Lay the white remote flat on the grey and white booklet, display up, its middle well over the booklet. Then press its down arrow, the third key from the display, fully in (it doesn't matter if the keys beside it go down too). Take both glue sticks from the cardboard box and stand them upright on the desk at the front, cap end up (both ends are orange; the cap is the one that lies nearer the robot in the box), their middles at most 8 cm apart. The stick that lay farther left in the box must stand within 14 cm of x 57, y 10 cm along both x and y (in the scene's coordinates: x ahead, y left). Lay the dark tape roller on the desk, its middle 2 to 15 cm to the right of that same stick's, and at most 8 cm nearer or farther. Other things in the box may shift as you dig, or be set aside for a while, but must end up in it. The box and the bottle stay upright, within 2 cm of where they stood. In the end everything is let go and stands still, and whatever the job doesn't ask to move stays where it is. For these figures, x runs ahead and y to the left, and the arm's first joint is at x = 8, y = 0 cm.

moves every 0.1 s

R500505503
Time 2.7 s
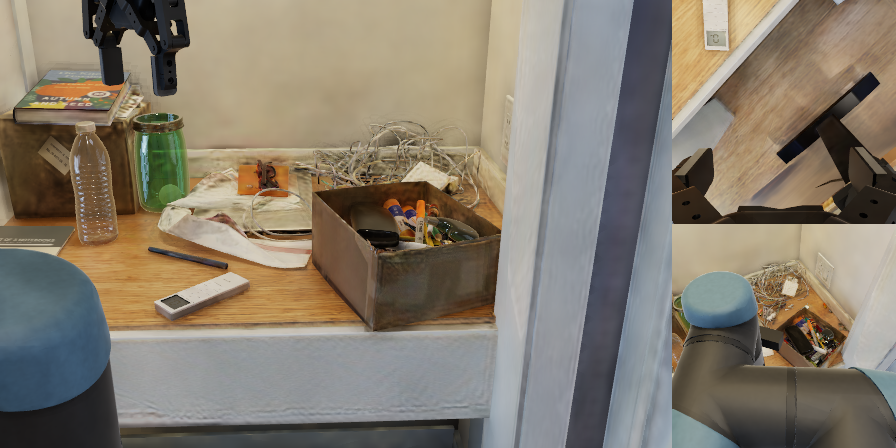C523 R452542427500600496573497432085

R501509507
R501514510
R501518511
R501520512
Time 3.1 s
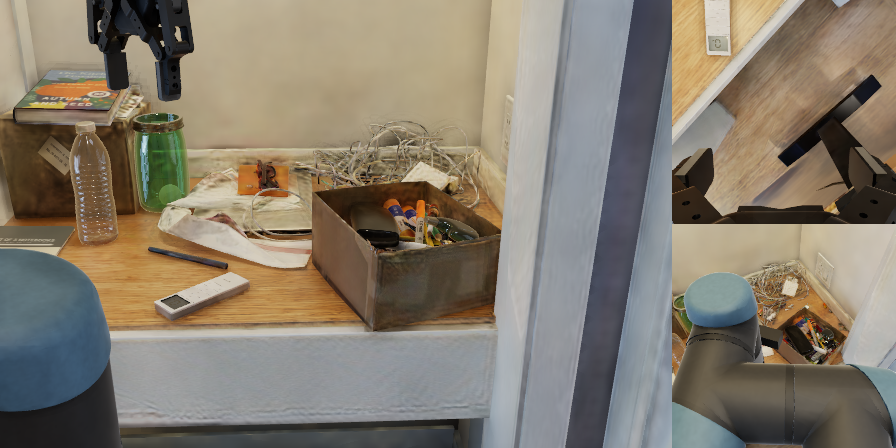C523 R452545429500600496573497432085

R501521512
R500522512500501500500
R500522512
R500523512
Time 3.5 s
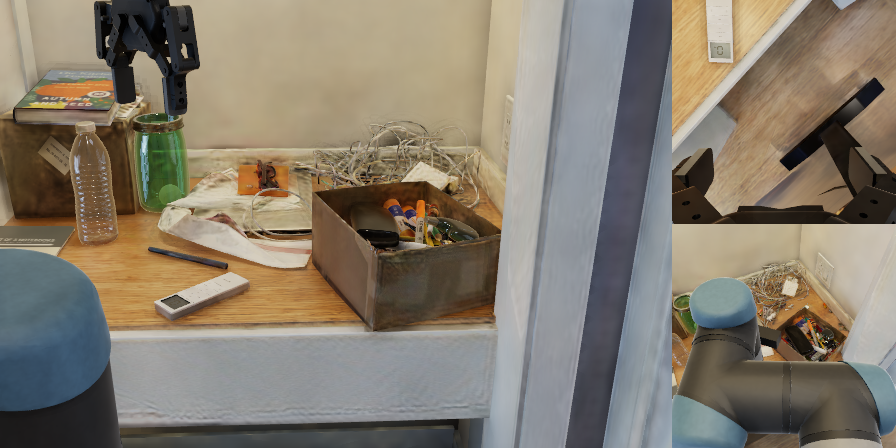C523 R453549433500600497573498431085

R500523512
R500523512
R500523512
R500523512500500501495
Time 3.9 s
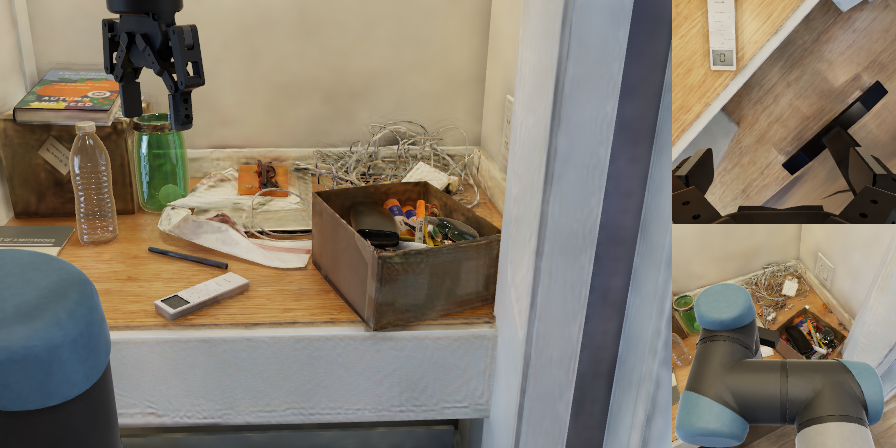C523 R453554436500600497572498431085

R500523512500500501495
R500522512500501501494
R500522512
R500522512
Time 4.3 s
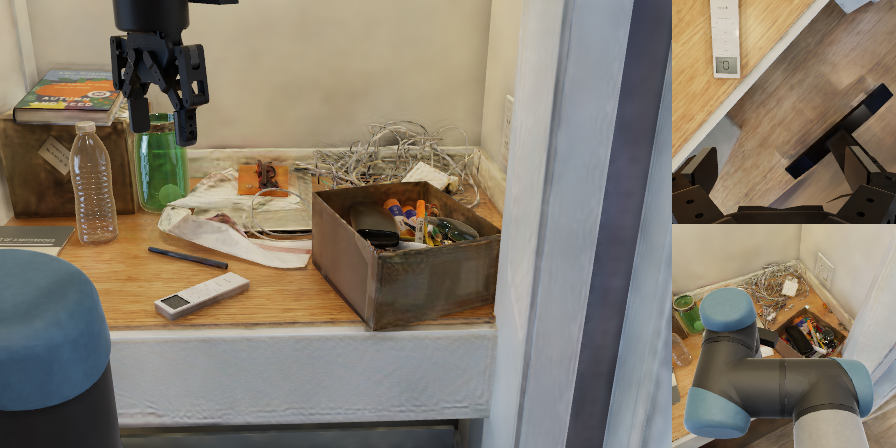C523 R454558439500600498572498431080

R500523512
R500523512
R500523512
R500523512
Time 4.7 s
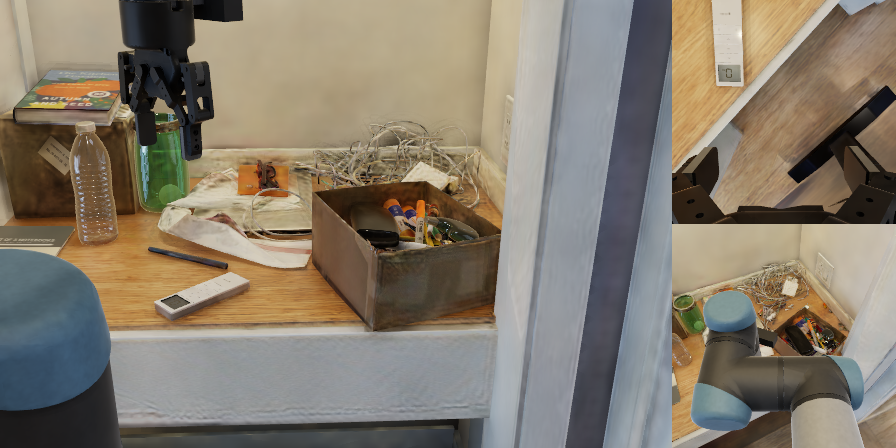C523 R454563442500600498572498430079

R500523512
R500523512500500500500
R499523512
R499522512
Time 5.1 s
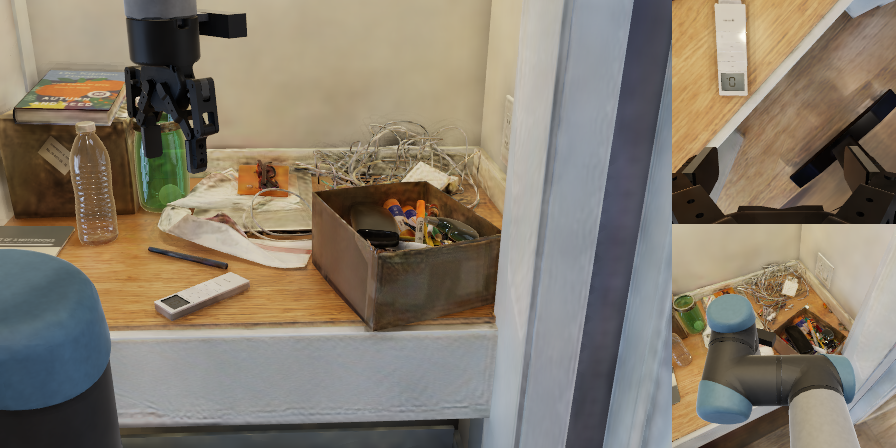C523 R455568446500600498572499430079

R499522512
R500522512500501500500
R500523512
R500523511500501501495
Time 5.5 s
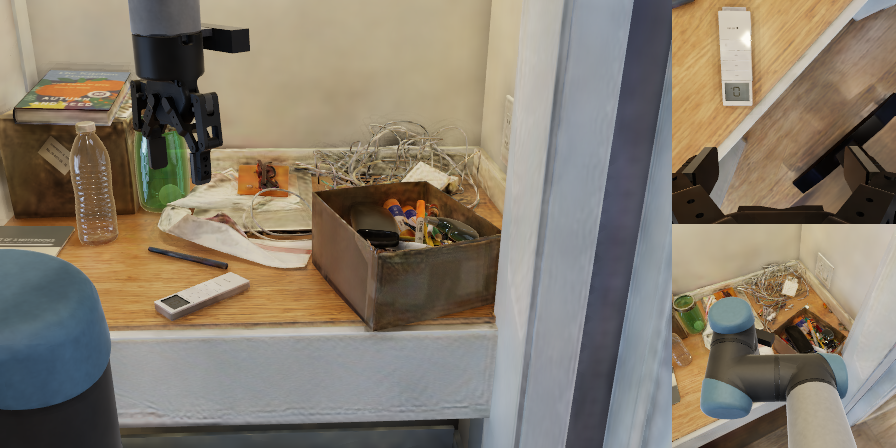C523 R455572449500600499571499430079

R500523511500501501495
R500523511500500501495
R500523511
R499523512
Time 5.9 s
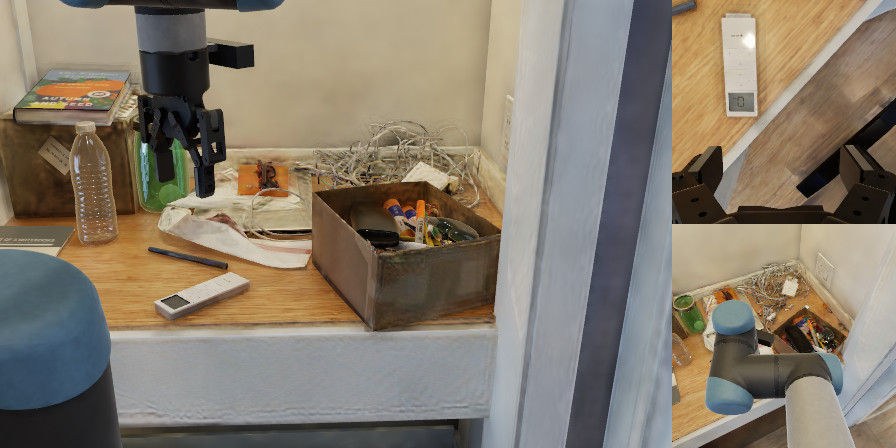C523 R456577453500600499571500430074

R499523512
R499522512500501500500
R499522511
R500522511
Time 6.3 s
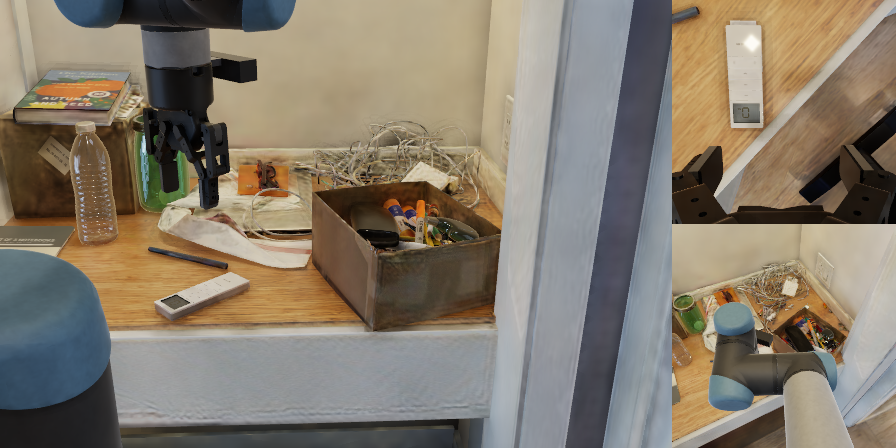C523 R456582456500600500571500429074

R500522511
R500523511
R500522511
R499518508
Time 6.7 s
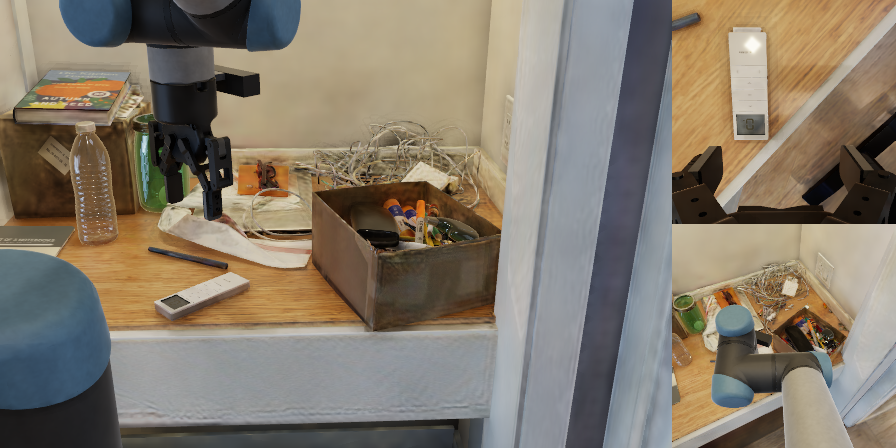C523 R456586459500600500570500429074

R499516508
R500515508
R500514508
R500513508500500500495
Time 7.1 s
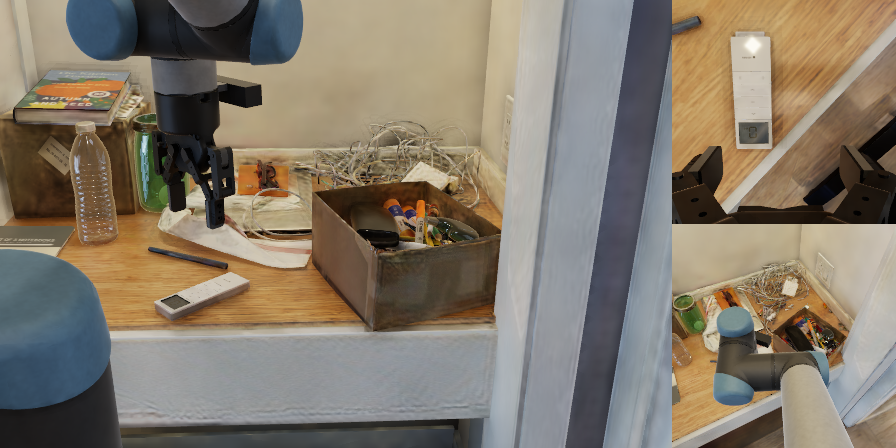C523 R456590461500600500570500429074

R500513507500501500495
R500512507500501500495
R500511506
R499510506
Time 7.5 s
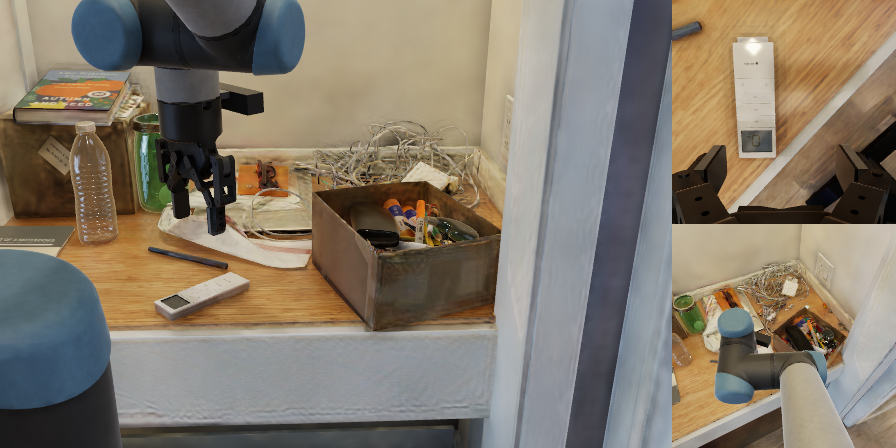C523 R457592463500600500570500428069

R499509505
R499509505
R499508505
R499508504
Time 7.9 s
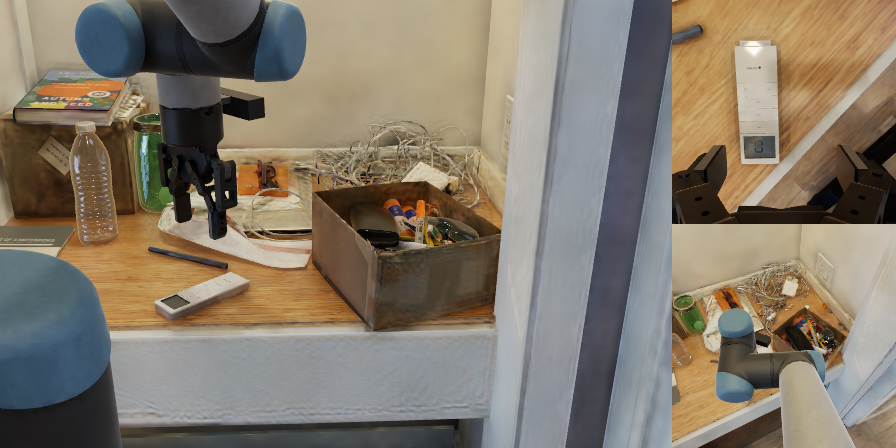C523 R457594464500600500570500428069

R499507504
R499506503
R499505502
R499505502
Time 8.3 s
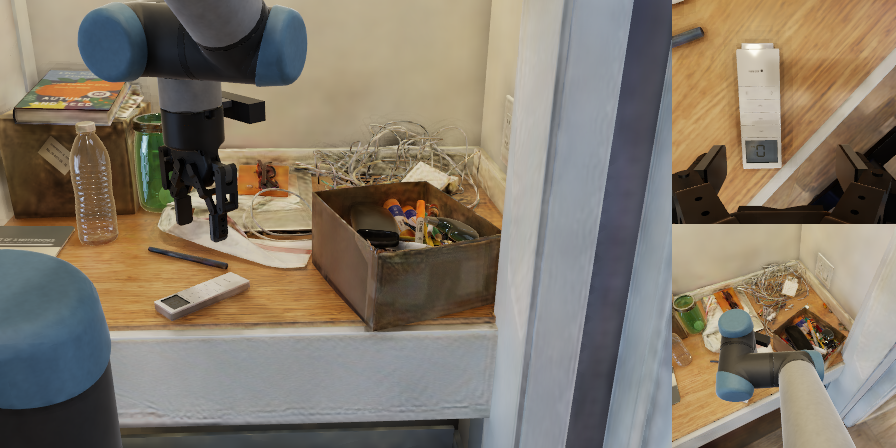C523 R457596465500600500570500428069

R499505502
R499505502
R499505502
R500505502
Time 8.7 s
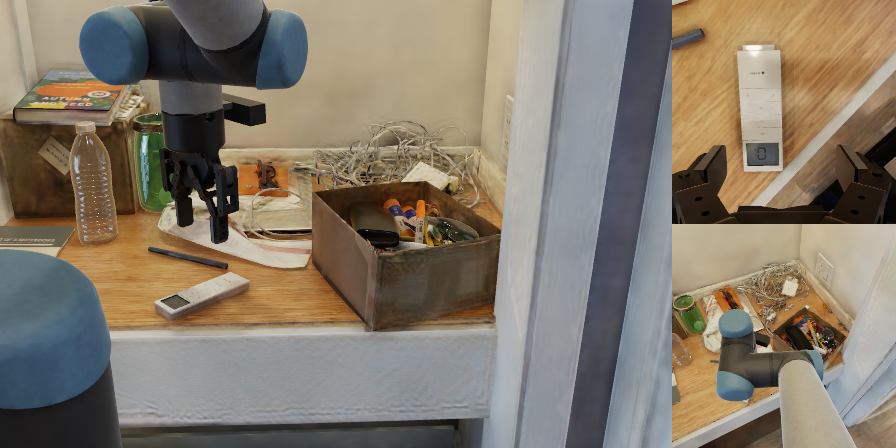C523 R457596465500600500570500428069

R500505502
R499504502
R499504502
R499504502
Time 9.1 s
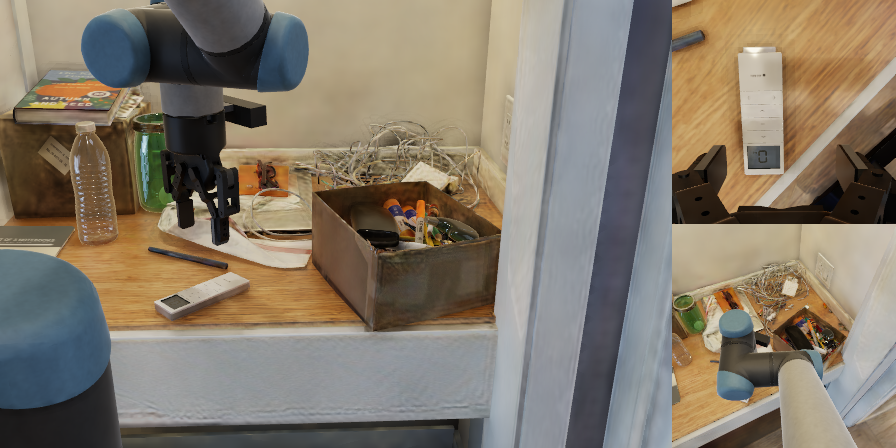C523 R457597466500600500570500428069

R499505502
R499504501
R499504501
R499503500
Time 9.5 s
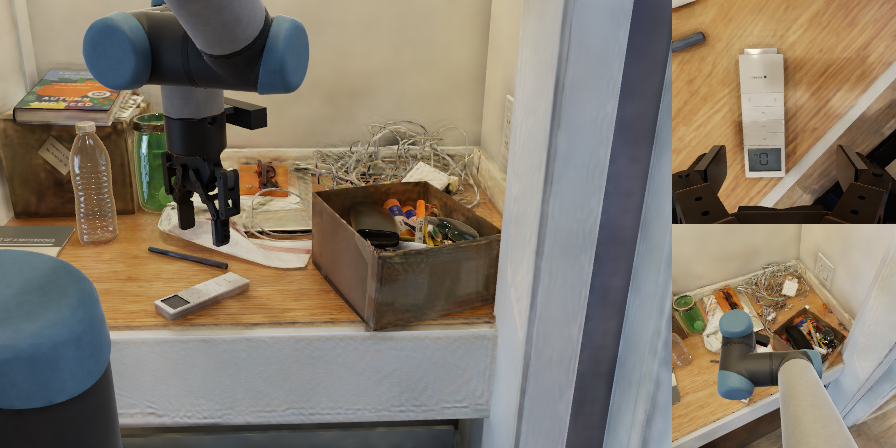C523 R457598467500600500570500428069

R499502500
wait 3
R499506501
R498512503
R498517504
R498520505
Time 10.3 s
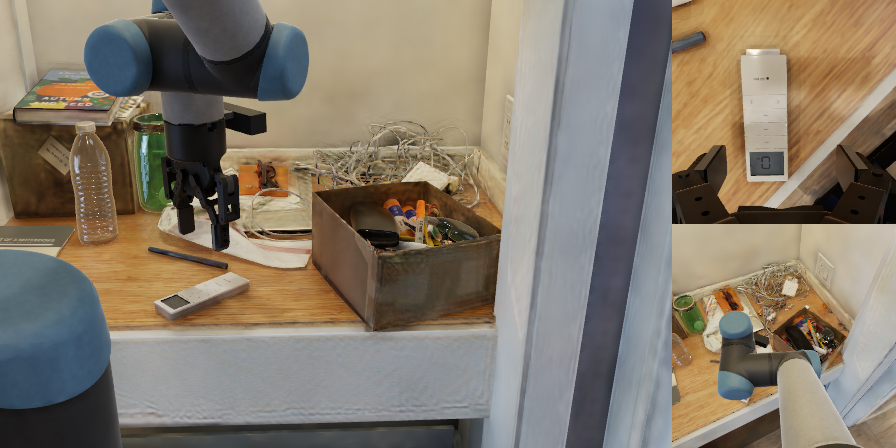C523 R457600467500600500570500428069

R498522505
R498523505
R497524505
R497524504
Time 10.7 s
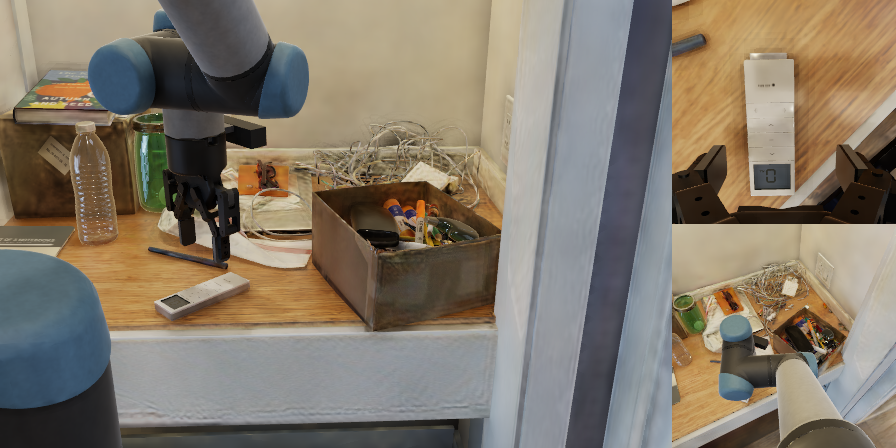C523 R457605469500600500570500428069

R498519503
R498518502
R498517502500499500500
R498516502
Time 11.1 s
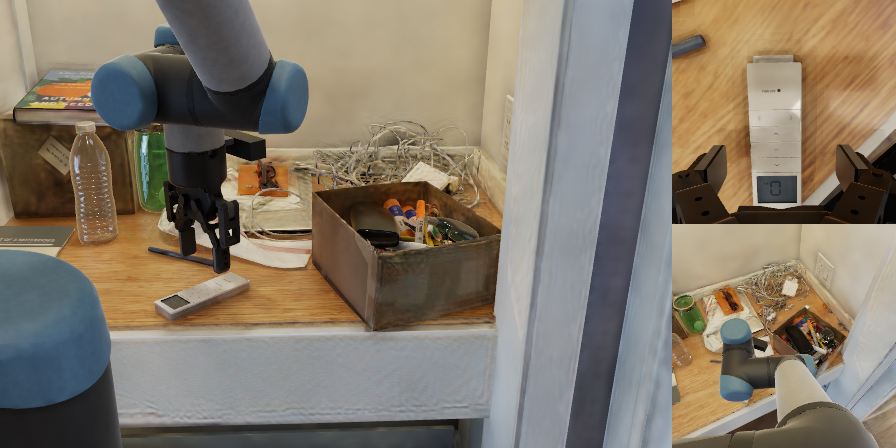C523 R456610470500600500570500428069

R498515501
R498515501
R498514500
R499513500
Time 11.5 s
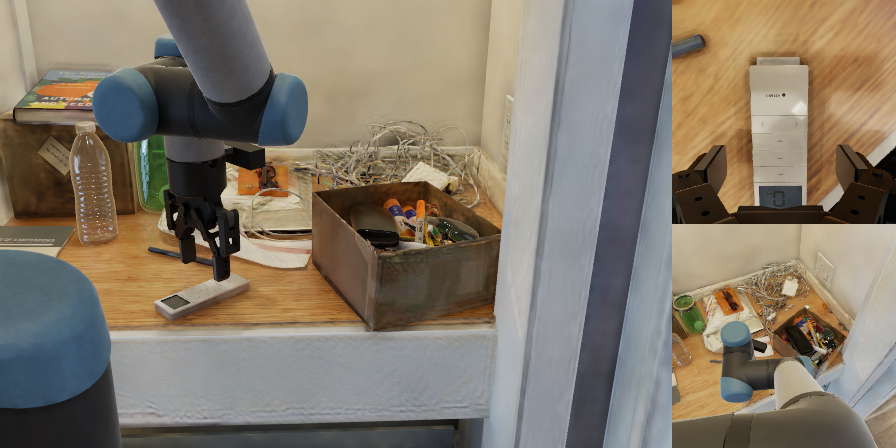C523 R456613471500600500570500429069

R499512499
R499511499
R499511498
R499510498
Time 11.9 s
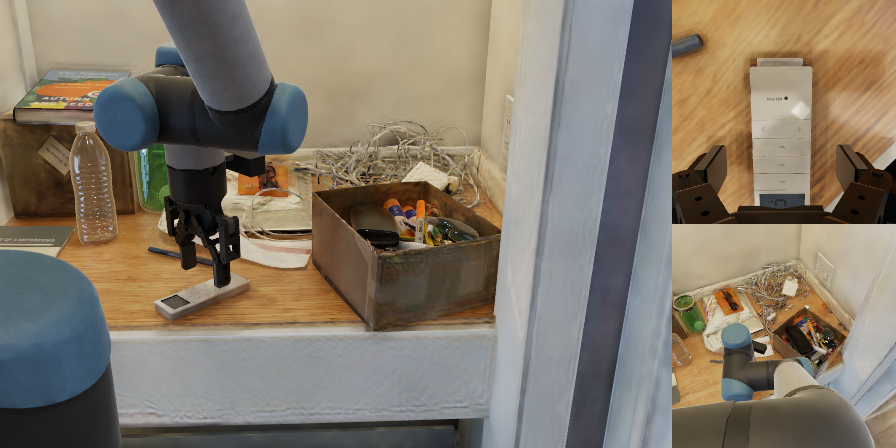C523 R456615472500600500570500429069

R499509498
R499508498
R499507498
R499506498
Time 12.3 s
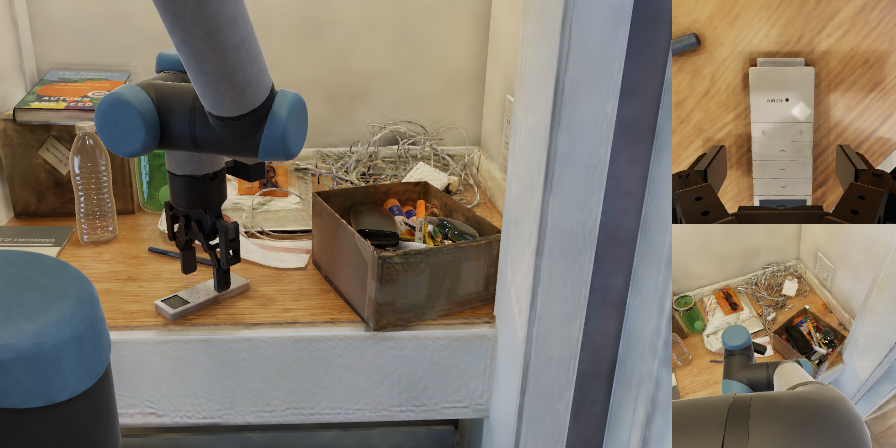C523 R456617472500600500570500429069

R500506498
R500506498
R500506497
R500506497
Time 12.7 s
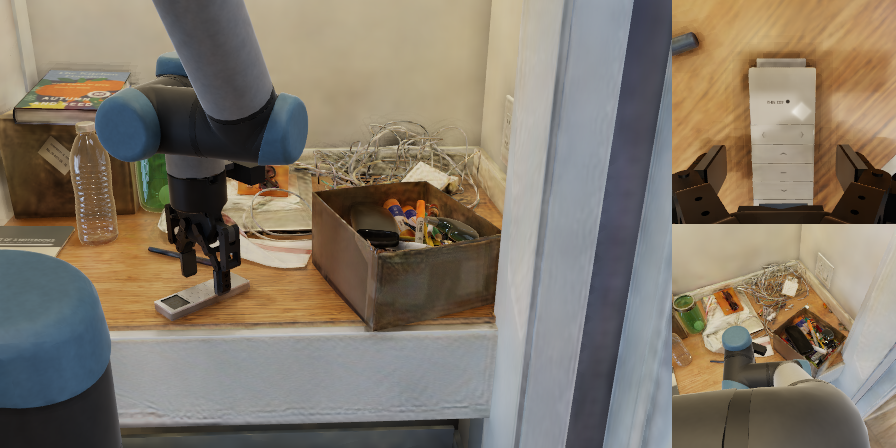C523 R456618472500600500570500429069

R500506497
R500505497
R500505498
R500505498
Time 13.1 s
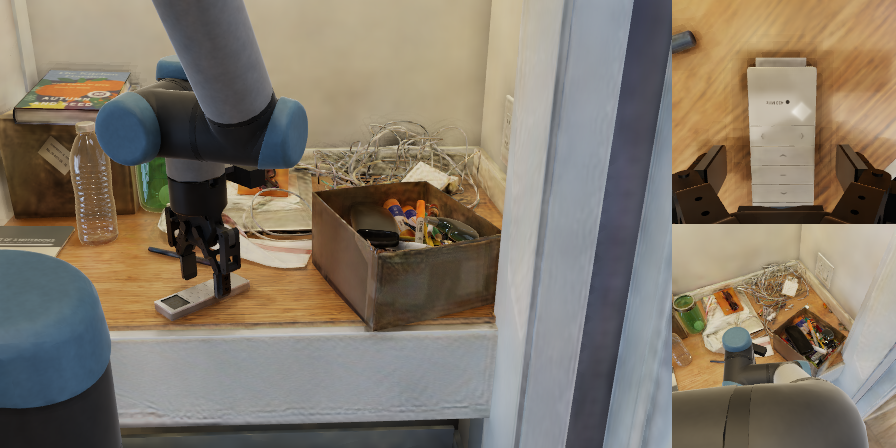C523 R456619472500600500570500429069

R500505498
R500505498
R500505498
R500504497500500500460
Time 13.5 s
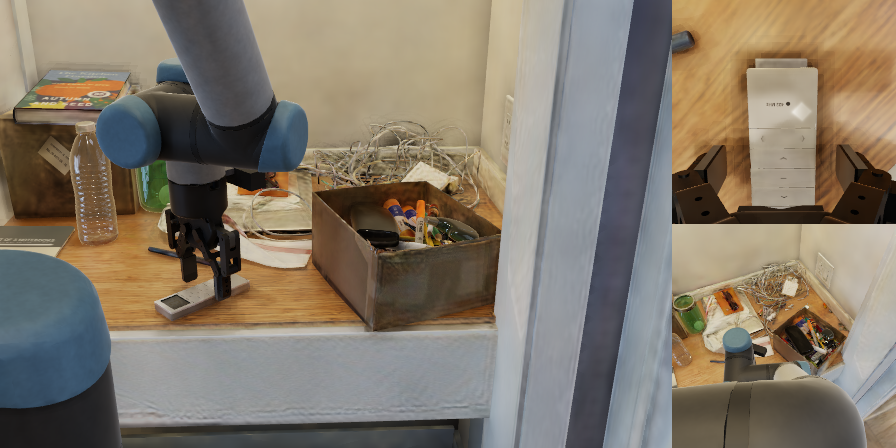C523 R456620472500600500570500429069

R500503497500500500460
R500502497500500501460
R500502497
R500501498499500501460
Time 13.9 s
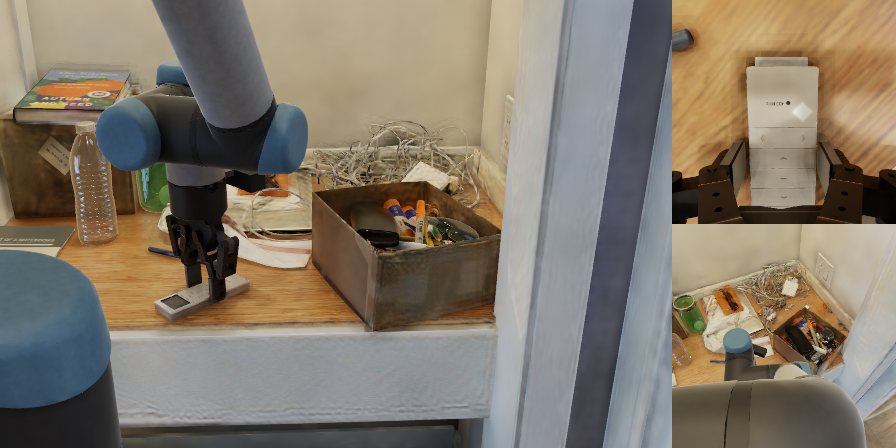C523 R455620472500600501570500429044

R500501498499500500460
R500501498499500500460
R500501498499500500460
R500501498499500500460
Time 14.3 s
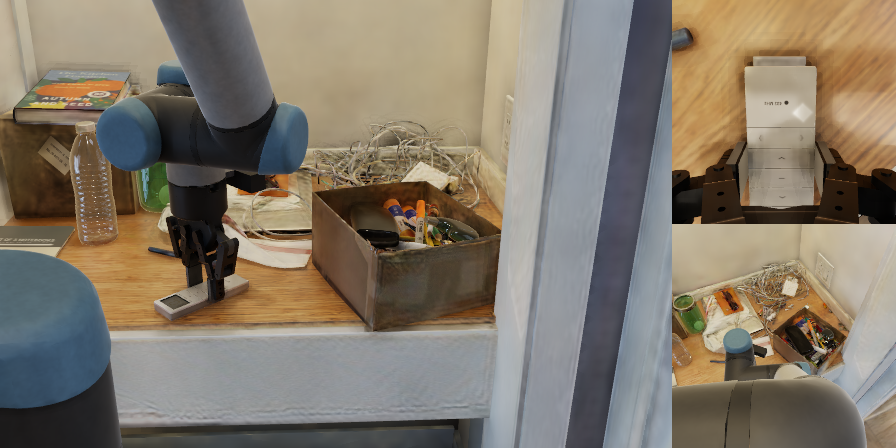C523 R455621472500600500570501429041

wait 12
R499484498
R499467498
R493465499500498500490
R489468501500497500490
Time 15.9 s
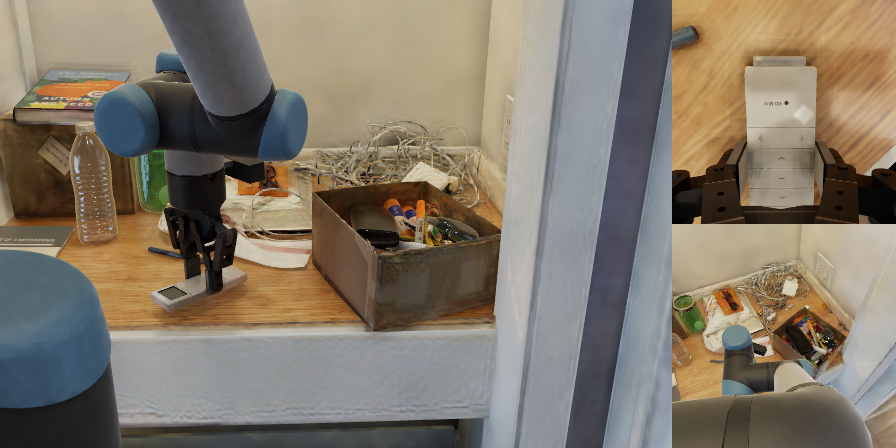C523 R455616471499600500571500429041

R483477502500496500490
R480485502500495500490
R477491503501494500490
R476494503501494499490
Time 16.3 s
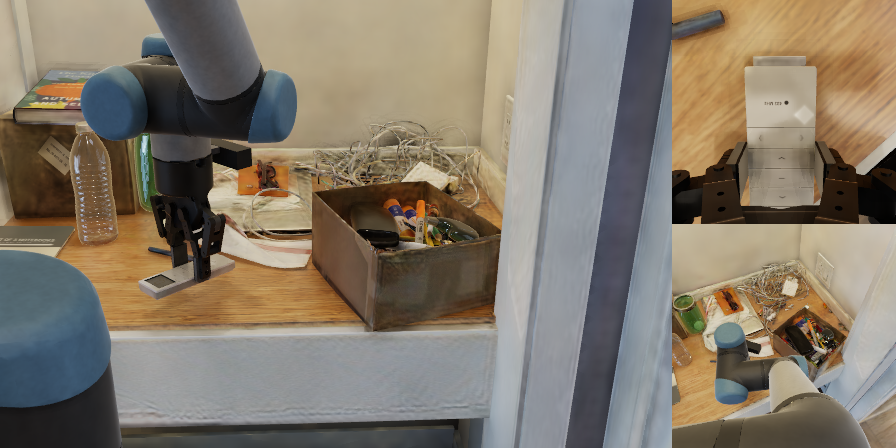C523 R450612471499600499573500432041

R476495503501494499490
R475496503501494499490
R476496503501494500490
R476496504501494500490
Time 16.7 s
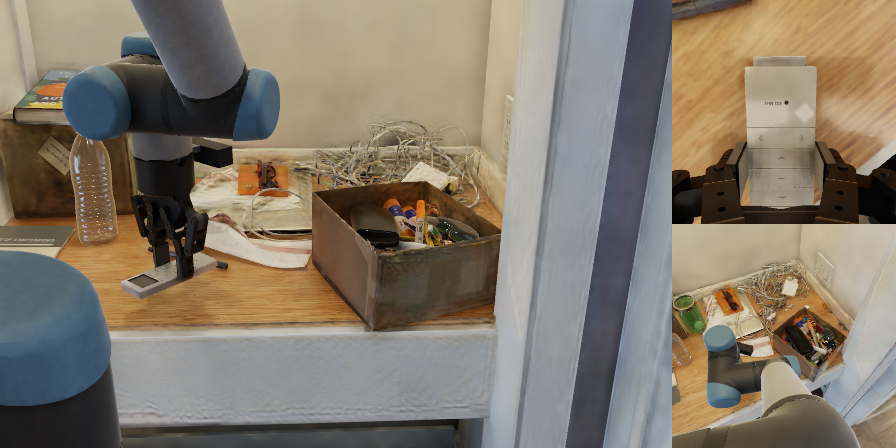C523 R444612471500600499577500436041

R476496504501494500490
R475496504500494500490
R475497503500493500490
R475497503500493500490
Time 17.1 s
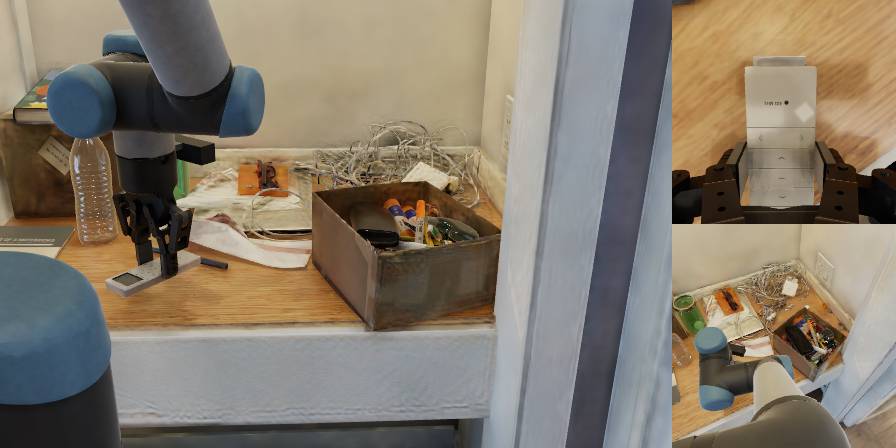C523 R439612472499600500580500440041

R475498502500493500490
R475498502500494500490
R475498502500494500490
R475499502500494500490
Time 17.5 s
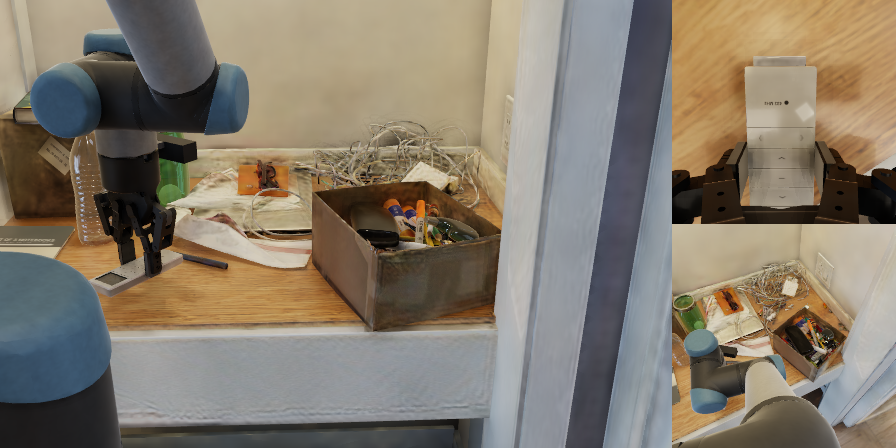C523 R433611472499600500583500444041

R475499503500494500490
R475499503500494500490
R474499503500494500490
R474498502500494500490
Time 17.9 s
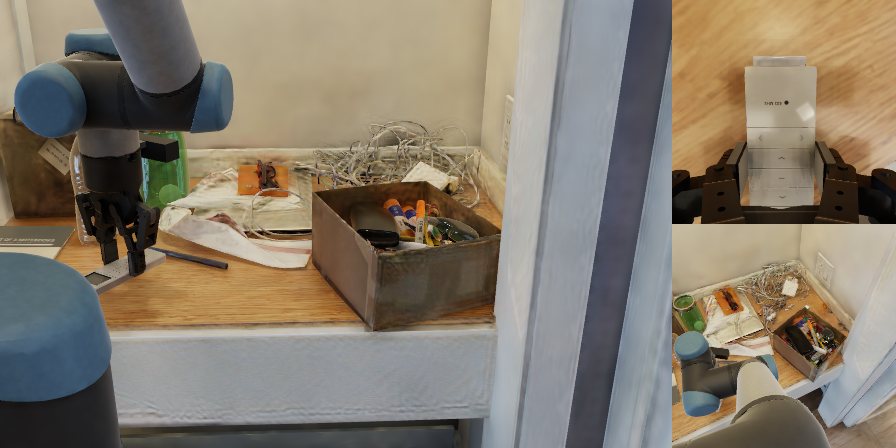C523 R427611472499600500585500448041

R474498502500494500490
R475498502500493500490
R475499502500493500490
R475499502500493500490
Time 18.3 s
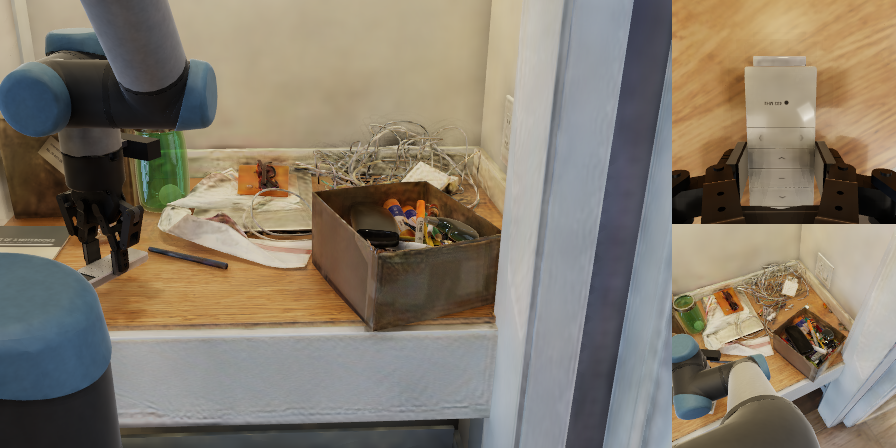C523 R421611473499600500588500453041

R475499503500494500490
R475499503500494500490
R475499504500495500490
R475499505500495500490
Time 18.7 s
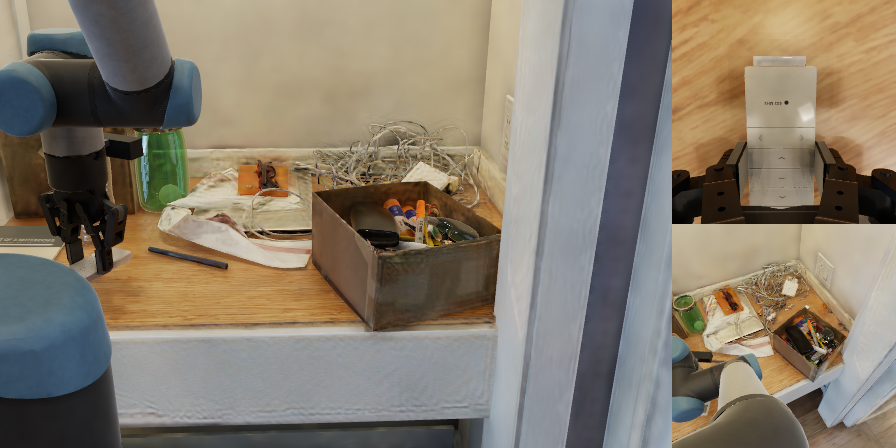C523 R415611473499600499590500457041

R475499505500495500490
R476500506500495500490
R476500507500495500490
R476500507500495500490
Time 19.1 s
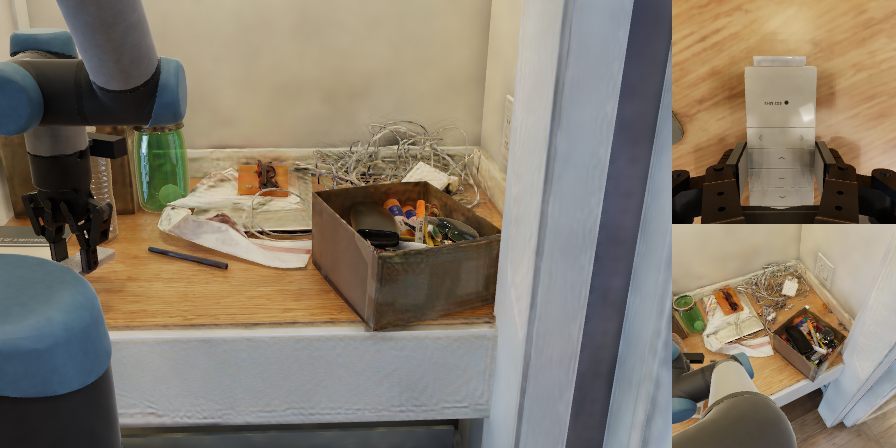C523 R410612475499600499592500461041

R477500508500496500490
R477500509500496500490
R477501510500496500490
R477501510501497500490
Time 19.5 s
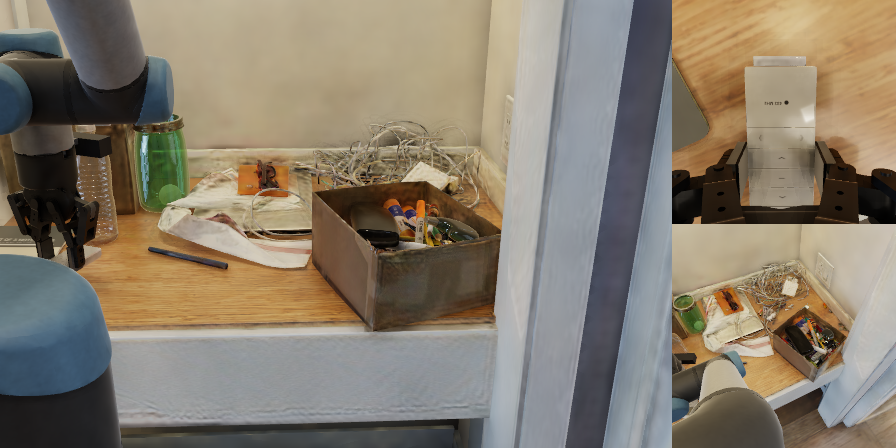C523 R405612476500600499593500464041

R477501511501497500490
R478501511500497500490
R478501513
R479501513500497500490
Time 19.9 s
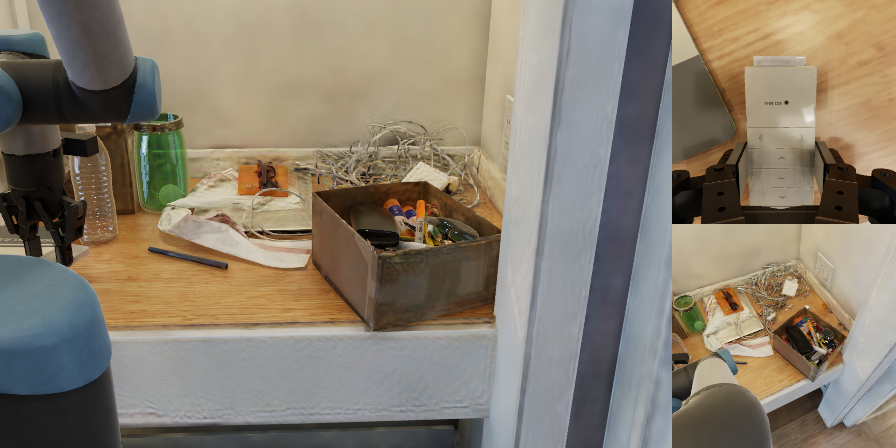C523 R400612479499600500594500466041

R483501511
R484501510
R485501510
R486501509
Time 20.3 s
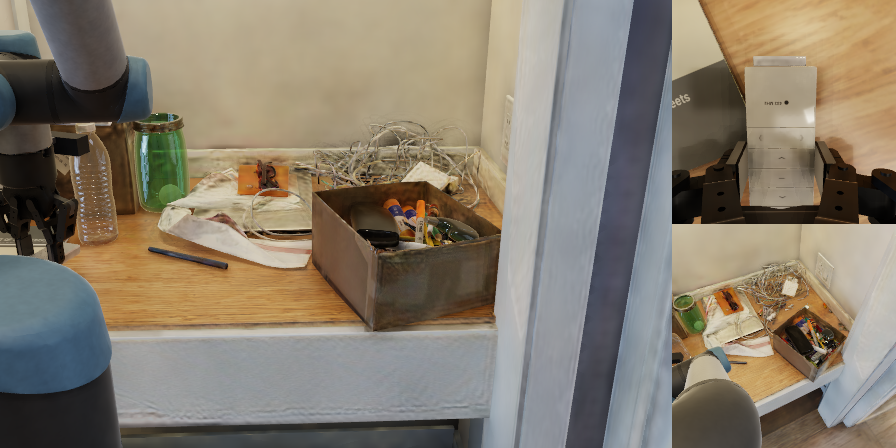C523 R396613481499600500595500468041

R487501509500499500490
R487501509
R488501508
R489500507500499500490
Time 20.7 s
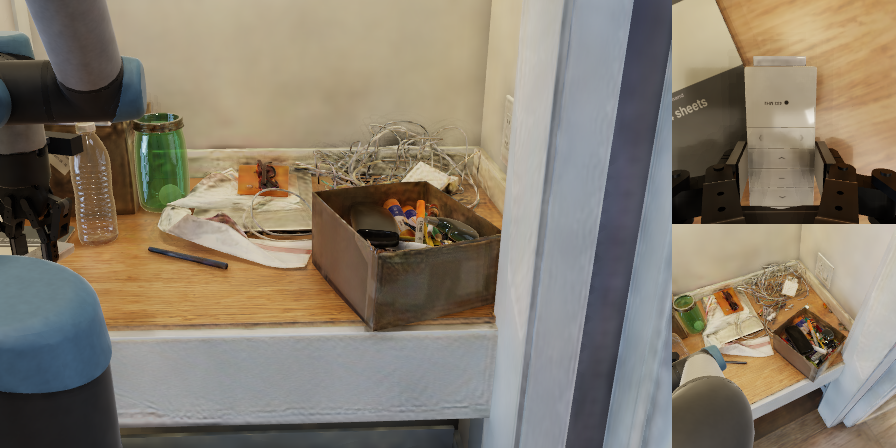C523 R393613483499600500595500468041

R490500507
R490500506
R491500506500499500490
R491500506
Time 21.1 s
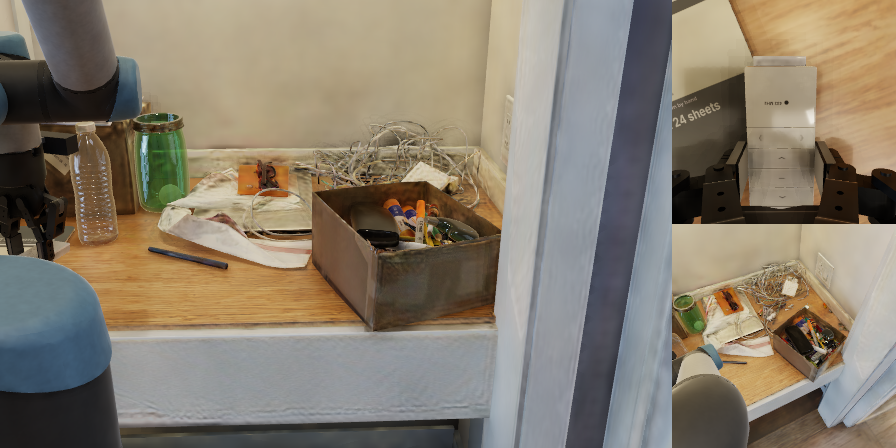C523 R391614485499600500595500469041

R492500505
R493500505
R494500504
R495499504500499500490
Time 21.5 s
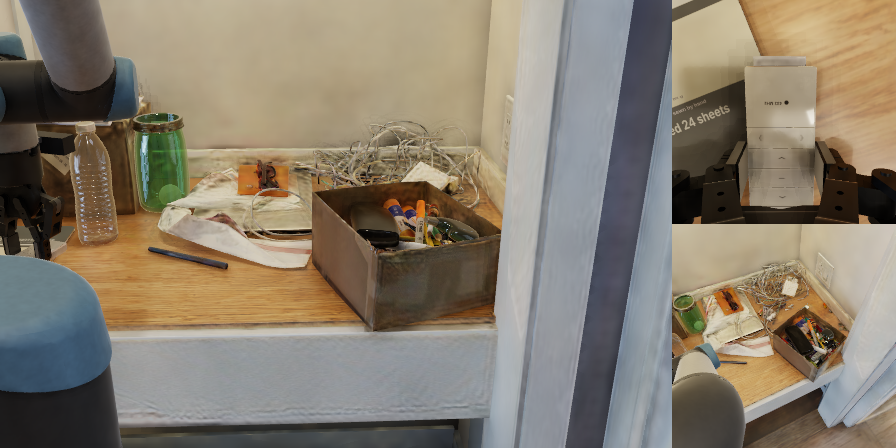C523 R389614486499600500595500469041

R495499503
R495499503
R495499503
R495500503
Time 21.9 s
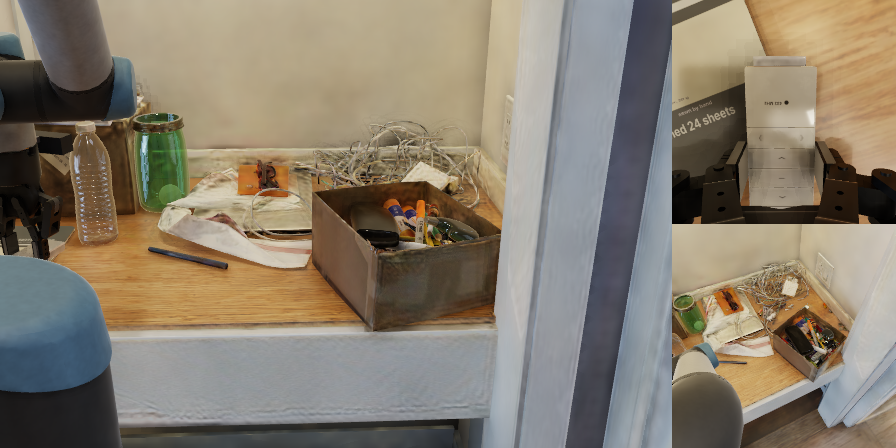C523 R389614486499600500595500470041

R495500503
R495500503
R495499503
R495499503
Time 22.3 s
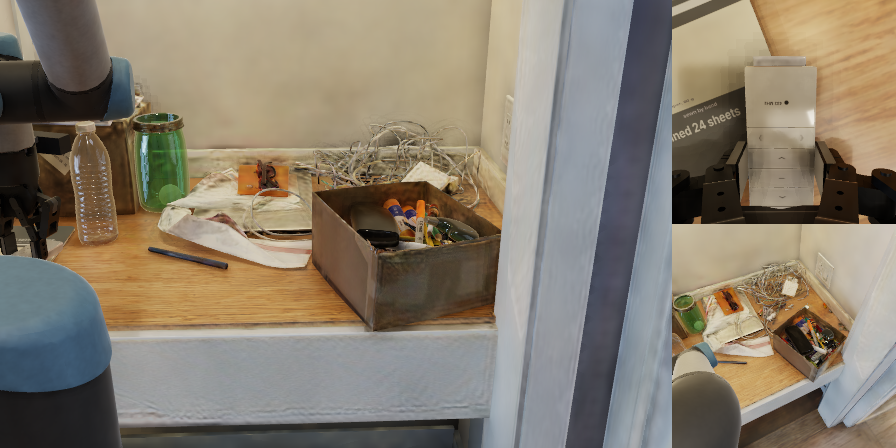C523 R388614487499600500595500470041

R495499503
R495499503500499500490
R496499503
R497499502
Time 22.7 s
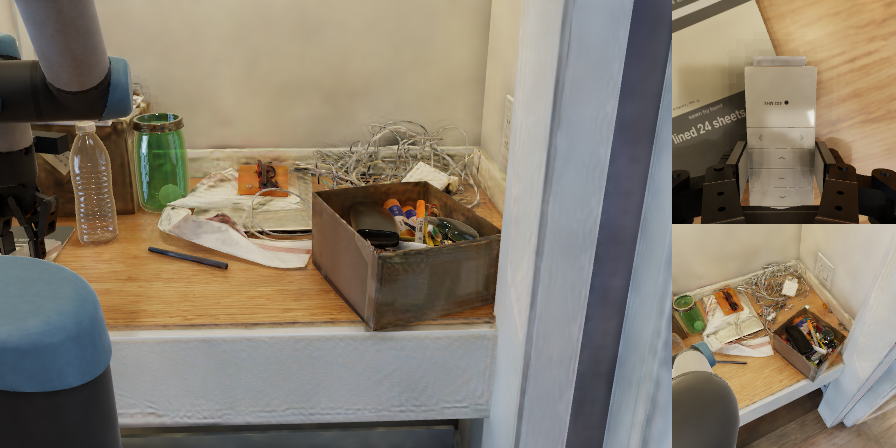C523 R387614487499600500596500470041

R498499502
R498499501
R498499501
hold
hold
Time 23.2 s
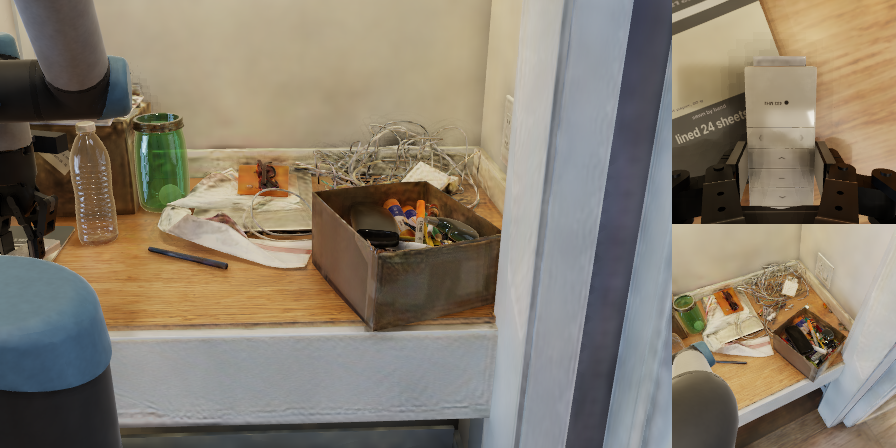C523 R386614488499600500596500471041

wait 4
R498502504
R496503508
R495503508
R494503510
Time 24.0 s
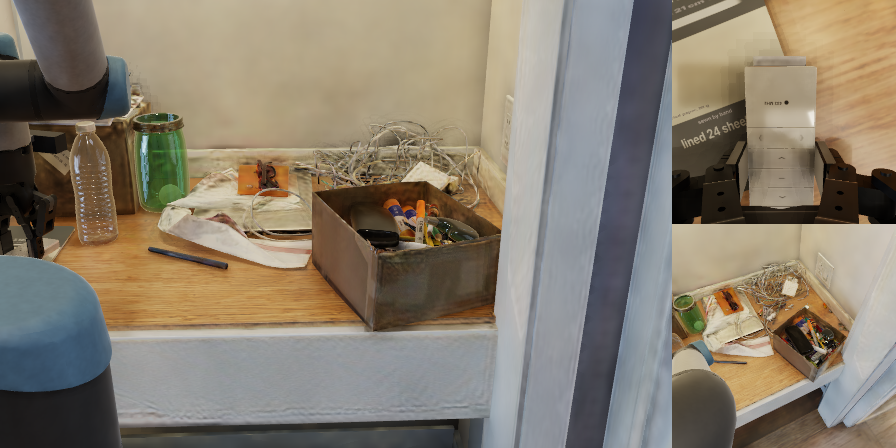C523 R386615489499600500596500471041

R493503510
R493503511
R493503511
R493503510
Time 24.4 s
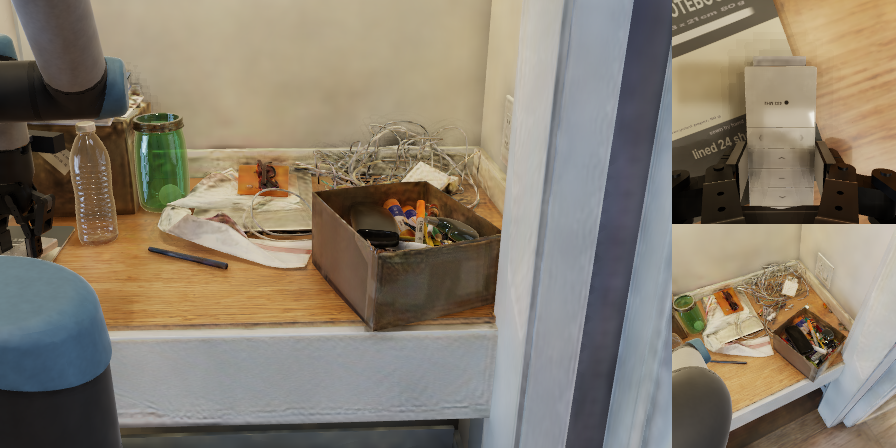C523 R384615492499600500596500471041

R494503509
R494503509
R495502507
R496502506
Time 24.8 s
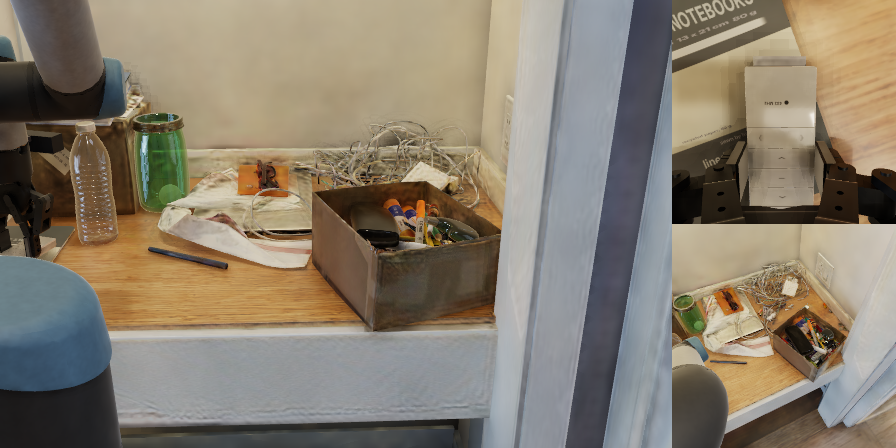C523 R382616494499600500596500471041

R496502506
R497502505
R497502505
R497502504
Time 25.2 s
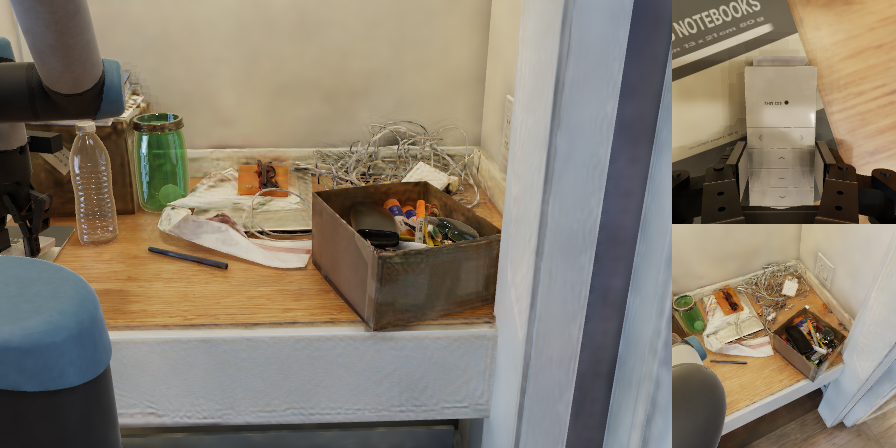C523 R382616495499600500596500471041

R497502504
R498502504
R498502503
R499502502
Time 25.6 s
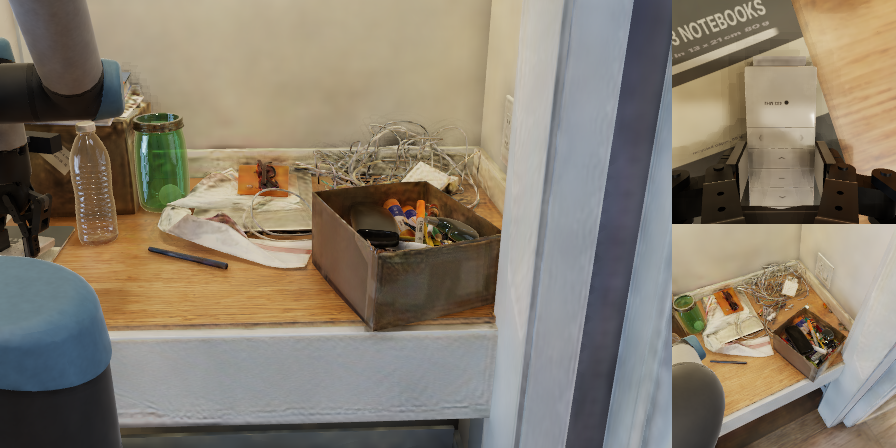C523 R381617496499600500596500471041

R499503502
R499503502
R499504502
R499504502
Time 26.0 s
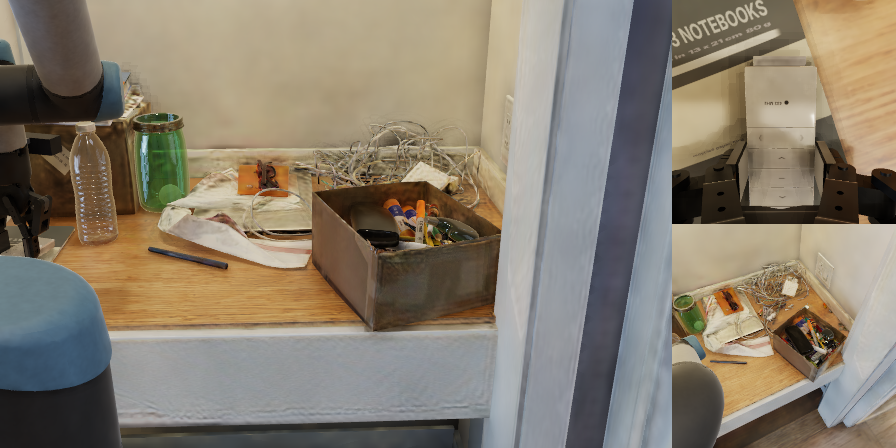C523 R381617496499600500596500471041

R499504502
R499504502
R499503502
R499503502
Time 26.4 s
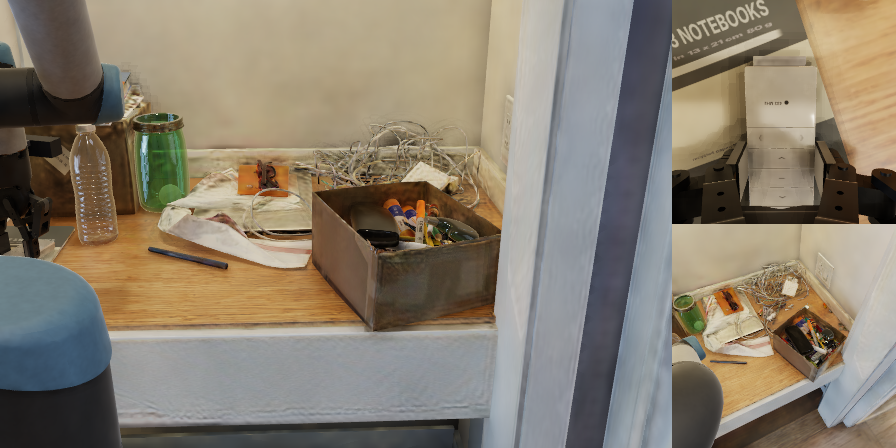C523 R381618497500600499596500471041

R500502501
hold
hold
hold
R500500501500500500516
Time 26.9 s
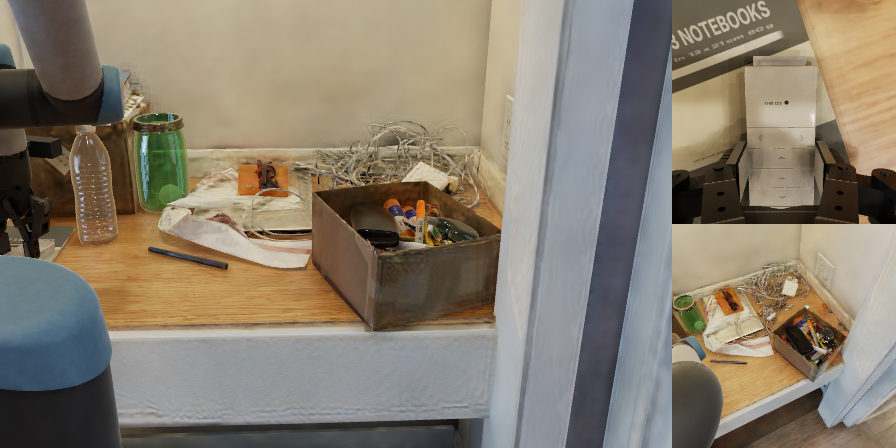C523 R381619497499600500596500471041

R500501500500500500516
R500501500500500500516
R500500500500500500516
R500500500500500500516
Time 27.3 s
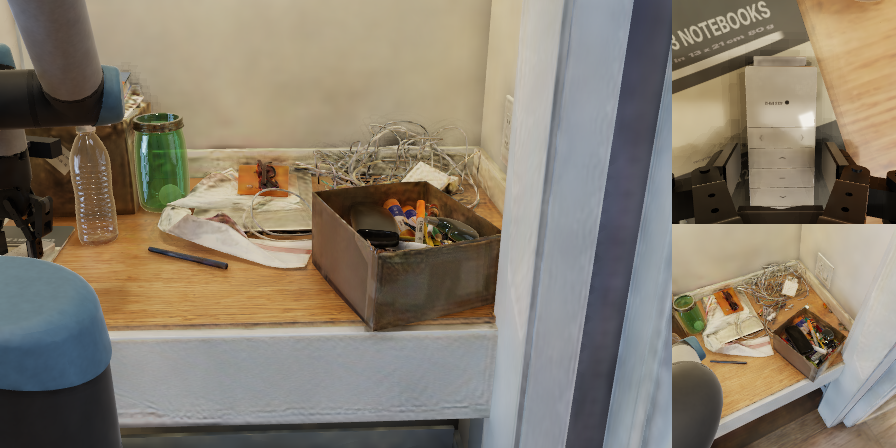C523 R381619497499600500596500471054

hold
hold
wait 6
R502491505508500497500
R503483509515500495500
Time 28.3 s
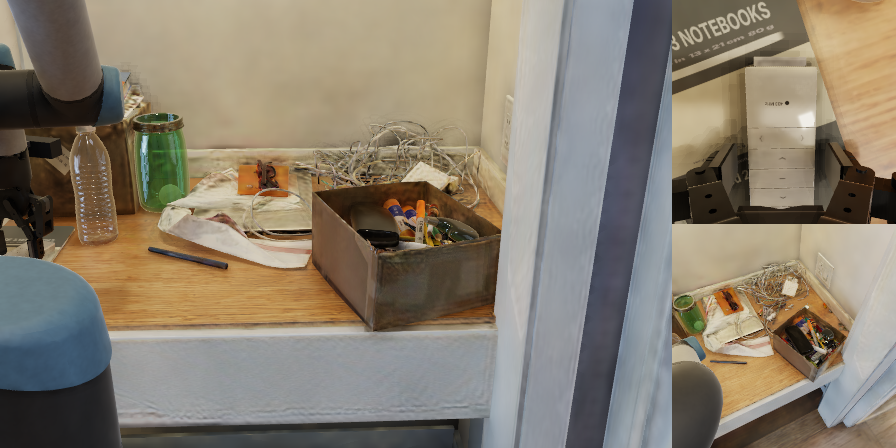C523 R381619497500600501596500471056

R503483509515500495460
R502485507512500496460
R501489504508500498460
R501493502505500499490
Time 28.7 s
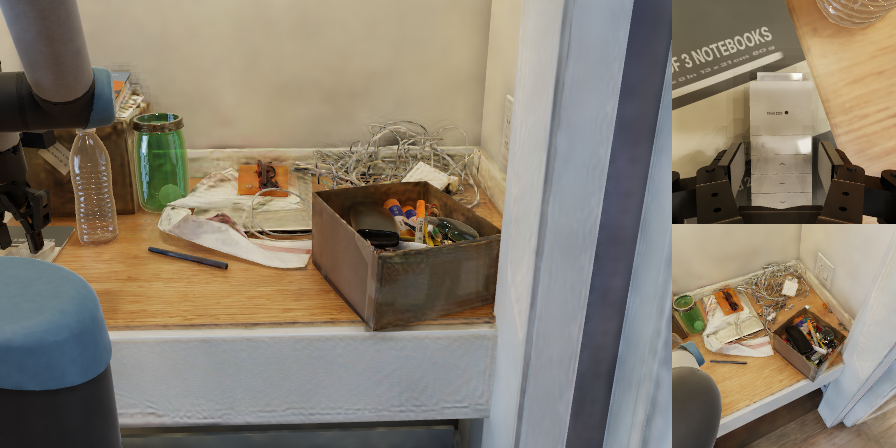C523 R381616499504599511596500471041

R500495501503500500460
R500496501502500500467
R500497501501500500481
R500498500500500500484
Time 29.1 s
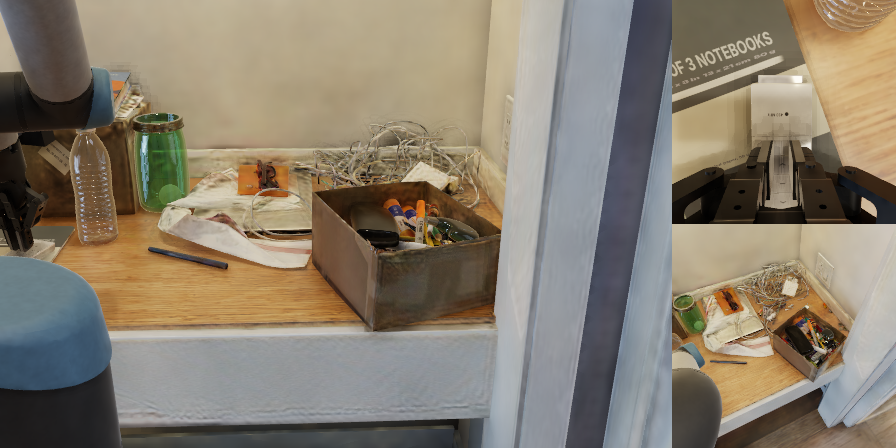C523 R381615499504599513596500471008

R500499500500500500488
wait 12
R500501500
R500502500
R500503500
R500504500
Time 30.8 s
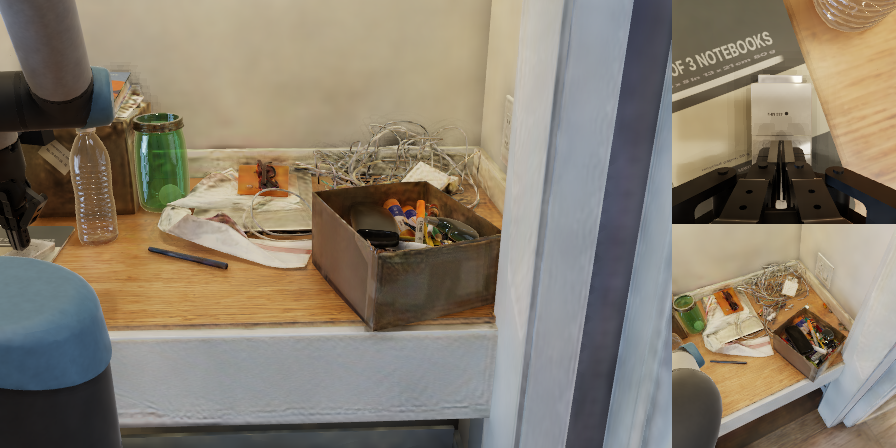C523 R381615499504599513596500471001

R500504500
R500504500
R500504500
R500504500
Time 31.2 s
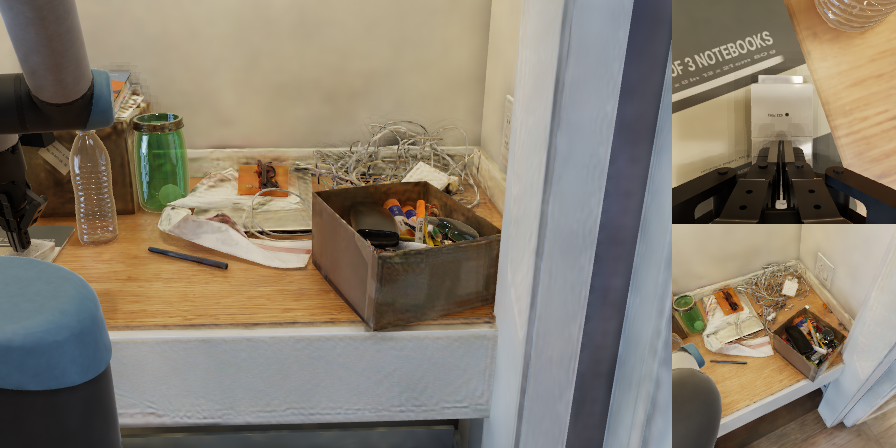C523 R381615499504599513596500471001

R500505499
R500504499
R500505499
R500505499
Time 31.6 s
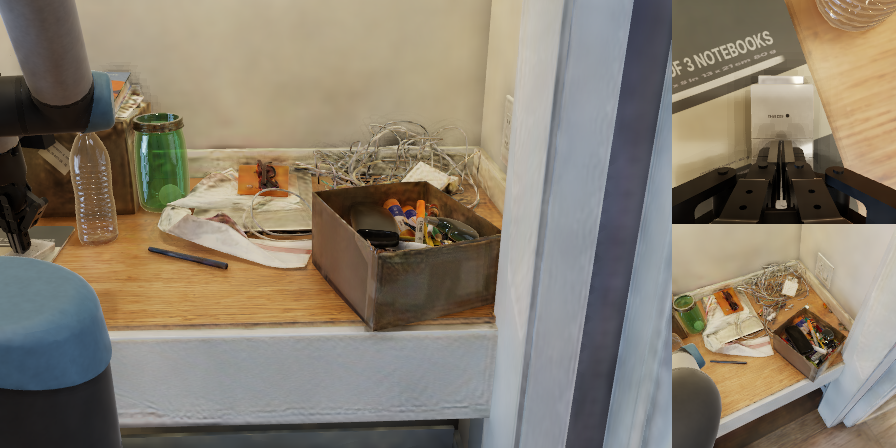C523 R381616500504599514596501471001

R500505499
R500505499
R500506499
R500500500
hold
R500499499
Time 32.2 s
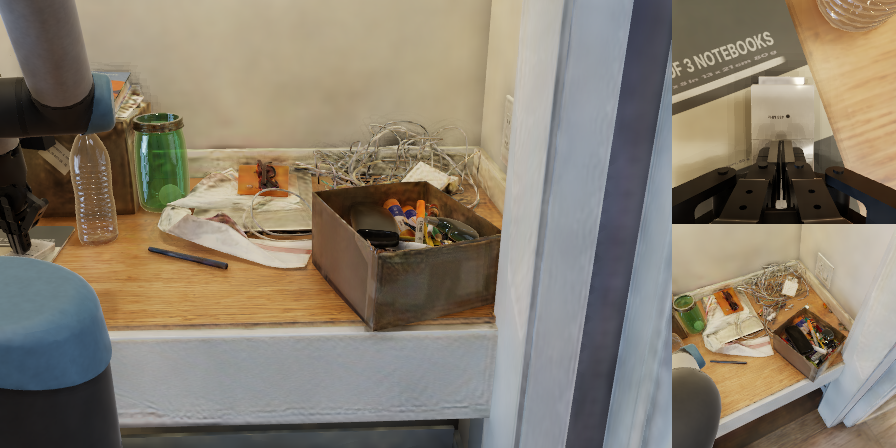C523 R381616500504599514596501471001

R500498499
hold
R501491499
R500484499
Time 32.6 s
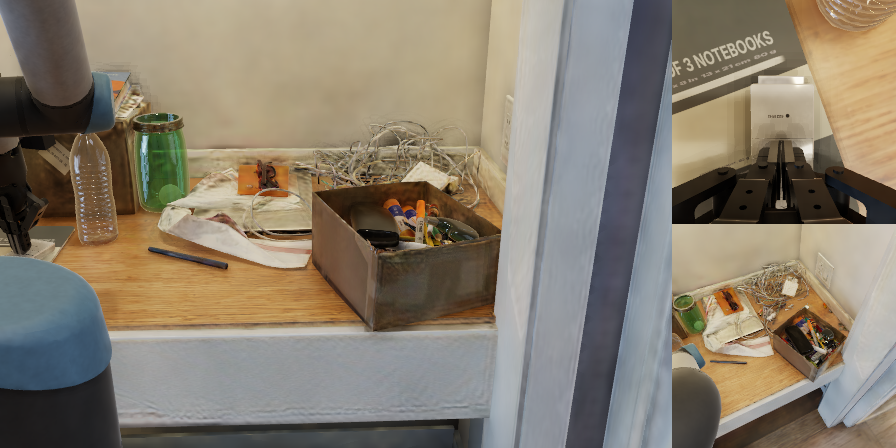C523 R381616500504599513596500471001

R505469493
R510456488
R510461489
R509470491
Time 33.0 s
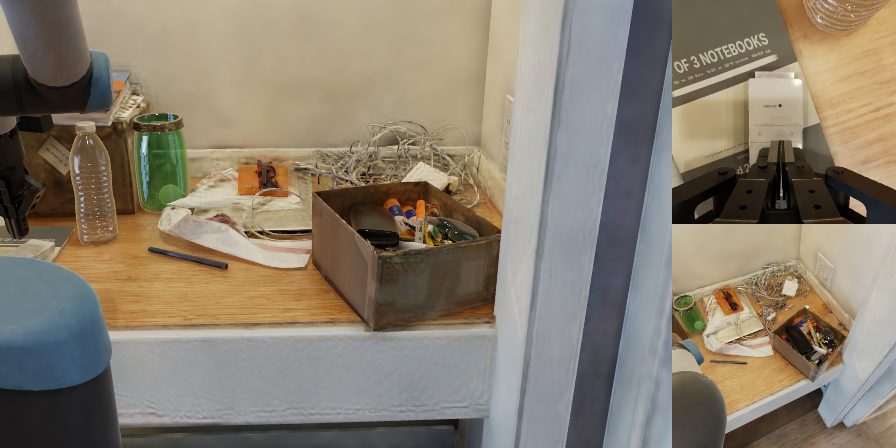C523 R382608498504599513596500471001

R506482494
R504490496
R503494498
R502496499
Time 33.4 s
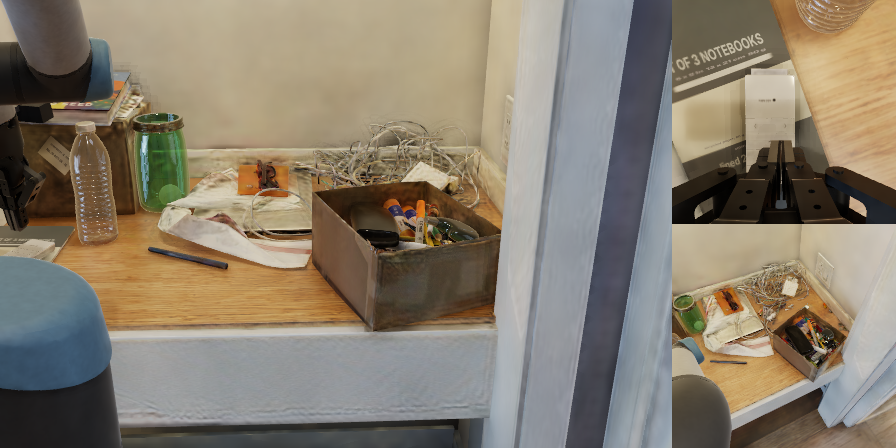C523 R383605497504599513596500471001

R502497499
R502499500
hold
hold
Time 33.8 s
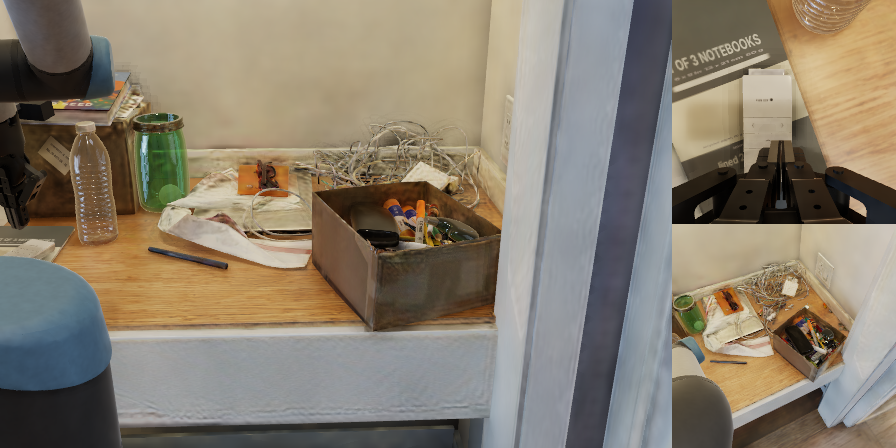C523 R384605496504599513596500471001

hold
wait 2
R519487494500494499499
R538474488499489498499
R557461483498484497499
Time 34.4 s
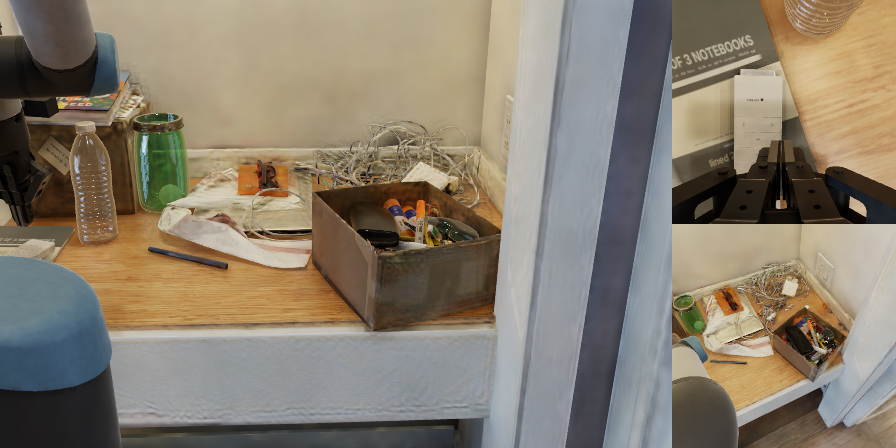C523 R387602495504599513597500475001

R569453479498480497499
R556462482498484498499
R559461481498483498499
R560460481498483497499
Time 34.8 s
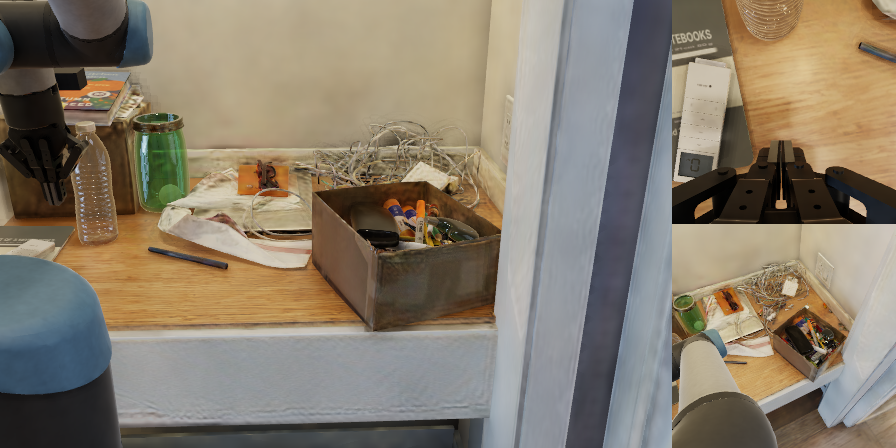C523 R402592491504599512599497489001

R553465483498485497499
R544471486498487498499
R535478489499490498499
R528483491499491499499
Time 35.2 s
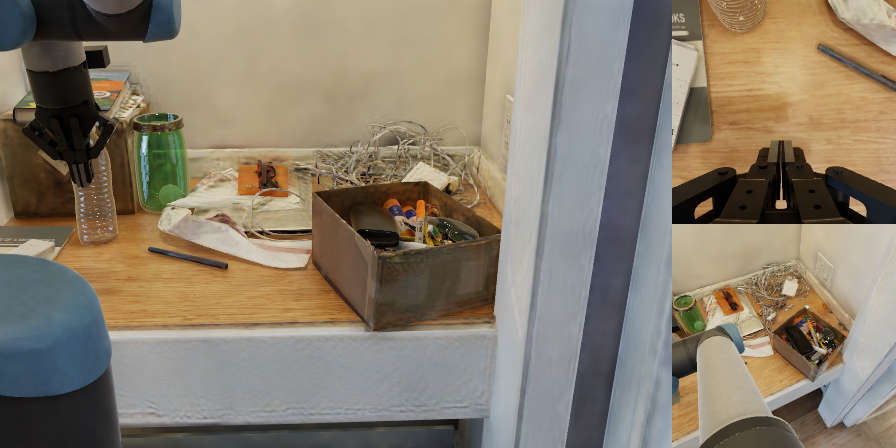C523 R414585487505599511600495501001

R525486493499492499499
R520489494499494499499
R519491495499493499499
R520492496499493499499
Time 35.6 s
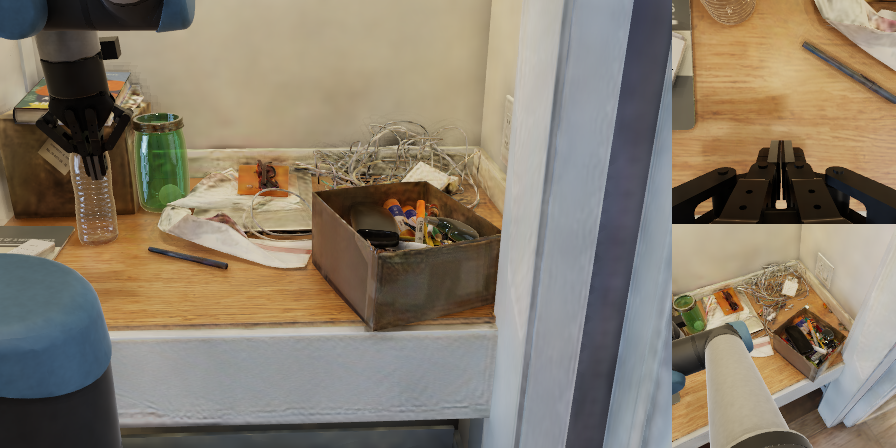C523 R419582486505599511600494507001

R520493496499492499499
R522495497499491498499
R523496497498490498499
R524498497498489498499
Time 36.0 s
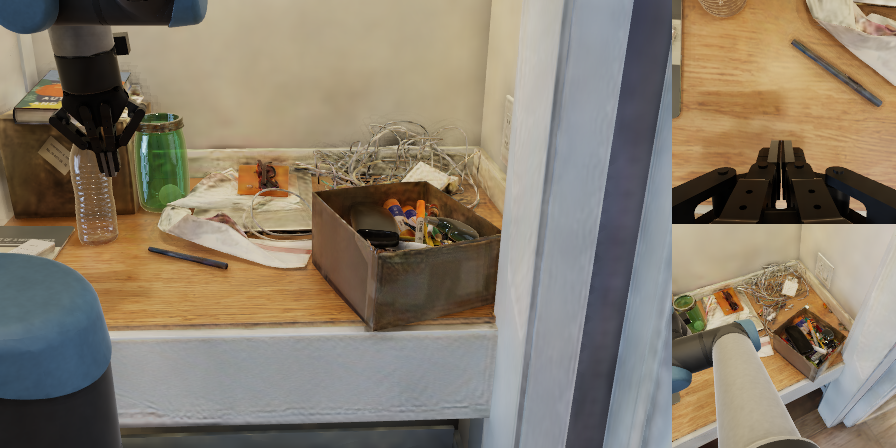C523 R424581485505599510599493514001

R524499498498489498499
R525499498498488498499
R525499498499488498499
R525499498499488498499
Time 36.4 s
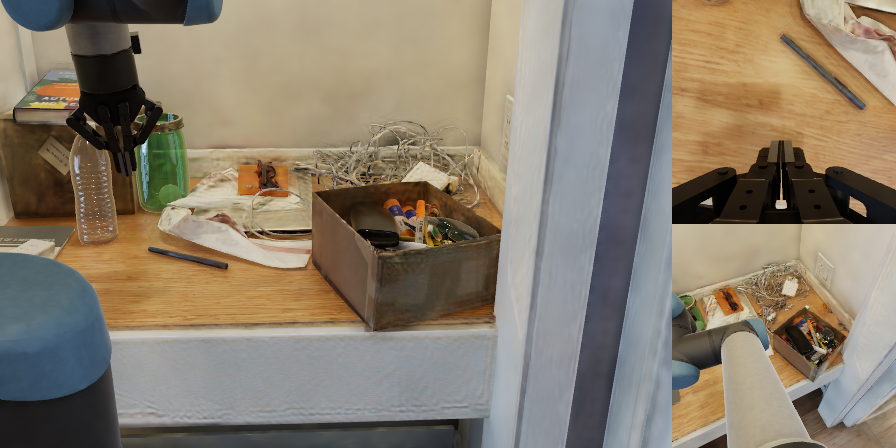C523 R430581485506599510597492524001

R525500498499488498499
R525500498499488497499
R525500499498488497499
R525499499498488497499
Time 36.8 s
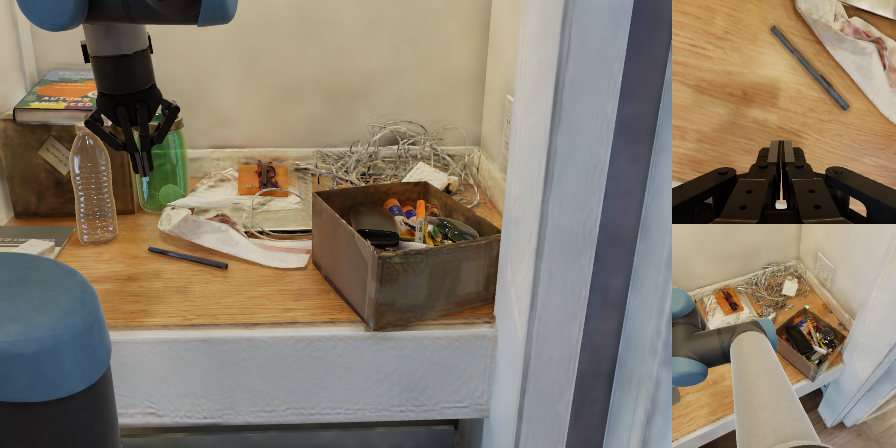C523 R436581484506599509594491533001

R525499499498489498499
R525499499498488498499
R525499499499488498499
R525499498499488498499
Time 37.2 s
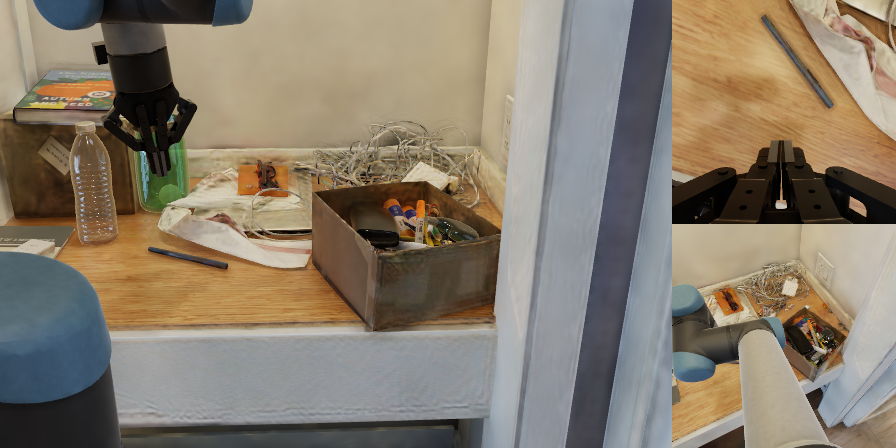C523 R441581484507599508590490543001

R525500498499488498499
R525500498499488498499
R525500499499488497499
R526499499498488497499
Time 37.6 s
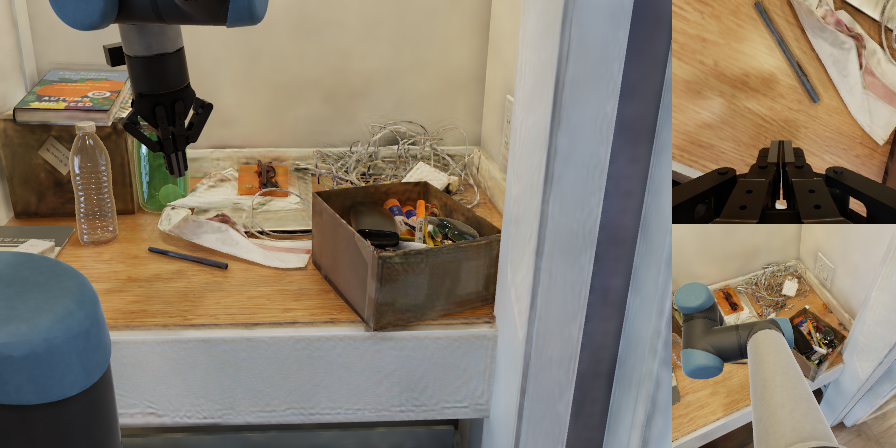C523 R447581484508599508585489552001

R525499499498489497499
R525499499498489498540
R525499499499488498540
R526499499499488498540
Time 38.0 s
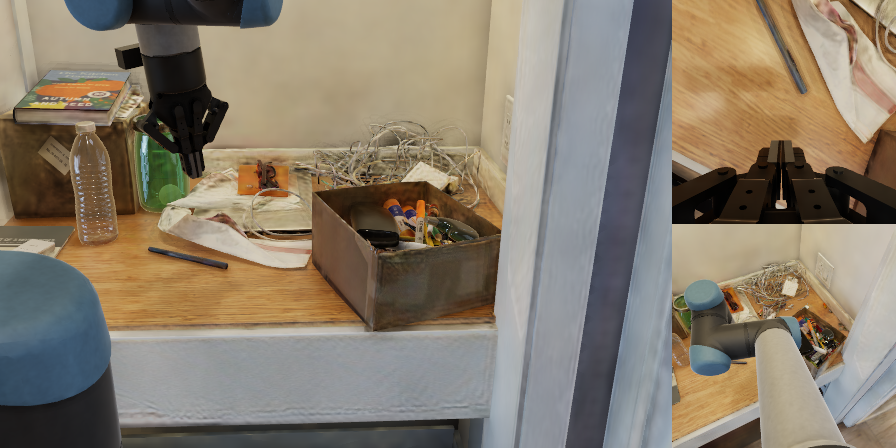C523 R453581483509599507579488560005

R525499500499488498540
R525499499499488498540
R525499499499488497538
R526499499499488497524
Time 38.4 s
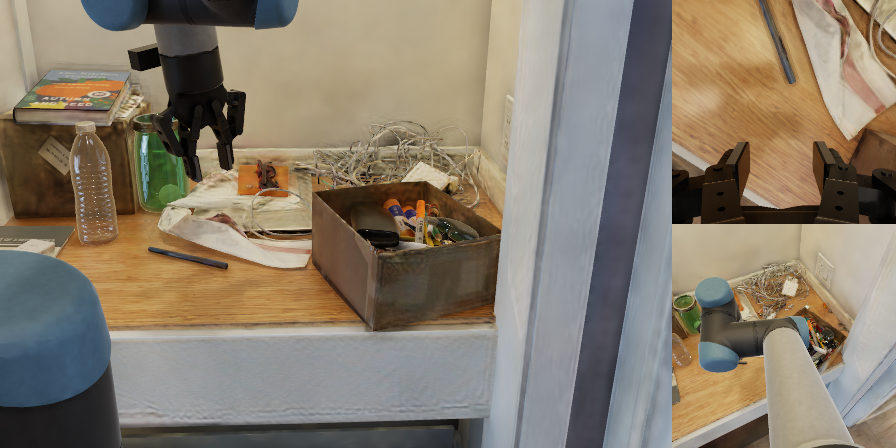C523 R459581483510599507573488568043

R525499499499488497521
R525499499498488498517
R525499499498488498507
R526499499498488498500
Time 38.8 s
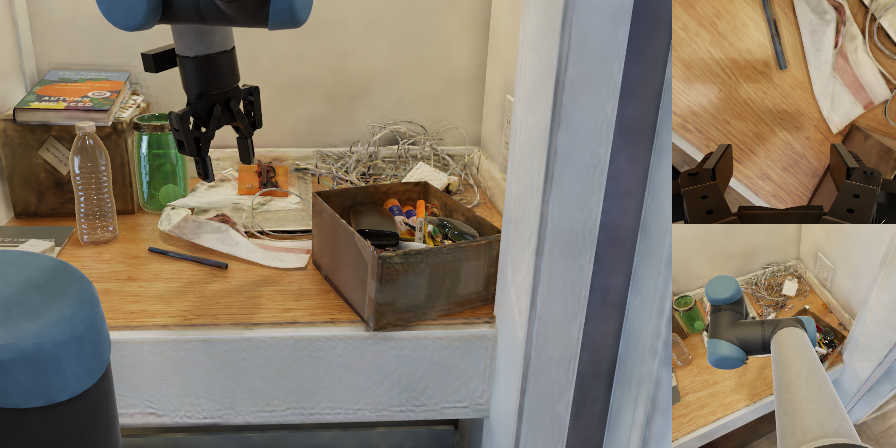C523 R465581483511599507565488575062

R525499500498489498500
R526500500499489498500
R526500500499488497500
R526500500499488497500
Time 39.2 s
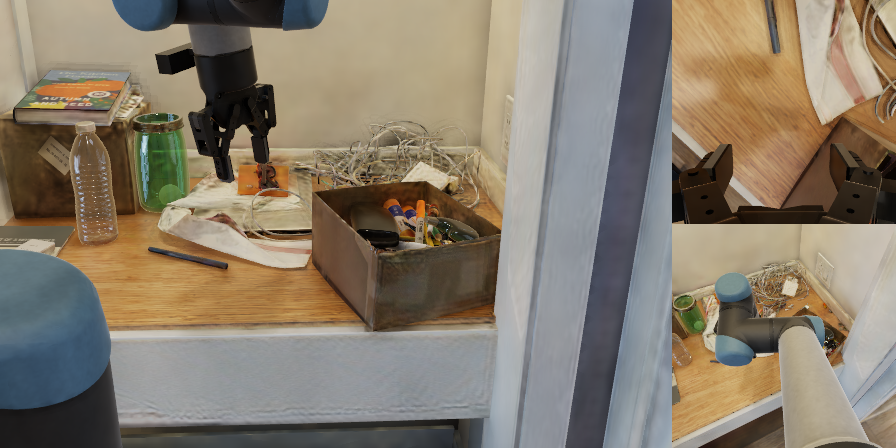C523 R471580482511599507558487581062

R526500500498488497500
R525501499498488498500
R525501499498488498500
R526501500498488498500
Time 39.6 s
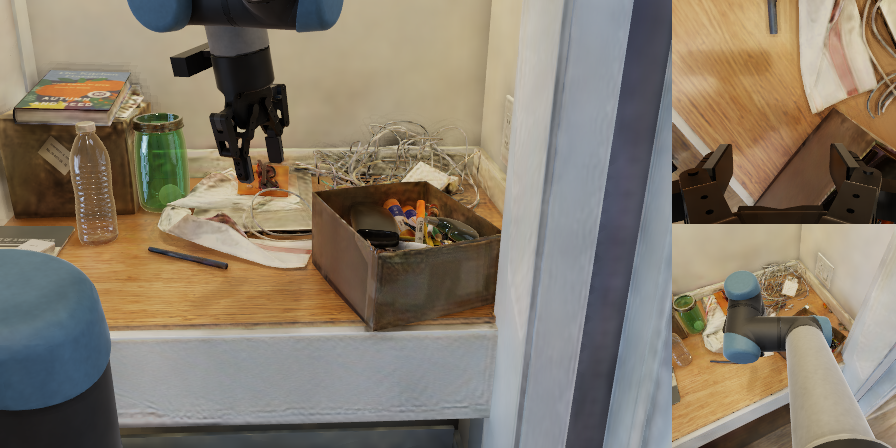C523 R476580482513599507549488586062

R526500500498488498500
R526500501499488498500
R526500501499488498500
R526500501499488497500
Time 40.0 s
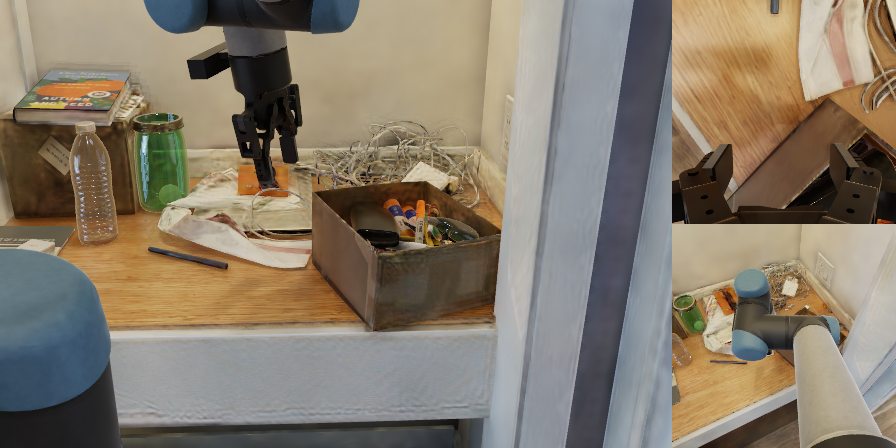C523 R482580482513599507540488591062

R526500501499489497500
R526500501499488497500
R526500501498488498500
R526500501498488498500
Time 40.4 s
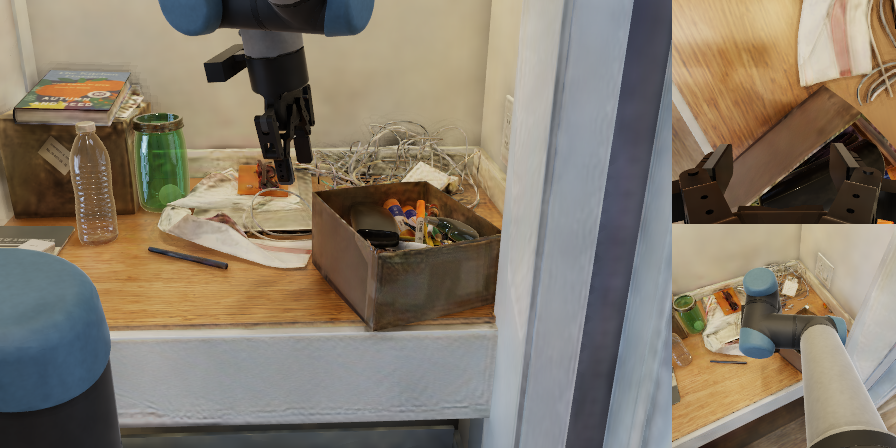C523 R488580481514599508530488595062

R526500501498488498500
R526500500498488498500
R526500500499488498500
R526500500499488497500
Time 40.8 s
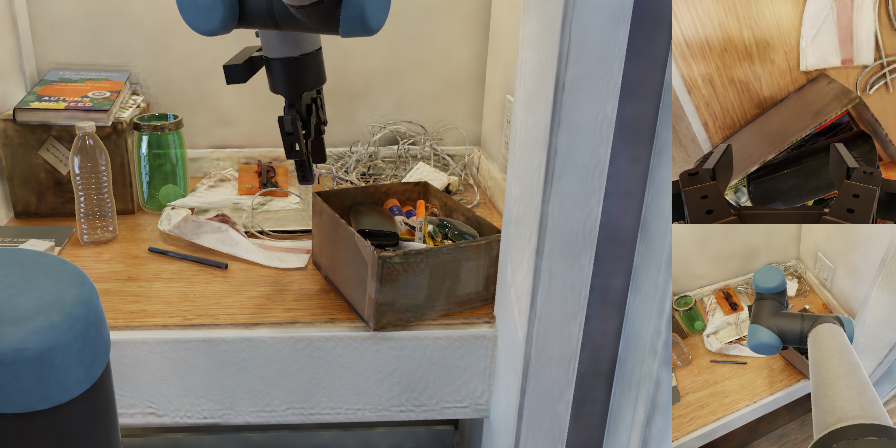C523 R494580481515599507520490597062

R526500500499489497500
R526500501499489497500
R526500501498488498500
R527500501498488498500
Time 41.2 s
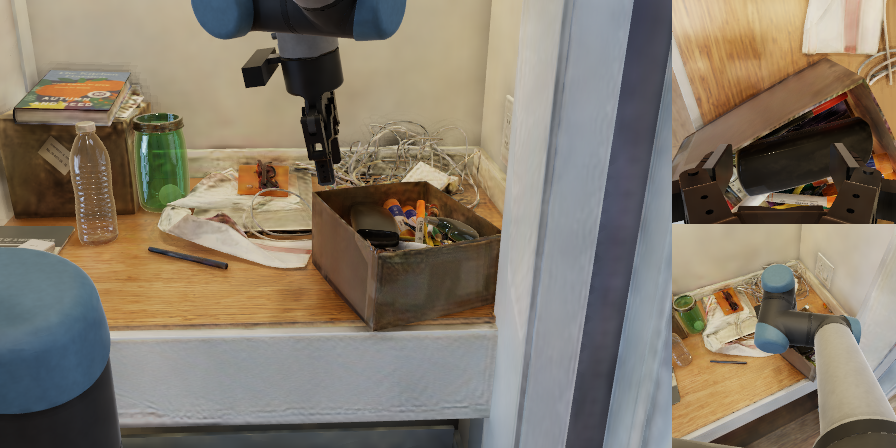C523 R500580481516598508511490599062

R526500501498488498500
R526500501499488498500
R526500501499488498500
R526500501499488498500
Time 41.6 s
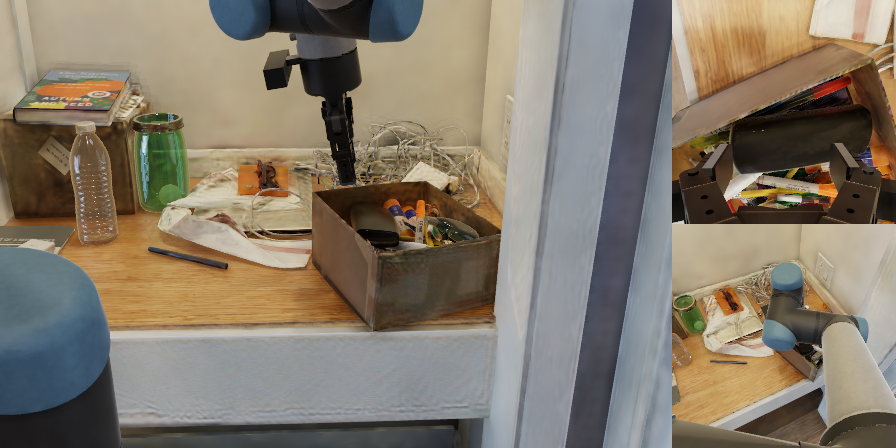C523 R506580481517598508501491600062

R526500501499488498500
R526500500499488498500
R526500500499488498500
R525500500498488498500
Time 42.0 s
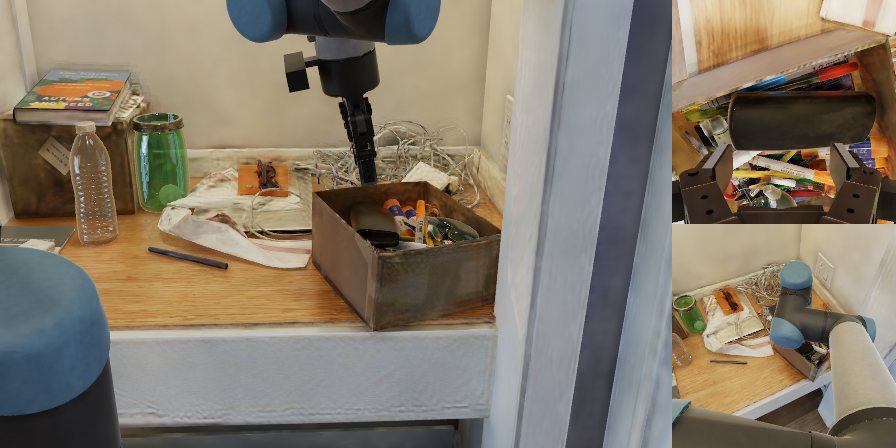C523 R512580480517598509490493599062

R525500501498488498500
R525500501498489497500
R526500501499489497500
R526500501499489497500
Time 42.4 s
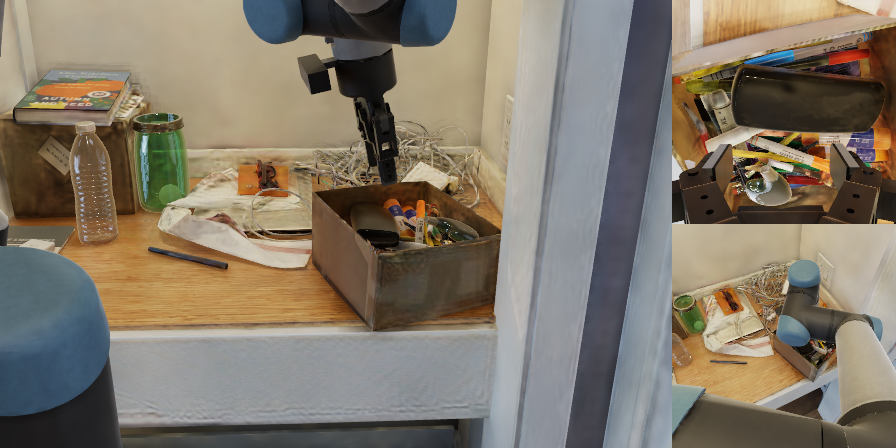C523 R518580480518598509481494598062

R526500501499488498500
R526500501499488498500
R526500501499488498500
R520500501499491498500
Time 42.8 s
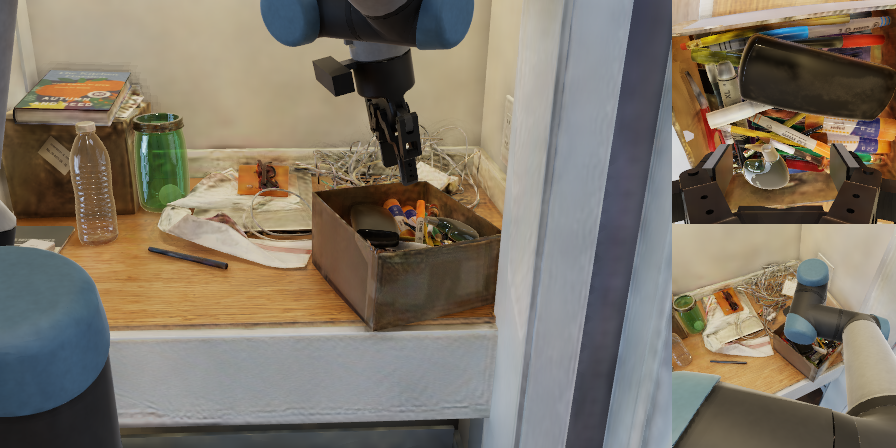C523 R523580480519598510471496596062

R519500501499491498500
R518500501499492498500
R517500501499493499500
R516500501499493499500
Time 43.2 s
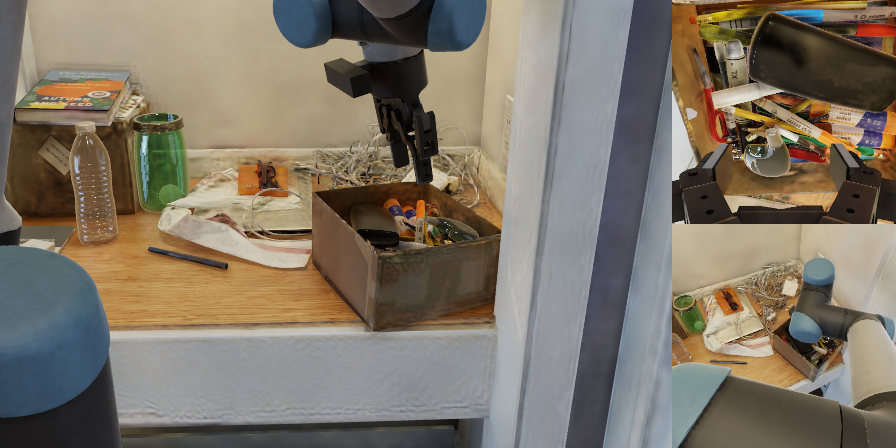C523 R527580480520597511465497593062

R516500501499493499500
R515500501499493499500
R514500501499494499500
R513500501499495499500
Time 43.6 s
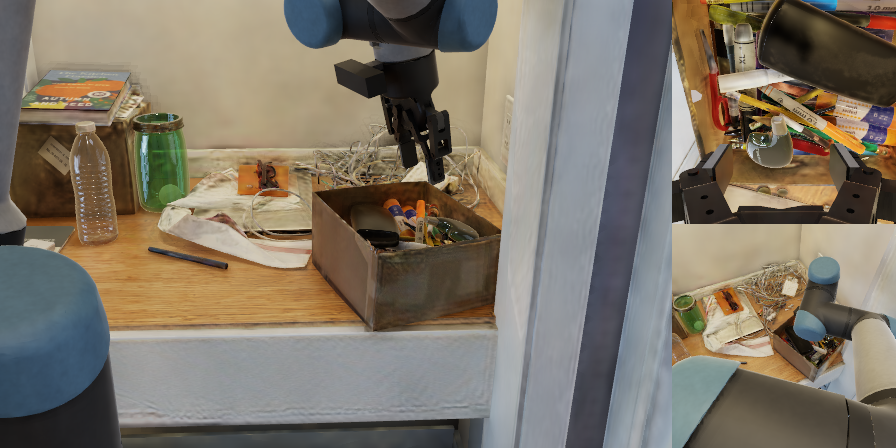C523 R531580479520597511459498591062

R511500501500495499500
R510500501500495499500
R510500501500496499500
R509500501500496499500
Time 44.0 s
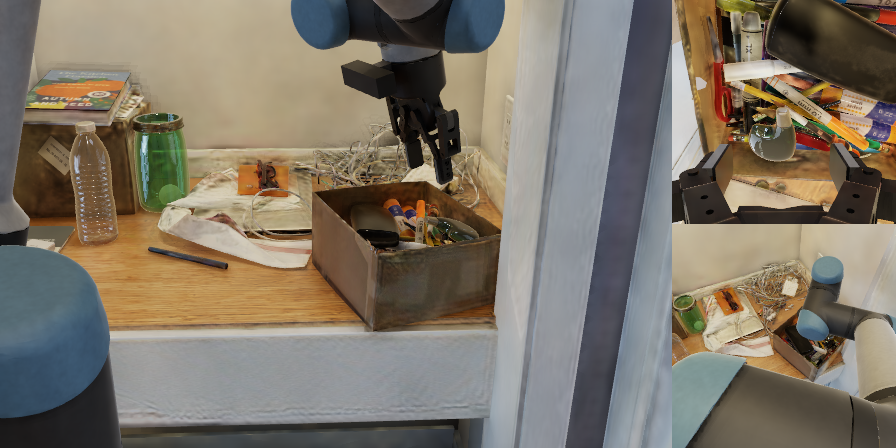C523 R533580479520597511456499590062

R509500501500497499500
R507500502
R507501502500497500500
R506501502
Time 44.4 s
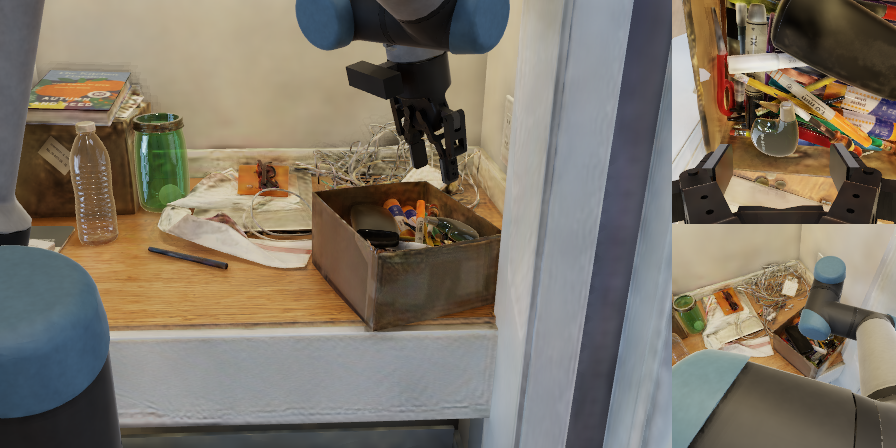C523 R535580479520597512454499589062

R506501502
R506500501499498500500
R506500501
R505500501499498499500
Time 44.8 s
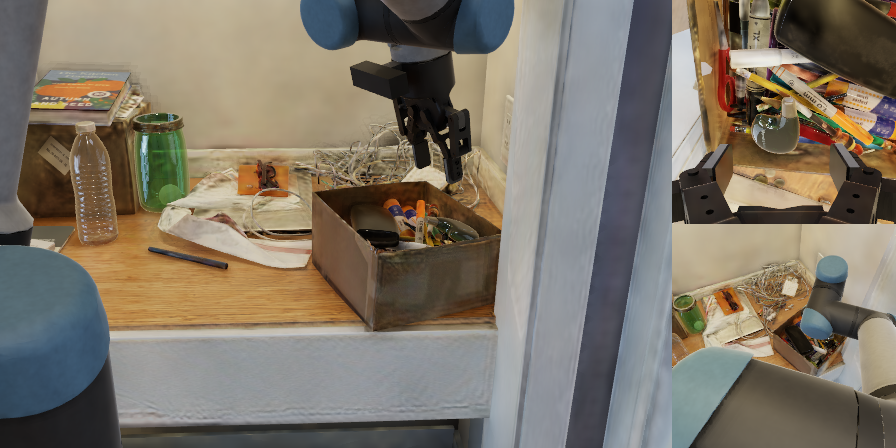C523 R536580479520597512452499588062

R505501501
R505501501500498499500
R506501501500498499500
R506500501500498499500
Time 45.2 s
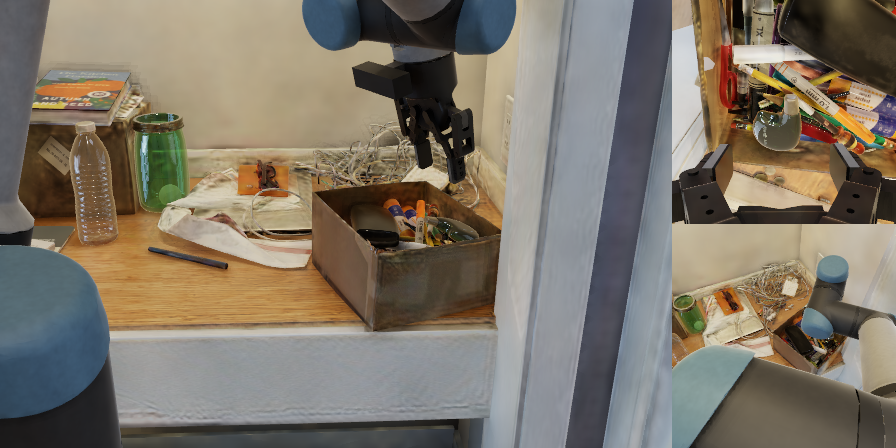C523 R537580479521597512451500587062

R506500501500498500500
R505500501
R504500501
R503501501
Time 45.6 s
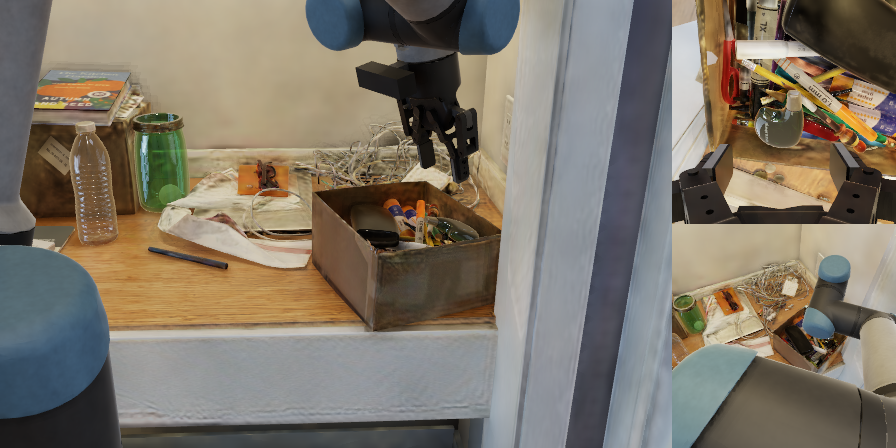C523 R538580479520597512450500586062

R502501501
hold
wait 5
R501505500
R503510501
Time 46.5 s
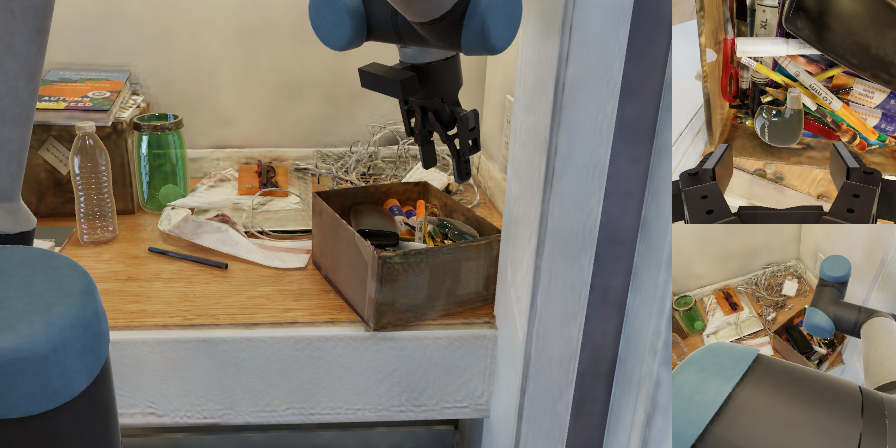C523 R538581480520597512449500586062

R504515502
R505518502
R506520502
R506521502
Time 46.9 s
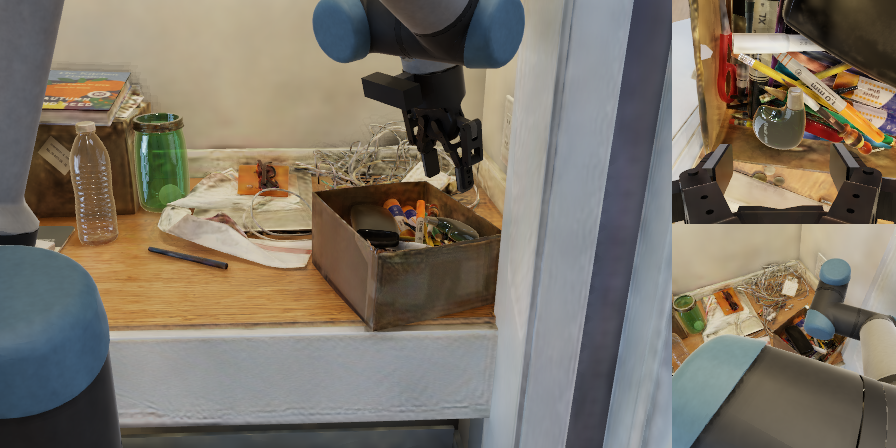C523 R540584480520597512450500586062

R506522502
R505522502
R505523502
R505522502
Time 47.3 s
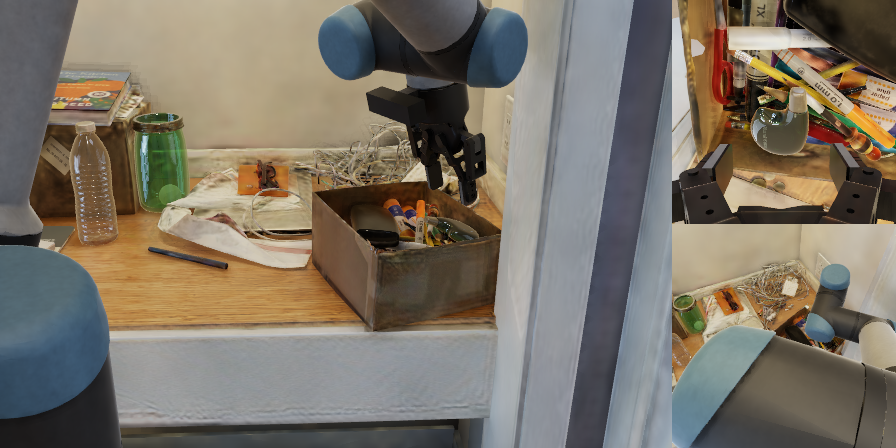C523 R541589481520597512450500586062

R504518501
R504517501
R503516501
R503515501499501500500
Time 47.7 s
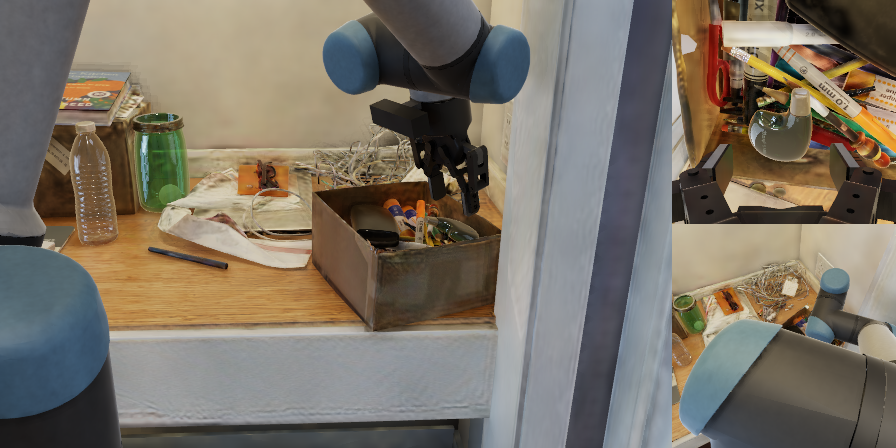C523 R542593482520597512450500586062

R503514501
R502514501
R503512501
R502511501
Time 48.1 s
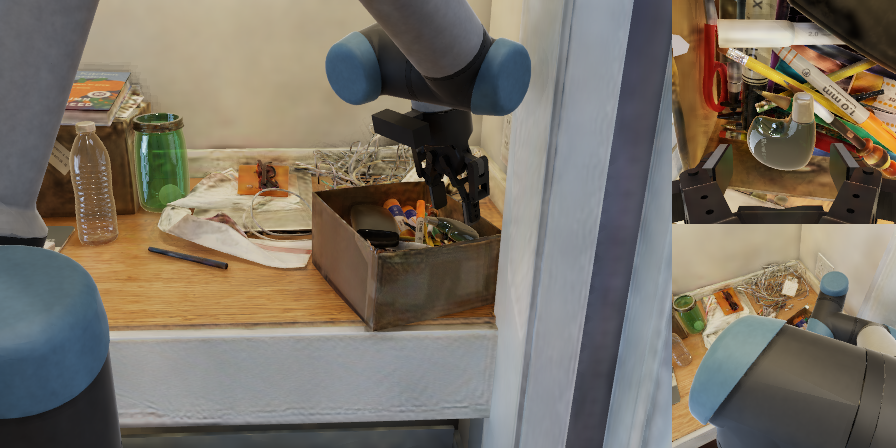C523 R543596482520597511450500587062

R502510501
R502509501
R502508501
R502507501
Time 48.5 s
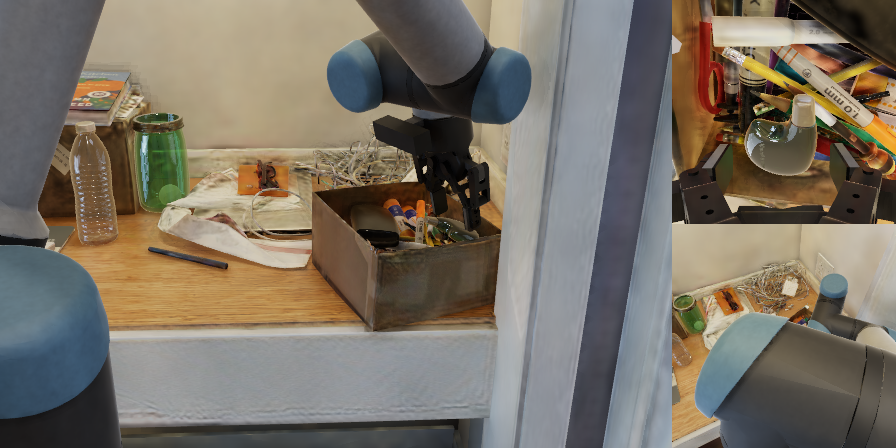C523 R543599482520597511450500587062

R502507501
R502506501
R502505501
R502504500
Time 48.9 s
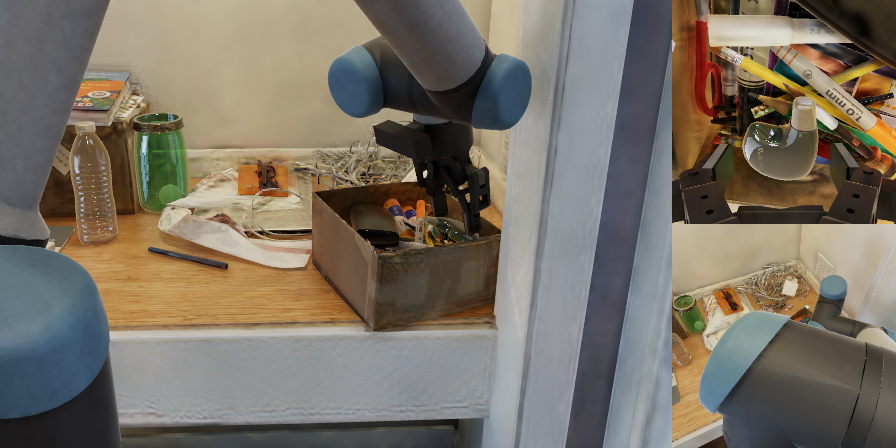C523 R543600482520597511450500587062

R502504500
R502504500
R502504500
R502504500
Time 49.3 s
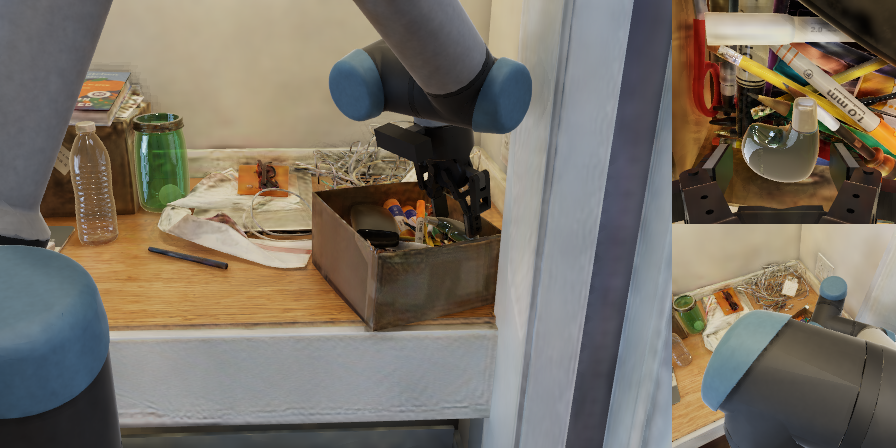C523 R544601482520597511450500587062

R502504500
R501504500
R501504500
R501504500
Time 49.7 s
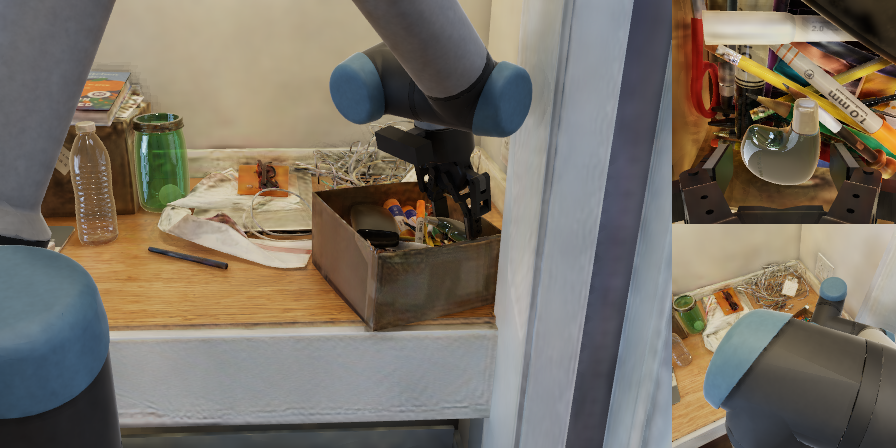C523 R544602483520597511450500587062

R502504500
R501504500
R501503500500500499460
R501502500500500499460
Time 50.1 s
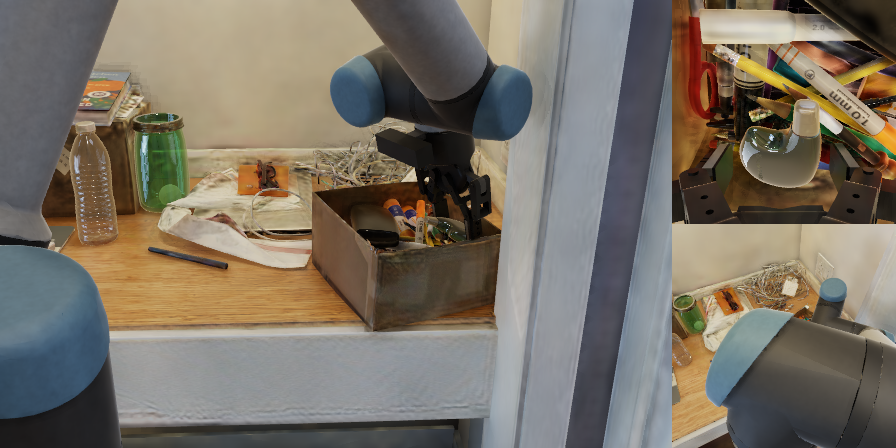C523 R544603483520597511450500587062

R501501500500500499460
hold
R500501499500500500460
R499501499500500500460
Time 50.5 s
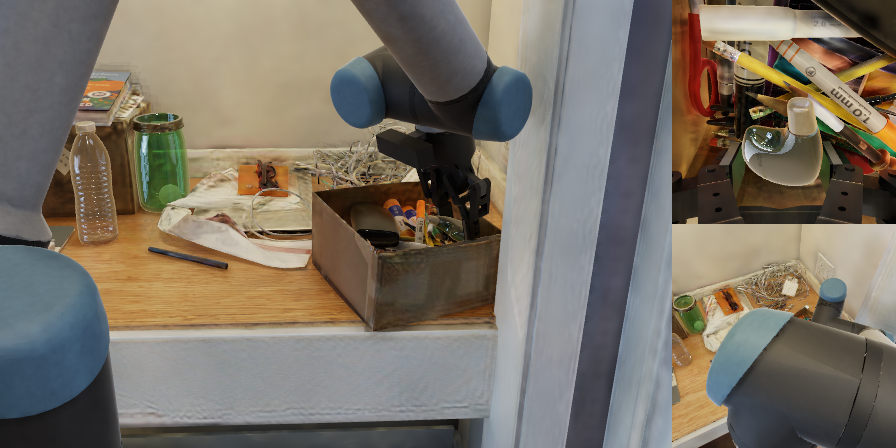C523 R545603483521597512450500587047

R499501499500500500460
R499501499500500500460
hold
hold
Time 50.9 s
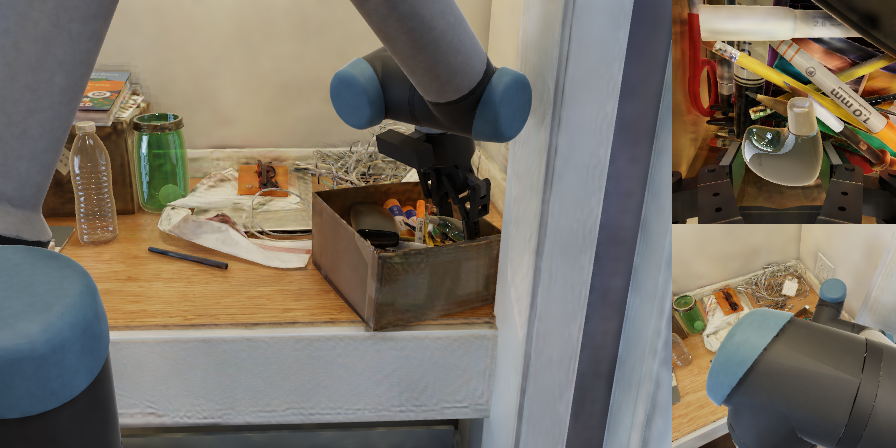C523 R545603483521597512450500587047

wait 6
R495487498
R490473496500499500490
R476457496502497499490
R462445497503495497490
R461451497504494496490
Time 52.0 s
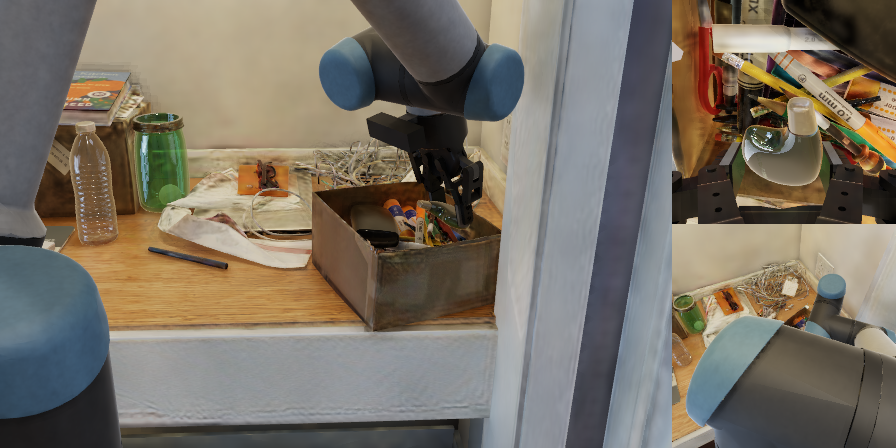C523 R540595482522597513449500586047

R463460497504494496490
R468471497503495497490
R472481496503496497490
R474488495503496497490
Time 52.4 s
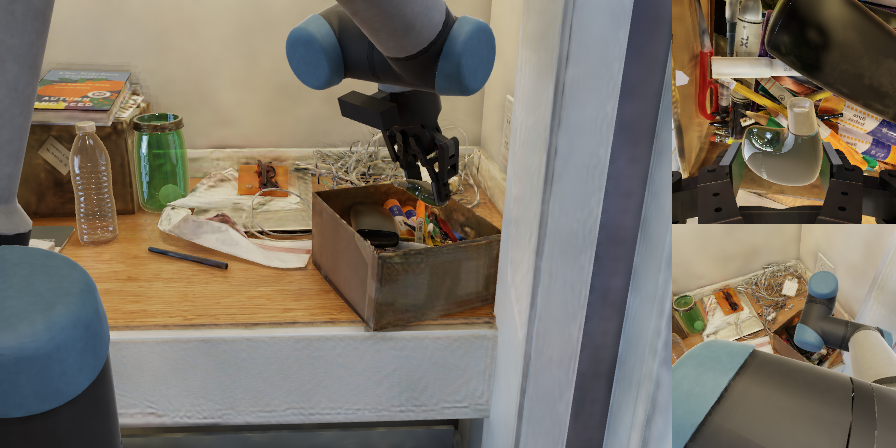C523 R532588481524596516445499584047

R475492494503496497490
R476495494503496497490
R476496493503496497490
R477497493503496497490
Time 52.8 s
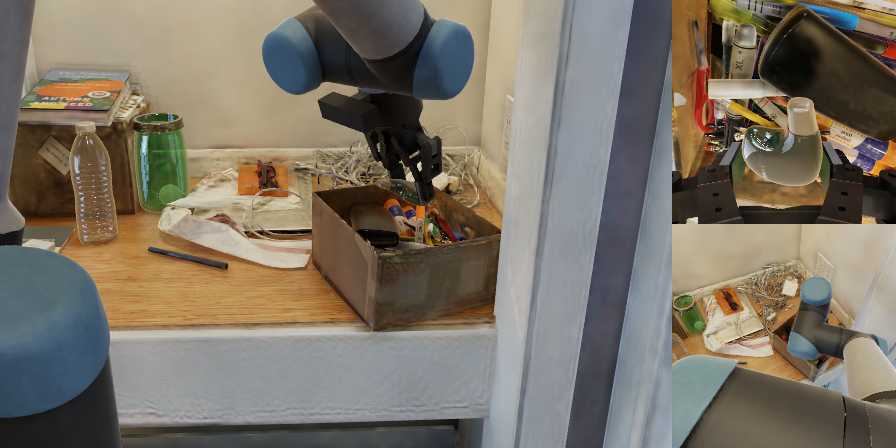C523 R527587479525595519443499582047

R477497493503496497490
R477497493503496497490
R476497494503495497490
R476497494503495497490
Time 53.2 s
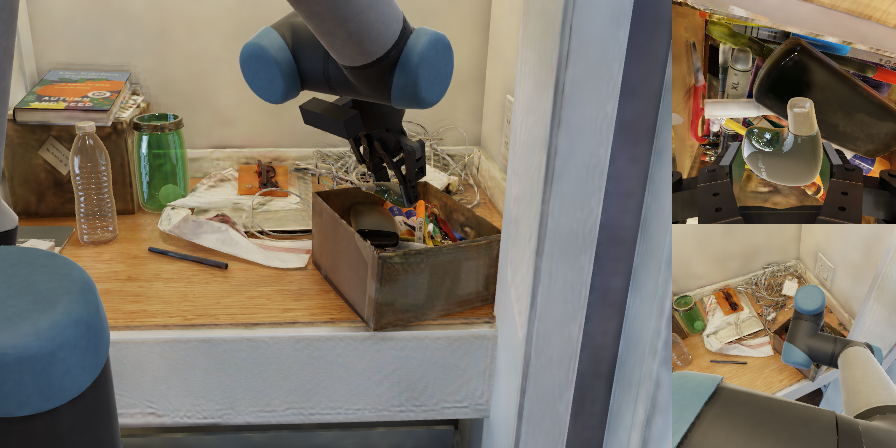C523 R521587477527594521440499580047

R476497494503495497490
R476497494503496497490
R476497493503496497490
R476497493503496497490
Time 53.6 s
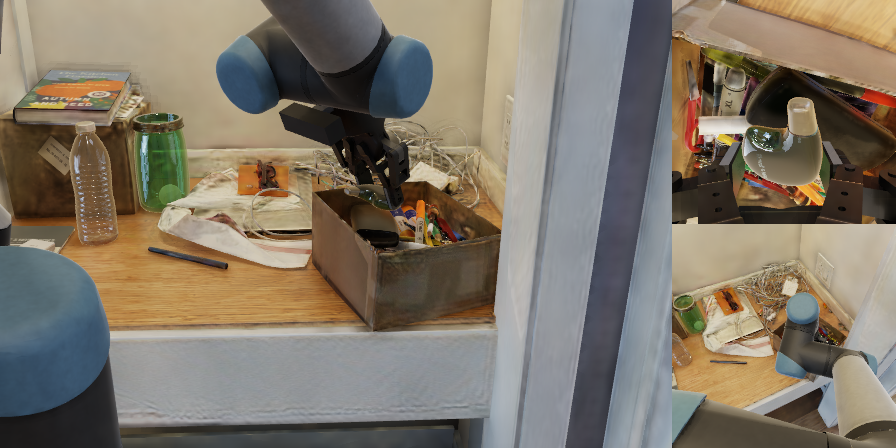C523 R516588476528593524437498578047

R476498493503496497490
R477498493503496497490
R477498493503496497490
R477497493503496497490
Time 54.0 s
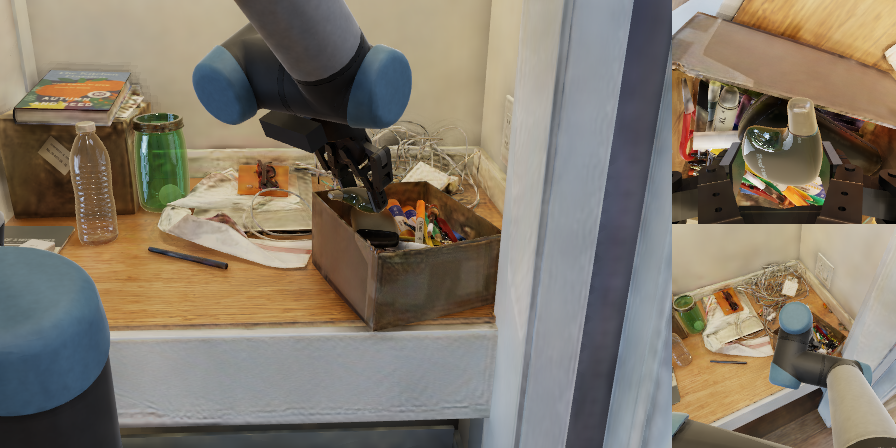C523 R510588474529592527435498576047

R477497493503496497490
R476497493503496497490
R477498493503496497490
R477499494503496497490
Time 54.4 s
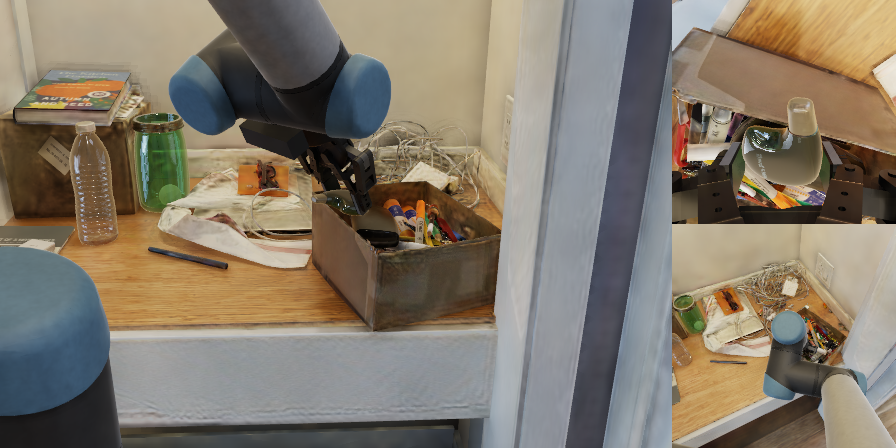C523 R505588472530591530433498574047

R477499494503496497490
R477500494503496497490
R478501494503496497490
R478502494503496497490
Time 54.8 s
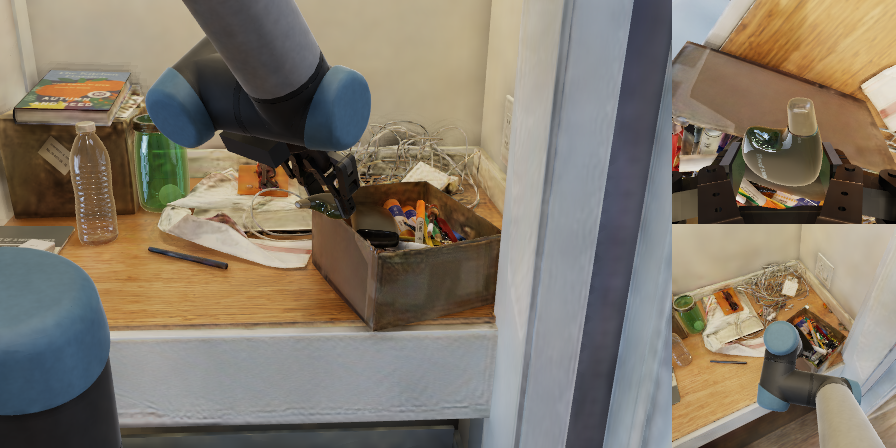C523 R500589470531589532430498572047

R479503495503496497490
R479503495503496497490
R479504496503496497490
R480505496503496497490
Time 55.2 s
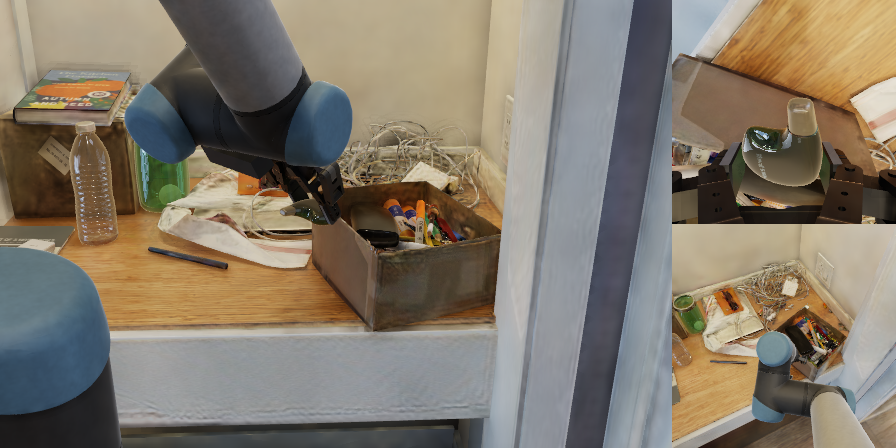C523 R495590469532588535428499570047

R480506496503496498490
R480507496503496498490
R481509496503496498490
R481510497502496498490
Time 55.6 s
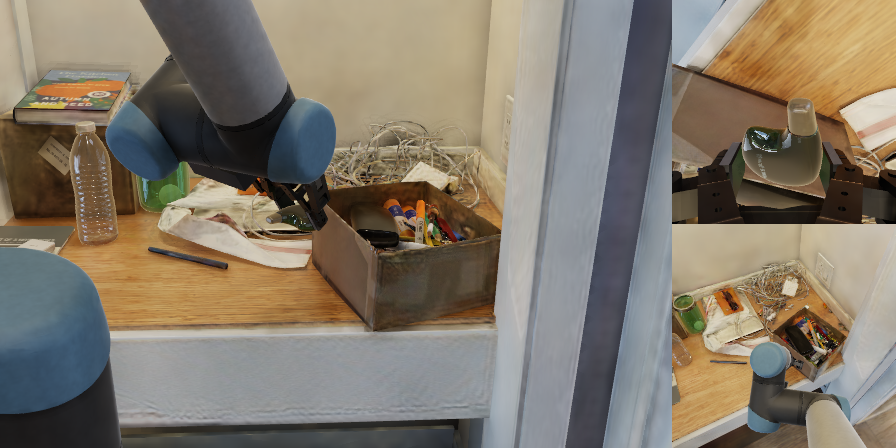C523 R490592468533586538426498567047

R481511497502496498490
R481512498502496498490
R482513498502496498490
R482514498502496498490
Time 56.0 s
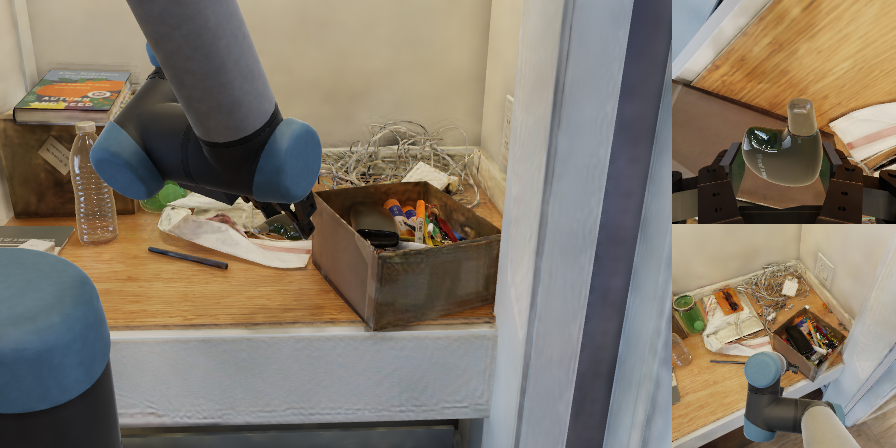C523 R486595467533585540424499565047

R483515498502497498490
R483516498502497498490
R483517499502497497490
R483518499502497497490
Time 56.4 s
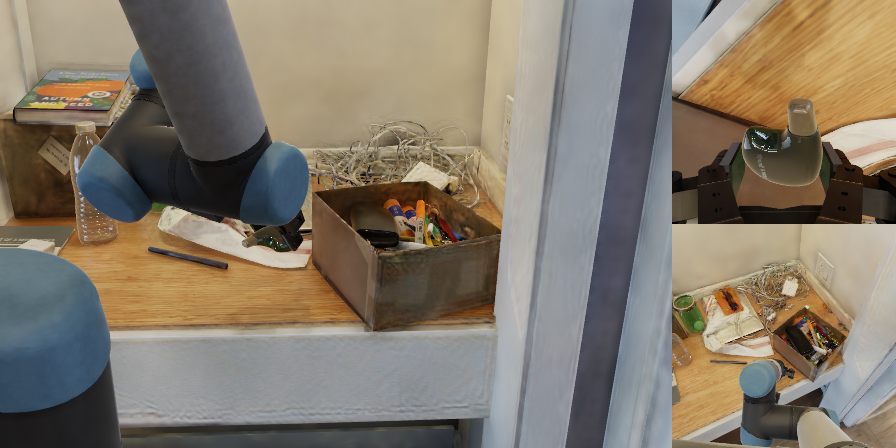C523 R482599467534584543423499563047

R483518499503497498490
R484518499503497498490
R484518499502497498490
R484517499502497498490
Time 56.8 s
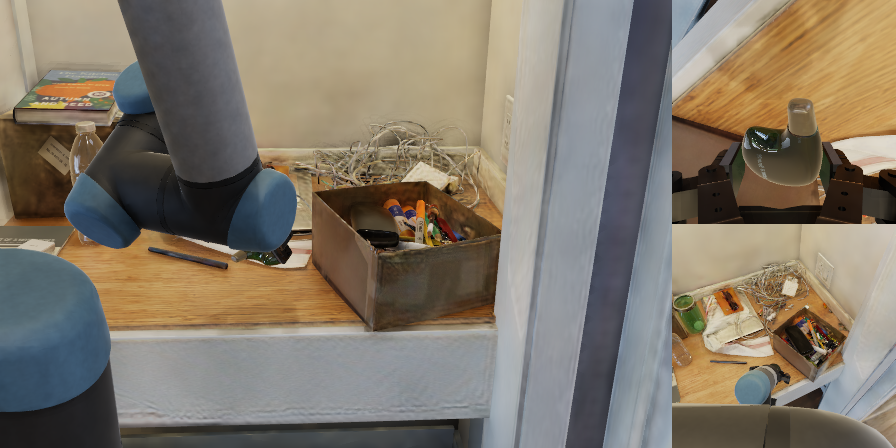C523 R479603466534582545421499561047

R484517499502497498490
R485517499502497498490
R488513500502497499490
R489513500502498499490
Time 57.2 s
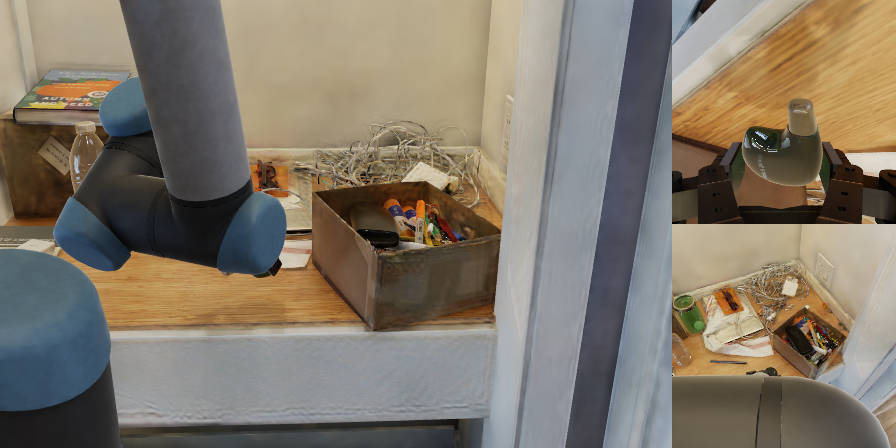C523 R475607466535581547420500560047

R490513500501498499490
R491512500
R493512500
R494512500501499499490
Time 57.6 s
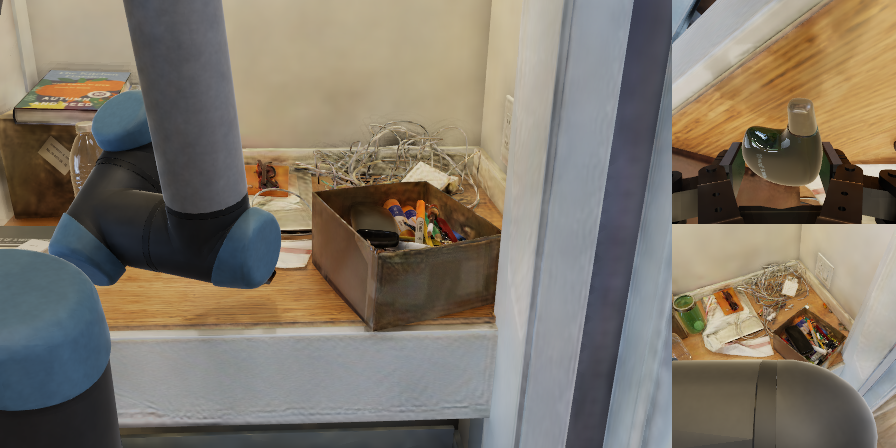C523 R473610466535581548419500559047

R495512500
R496510501
R497510501
R497509501
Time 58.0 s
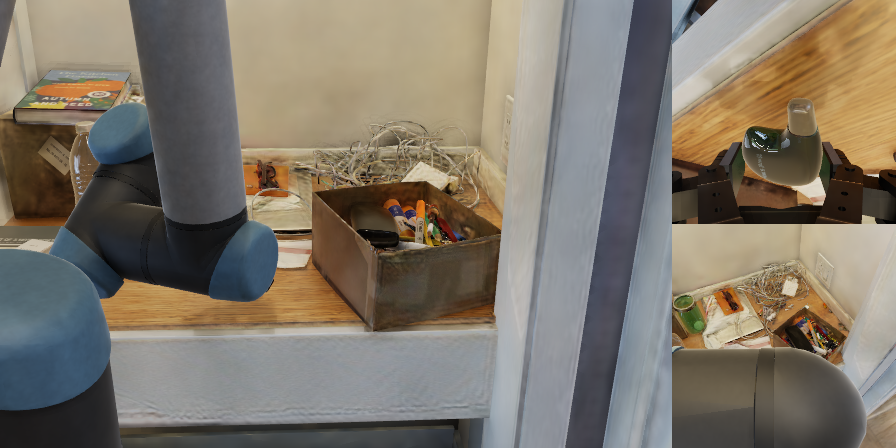C523 R472613466535580548419500558047

R498508501
R498507501
R499507501
R499506501
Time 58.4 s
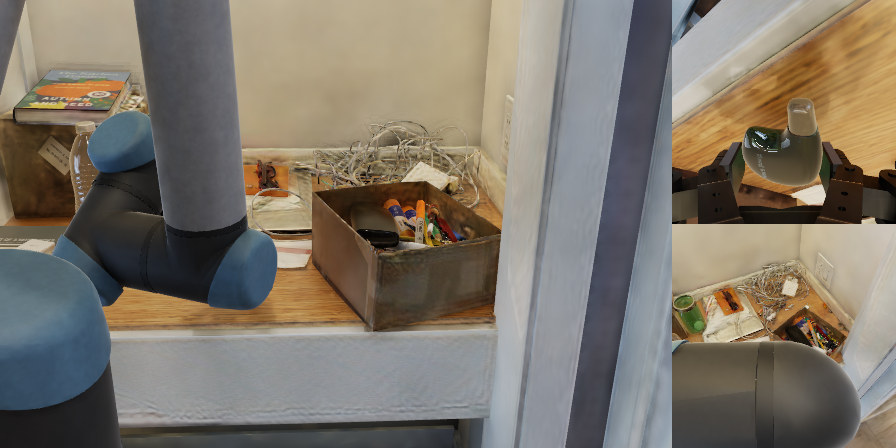C523 R472615465535580548419500558047

R499505501
R499504502
R499504502
R499503502
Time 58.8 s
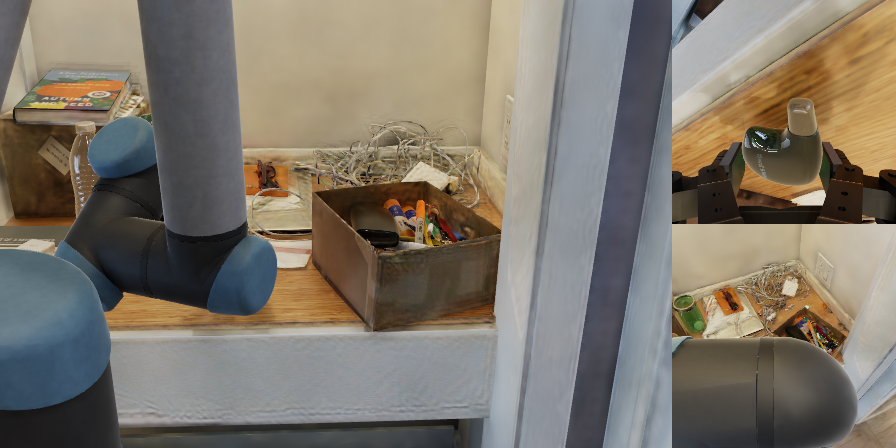C523 R472617465535580548419500558047

R500503502
R500503502
R500503502
R500503503
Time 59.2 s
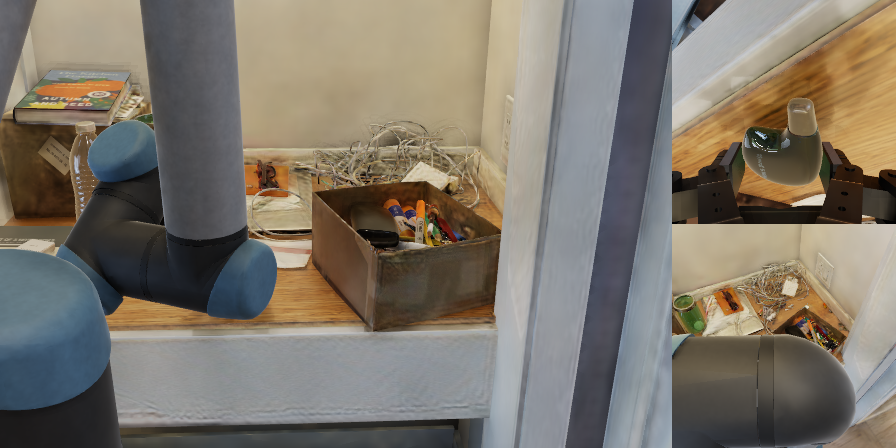C523 R472618465535580548419500558047

R500503503
R500503503
R500503503
R500503503
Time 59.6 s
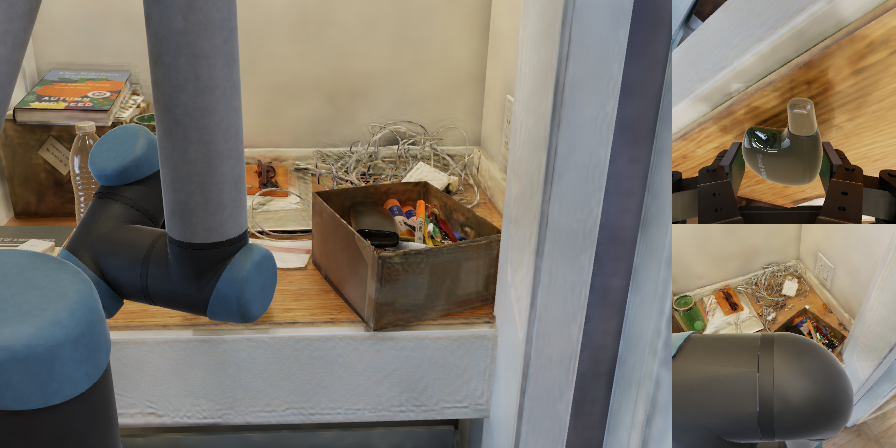C523 R472619465535580548419500558047

R500502503
R500501503
R500500502
R500499502
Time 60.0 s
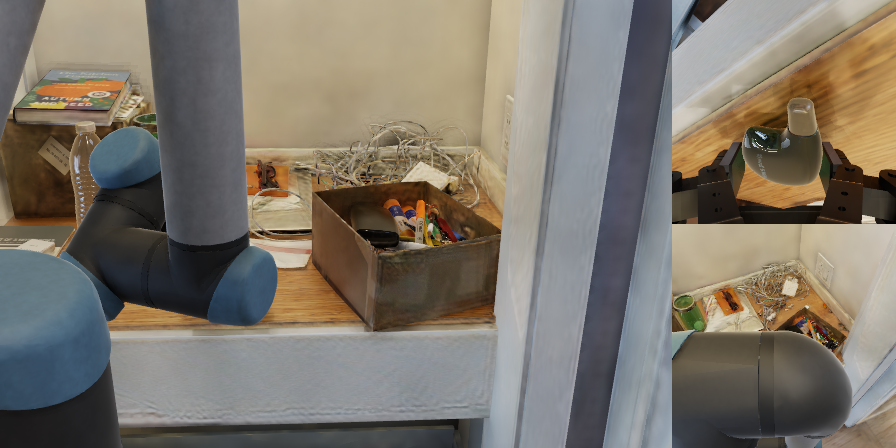C523 R472619465535580548419500558047

R500499502
R500499502
hold
hold
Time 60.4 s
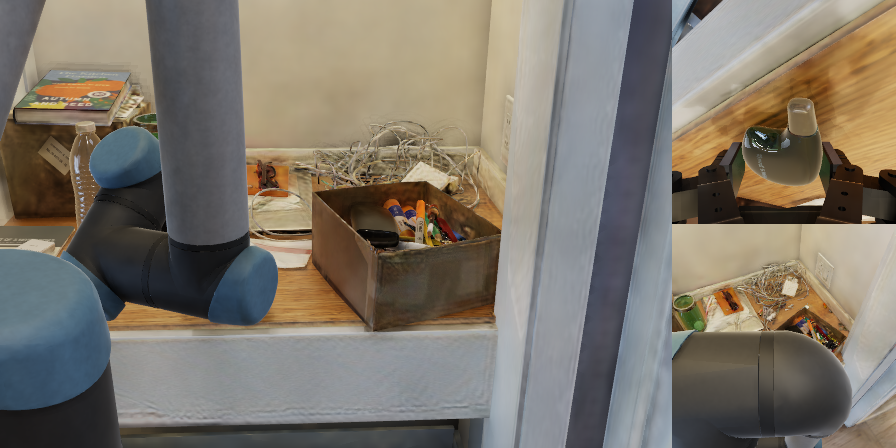C523 R472619466535580549419500558047

R500501500
R500502500
R500503500
R500504500
R500504500
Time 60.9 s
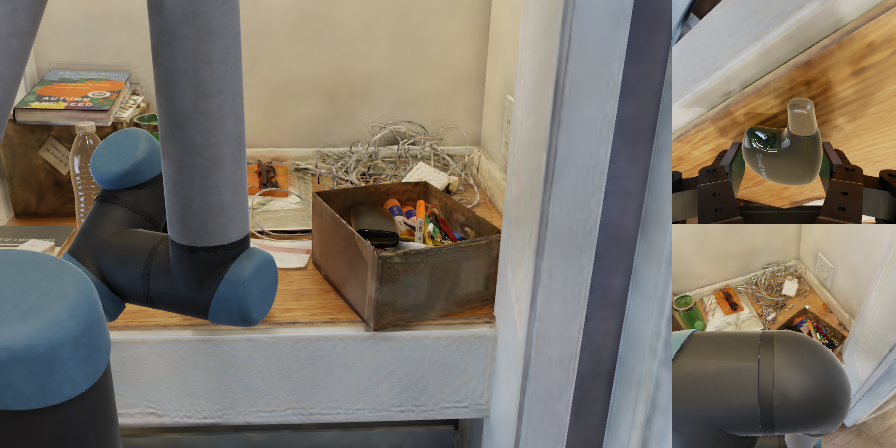C523 R472620466535580549419500558047

R500504499
R500504499
R500504499
R500504499
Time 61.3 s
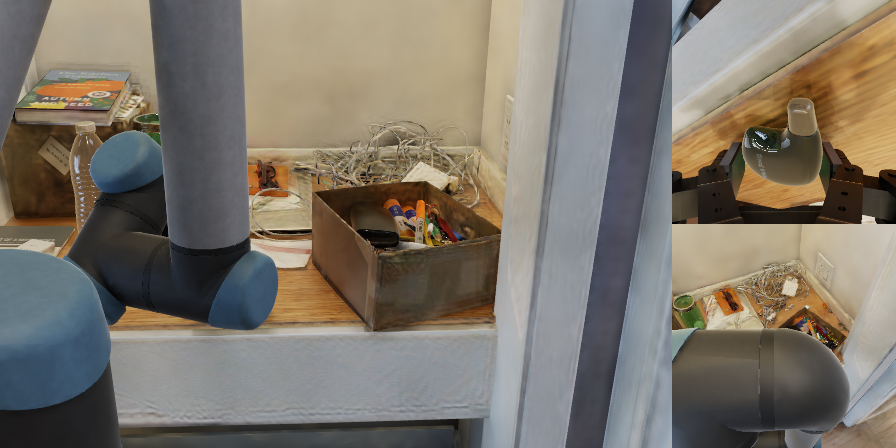C523 R472620466535580549419500558047

R500500500
hold
R500499499
R500498499
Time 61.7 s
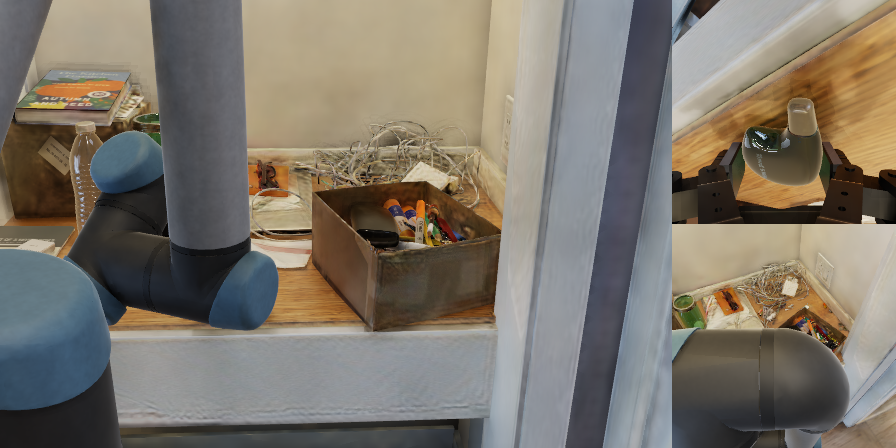C523 R472620466535580549419500558047

R500498499
hold
hold
hold
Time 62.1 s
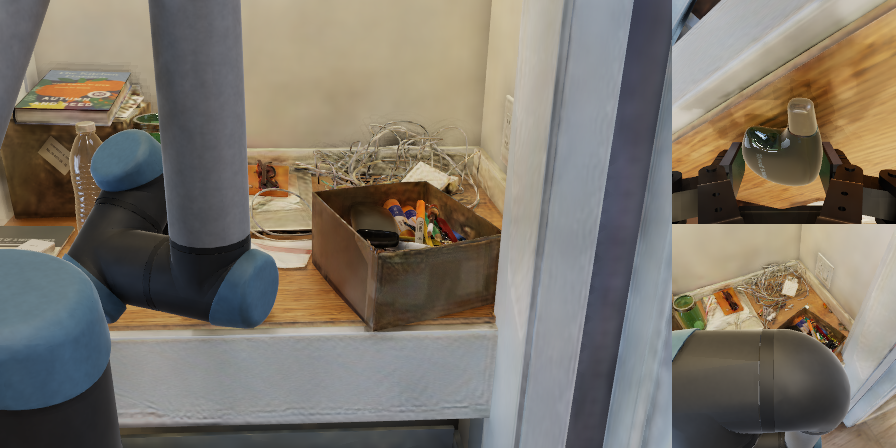C523 R472620466535580549419500558047

R500499499501500500520
R500499499501500500520
R500500499501500500520
R500500499500500500520
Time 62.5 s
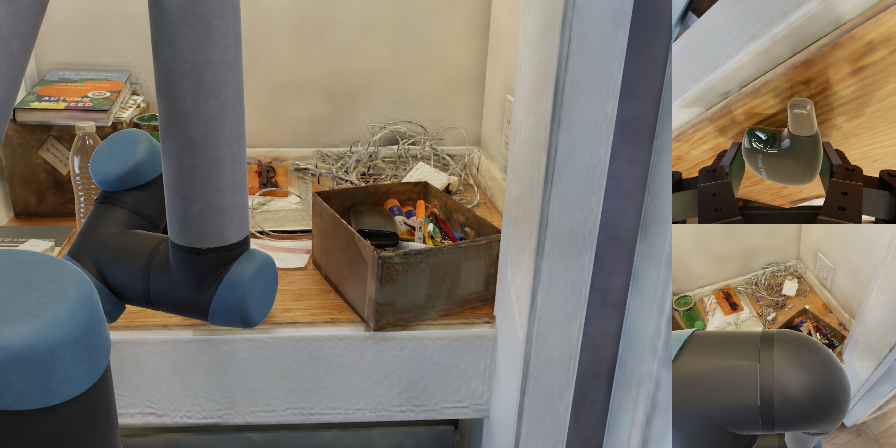C523 R472619466535580549418500558053

R500501499500500500520
R500502499500500500506
R500501500
R501501500
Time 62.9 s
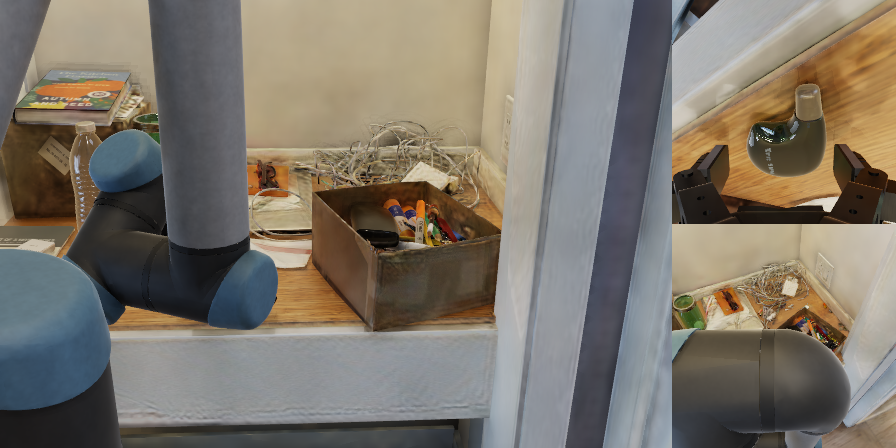C523 R472619466535580550418500558066

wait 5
R496489494
R491478488
R502462494495498497500
R514449502490496494500
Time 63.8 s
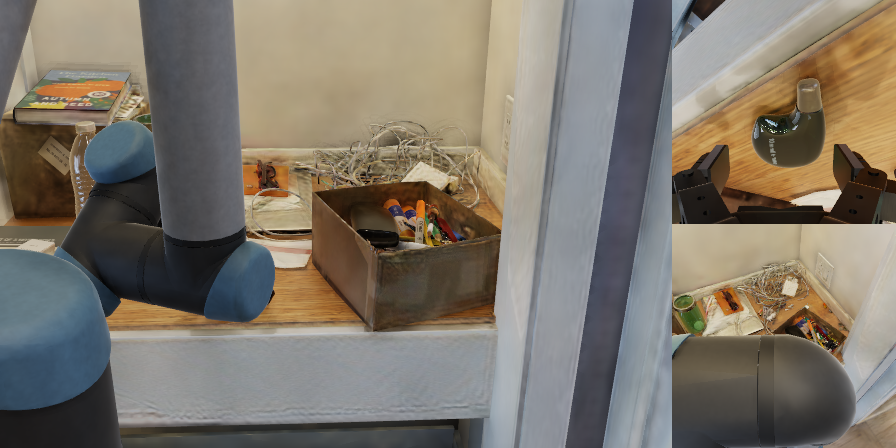C523 R472616464535580549418501558066

R529439513486494491500
R540432522482492489500
R547429527481491488500
R538444522485493491500
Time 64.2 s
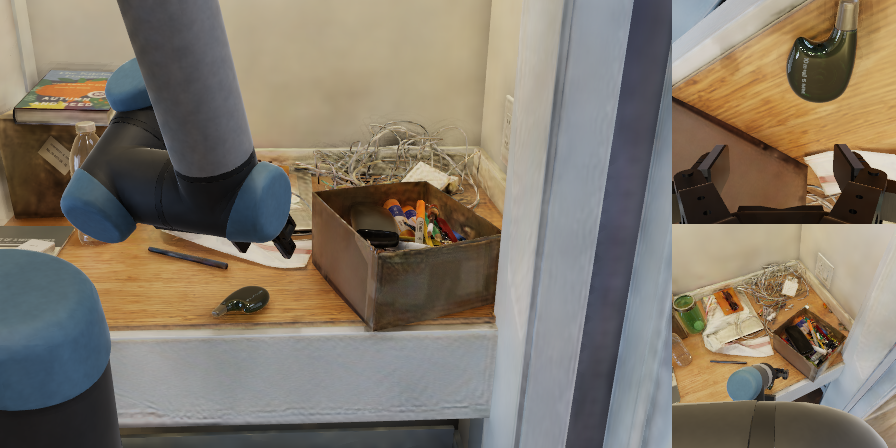C523 R480601469539583540416515552066

R539444522485493490500
R535455520487494492500
R534461520488495492500
R531472518490496493460
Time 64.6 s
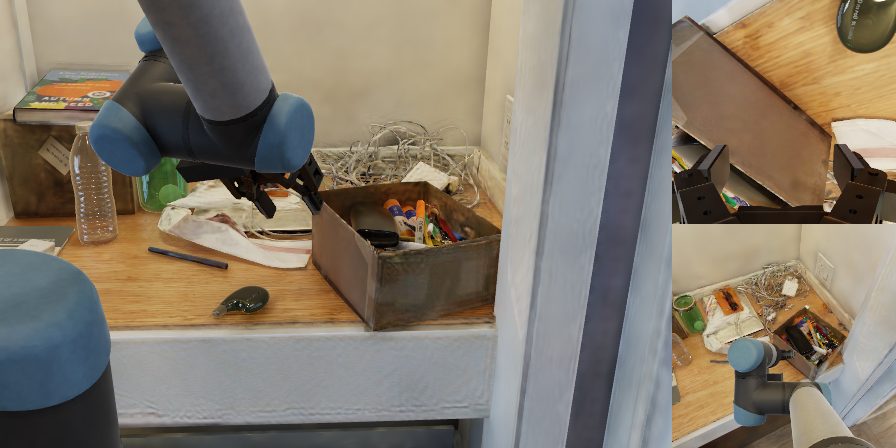C523 R488591474542585532414526545066

R527482516492497495460
R525490515494497496460
R523495514495497496490
R522498513495498497461
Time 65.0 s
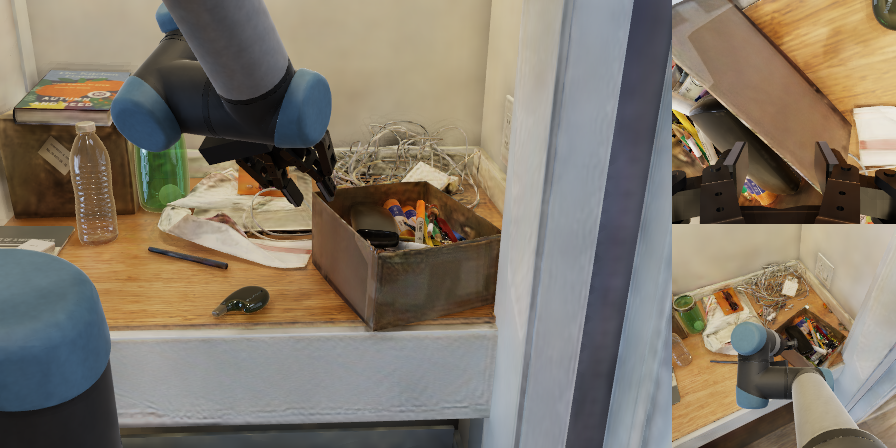C523 R494588477545585528414532541036

R521500513496498497476
R521501513496498497490
R521501513496498497493
R521501513495498497500
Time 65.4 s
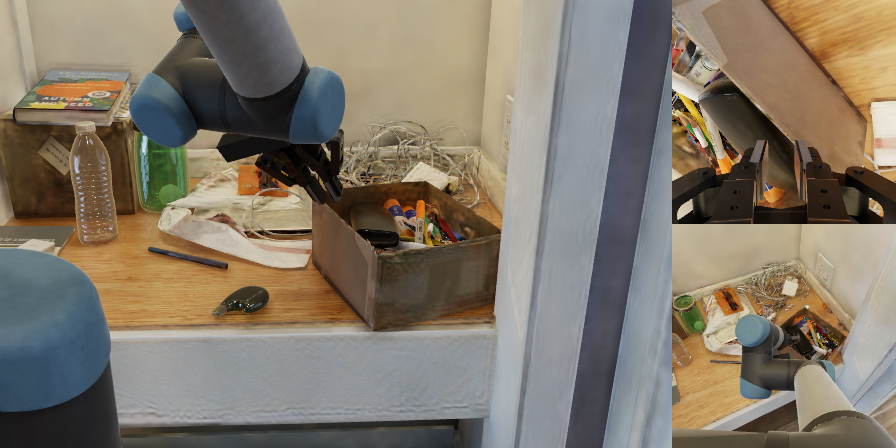C523 R499588480546585526414535538019

R521501512495498497500
R521501512495498497500
R521501512495498497500
R521501512495498497500
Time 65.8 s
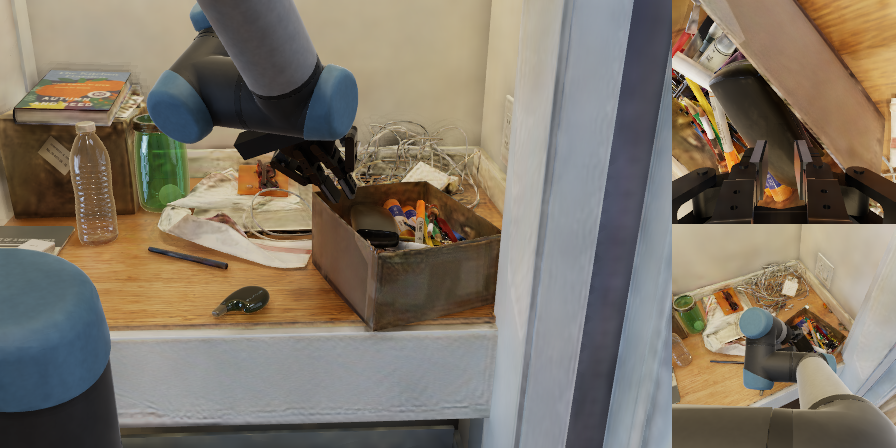C523 R504589483548585524414538535019

R520501513495498497500
R520501513495498497500
R520502513496498497500
R521502513496498497500
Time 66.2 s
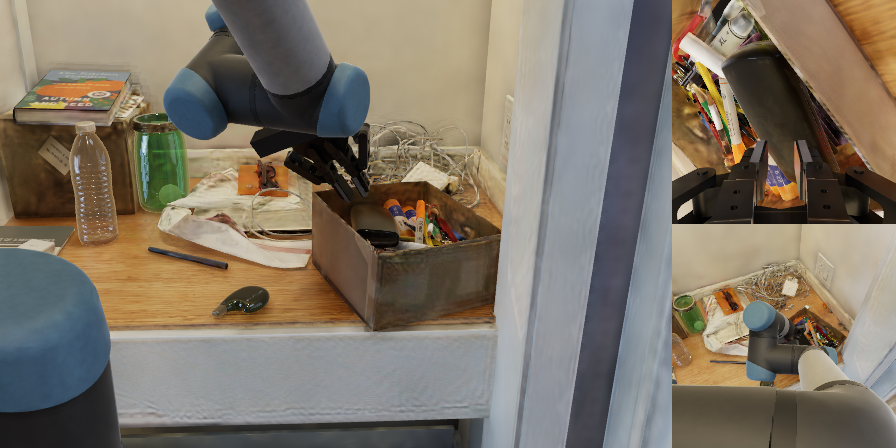C523 R509589486549585521415541532019

R521502512496498497500
R521501512495498497500
R520501512495498497500
R516501510496499497500
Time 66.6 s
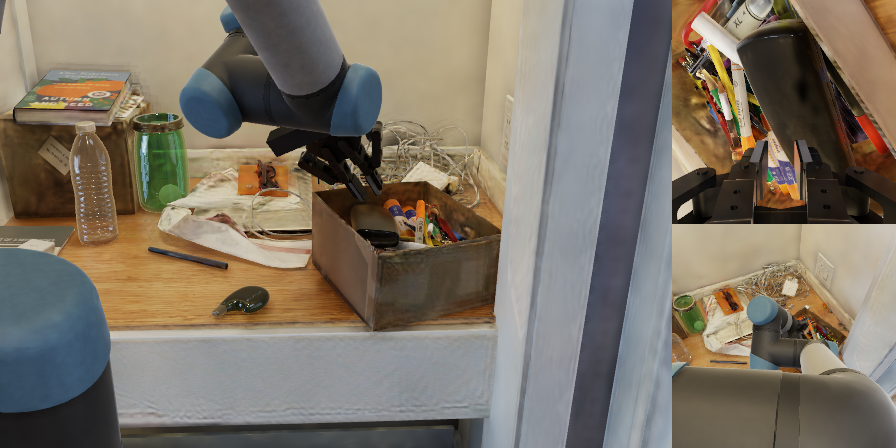C523 R513590489551584519415544529019

R515501509497499497500
R514501509497499498500
R513500508497499498500
R513500508497499498500
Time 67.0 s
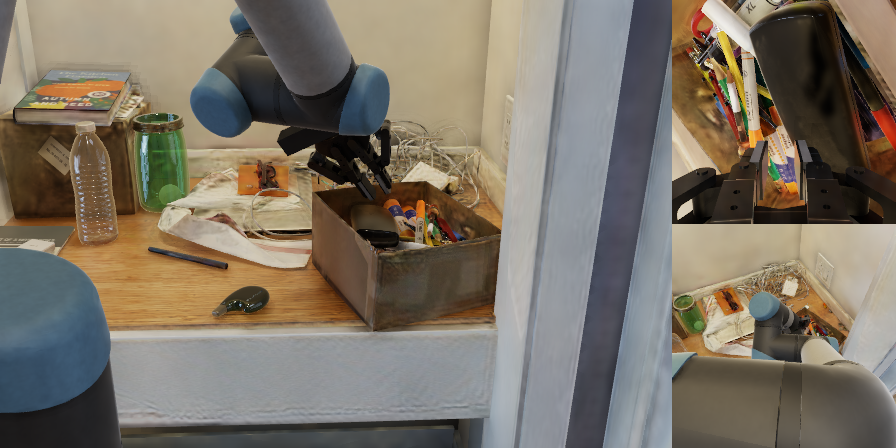C523 R517590491552584518416547527019

R513500507497499498500
R512500507497499498500
R511500506498499498500
R510500506
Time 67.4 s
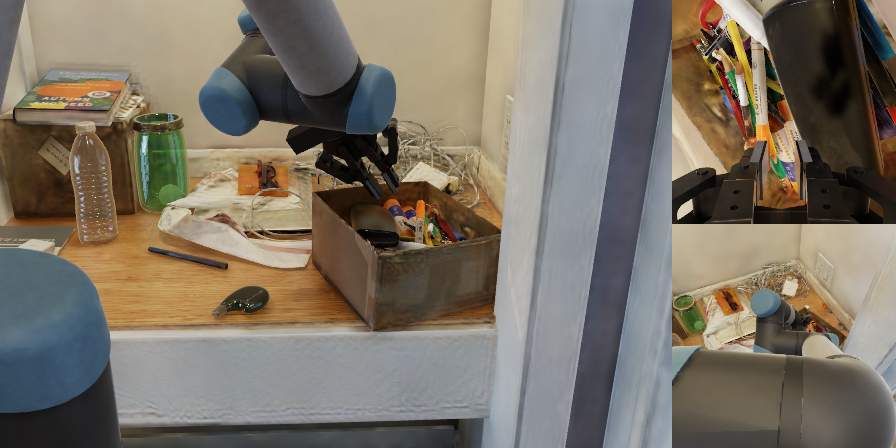C523 R519590492553583516416548525019

R509500505498499499500
R509500505
R508500505498500499500
R508500504
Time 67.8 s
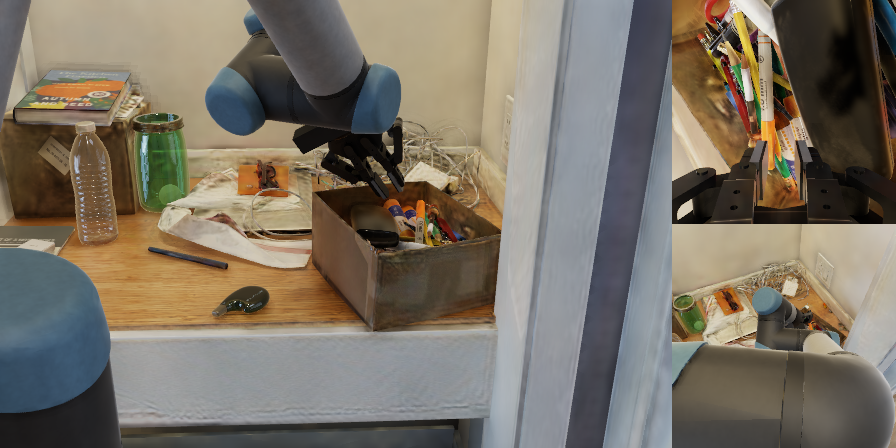C523 R521590494553583516416549524019

R507500504498500499500
R506500503
R505500503
R505500503
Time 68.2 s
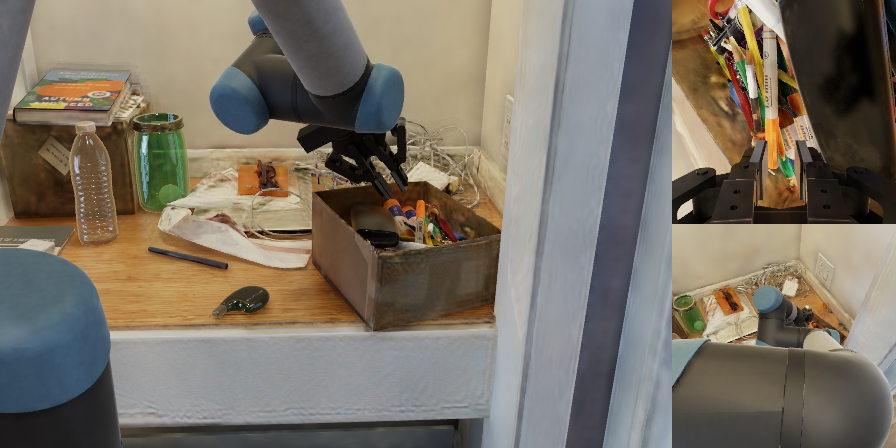C523 R523591494554583515416550523019

R505500502499500499500
R505500502
R504499502
R504499502499499499500
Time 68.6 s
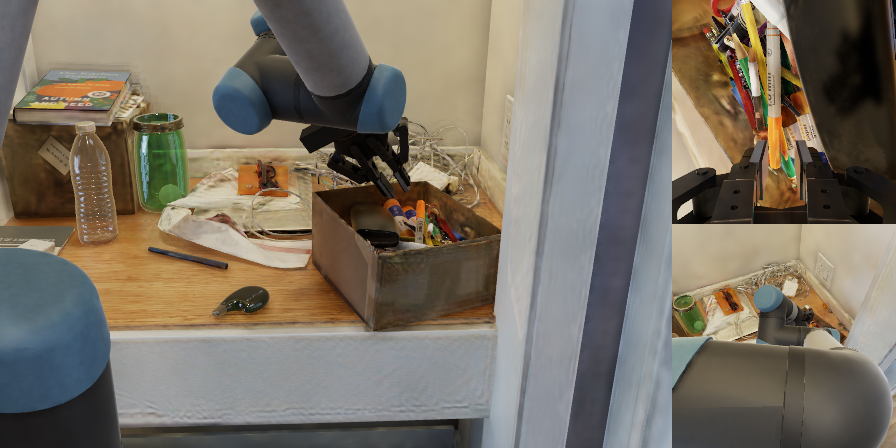C523 R524591495554583514417550523019

R504499503
R504500503
R505500503
R505500503499500499500
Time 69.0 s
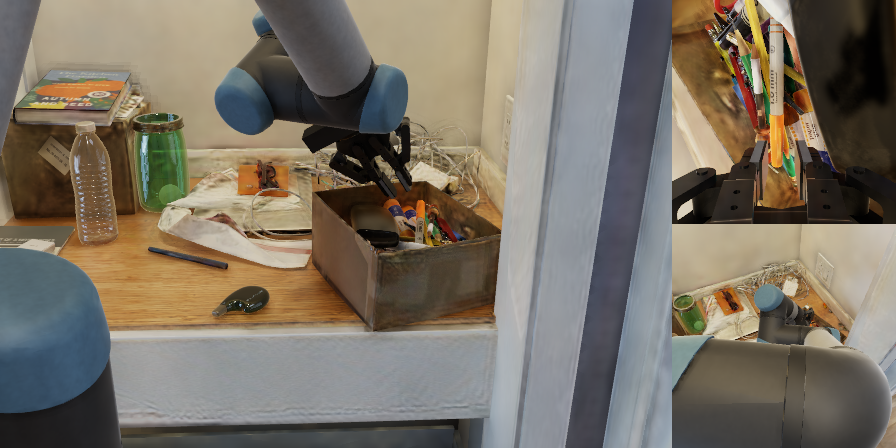C523 R524591495554583514417551522019

R505499503
R504499502
R503499501
R502499501
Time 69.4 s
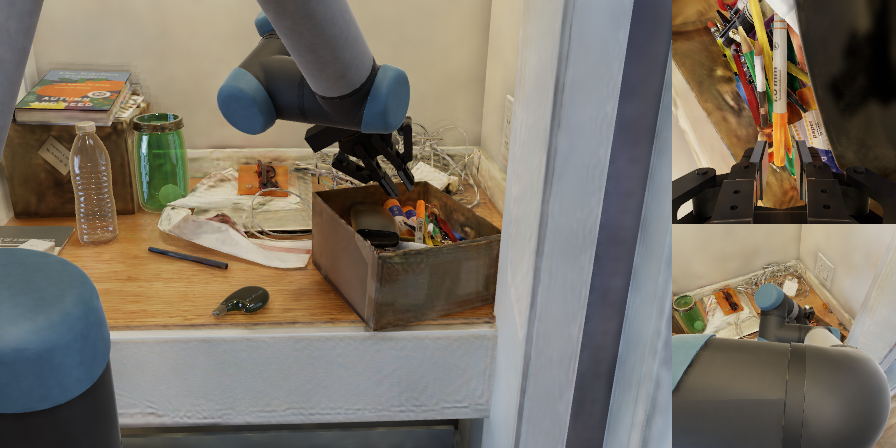C523 R525591496555583514417551521019

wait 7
R502504501
R505508502500501500500
R506508502
R507510503
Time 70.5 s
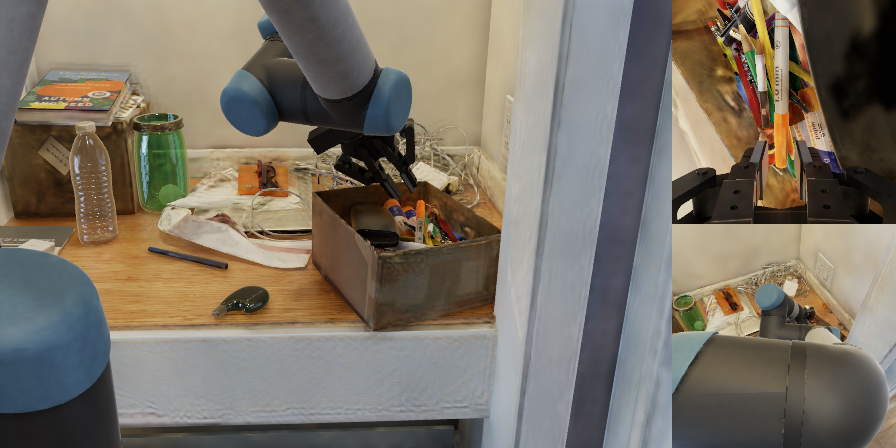C523 R526592496555583513417552521019

R508510503
R508510503500502500500
R509510503
R508509503
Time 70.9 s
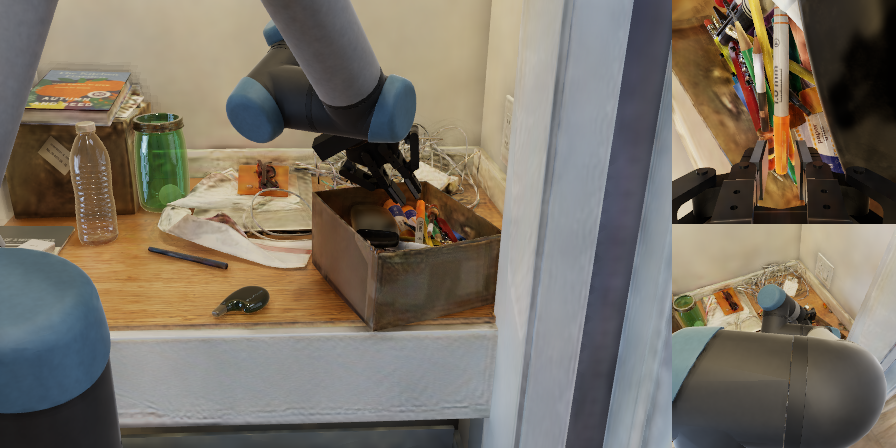C523 R528595497555583512417552522019

R508508503
R507507503
R507507502
R506506502
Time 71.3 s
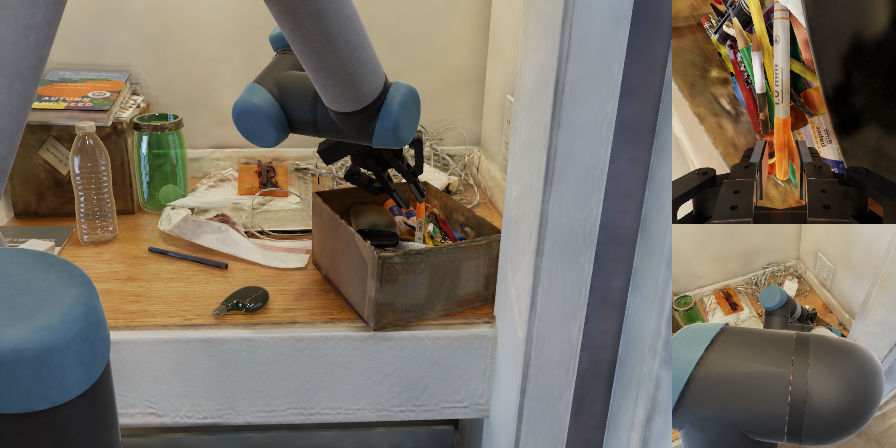C523 R530597497555583512417552523019

R505506501
R505506501
R504505501
R503504501
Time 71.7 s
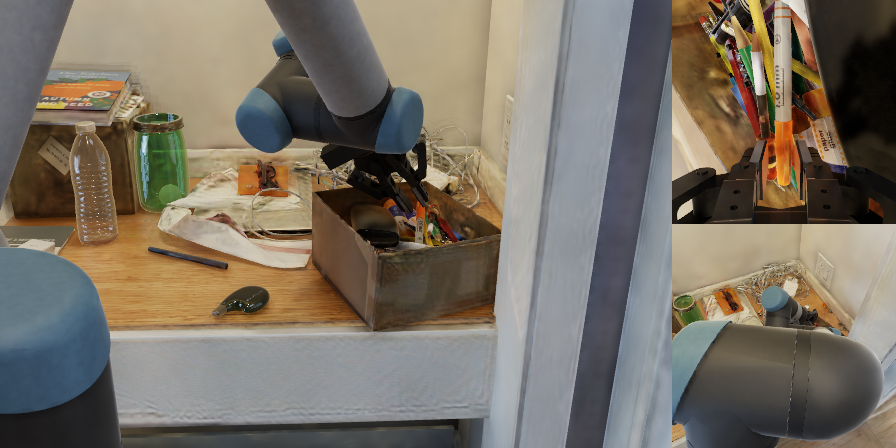C523 R531598498555583512418552523019

R503504501
R503503502
R503503502
R503503502
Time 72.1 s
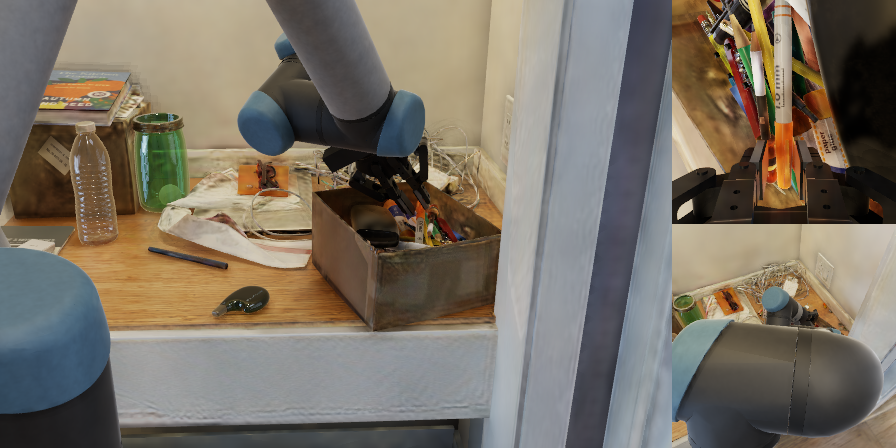C523 R531599498555583512418552523019

R502503501
R502503501
R502503501
R502503501
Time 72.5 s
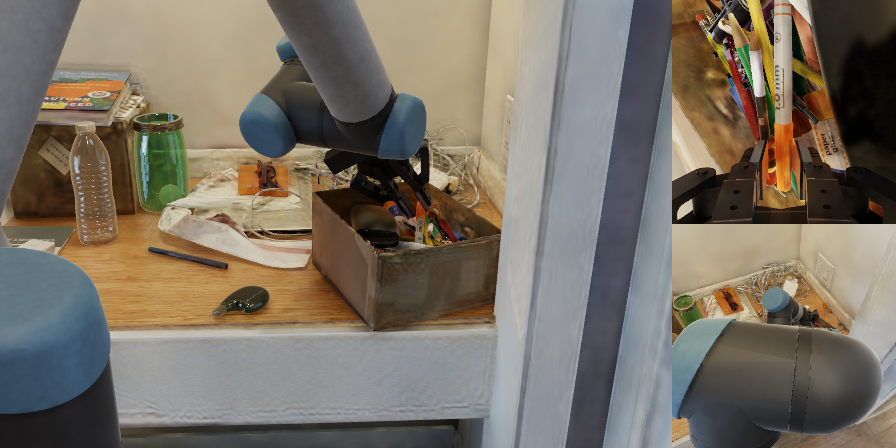C523 R532600498555583512418552523019

R502503501
R502503501
R502503501
R502503501
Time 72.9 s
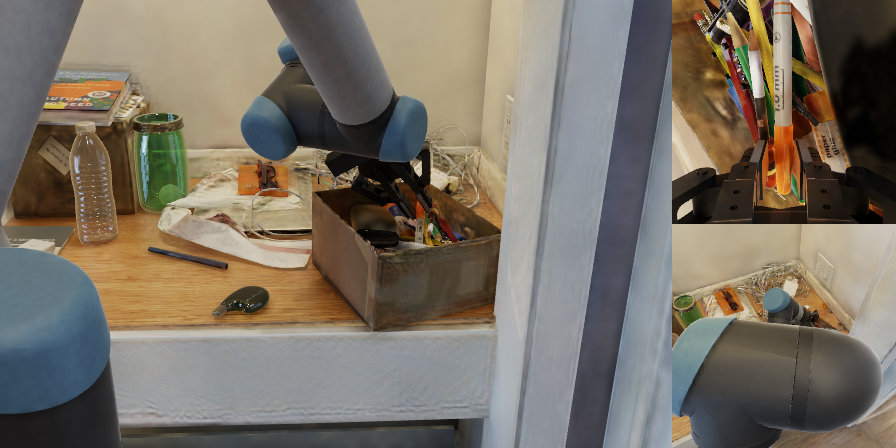C523 R532600498555583512418552523019

R502502501501501500481
R502501501501501500481
R501501501501500500481
hold
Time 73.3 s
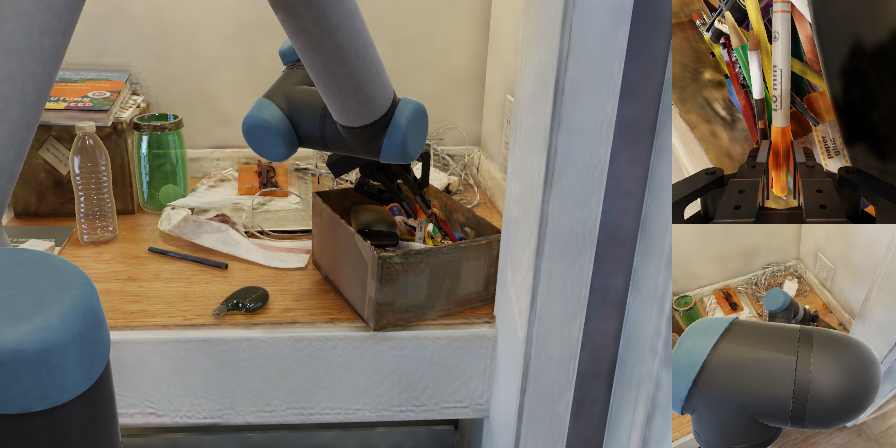C523 R533601498555583512418552523012

R501500501500500500488
R500500500500500500488
R500500500500500500488
hold
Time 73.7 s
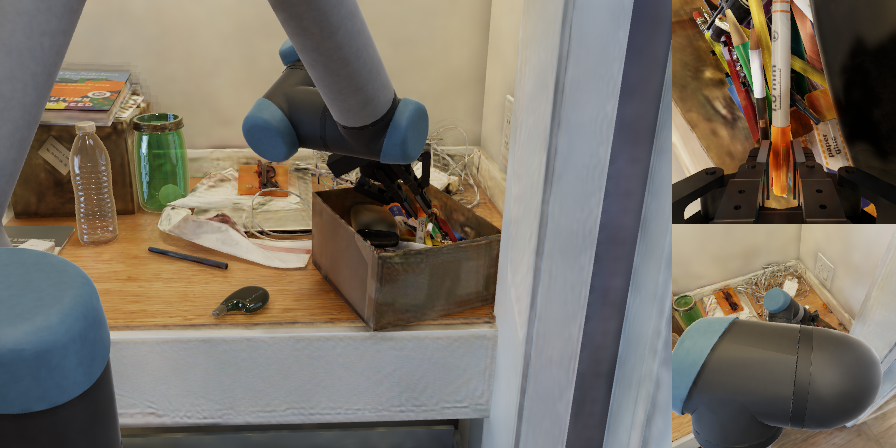C523 R533601498555582512418552523012

hold
hold
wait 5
R500494502
R501487504
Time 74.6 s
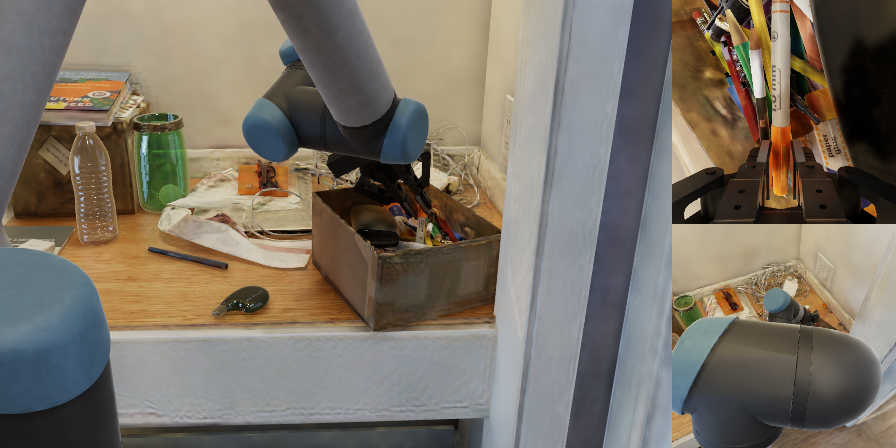C523 R533601498555583512418552523012

R504484502499499502490
R507482499498498503490
R510483496498498505490
R511486493498497505490
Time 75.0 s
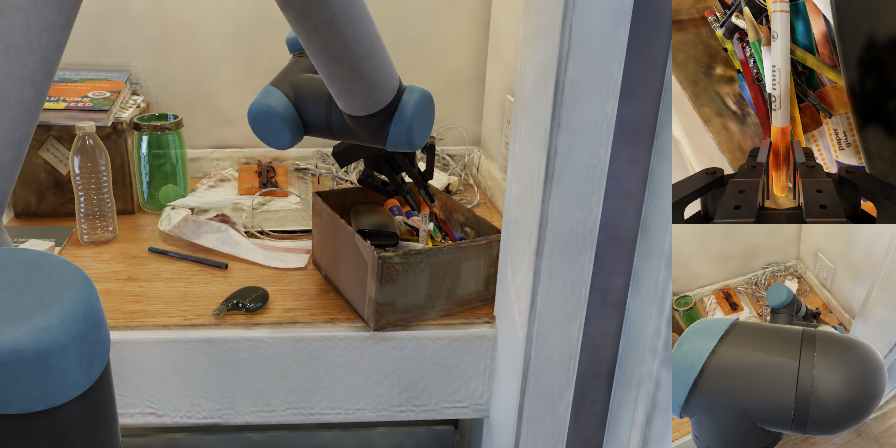C523 R534598498553584511416550522012

R510488493498497505490
R510490492498497505490
R510492492498497505490
R510492493498497505490
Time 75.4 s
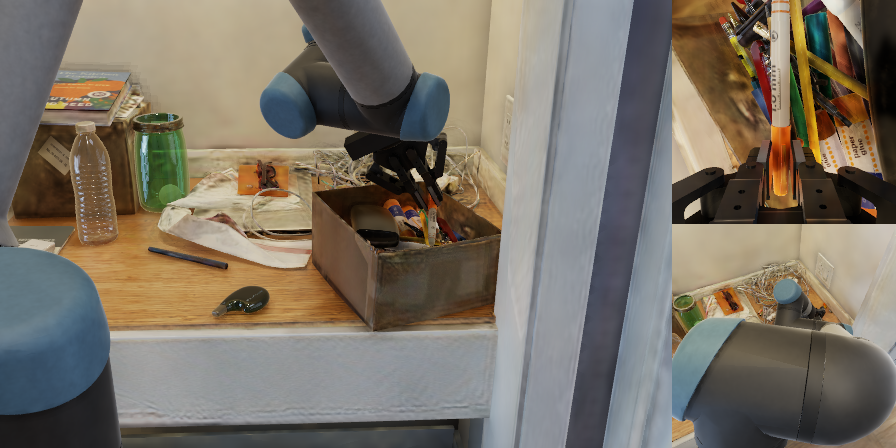C523 R536597496549587510413546519012

R510494493498497504490
R509495494498498504490
R508497495499498504490
R507497496499498503490
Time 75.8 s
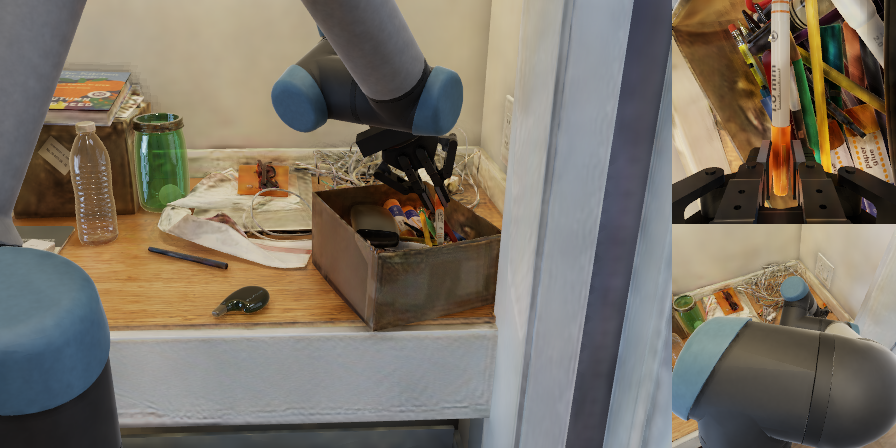C523 R539597494545589510411543516012

R506498496499498503490
R506498497499498503490
R505498497
R505498498
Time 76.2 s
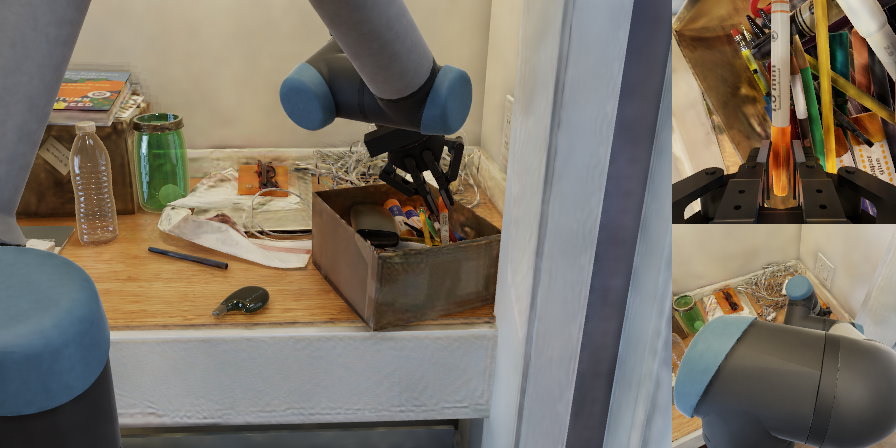C523 R540597493543590509410541514012

R505498498499499502490
R504498499
R503498499
R503499499500499501490
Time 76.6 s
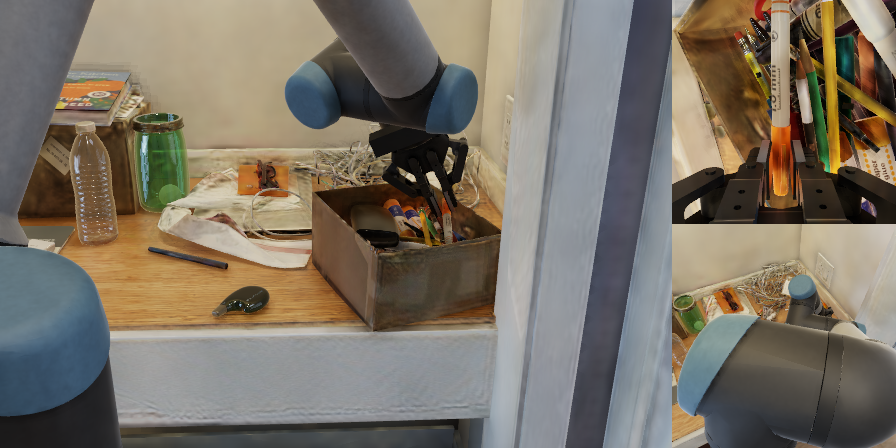C523 R541598492541591509409540514012

R503499499
R503500499500499501490
R503500499
R503501499499499502490
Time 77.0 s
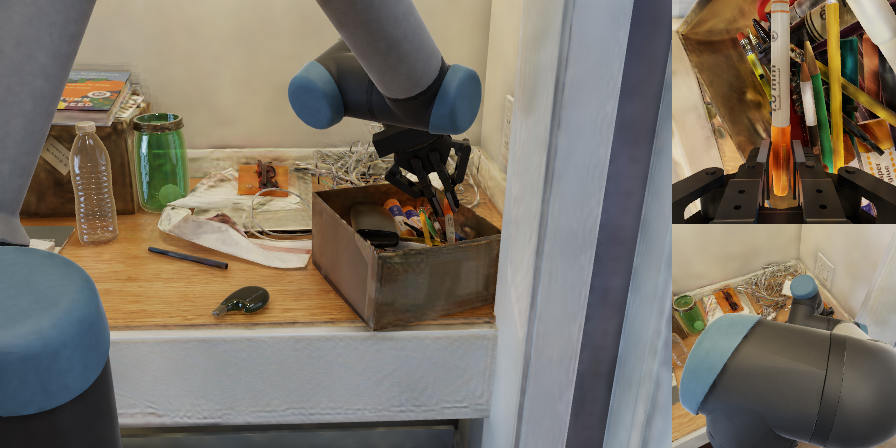C523 R541598492541591509409539513012

R502501499
R502501499
R502502499499499502490
R503502499
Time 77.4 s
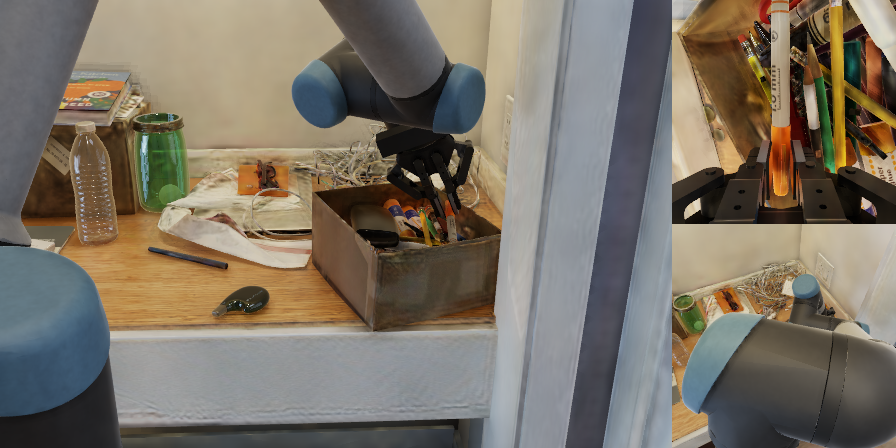C523 R542598492539592509408538512012

R502502499
R502501500
hold
hold
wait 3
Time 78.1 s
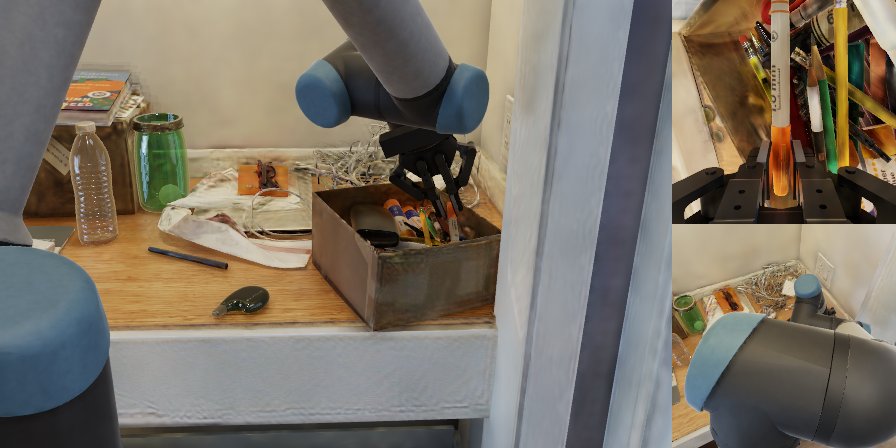C523 R543599491538592509408537512012

R500500500500499500514
R500500500500499500508
R500500500500499500508
R500500500500500500508
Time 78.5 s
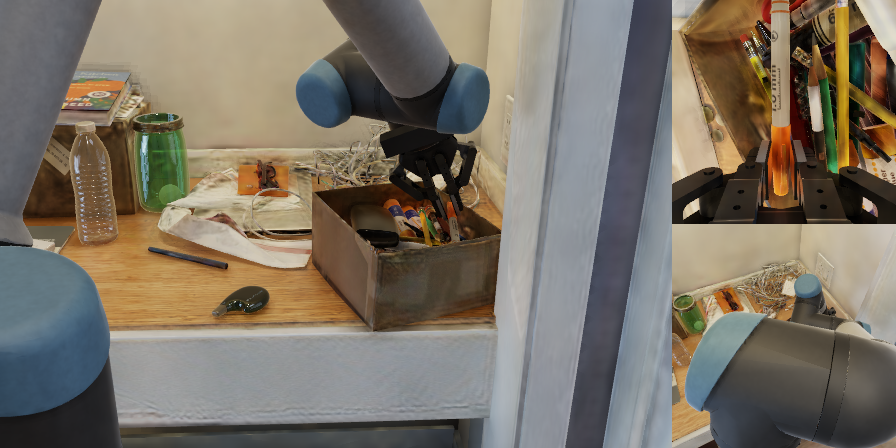C523 R543599492538592509408537511018

R500500500500500500507
hold
hold
hold
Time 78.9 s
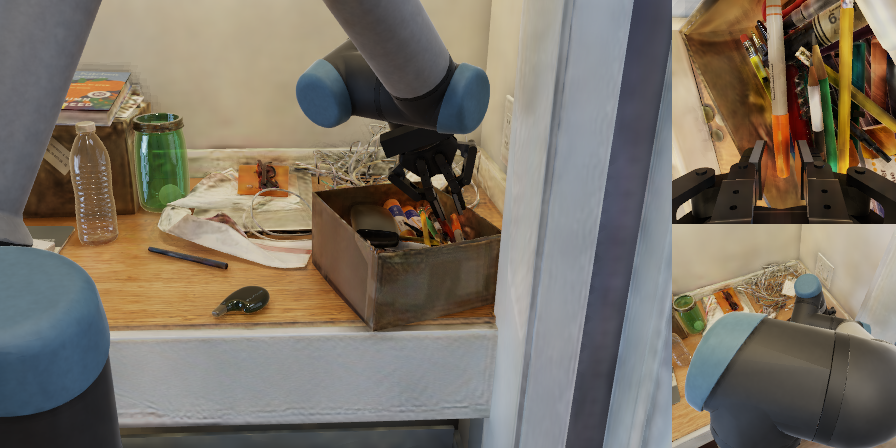C523 R543599492538592509408537511020

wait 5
R495490499
R490481498
R485479498502499504500
R480480498503498506500
R477485499505496509500
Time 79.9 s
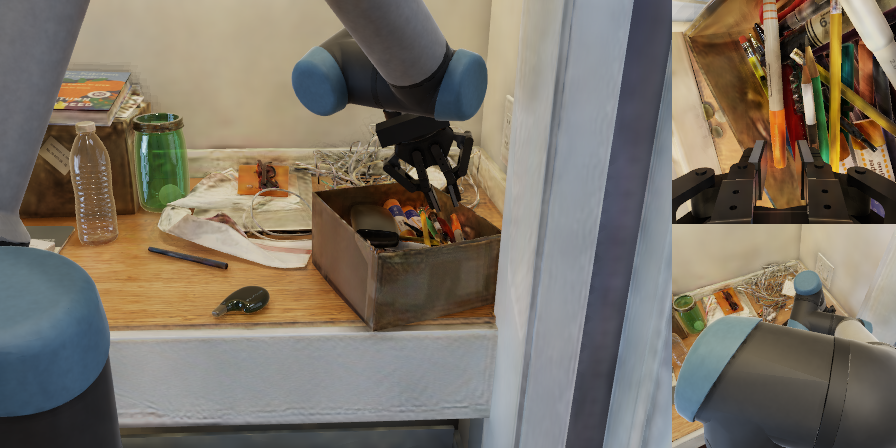C523 R540595491536593510407535511020

R475489500506495511500
R475492500507495513540
R474494500507495513540
R474494500507495514540
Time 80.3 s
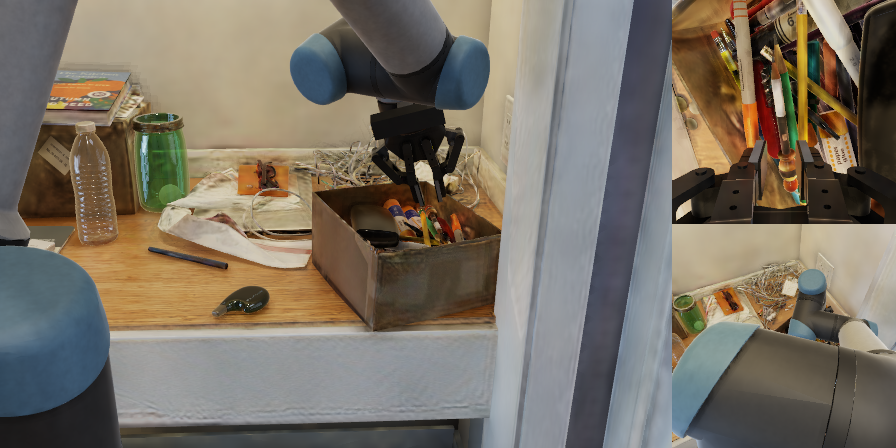C523 R534593492526595516404525509024

R475495500507495514540
R480496500505496511539
R481496499505496510524
R483496499505496509510
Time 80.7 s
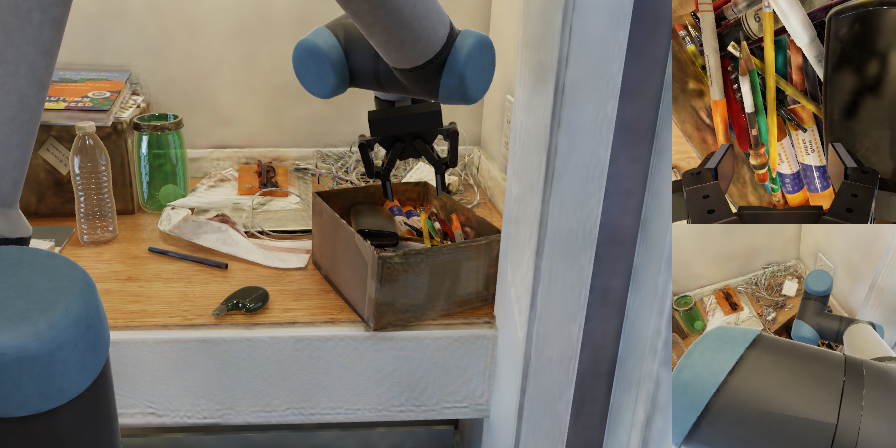C523 R529592492516596522401515506062

R484496499505497508507
R484496499505497508500
R485496499504497508500
R485497500504497508500
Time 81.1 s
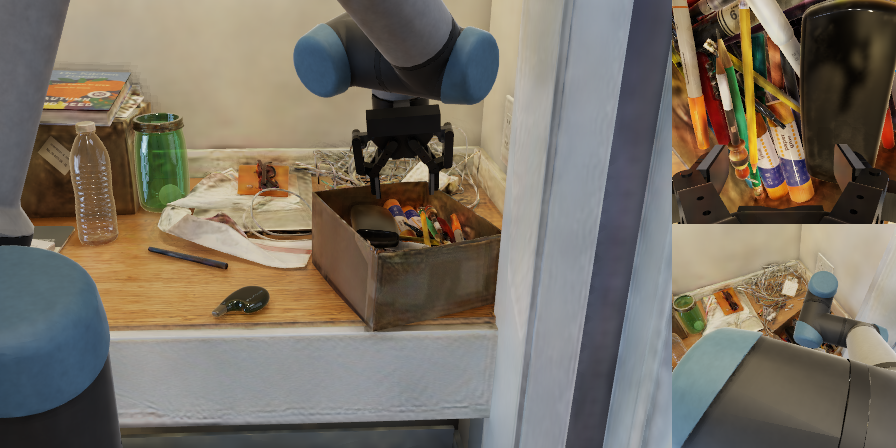C523 R525592492509596526400508504067

R487497500504497507500
R488497500503497506500
R489497499503498506500
R489497499503498505500
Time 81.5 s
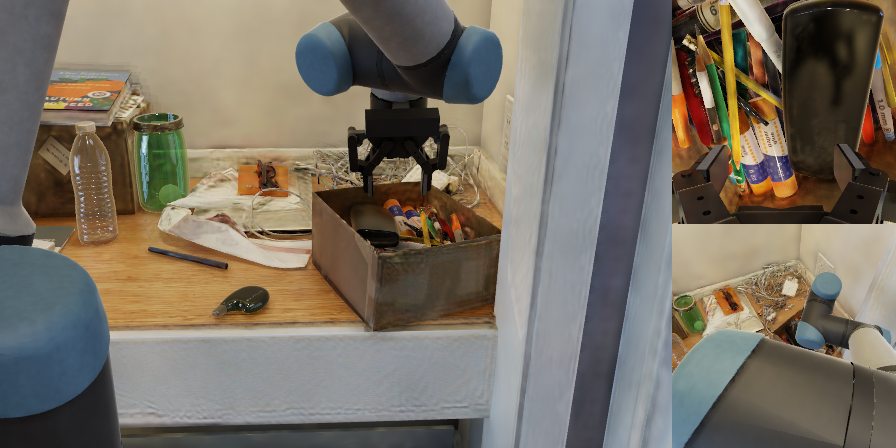C523 R523592492503596529400502502067

R490497499503498505500
R491497499502498505500
R492497499502498504500
R493498499502498503500
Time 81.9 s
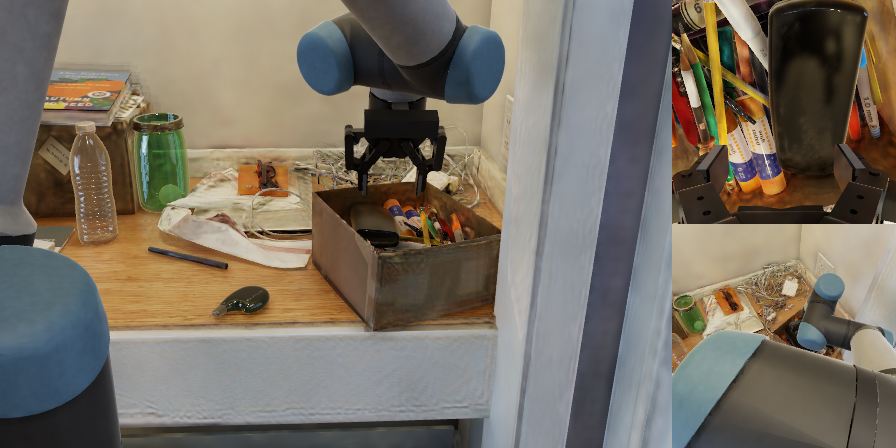C523 R521591492499595531400498501067

R494498499502499503500
R494498499502499503500
R494498499501499503500
R494497499501499503500
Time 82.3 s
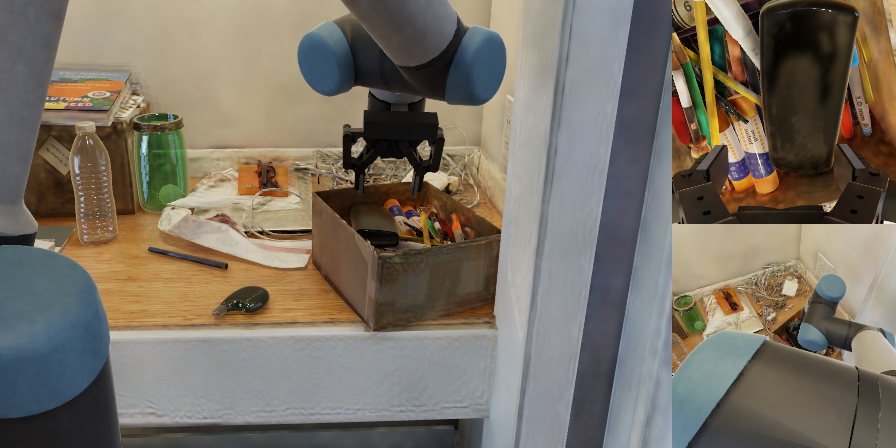C523 R519591492496595532400496500067

R495497499
R495497499501499502500
R495497499502499502500
R495498499502499502500
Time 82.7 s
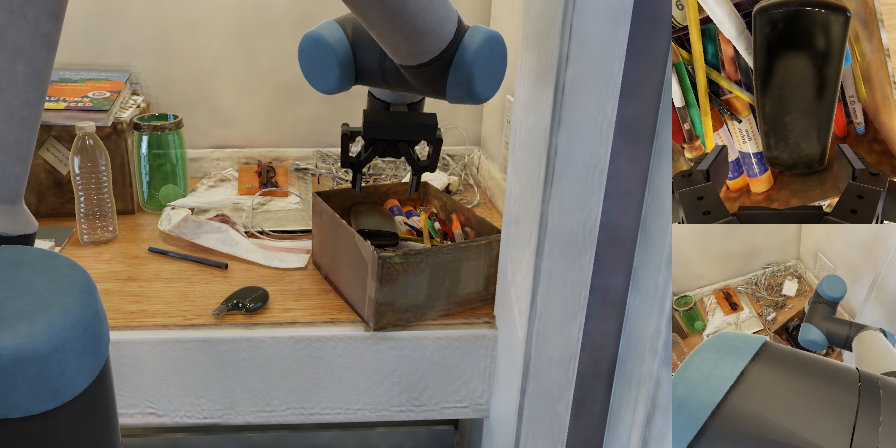C523 R518591492494594533400494499067

R495498499502499503500
R495498500502499503500
R495497500502499503500
R495498500
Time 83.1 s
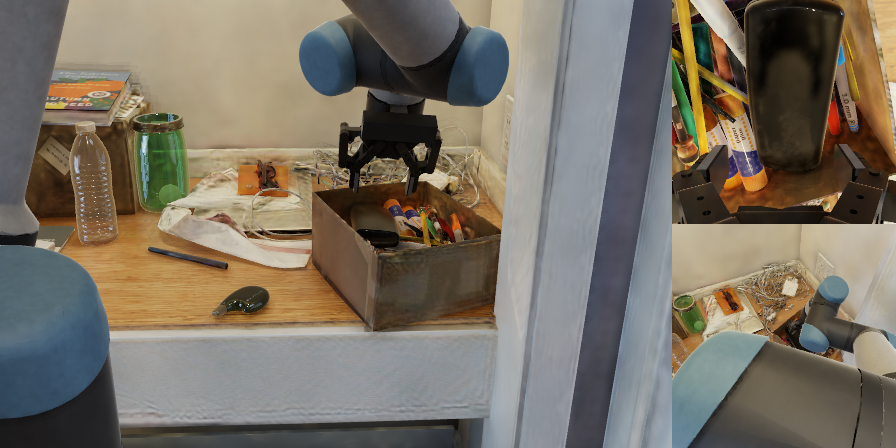C523 R517591492492594534400492499067

R496498499
R497498499
R498498499
R499498499
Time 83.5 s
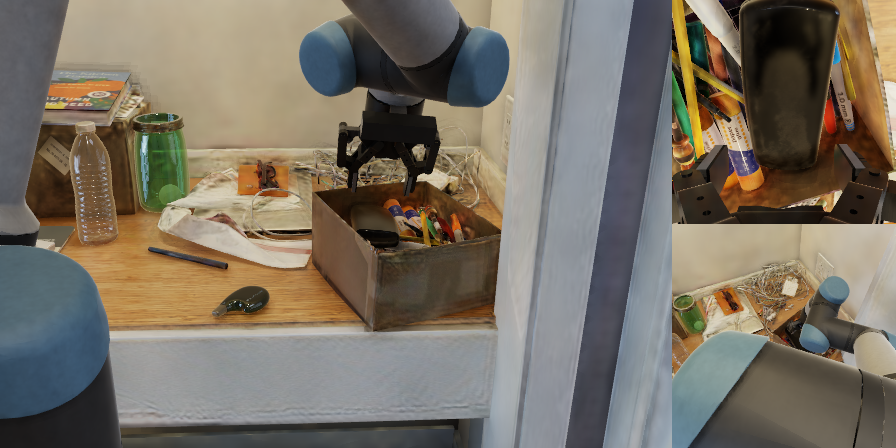C523 R517591492491593535400491498067

R499498499
R499498499
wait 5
R500506502
R499511505
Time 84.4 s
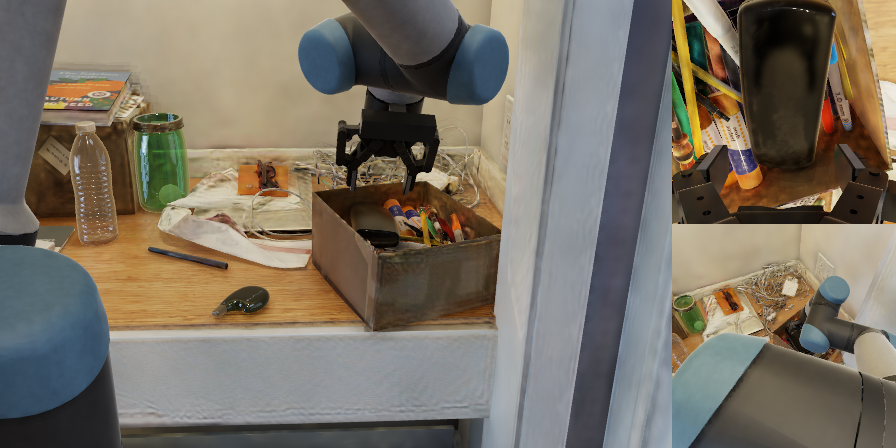C523 R516590492491593535400491498067

R499515506
R498518508
R498516507
R497516507
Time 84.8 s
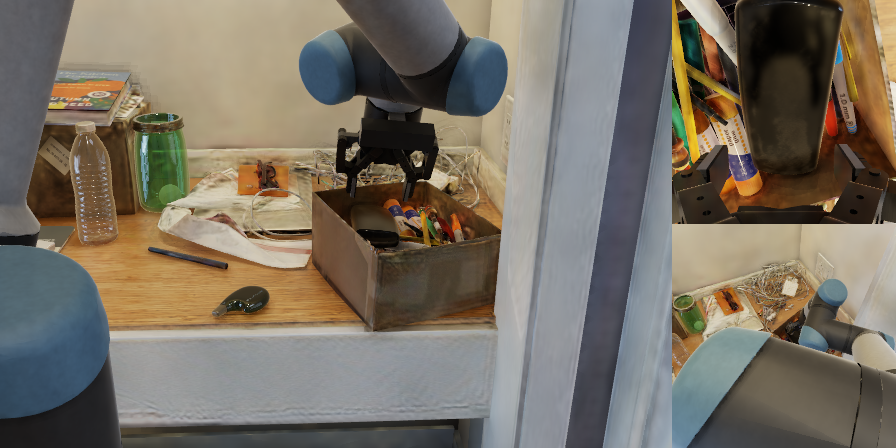C523 R516594493491593535400491498067

R497515507
R497515507
R498512505
R498511505
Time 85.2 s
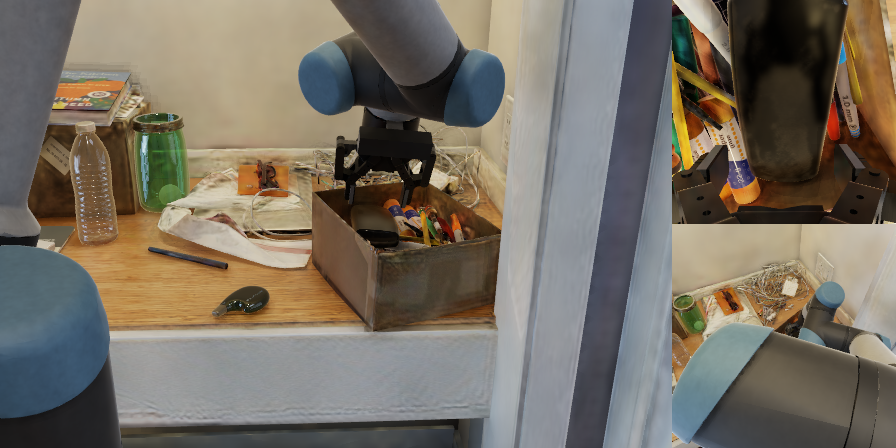C523 R516597494491593535400491498067

R498511505
R498511505
R498511505
R499509504
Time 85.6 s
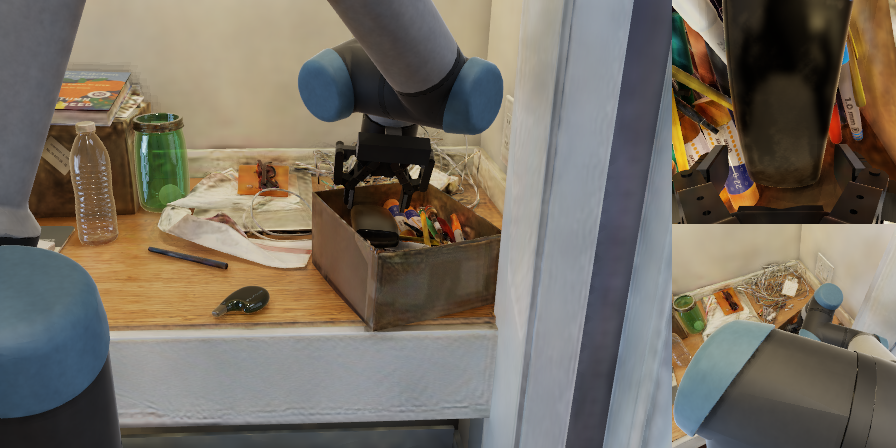C523 R515599495491593535400491498067

R499509504
R499508504
R499508504
R499508504
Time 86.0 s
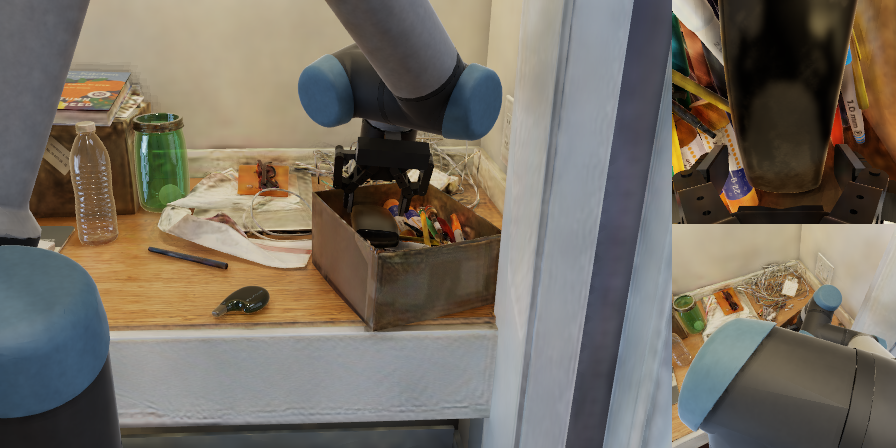C523 R515600496491593535400491498067

R499507504
R499507504
R499506504
R499506504
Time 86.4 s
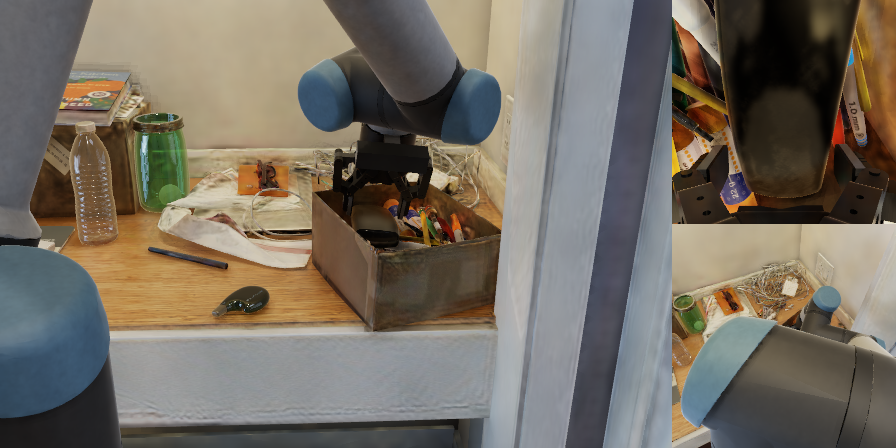C523 R515601496490593535400490498067

R500505504
R500505504
R500505504
R500505504
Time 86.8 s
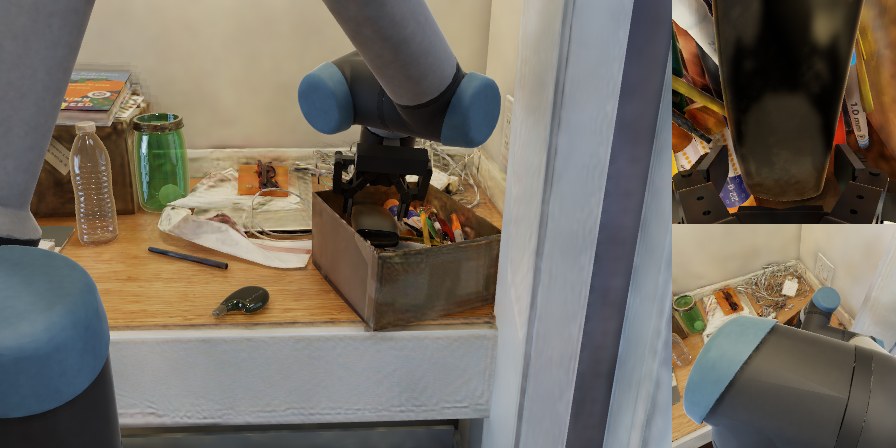C523 R515602496490593535400490498067

R499506504
R499506504
R499506504
R500506504
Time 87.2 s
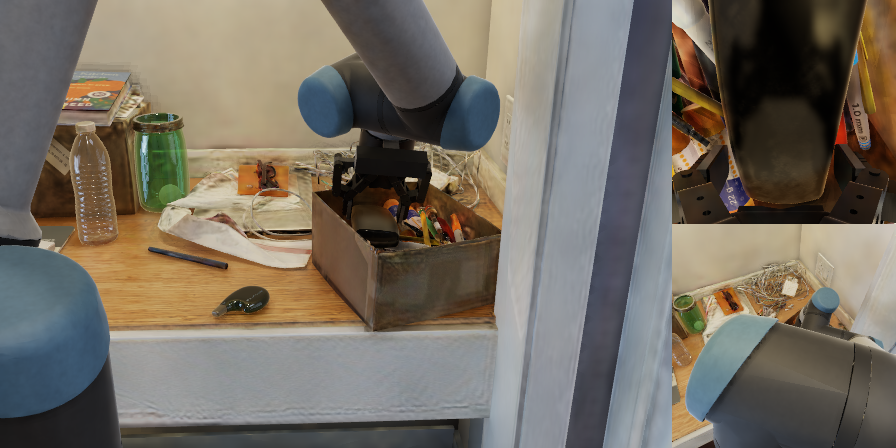C523 R515603497490593535400490498067

R500505504
R500503503500499499460
R500503503500499499460
R500502503500499499460
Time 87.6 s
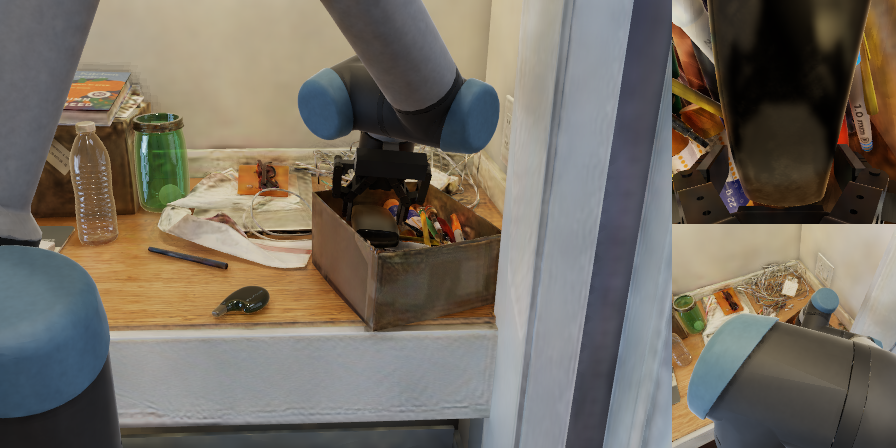C523 R515604497491593535400491498063

R500502502
R500501502499500500460
R500501500499500500460
R499501500499500500460
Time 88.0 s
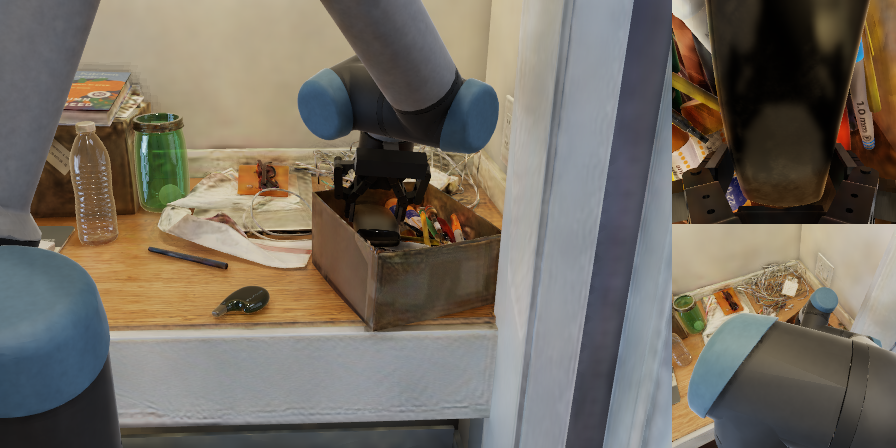C523 R515604498491593535400491498060

hold
hold
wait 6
R499495498
R498490498500498501490
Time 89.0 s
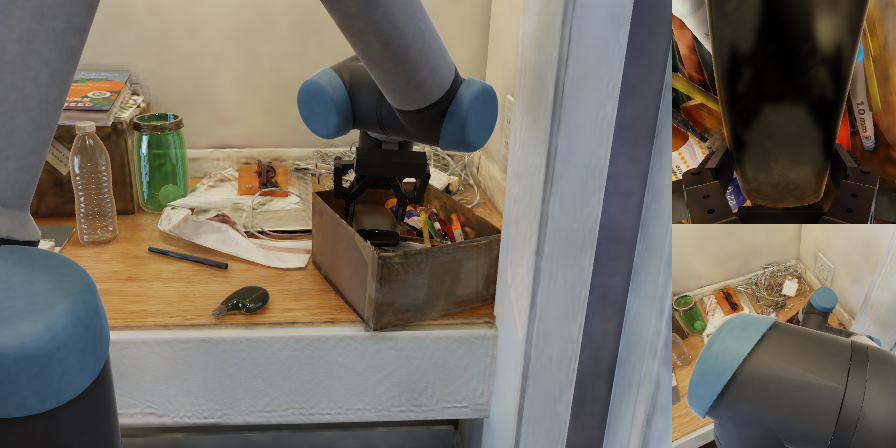C523 R515604498491594534400491498060

R497490496500496501490
R496491496500493500490
R497492496501492500490
R498494496501492500490
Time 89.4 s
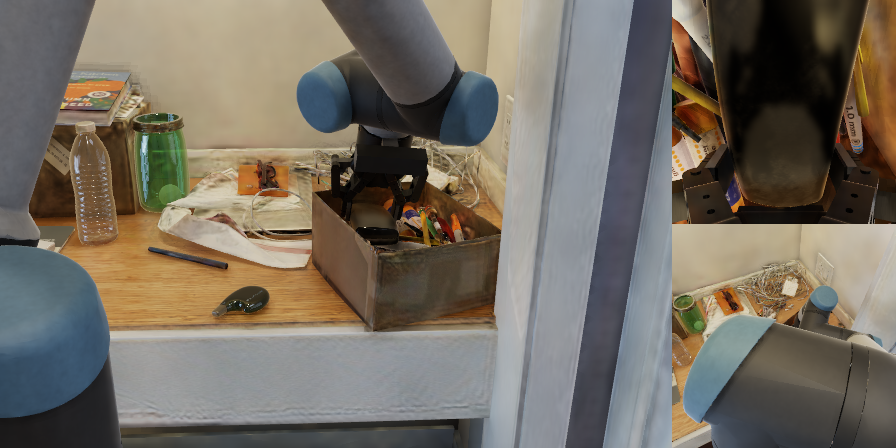C523 R514603497489594533401491493060

R498494496501492500490
R498495496501493500490
R499495497501495500490
R499495497501495500490
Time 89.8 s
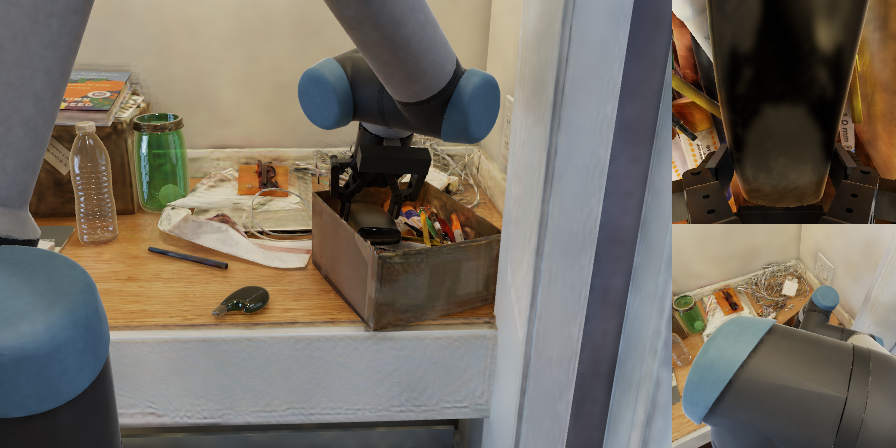C523 R513603496487594532401491487060

R500496497501496500490
R499496497501495500490
R499496496501495500490
R499497496501495500490
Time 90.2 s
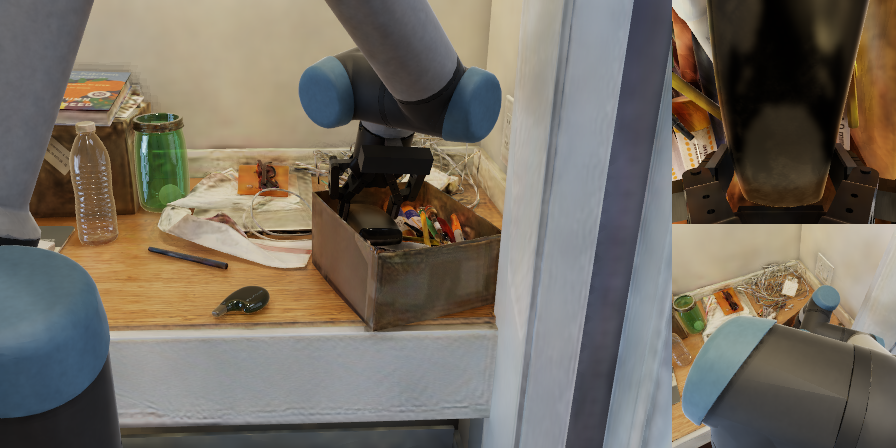C523 R512603495485594532402490483060

R499497496501495499490
R499497496501495499490
R499497496501495500490
R498497496501495500490
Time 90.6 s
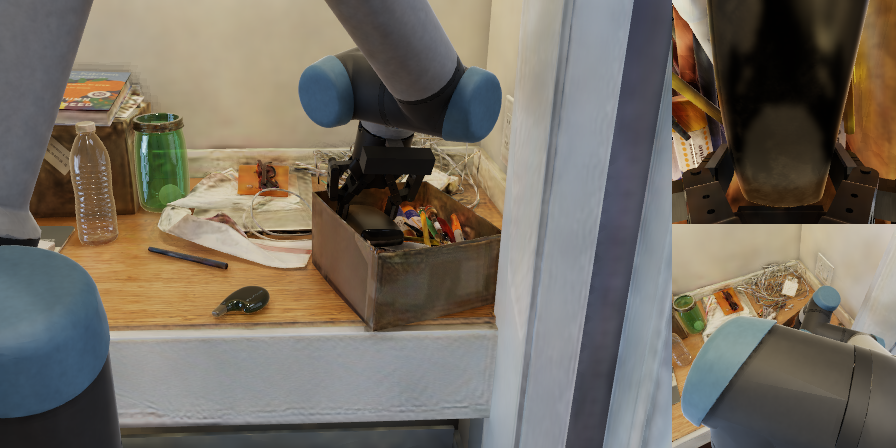C523 R512603495484594531403491478060

R499497496501495500490
R499497497501496500490
R500496498
R501496498
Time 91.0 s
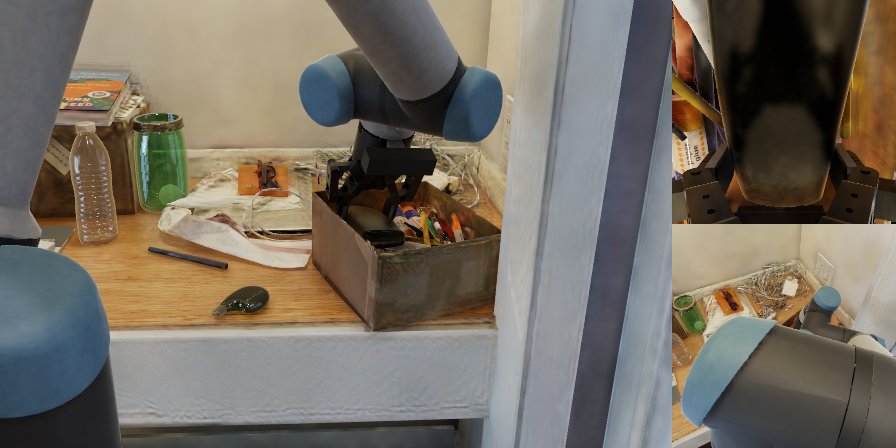C523 R511603494483594531404491475060

R501496499
R501496499
R501496499
R501497499
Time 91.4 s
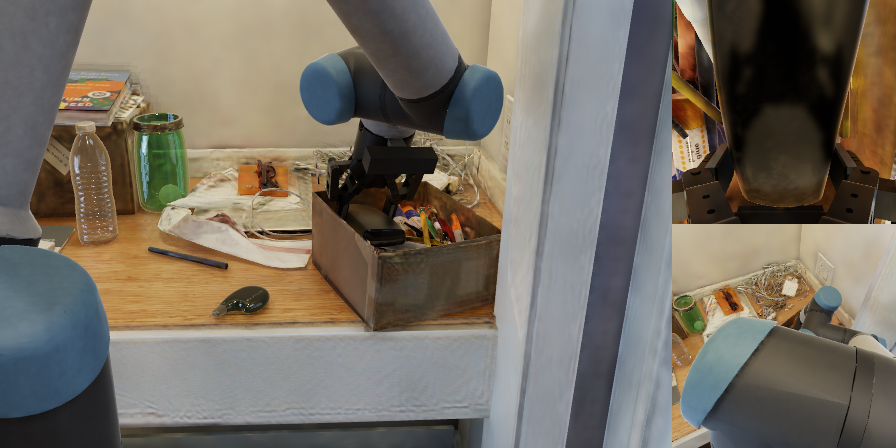C523 R511602494483593531404491474060

hold
hold
hold
hold
hold
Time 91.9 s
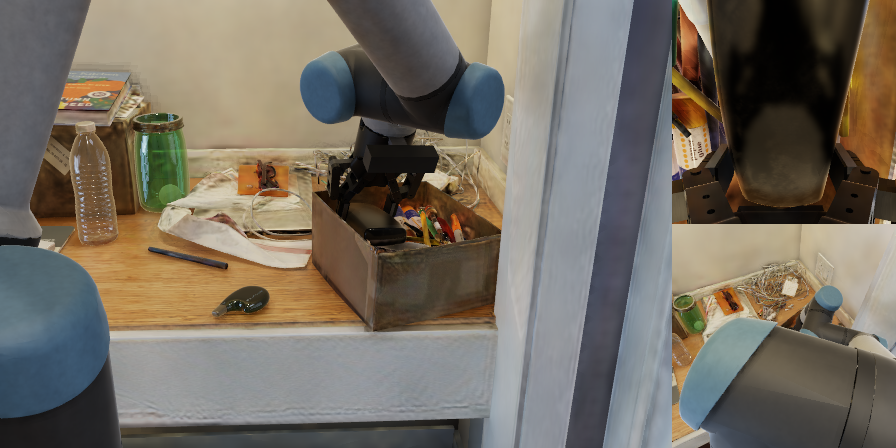C523 R511602494483593532404491474060

R500501500500500500514
R500501500500500500506
R500501500500500500506
R500501500500500500506
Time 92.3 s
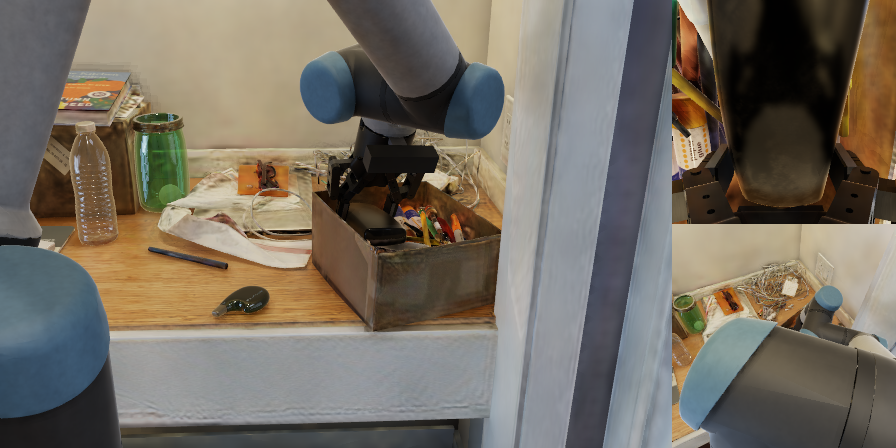C523 R511602494483593532404491474065

R500501500500500500506
hold
hold
hold
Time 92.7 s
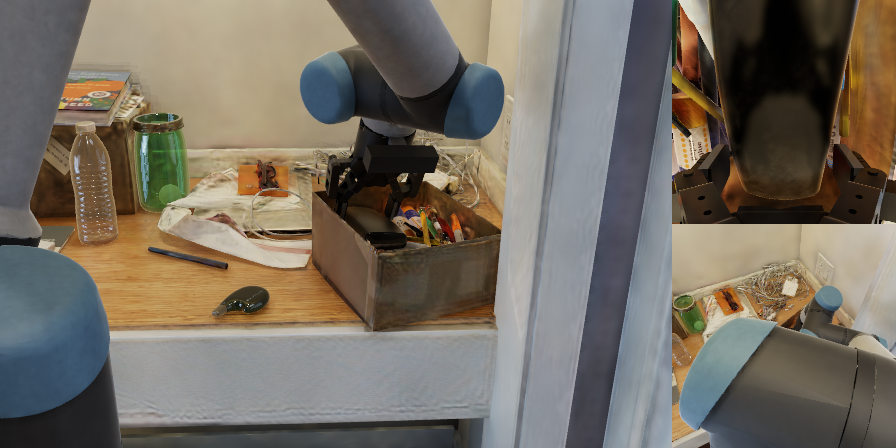C523 R511602494483593532404491474066

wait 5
R501491497
R503481494
R506477494501501499500
R509475496503501498500
R512480501507501496500
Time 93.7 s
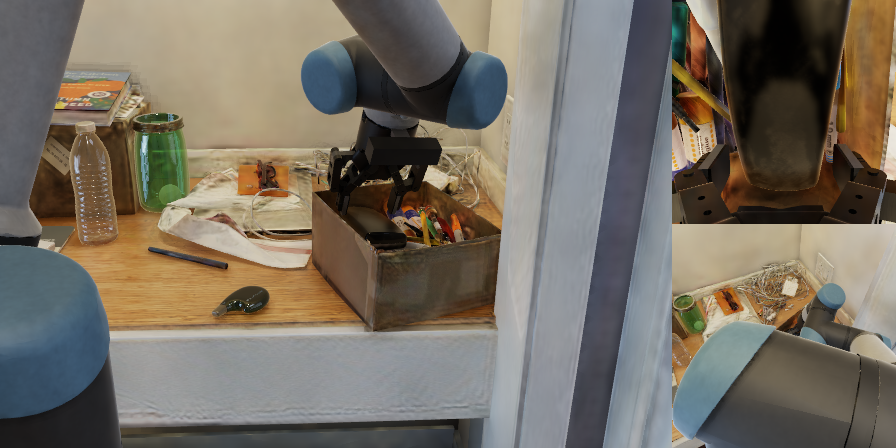C523 R512598492484593532404492475066

R514486506509501495500
R512491506509501495500
R512494508509501495464
R512496508509501495464
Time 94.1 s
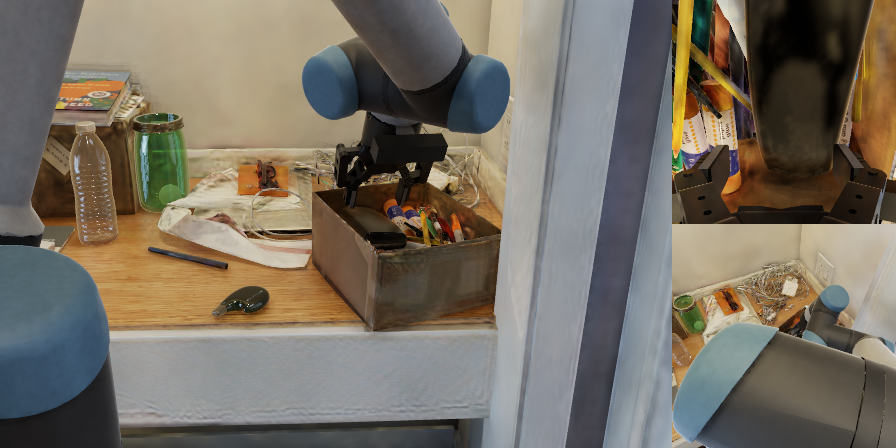C523 R515596494487591539403497475066

R512497508509501495464
R511499508508501496490
R511499508508501496473
R510500508508501496487
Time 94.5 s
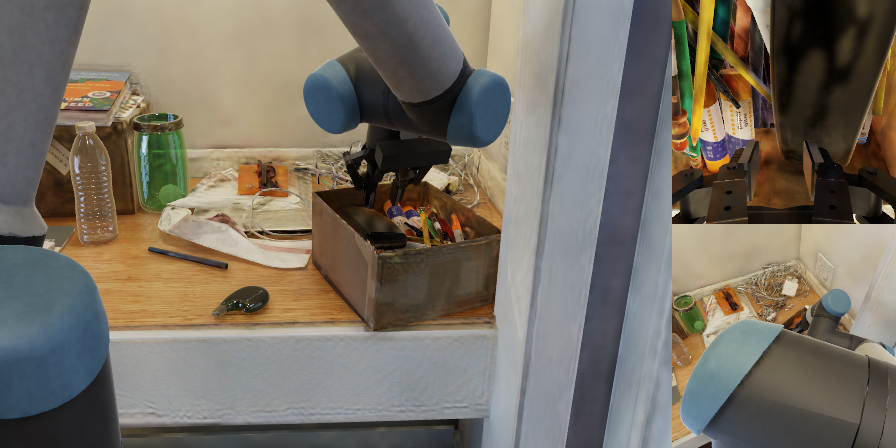C523 R518596496491589545403503476030

R509500507507501496500
R508500506506501497500
R508500506506501497500
R507500505505501497500
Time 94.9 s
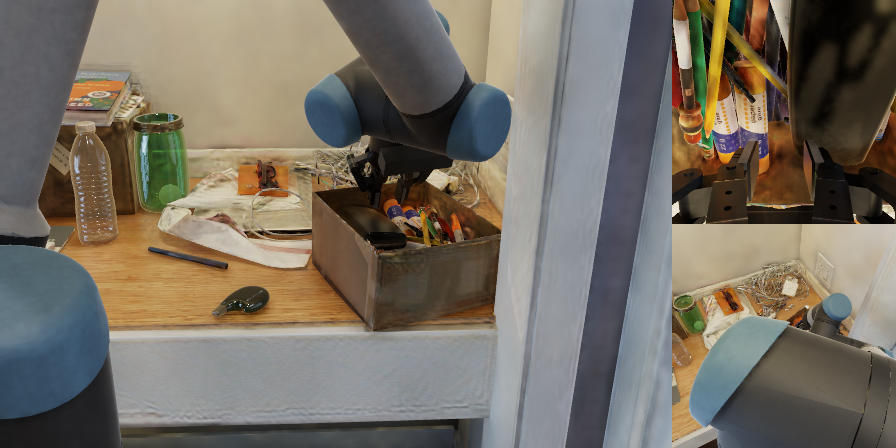C523 R520596497494586550403507477030

R507500505505500498500
R506500504504500498500
R505500504504500498500
R504500503503500498500
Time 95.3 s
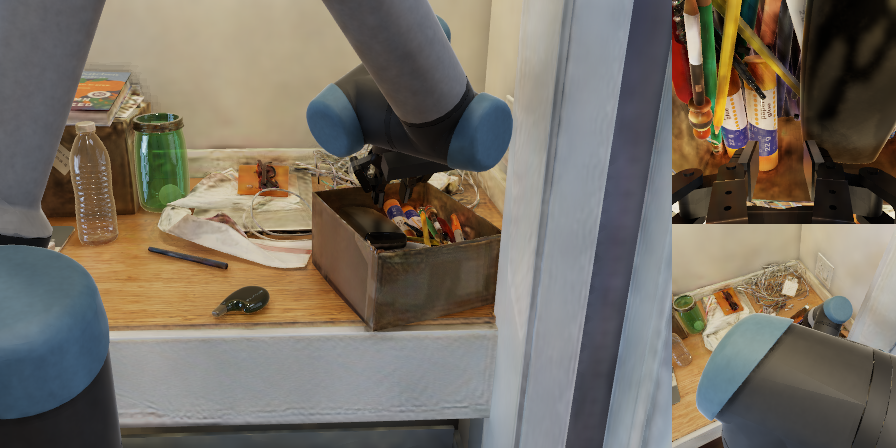C523 R522596498496585553403509478030

R504500503503500498500
R504500503503501498500
R504500503503501499500
R504500503503501499500
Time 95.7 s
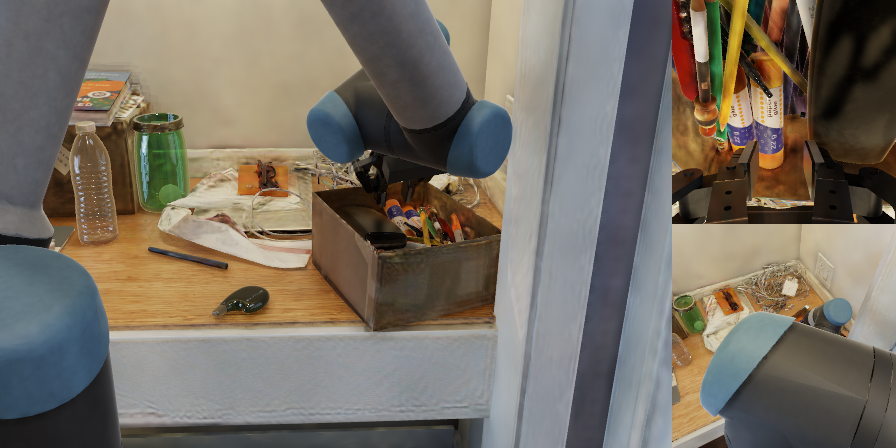C523 R522596499497583555403511478030

R504500503503500499500
R504500502503500499500
R504500502503500498500
R504500502503500498500
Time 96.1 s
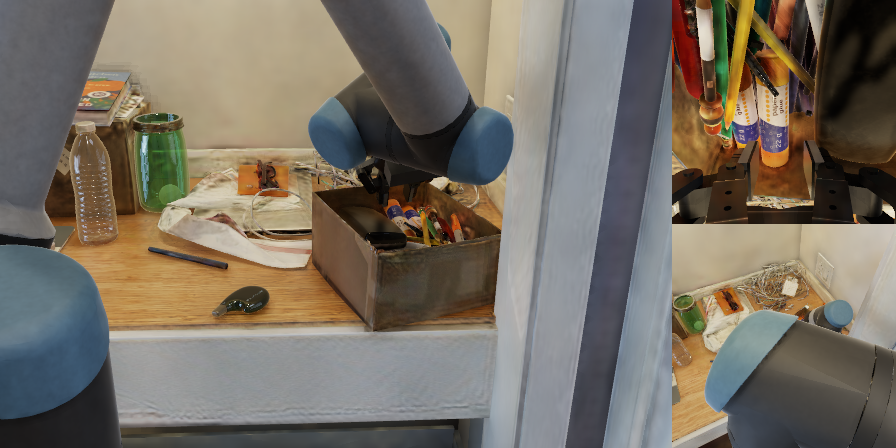C523 R523596500498582557403513479030

R504500503503500498500
R504500503503500499500
R503500502
R502500502
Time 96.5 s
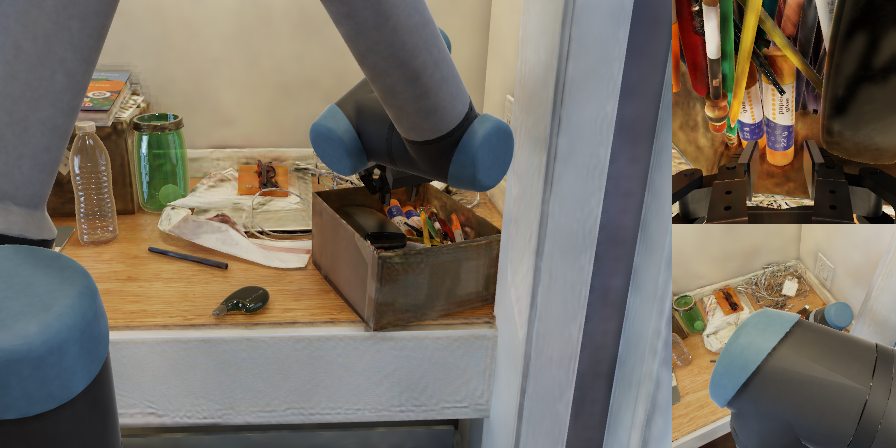C523 R524596500499581559403514479030

hold
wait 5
R500501501
R500502502
R500502502
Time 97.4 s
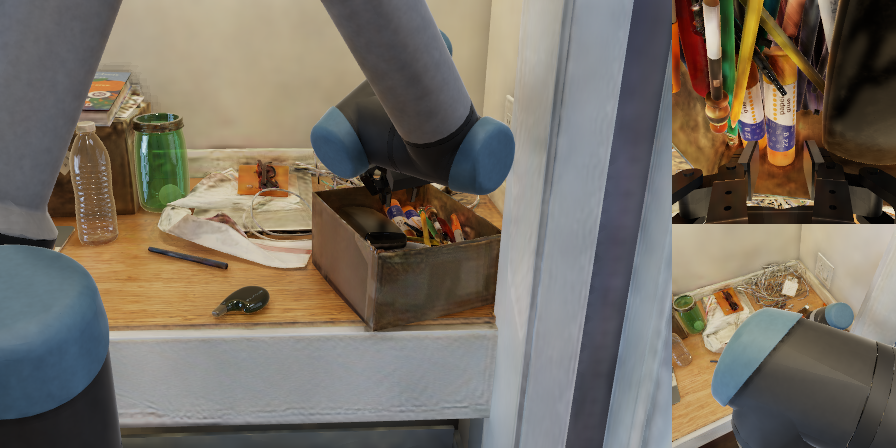C523 R524597500499581559403514479030

R500503503
R500502503
R500502503
R500502504
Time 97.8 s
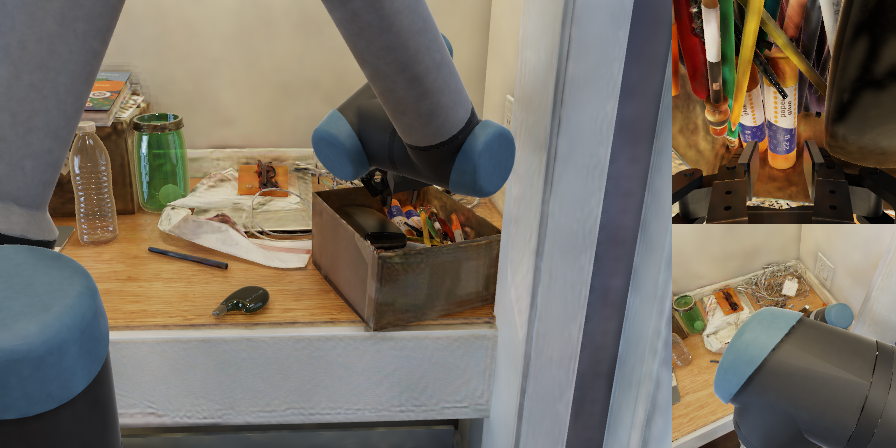C523 R525597501499580559403514479030

R499503504
R499503504
R499503504
R499502504
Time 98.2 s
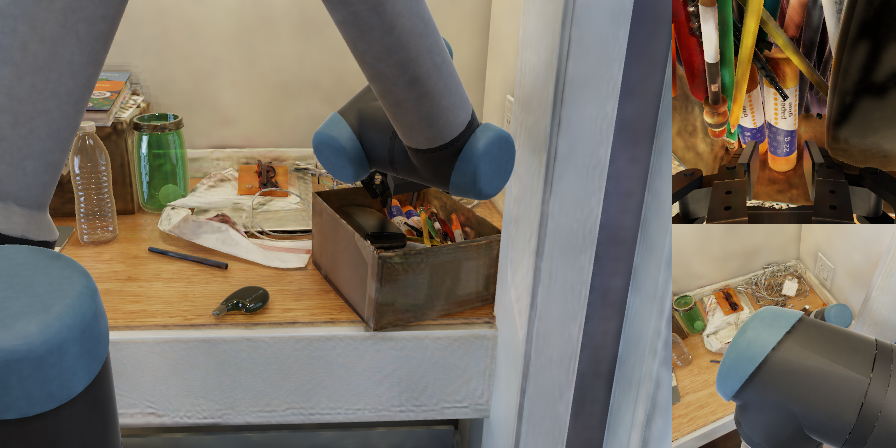C523 R525598501499580559403514479030

R499502504
R499502504
R499502504
R499502504
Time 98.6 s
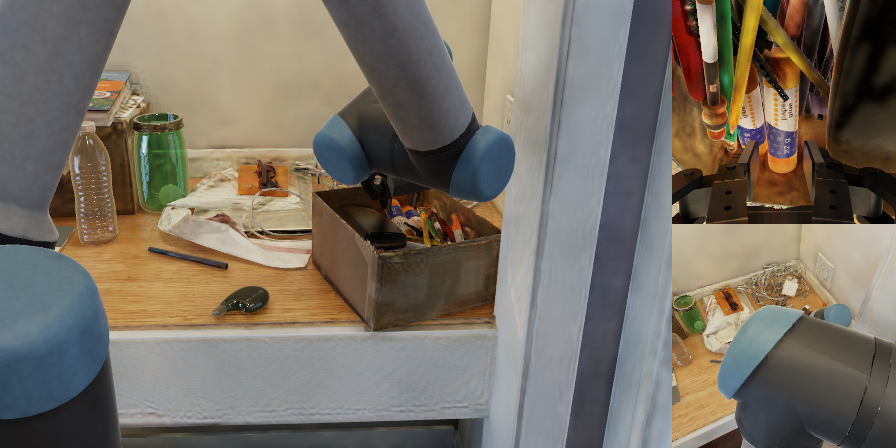C523 R525599502499580559403514479030

R499502504
R499502504
R499503504
R499503504
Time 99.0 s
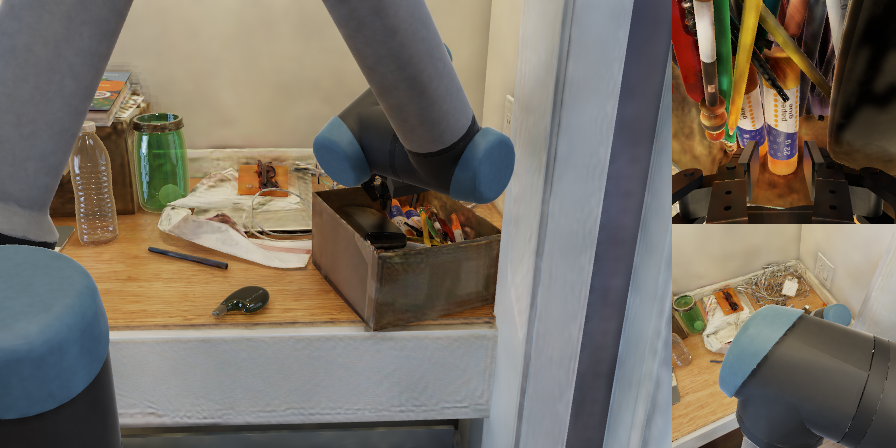C523 R525600502499580559403514479030

R499503504
R499503504
R499502504
R499502504
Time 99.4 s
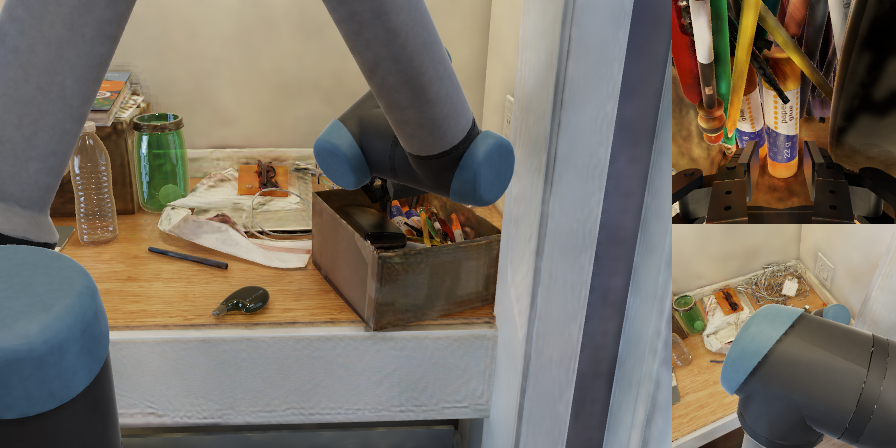C523 R525600503499580559403514479030

R499502504
R499502504
R499503504
R499503504
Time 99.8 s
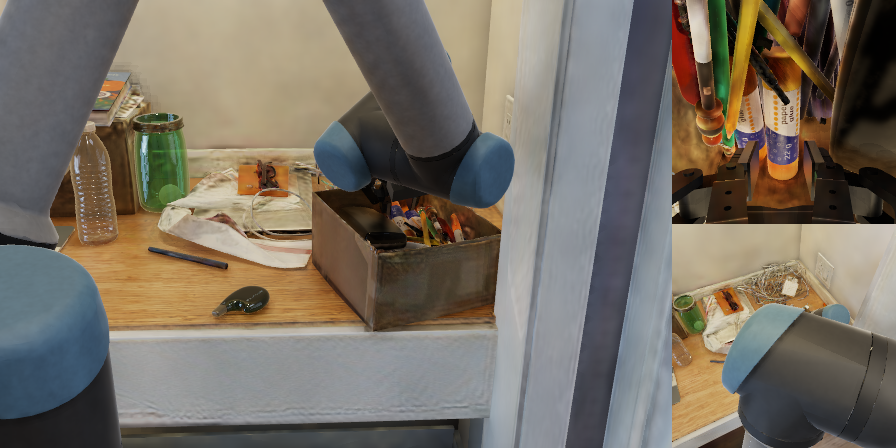C523 R525601504499580559403514479030

R499503504
R499502504
R499502504
R499502504
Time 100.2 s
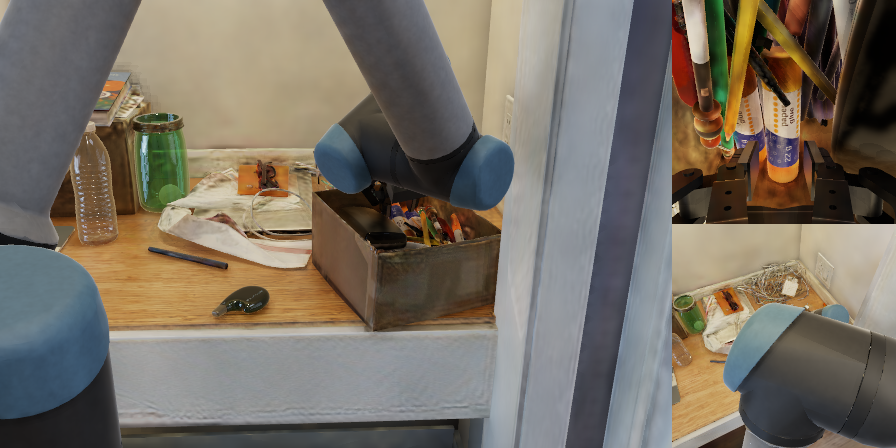C523 R525602504499580559403514479030

R499503504
R499503504
R499503504
R499502504
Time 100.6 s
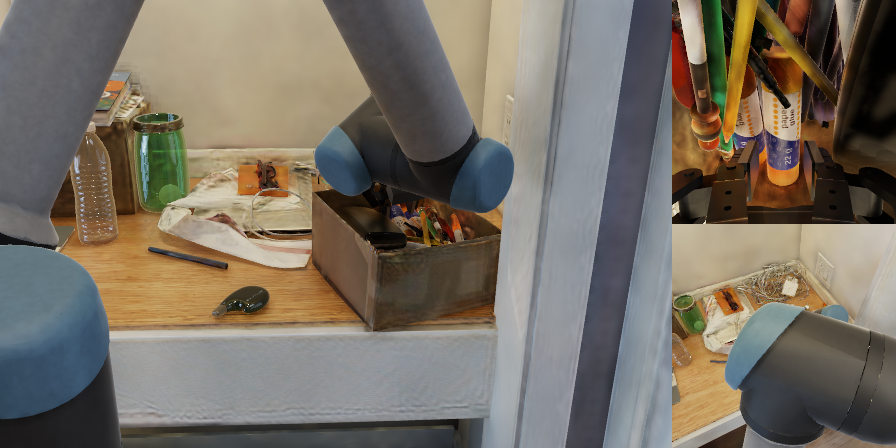C523 R525603505499580559403514479030

R499502504
R499502504
R498503504
R498503504
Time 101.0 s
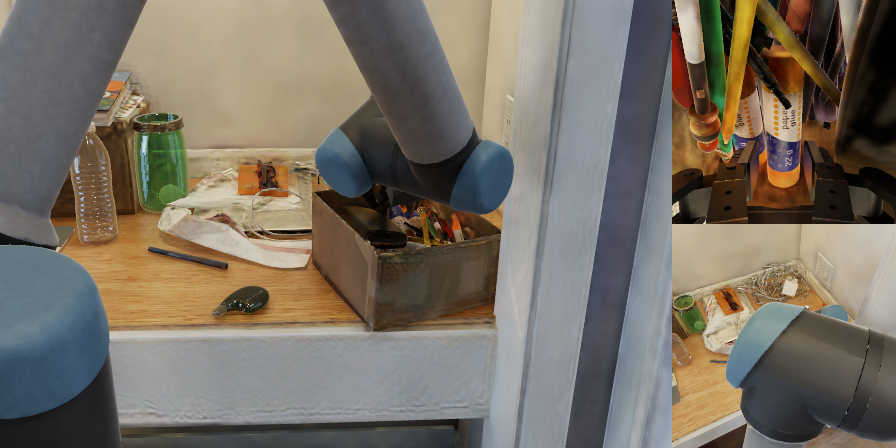C523 R525603505499580559403514479030

R498503504
R499503504
R499503504
R499503504
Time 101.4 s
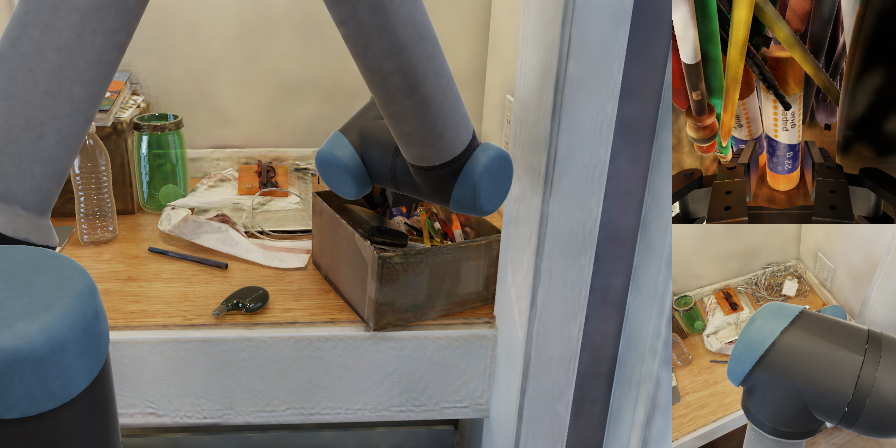C523 R525604506499580559403514479030

R499503504
R498503504
R498503504
R498503504
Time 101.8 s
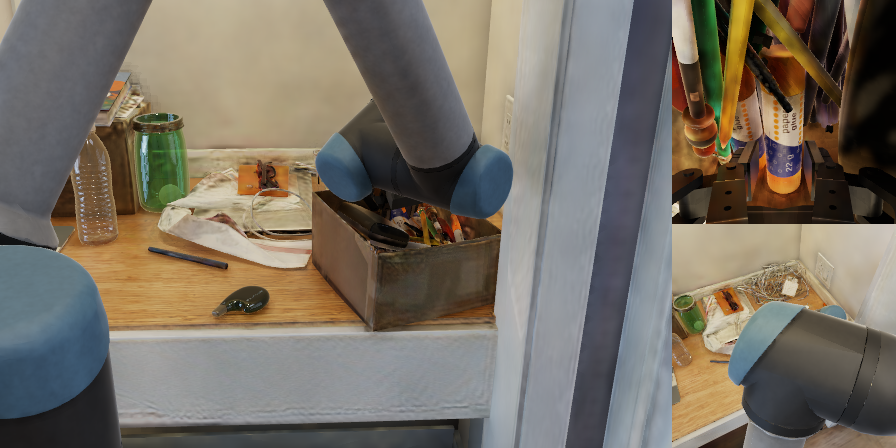C523 R525605506499580559403514480030

R498503504
R498503504
R500500500
R500500500
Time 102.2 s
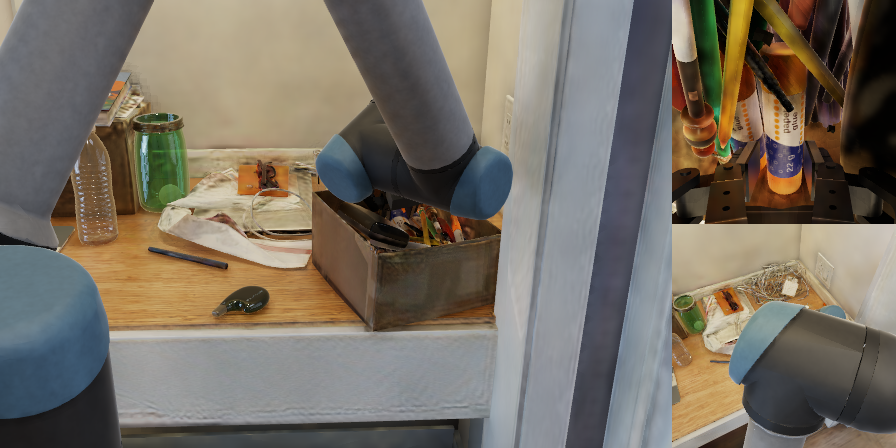C523 R525605507499580560403514479030

hold
hold
R500500500500500500470
R500500500500500500470
R500500500500500500470
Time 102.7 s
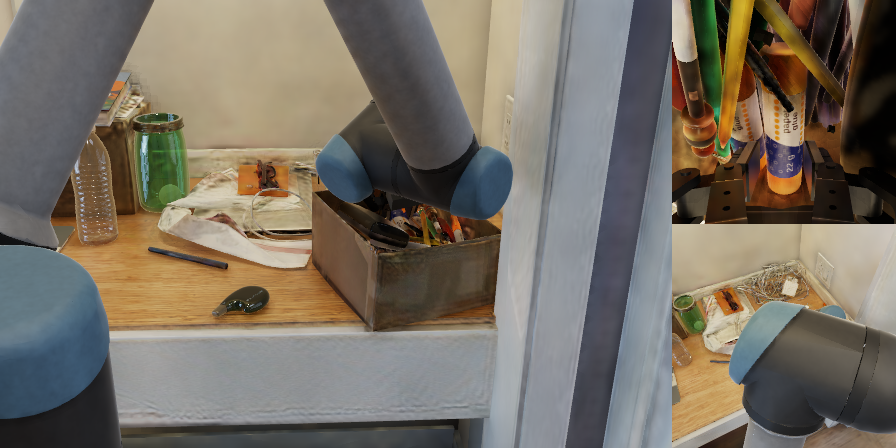C523 R525605507499580560403514479027

hold
R500500500500500500477
R500500499500500500477
R500500499500500500477
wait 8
R500494500
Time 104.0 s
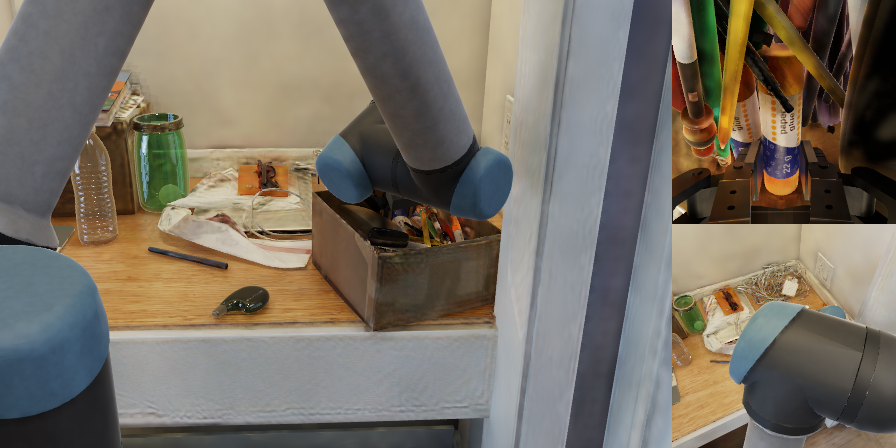C523 R525605507499580560403514479024

R500487500
R500475500
R500464500
R500454502
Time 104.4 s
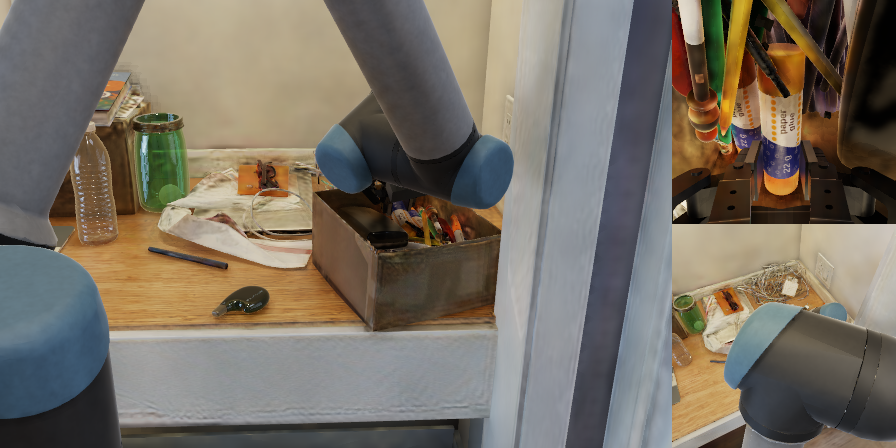C523 R525601507499580559403514479024

R500448503
R497444511
R494443518
R493455517
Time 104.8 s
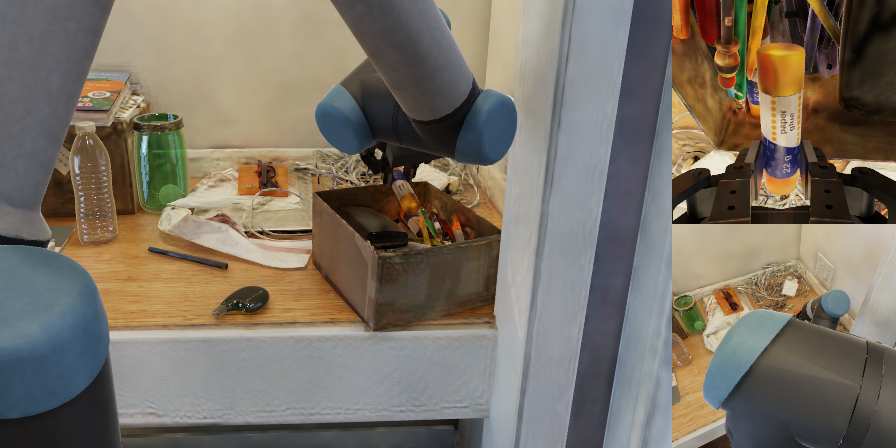C523 R524590508499580559403514479024

R494467514
R496479509
R497487506
R498492504
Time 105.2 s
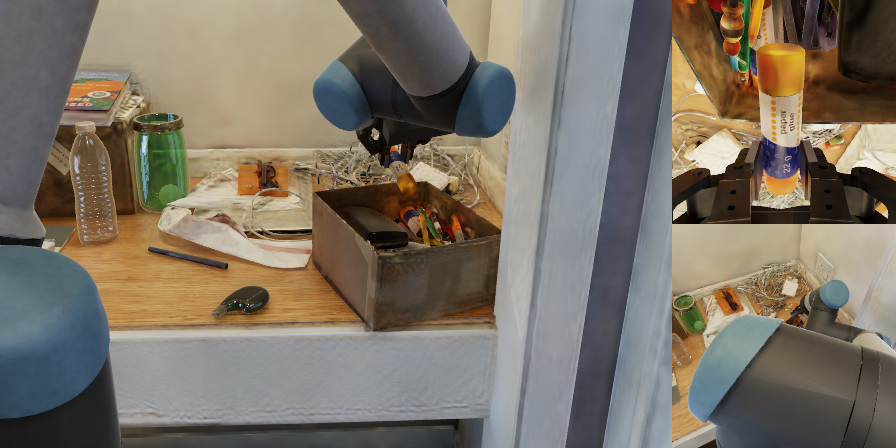C523 R523584510499580559403514480024

R499494503
R499495503
R499496502
R499498501
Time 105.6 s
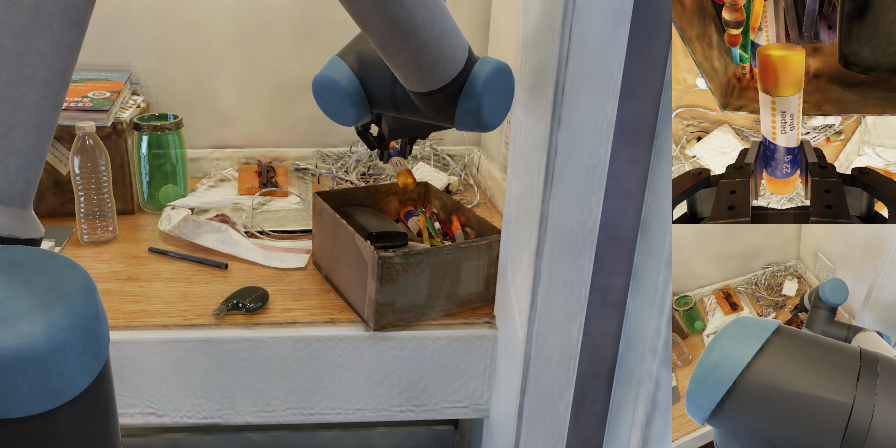C523 R523583511499580560403514479024

hold
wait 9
R496501496497501501490
R490501493494502501490
R486501490492503501490
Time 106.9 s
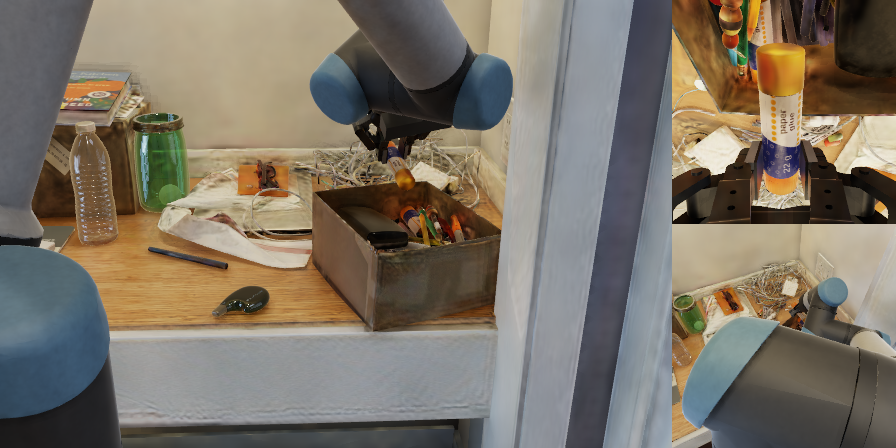C523 R522583510499581558403514480024

R482501489491503501490
R480500488490503501490
R478500488489503501490
R478500487489503501490
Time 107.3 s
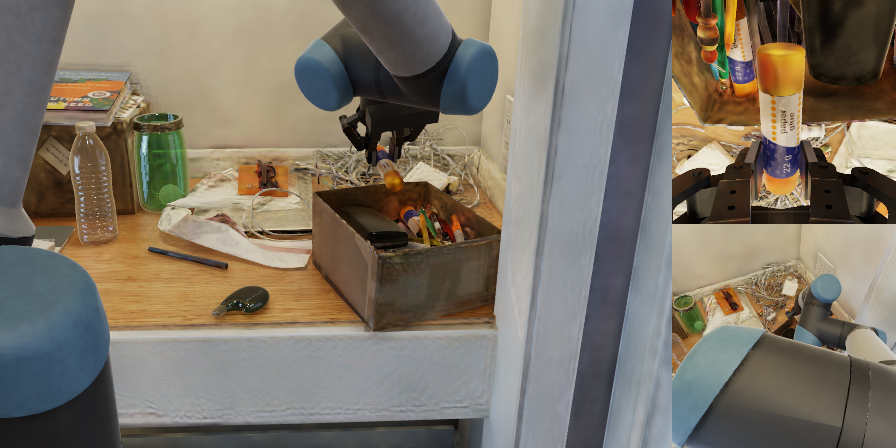C523 R518583508500586552402511481024

R478500487489503502490
R478499487489503502490
R477499487489503502490
R477499487489503501490
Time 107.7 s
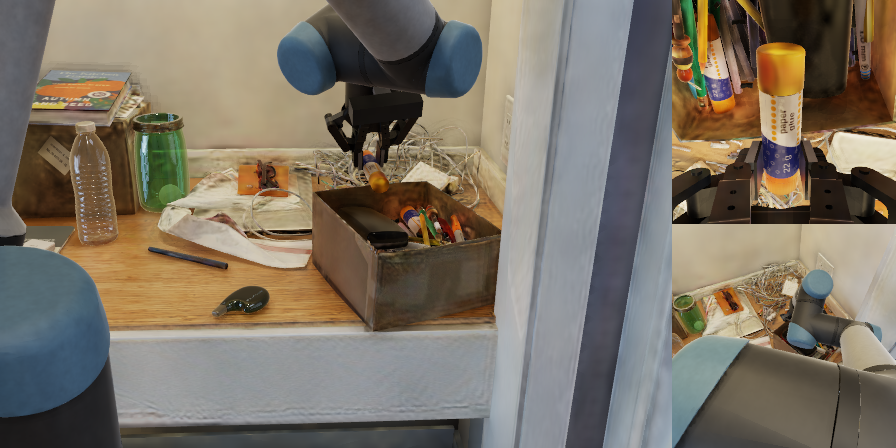C523 R513584504500590543402508483023

R478498488489502501490
R478498488489502501490
R479497488489503501490
R478497488489503501490
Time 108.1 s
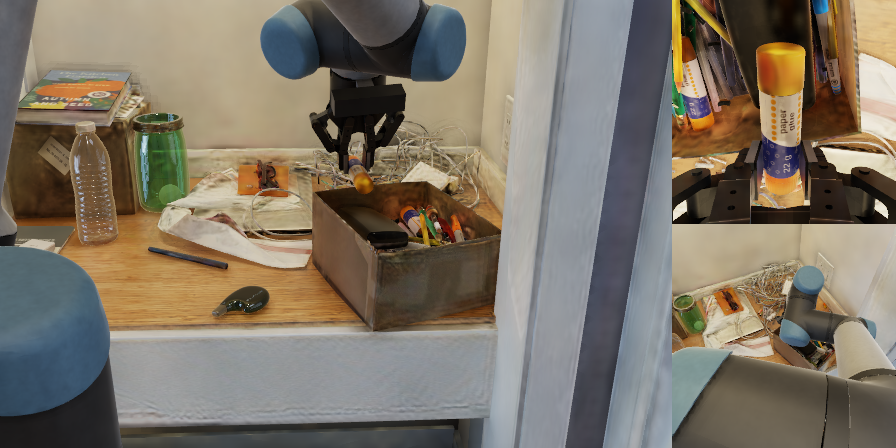C523 R508584501500594535401505485023

R479497488490503501490
R479497489490503501490
R479497489490503501490
R479497489490503501490
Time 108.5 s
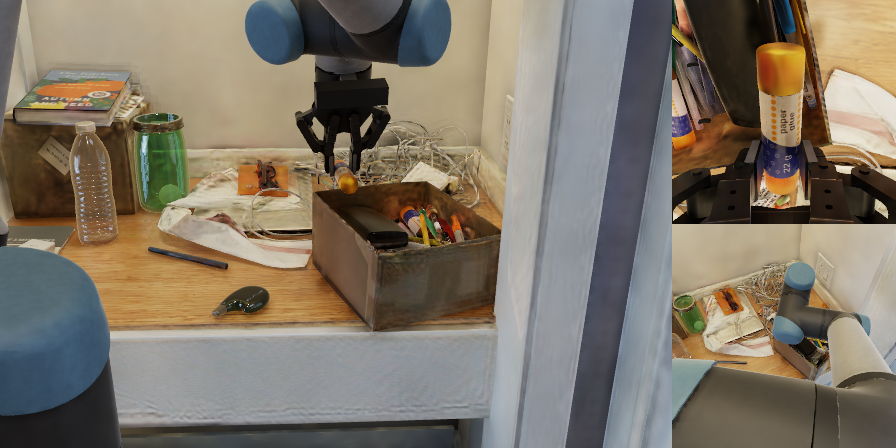C523 R503585498499597526401503487023

R479498489489503501490
R479498489489503501490
R479498488489503501490
R479499488488503501490
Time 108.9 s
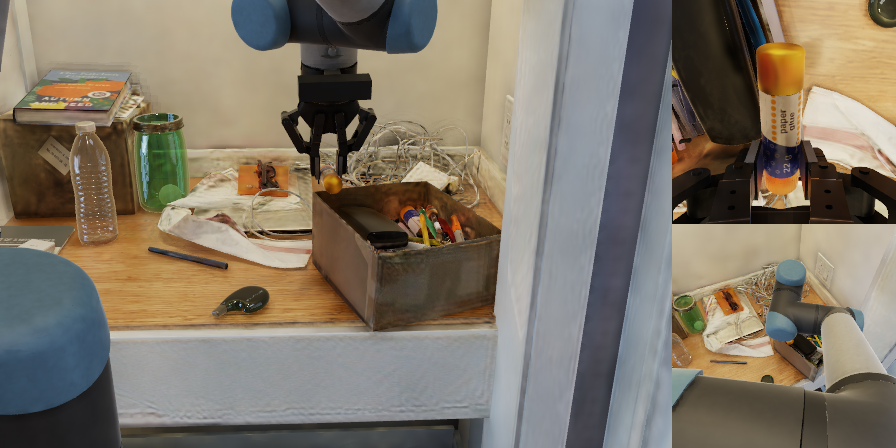C523 R498585495499599517401500489023

R480499488488503501490
R480500489488503501490
R480500489488503501490
R480502489488503501490
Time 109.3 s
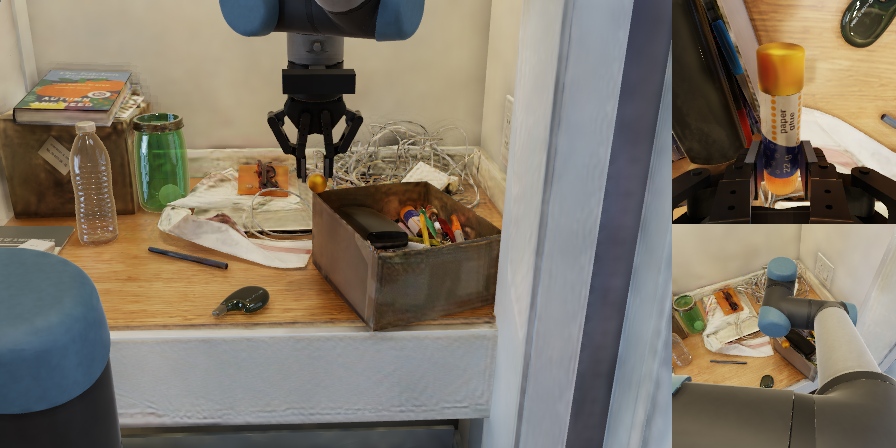C523 R493585492498600507400498492023

R480503489487504502490
R480505489487504502490
R480505489486504502490
R480506489486504502490
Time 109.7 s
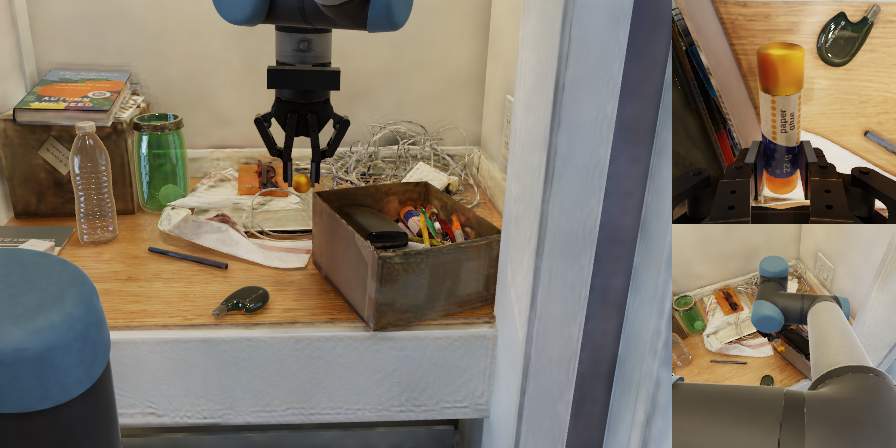C523 R488586489496600497400496496023

R480507489485504502490
R480507489485504501490
R480508489485504501490
R480509489485504501490
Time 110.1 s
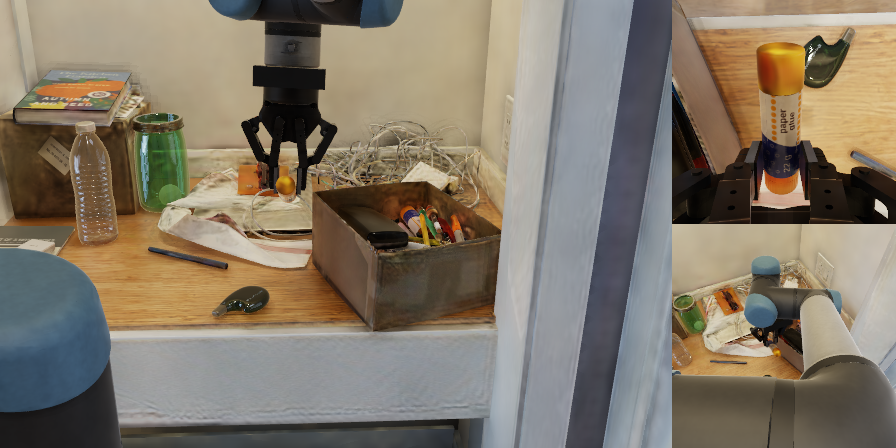C523 R484588486494599485400494500023

R481509489485504502490
R481510489484504502490
R481510489484504502490
R481511489484504502490
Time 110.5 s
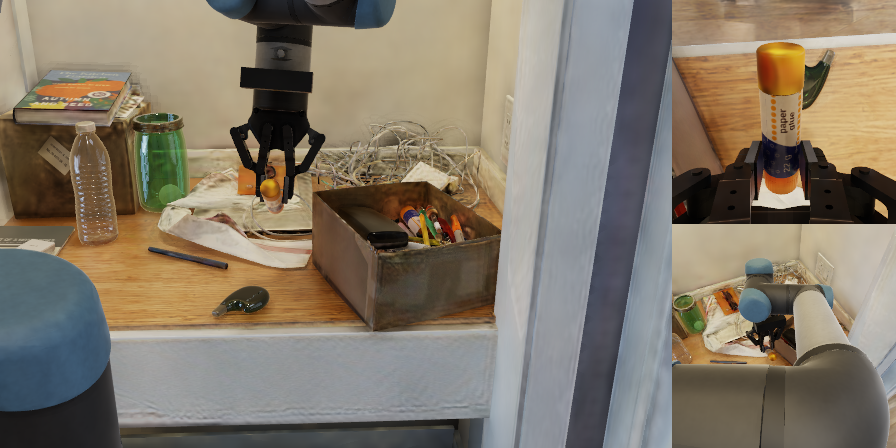C523 R479591483492596472400493504023

R481511489483504502490
R481511489483504502490
R481511489483504502490
R481511489483505502490
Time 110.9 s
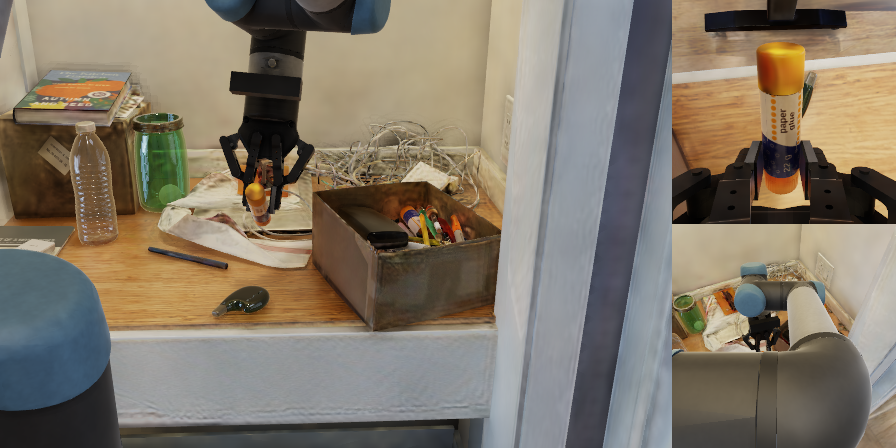C523 R475593480489591460401492509023

R482512489483505502490
R482512489483505502490
R482512490483505502490
R481512490483504502490
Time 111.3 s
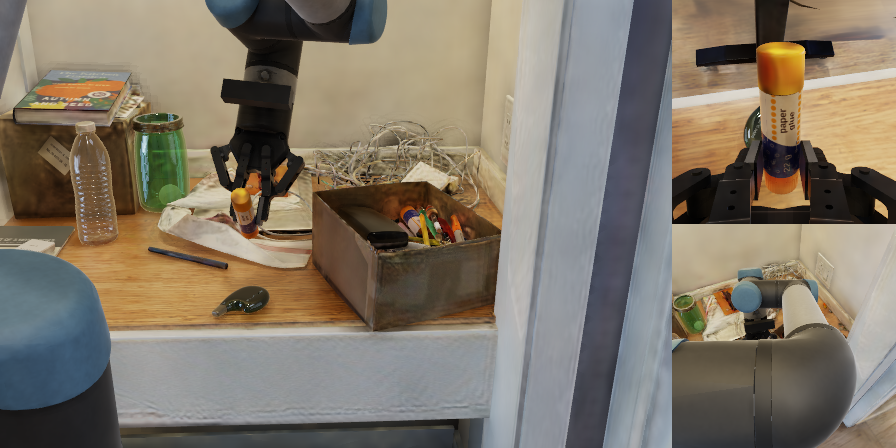C523 R471596477485584448401492514023

R481512490483504502490
R481512490483504502490
R481512490483504502490
R481511490483505502490
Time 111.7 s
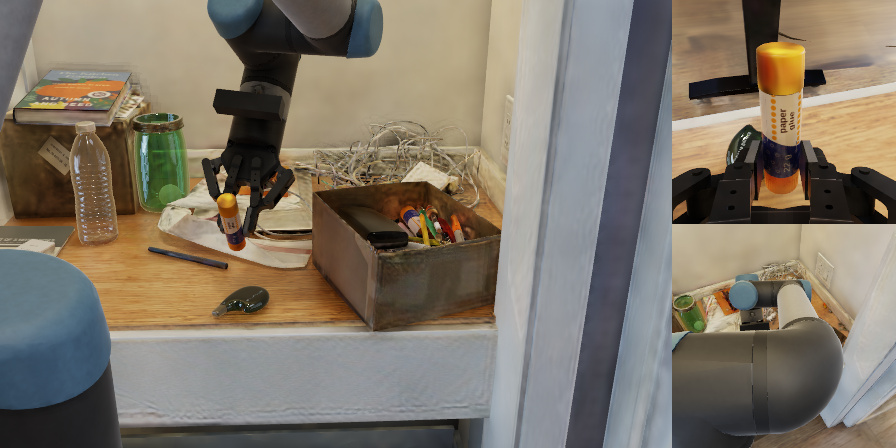C523 R466599475482576437402492519023

R481511490483505502490
R481511489483505502490
R480512489483505502490
R480512490483505502490
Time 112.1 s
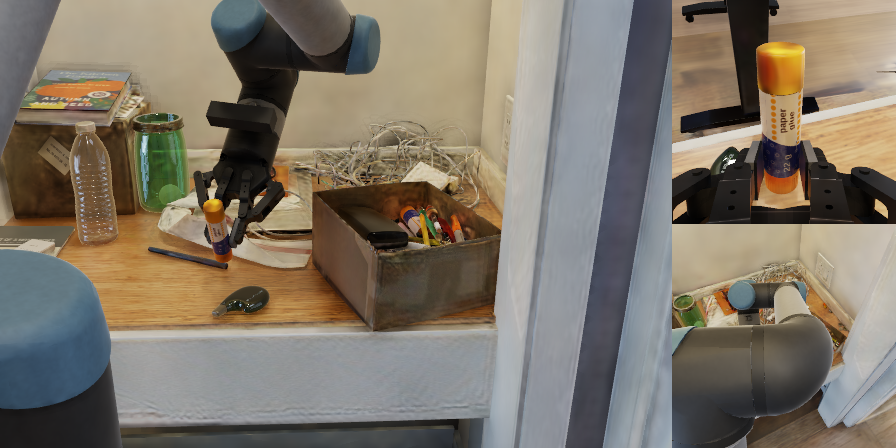C523 R462602472478566428403494524023

R480512490483505502490
R480512490483505502490
R481511490483505502490
R481511490483504502490
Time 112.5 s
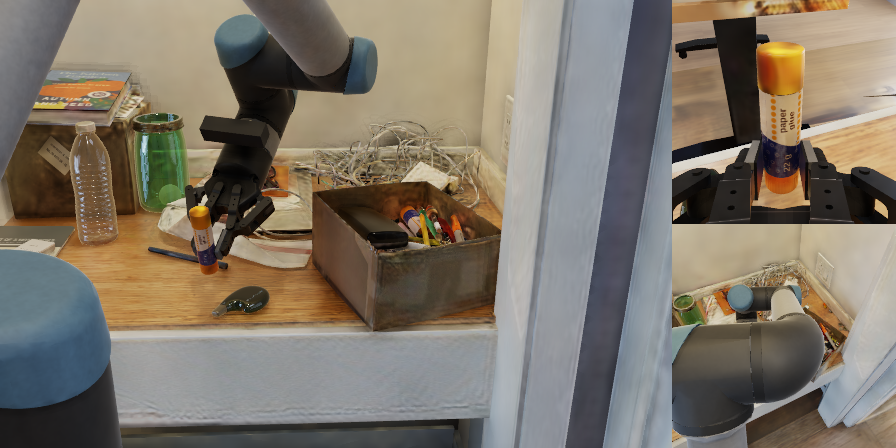C523 R458604469474555421404496529023

R481511490484504502490
R485509493488503502490
R486509493489503502490
R487509494490503501490
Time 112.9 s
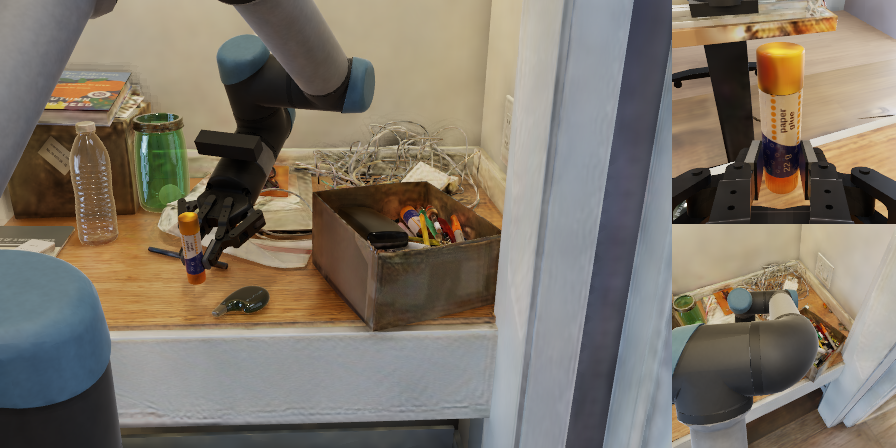C523 R454607467471546416405497532023

R488509495491502501490
R489509495492502501490
R489509496494502501490
R490509496495502501490
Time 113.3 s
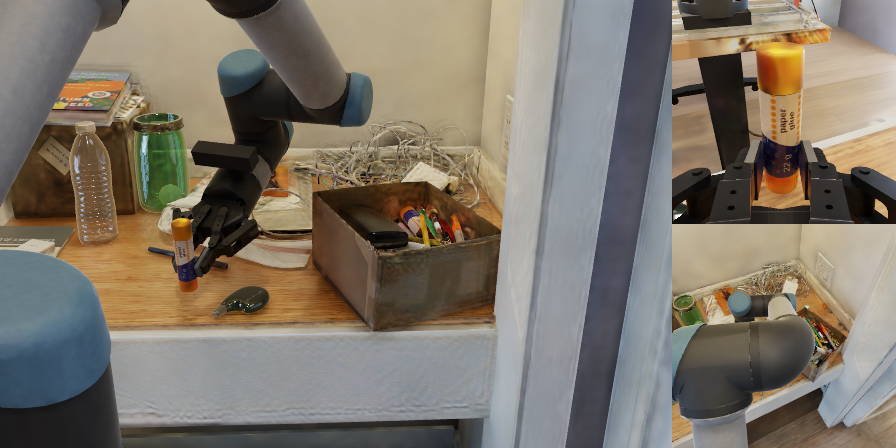C523 R452609466469540414406499534023

R491508497495501501490
R492508497496501501490
R493508497497501500490
R493507497
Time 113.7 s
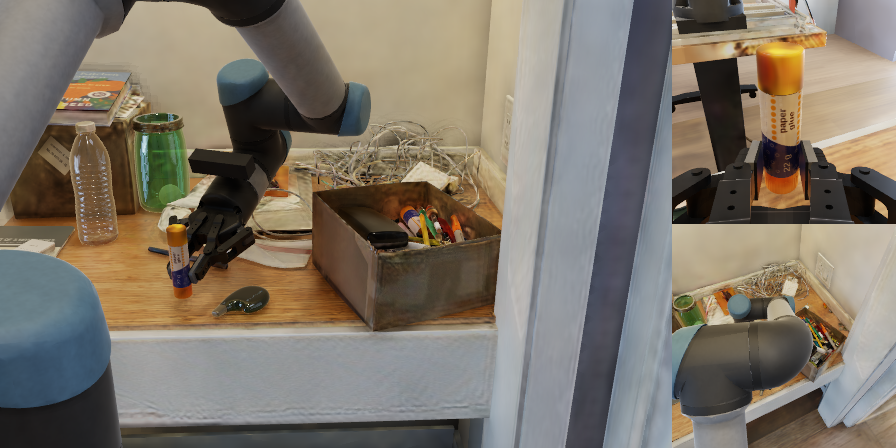C523 R450611465468537413406499535023

R494507498498501500490
R494507498
R494506498
R495506498498500501490
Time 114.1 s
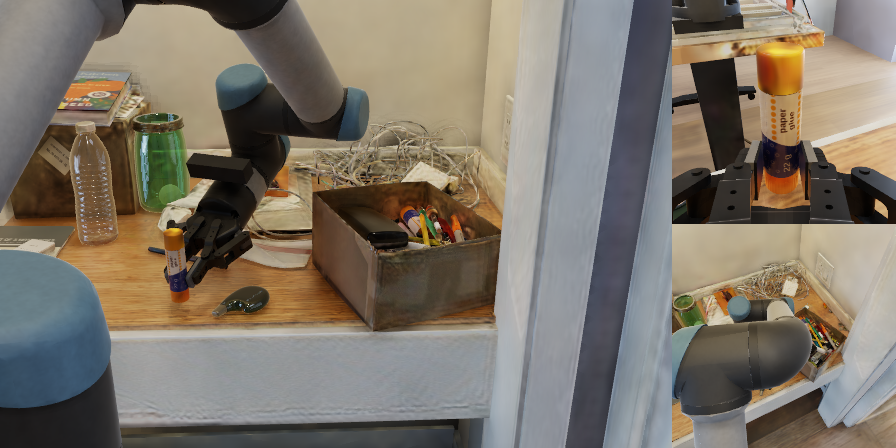C523 R449612464467536413406500535023

R495505498
R495505498
R495504498
R496504498498500500490
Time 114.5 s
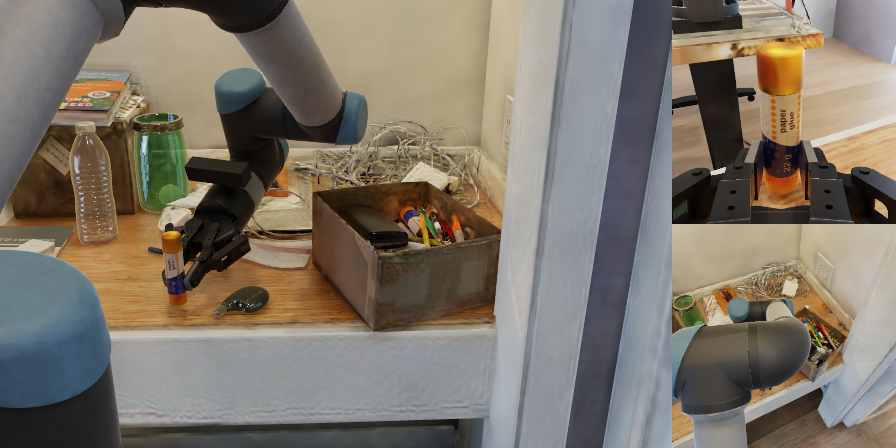C523 R448613464467535413406500535023

R496504498
R496505498
R496504498
R496504498
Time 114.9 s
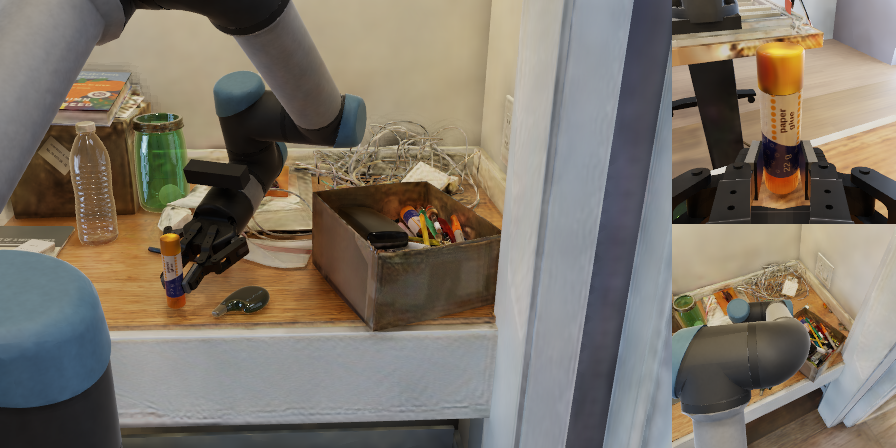C523 R448614464467535412406500535023

R495504498
R495505498498501500490
R495505498
R496504498
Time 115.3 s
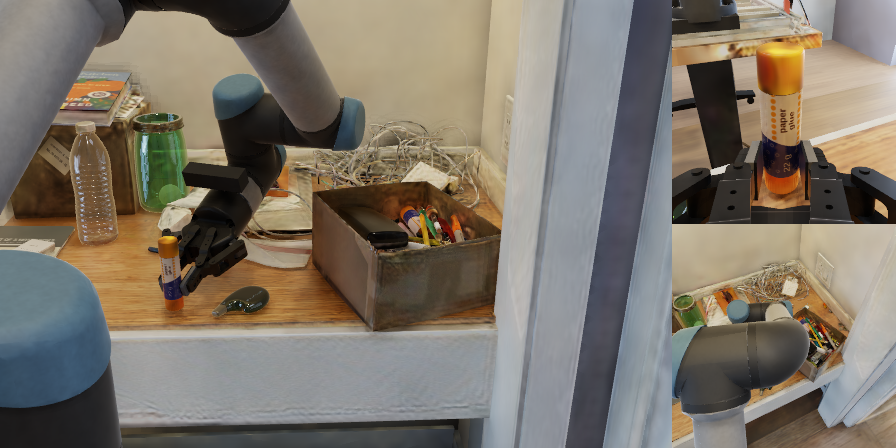C523 R447614463467534412407500536023

R497503498
R497502499
R498502499
R498501499
R498501499
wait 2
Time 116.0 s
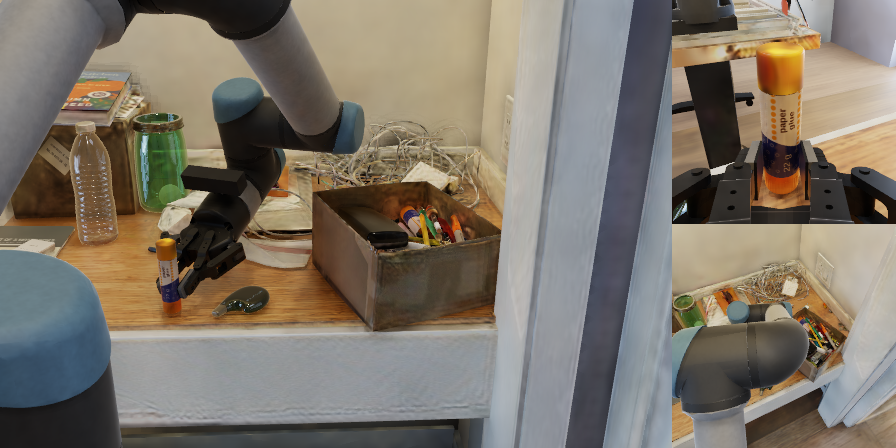C523 R446615463466533412407501536023

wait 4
R501501500
R501502501
R501503501
R501504501
R501504501501500500490
R501504501
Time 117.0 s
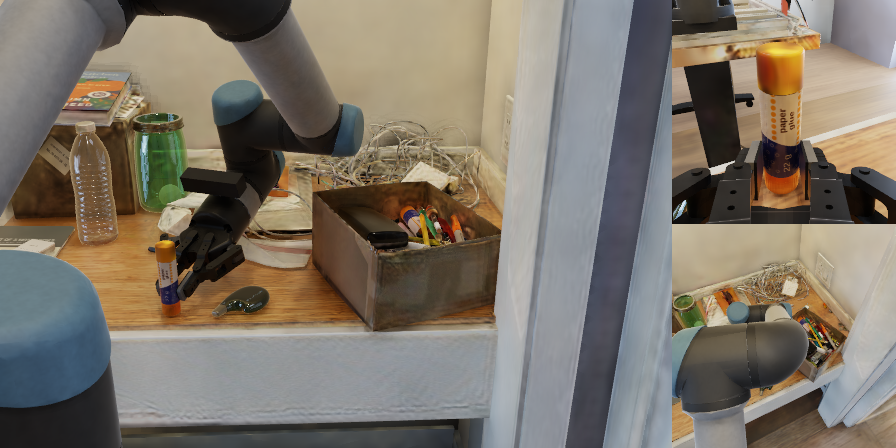C523 R446616463466533412407501536023

R501504501
R501504501
R500504500
R500504500
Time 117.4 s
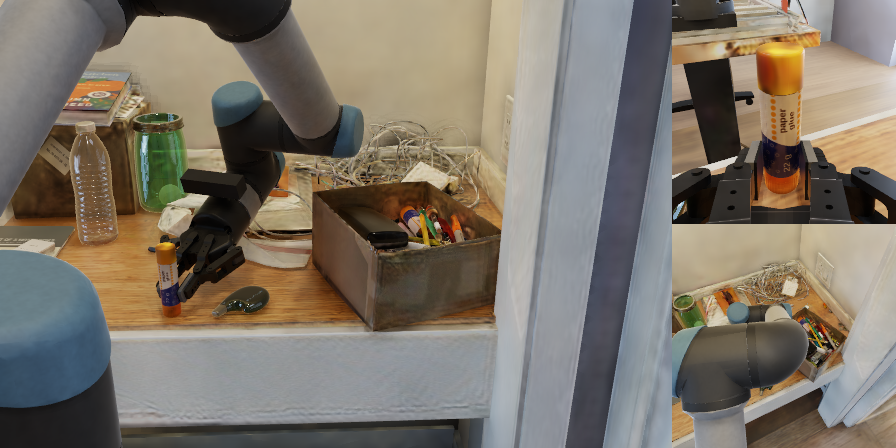C523 R446617463466533412407501536023

R500505500
R500505500
R500505500
R500500500
hold
R500499500
R500498501
R500497501
R500497501
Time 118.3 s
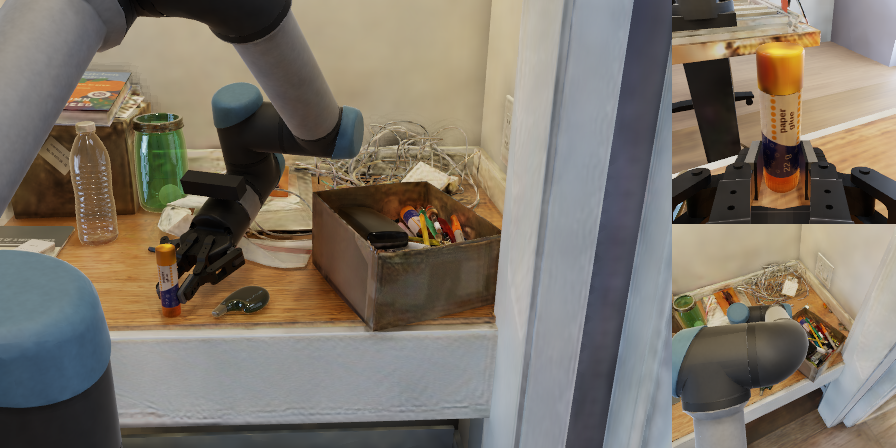C523 R446617463466533412407501536023

R501498501500500500523
R501498501500500500523
R501498501500500500523
R501498502501500500523
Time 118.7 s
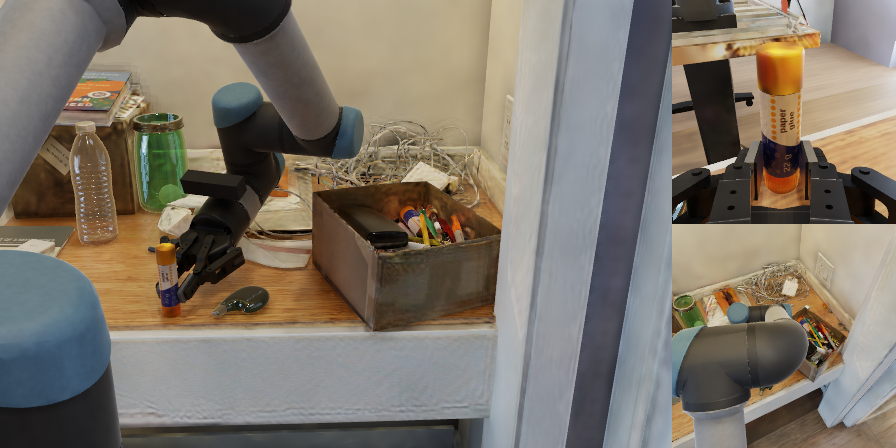C523 R446617463466533412407501536031

R501499502501500500522
R501499501501500500508
hold
hold
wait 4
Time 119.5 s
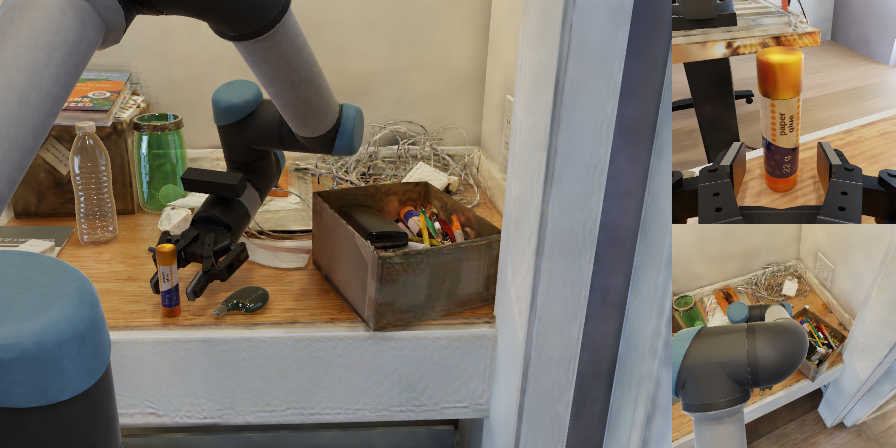C523 R446616463466534412407500536046

hold
R504493511
R508485522
R514477532501499500500
R518473537502499499500
R526470535509495498500
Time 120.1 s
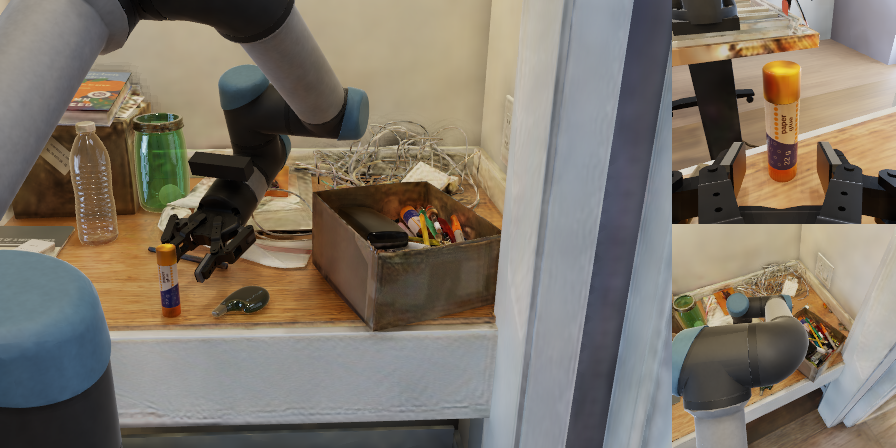C523 R449611470467535413407500536046

R534470531516493497500
R540469527522490495500
R544468524526488495500
R547467523528487494500
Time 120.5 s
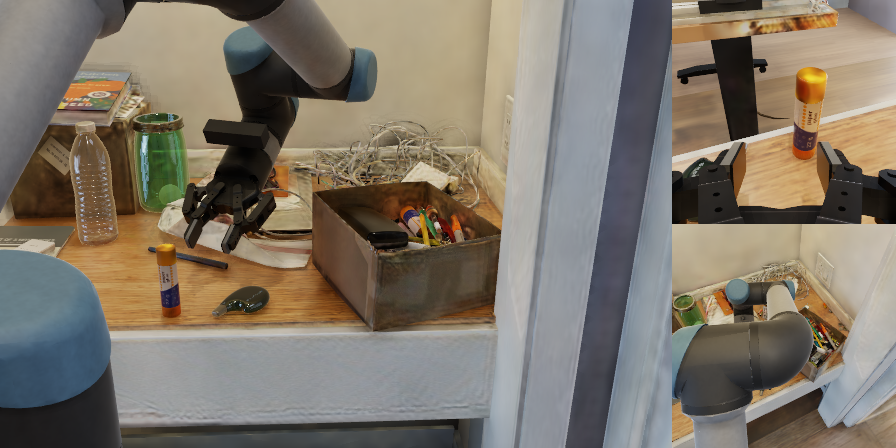C523 R458604477474550417404498529046

R548467522529487494500
R548466522530487494500
R549466522530487494500
R548466522530487493500
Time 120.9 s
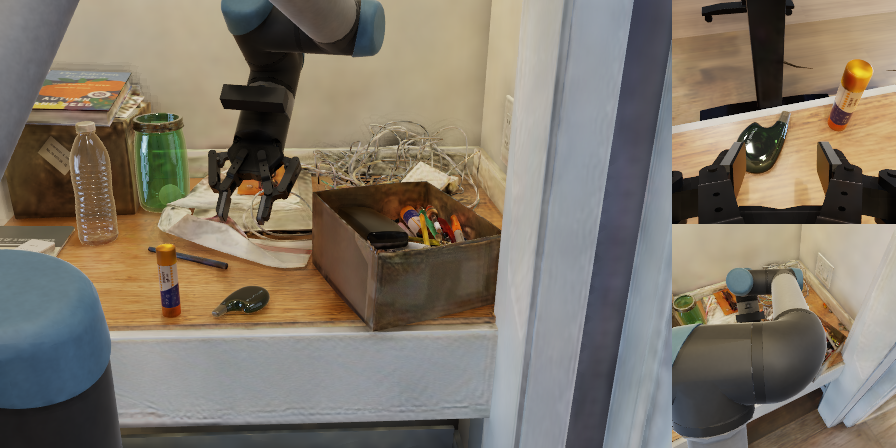C523 R470596482485570430402497518046

R548467522530487493500
R541472518526488494500
R535477515522490495500
R529482513518491496500
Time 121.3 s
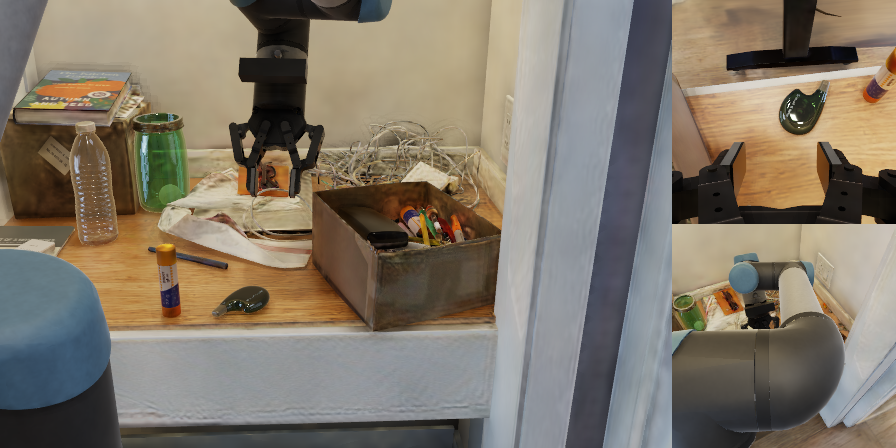C523 R480589487496584447400499507046

R523487510514493497500
R521490510514494497495
R521493509514494497495
R519495508512494497495
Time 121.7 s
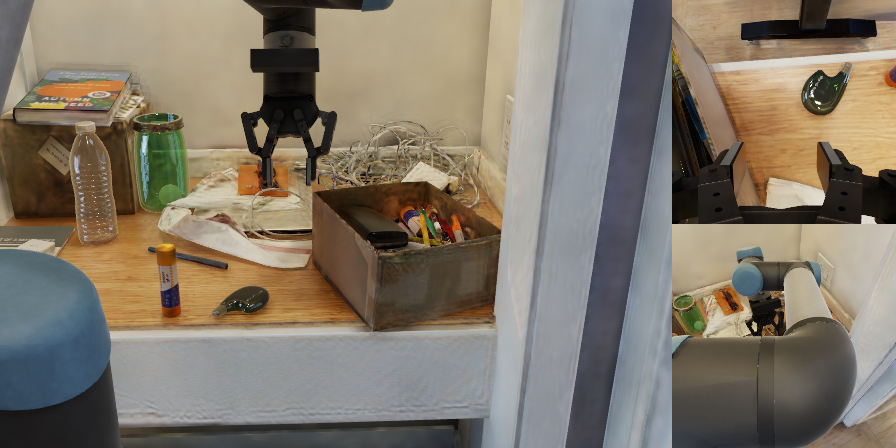C523 R485586489501590457400501502045

R519497509513494497490
R520499509514494497494
R521500510515493497492
R522501510516493497492
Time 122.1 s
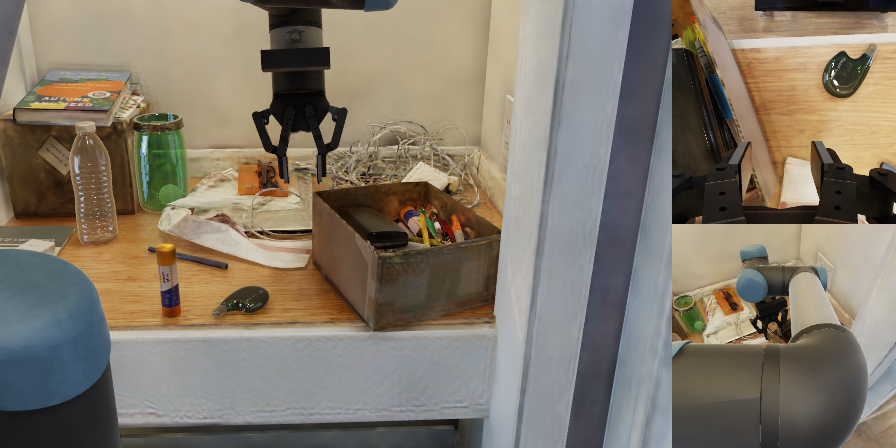C523 R490586491505595468400504497038

R522501510516493497491
R522502510516493497492
R522502511516493497490
R522502511516493497492
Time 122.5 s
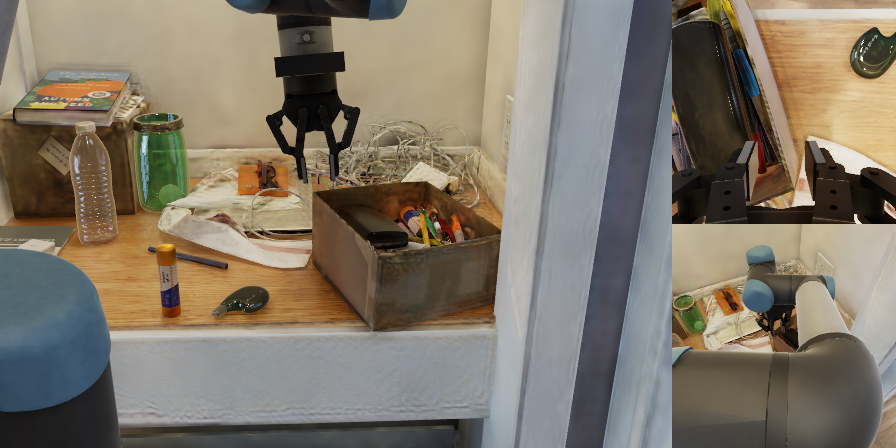C523 R496586494509598481401508492030

R521502511516493496490
R521502511516493496492
R521502511516493496490
R521502511517492497492
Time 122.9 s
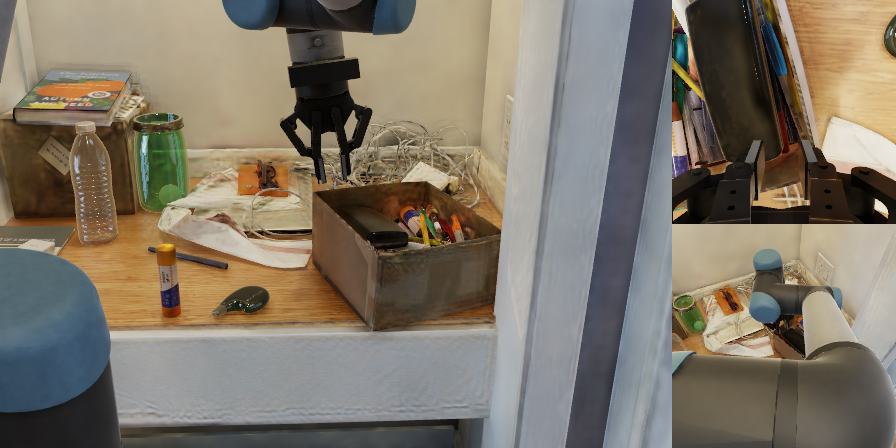C523 R501587496513599495402512488023

R522501511517492497490
R522501511517492497492
R522501510516493497490
R521502510516493497492
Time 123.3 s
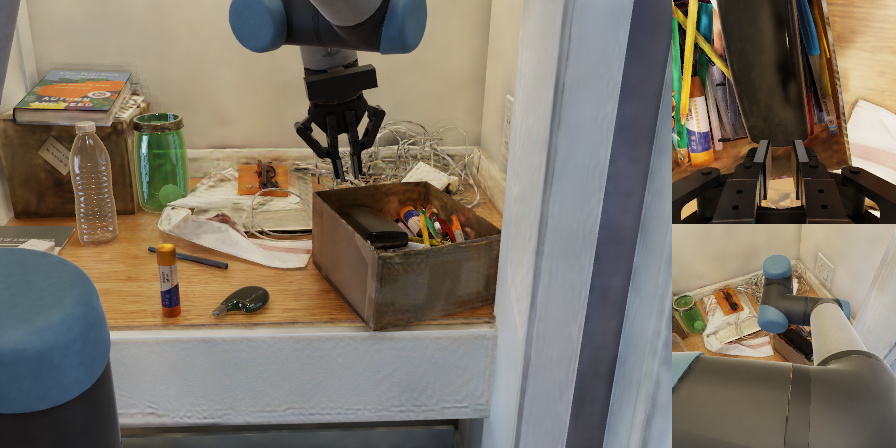C523 R506587499516598510403517483014

R521502510515493497490
R521502510515493497492
R521503510514494497490
R521503510513494497492
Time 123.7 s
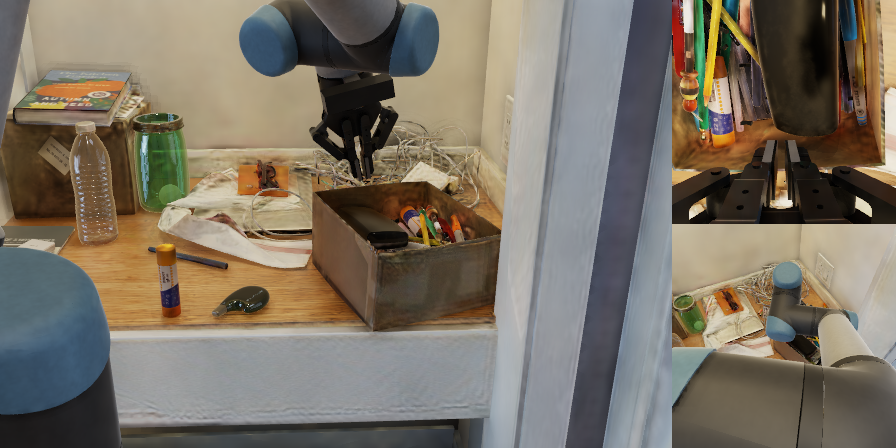C523 R511587501517596523404522480006

R521504510512495498493
R521506509511495498495
R521507509510495498500
R521509509509495498500
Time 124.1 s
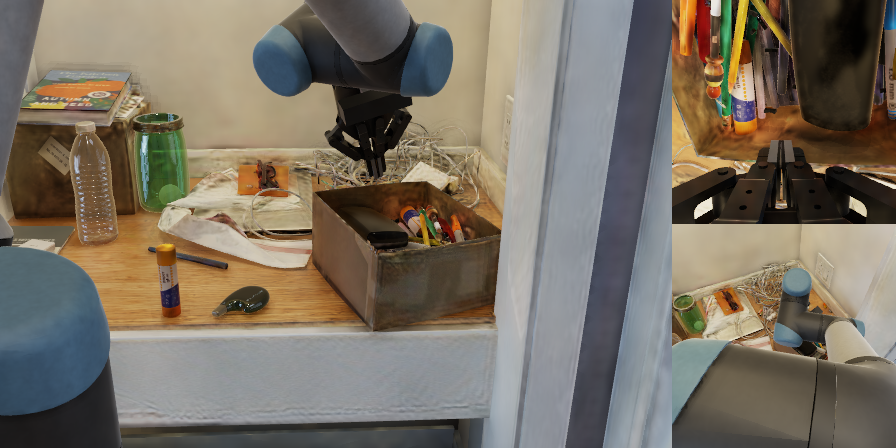C523 R517587503518592533406526479002

R521510508508496499500
R521510508508496499500
R520511508507497499499
R520511508506497499499
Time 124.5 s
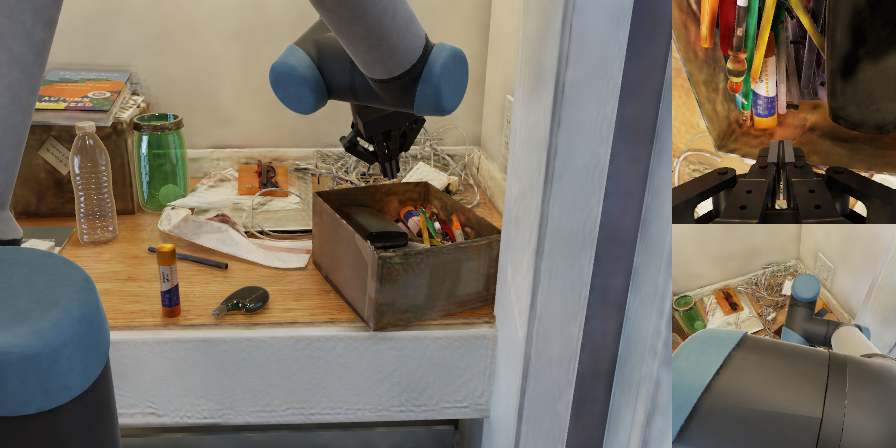C523 R522588505519590540407529478002

R515510506504498500499
R514510505503498500499
R513509505503499500499
R513508506503499500499
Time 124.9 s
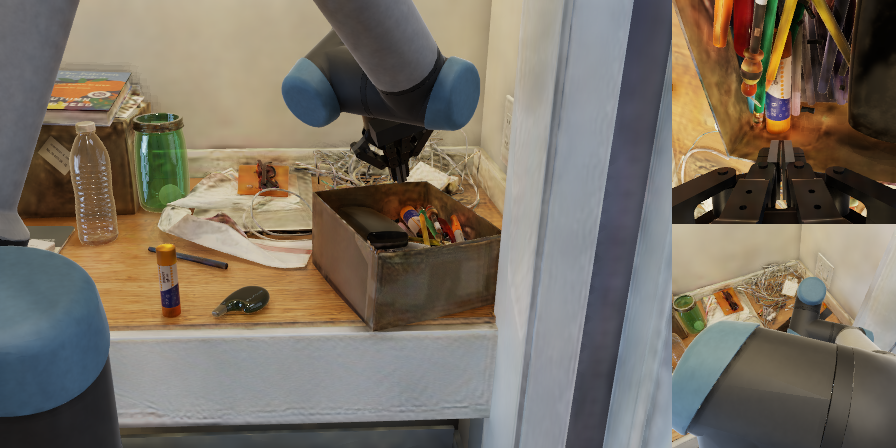C523 R525590506518588543408531477002

R513508506503499500499
R513507506503499500499
R512507506
R511506505502498500499
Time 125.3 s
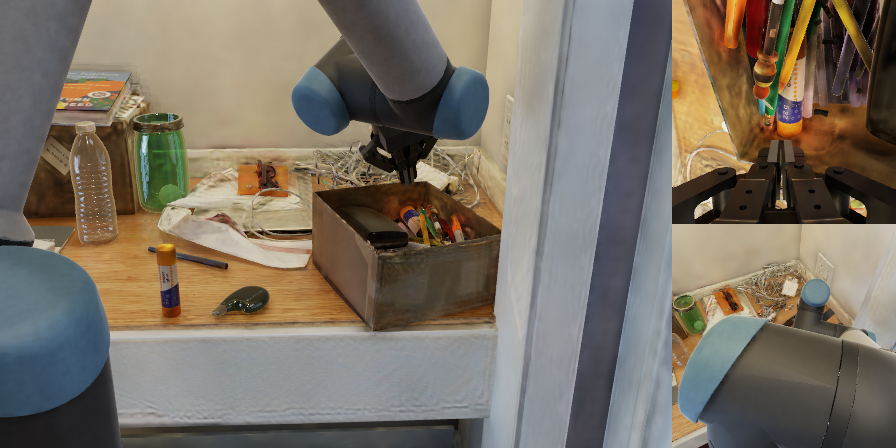C523 R528591507518587546408531477002

R508505504
R507505504
R507506504
R507506505501499500499
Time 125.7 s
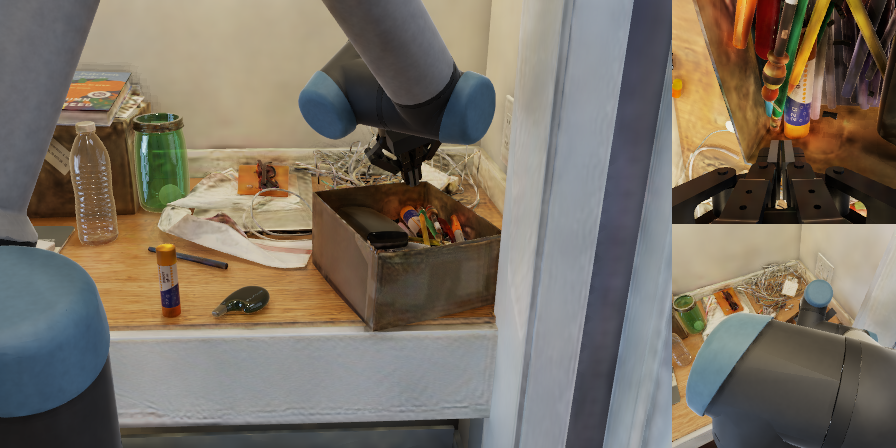C523 R530592508518587547408532477002

R506506505
R506506505
R505506504502500500499
R504505503
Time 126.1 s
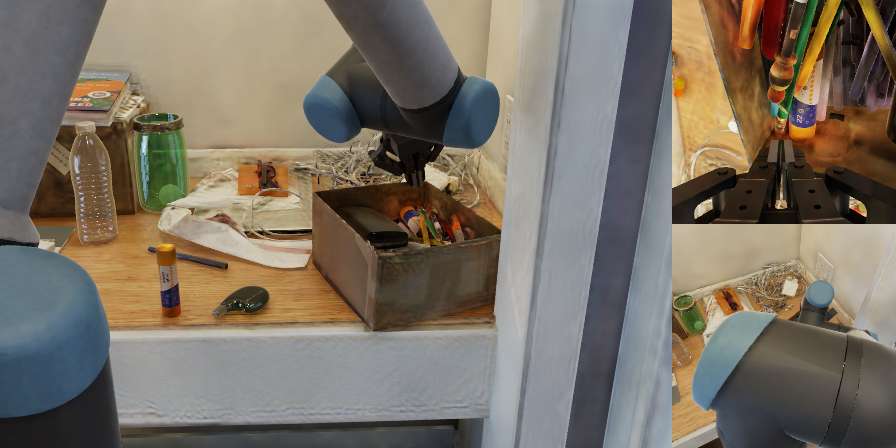C523 R532593509518586548408532477002

R503506503
R502506503
R501507503
R501507503
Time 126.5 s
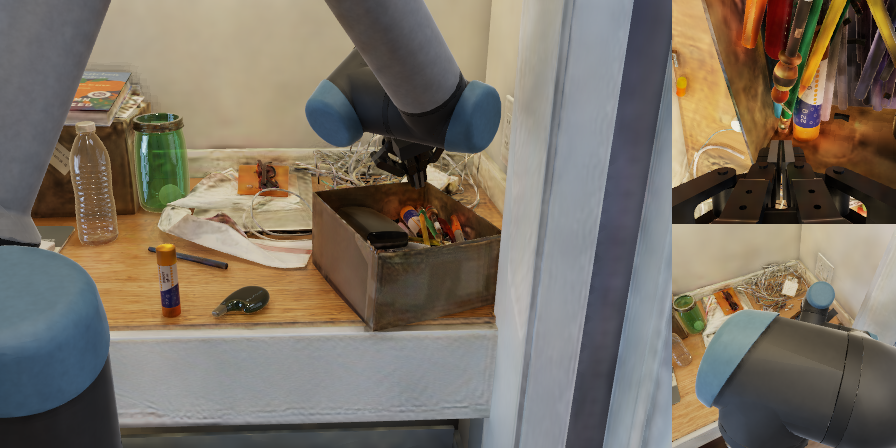C523 R532593509518585549408533477002

R501507503
R501507503
R501507503
R501507504
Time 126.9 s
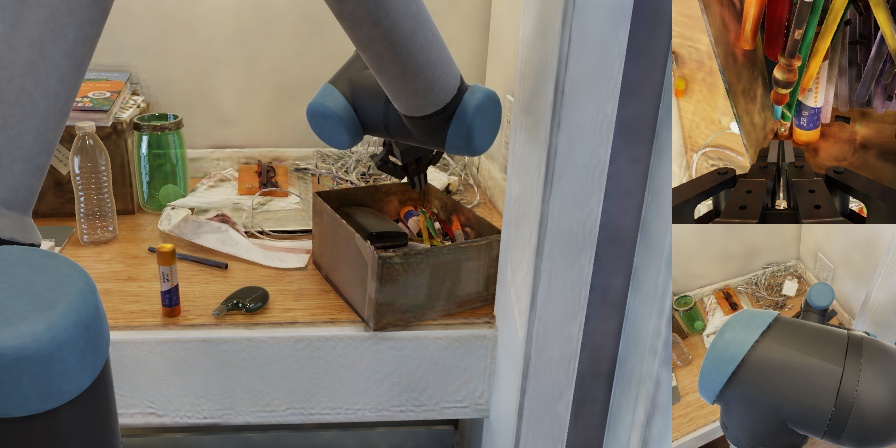C523 R532594510518586549408533477002

R501506504
R501506504
R501506504
R500505503
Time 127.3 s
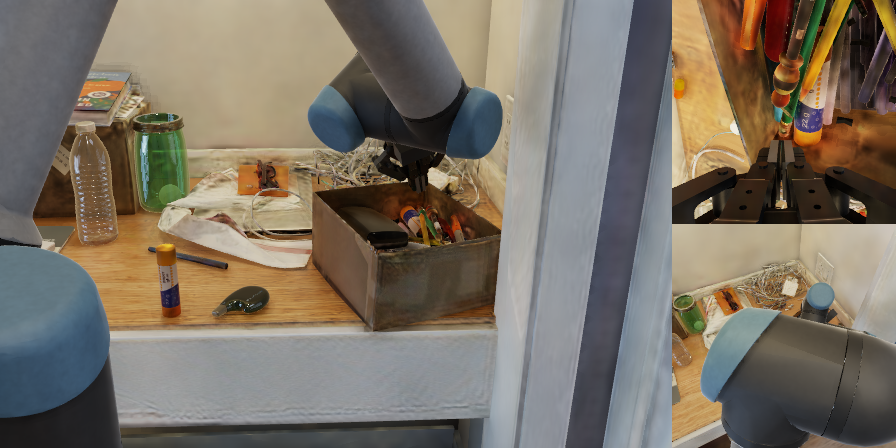C523 R533595510518586549408533477002

R500505503
R500504503
R500504502
R500503502
R499503502
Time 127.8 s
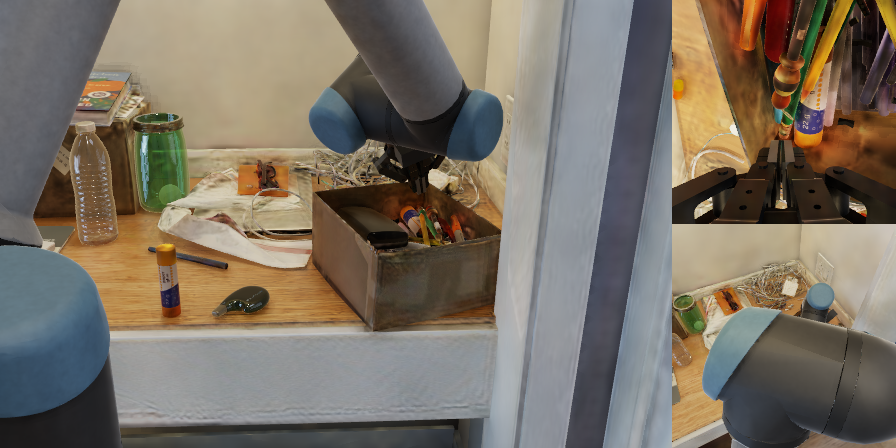C523 R533596510518586548408532477002

R499502502
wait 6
R500500500
R501501500
R501502501
R501503501
R501503502
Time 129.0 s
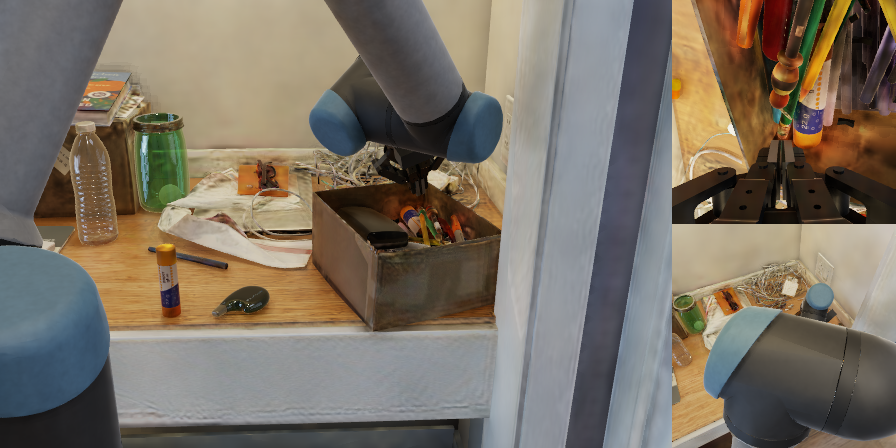C523 R533597511518586549408532477002

R501504502
R501504502
R501504502
R502504502
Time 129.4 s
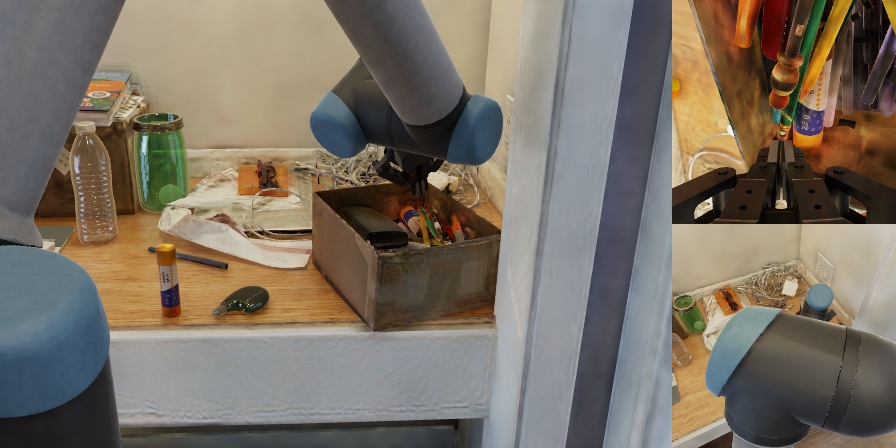C523 R533597511518586549408532477002

R502504502
R502504502
R502504502
R501504502
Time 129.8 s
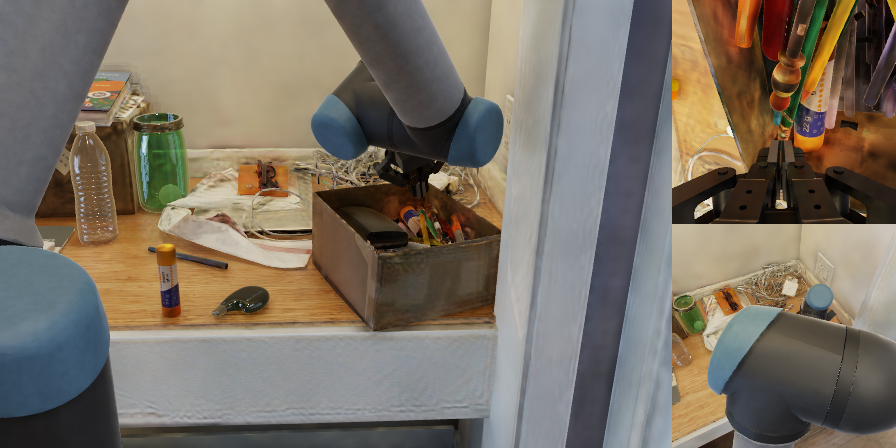C523 R533598512518586549408532477002

R501504502
R501504502
R502504502
R502504502
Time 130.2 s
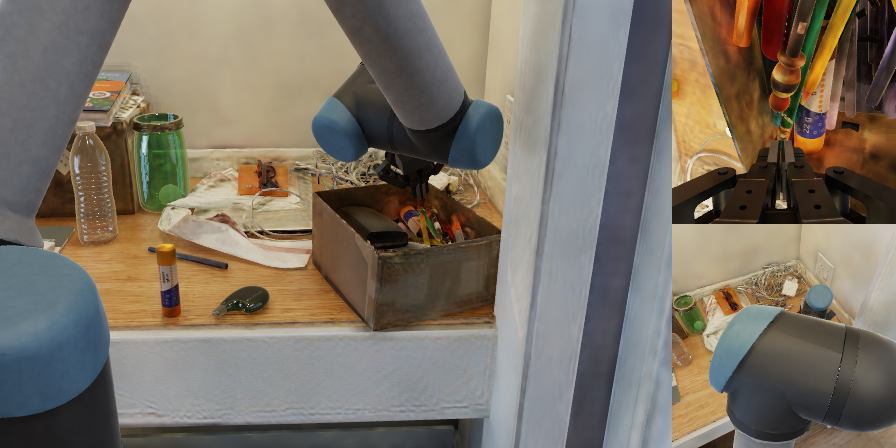C523 R533599512518586549408532477002

R502504502
R502504502
R501504502
R501504502
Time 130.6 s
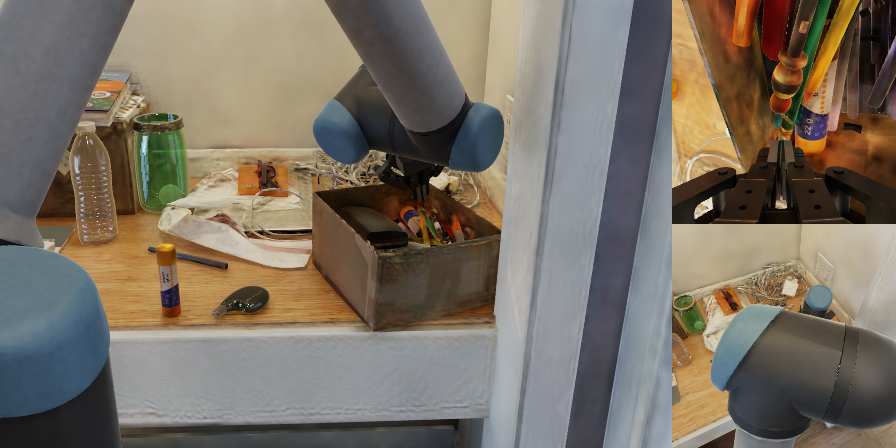C523 R534600513518586549408532477002

R501504502
R502504502
R502504502
R502505502
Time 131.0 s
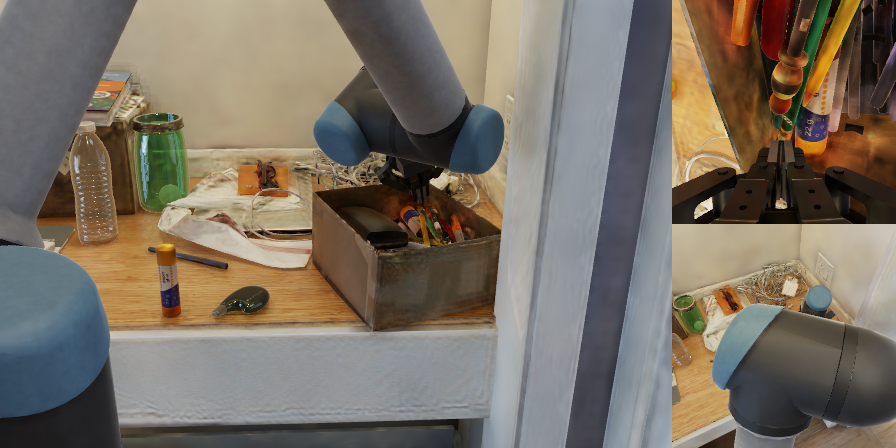C523 R534601513518586549408532477002

R502505502
R502505502
R502505502
R502504502
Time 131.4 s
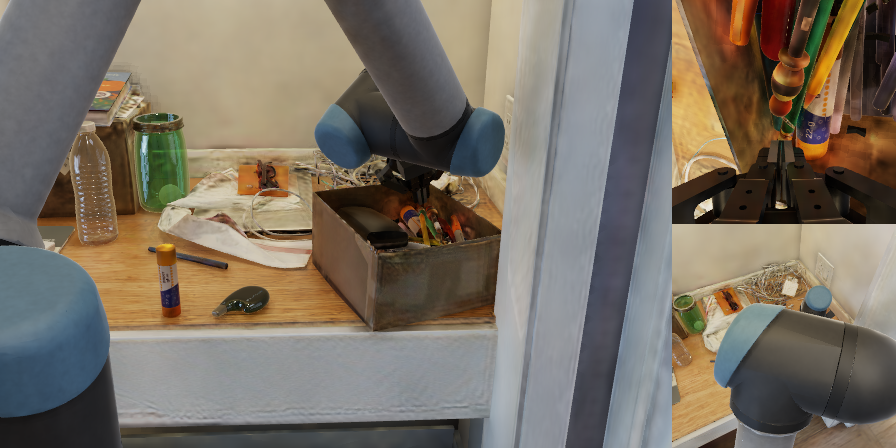C523 R534602514518586549408532477002

R501504501
R501504501
R501505500
R501505500
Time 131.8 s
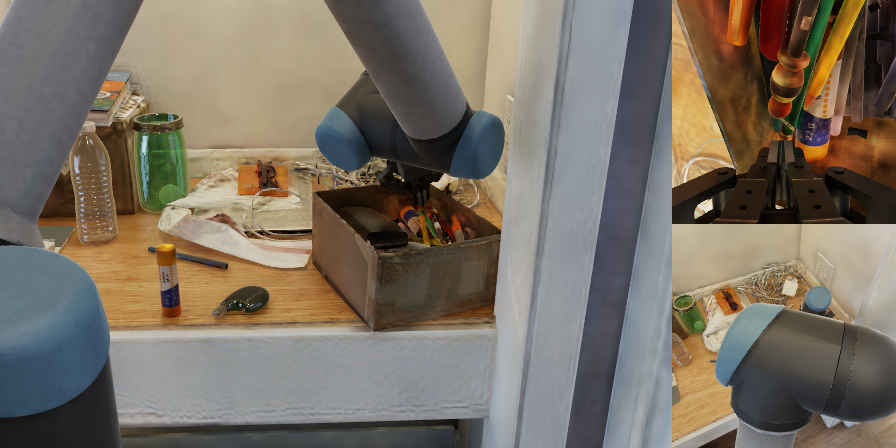C523 R534602514518586549408532477002

R501504500
R501504500
R501504500
R501504500
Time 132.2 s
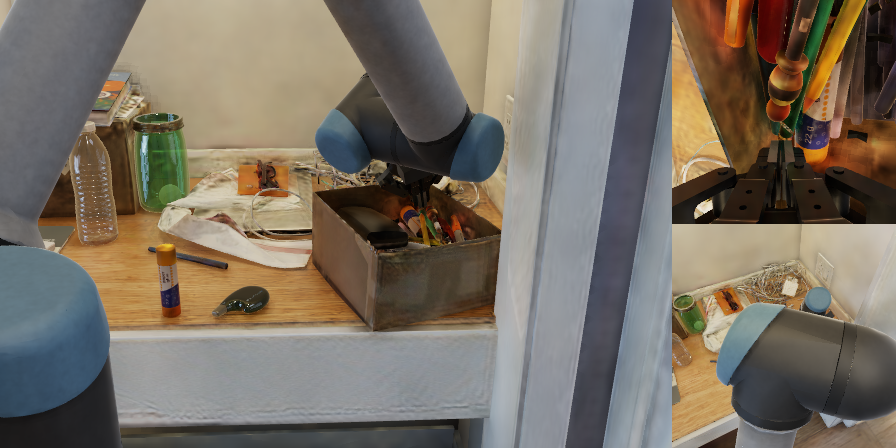C523 R534603514518586549408532477002

R501504500
R501504500
R501504500
R501505499
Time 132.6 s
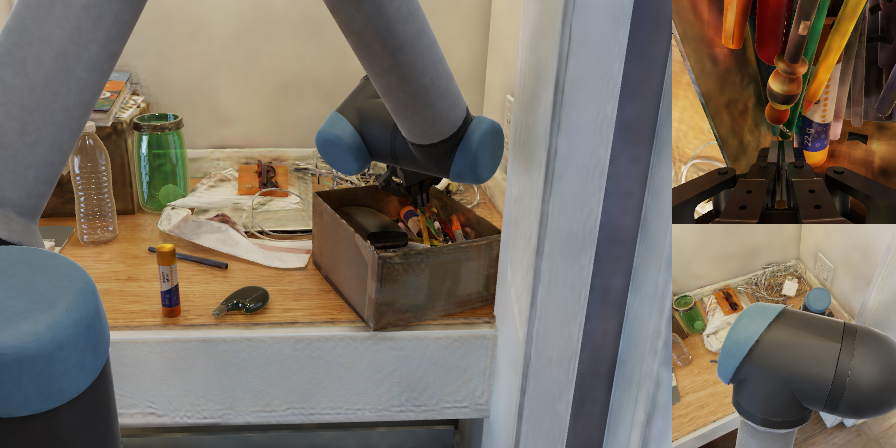C523 R534604514518585549408532477002

R501504499
R500500500
hold
hold
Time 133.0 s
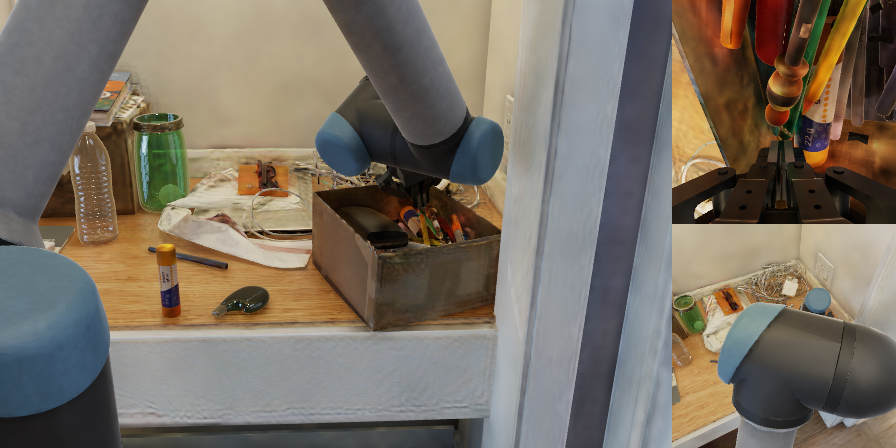C523 R534604515518585549408532477002

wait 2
R501501499
R501502499
R502502498
R502503496
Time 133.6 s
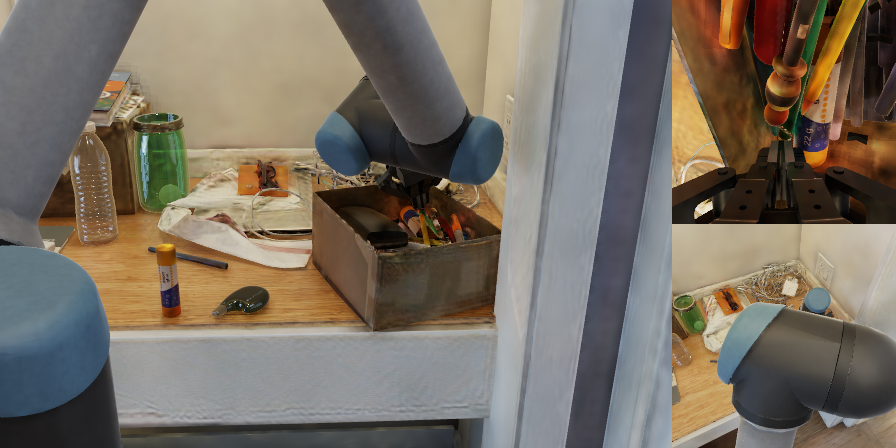C523 R534604515518586549408532477002

R502503493
R503502490
R503502487
R504501486
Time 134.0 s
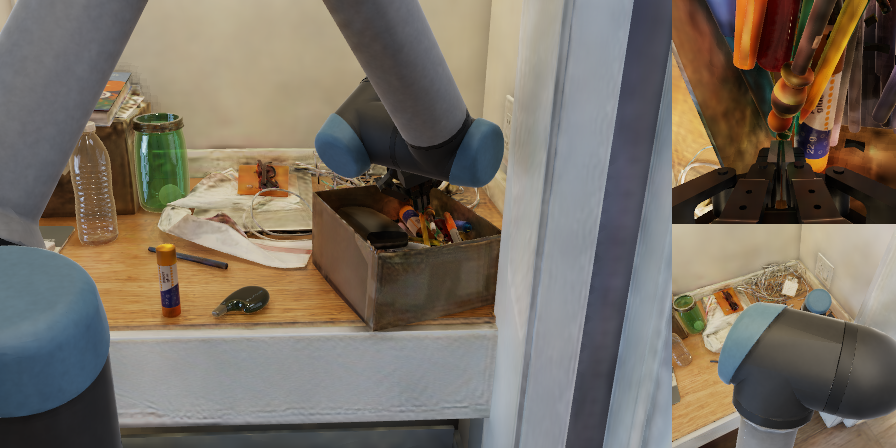C523 R534604513518586548408532477002

R503500486
R503500486
R503500486
R504500485
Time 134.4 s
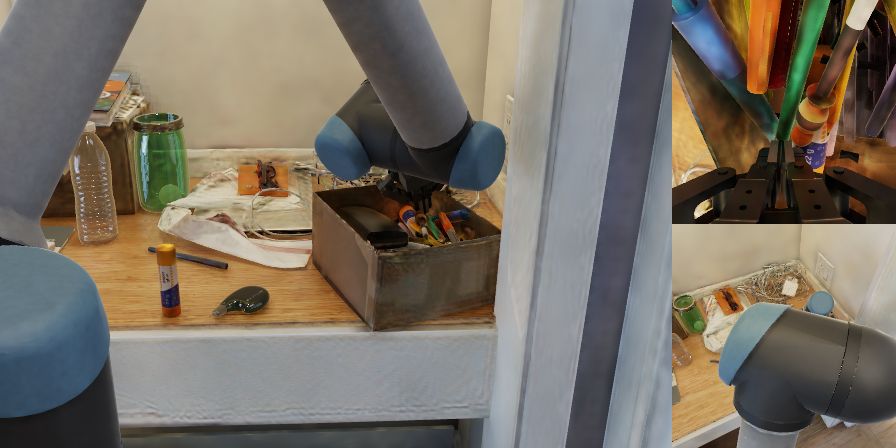C523 R535604510518586548408532477002

R504500485
R504500485
R503497487
R502494489
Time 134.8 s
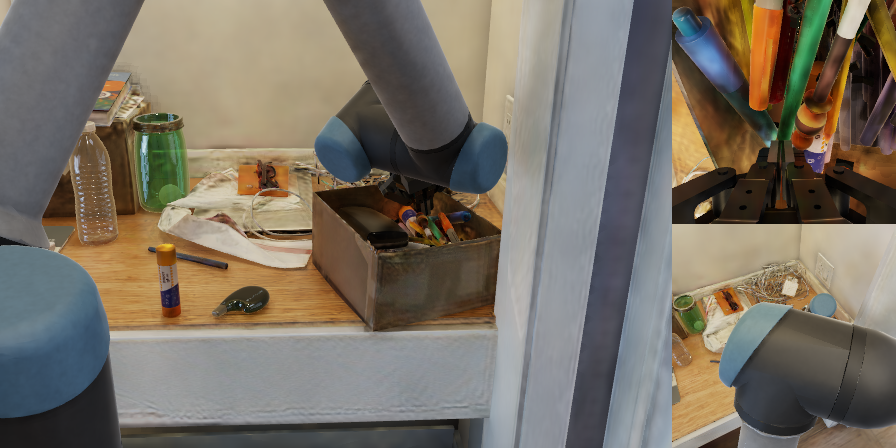C523 R535604508518586549408532477002

R499491493501500501499
R495488498502500503499
R494489501503500504527
R493491503503499504527
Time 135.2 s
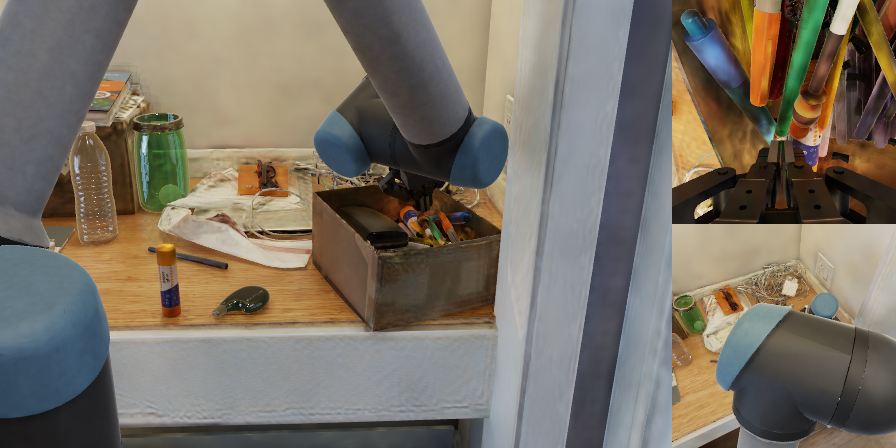C523 R534602507516585549408531477002

R493494503503499504527
R494496503503499504527
R495497503502500504520
R495497503502500503505
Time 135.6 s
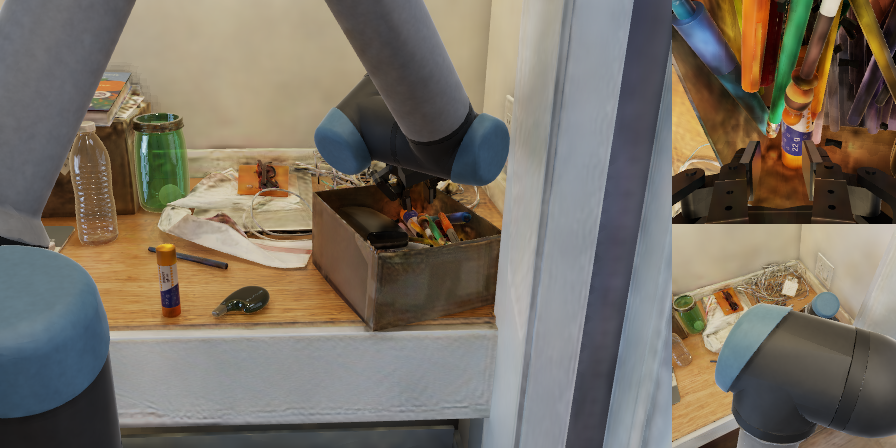C523 R532601508513585551407529477028

R496498502502500503500
R497497502502500502500
R497497502502500502500
R498497502
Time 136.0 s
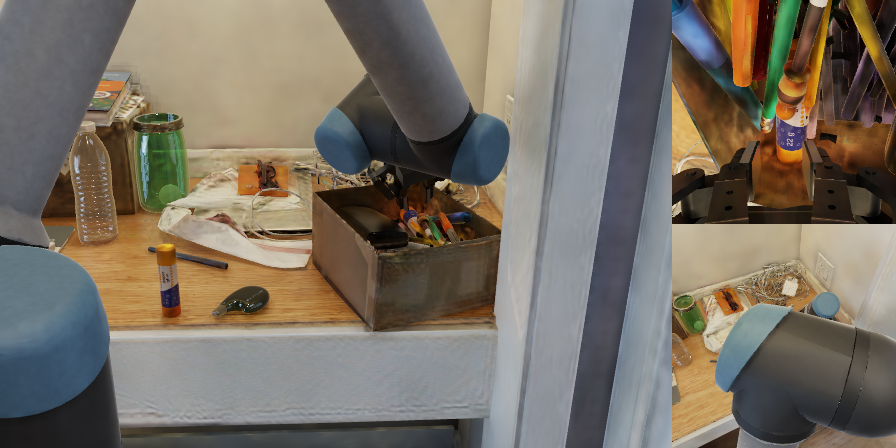C523 R531601509512585552406527477028

R498497502502500502500
R498497502
R498497503502500502500
R498497503502500502500
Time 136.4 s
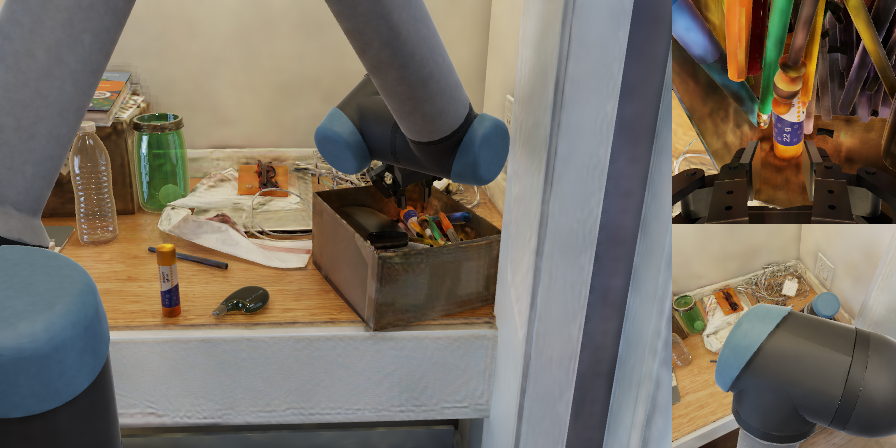C523 R531600509510584553406526477028

R498497503502500503500
R498497502502500503500
R498498502502500502500
R498498502502500502500
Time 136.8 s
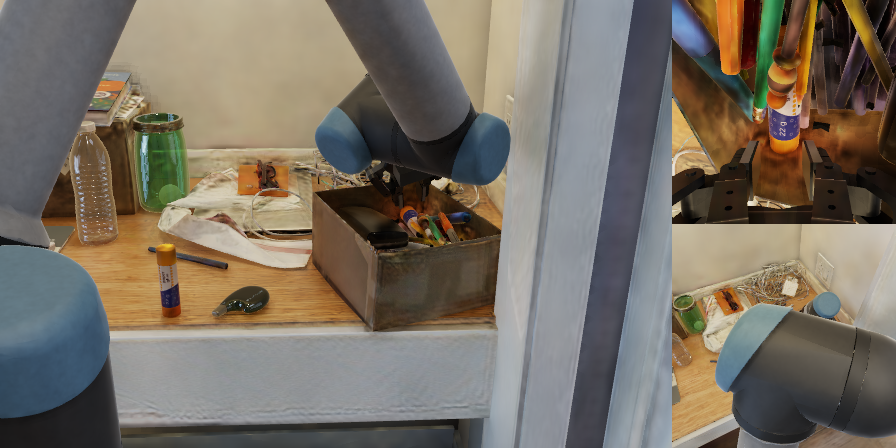C523 R530600510509584554406524478028

R499498502
R500498501
hold
hold
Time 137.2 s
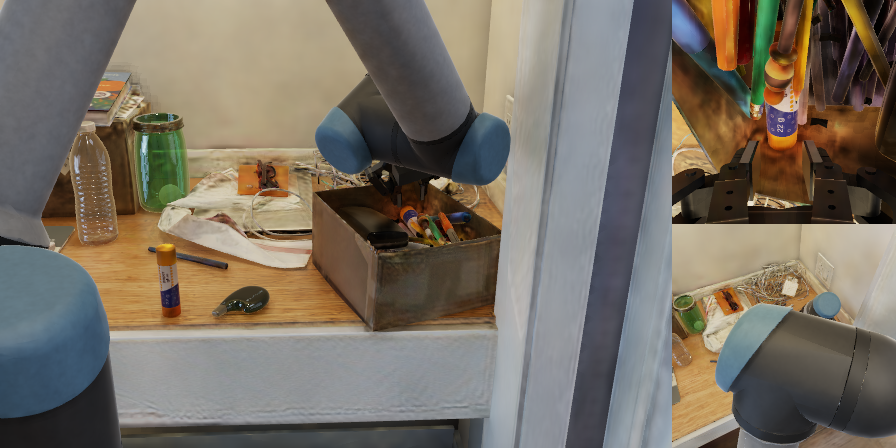C523 R529600510508583555405523478028

hold
hold
hold
hold
hold
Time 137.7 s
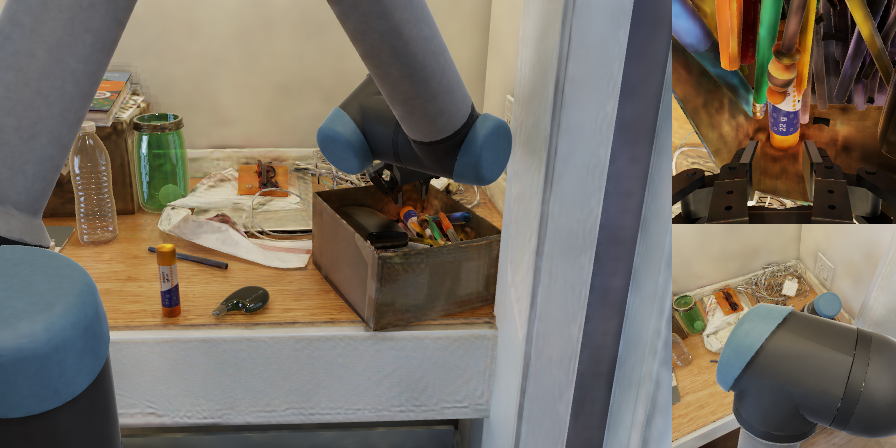C523 R530600510508583555405523478028

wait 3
R499501501499500501500
R499502501
R500503502499499502500
R500503502
R501504503499499502500
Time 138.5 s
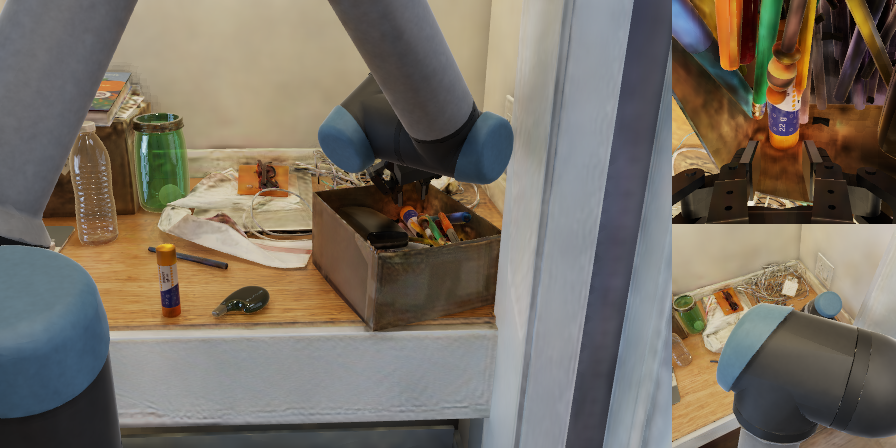C523 R529600510507583555405522478028

R501505503
R501505503499500503500
R501505503
R501505502
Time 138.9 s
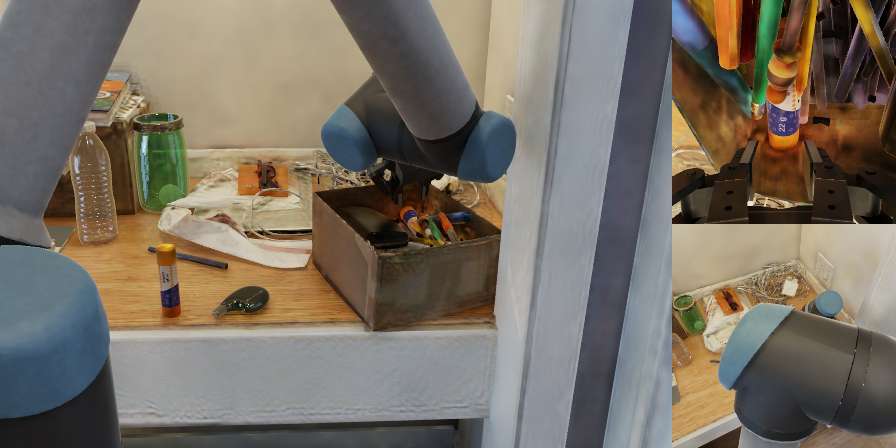C523 R530600511505584554405521477028

R502506502499500503500
R502506502
R502506503
R502506503499499503500
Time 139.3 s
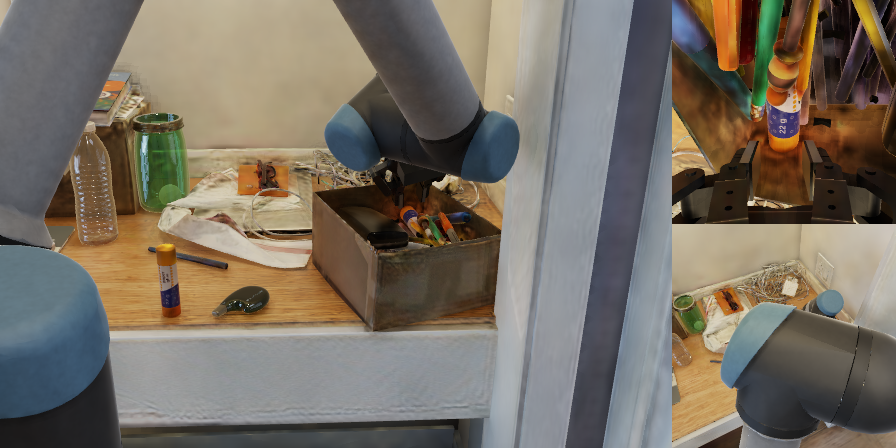C523 R530601511504584554404519477028

R502506503
R502506503
R501506502
R501506502500500502500
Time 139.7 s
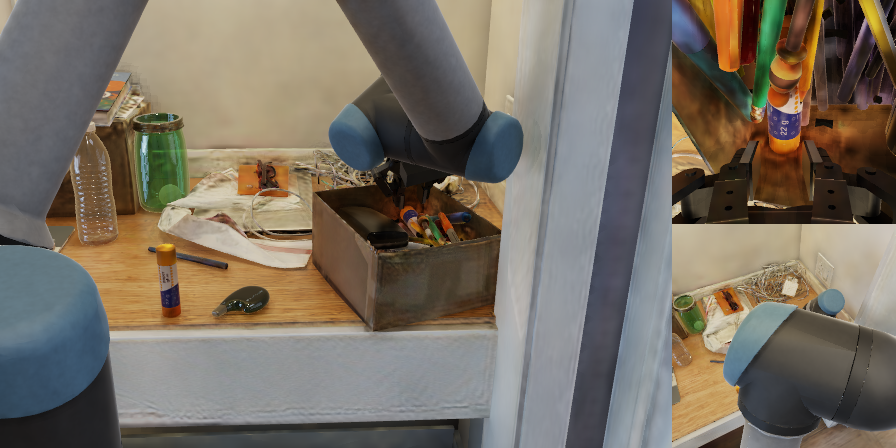C523 R530602512502584554404517477028

R501506501
R501506501
R501507501
R501506501
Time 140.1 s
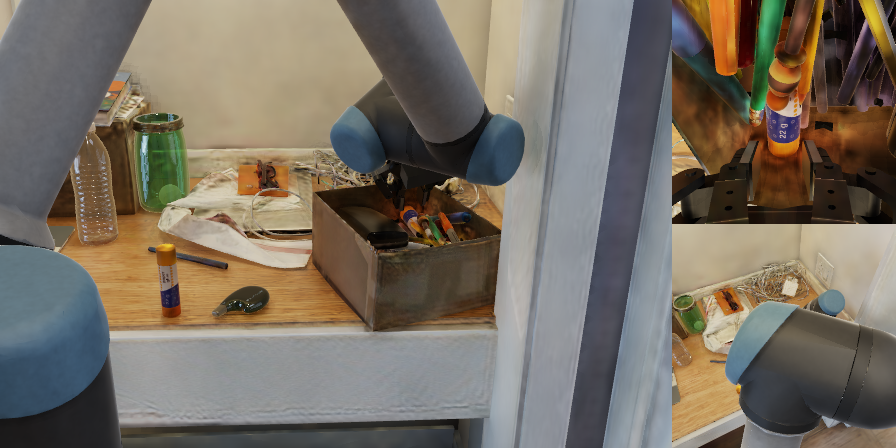C523 R530603512501584554404516477028

R501506501
R502506501
R502506502
R502506502
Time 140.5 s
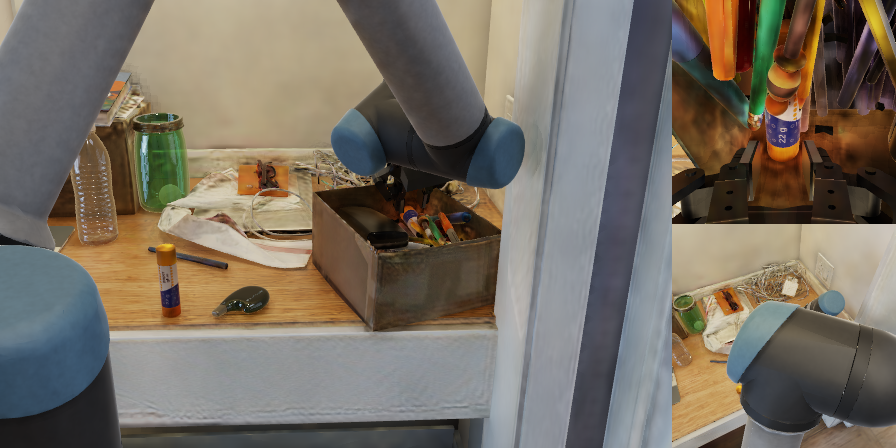C523 R530604512501584554404516477028

R502506501
R502506500
R502506500
R501505500
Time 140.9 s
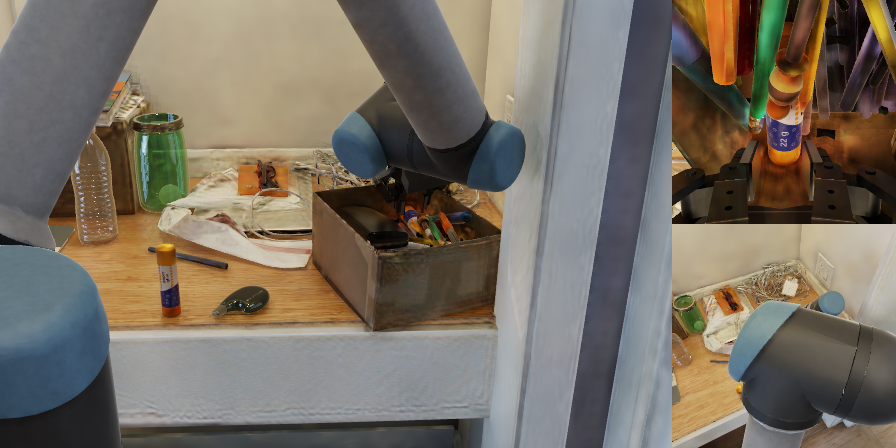C523 R531604512501584554404516477028

R501505499
R501505498
R501505497500500499500
R501505497
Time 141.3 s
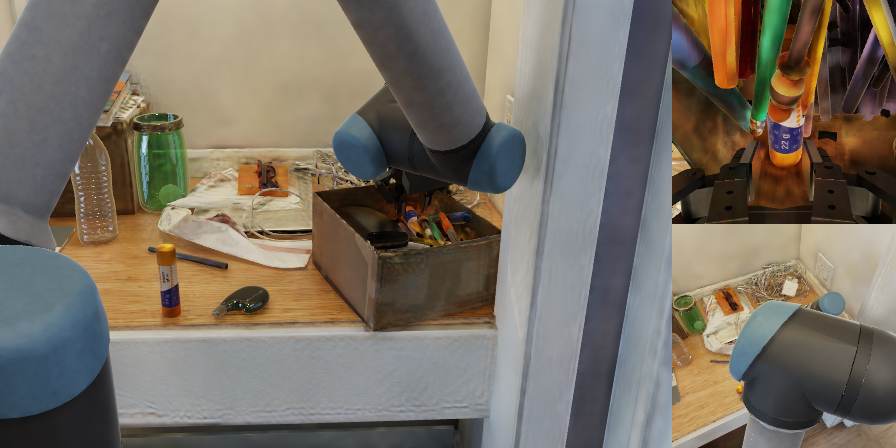C523 R531605512501584554404517477028

R501505496
R501505496
R501505496500500499500
R501505496
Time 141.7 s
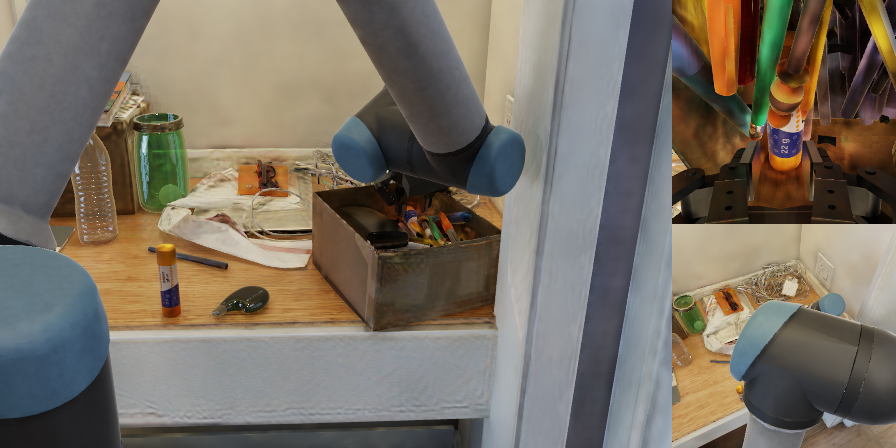C523 R531605511502584554404517477028

R501505496
R501505496500500498500
R501505496
R501505496
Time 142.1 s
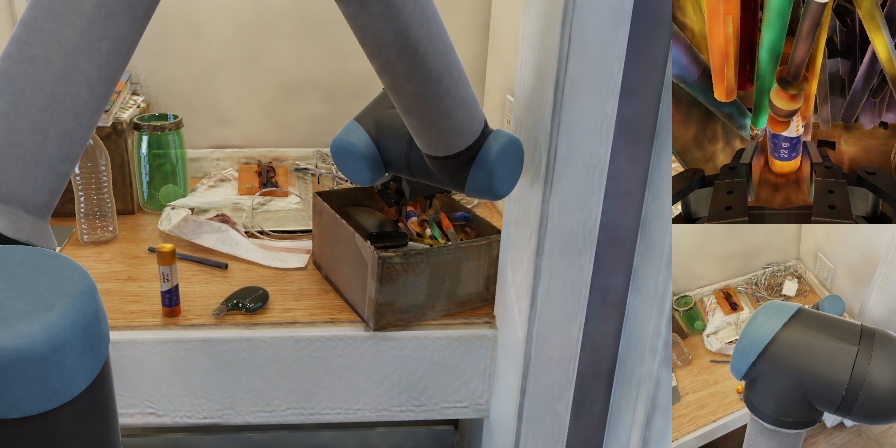C523 R531605511503584555405519477028

R501505496
R502505496500500498500
R502505495
R502505496
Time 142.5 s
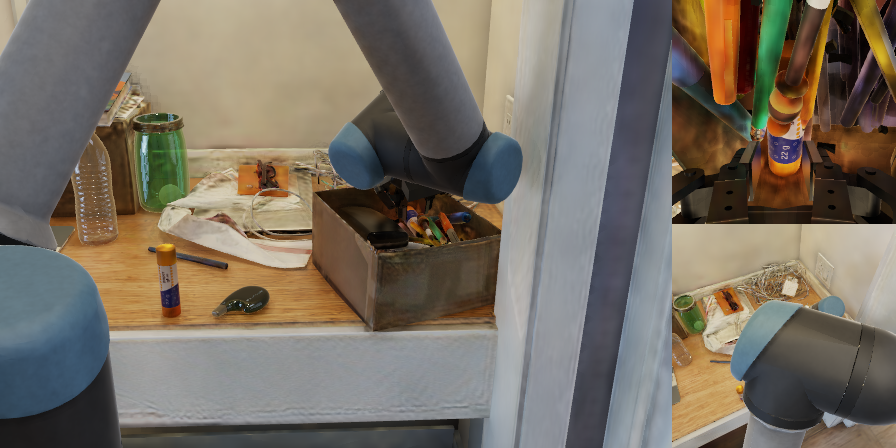C523 R531606510504583555405520477028

R502506495
R500500500
hold
hold
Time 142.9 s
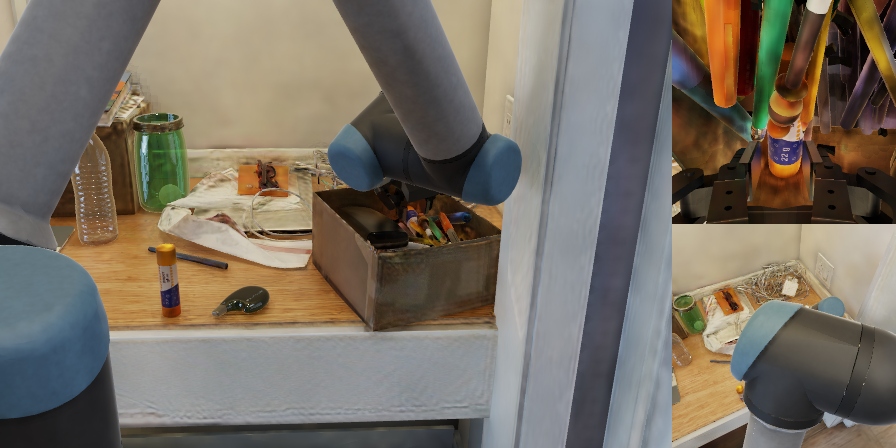C523 R531606510504583555405520477028

hold
hold
hold
hold
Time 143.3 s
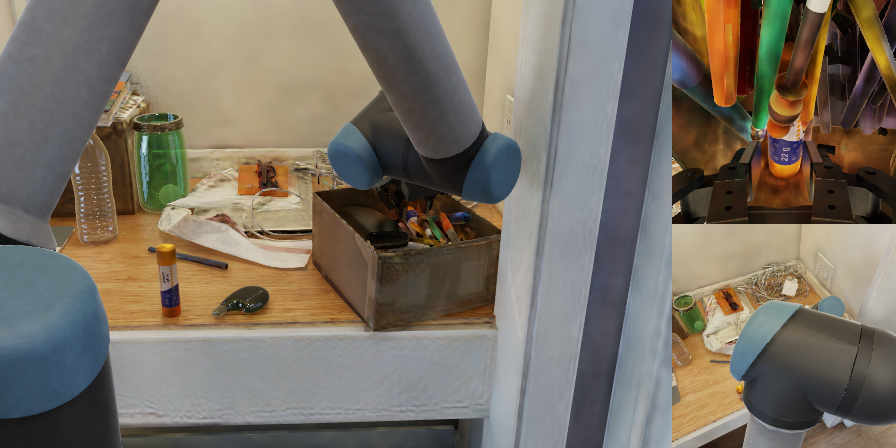C523 R531606510505584555405520477028

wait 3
R500501500
R500503499
R501503498
R501503496
R502503493
R502503491
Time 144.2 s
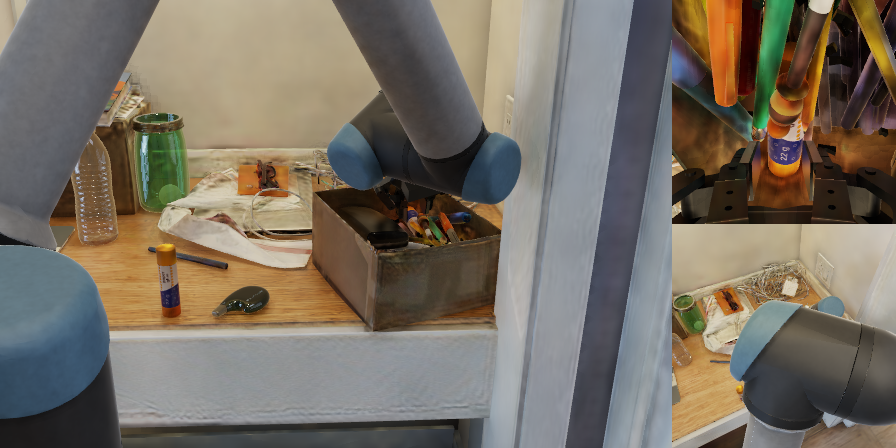C523 R531606510505583555405521477028

R502503492
R502501492
R502500492499500501500
R501497495
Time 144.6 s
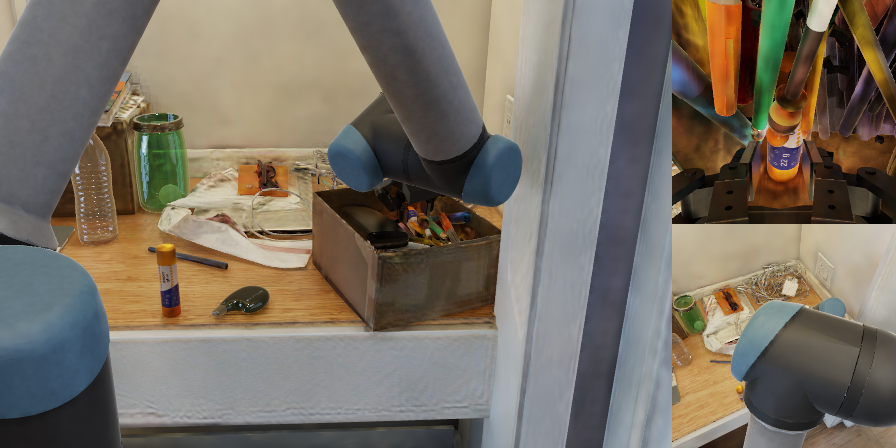C523 R532606509504584555405520476028

R500495498499500502500
R500495500
R499495502
R500496503
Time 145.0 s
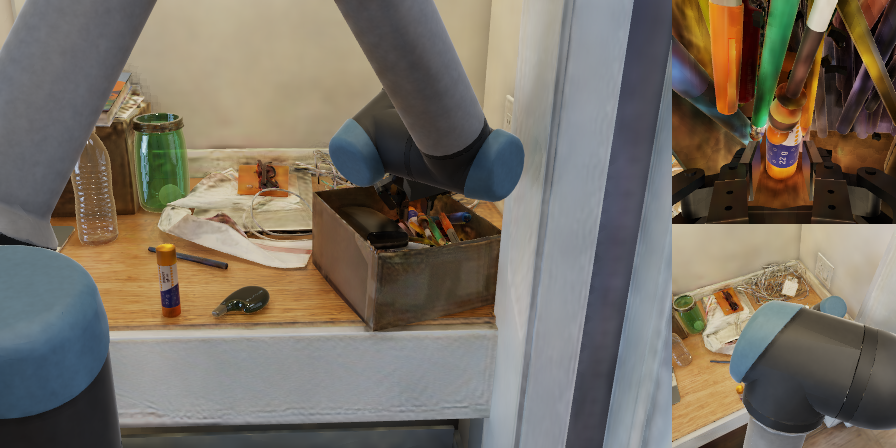C523 R531605508503584554405519476028

R499497503
R499497504
R499498504
R498498505
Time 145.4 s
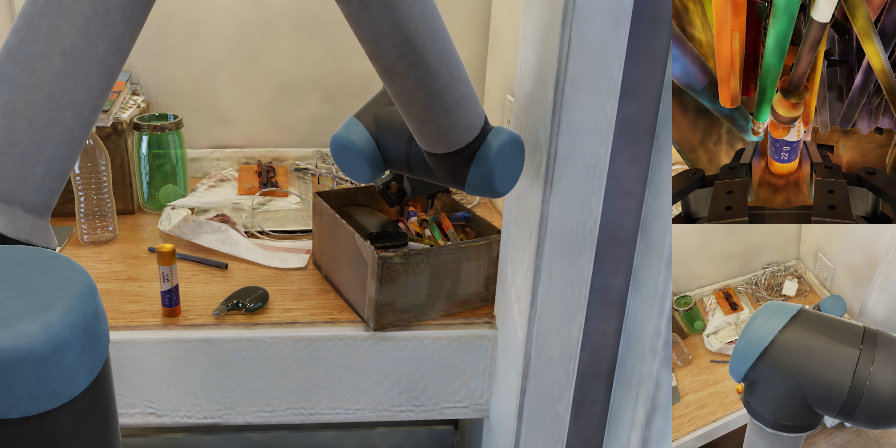C523 R532604509503584554405519476028

R498498505
R498499504
R498500502
hold
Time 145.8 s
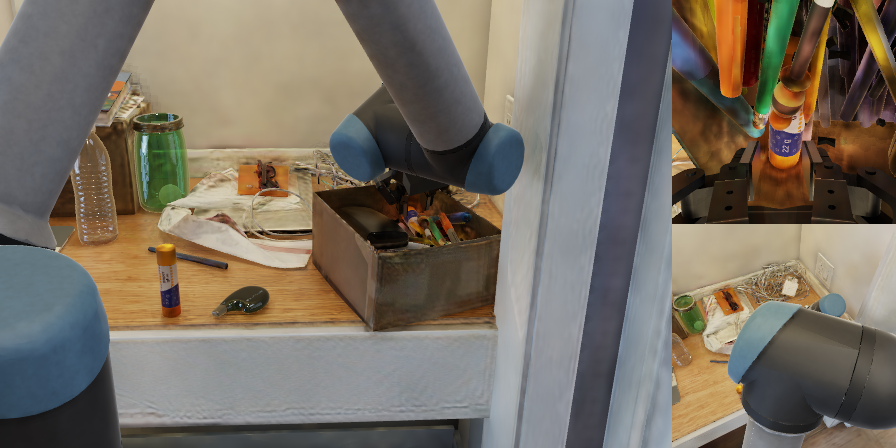C523 R531604510503584554405519476028

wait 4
R500502500
R499503500
R499504500
R499504500500501499500
R499503500
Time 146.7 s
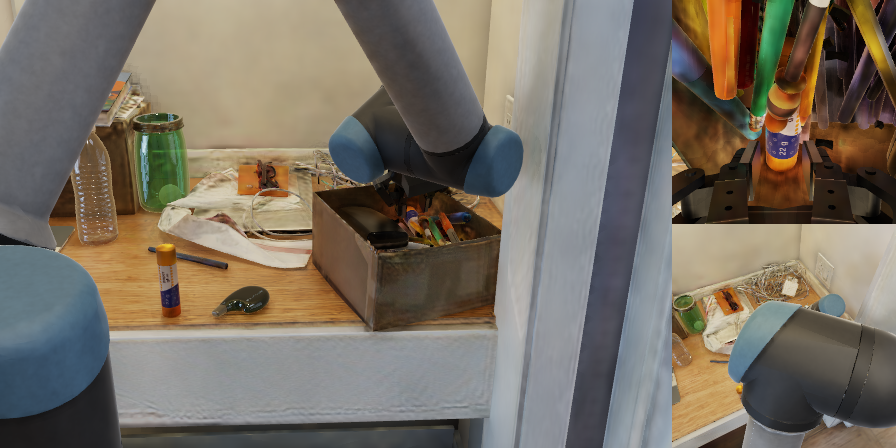C523 R531605510503584554405519477028

R499503499
R499504498501501498500
R499504498
R499504498
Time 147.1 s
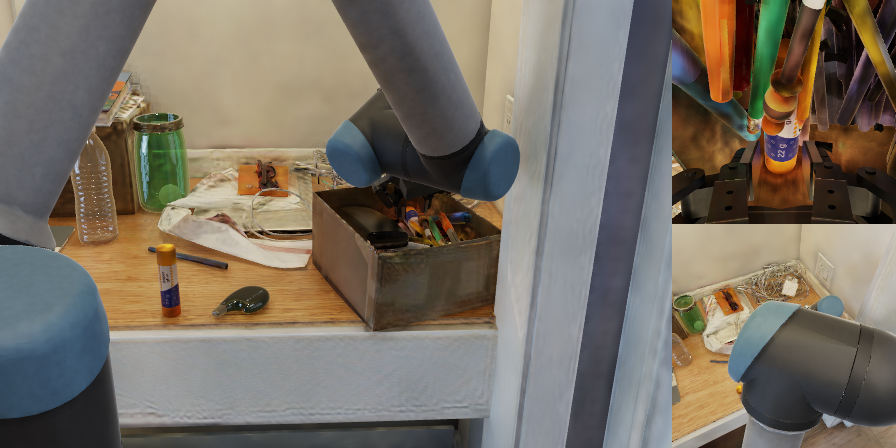C523 R531605510505584554405520477028

R499504498
R500504498
R500504498500500499500
R501504497
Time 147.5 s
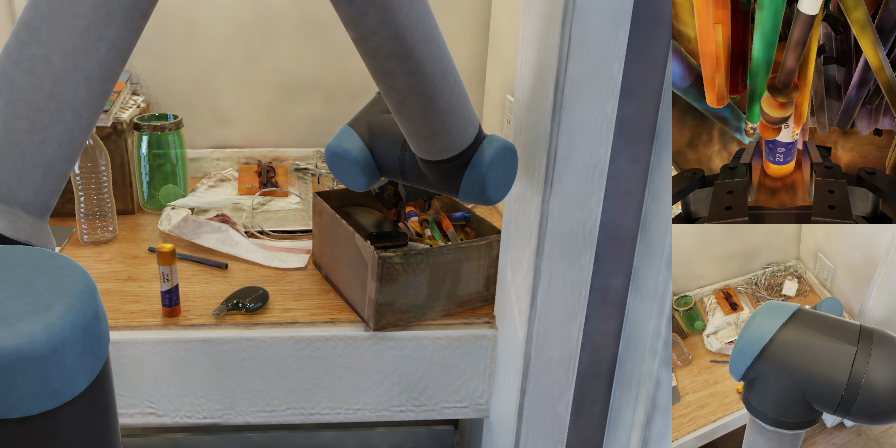C523 R531606510505584555405521478028

R501504497
R501504497
R501504496
R500500500
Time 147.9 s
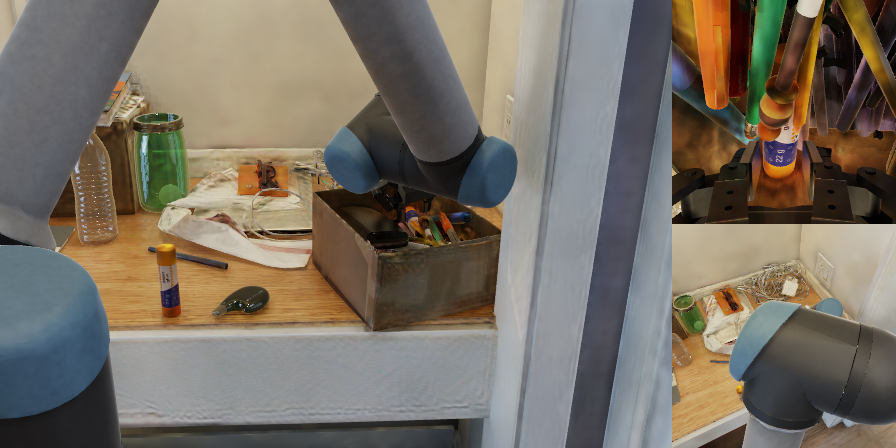C523 R531606510506583555405521477028

hold
hold
hold
hold
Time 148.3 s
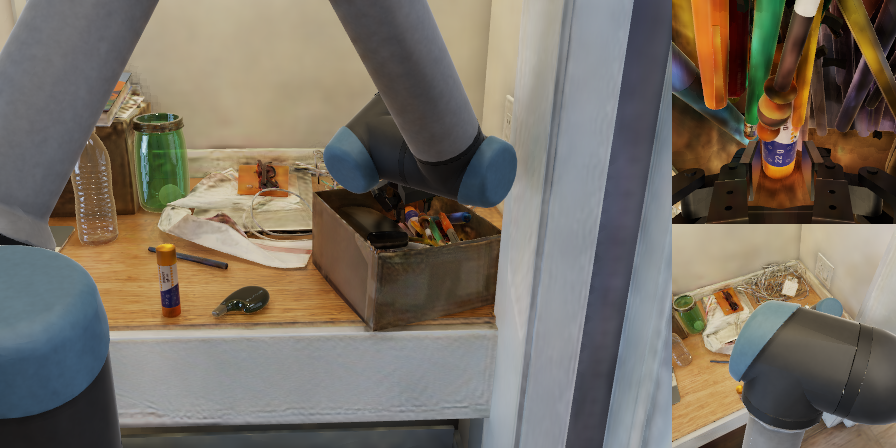C523 R531606510506583555405521477028

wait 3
R501500499
R501501498
R502501497
R502501497500500499500
R502502496
R502502496
R503503495
R503504495
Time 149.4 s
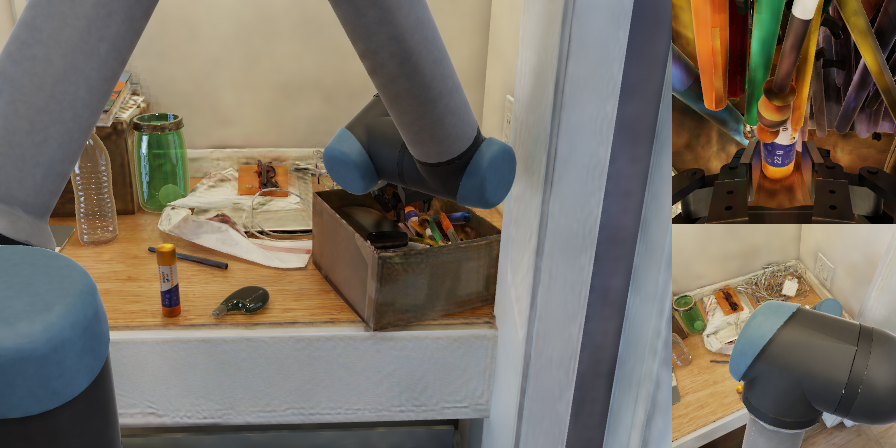C523 R531606510506583555405522477028

R503504495
R503504495
R503505494
R503505495
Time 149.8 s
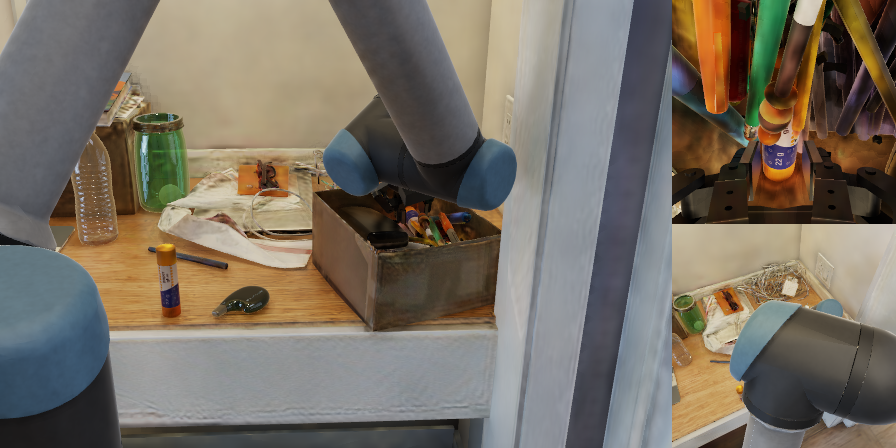C523 R531607509506583555405522477028

R503505495
R502505495
R502504496
R502504496
R502504496
R502504496
R502504496
R502504496
R502503495
R502502495
R502502495
R503502495
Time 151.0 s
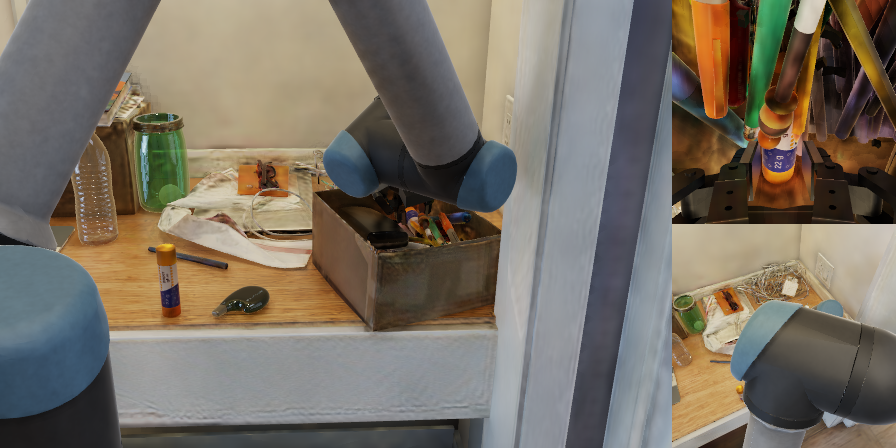C523 R531607509506583555405522477028

R503502495
R503503496499501501500
R503503496
R503503496
R503502496
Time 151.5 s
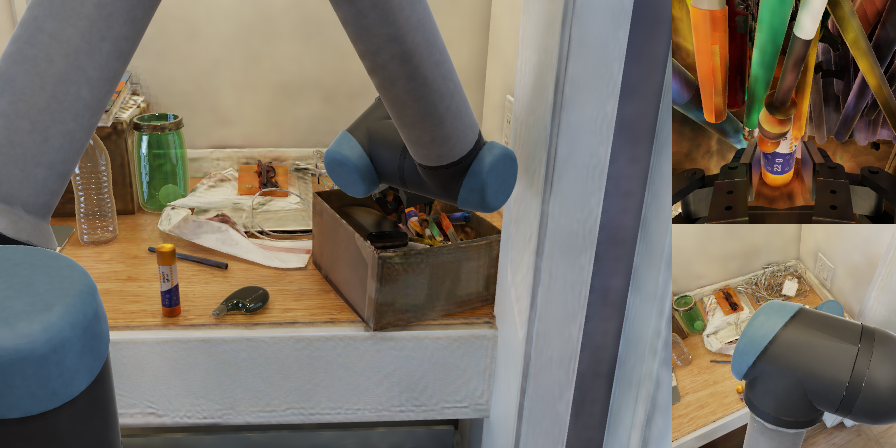C523 R531607509506583555405521477028

R503502497
R503502497
R503501497
R502501498
R502501498
R502501498500500500472
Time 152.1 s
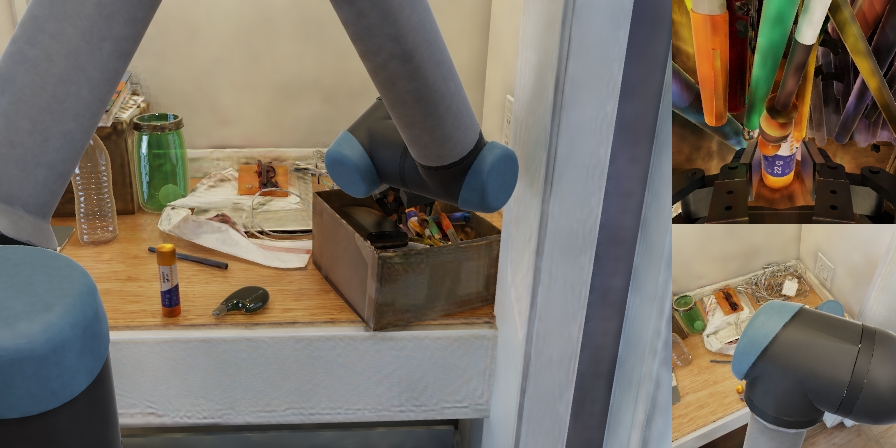C523 R531607508506584555405521477028

R502501498500500500472
R502501498500500500472
R502501498
R501499497500500500476
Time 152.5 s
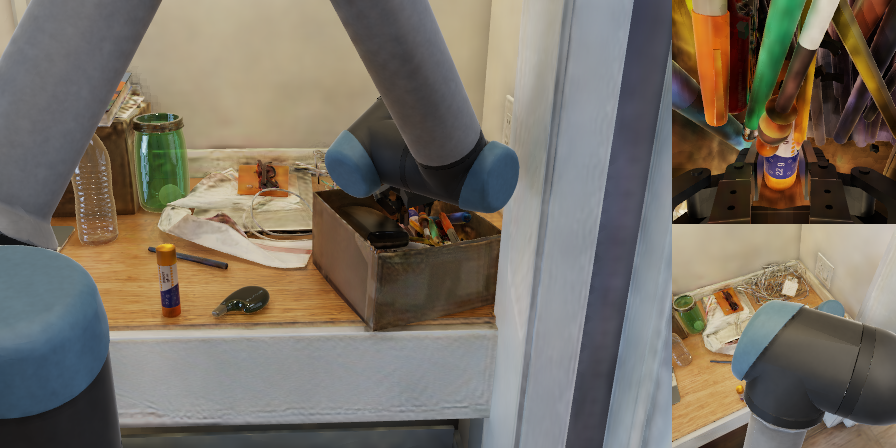C523 R531607508505583555405521477023

R501498496500500500477
R501498497500500500477
R501498497
R501498497
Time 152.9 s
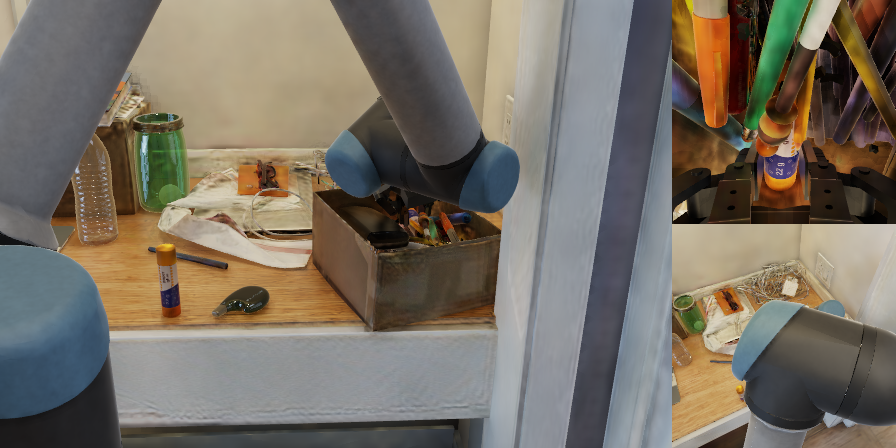C523 R531607508505583555405521477023

R501498498
R501498498
R501498498
R501498498
R501498498
R501498498
R501498498
R501498498
R501498498
R501498498
R501492498
R501487498
R501476498
R501467499
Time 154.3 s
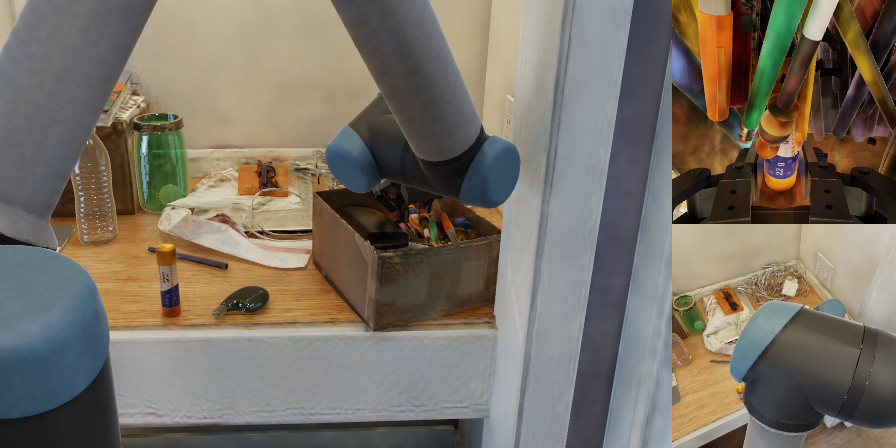C523 R531605508505584555405520477023

R501458499
R502452500
R502447501
R501445503
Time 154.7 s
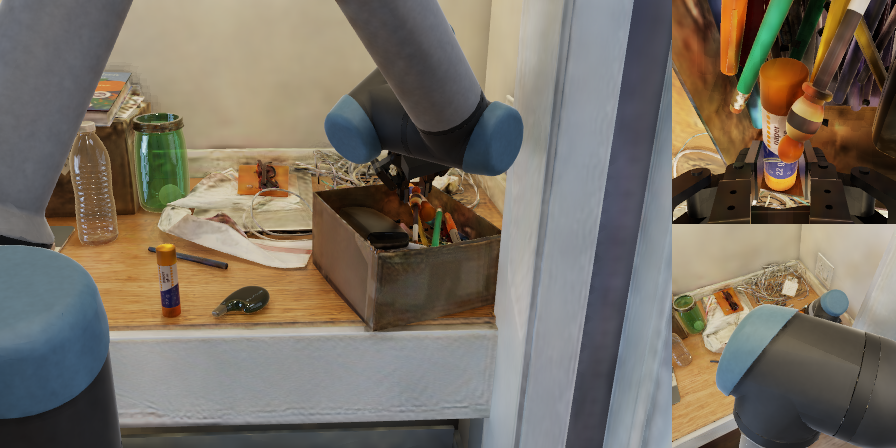C523 R531596507505584554405520477023

R498445510
R495445516
R495457515
R496468512
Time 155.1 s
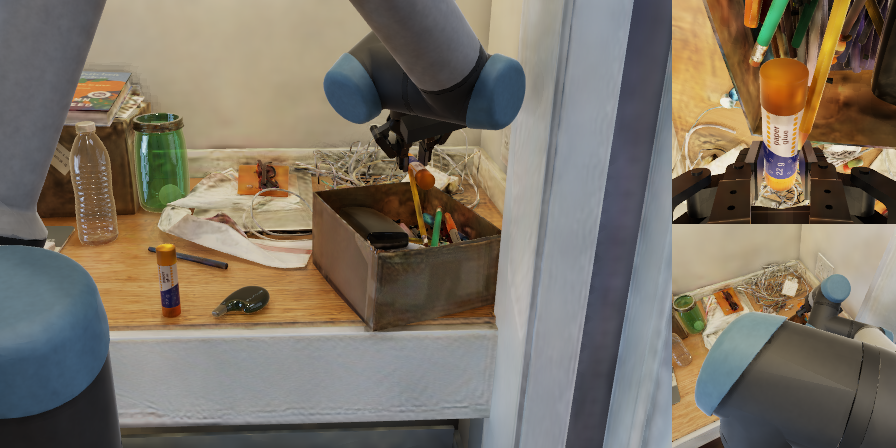C523 R530585510505584554405520477023

R497479508
R498487505
R499491503
R500493502
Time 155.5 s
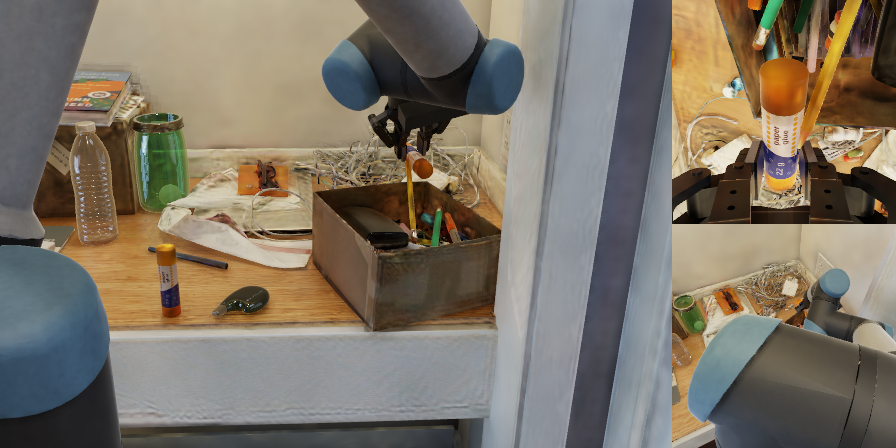C523 R530582511505584554405520477023

R500494501
R500496501
R500498500
hold
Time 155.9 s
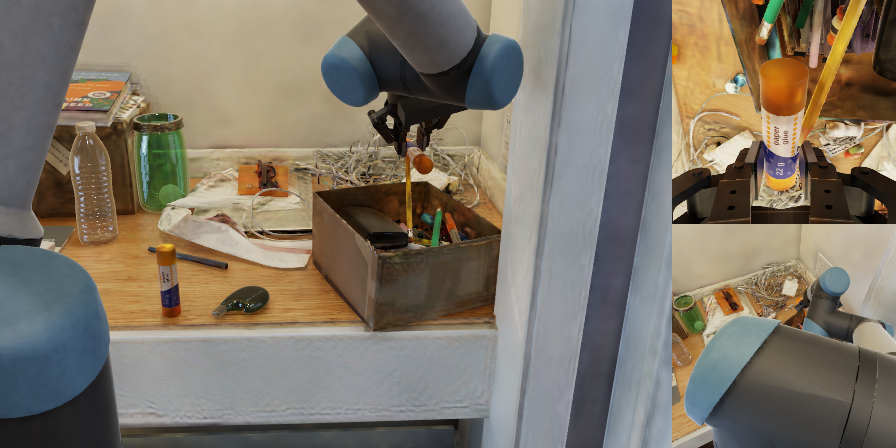C523 R530580511505583555405521477023

hold
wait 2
R500502499498501500490
R500503498496501499490
R500503497494501499490
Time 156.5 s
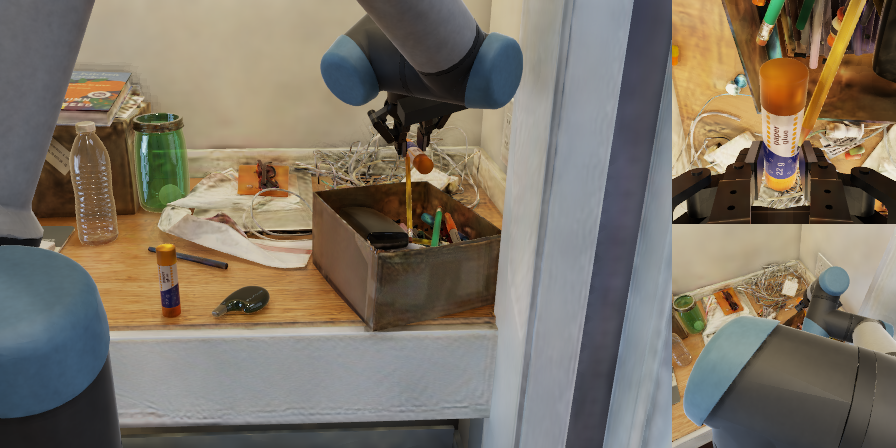C523 R530581511506584554405521477023

R499503497493501498490
R499503497493502498490
R499502497493502498490
R499502497493502498490
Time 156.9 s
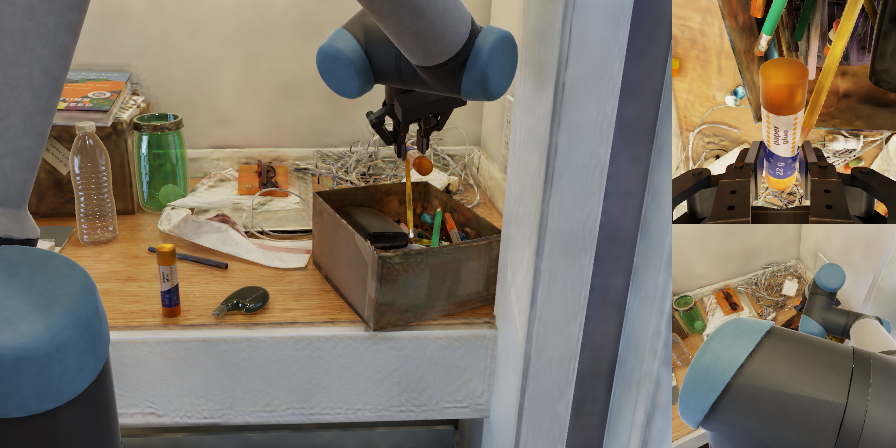C523 R530582510508587549405521477023

R499502496493502498490
R500501497494501499490
R500501497493501499490
R500501497492501498490
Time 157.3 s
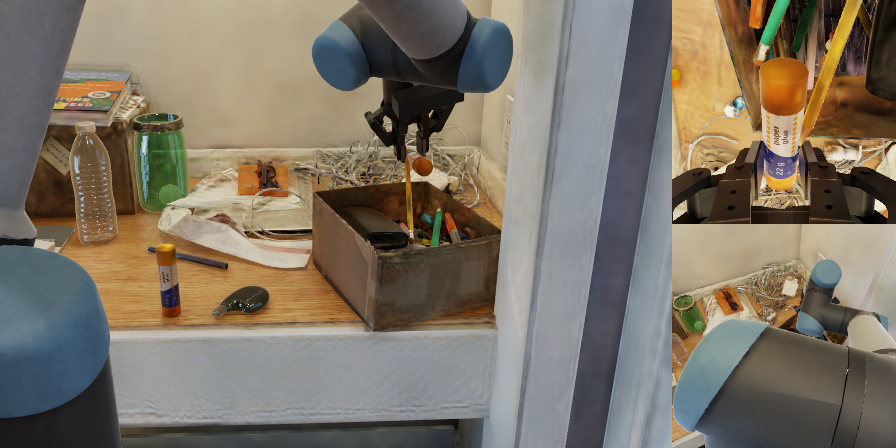C523 R530582509510589544405521477023

R500501497491502498490
R499502497491502498490
R499503497491502498490
R499504496490502498490
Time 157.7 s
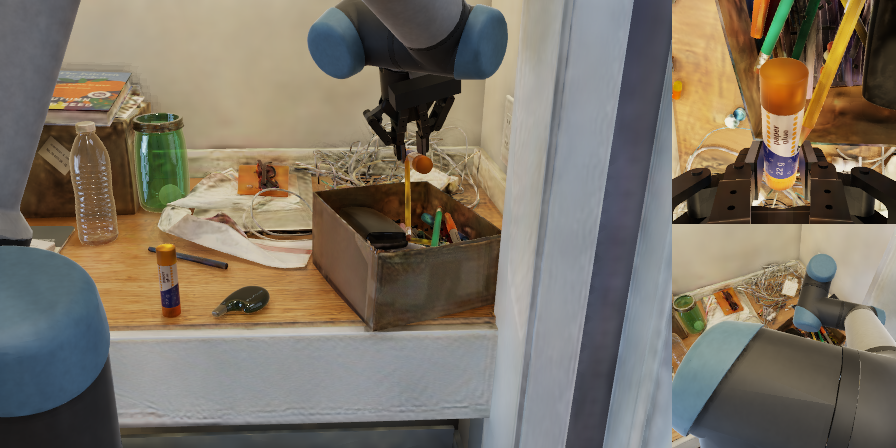C523 R529582509512592537405522477023

R499504497492502498490
R499505497486503497490
R500506497481504496490
R500505498483504496490
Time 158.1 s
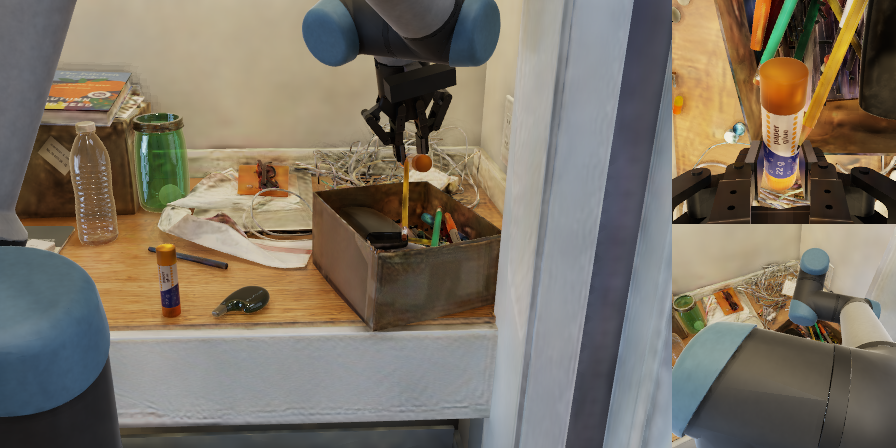C523 R529583508515595527405522477023

R500506498480505495490
R500506498477505495490
R500506498474506494490
R500506498471506494490
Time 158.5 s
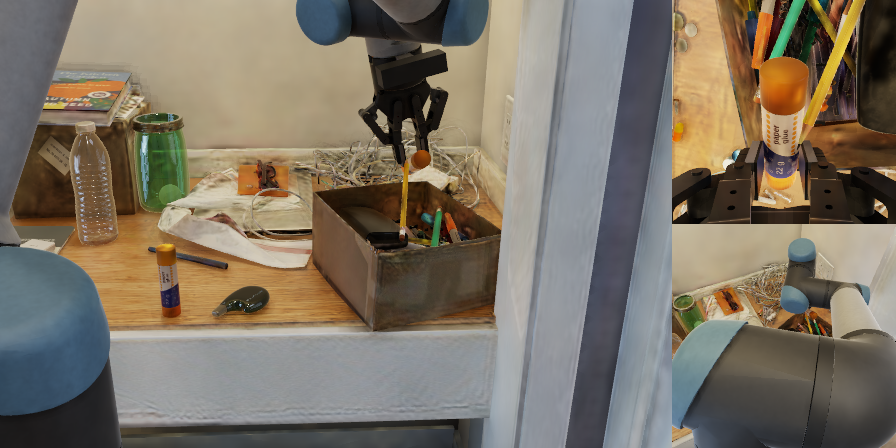C523 R530583507520598508405522478023

R499506498470506493490
R499506498469507493490
R499505499469507492490
R499505499469507492490
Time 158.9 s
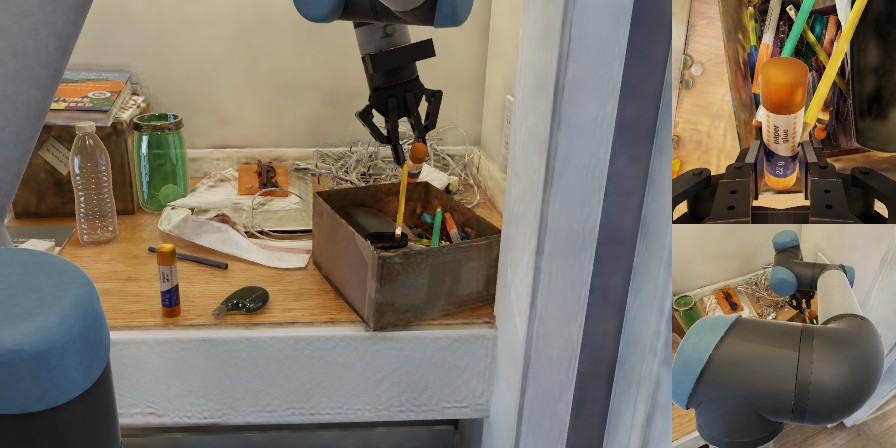C523 R530584507525595483405521478023

R499504499476505494490
R499504499483503496490
R500503499490502498490
R500503500495501499490
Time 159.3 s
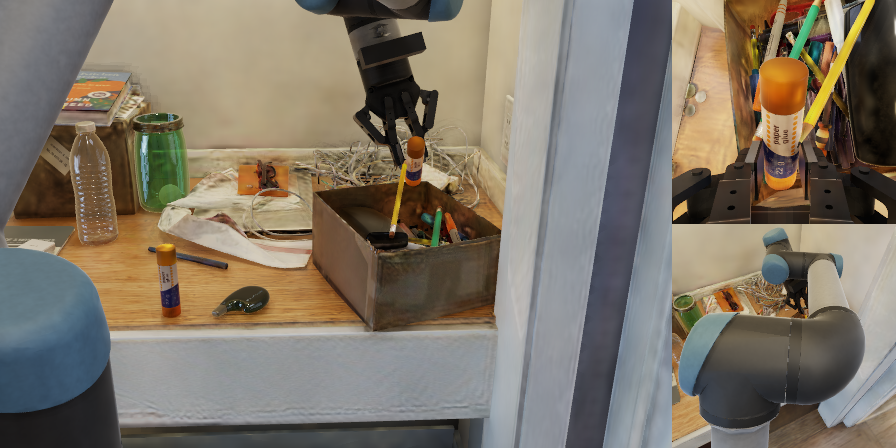C523 R530584507528590467405522477023

R500503500
R500504500
R499504500
R499503500
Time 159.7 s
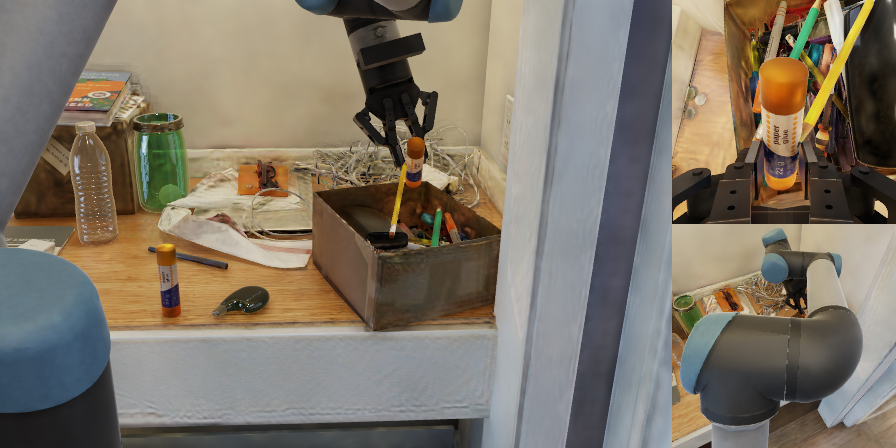C523 R530585507528589465405522478023

hold
hold
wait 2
R500500501498492499490
R499500501496485498490
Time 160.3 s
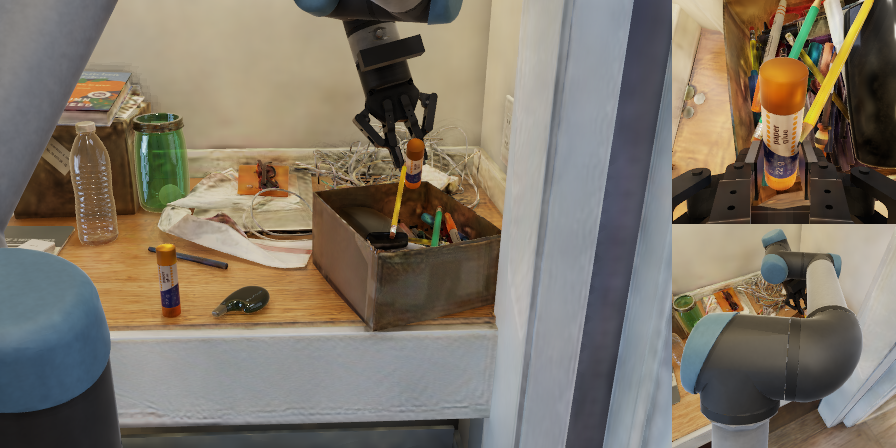C523 R529586507529589465405521476023

R499500501496485498490
R499498501495481497490
R499497502494478497490
R499496502495482497490
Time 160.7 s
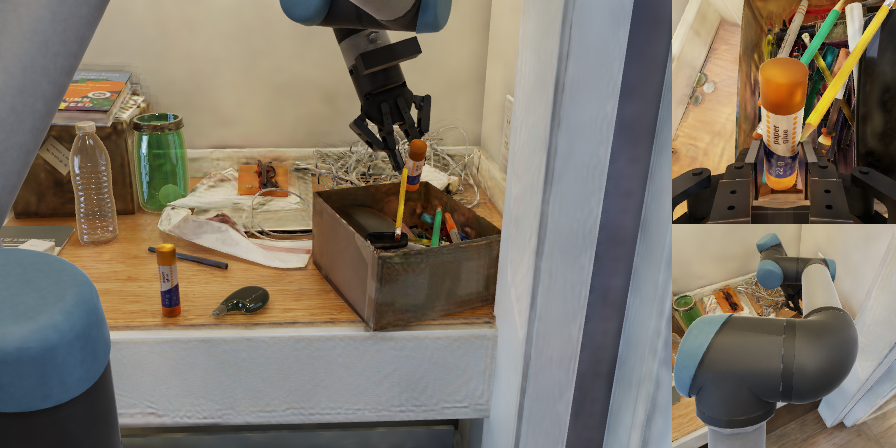C523 R529586507536587466411522461023

R499496502494480497490
R499496502494478496490
R500496502495481497490
R500496502496483497490
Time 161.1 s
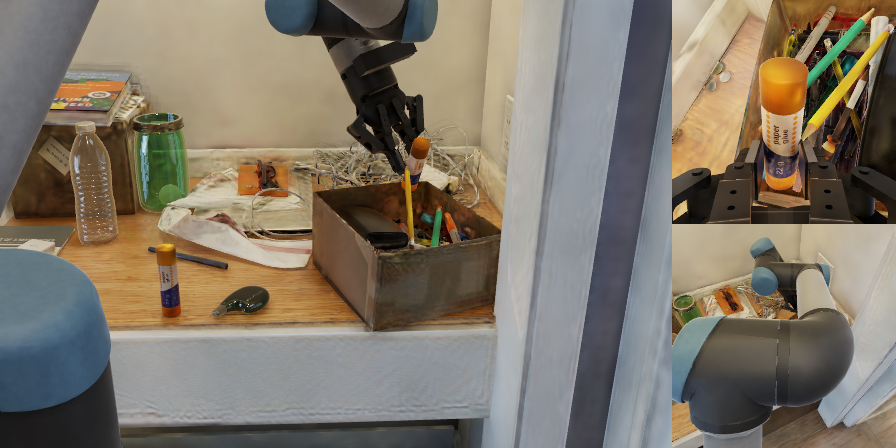C523 R529587508543585469419521445023

R500495503496486497490
R500495503497488497490
R499495503497488497490
R499494504498488497490
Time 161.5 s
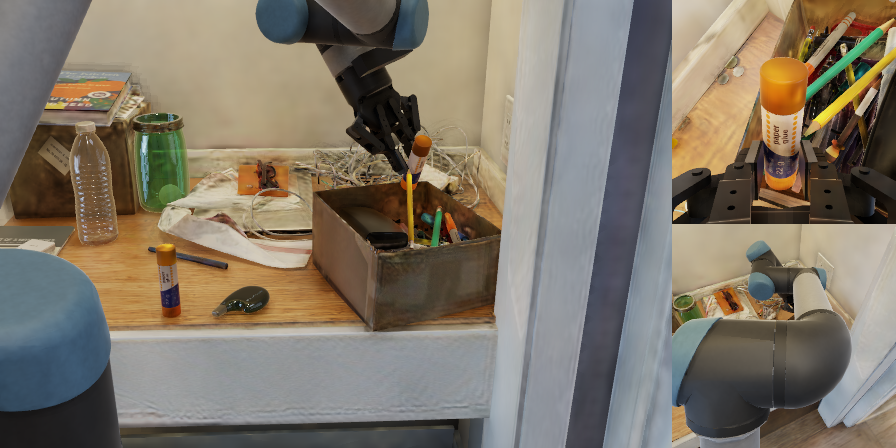C523 R529586509548583471426521436023

R500495503498490498490
R500494503498490498490
R500495503498491498490
R500495504498491498490
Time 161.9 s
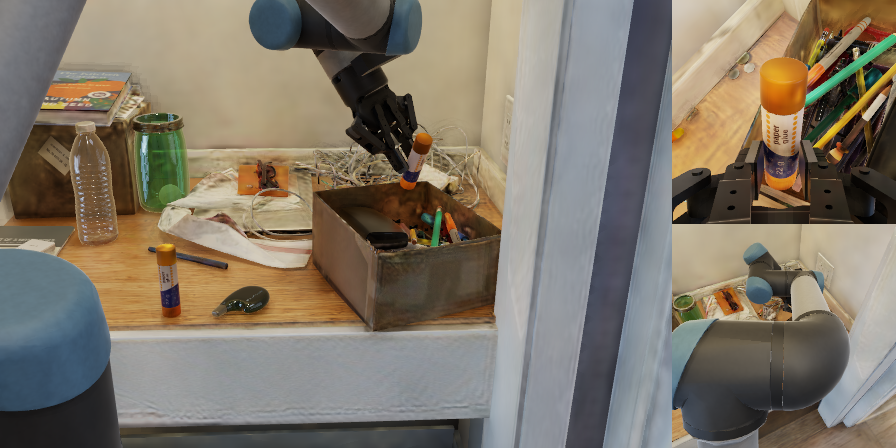C523 R529586510552582474432521430023

R500495504499491498490
R500494504499491497490
R500494504499491497490
R500494504499491497490
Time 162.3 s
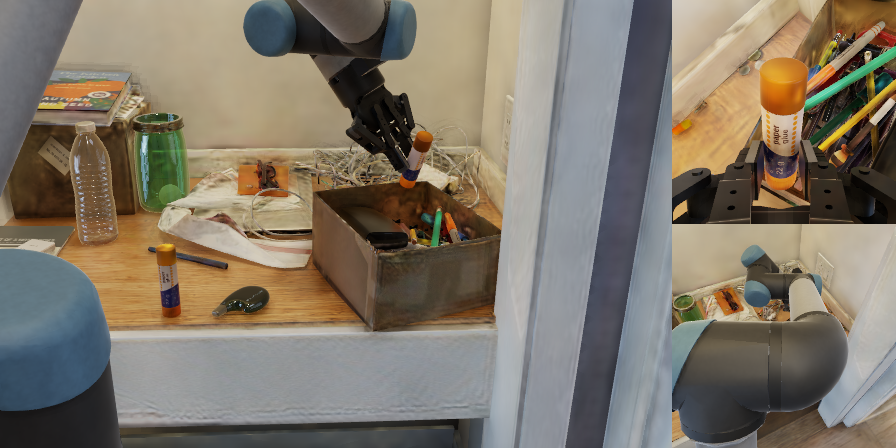C523 R529586511555580477438521425023

R500494503499493498490
R500495502499495499490
R500495501
R500496500
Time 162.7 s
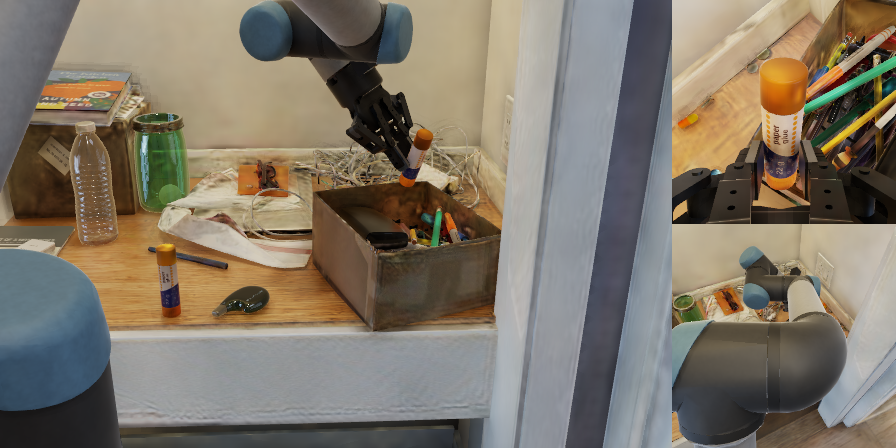C523 R529586512557580479442521422023

R500496500
R500496499
R500497499
R500498499
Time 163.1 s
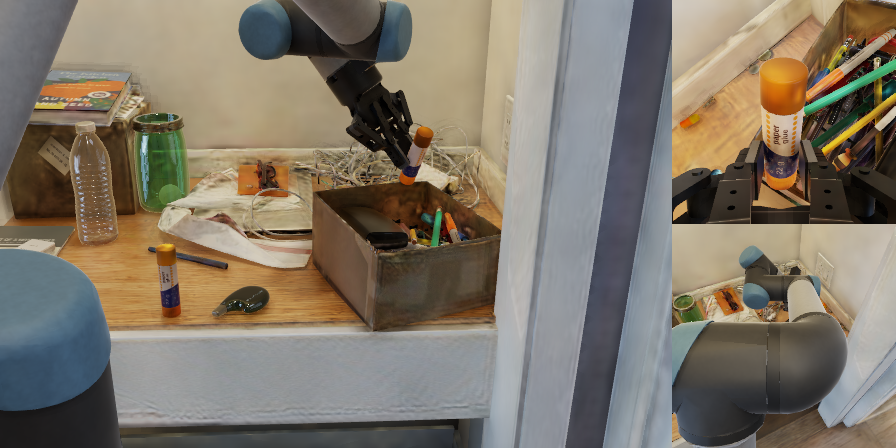C523 R529585511557579479442521421023

hold
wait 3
R494500498499502500490
R489499496499504500490
R484498493498505500490
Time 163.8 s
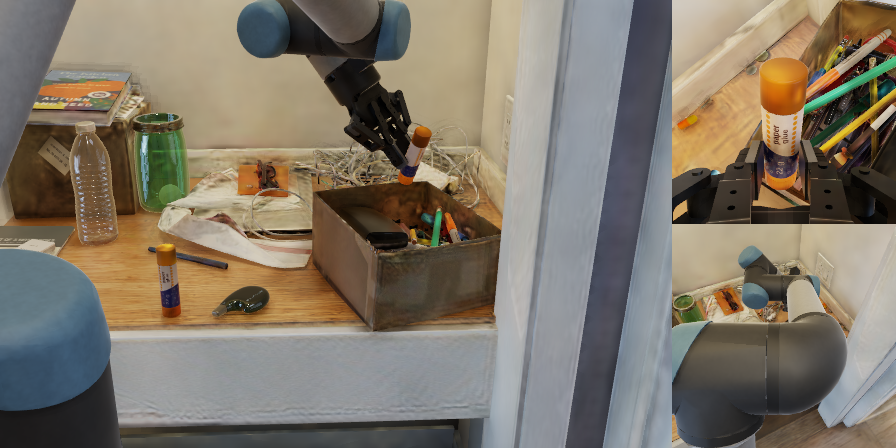C523 R527585511557579478441520422023

R481497493498506500490
R479496492498506500490
R478495492497506500490
R478494492497506500490
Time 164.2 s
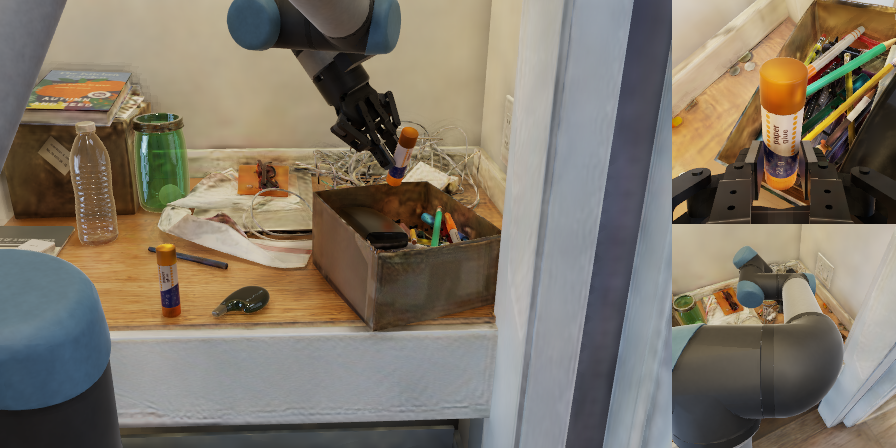C523 R522584509555579473437519425023

R478494492497506500490
R478494492497506500490
R478494492498507500490
R477494492498507500490
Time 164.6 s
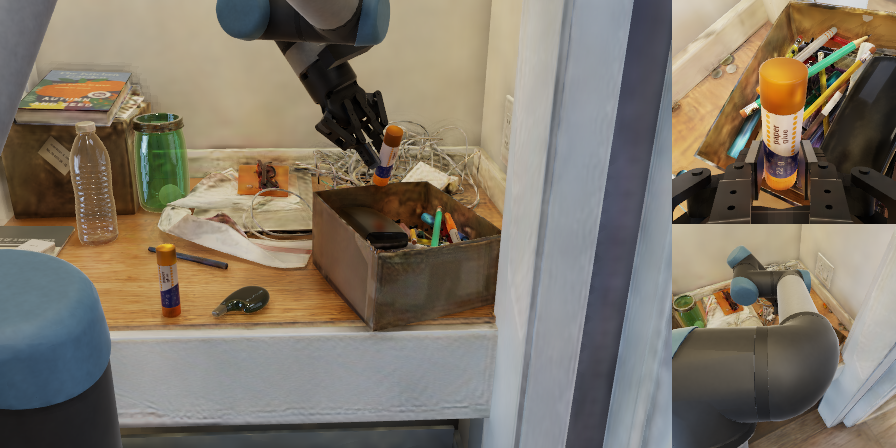C523 R517583506554578468433517428023

R477495492498507500490
R477495492497507500490
R477495492497506500490
R477495491497506500490
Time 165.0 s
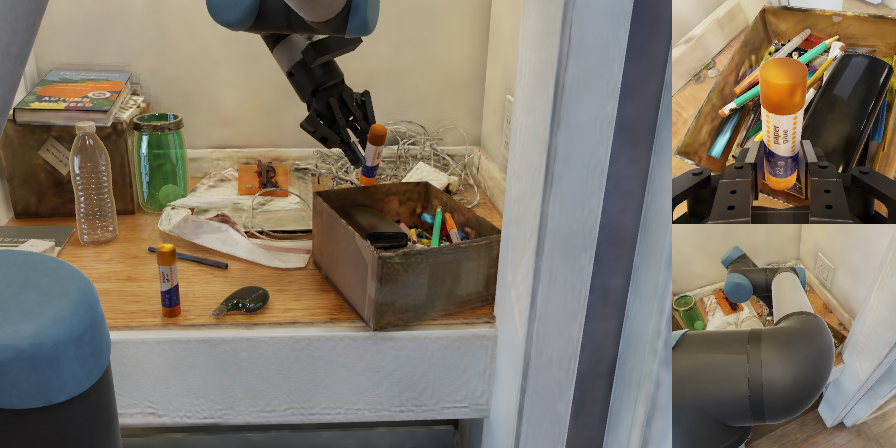C523 R512583504552577464429515431023

R477495491497506501490
R477495491498506501490
R477495492498507501490
R477495492498507500490
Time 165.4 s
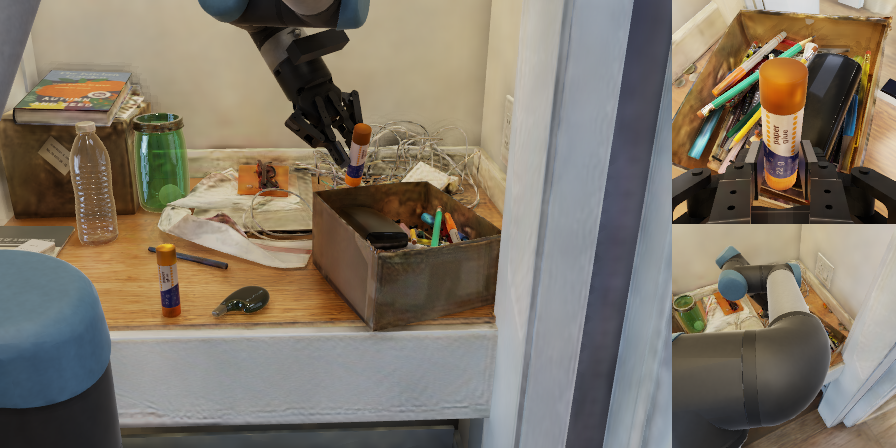C523 R506582502550577459426513434023

R477495492498507500490
R477495492497507500490
R477495492497507500490
R477496492497507501490
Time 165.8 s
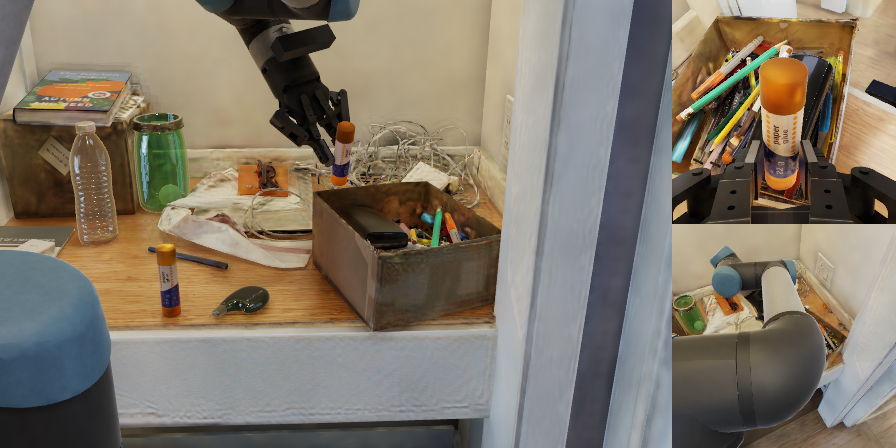C523 R501581500547576455422512439023

R477497492497507501490
R477499492497507501490
R477500492497507501490
R477501492497507501490
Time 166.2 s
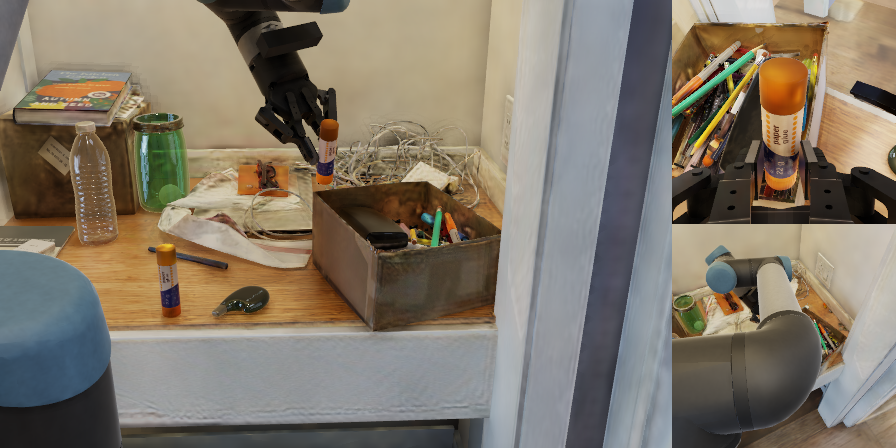C523 R496579497544575450418510443023

R477502492497507501490
R477504491496507501490
R477505491496508500490
R477506491496508500490
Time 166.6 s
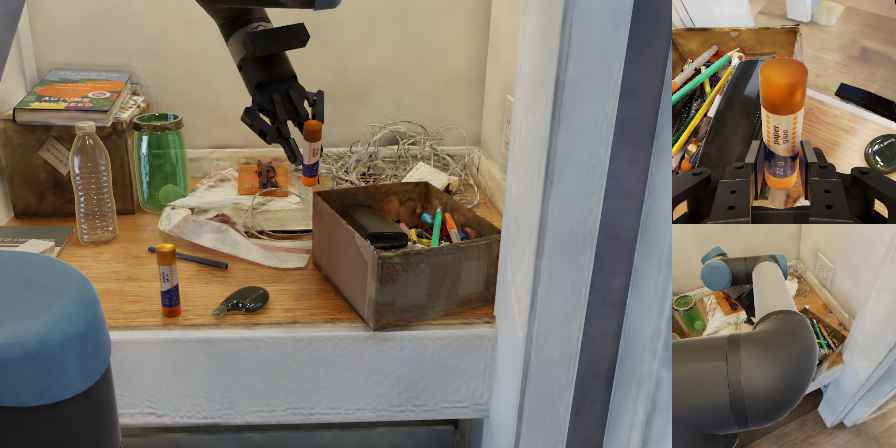C523 R490580495541574446415509448023

R477506492496508500490
R477507492496508501490
R478507492496508501490
R478508492496508501490
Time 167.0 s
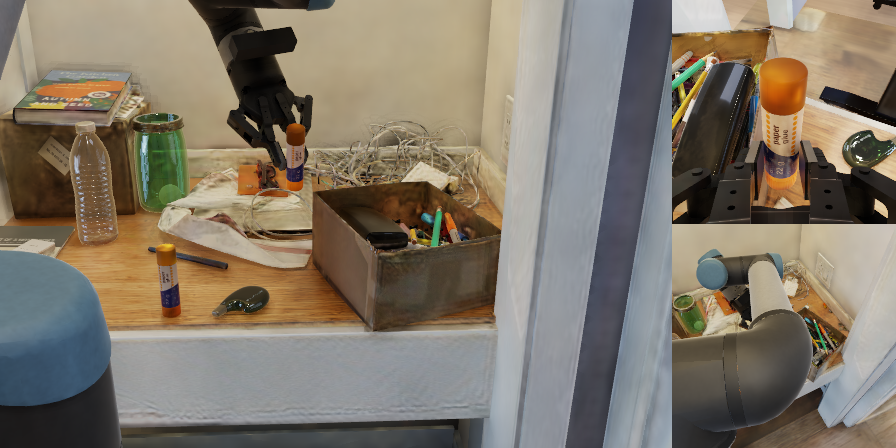C523 R485580493537572441412507453023

R478508492496509501490
R478509492496509501490
R478510492496509501490
R478511492496509501490
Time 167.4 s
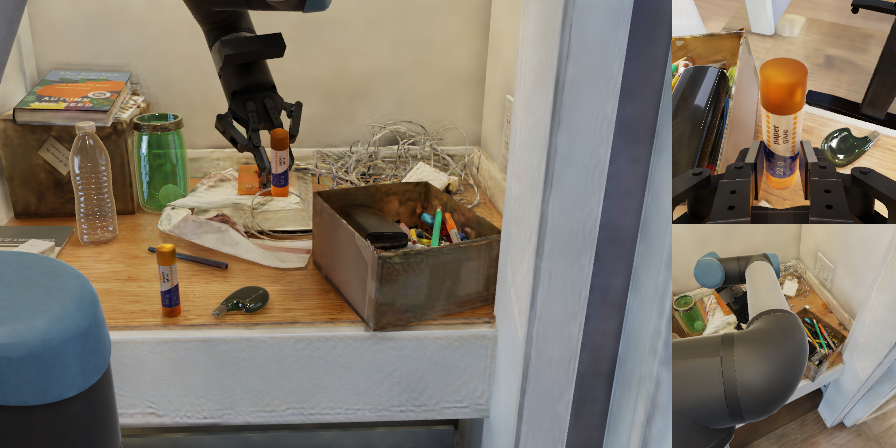C523 R480582491532570437409505460023

R478511492495509501490
R478512492495509501490
R478513492495509501490
R478513492495510500490
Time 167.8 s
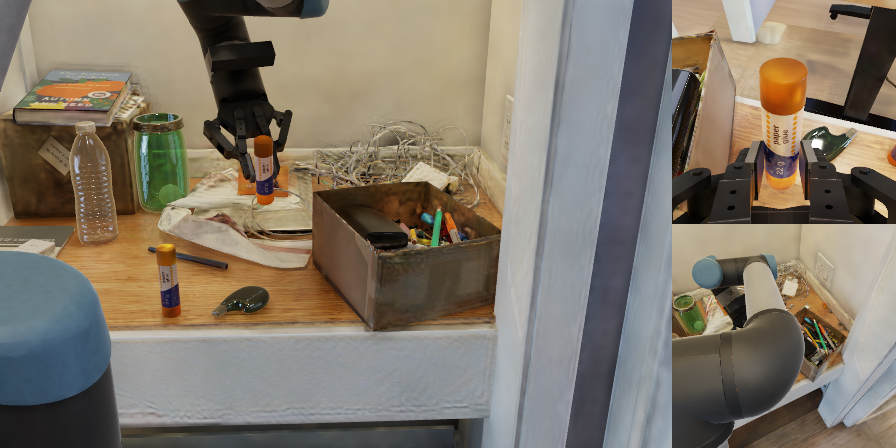C523 R475584489527568432406504466023

R478514492495510500490
R478514492495510500490
R479514493496510501490
R479514493496510501490
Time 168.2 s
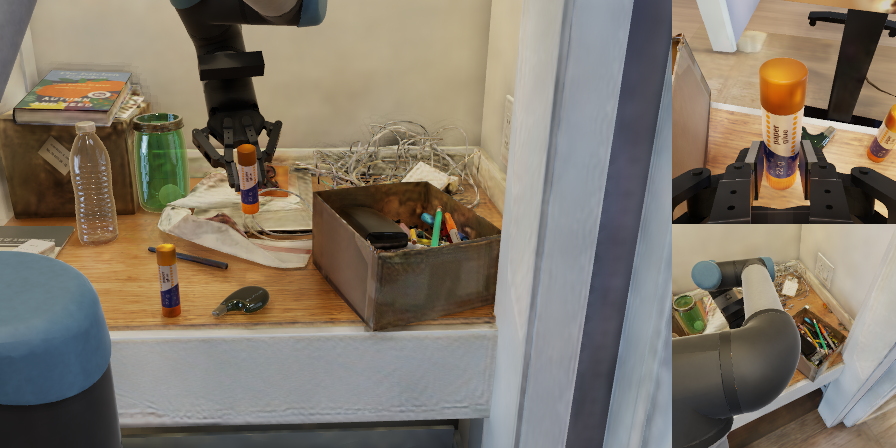C523 R470587487521566428403503474023

R479514493496510501490
R478514492495510501490
R479514492495510501490
R478514492495510501490
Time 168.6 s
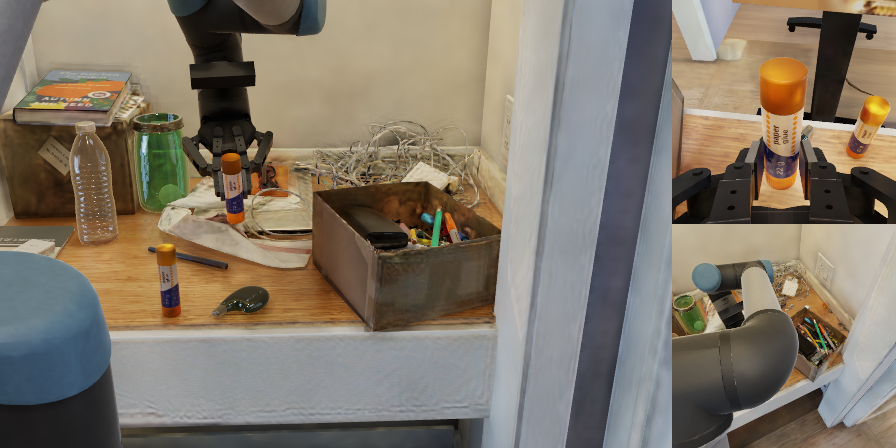C523 R465590485515563424402501482023

R478514492495510501490
R478514492495510501490
R479514492495509501490
R479514492495509500490
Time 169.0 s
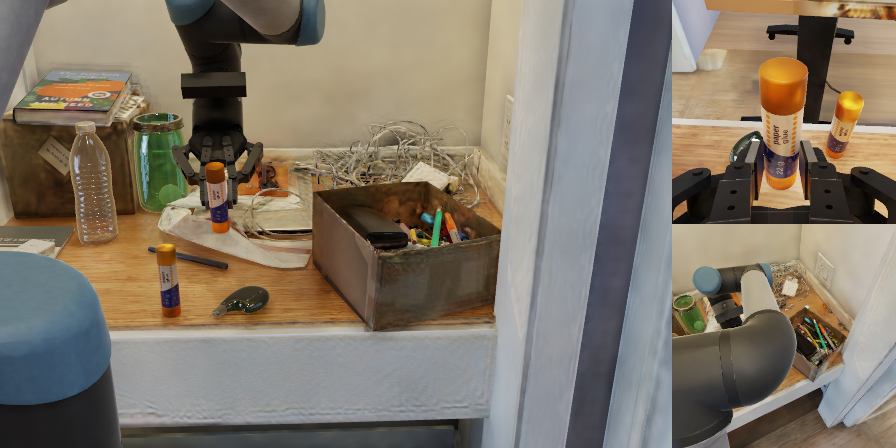C523 R460592483508561421401500490023

R479514492495510500490
R478514492495510500490
R478514492495510501490
R478515492495510501490
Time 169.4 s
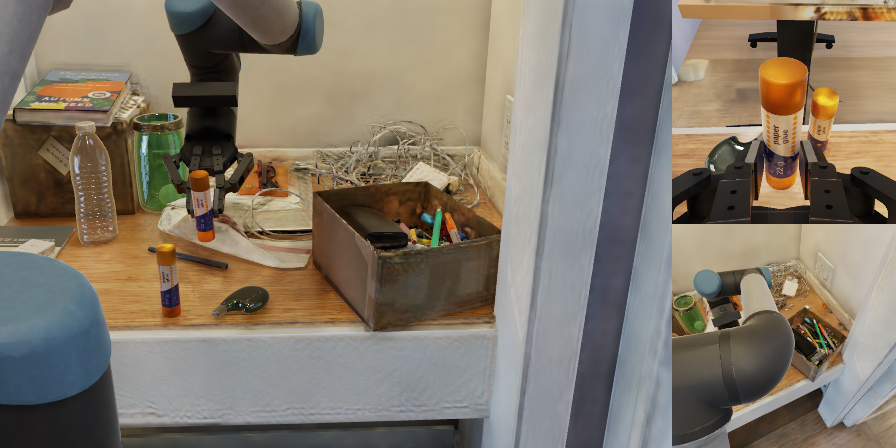C523 R455595481502558419400500498023

R478515492495510501490
R478515491495510501490
R478515491495510501490
R478515491495510501490
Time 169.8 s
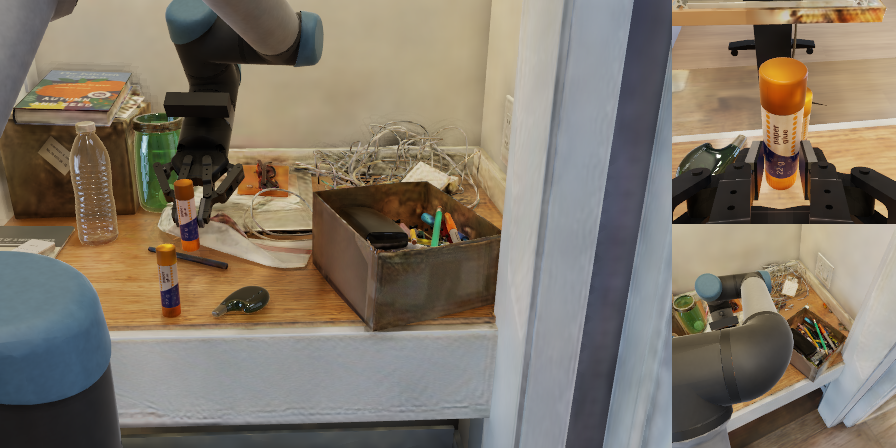C523 R450598480495555417400500506023

R478515491495510501490
R478515490495510501490
R478515490495510501490
R478515490495509501490
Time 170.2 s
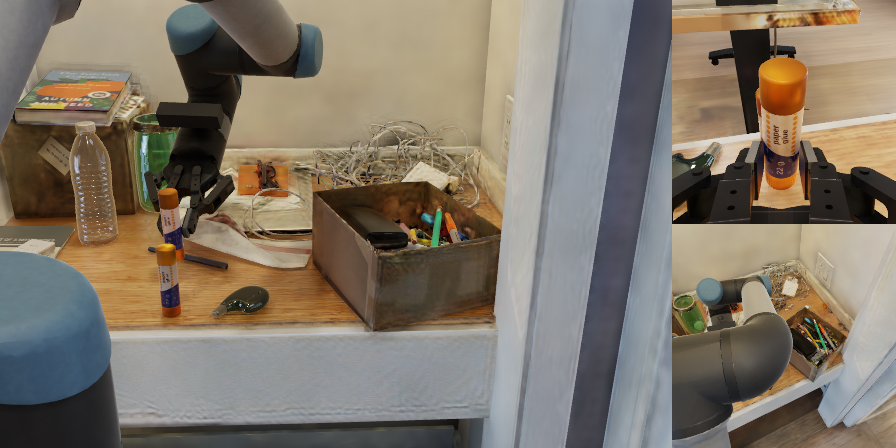C523 R445600478488552416401499514023

R479515491495509501490
R483512493496507500490
R484512494496507500490
R486512494497506500490
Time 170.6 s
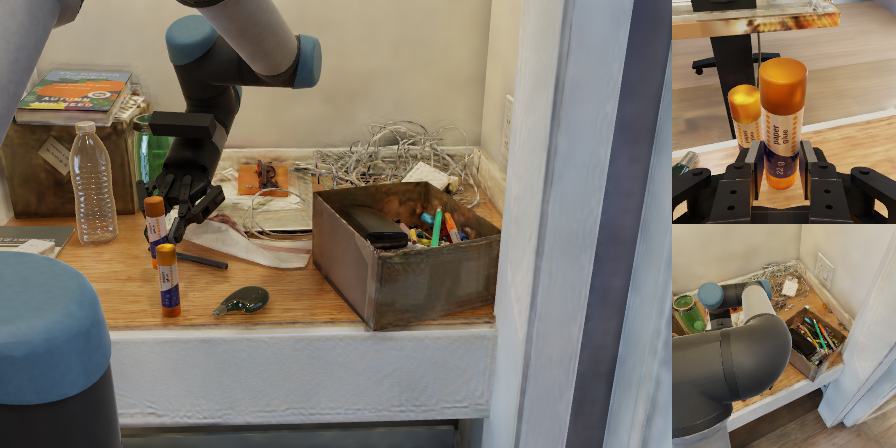C523 R441603476482550415402500520023

R487512495497505501490
R488513495497504501490
R488513495497504501490
R489512495498504501490
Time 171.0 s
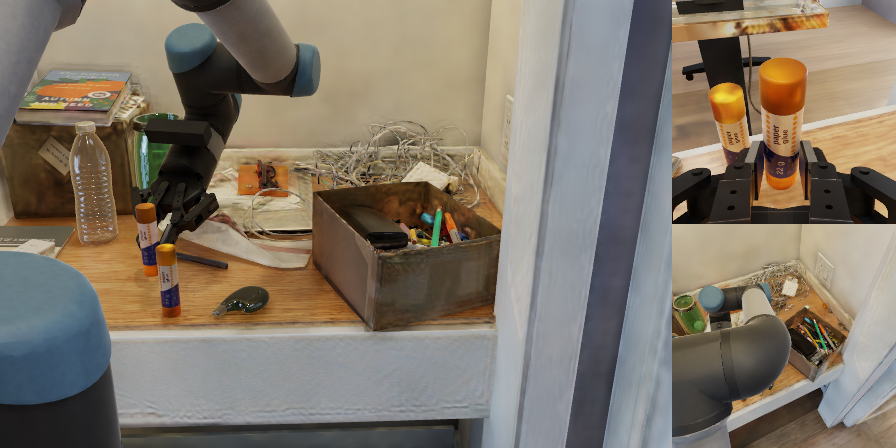C523 R438605475479548415403500524023

R490512496498503500490
R491511496498503500490
R492511497
R493511497
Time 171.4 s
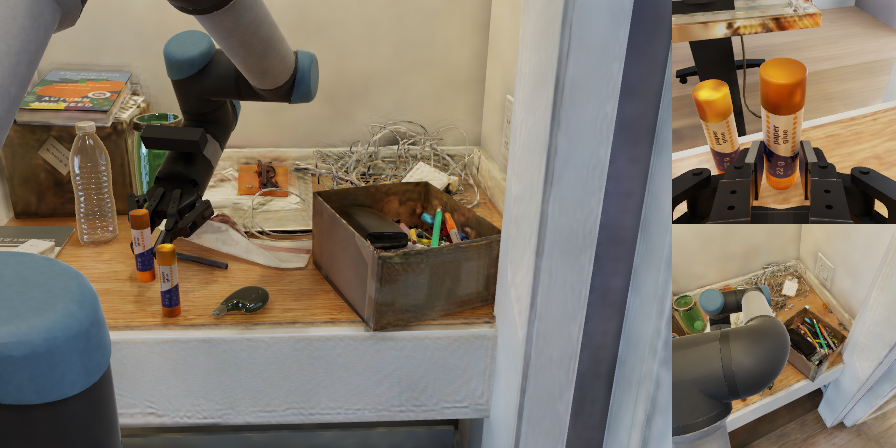C523 R436607474477548415403500526023

R494510497
R494510497
R495509497
R495508498
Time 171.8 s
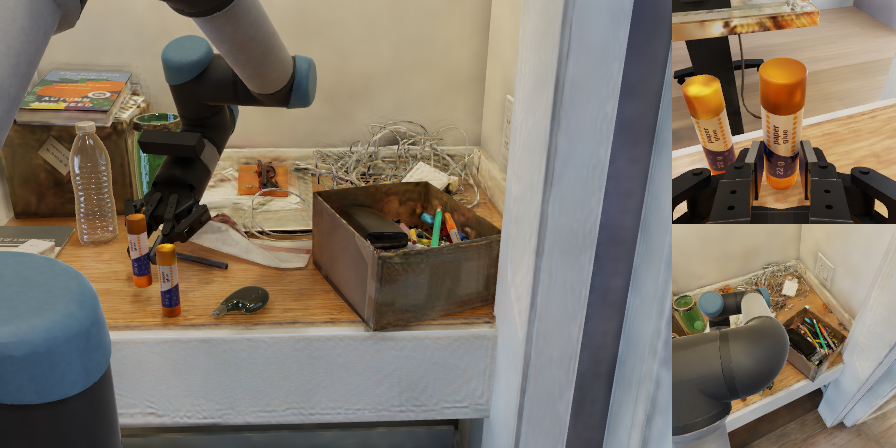C523 R435608474477547415404500527023

R496508498499501501490
R496507498
R496507498
R496507498
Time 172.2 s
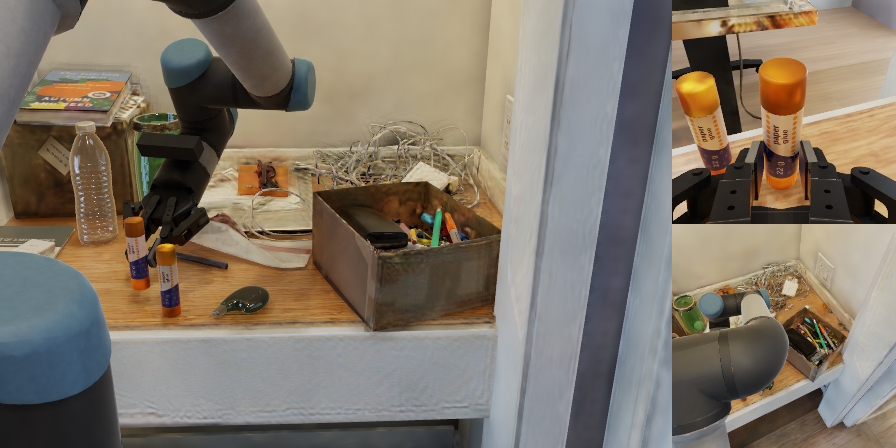C523 R434609473476547415404500527023

R496507498
R496507498499501500490
R496507498
R496507498
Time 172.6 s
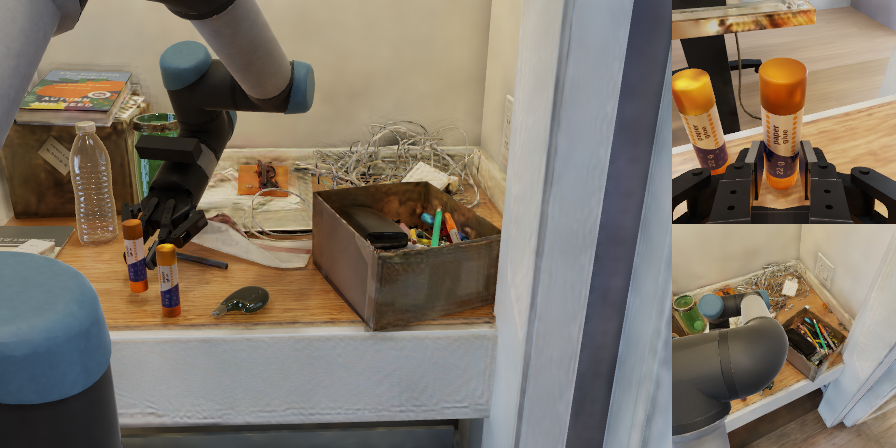C523 R434610473476547415404500527023

R496507498
R496507498
R496507498
R497506498499501501490
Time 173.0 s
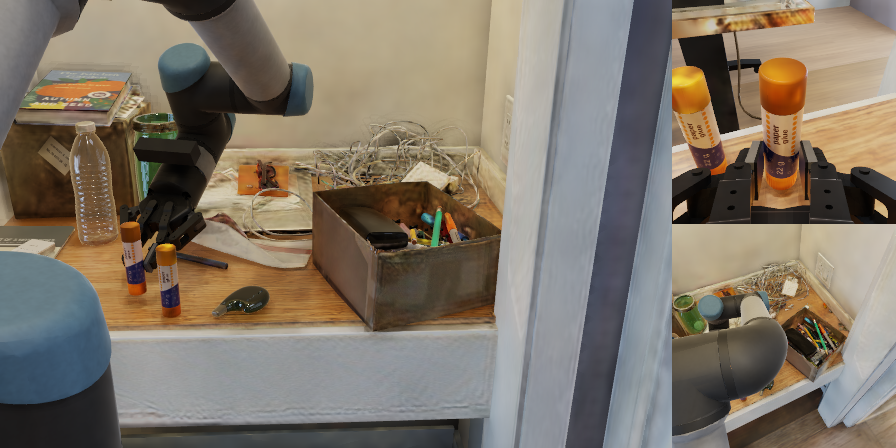C523 R433611473476547415404500528023

R497506498
R498505499
R498504499
R499504499
R499504499
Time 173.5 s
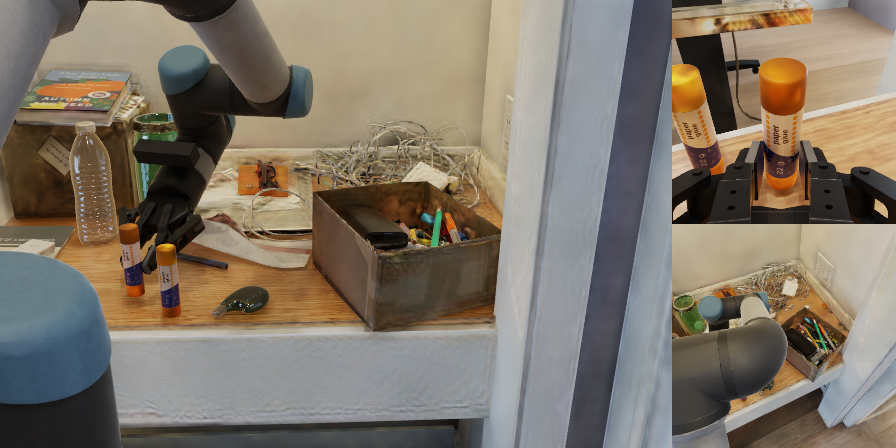C523 R433611473475547415404500528023

R500503499
R500502499
hold
hold
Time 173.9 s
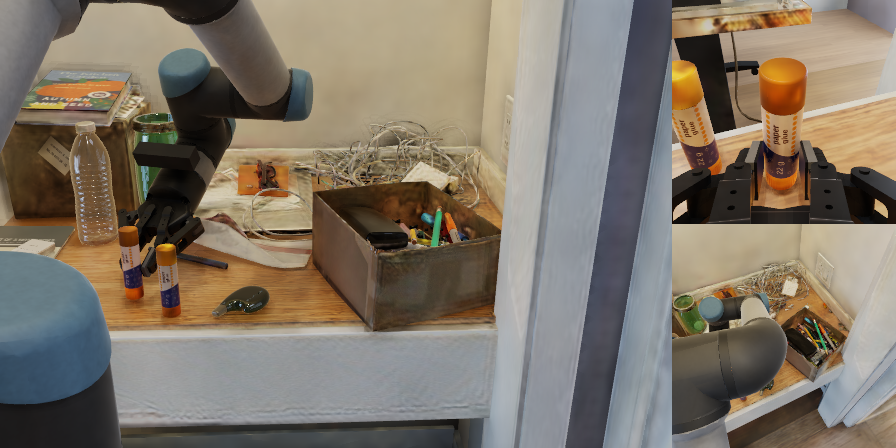C523 R432612473475546415404500529023

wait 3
R501501501
R500502501
R500503501501500499490
R500503501
R500504501
R500504500
R500504500
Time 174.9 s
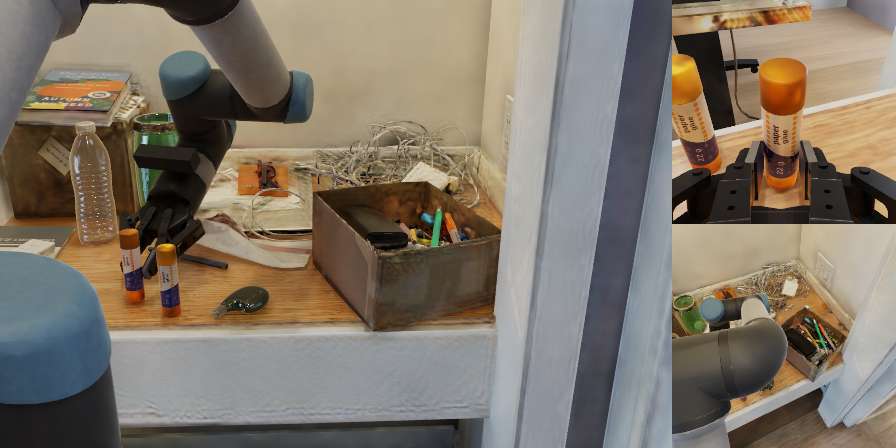C523 R432613473475547415404500529023

R500504500
R500503500
R500504500
R500504500
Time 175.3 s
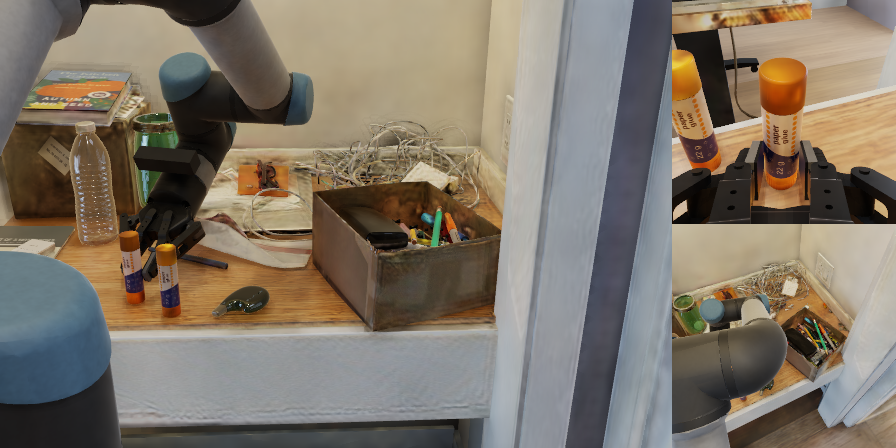C523 R432614473475547415404500529023

R500504500
R500504500
R500504500
R500504500
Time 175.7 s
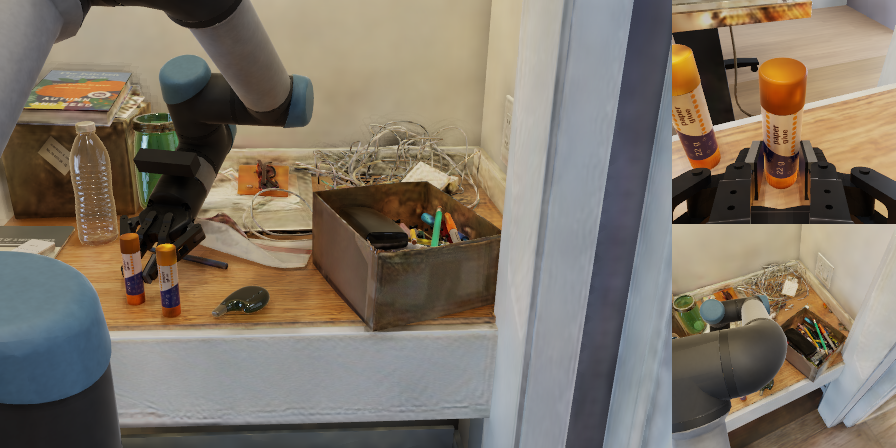C523 R432615473475547415404500529023

R500504500
R500504500
R500504500
R500500500
hold
R500499500
R500498500
R500497501
R500497501
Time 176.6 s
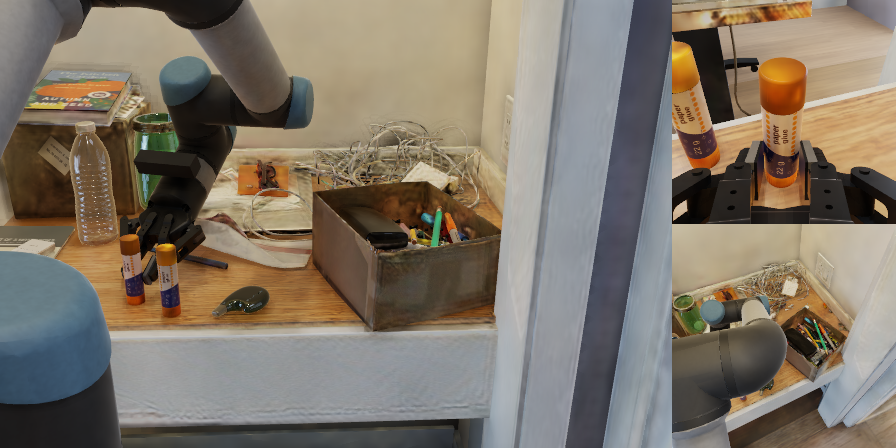C523 R432615473475547415404500529023

R500497501500500500523
R500498501500500500523
R500498501500500500523
R500498501500500500523
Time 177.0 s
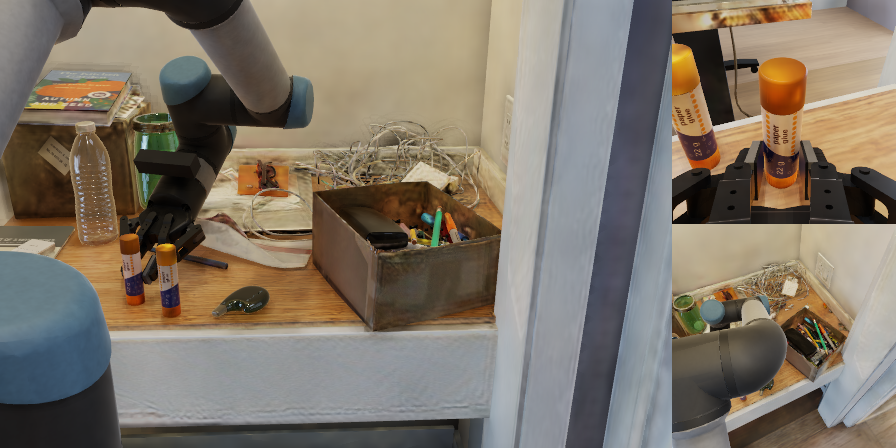C523 R432615473475546415404500529031

R500498501501500500522
R500499501501500500508
hold
hold
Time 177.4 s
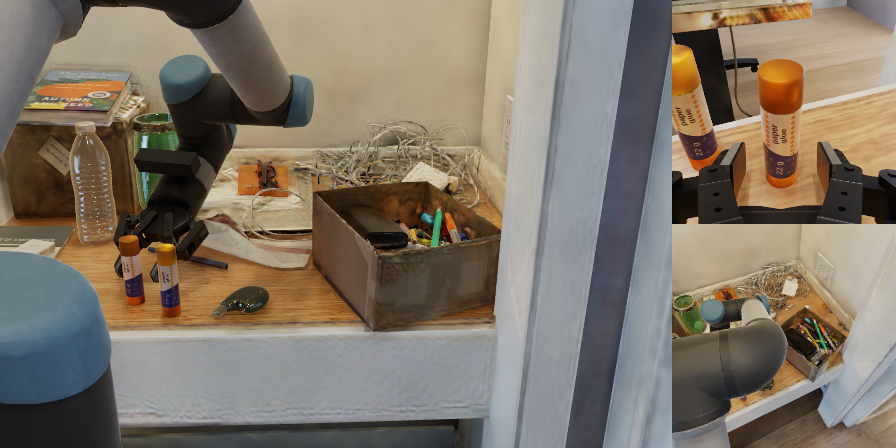C523 R432615473475547415404500529046

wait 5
R503493510
R506486520
R509479529
R511476535
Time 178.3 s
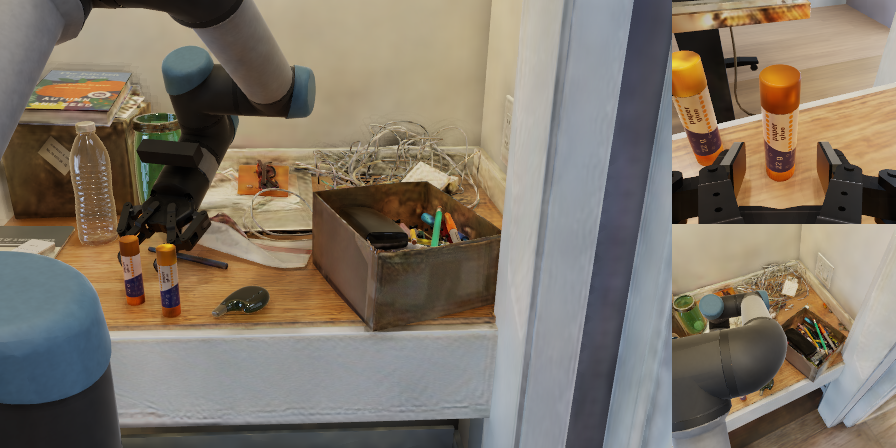C523 R433611477474547416404500529046

R511463533499500500511
R510451529499500500511
R508438524499500500524
R507429520499500500524
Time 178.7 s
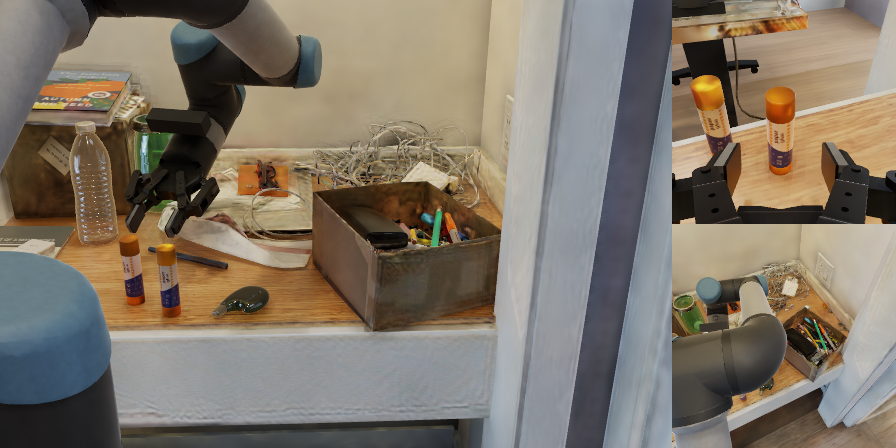C523 R436600484474547416404500529055

R505444514499500500518
R504460509500500500513
R503476505500500500506
R502488503
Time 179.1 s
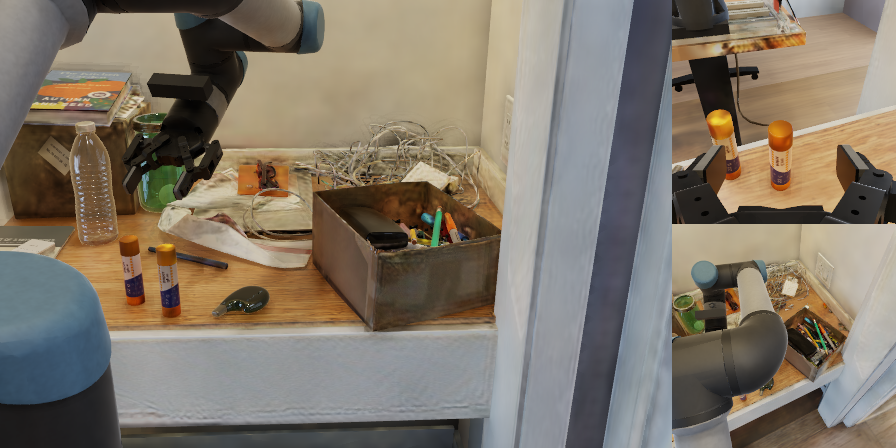C523 R436590486474547415404500529070

R502493501
R501496501
R501498501
hold
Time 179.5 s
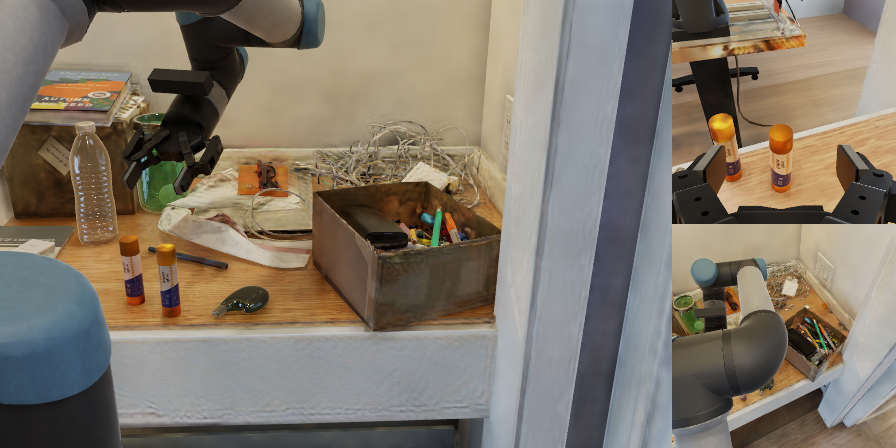C523 R437588487474547415404500529070

hold
hold
hold
hold
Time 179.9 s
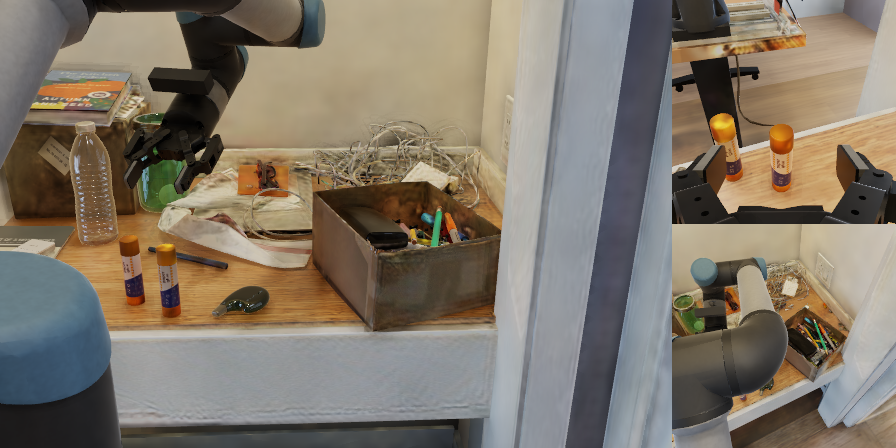C523 R437588487474547416404500529070

hold
hold
hold
hold
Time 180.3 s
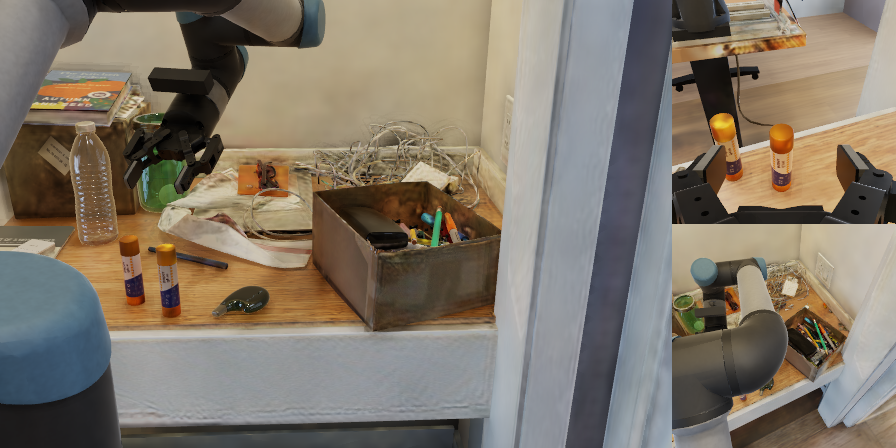C523 R437588487474547416404500529070

hold
hold
hold
hold
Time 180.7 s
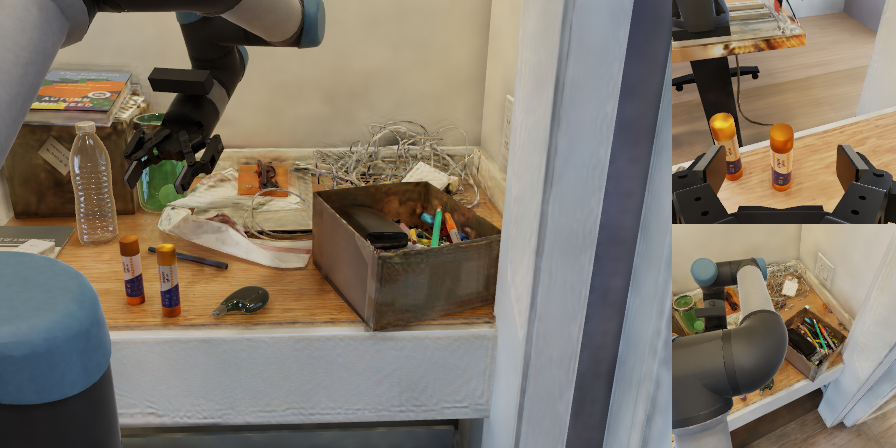C523 R437588487474547416404500529070

done
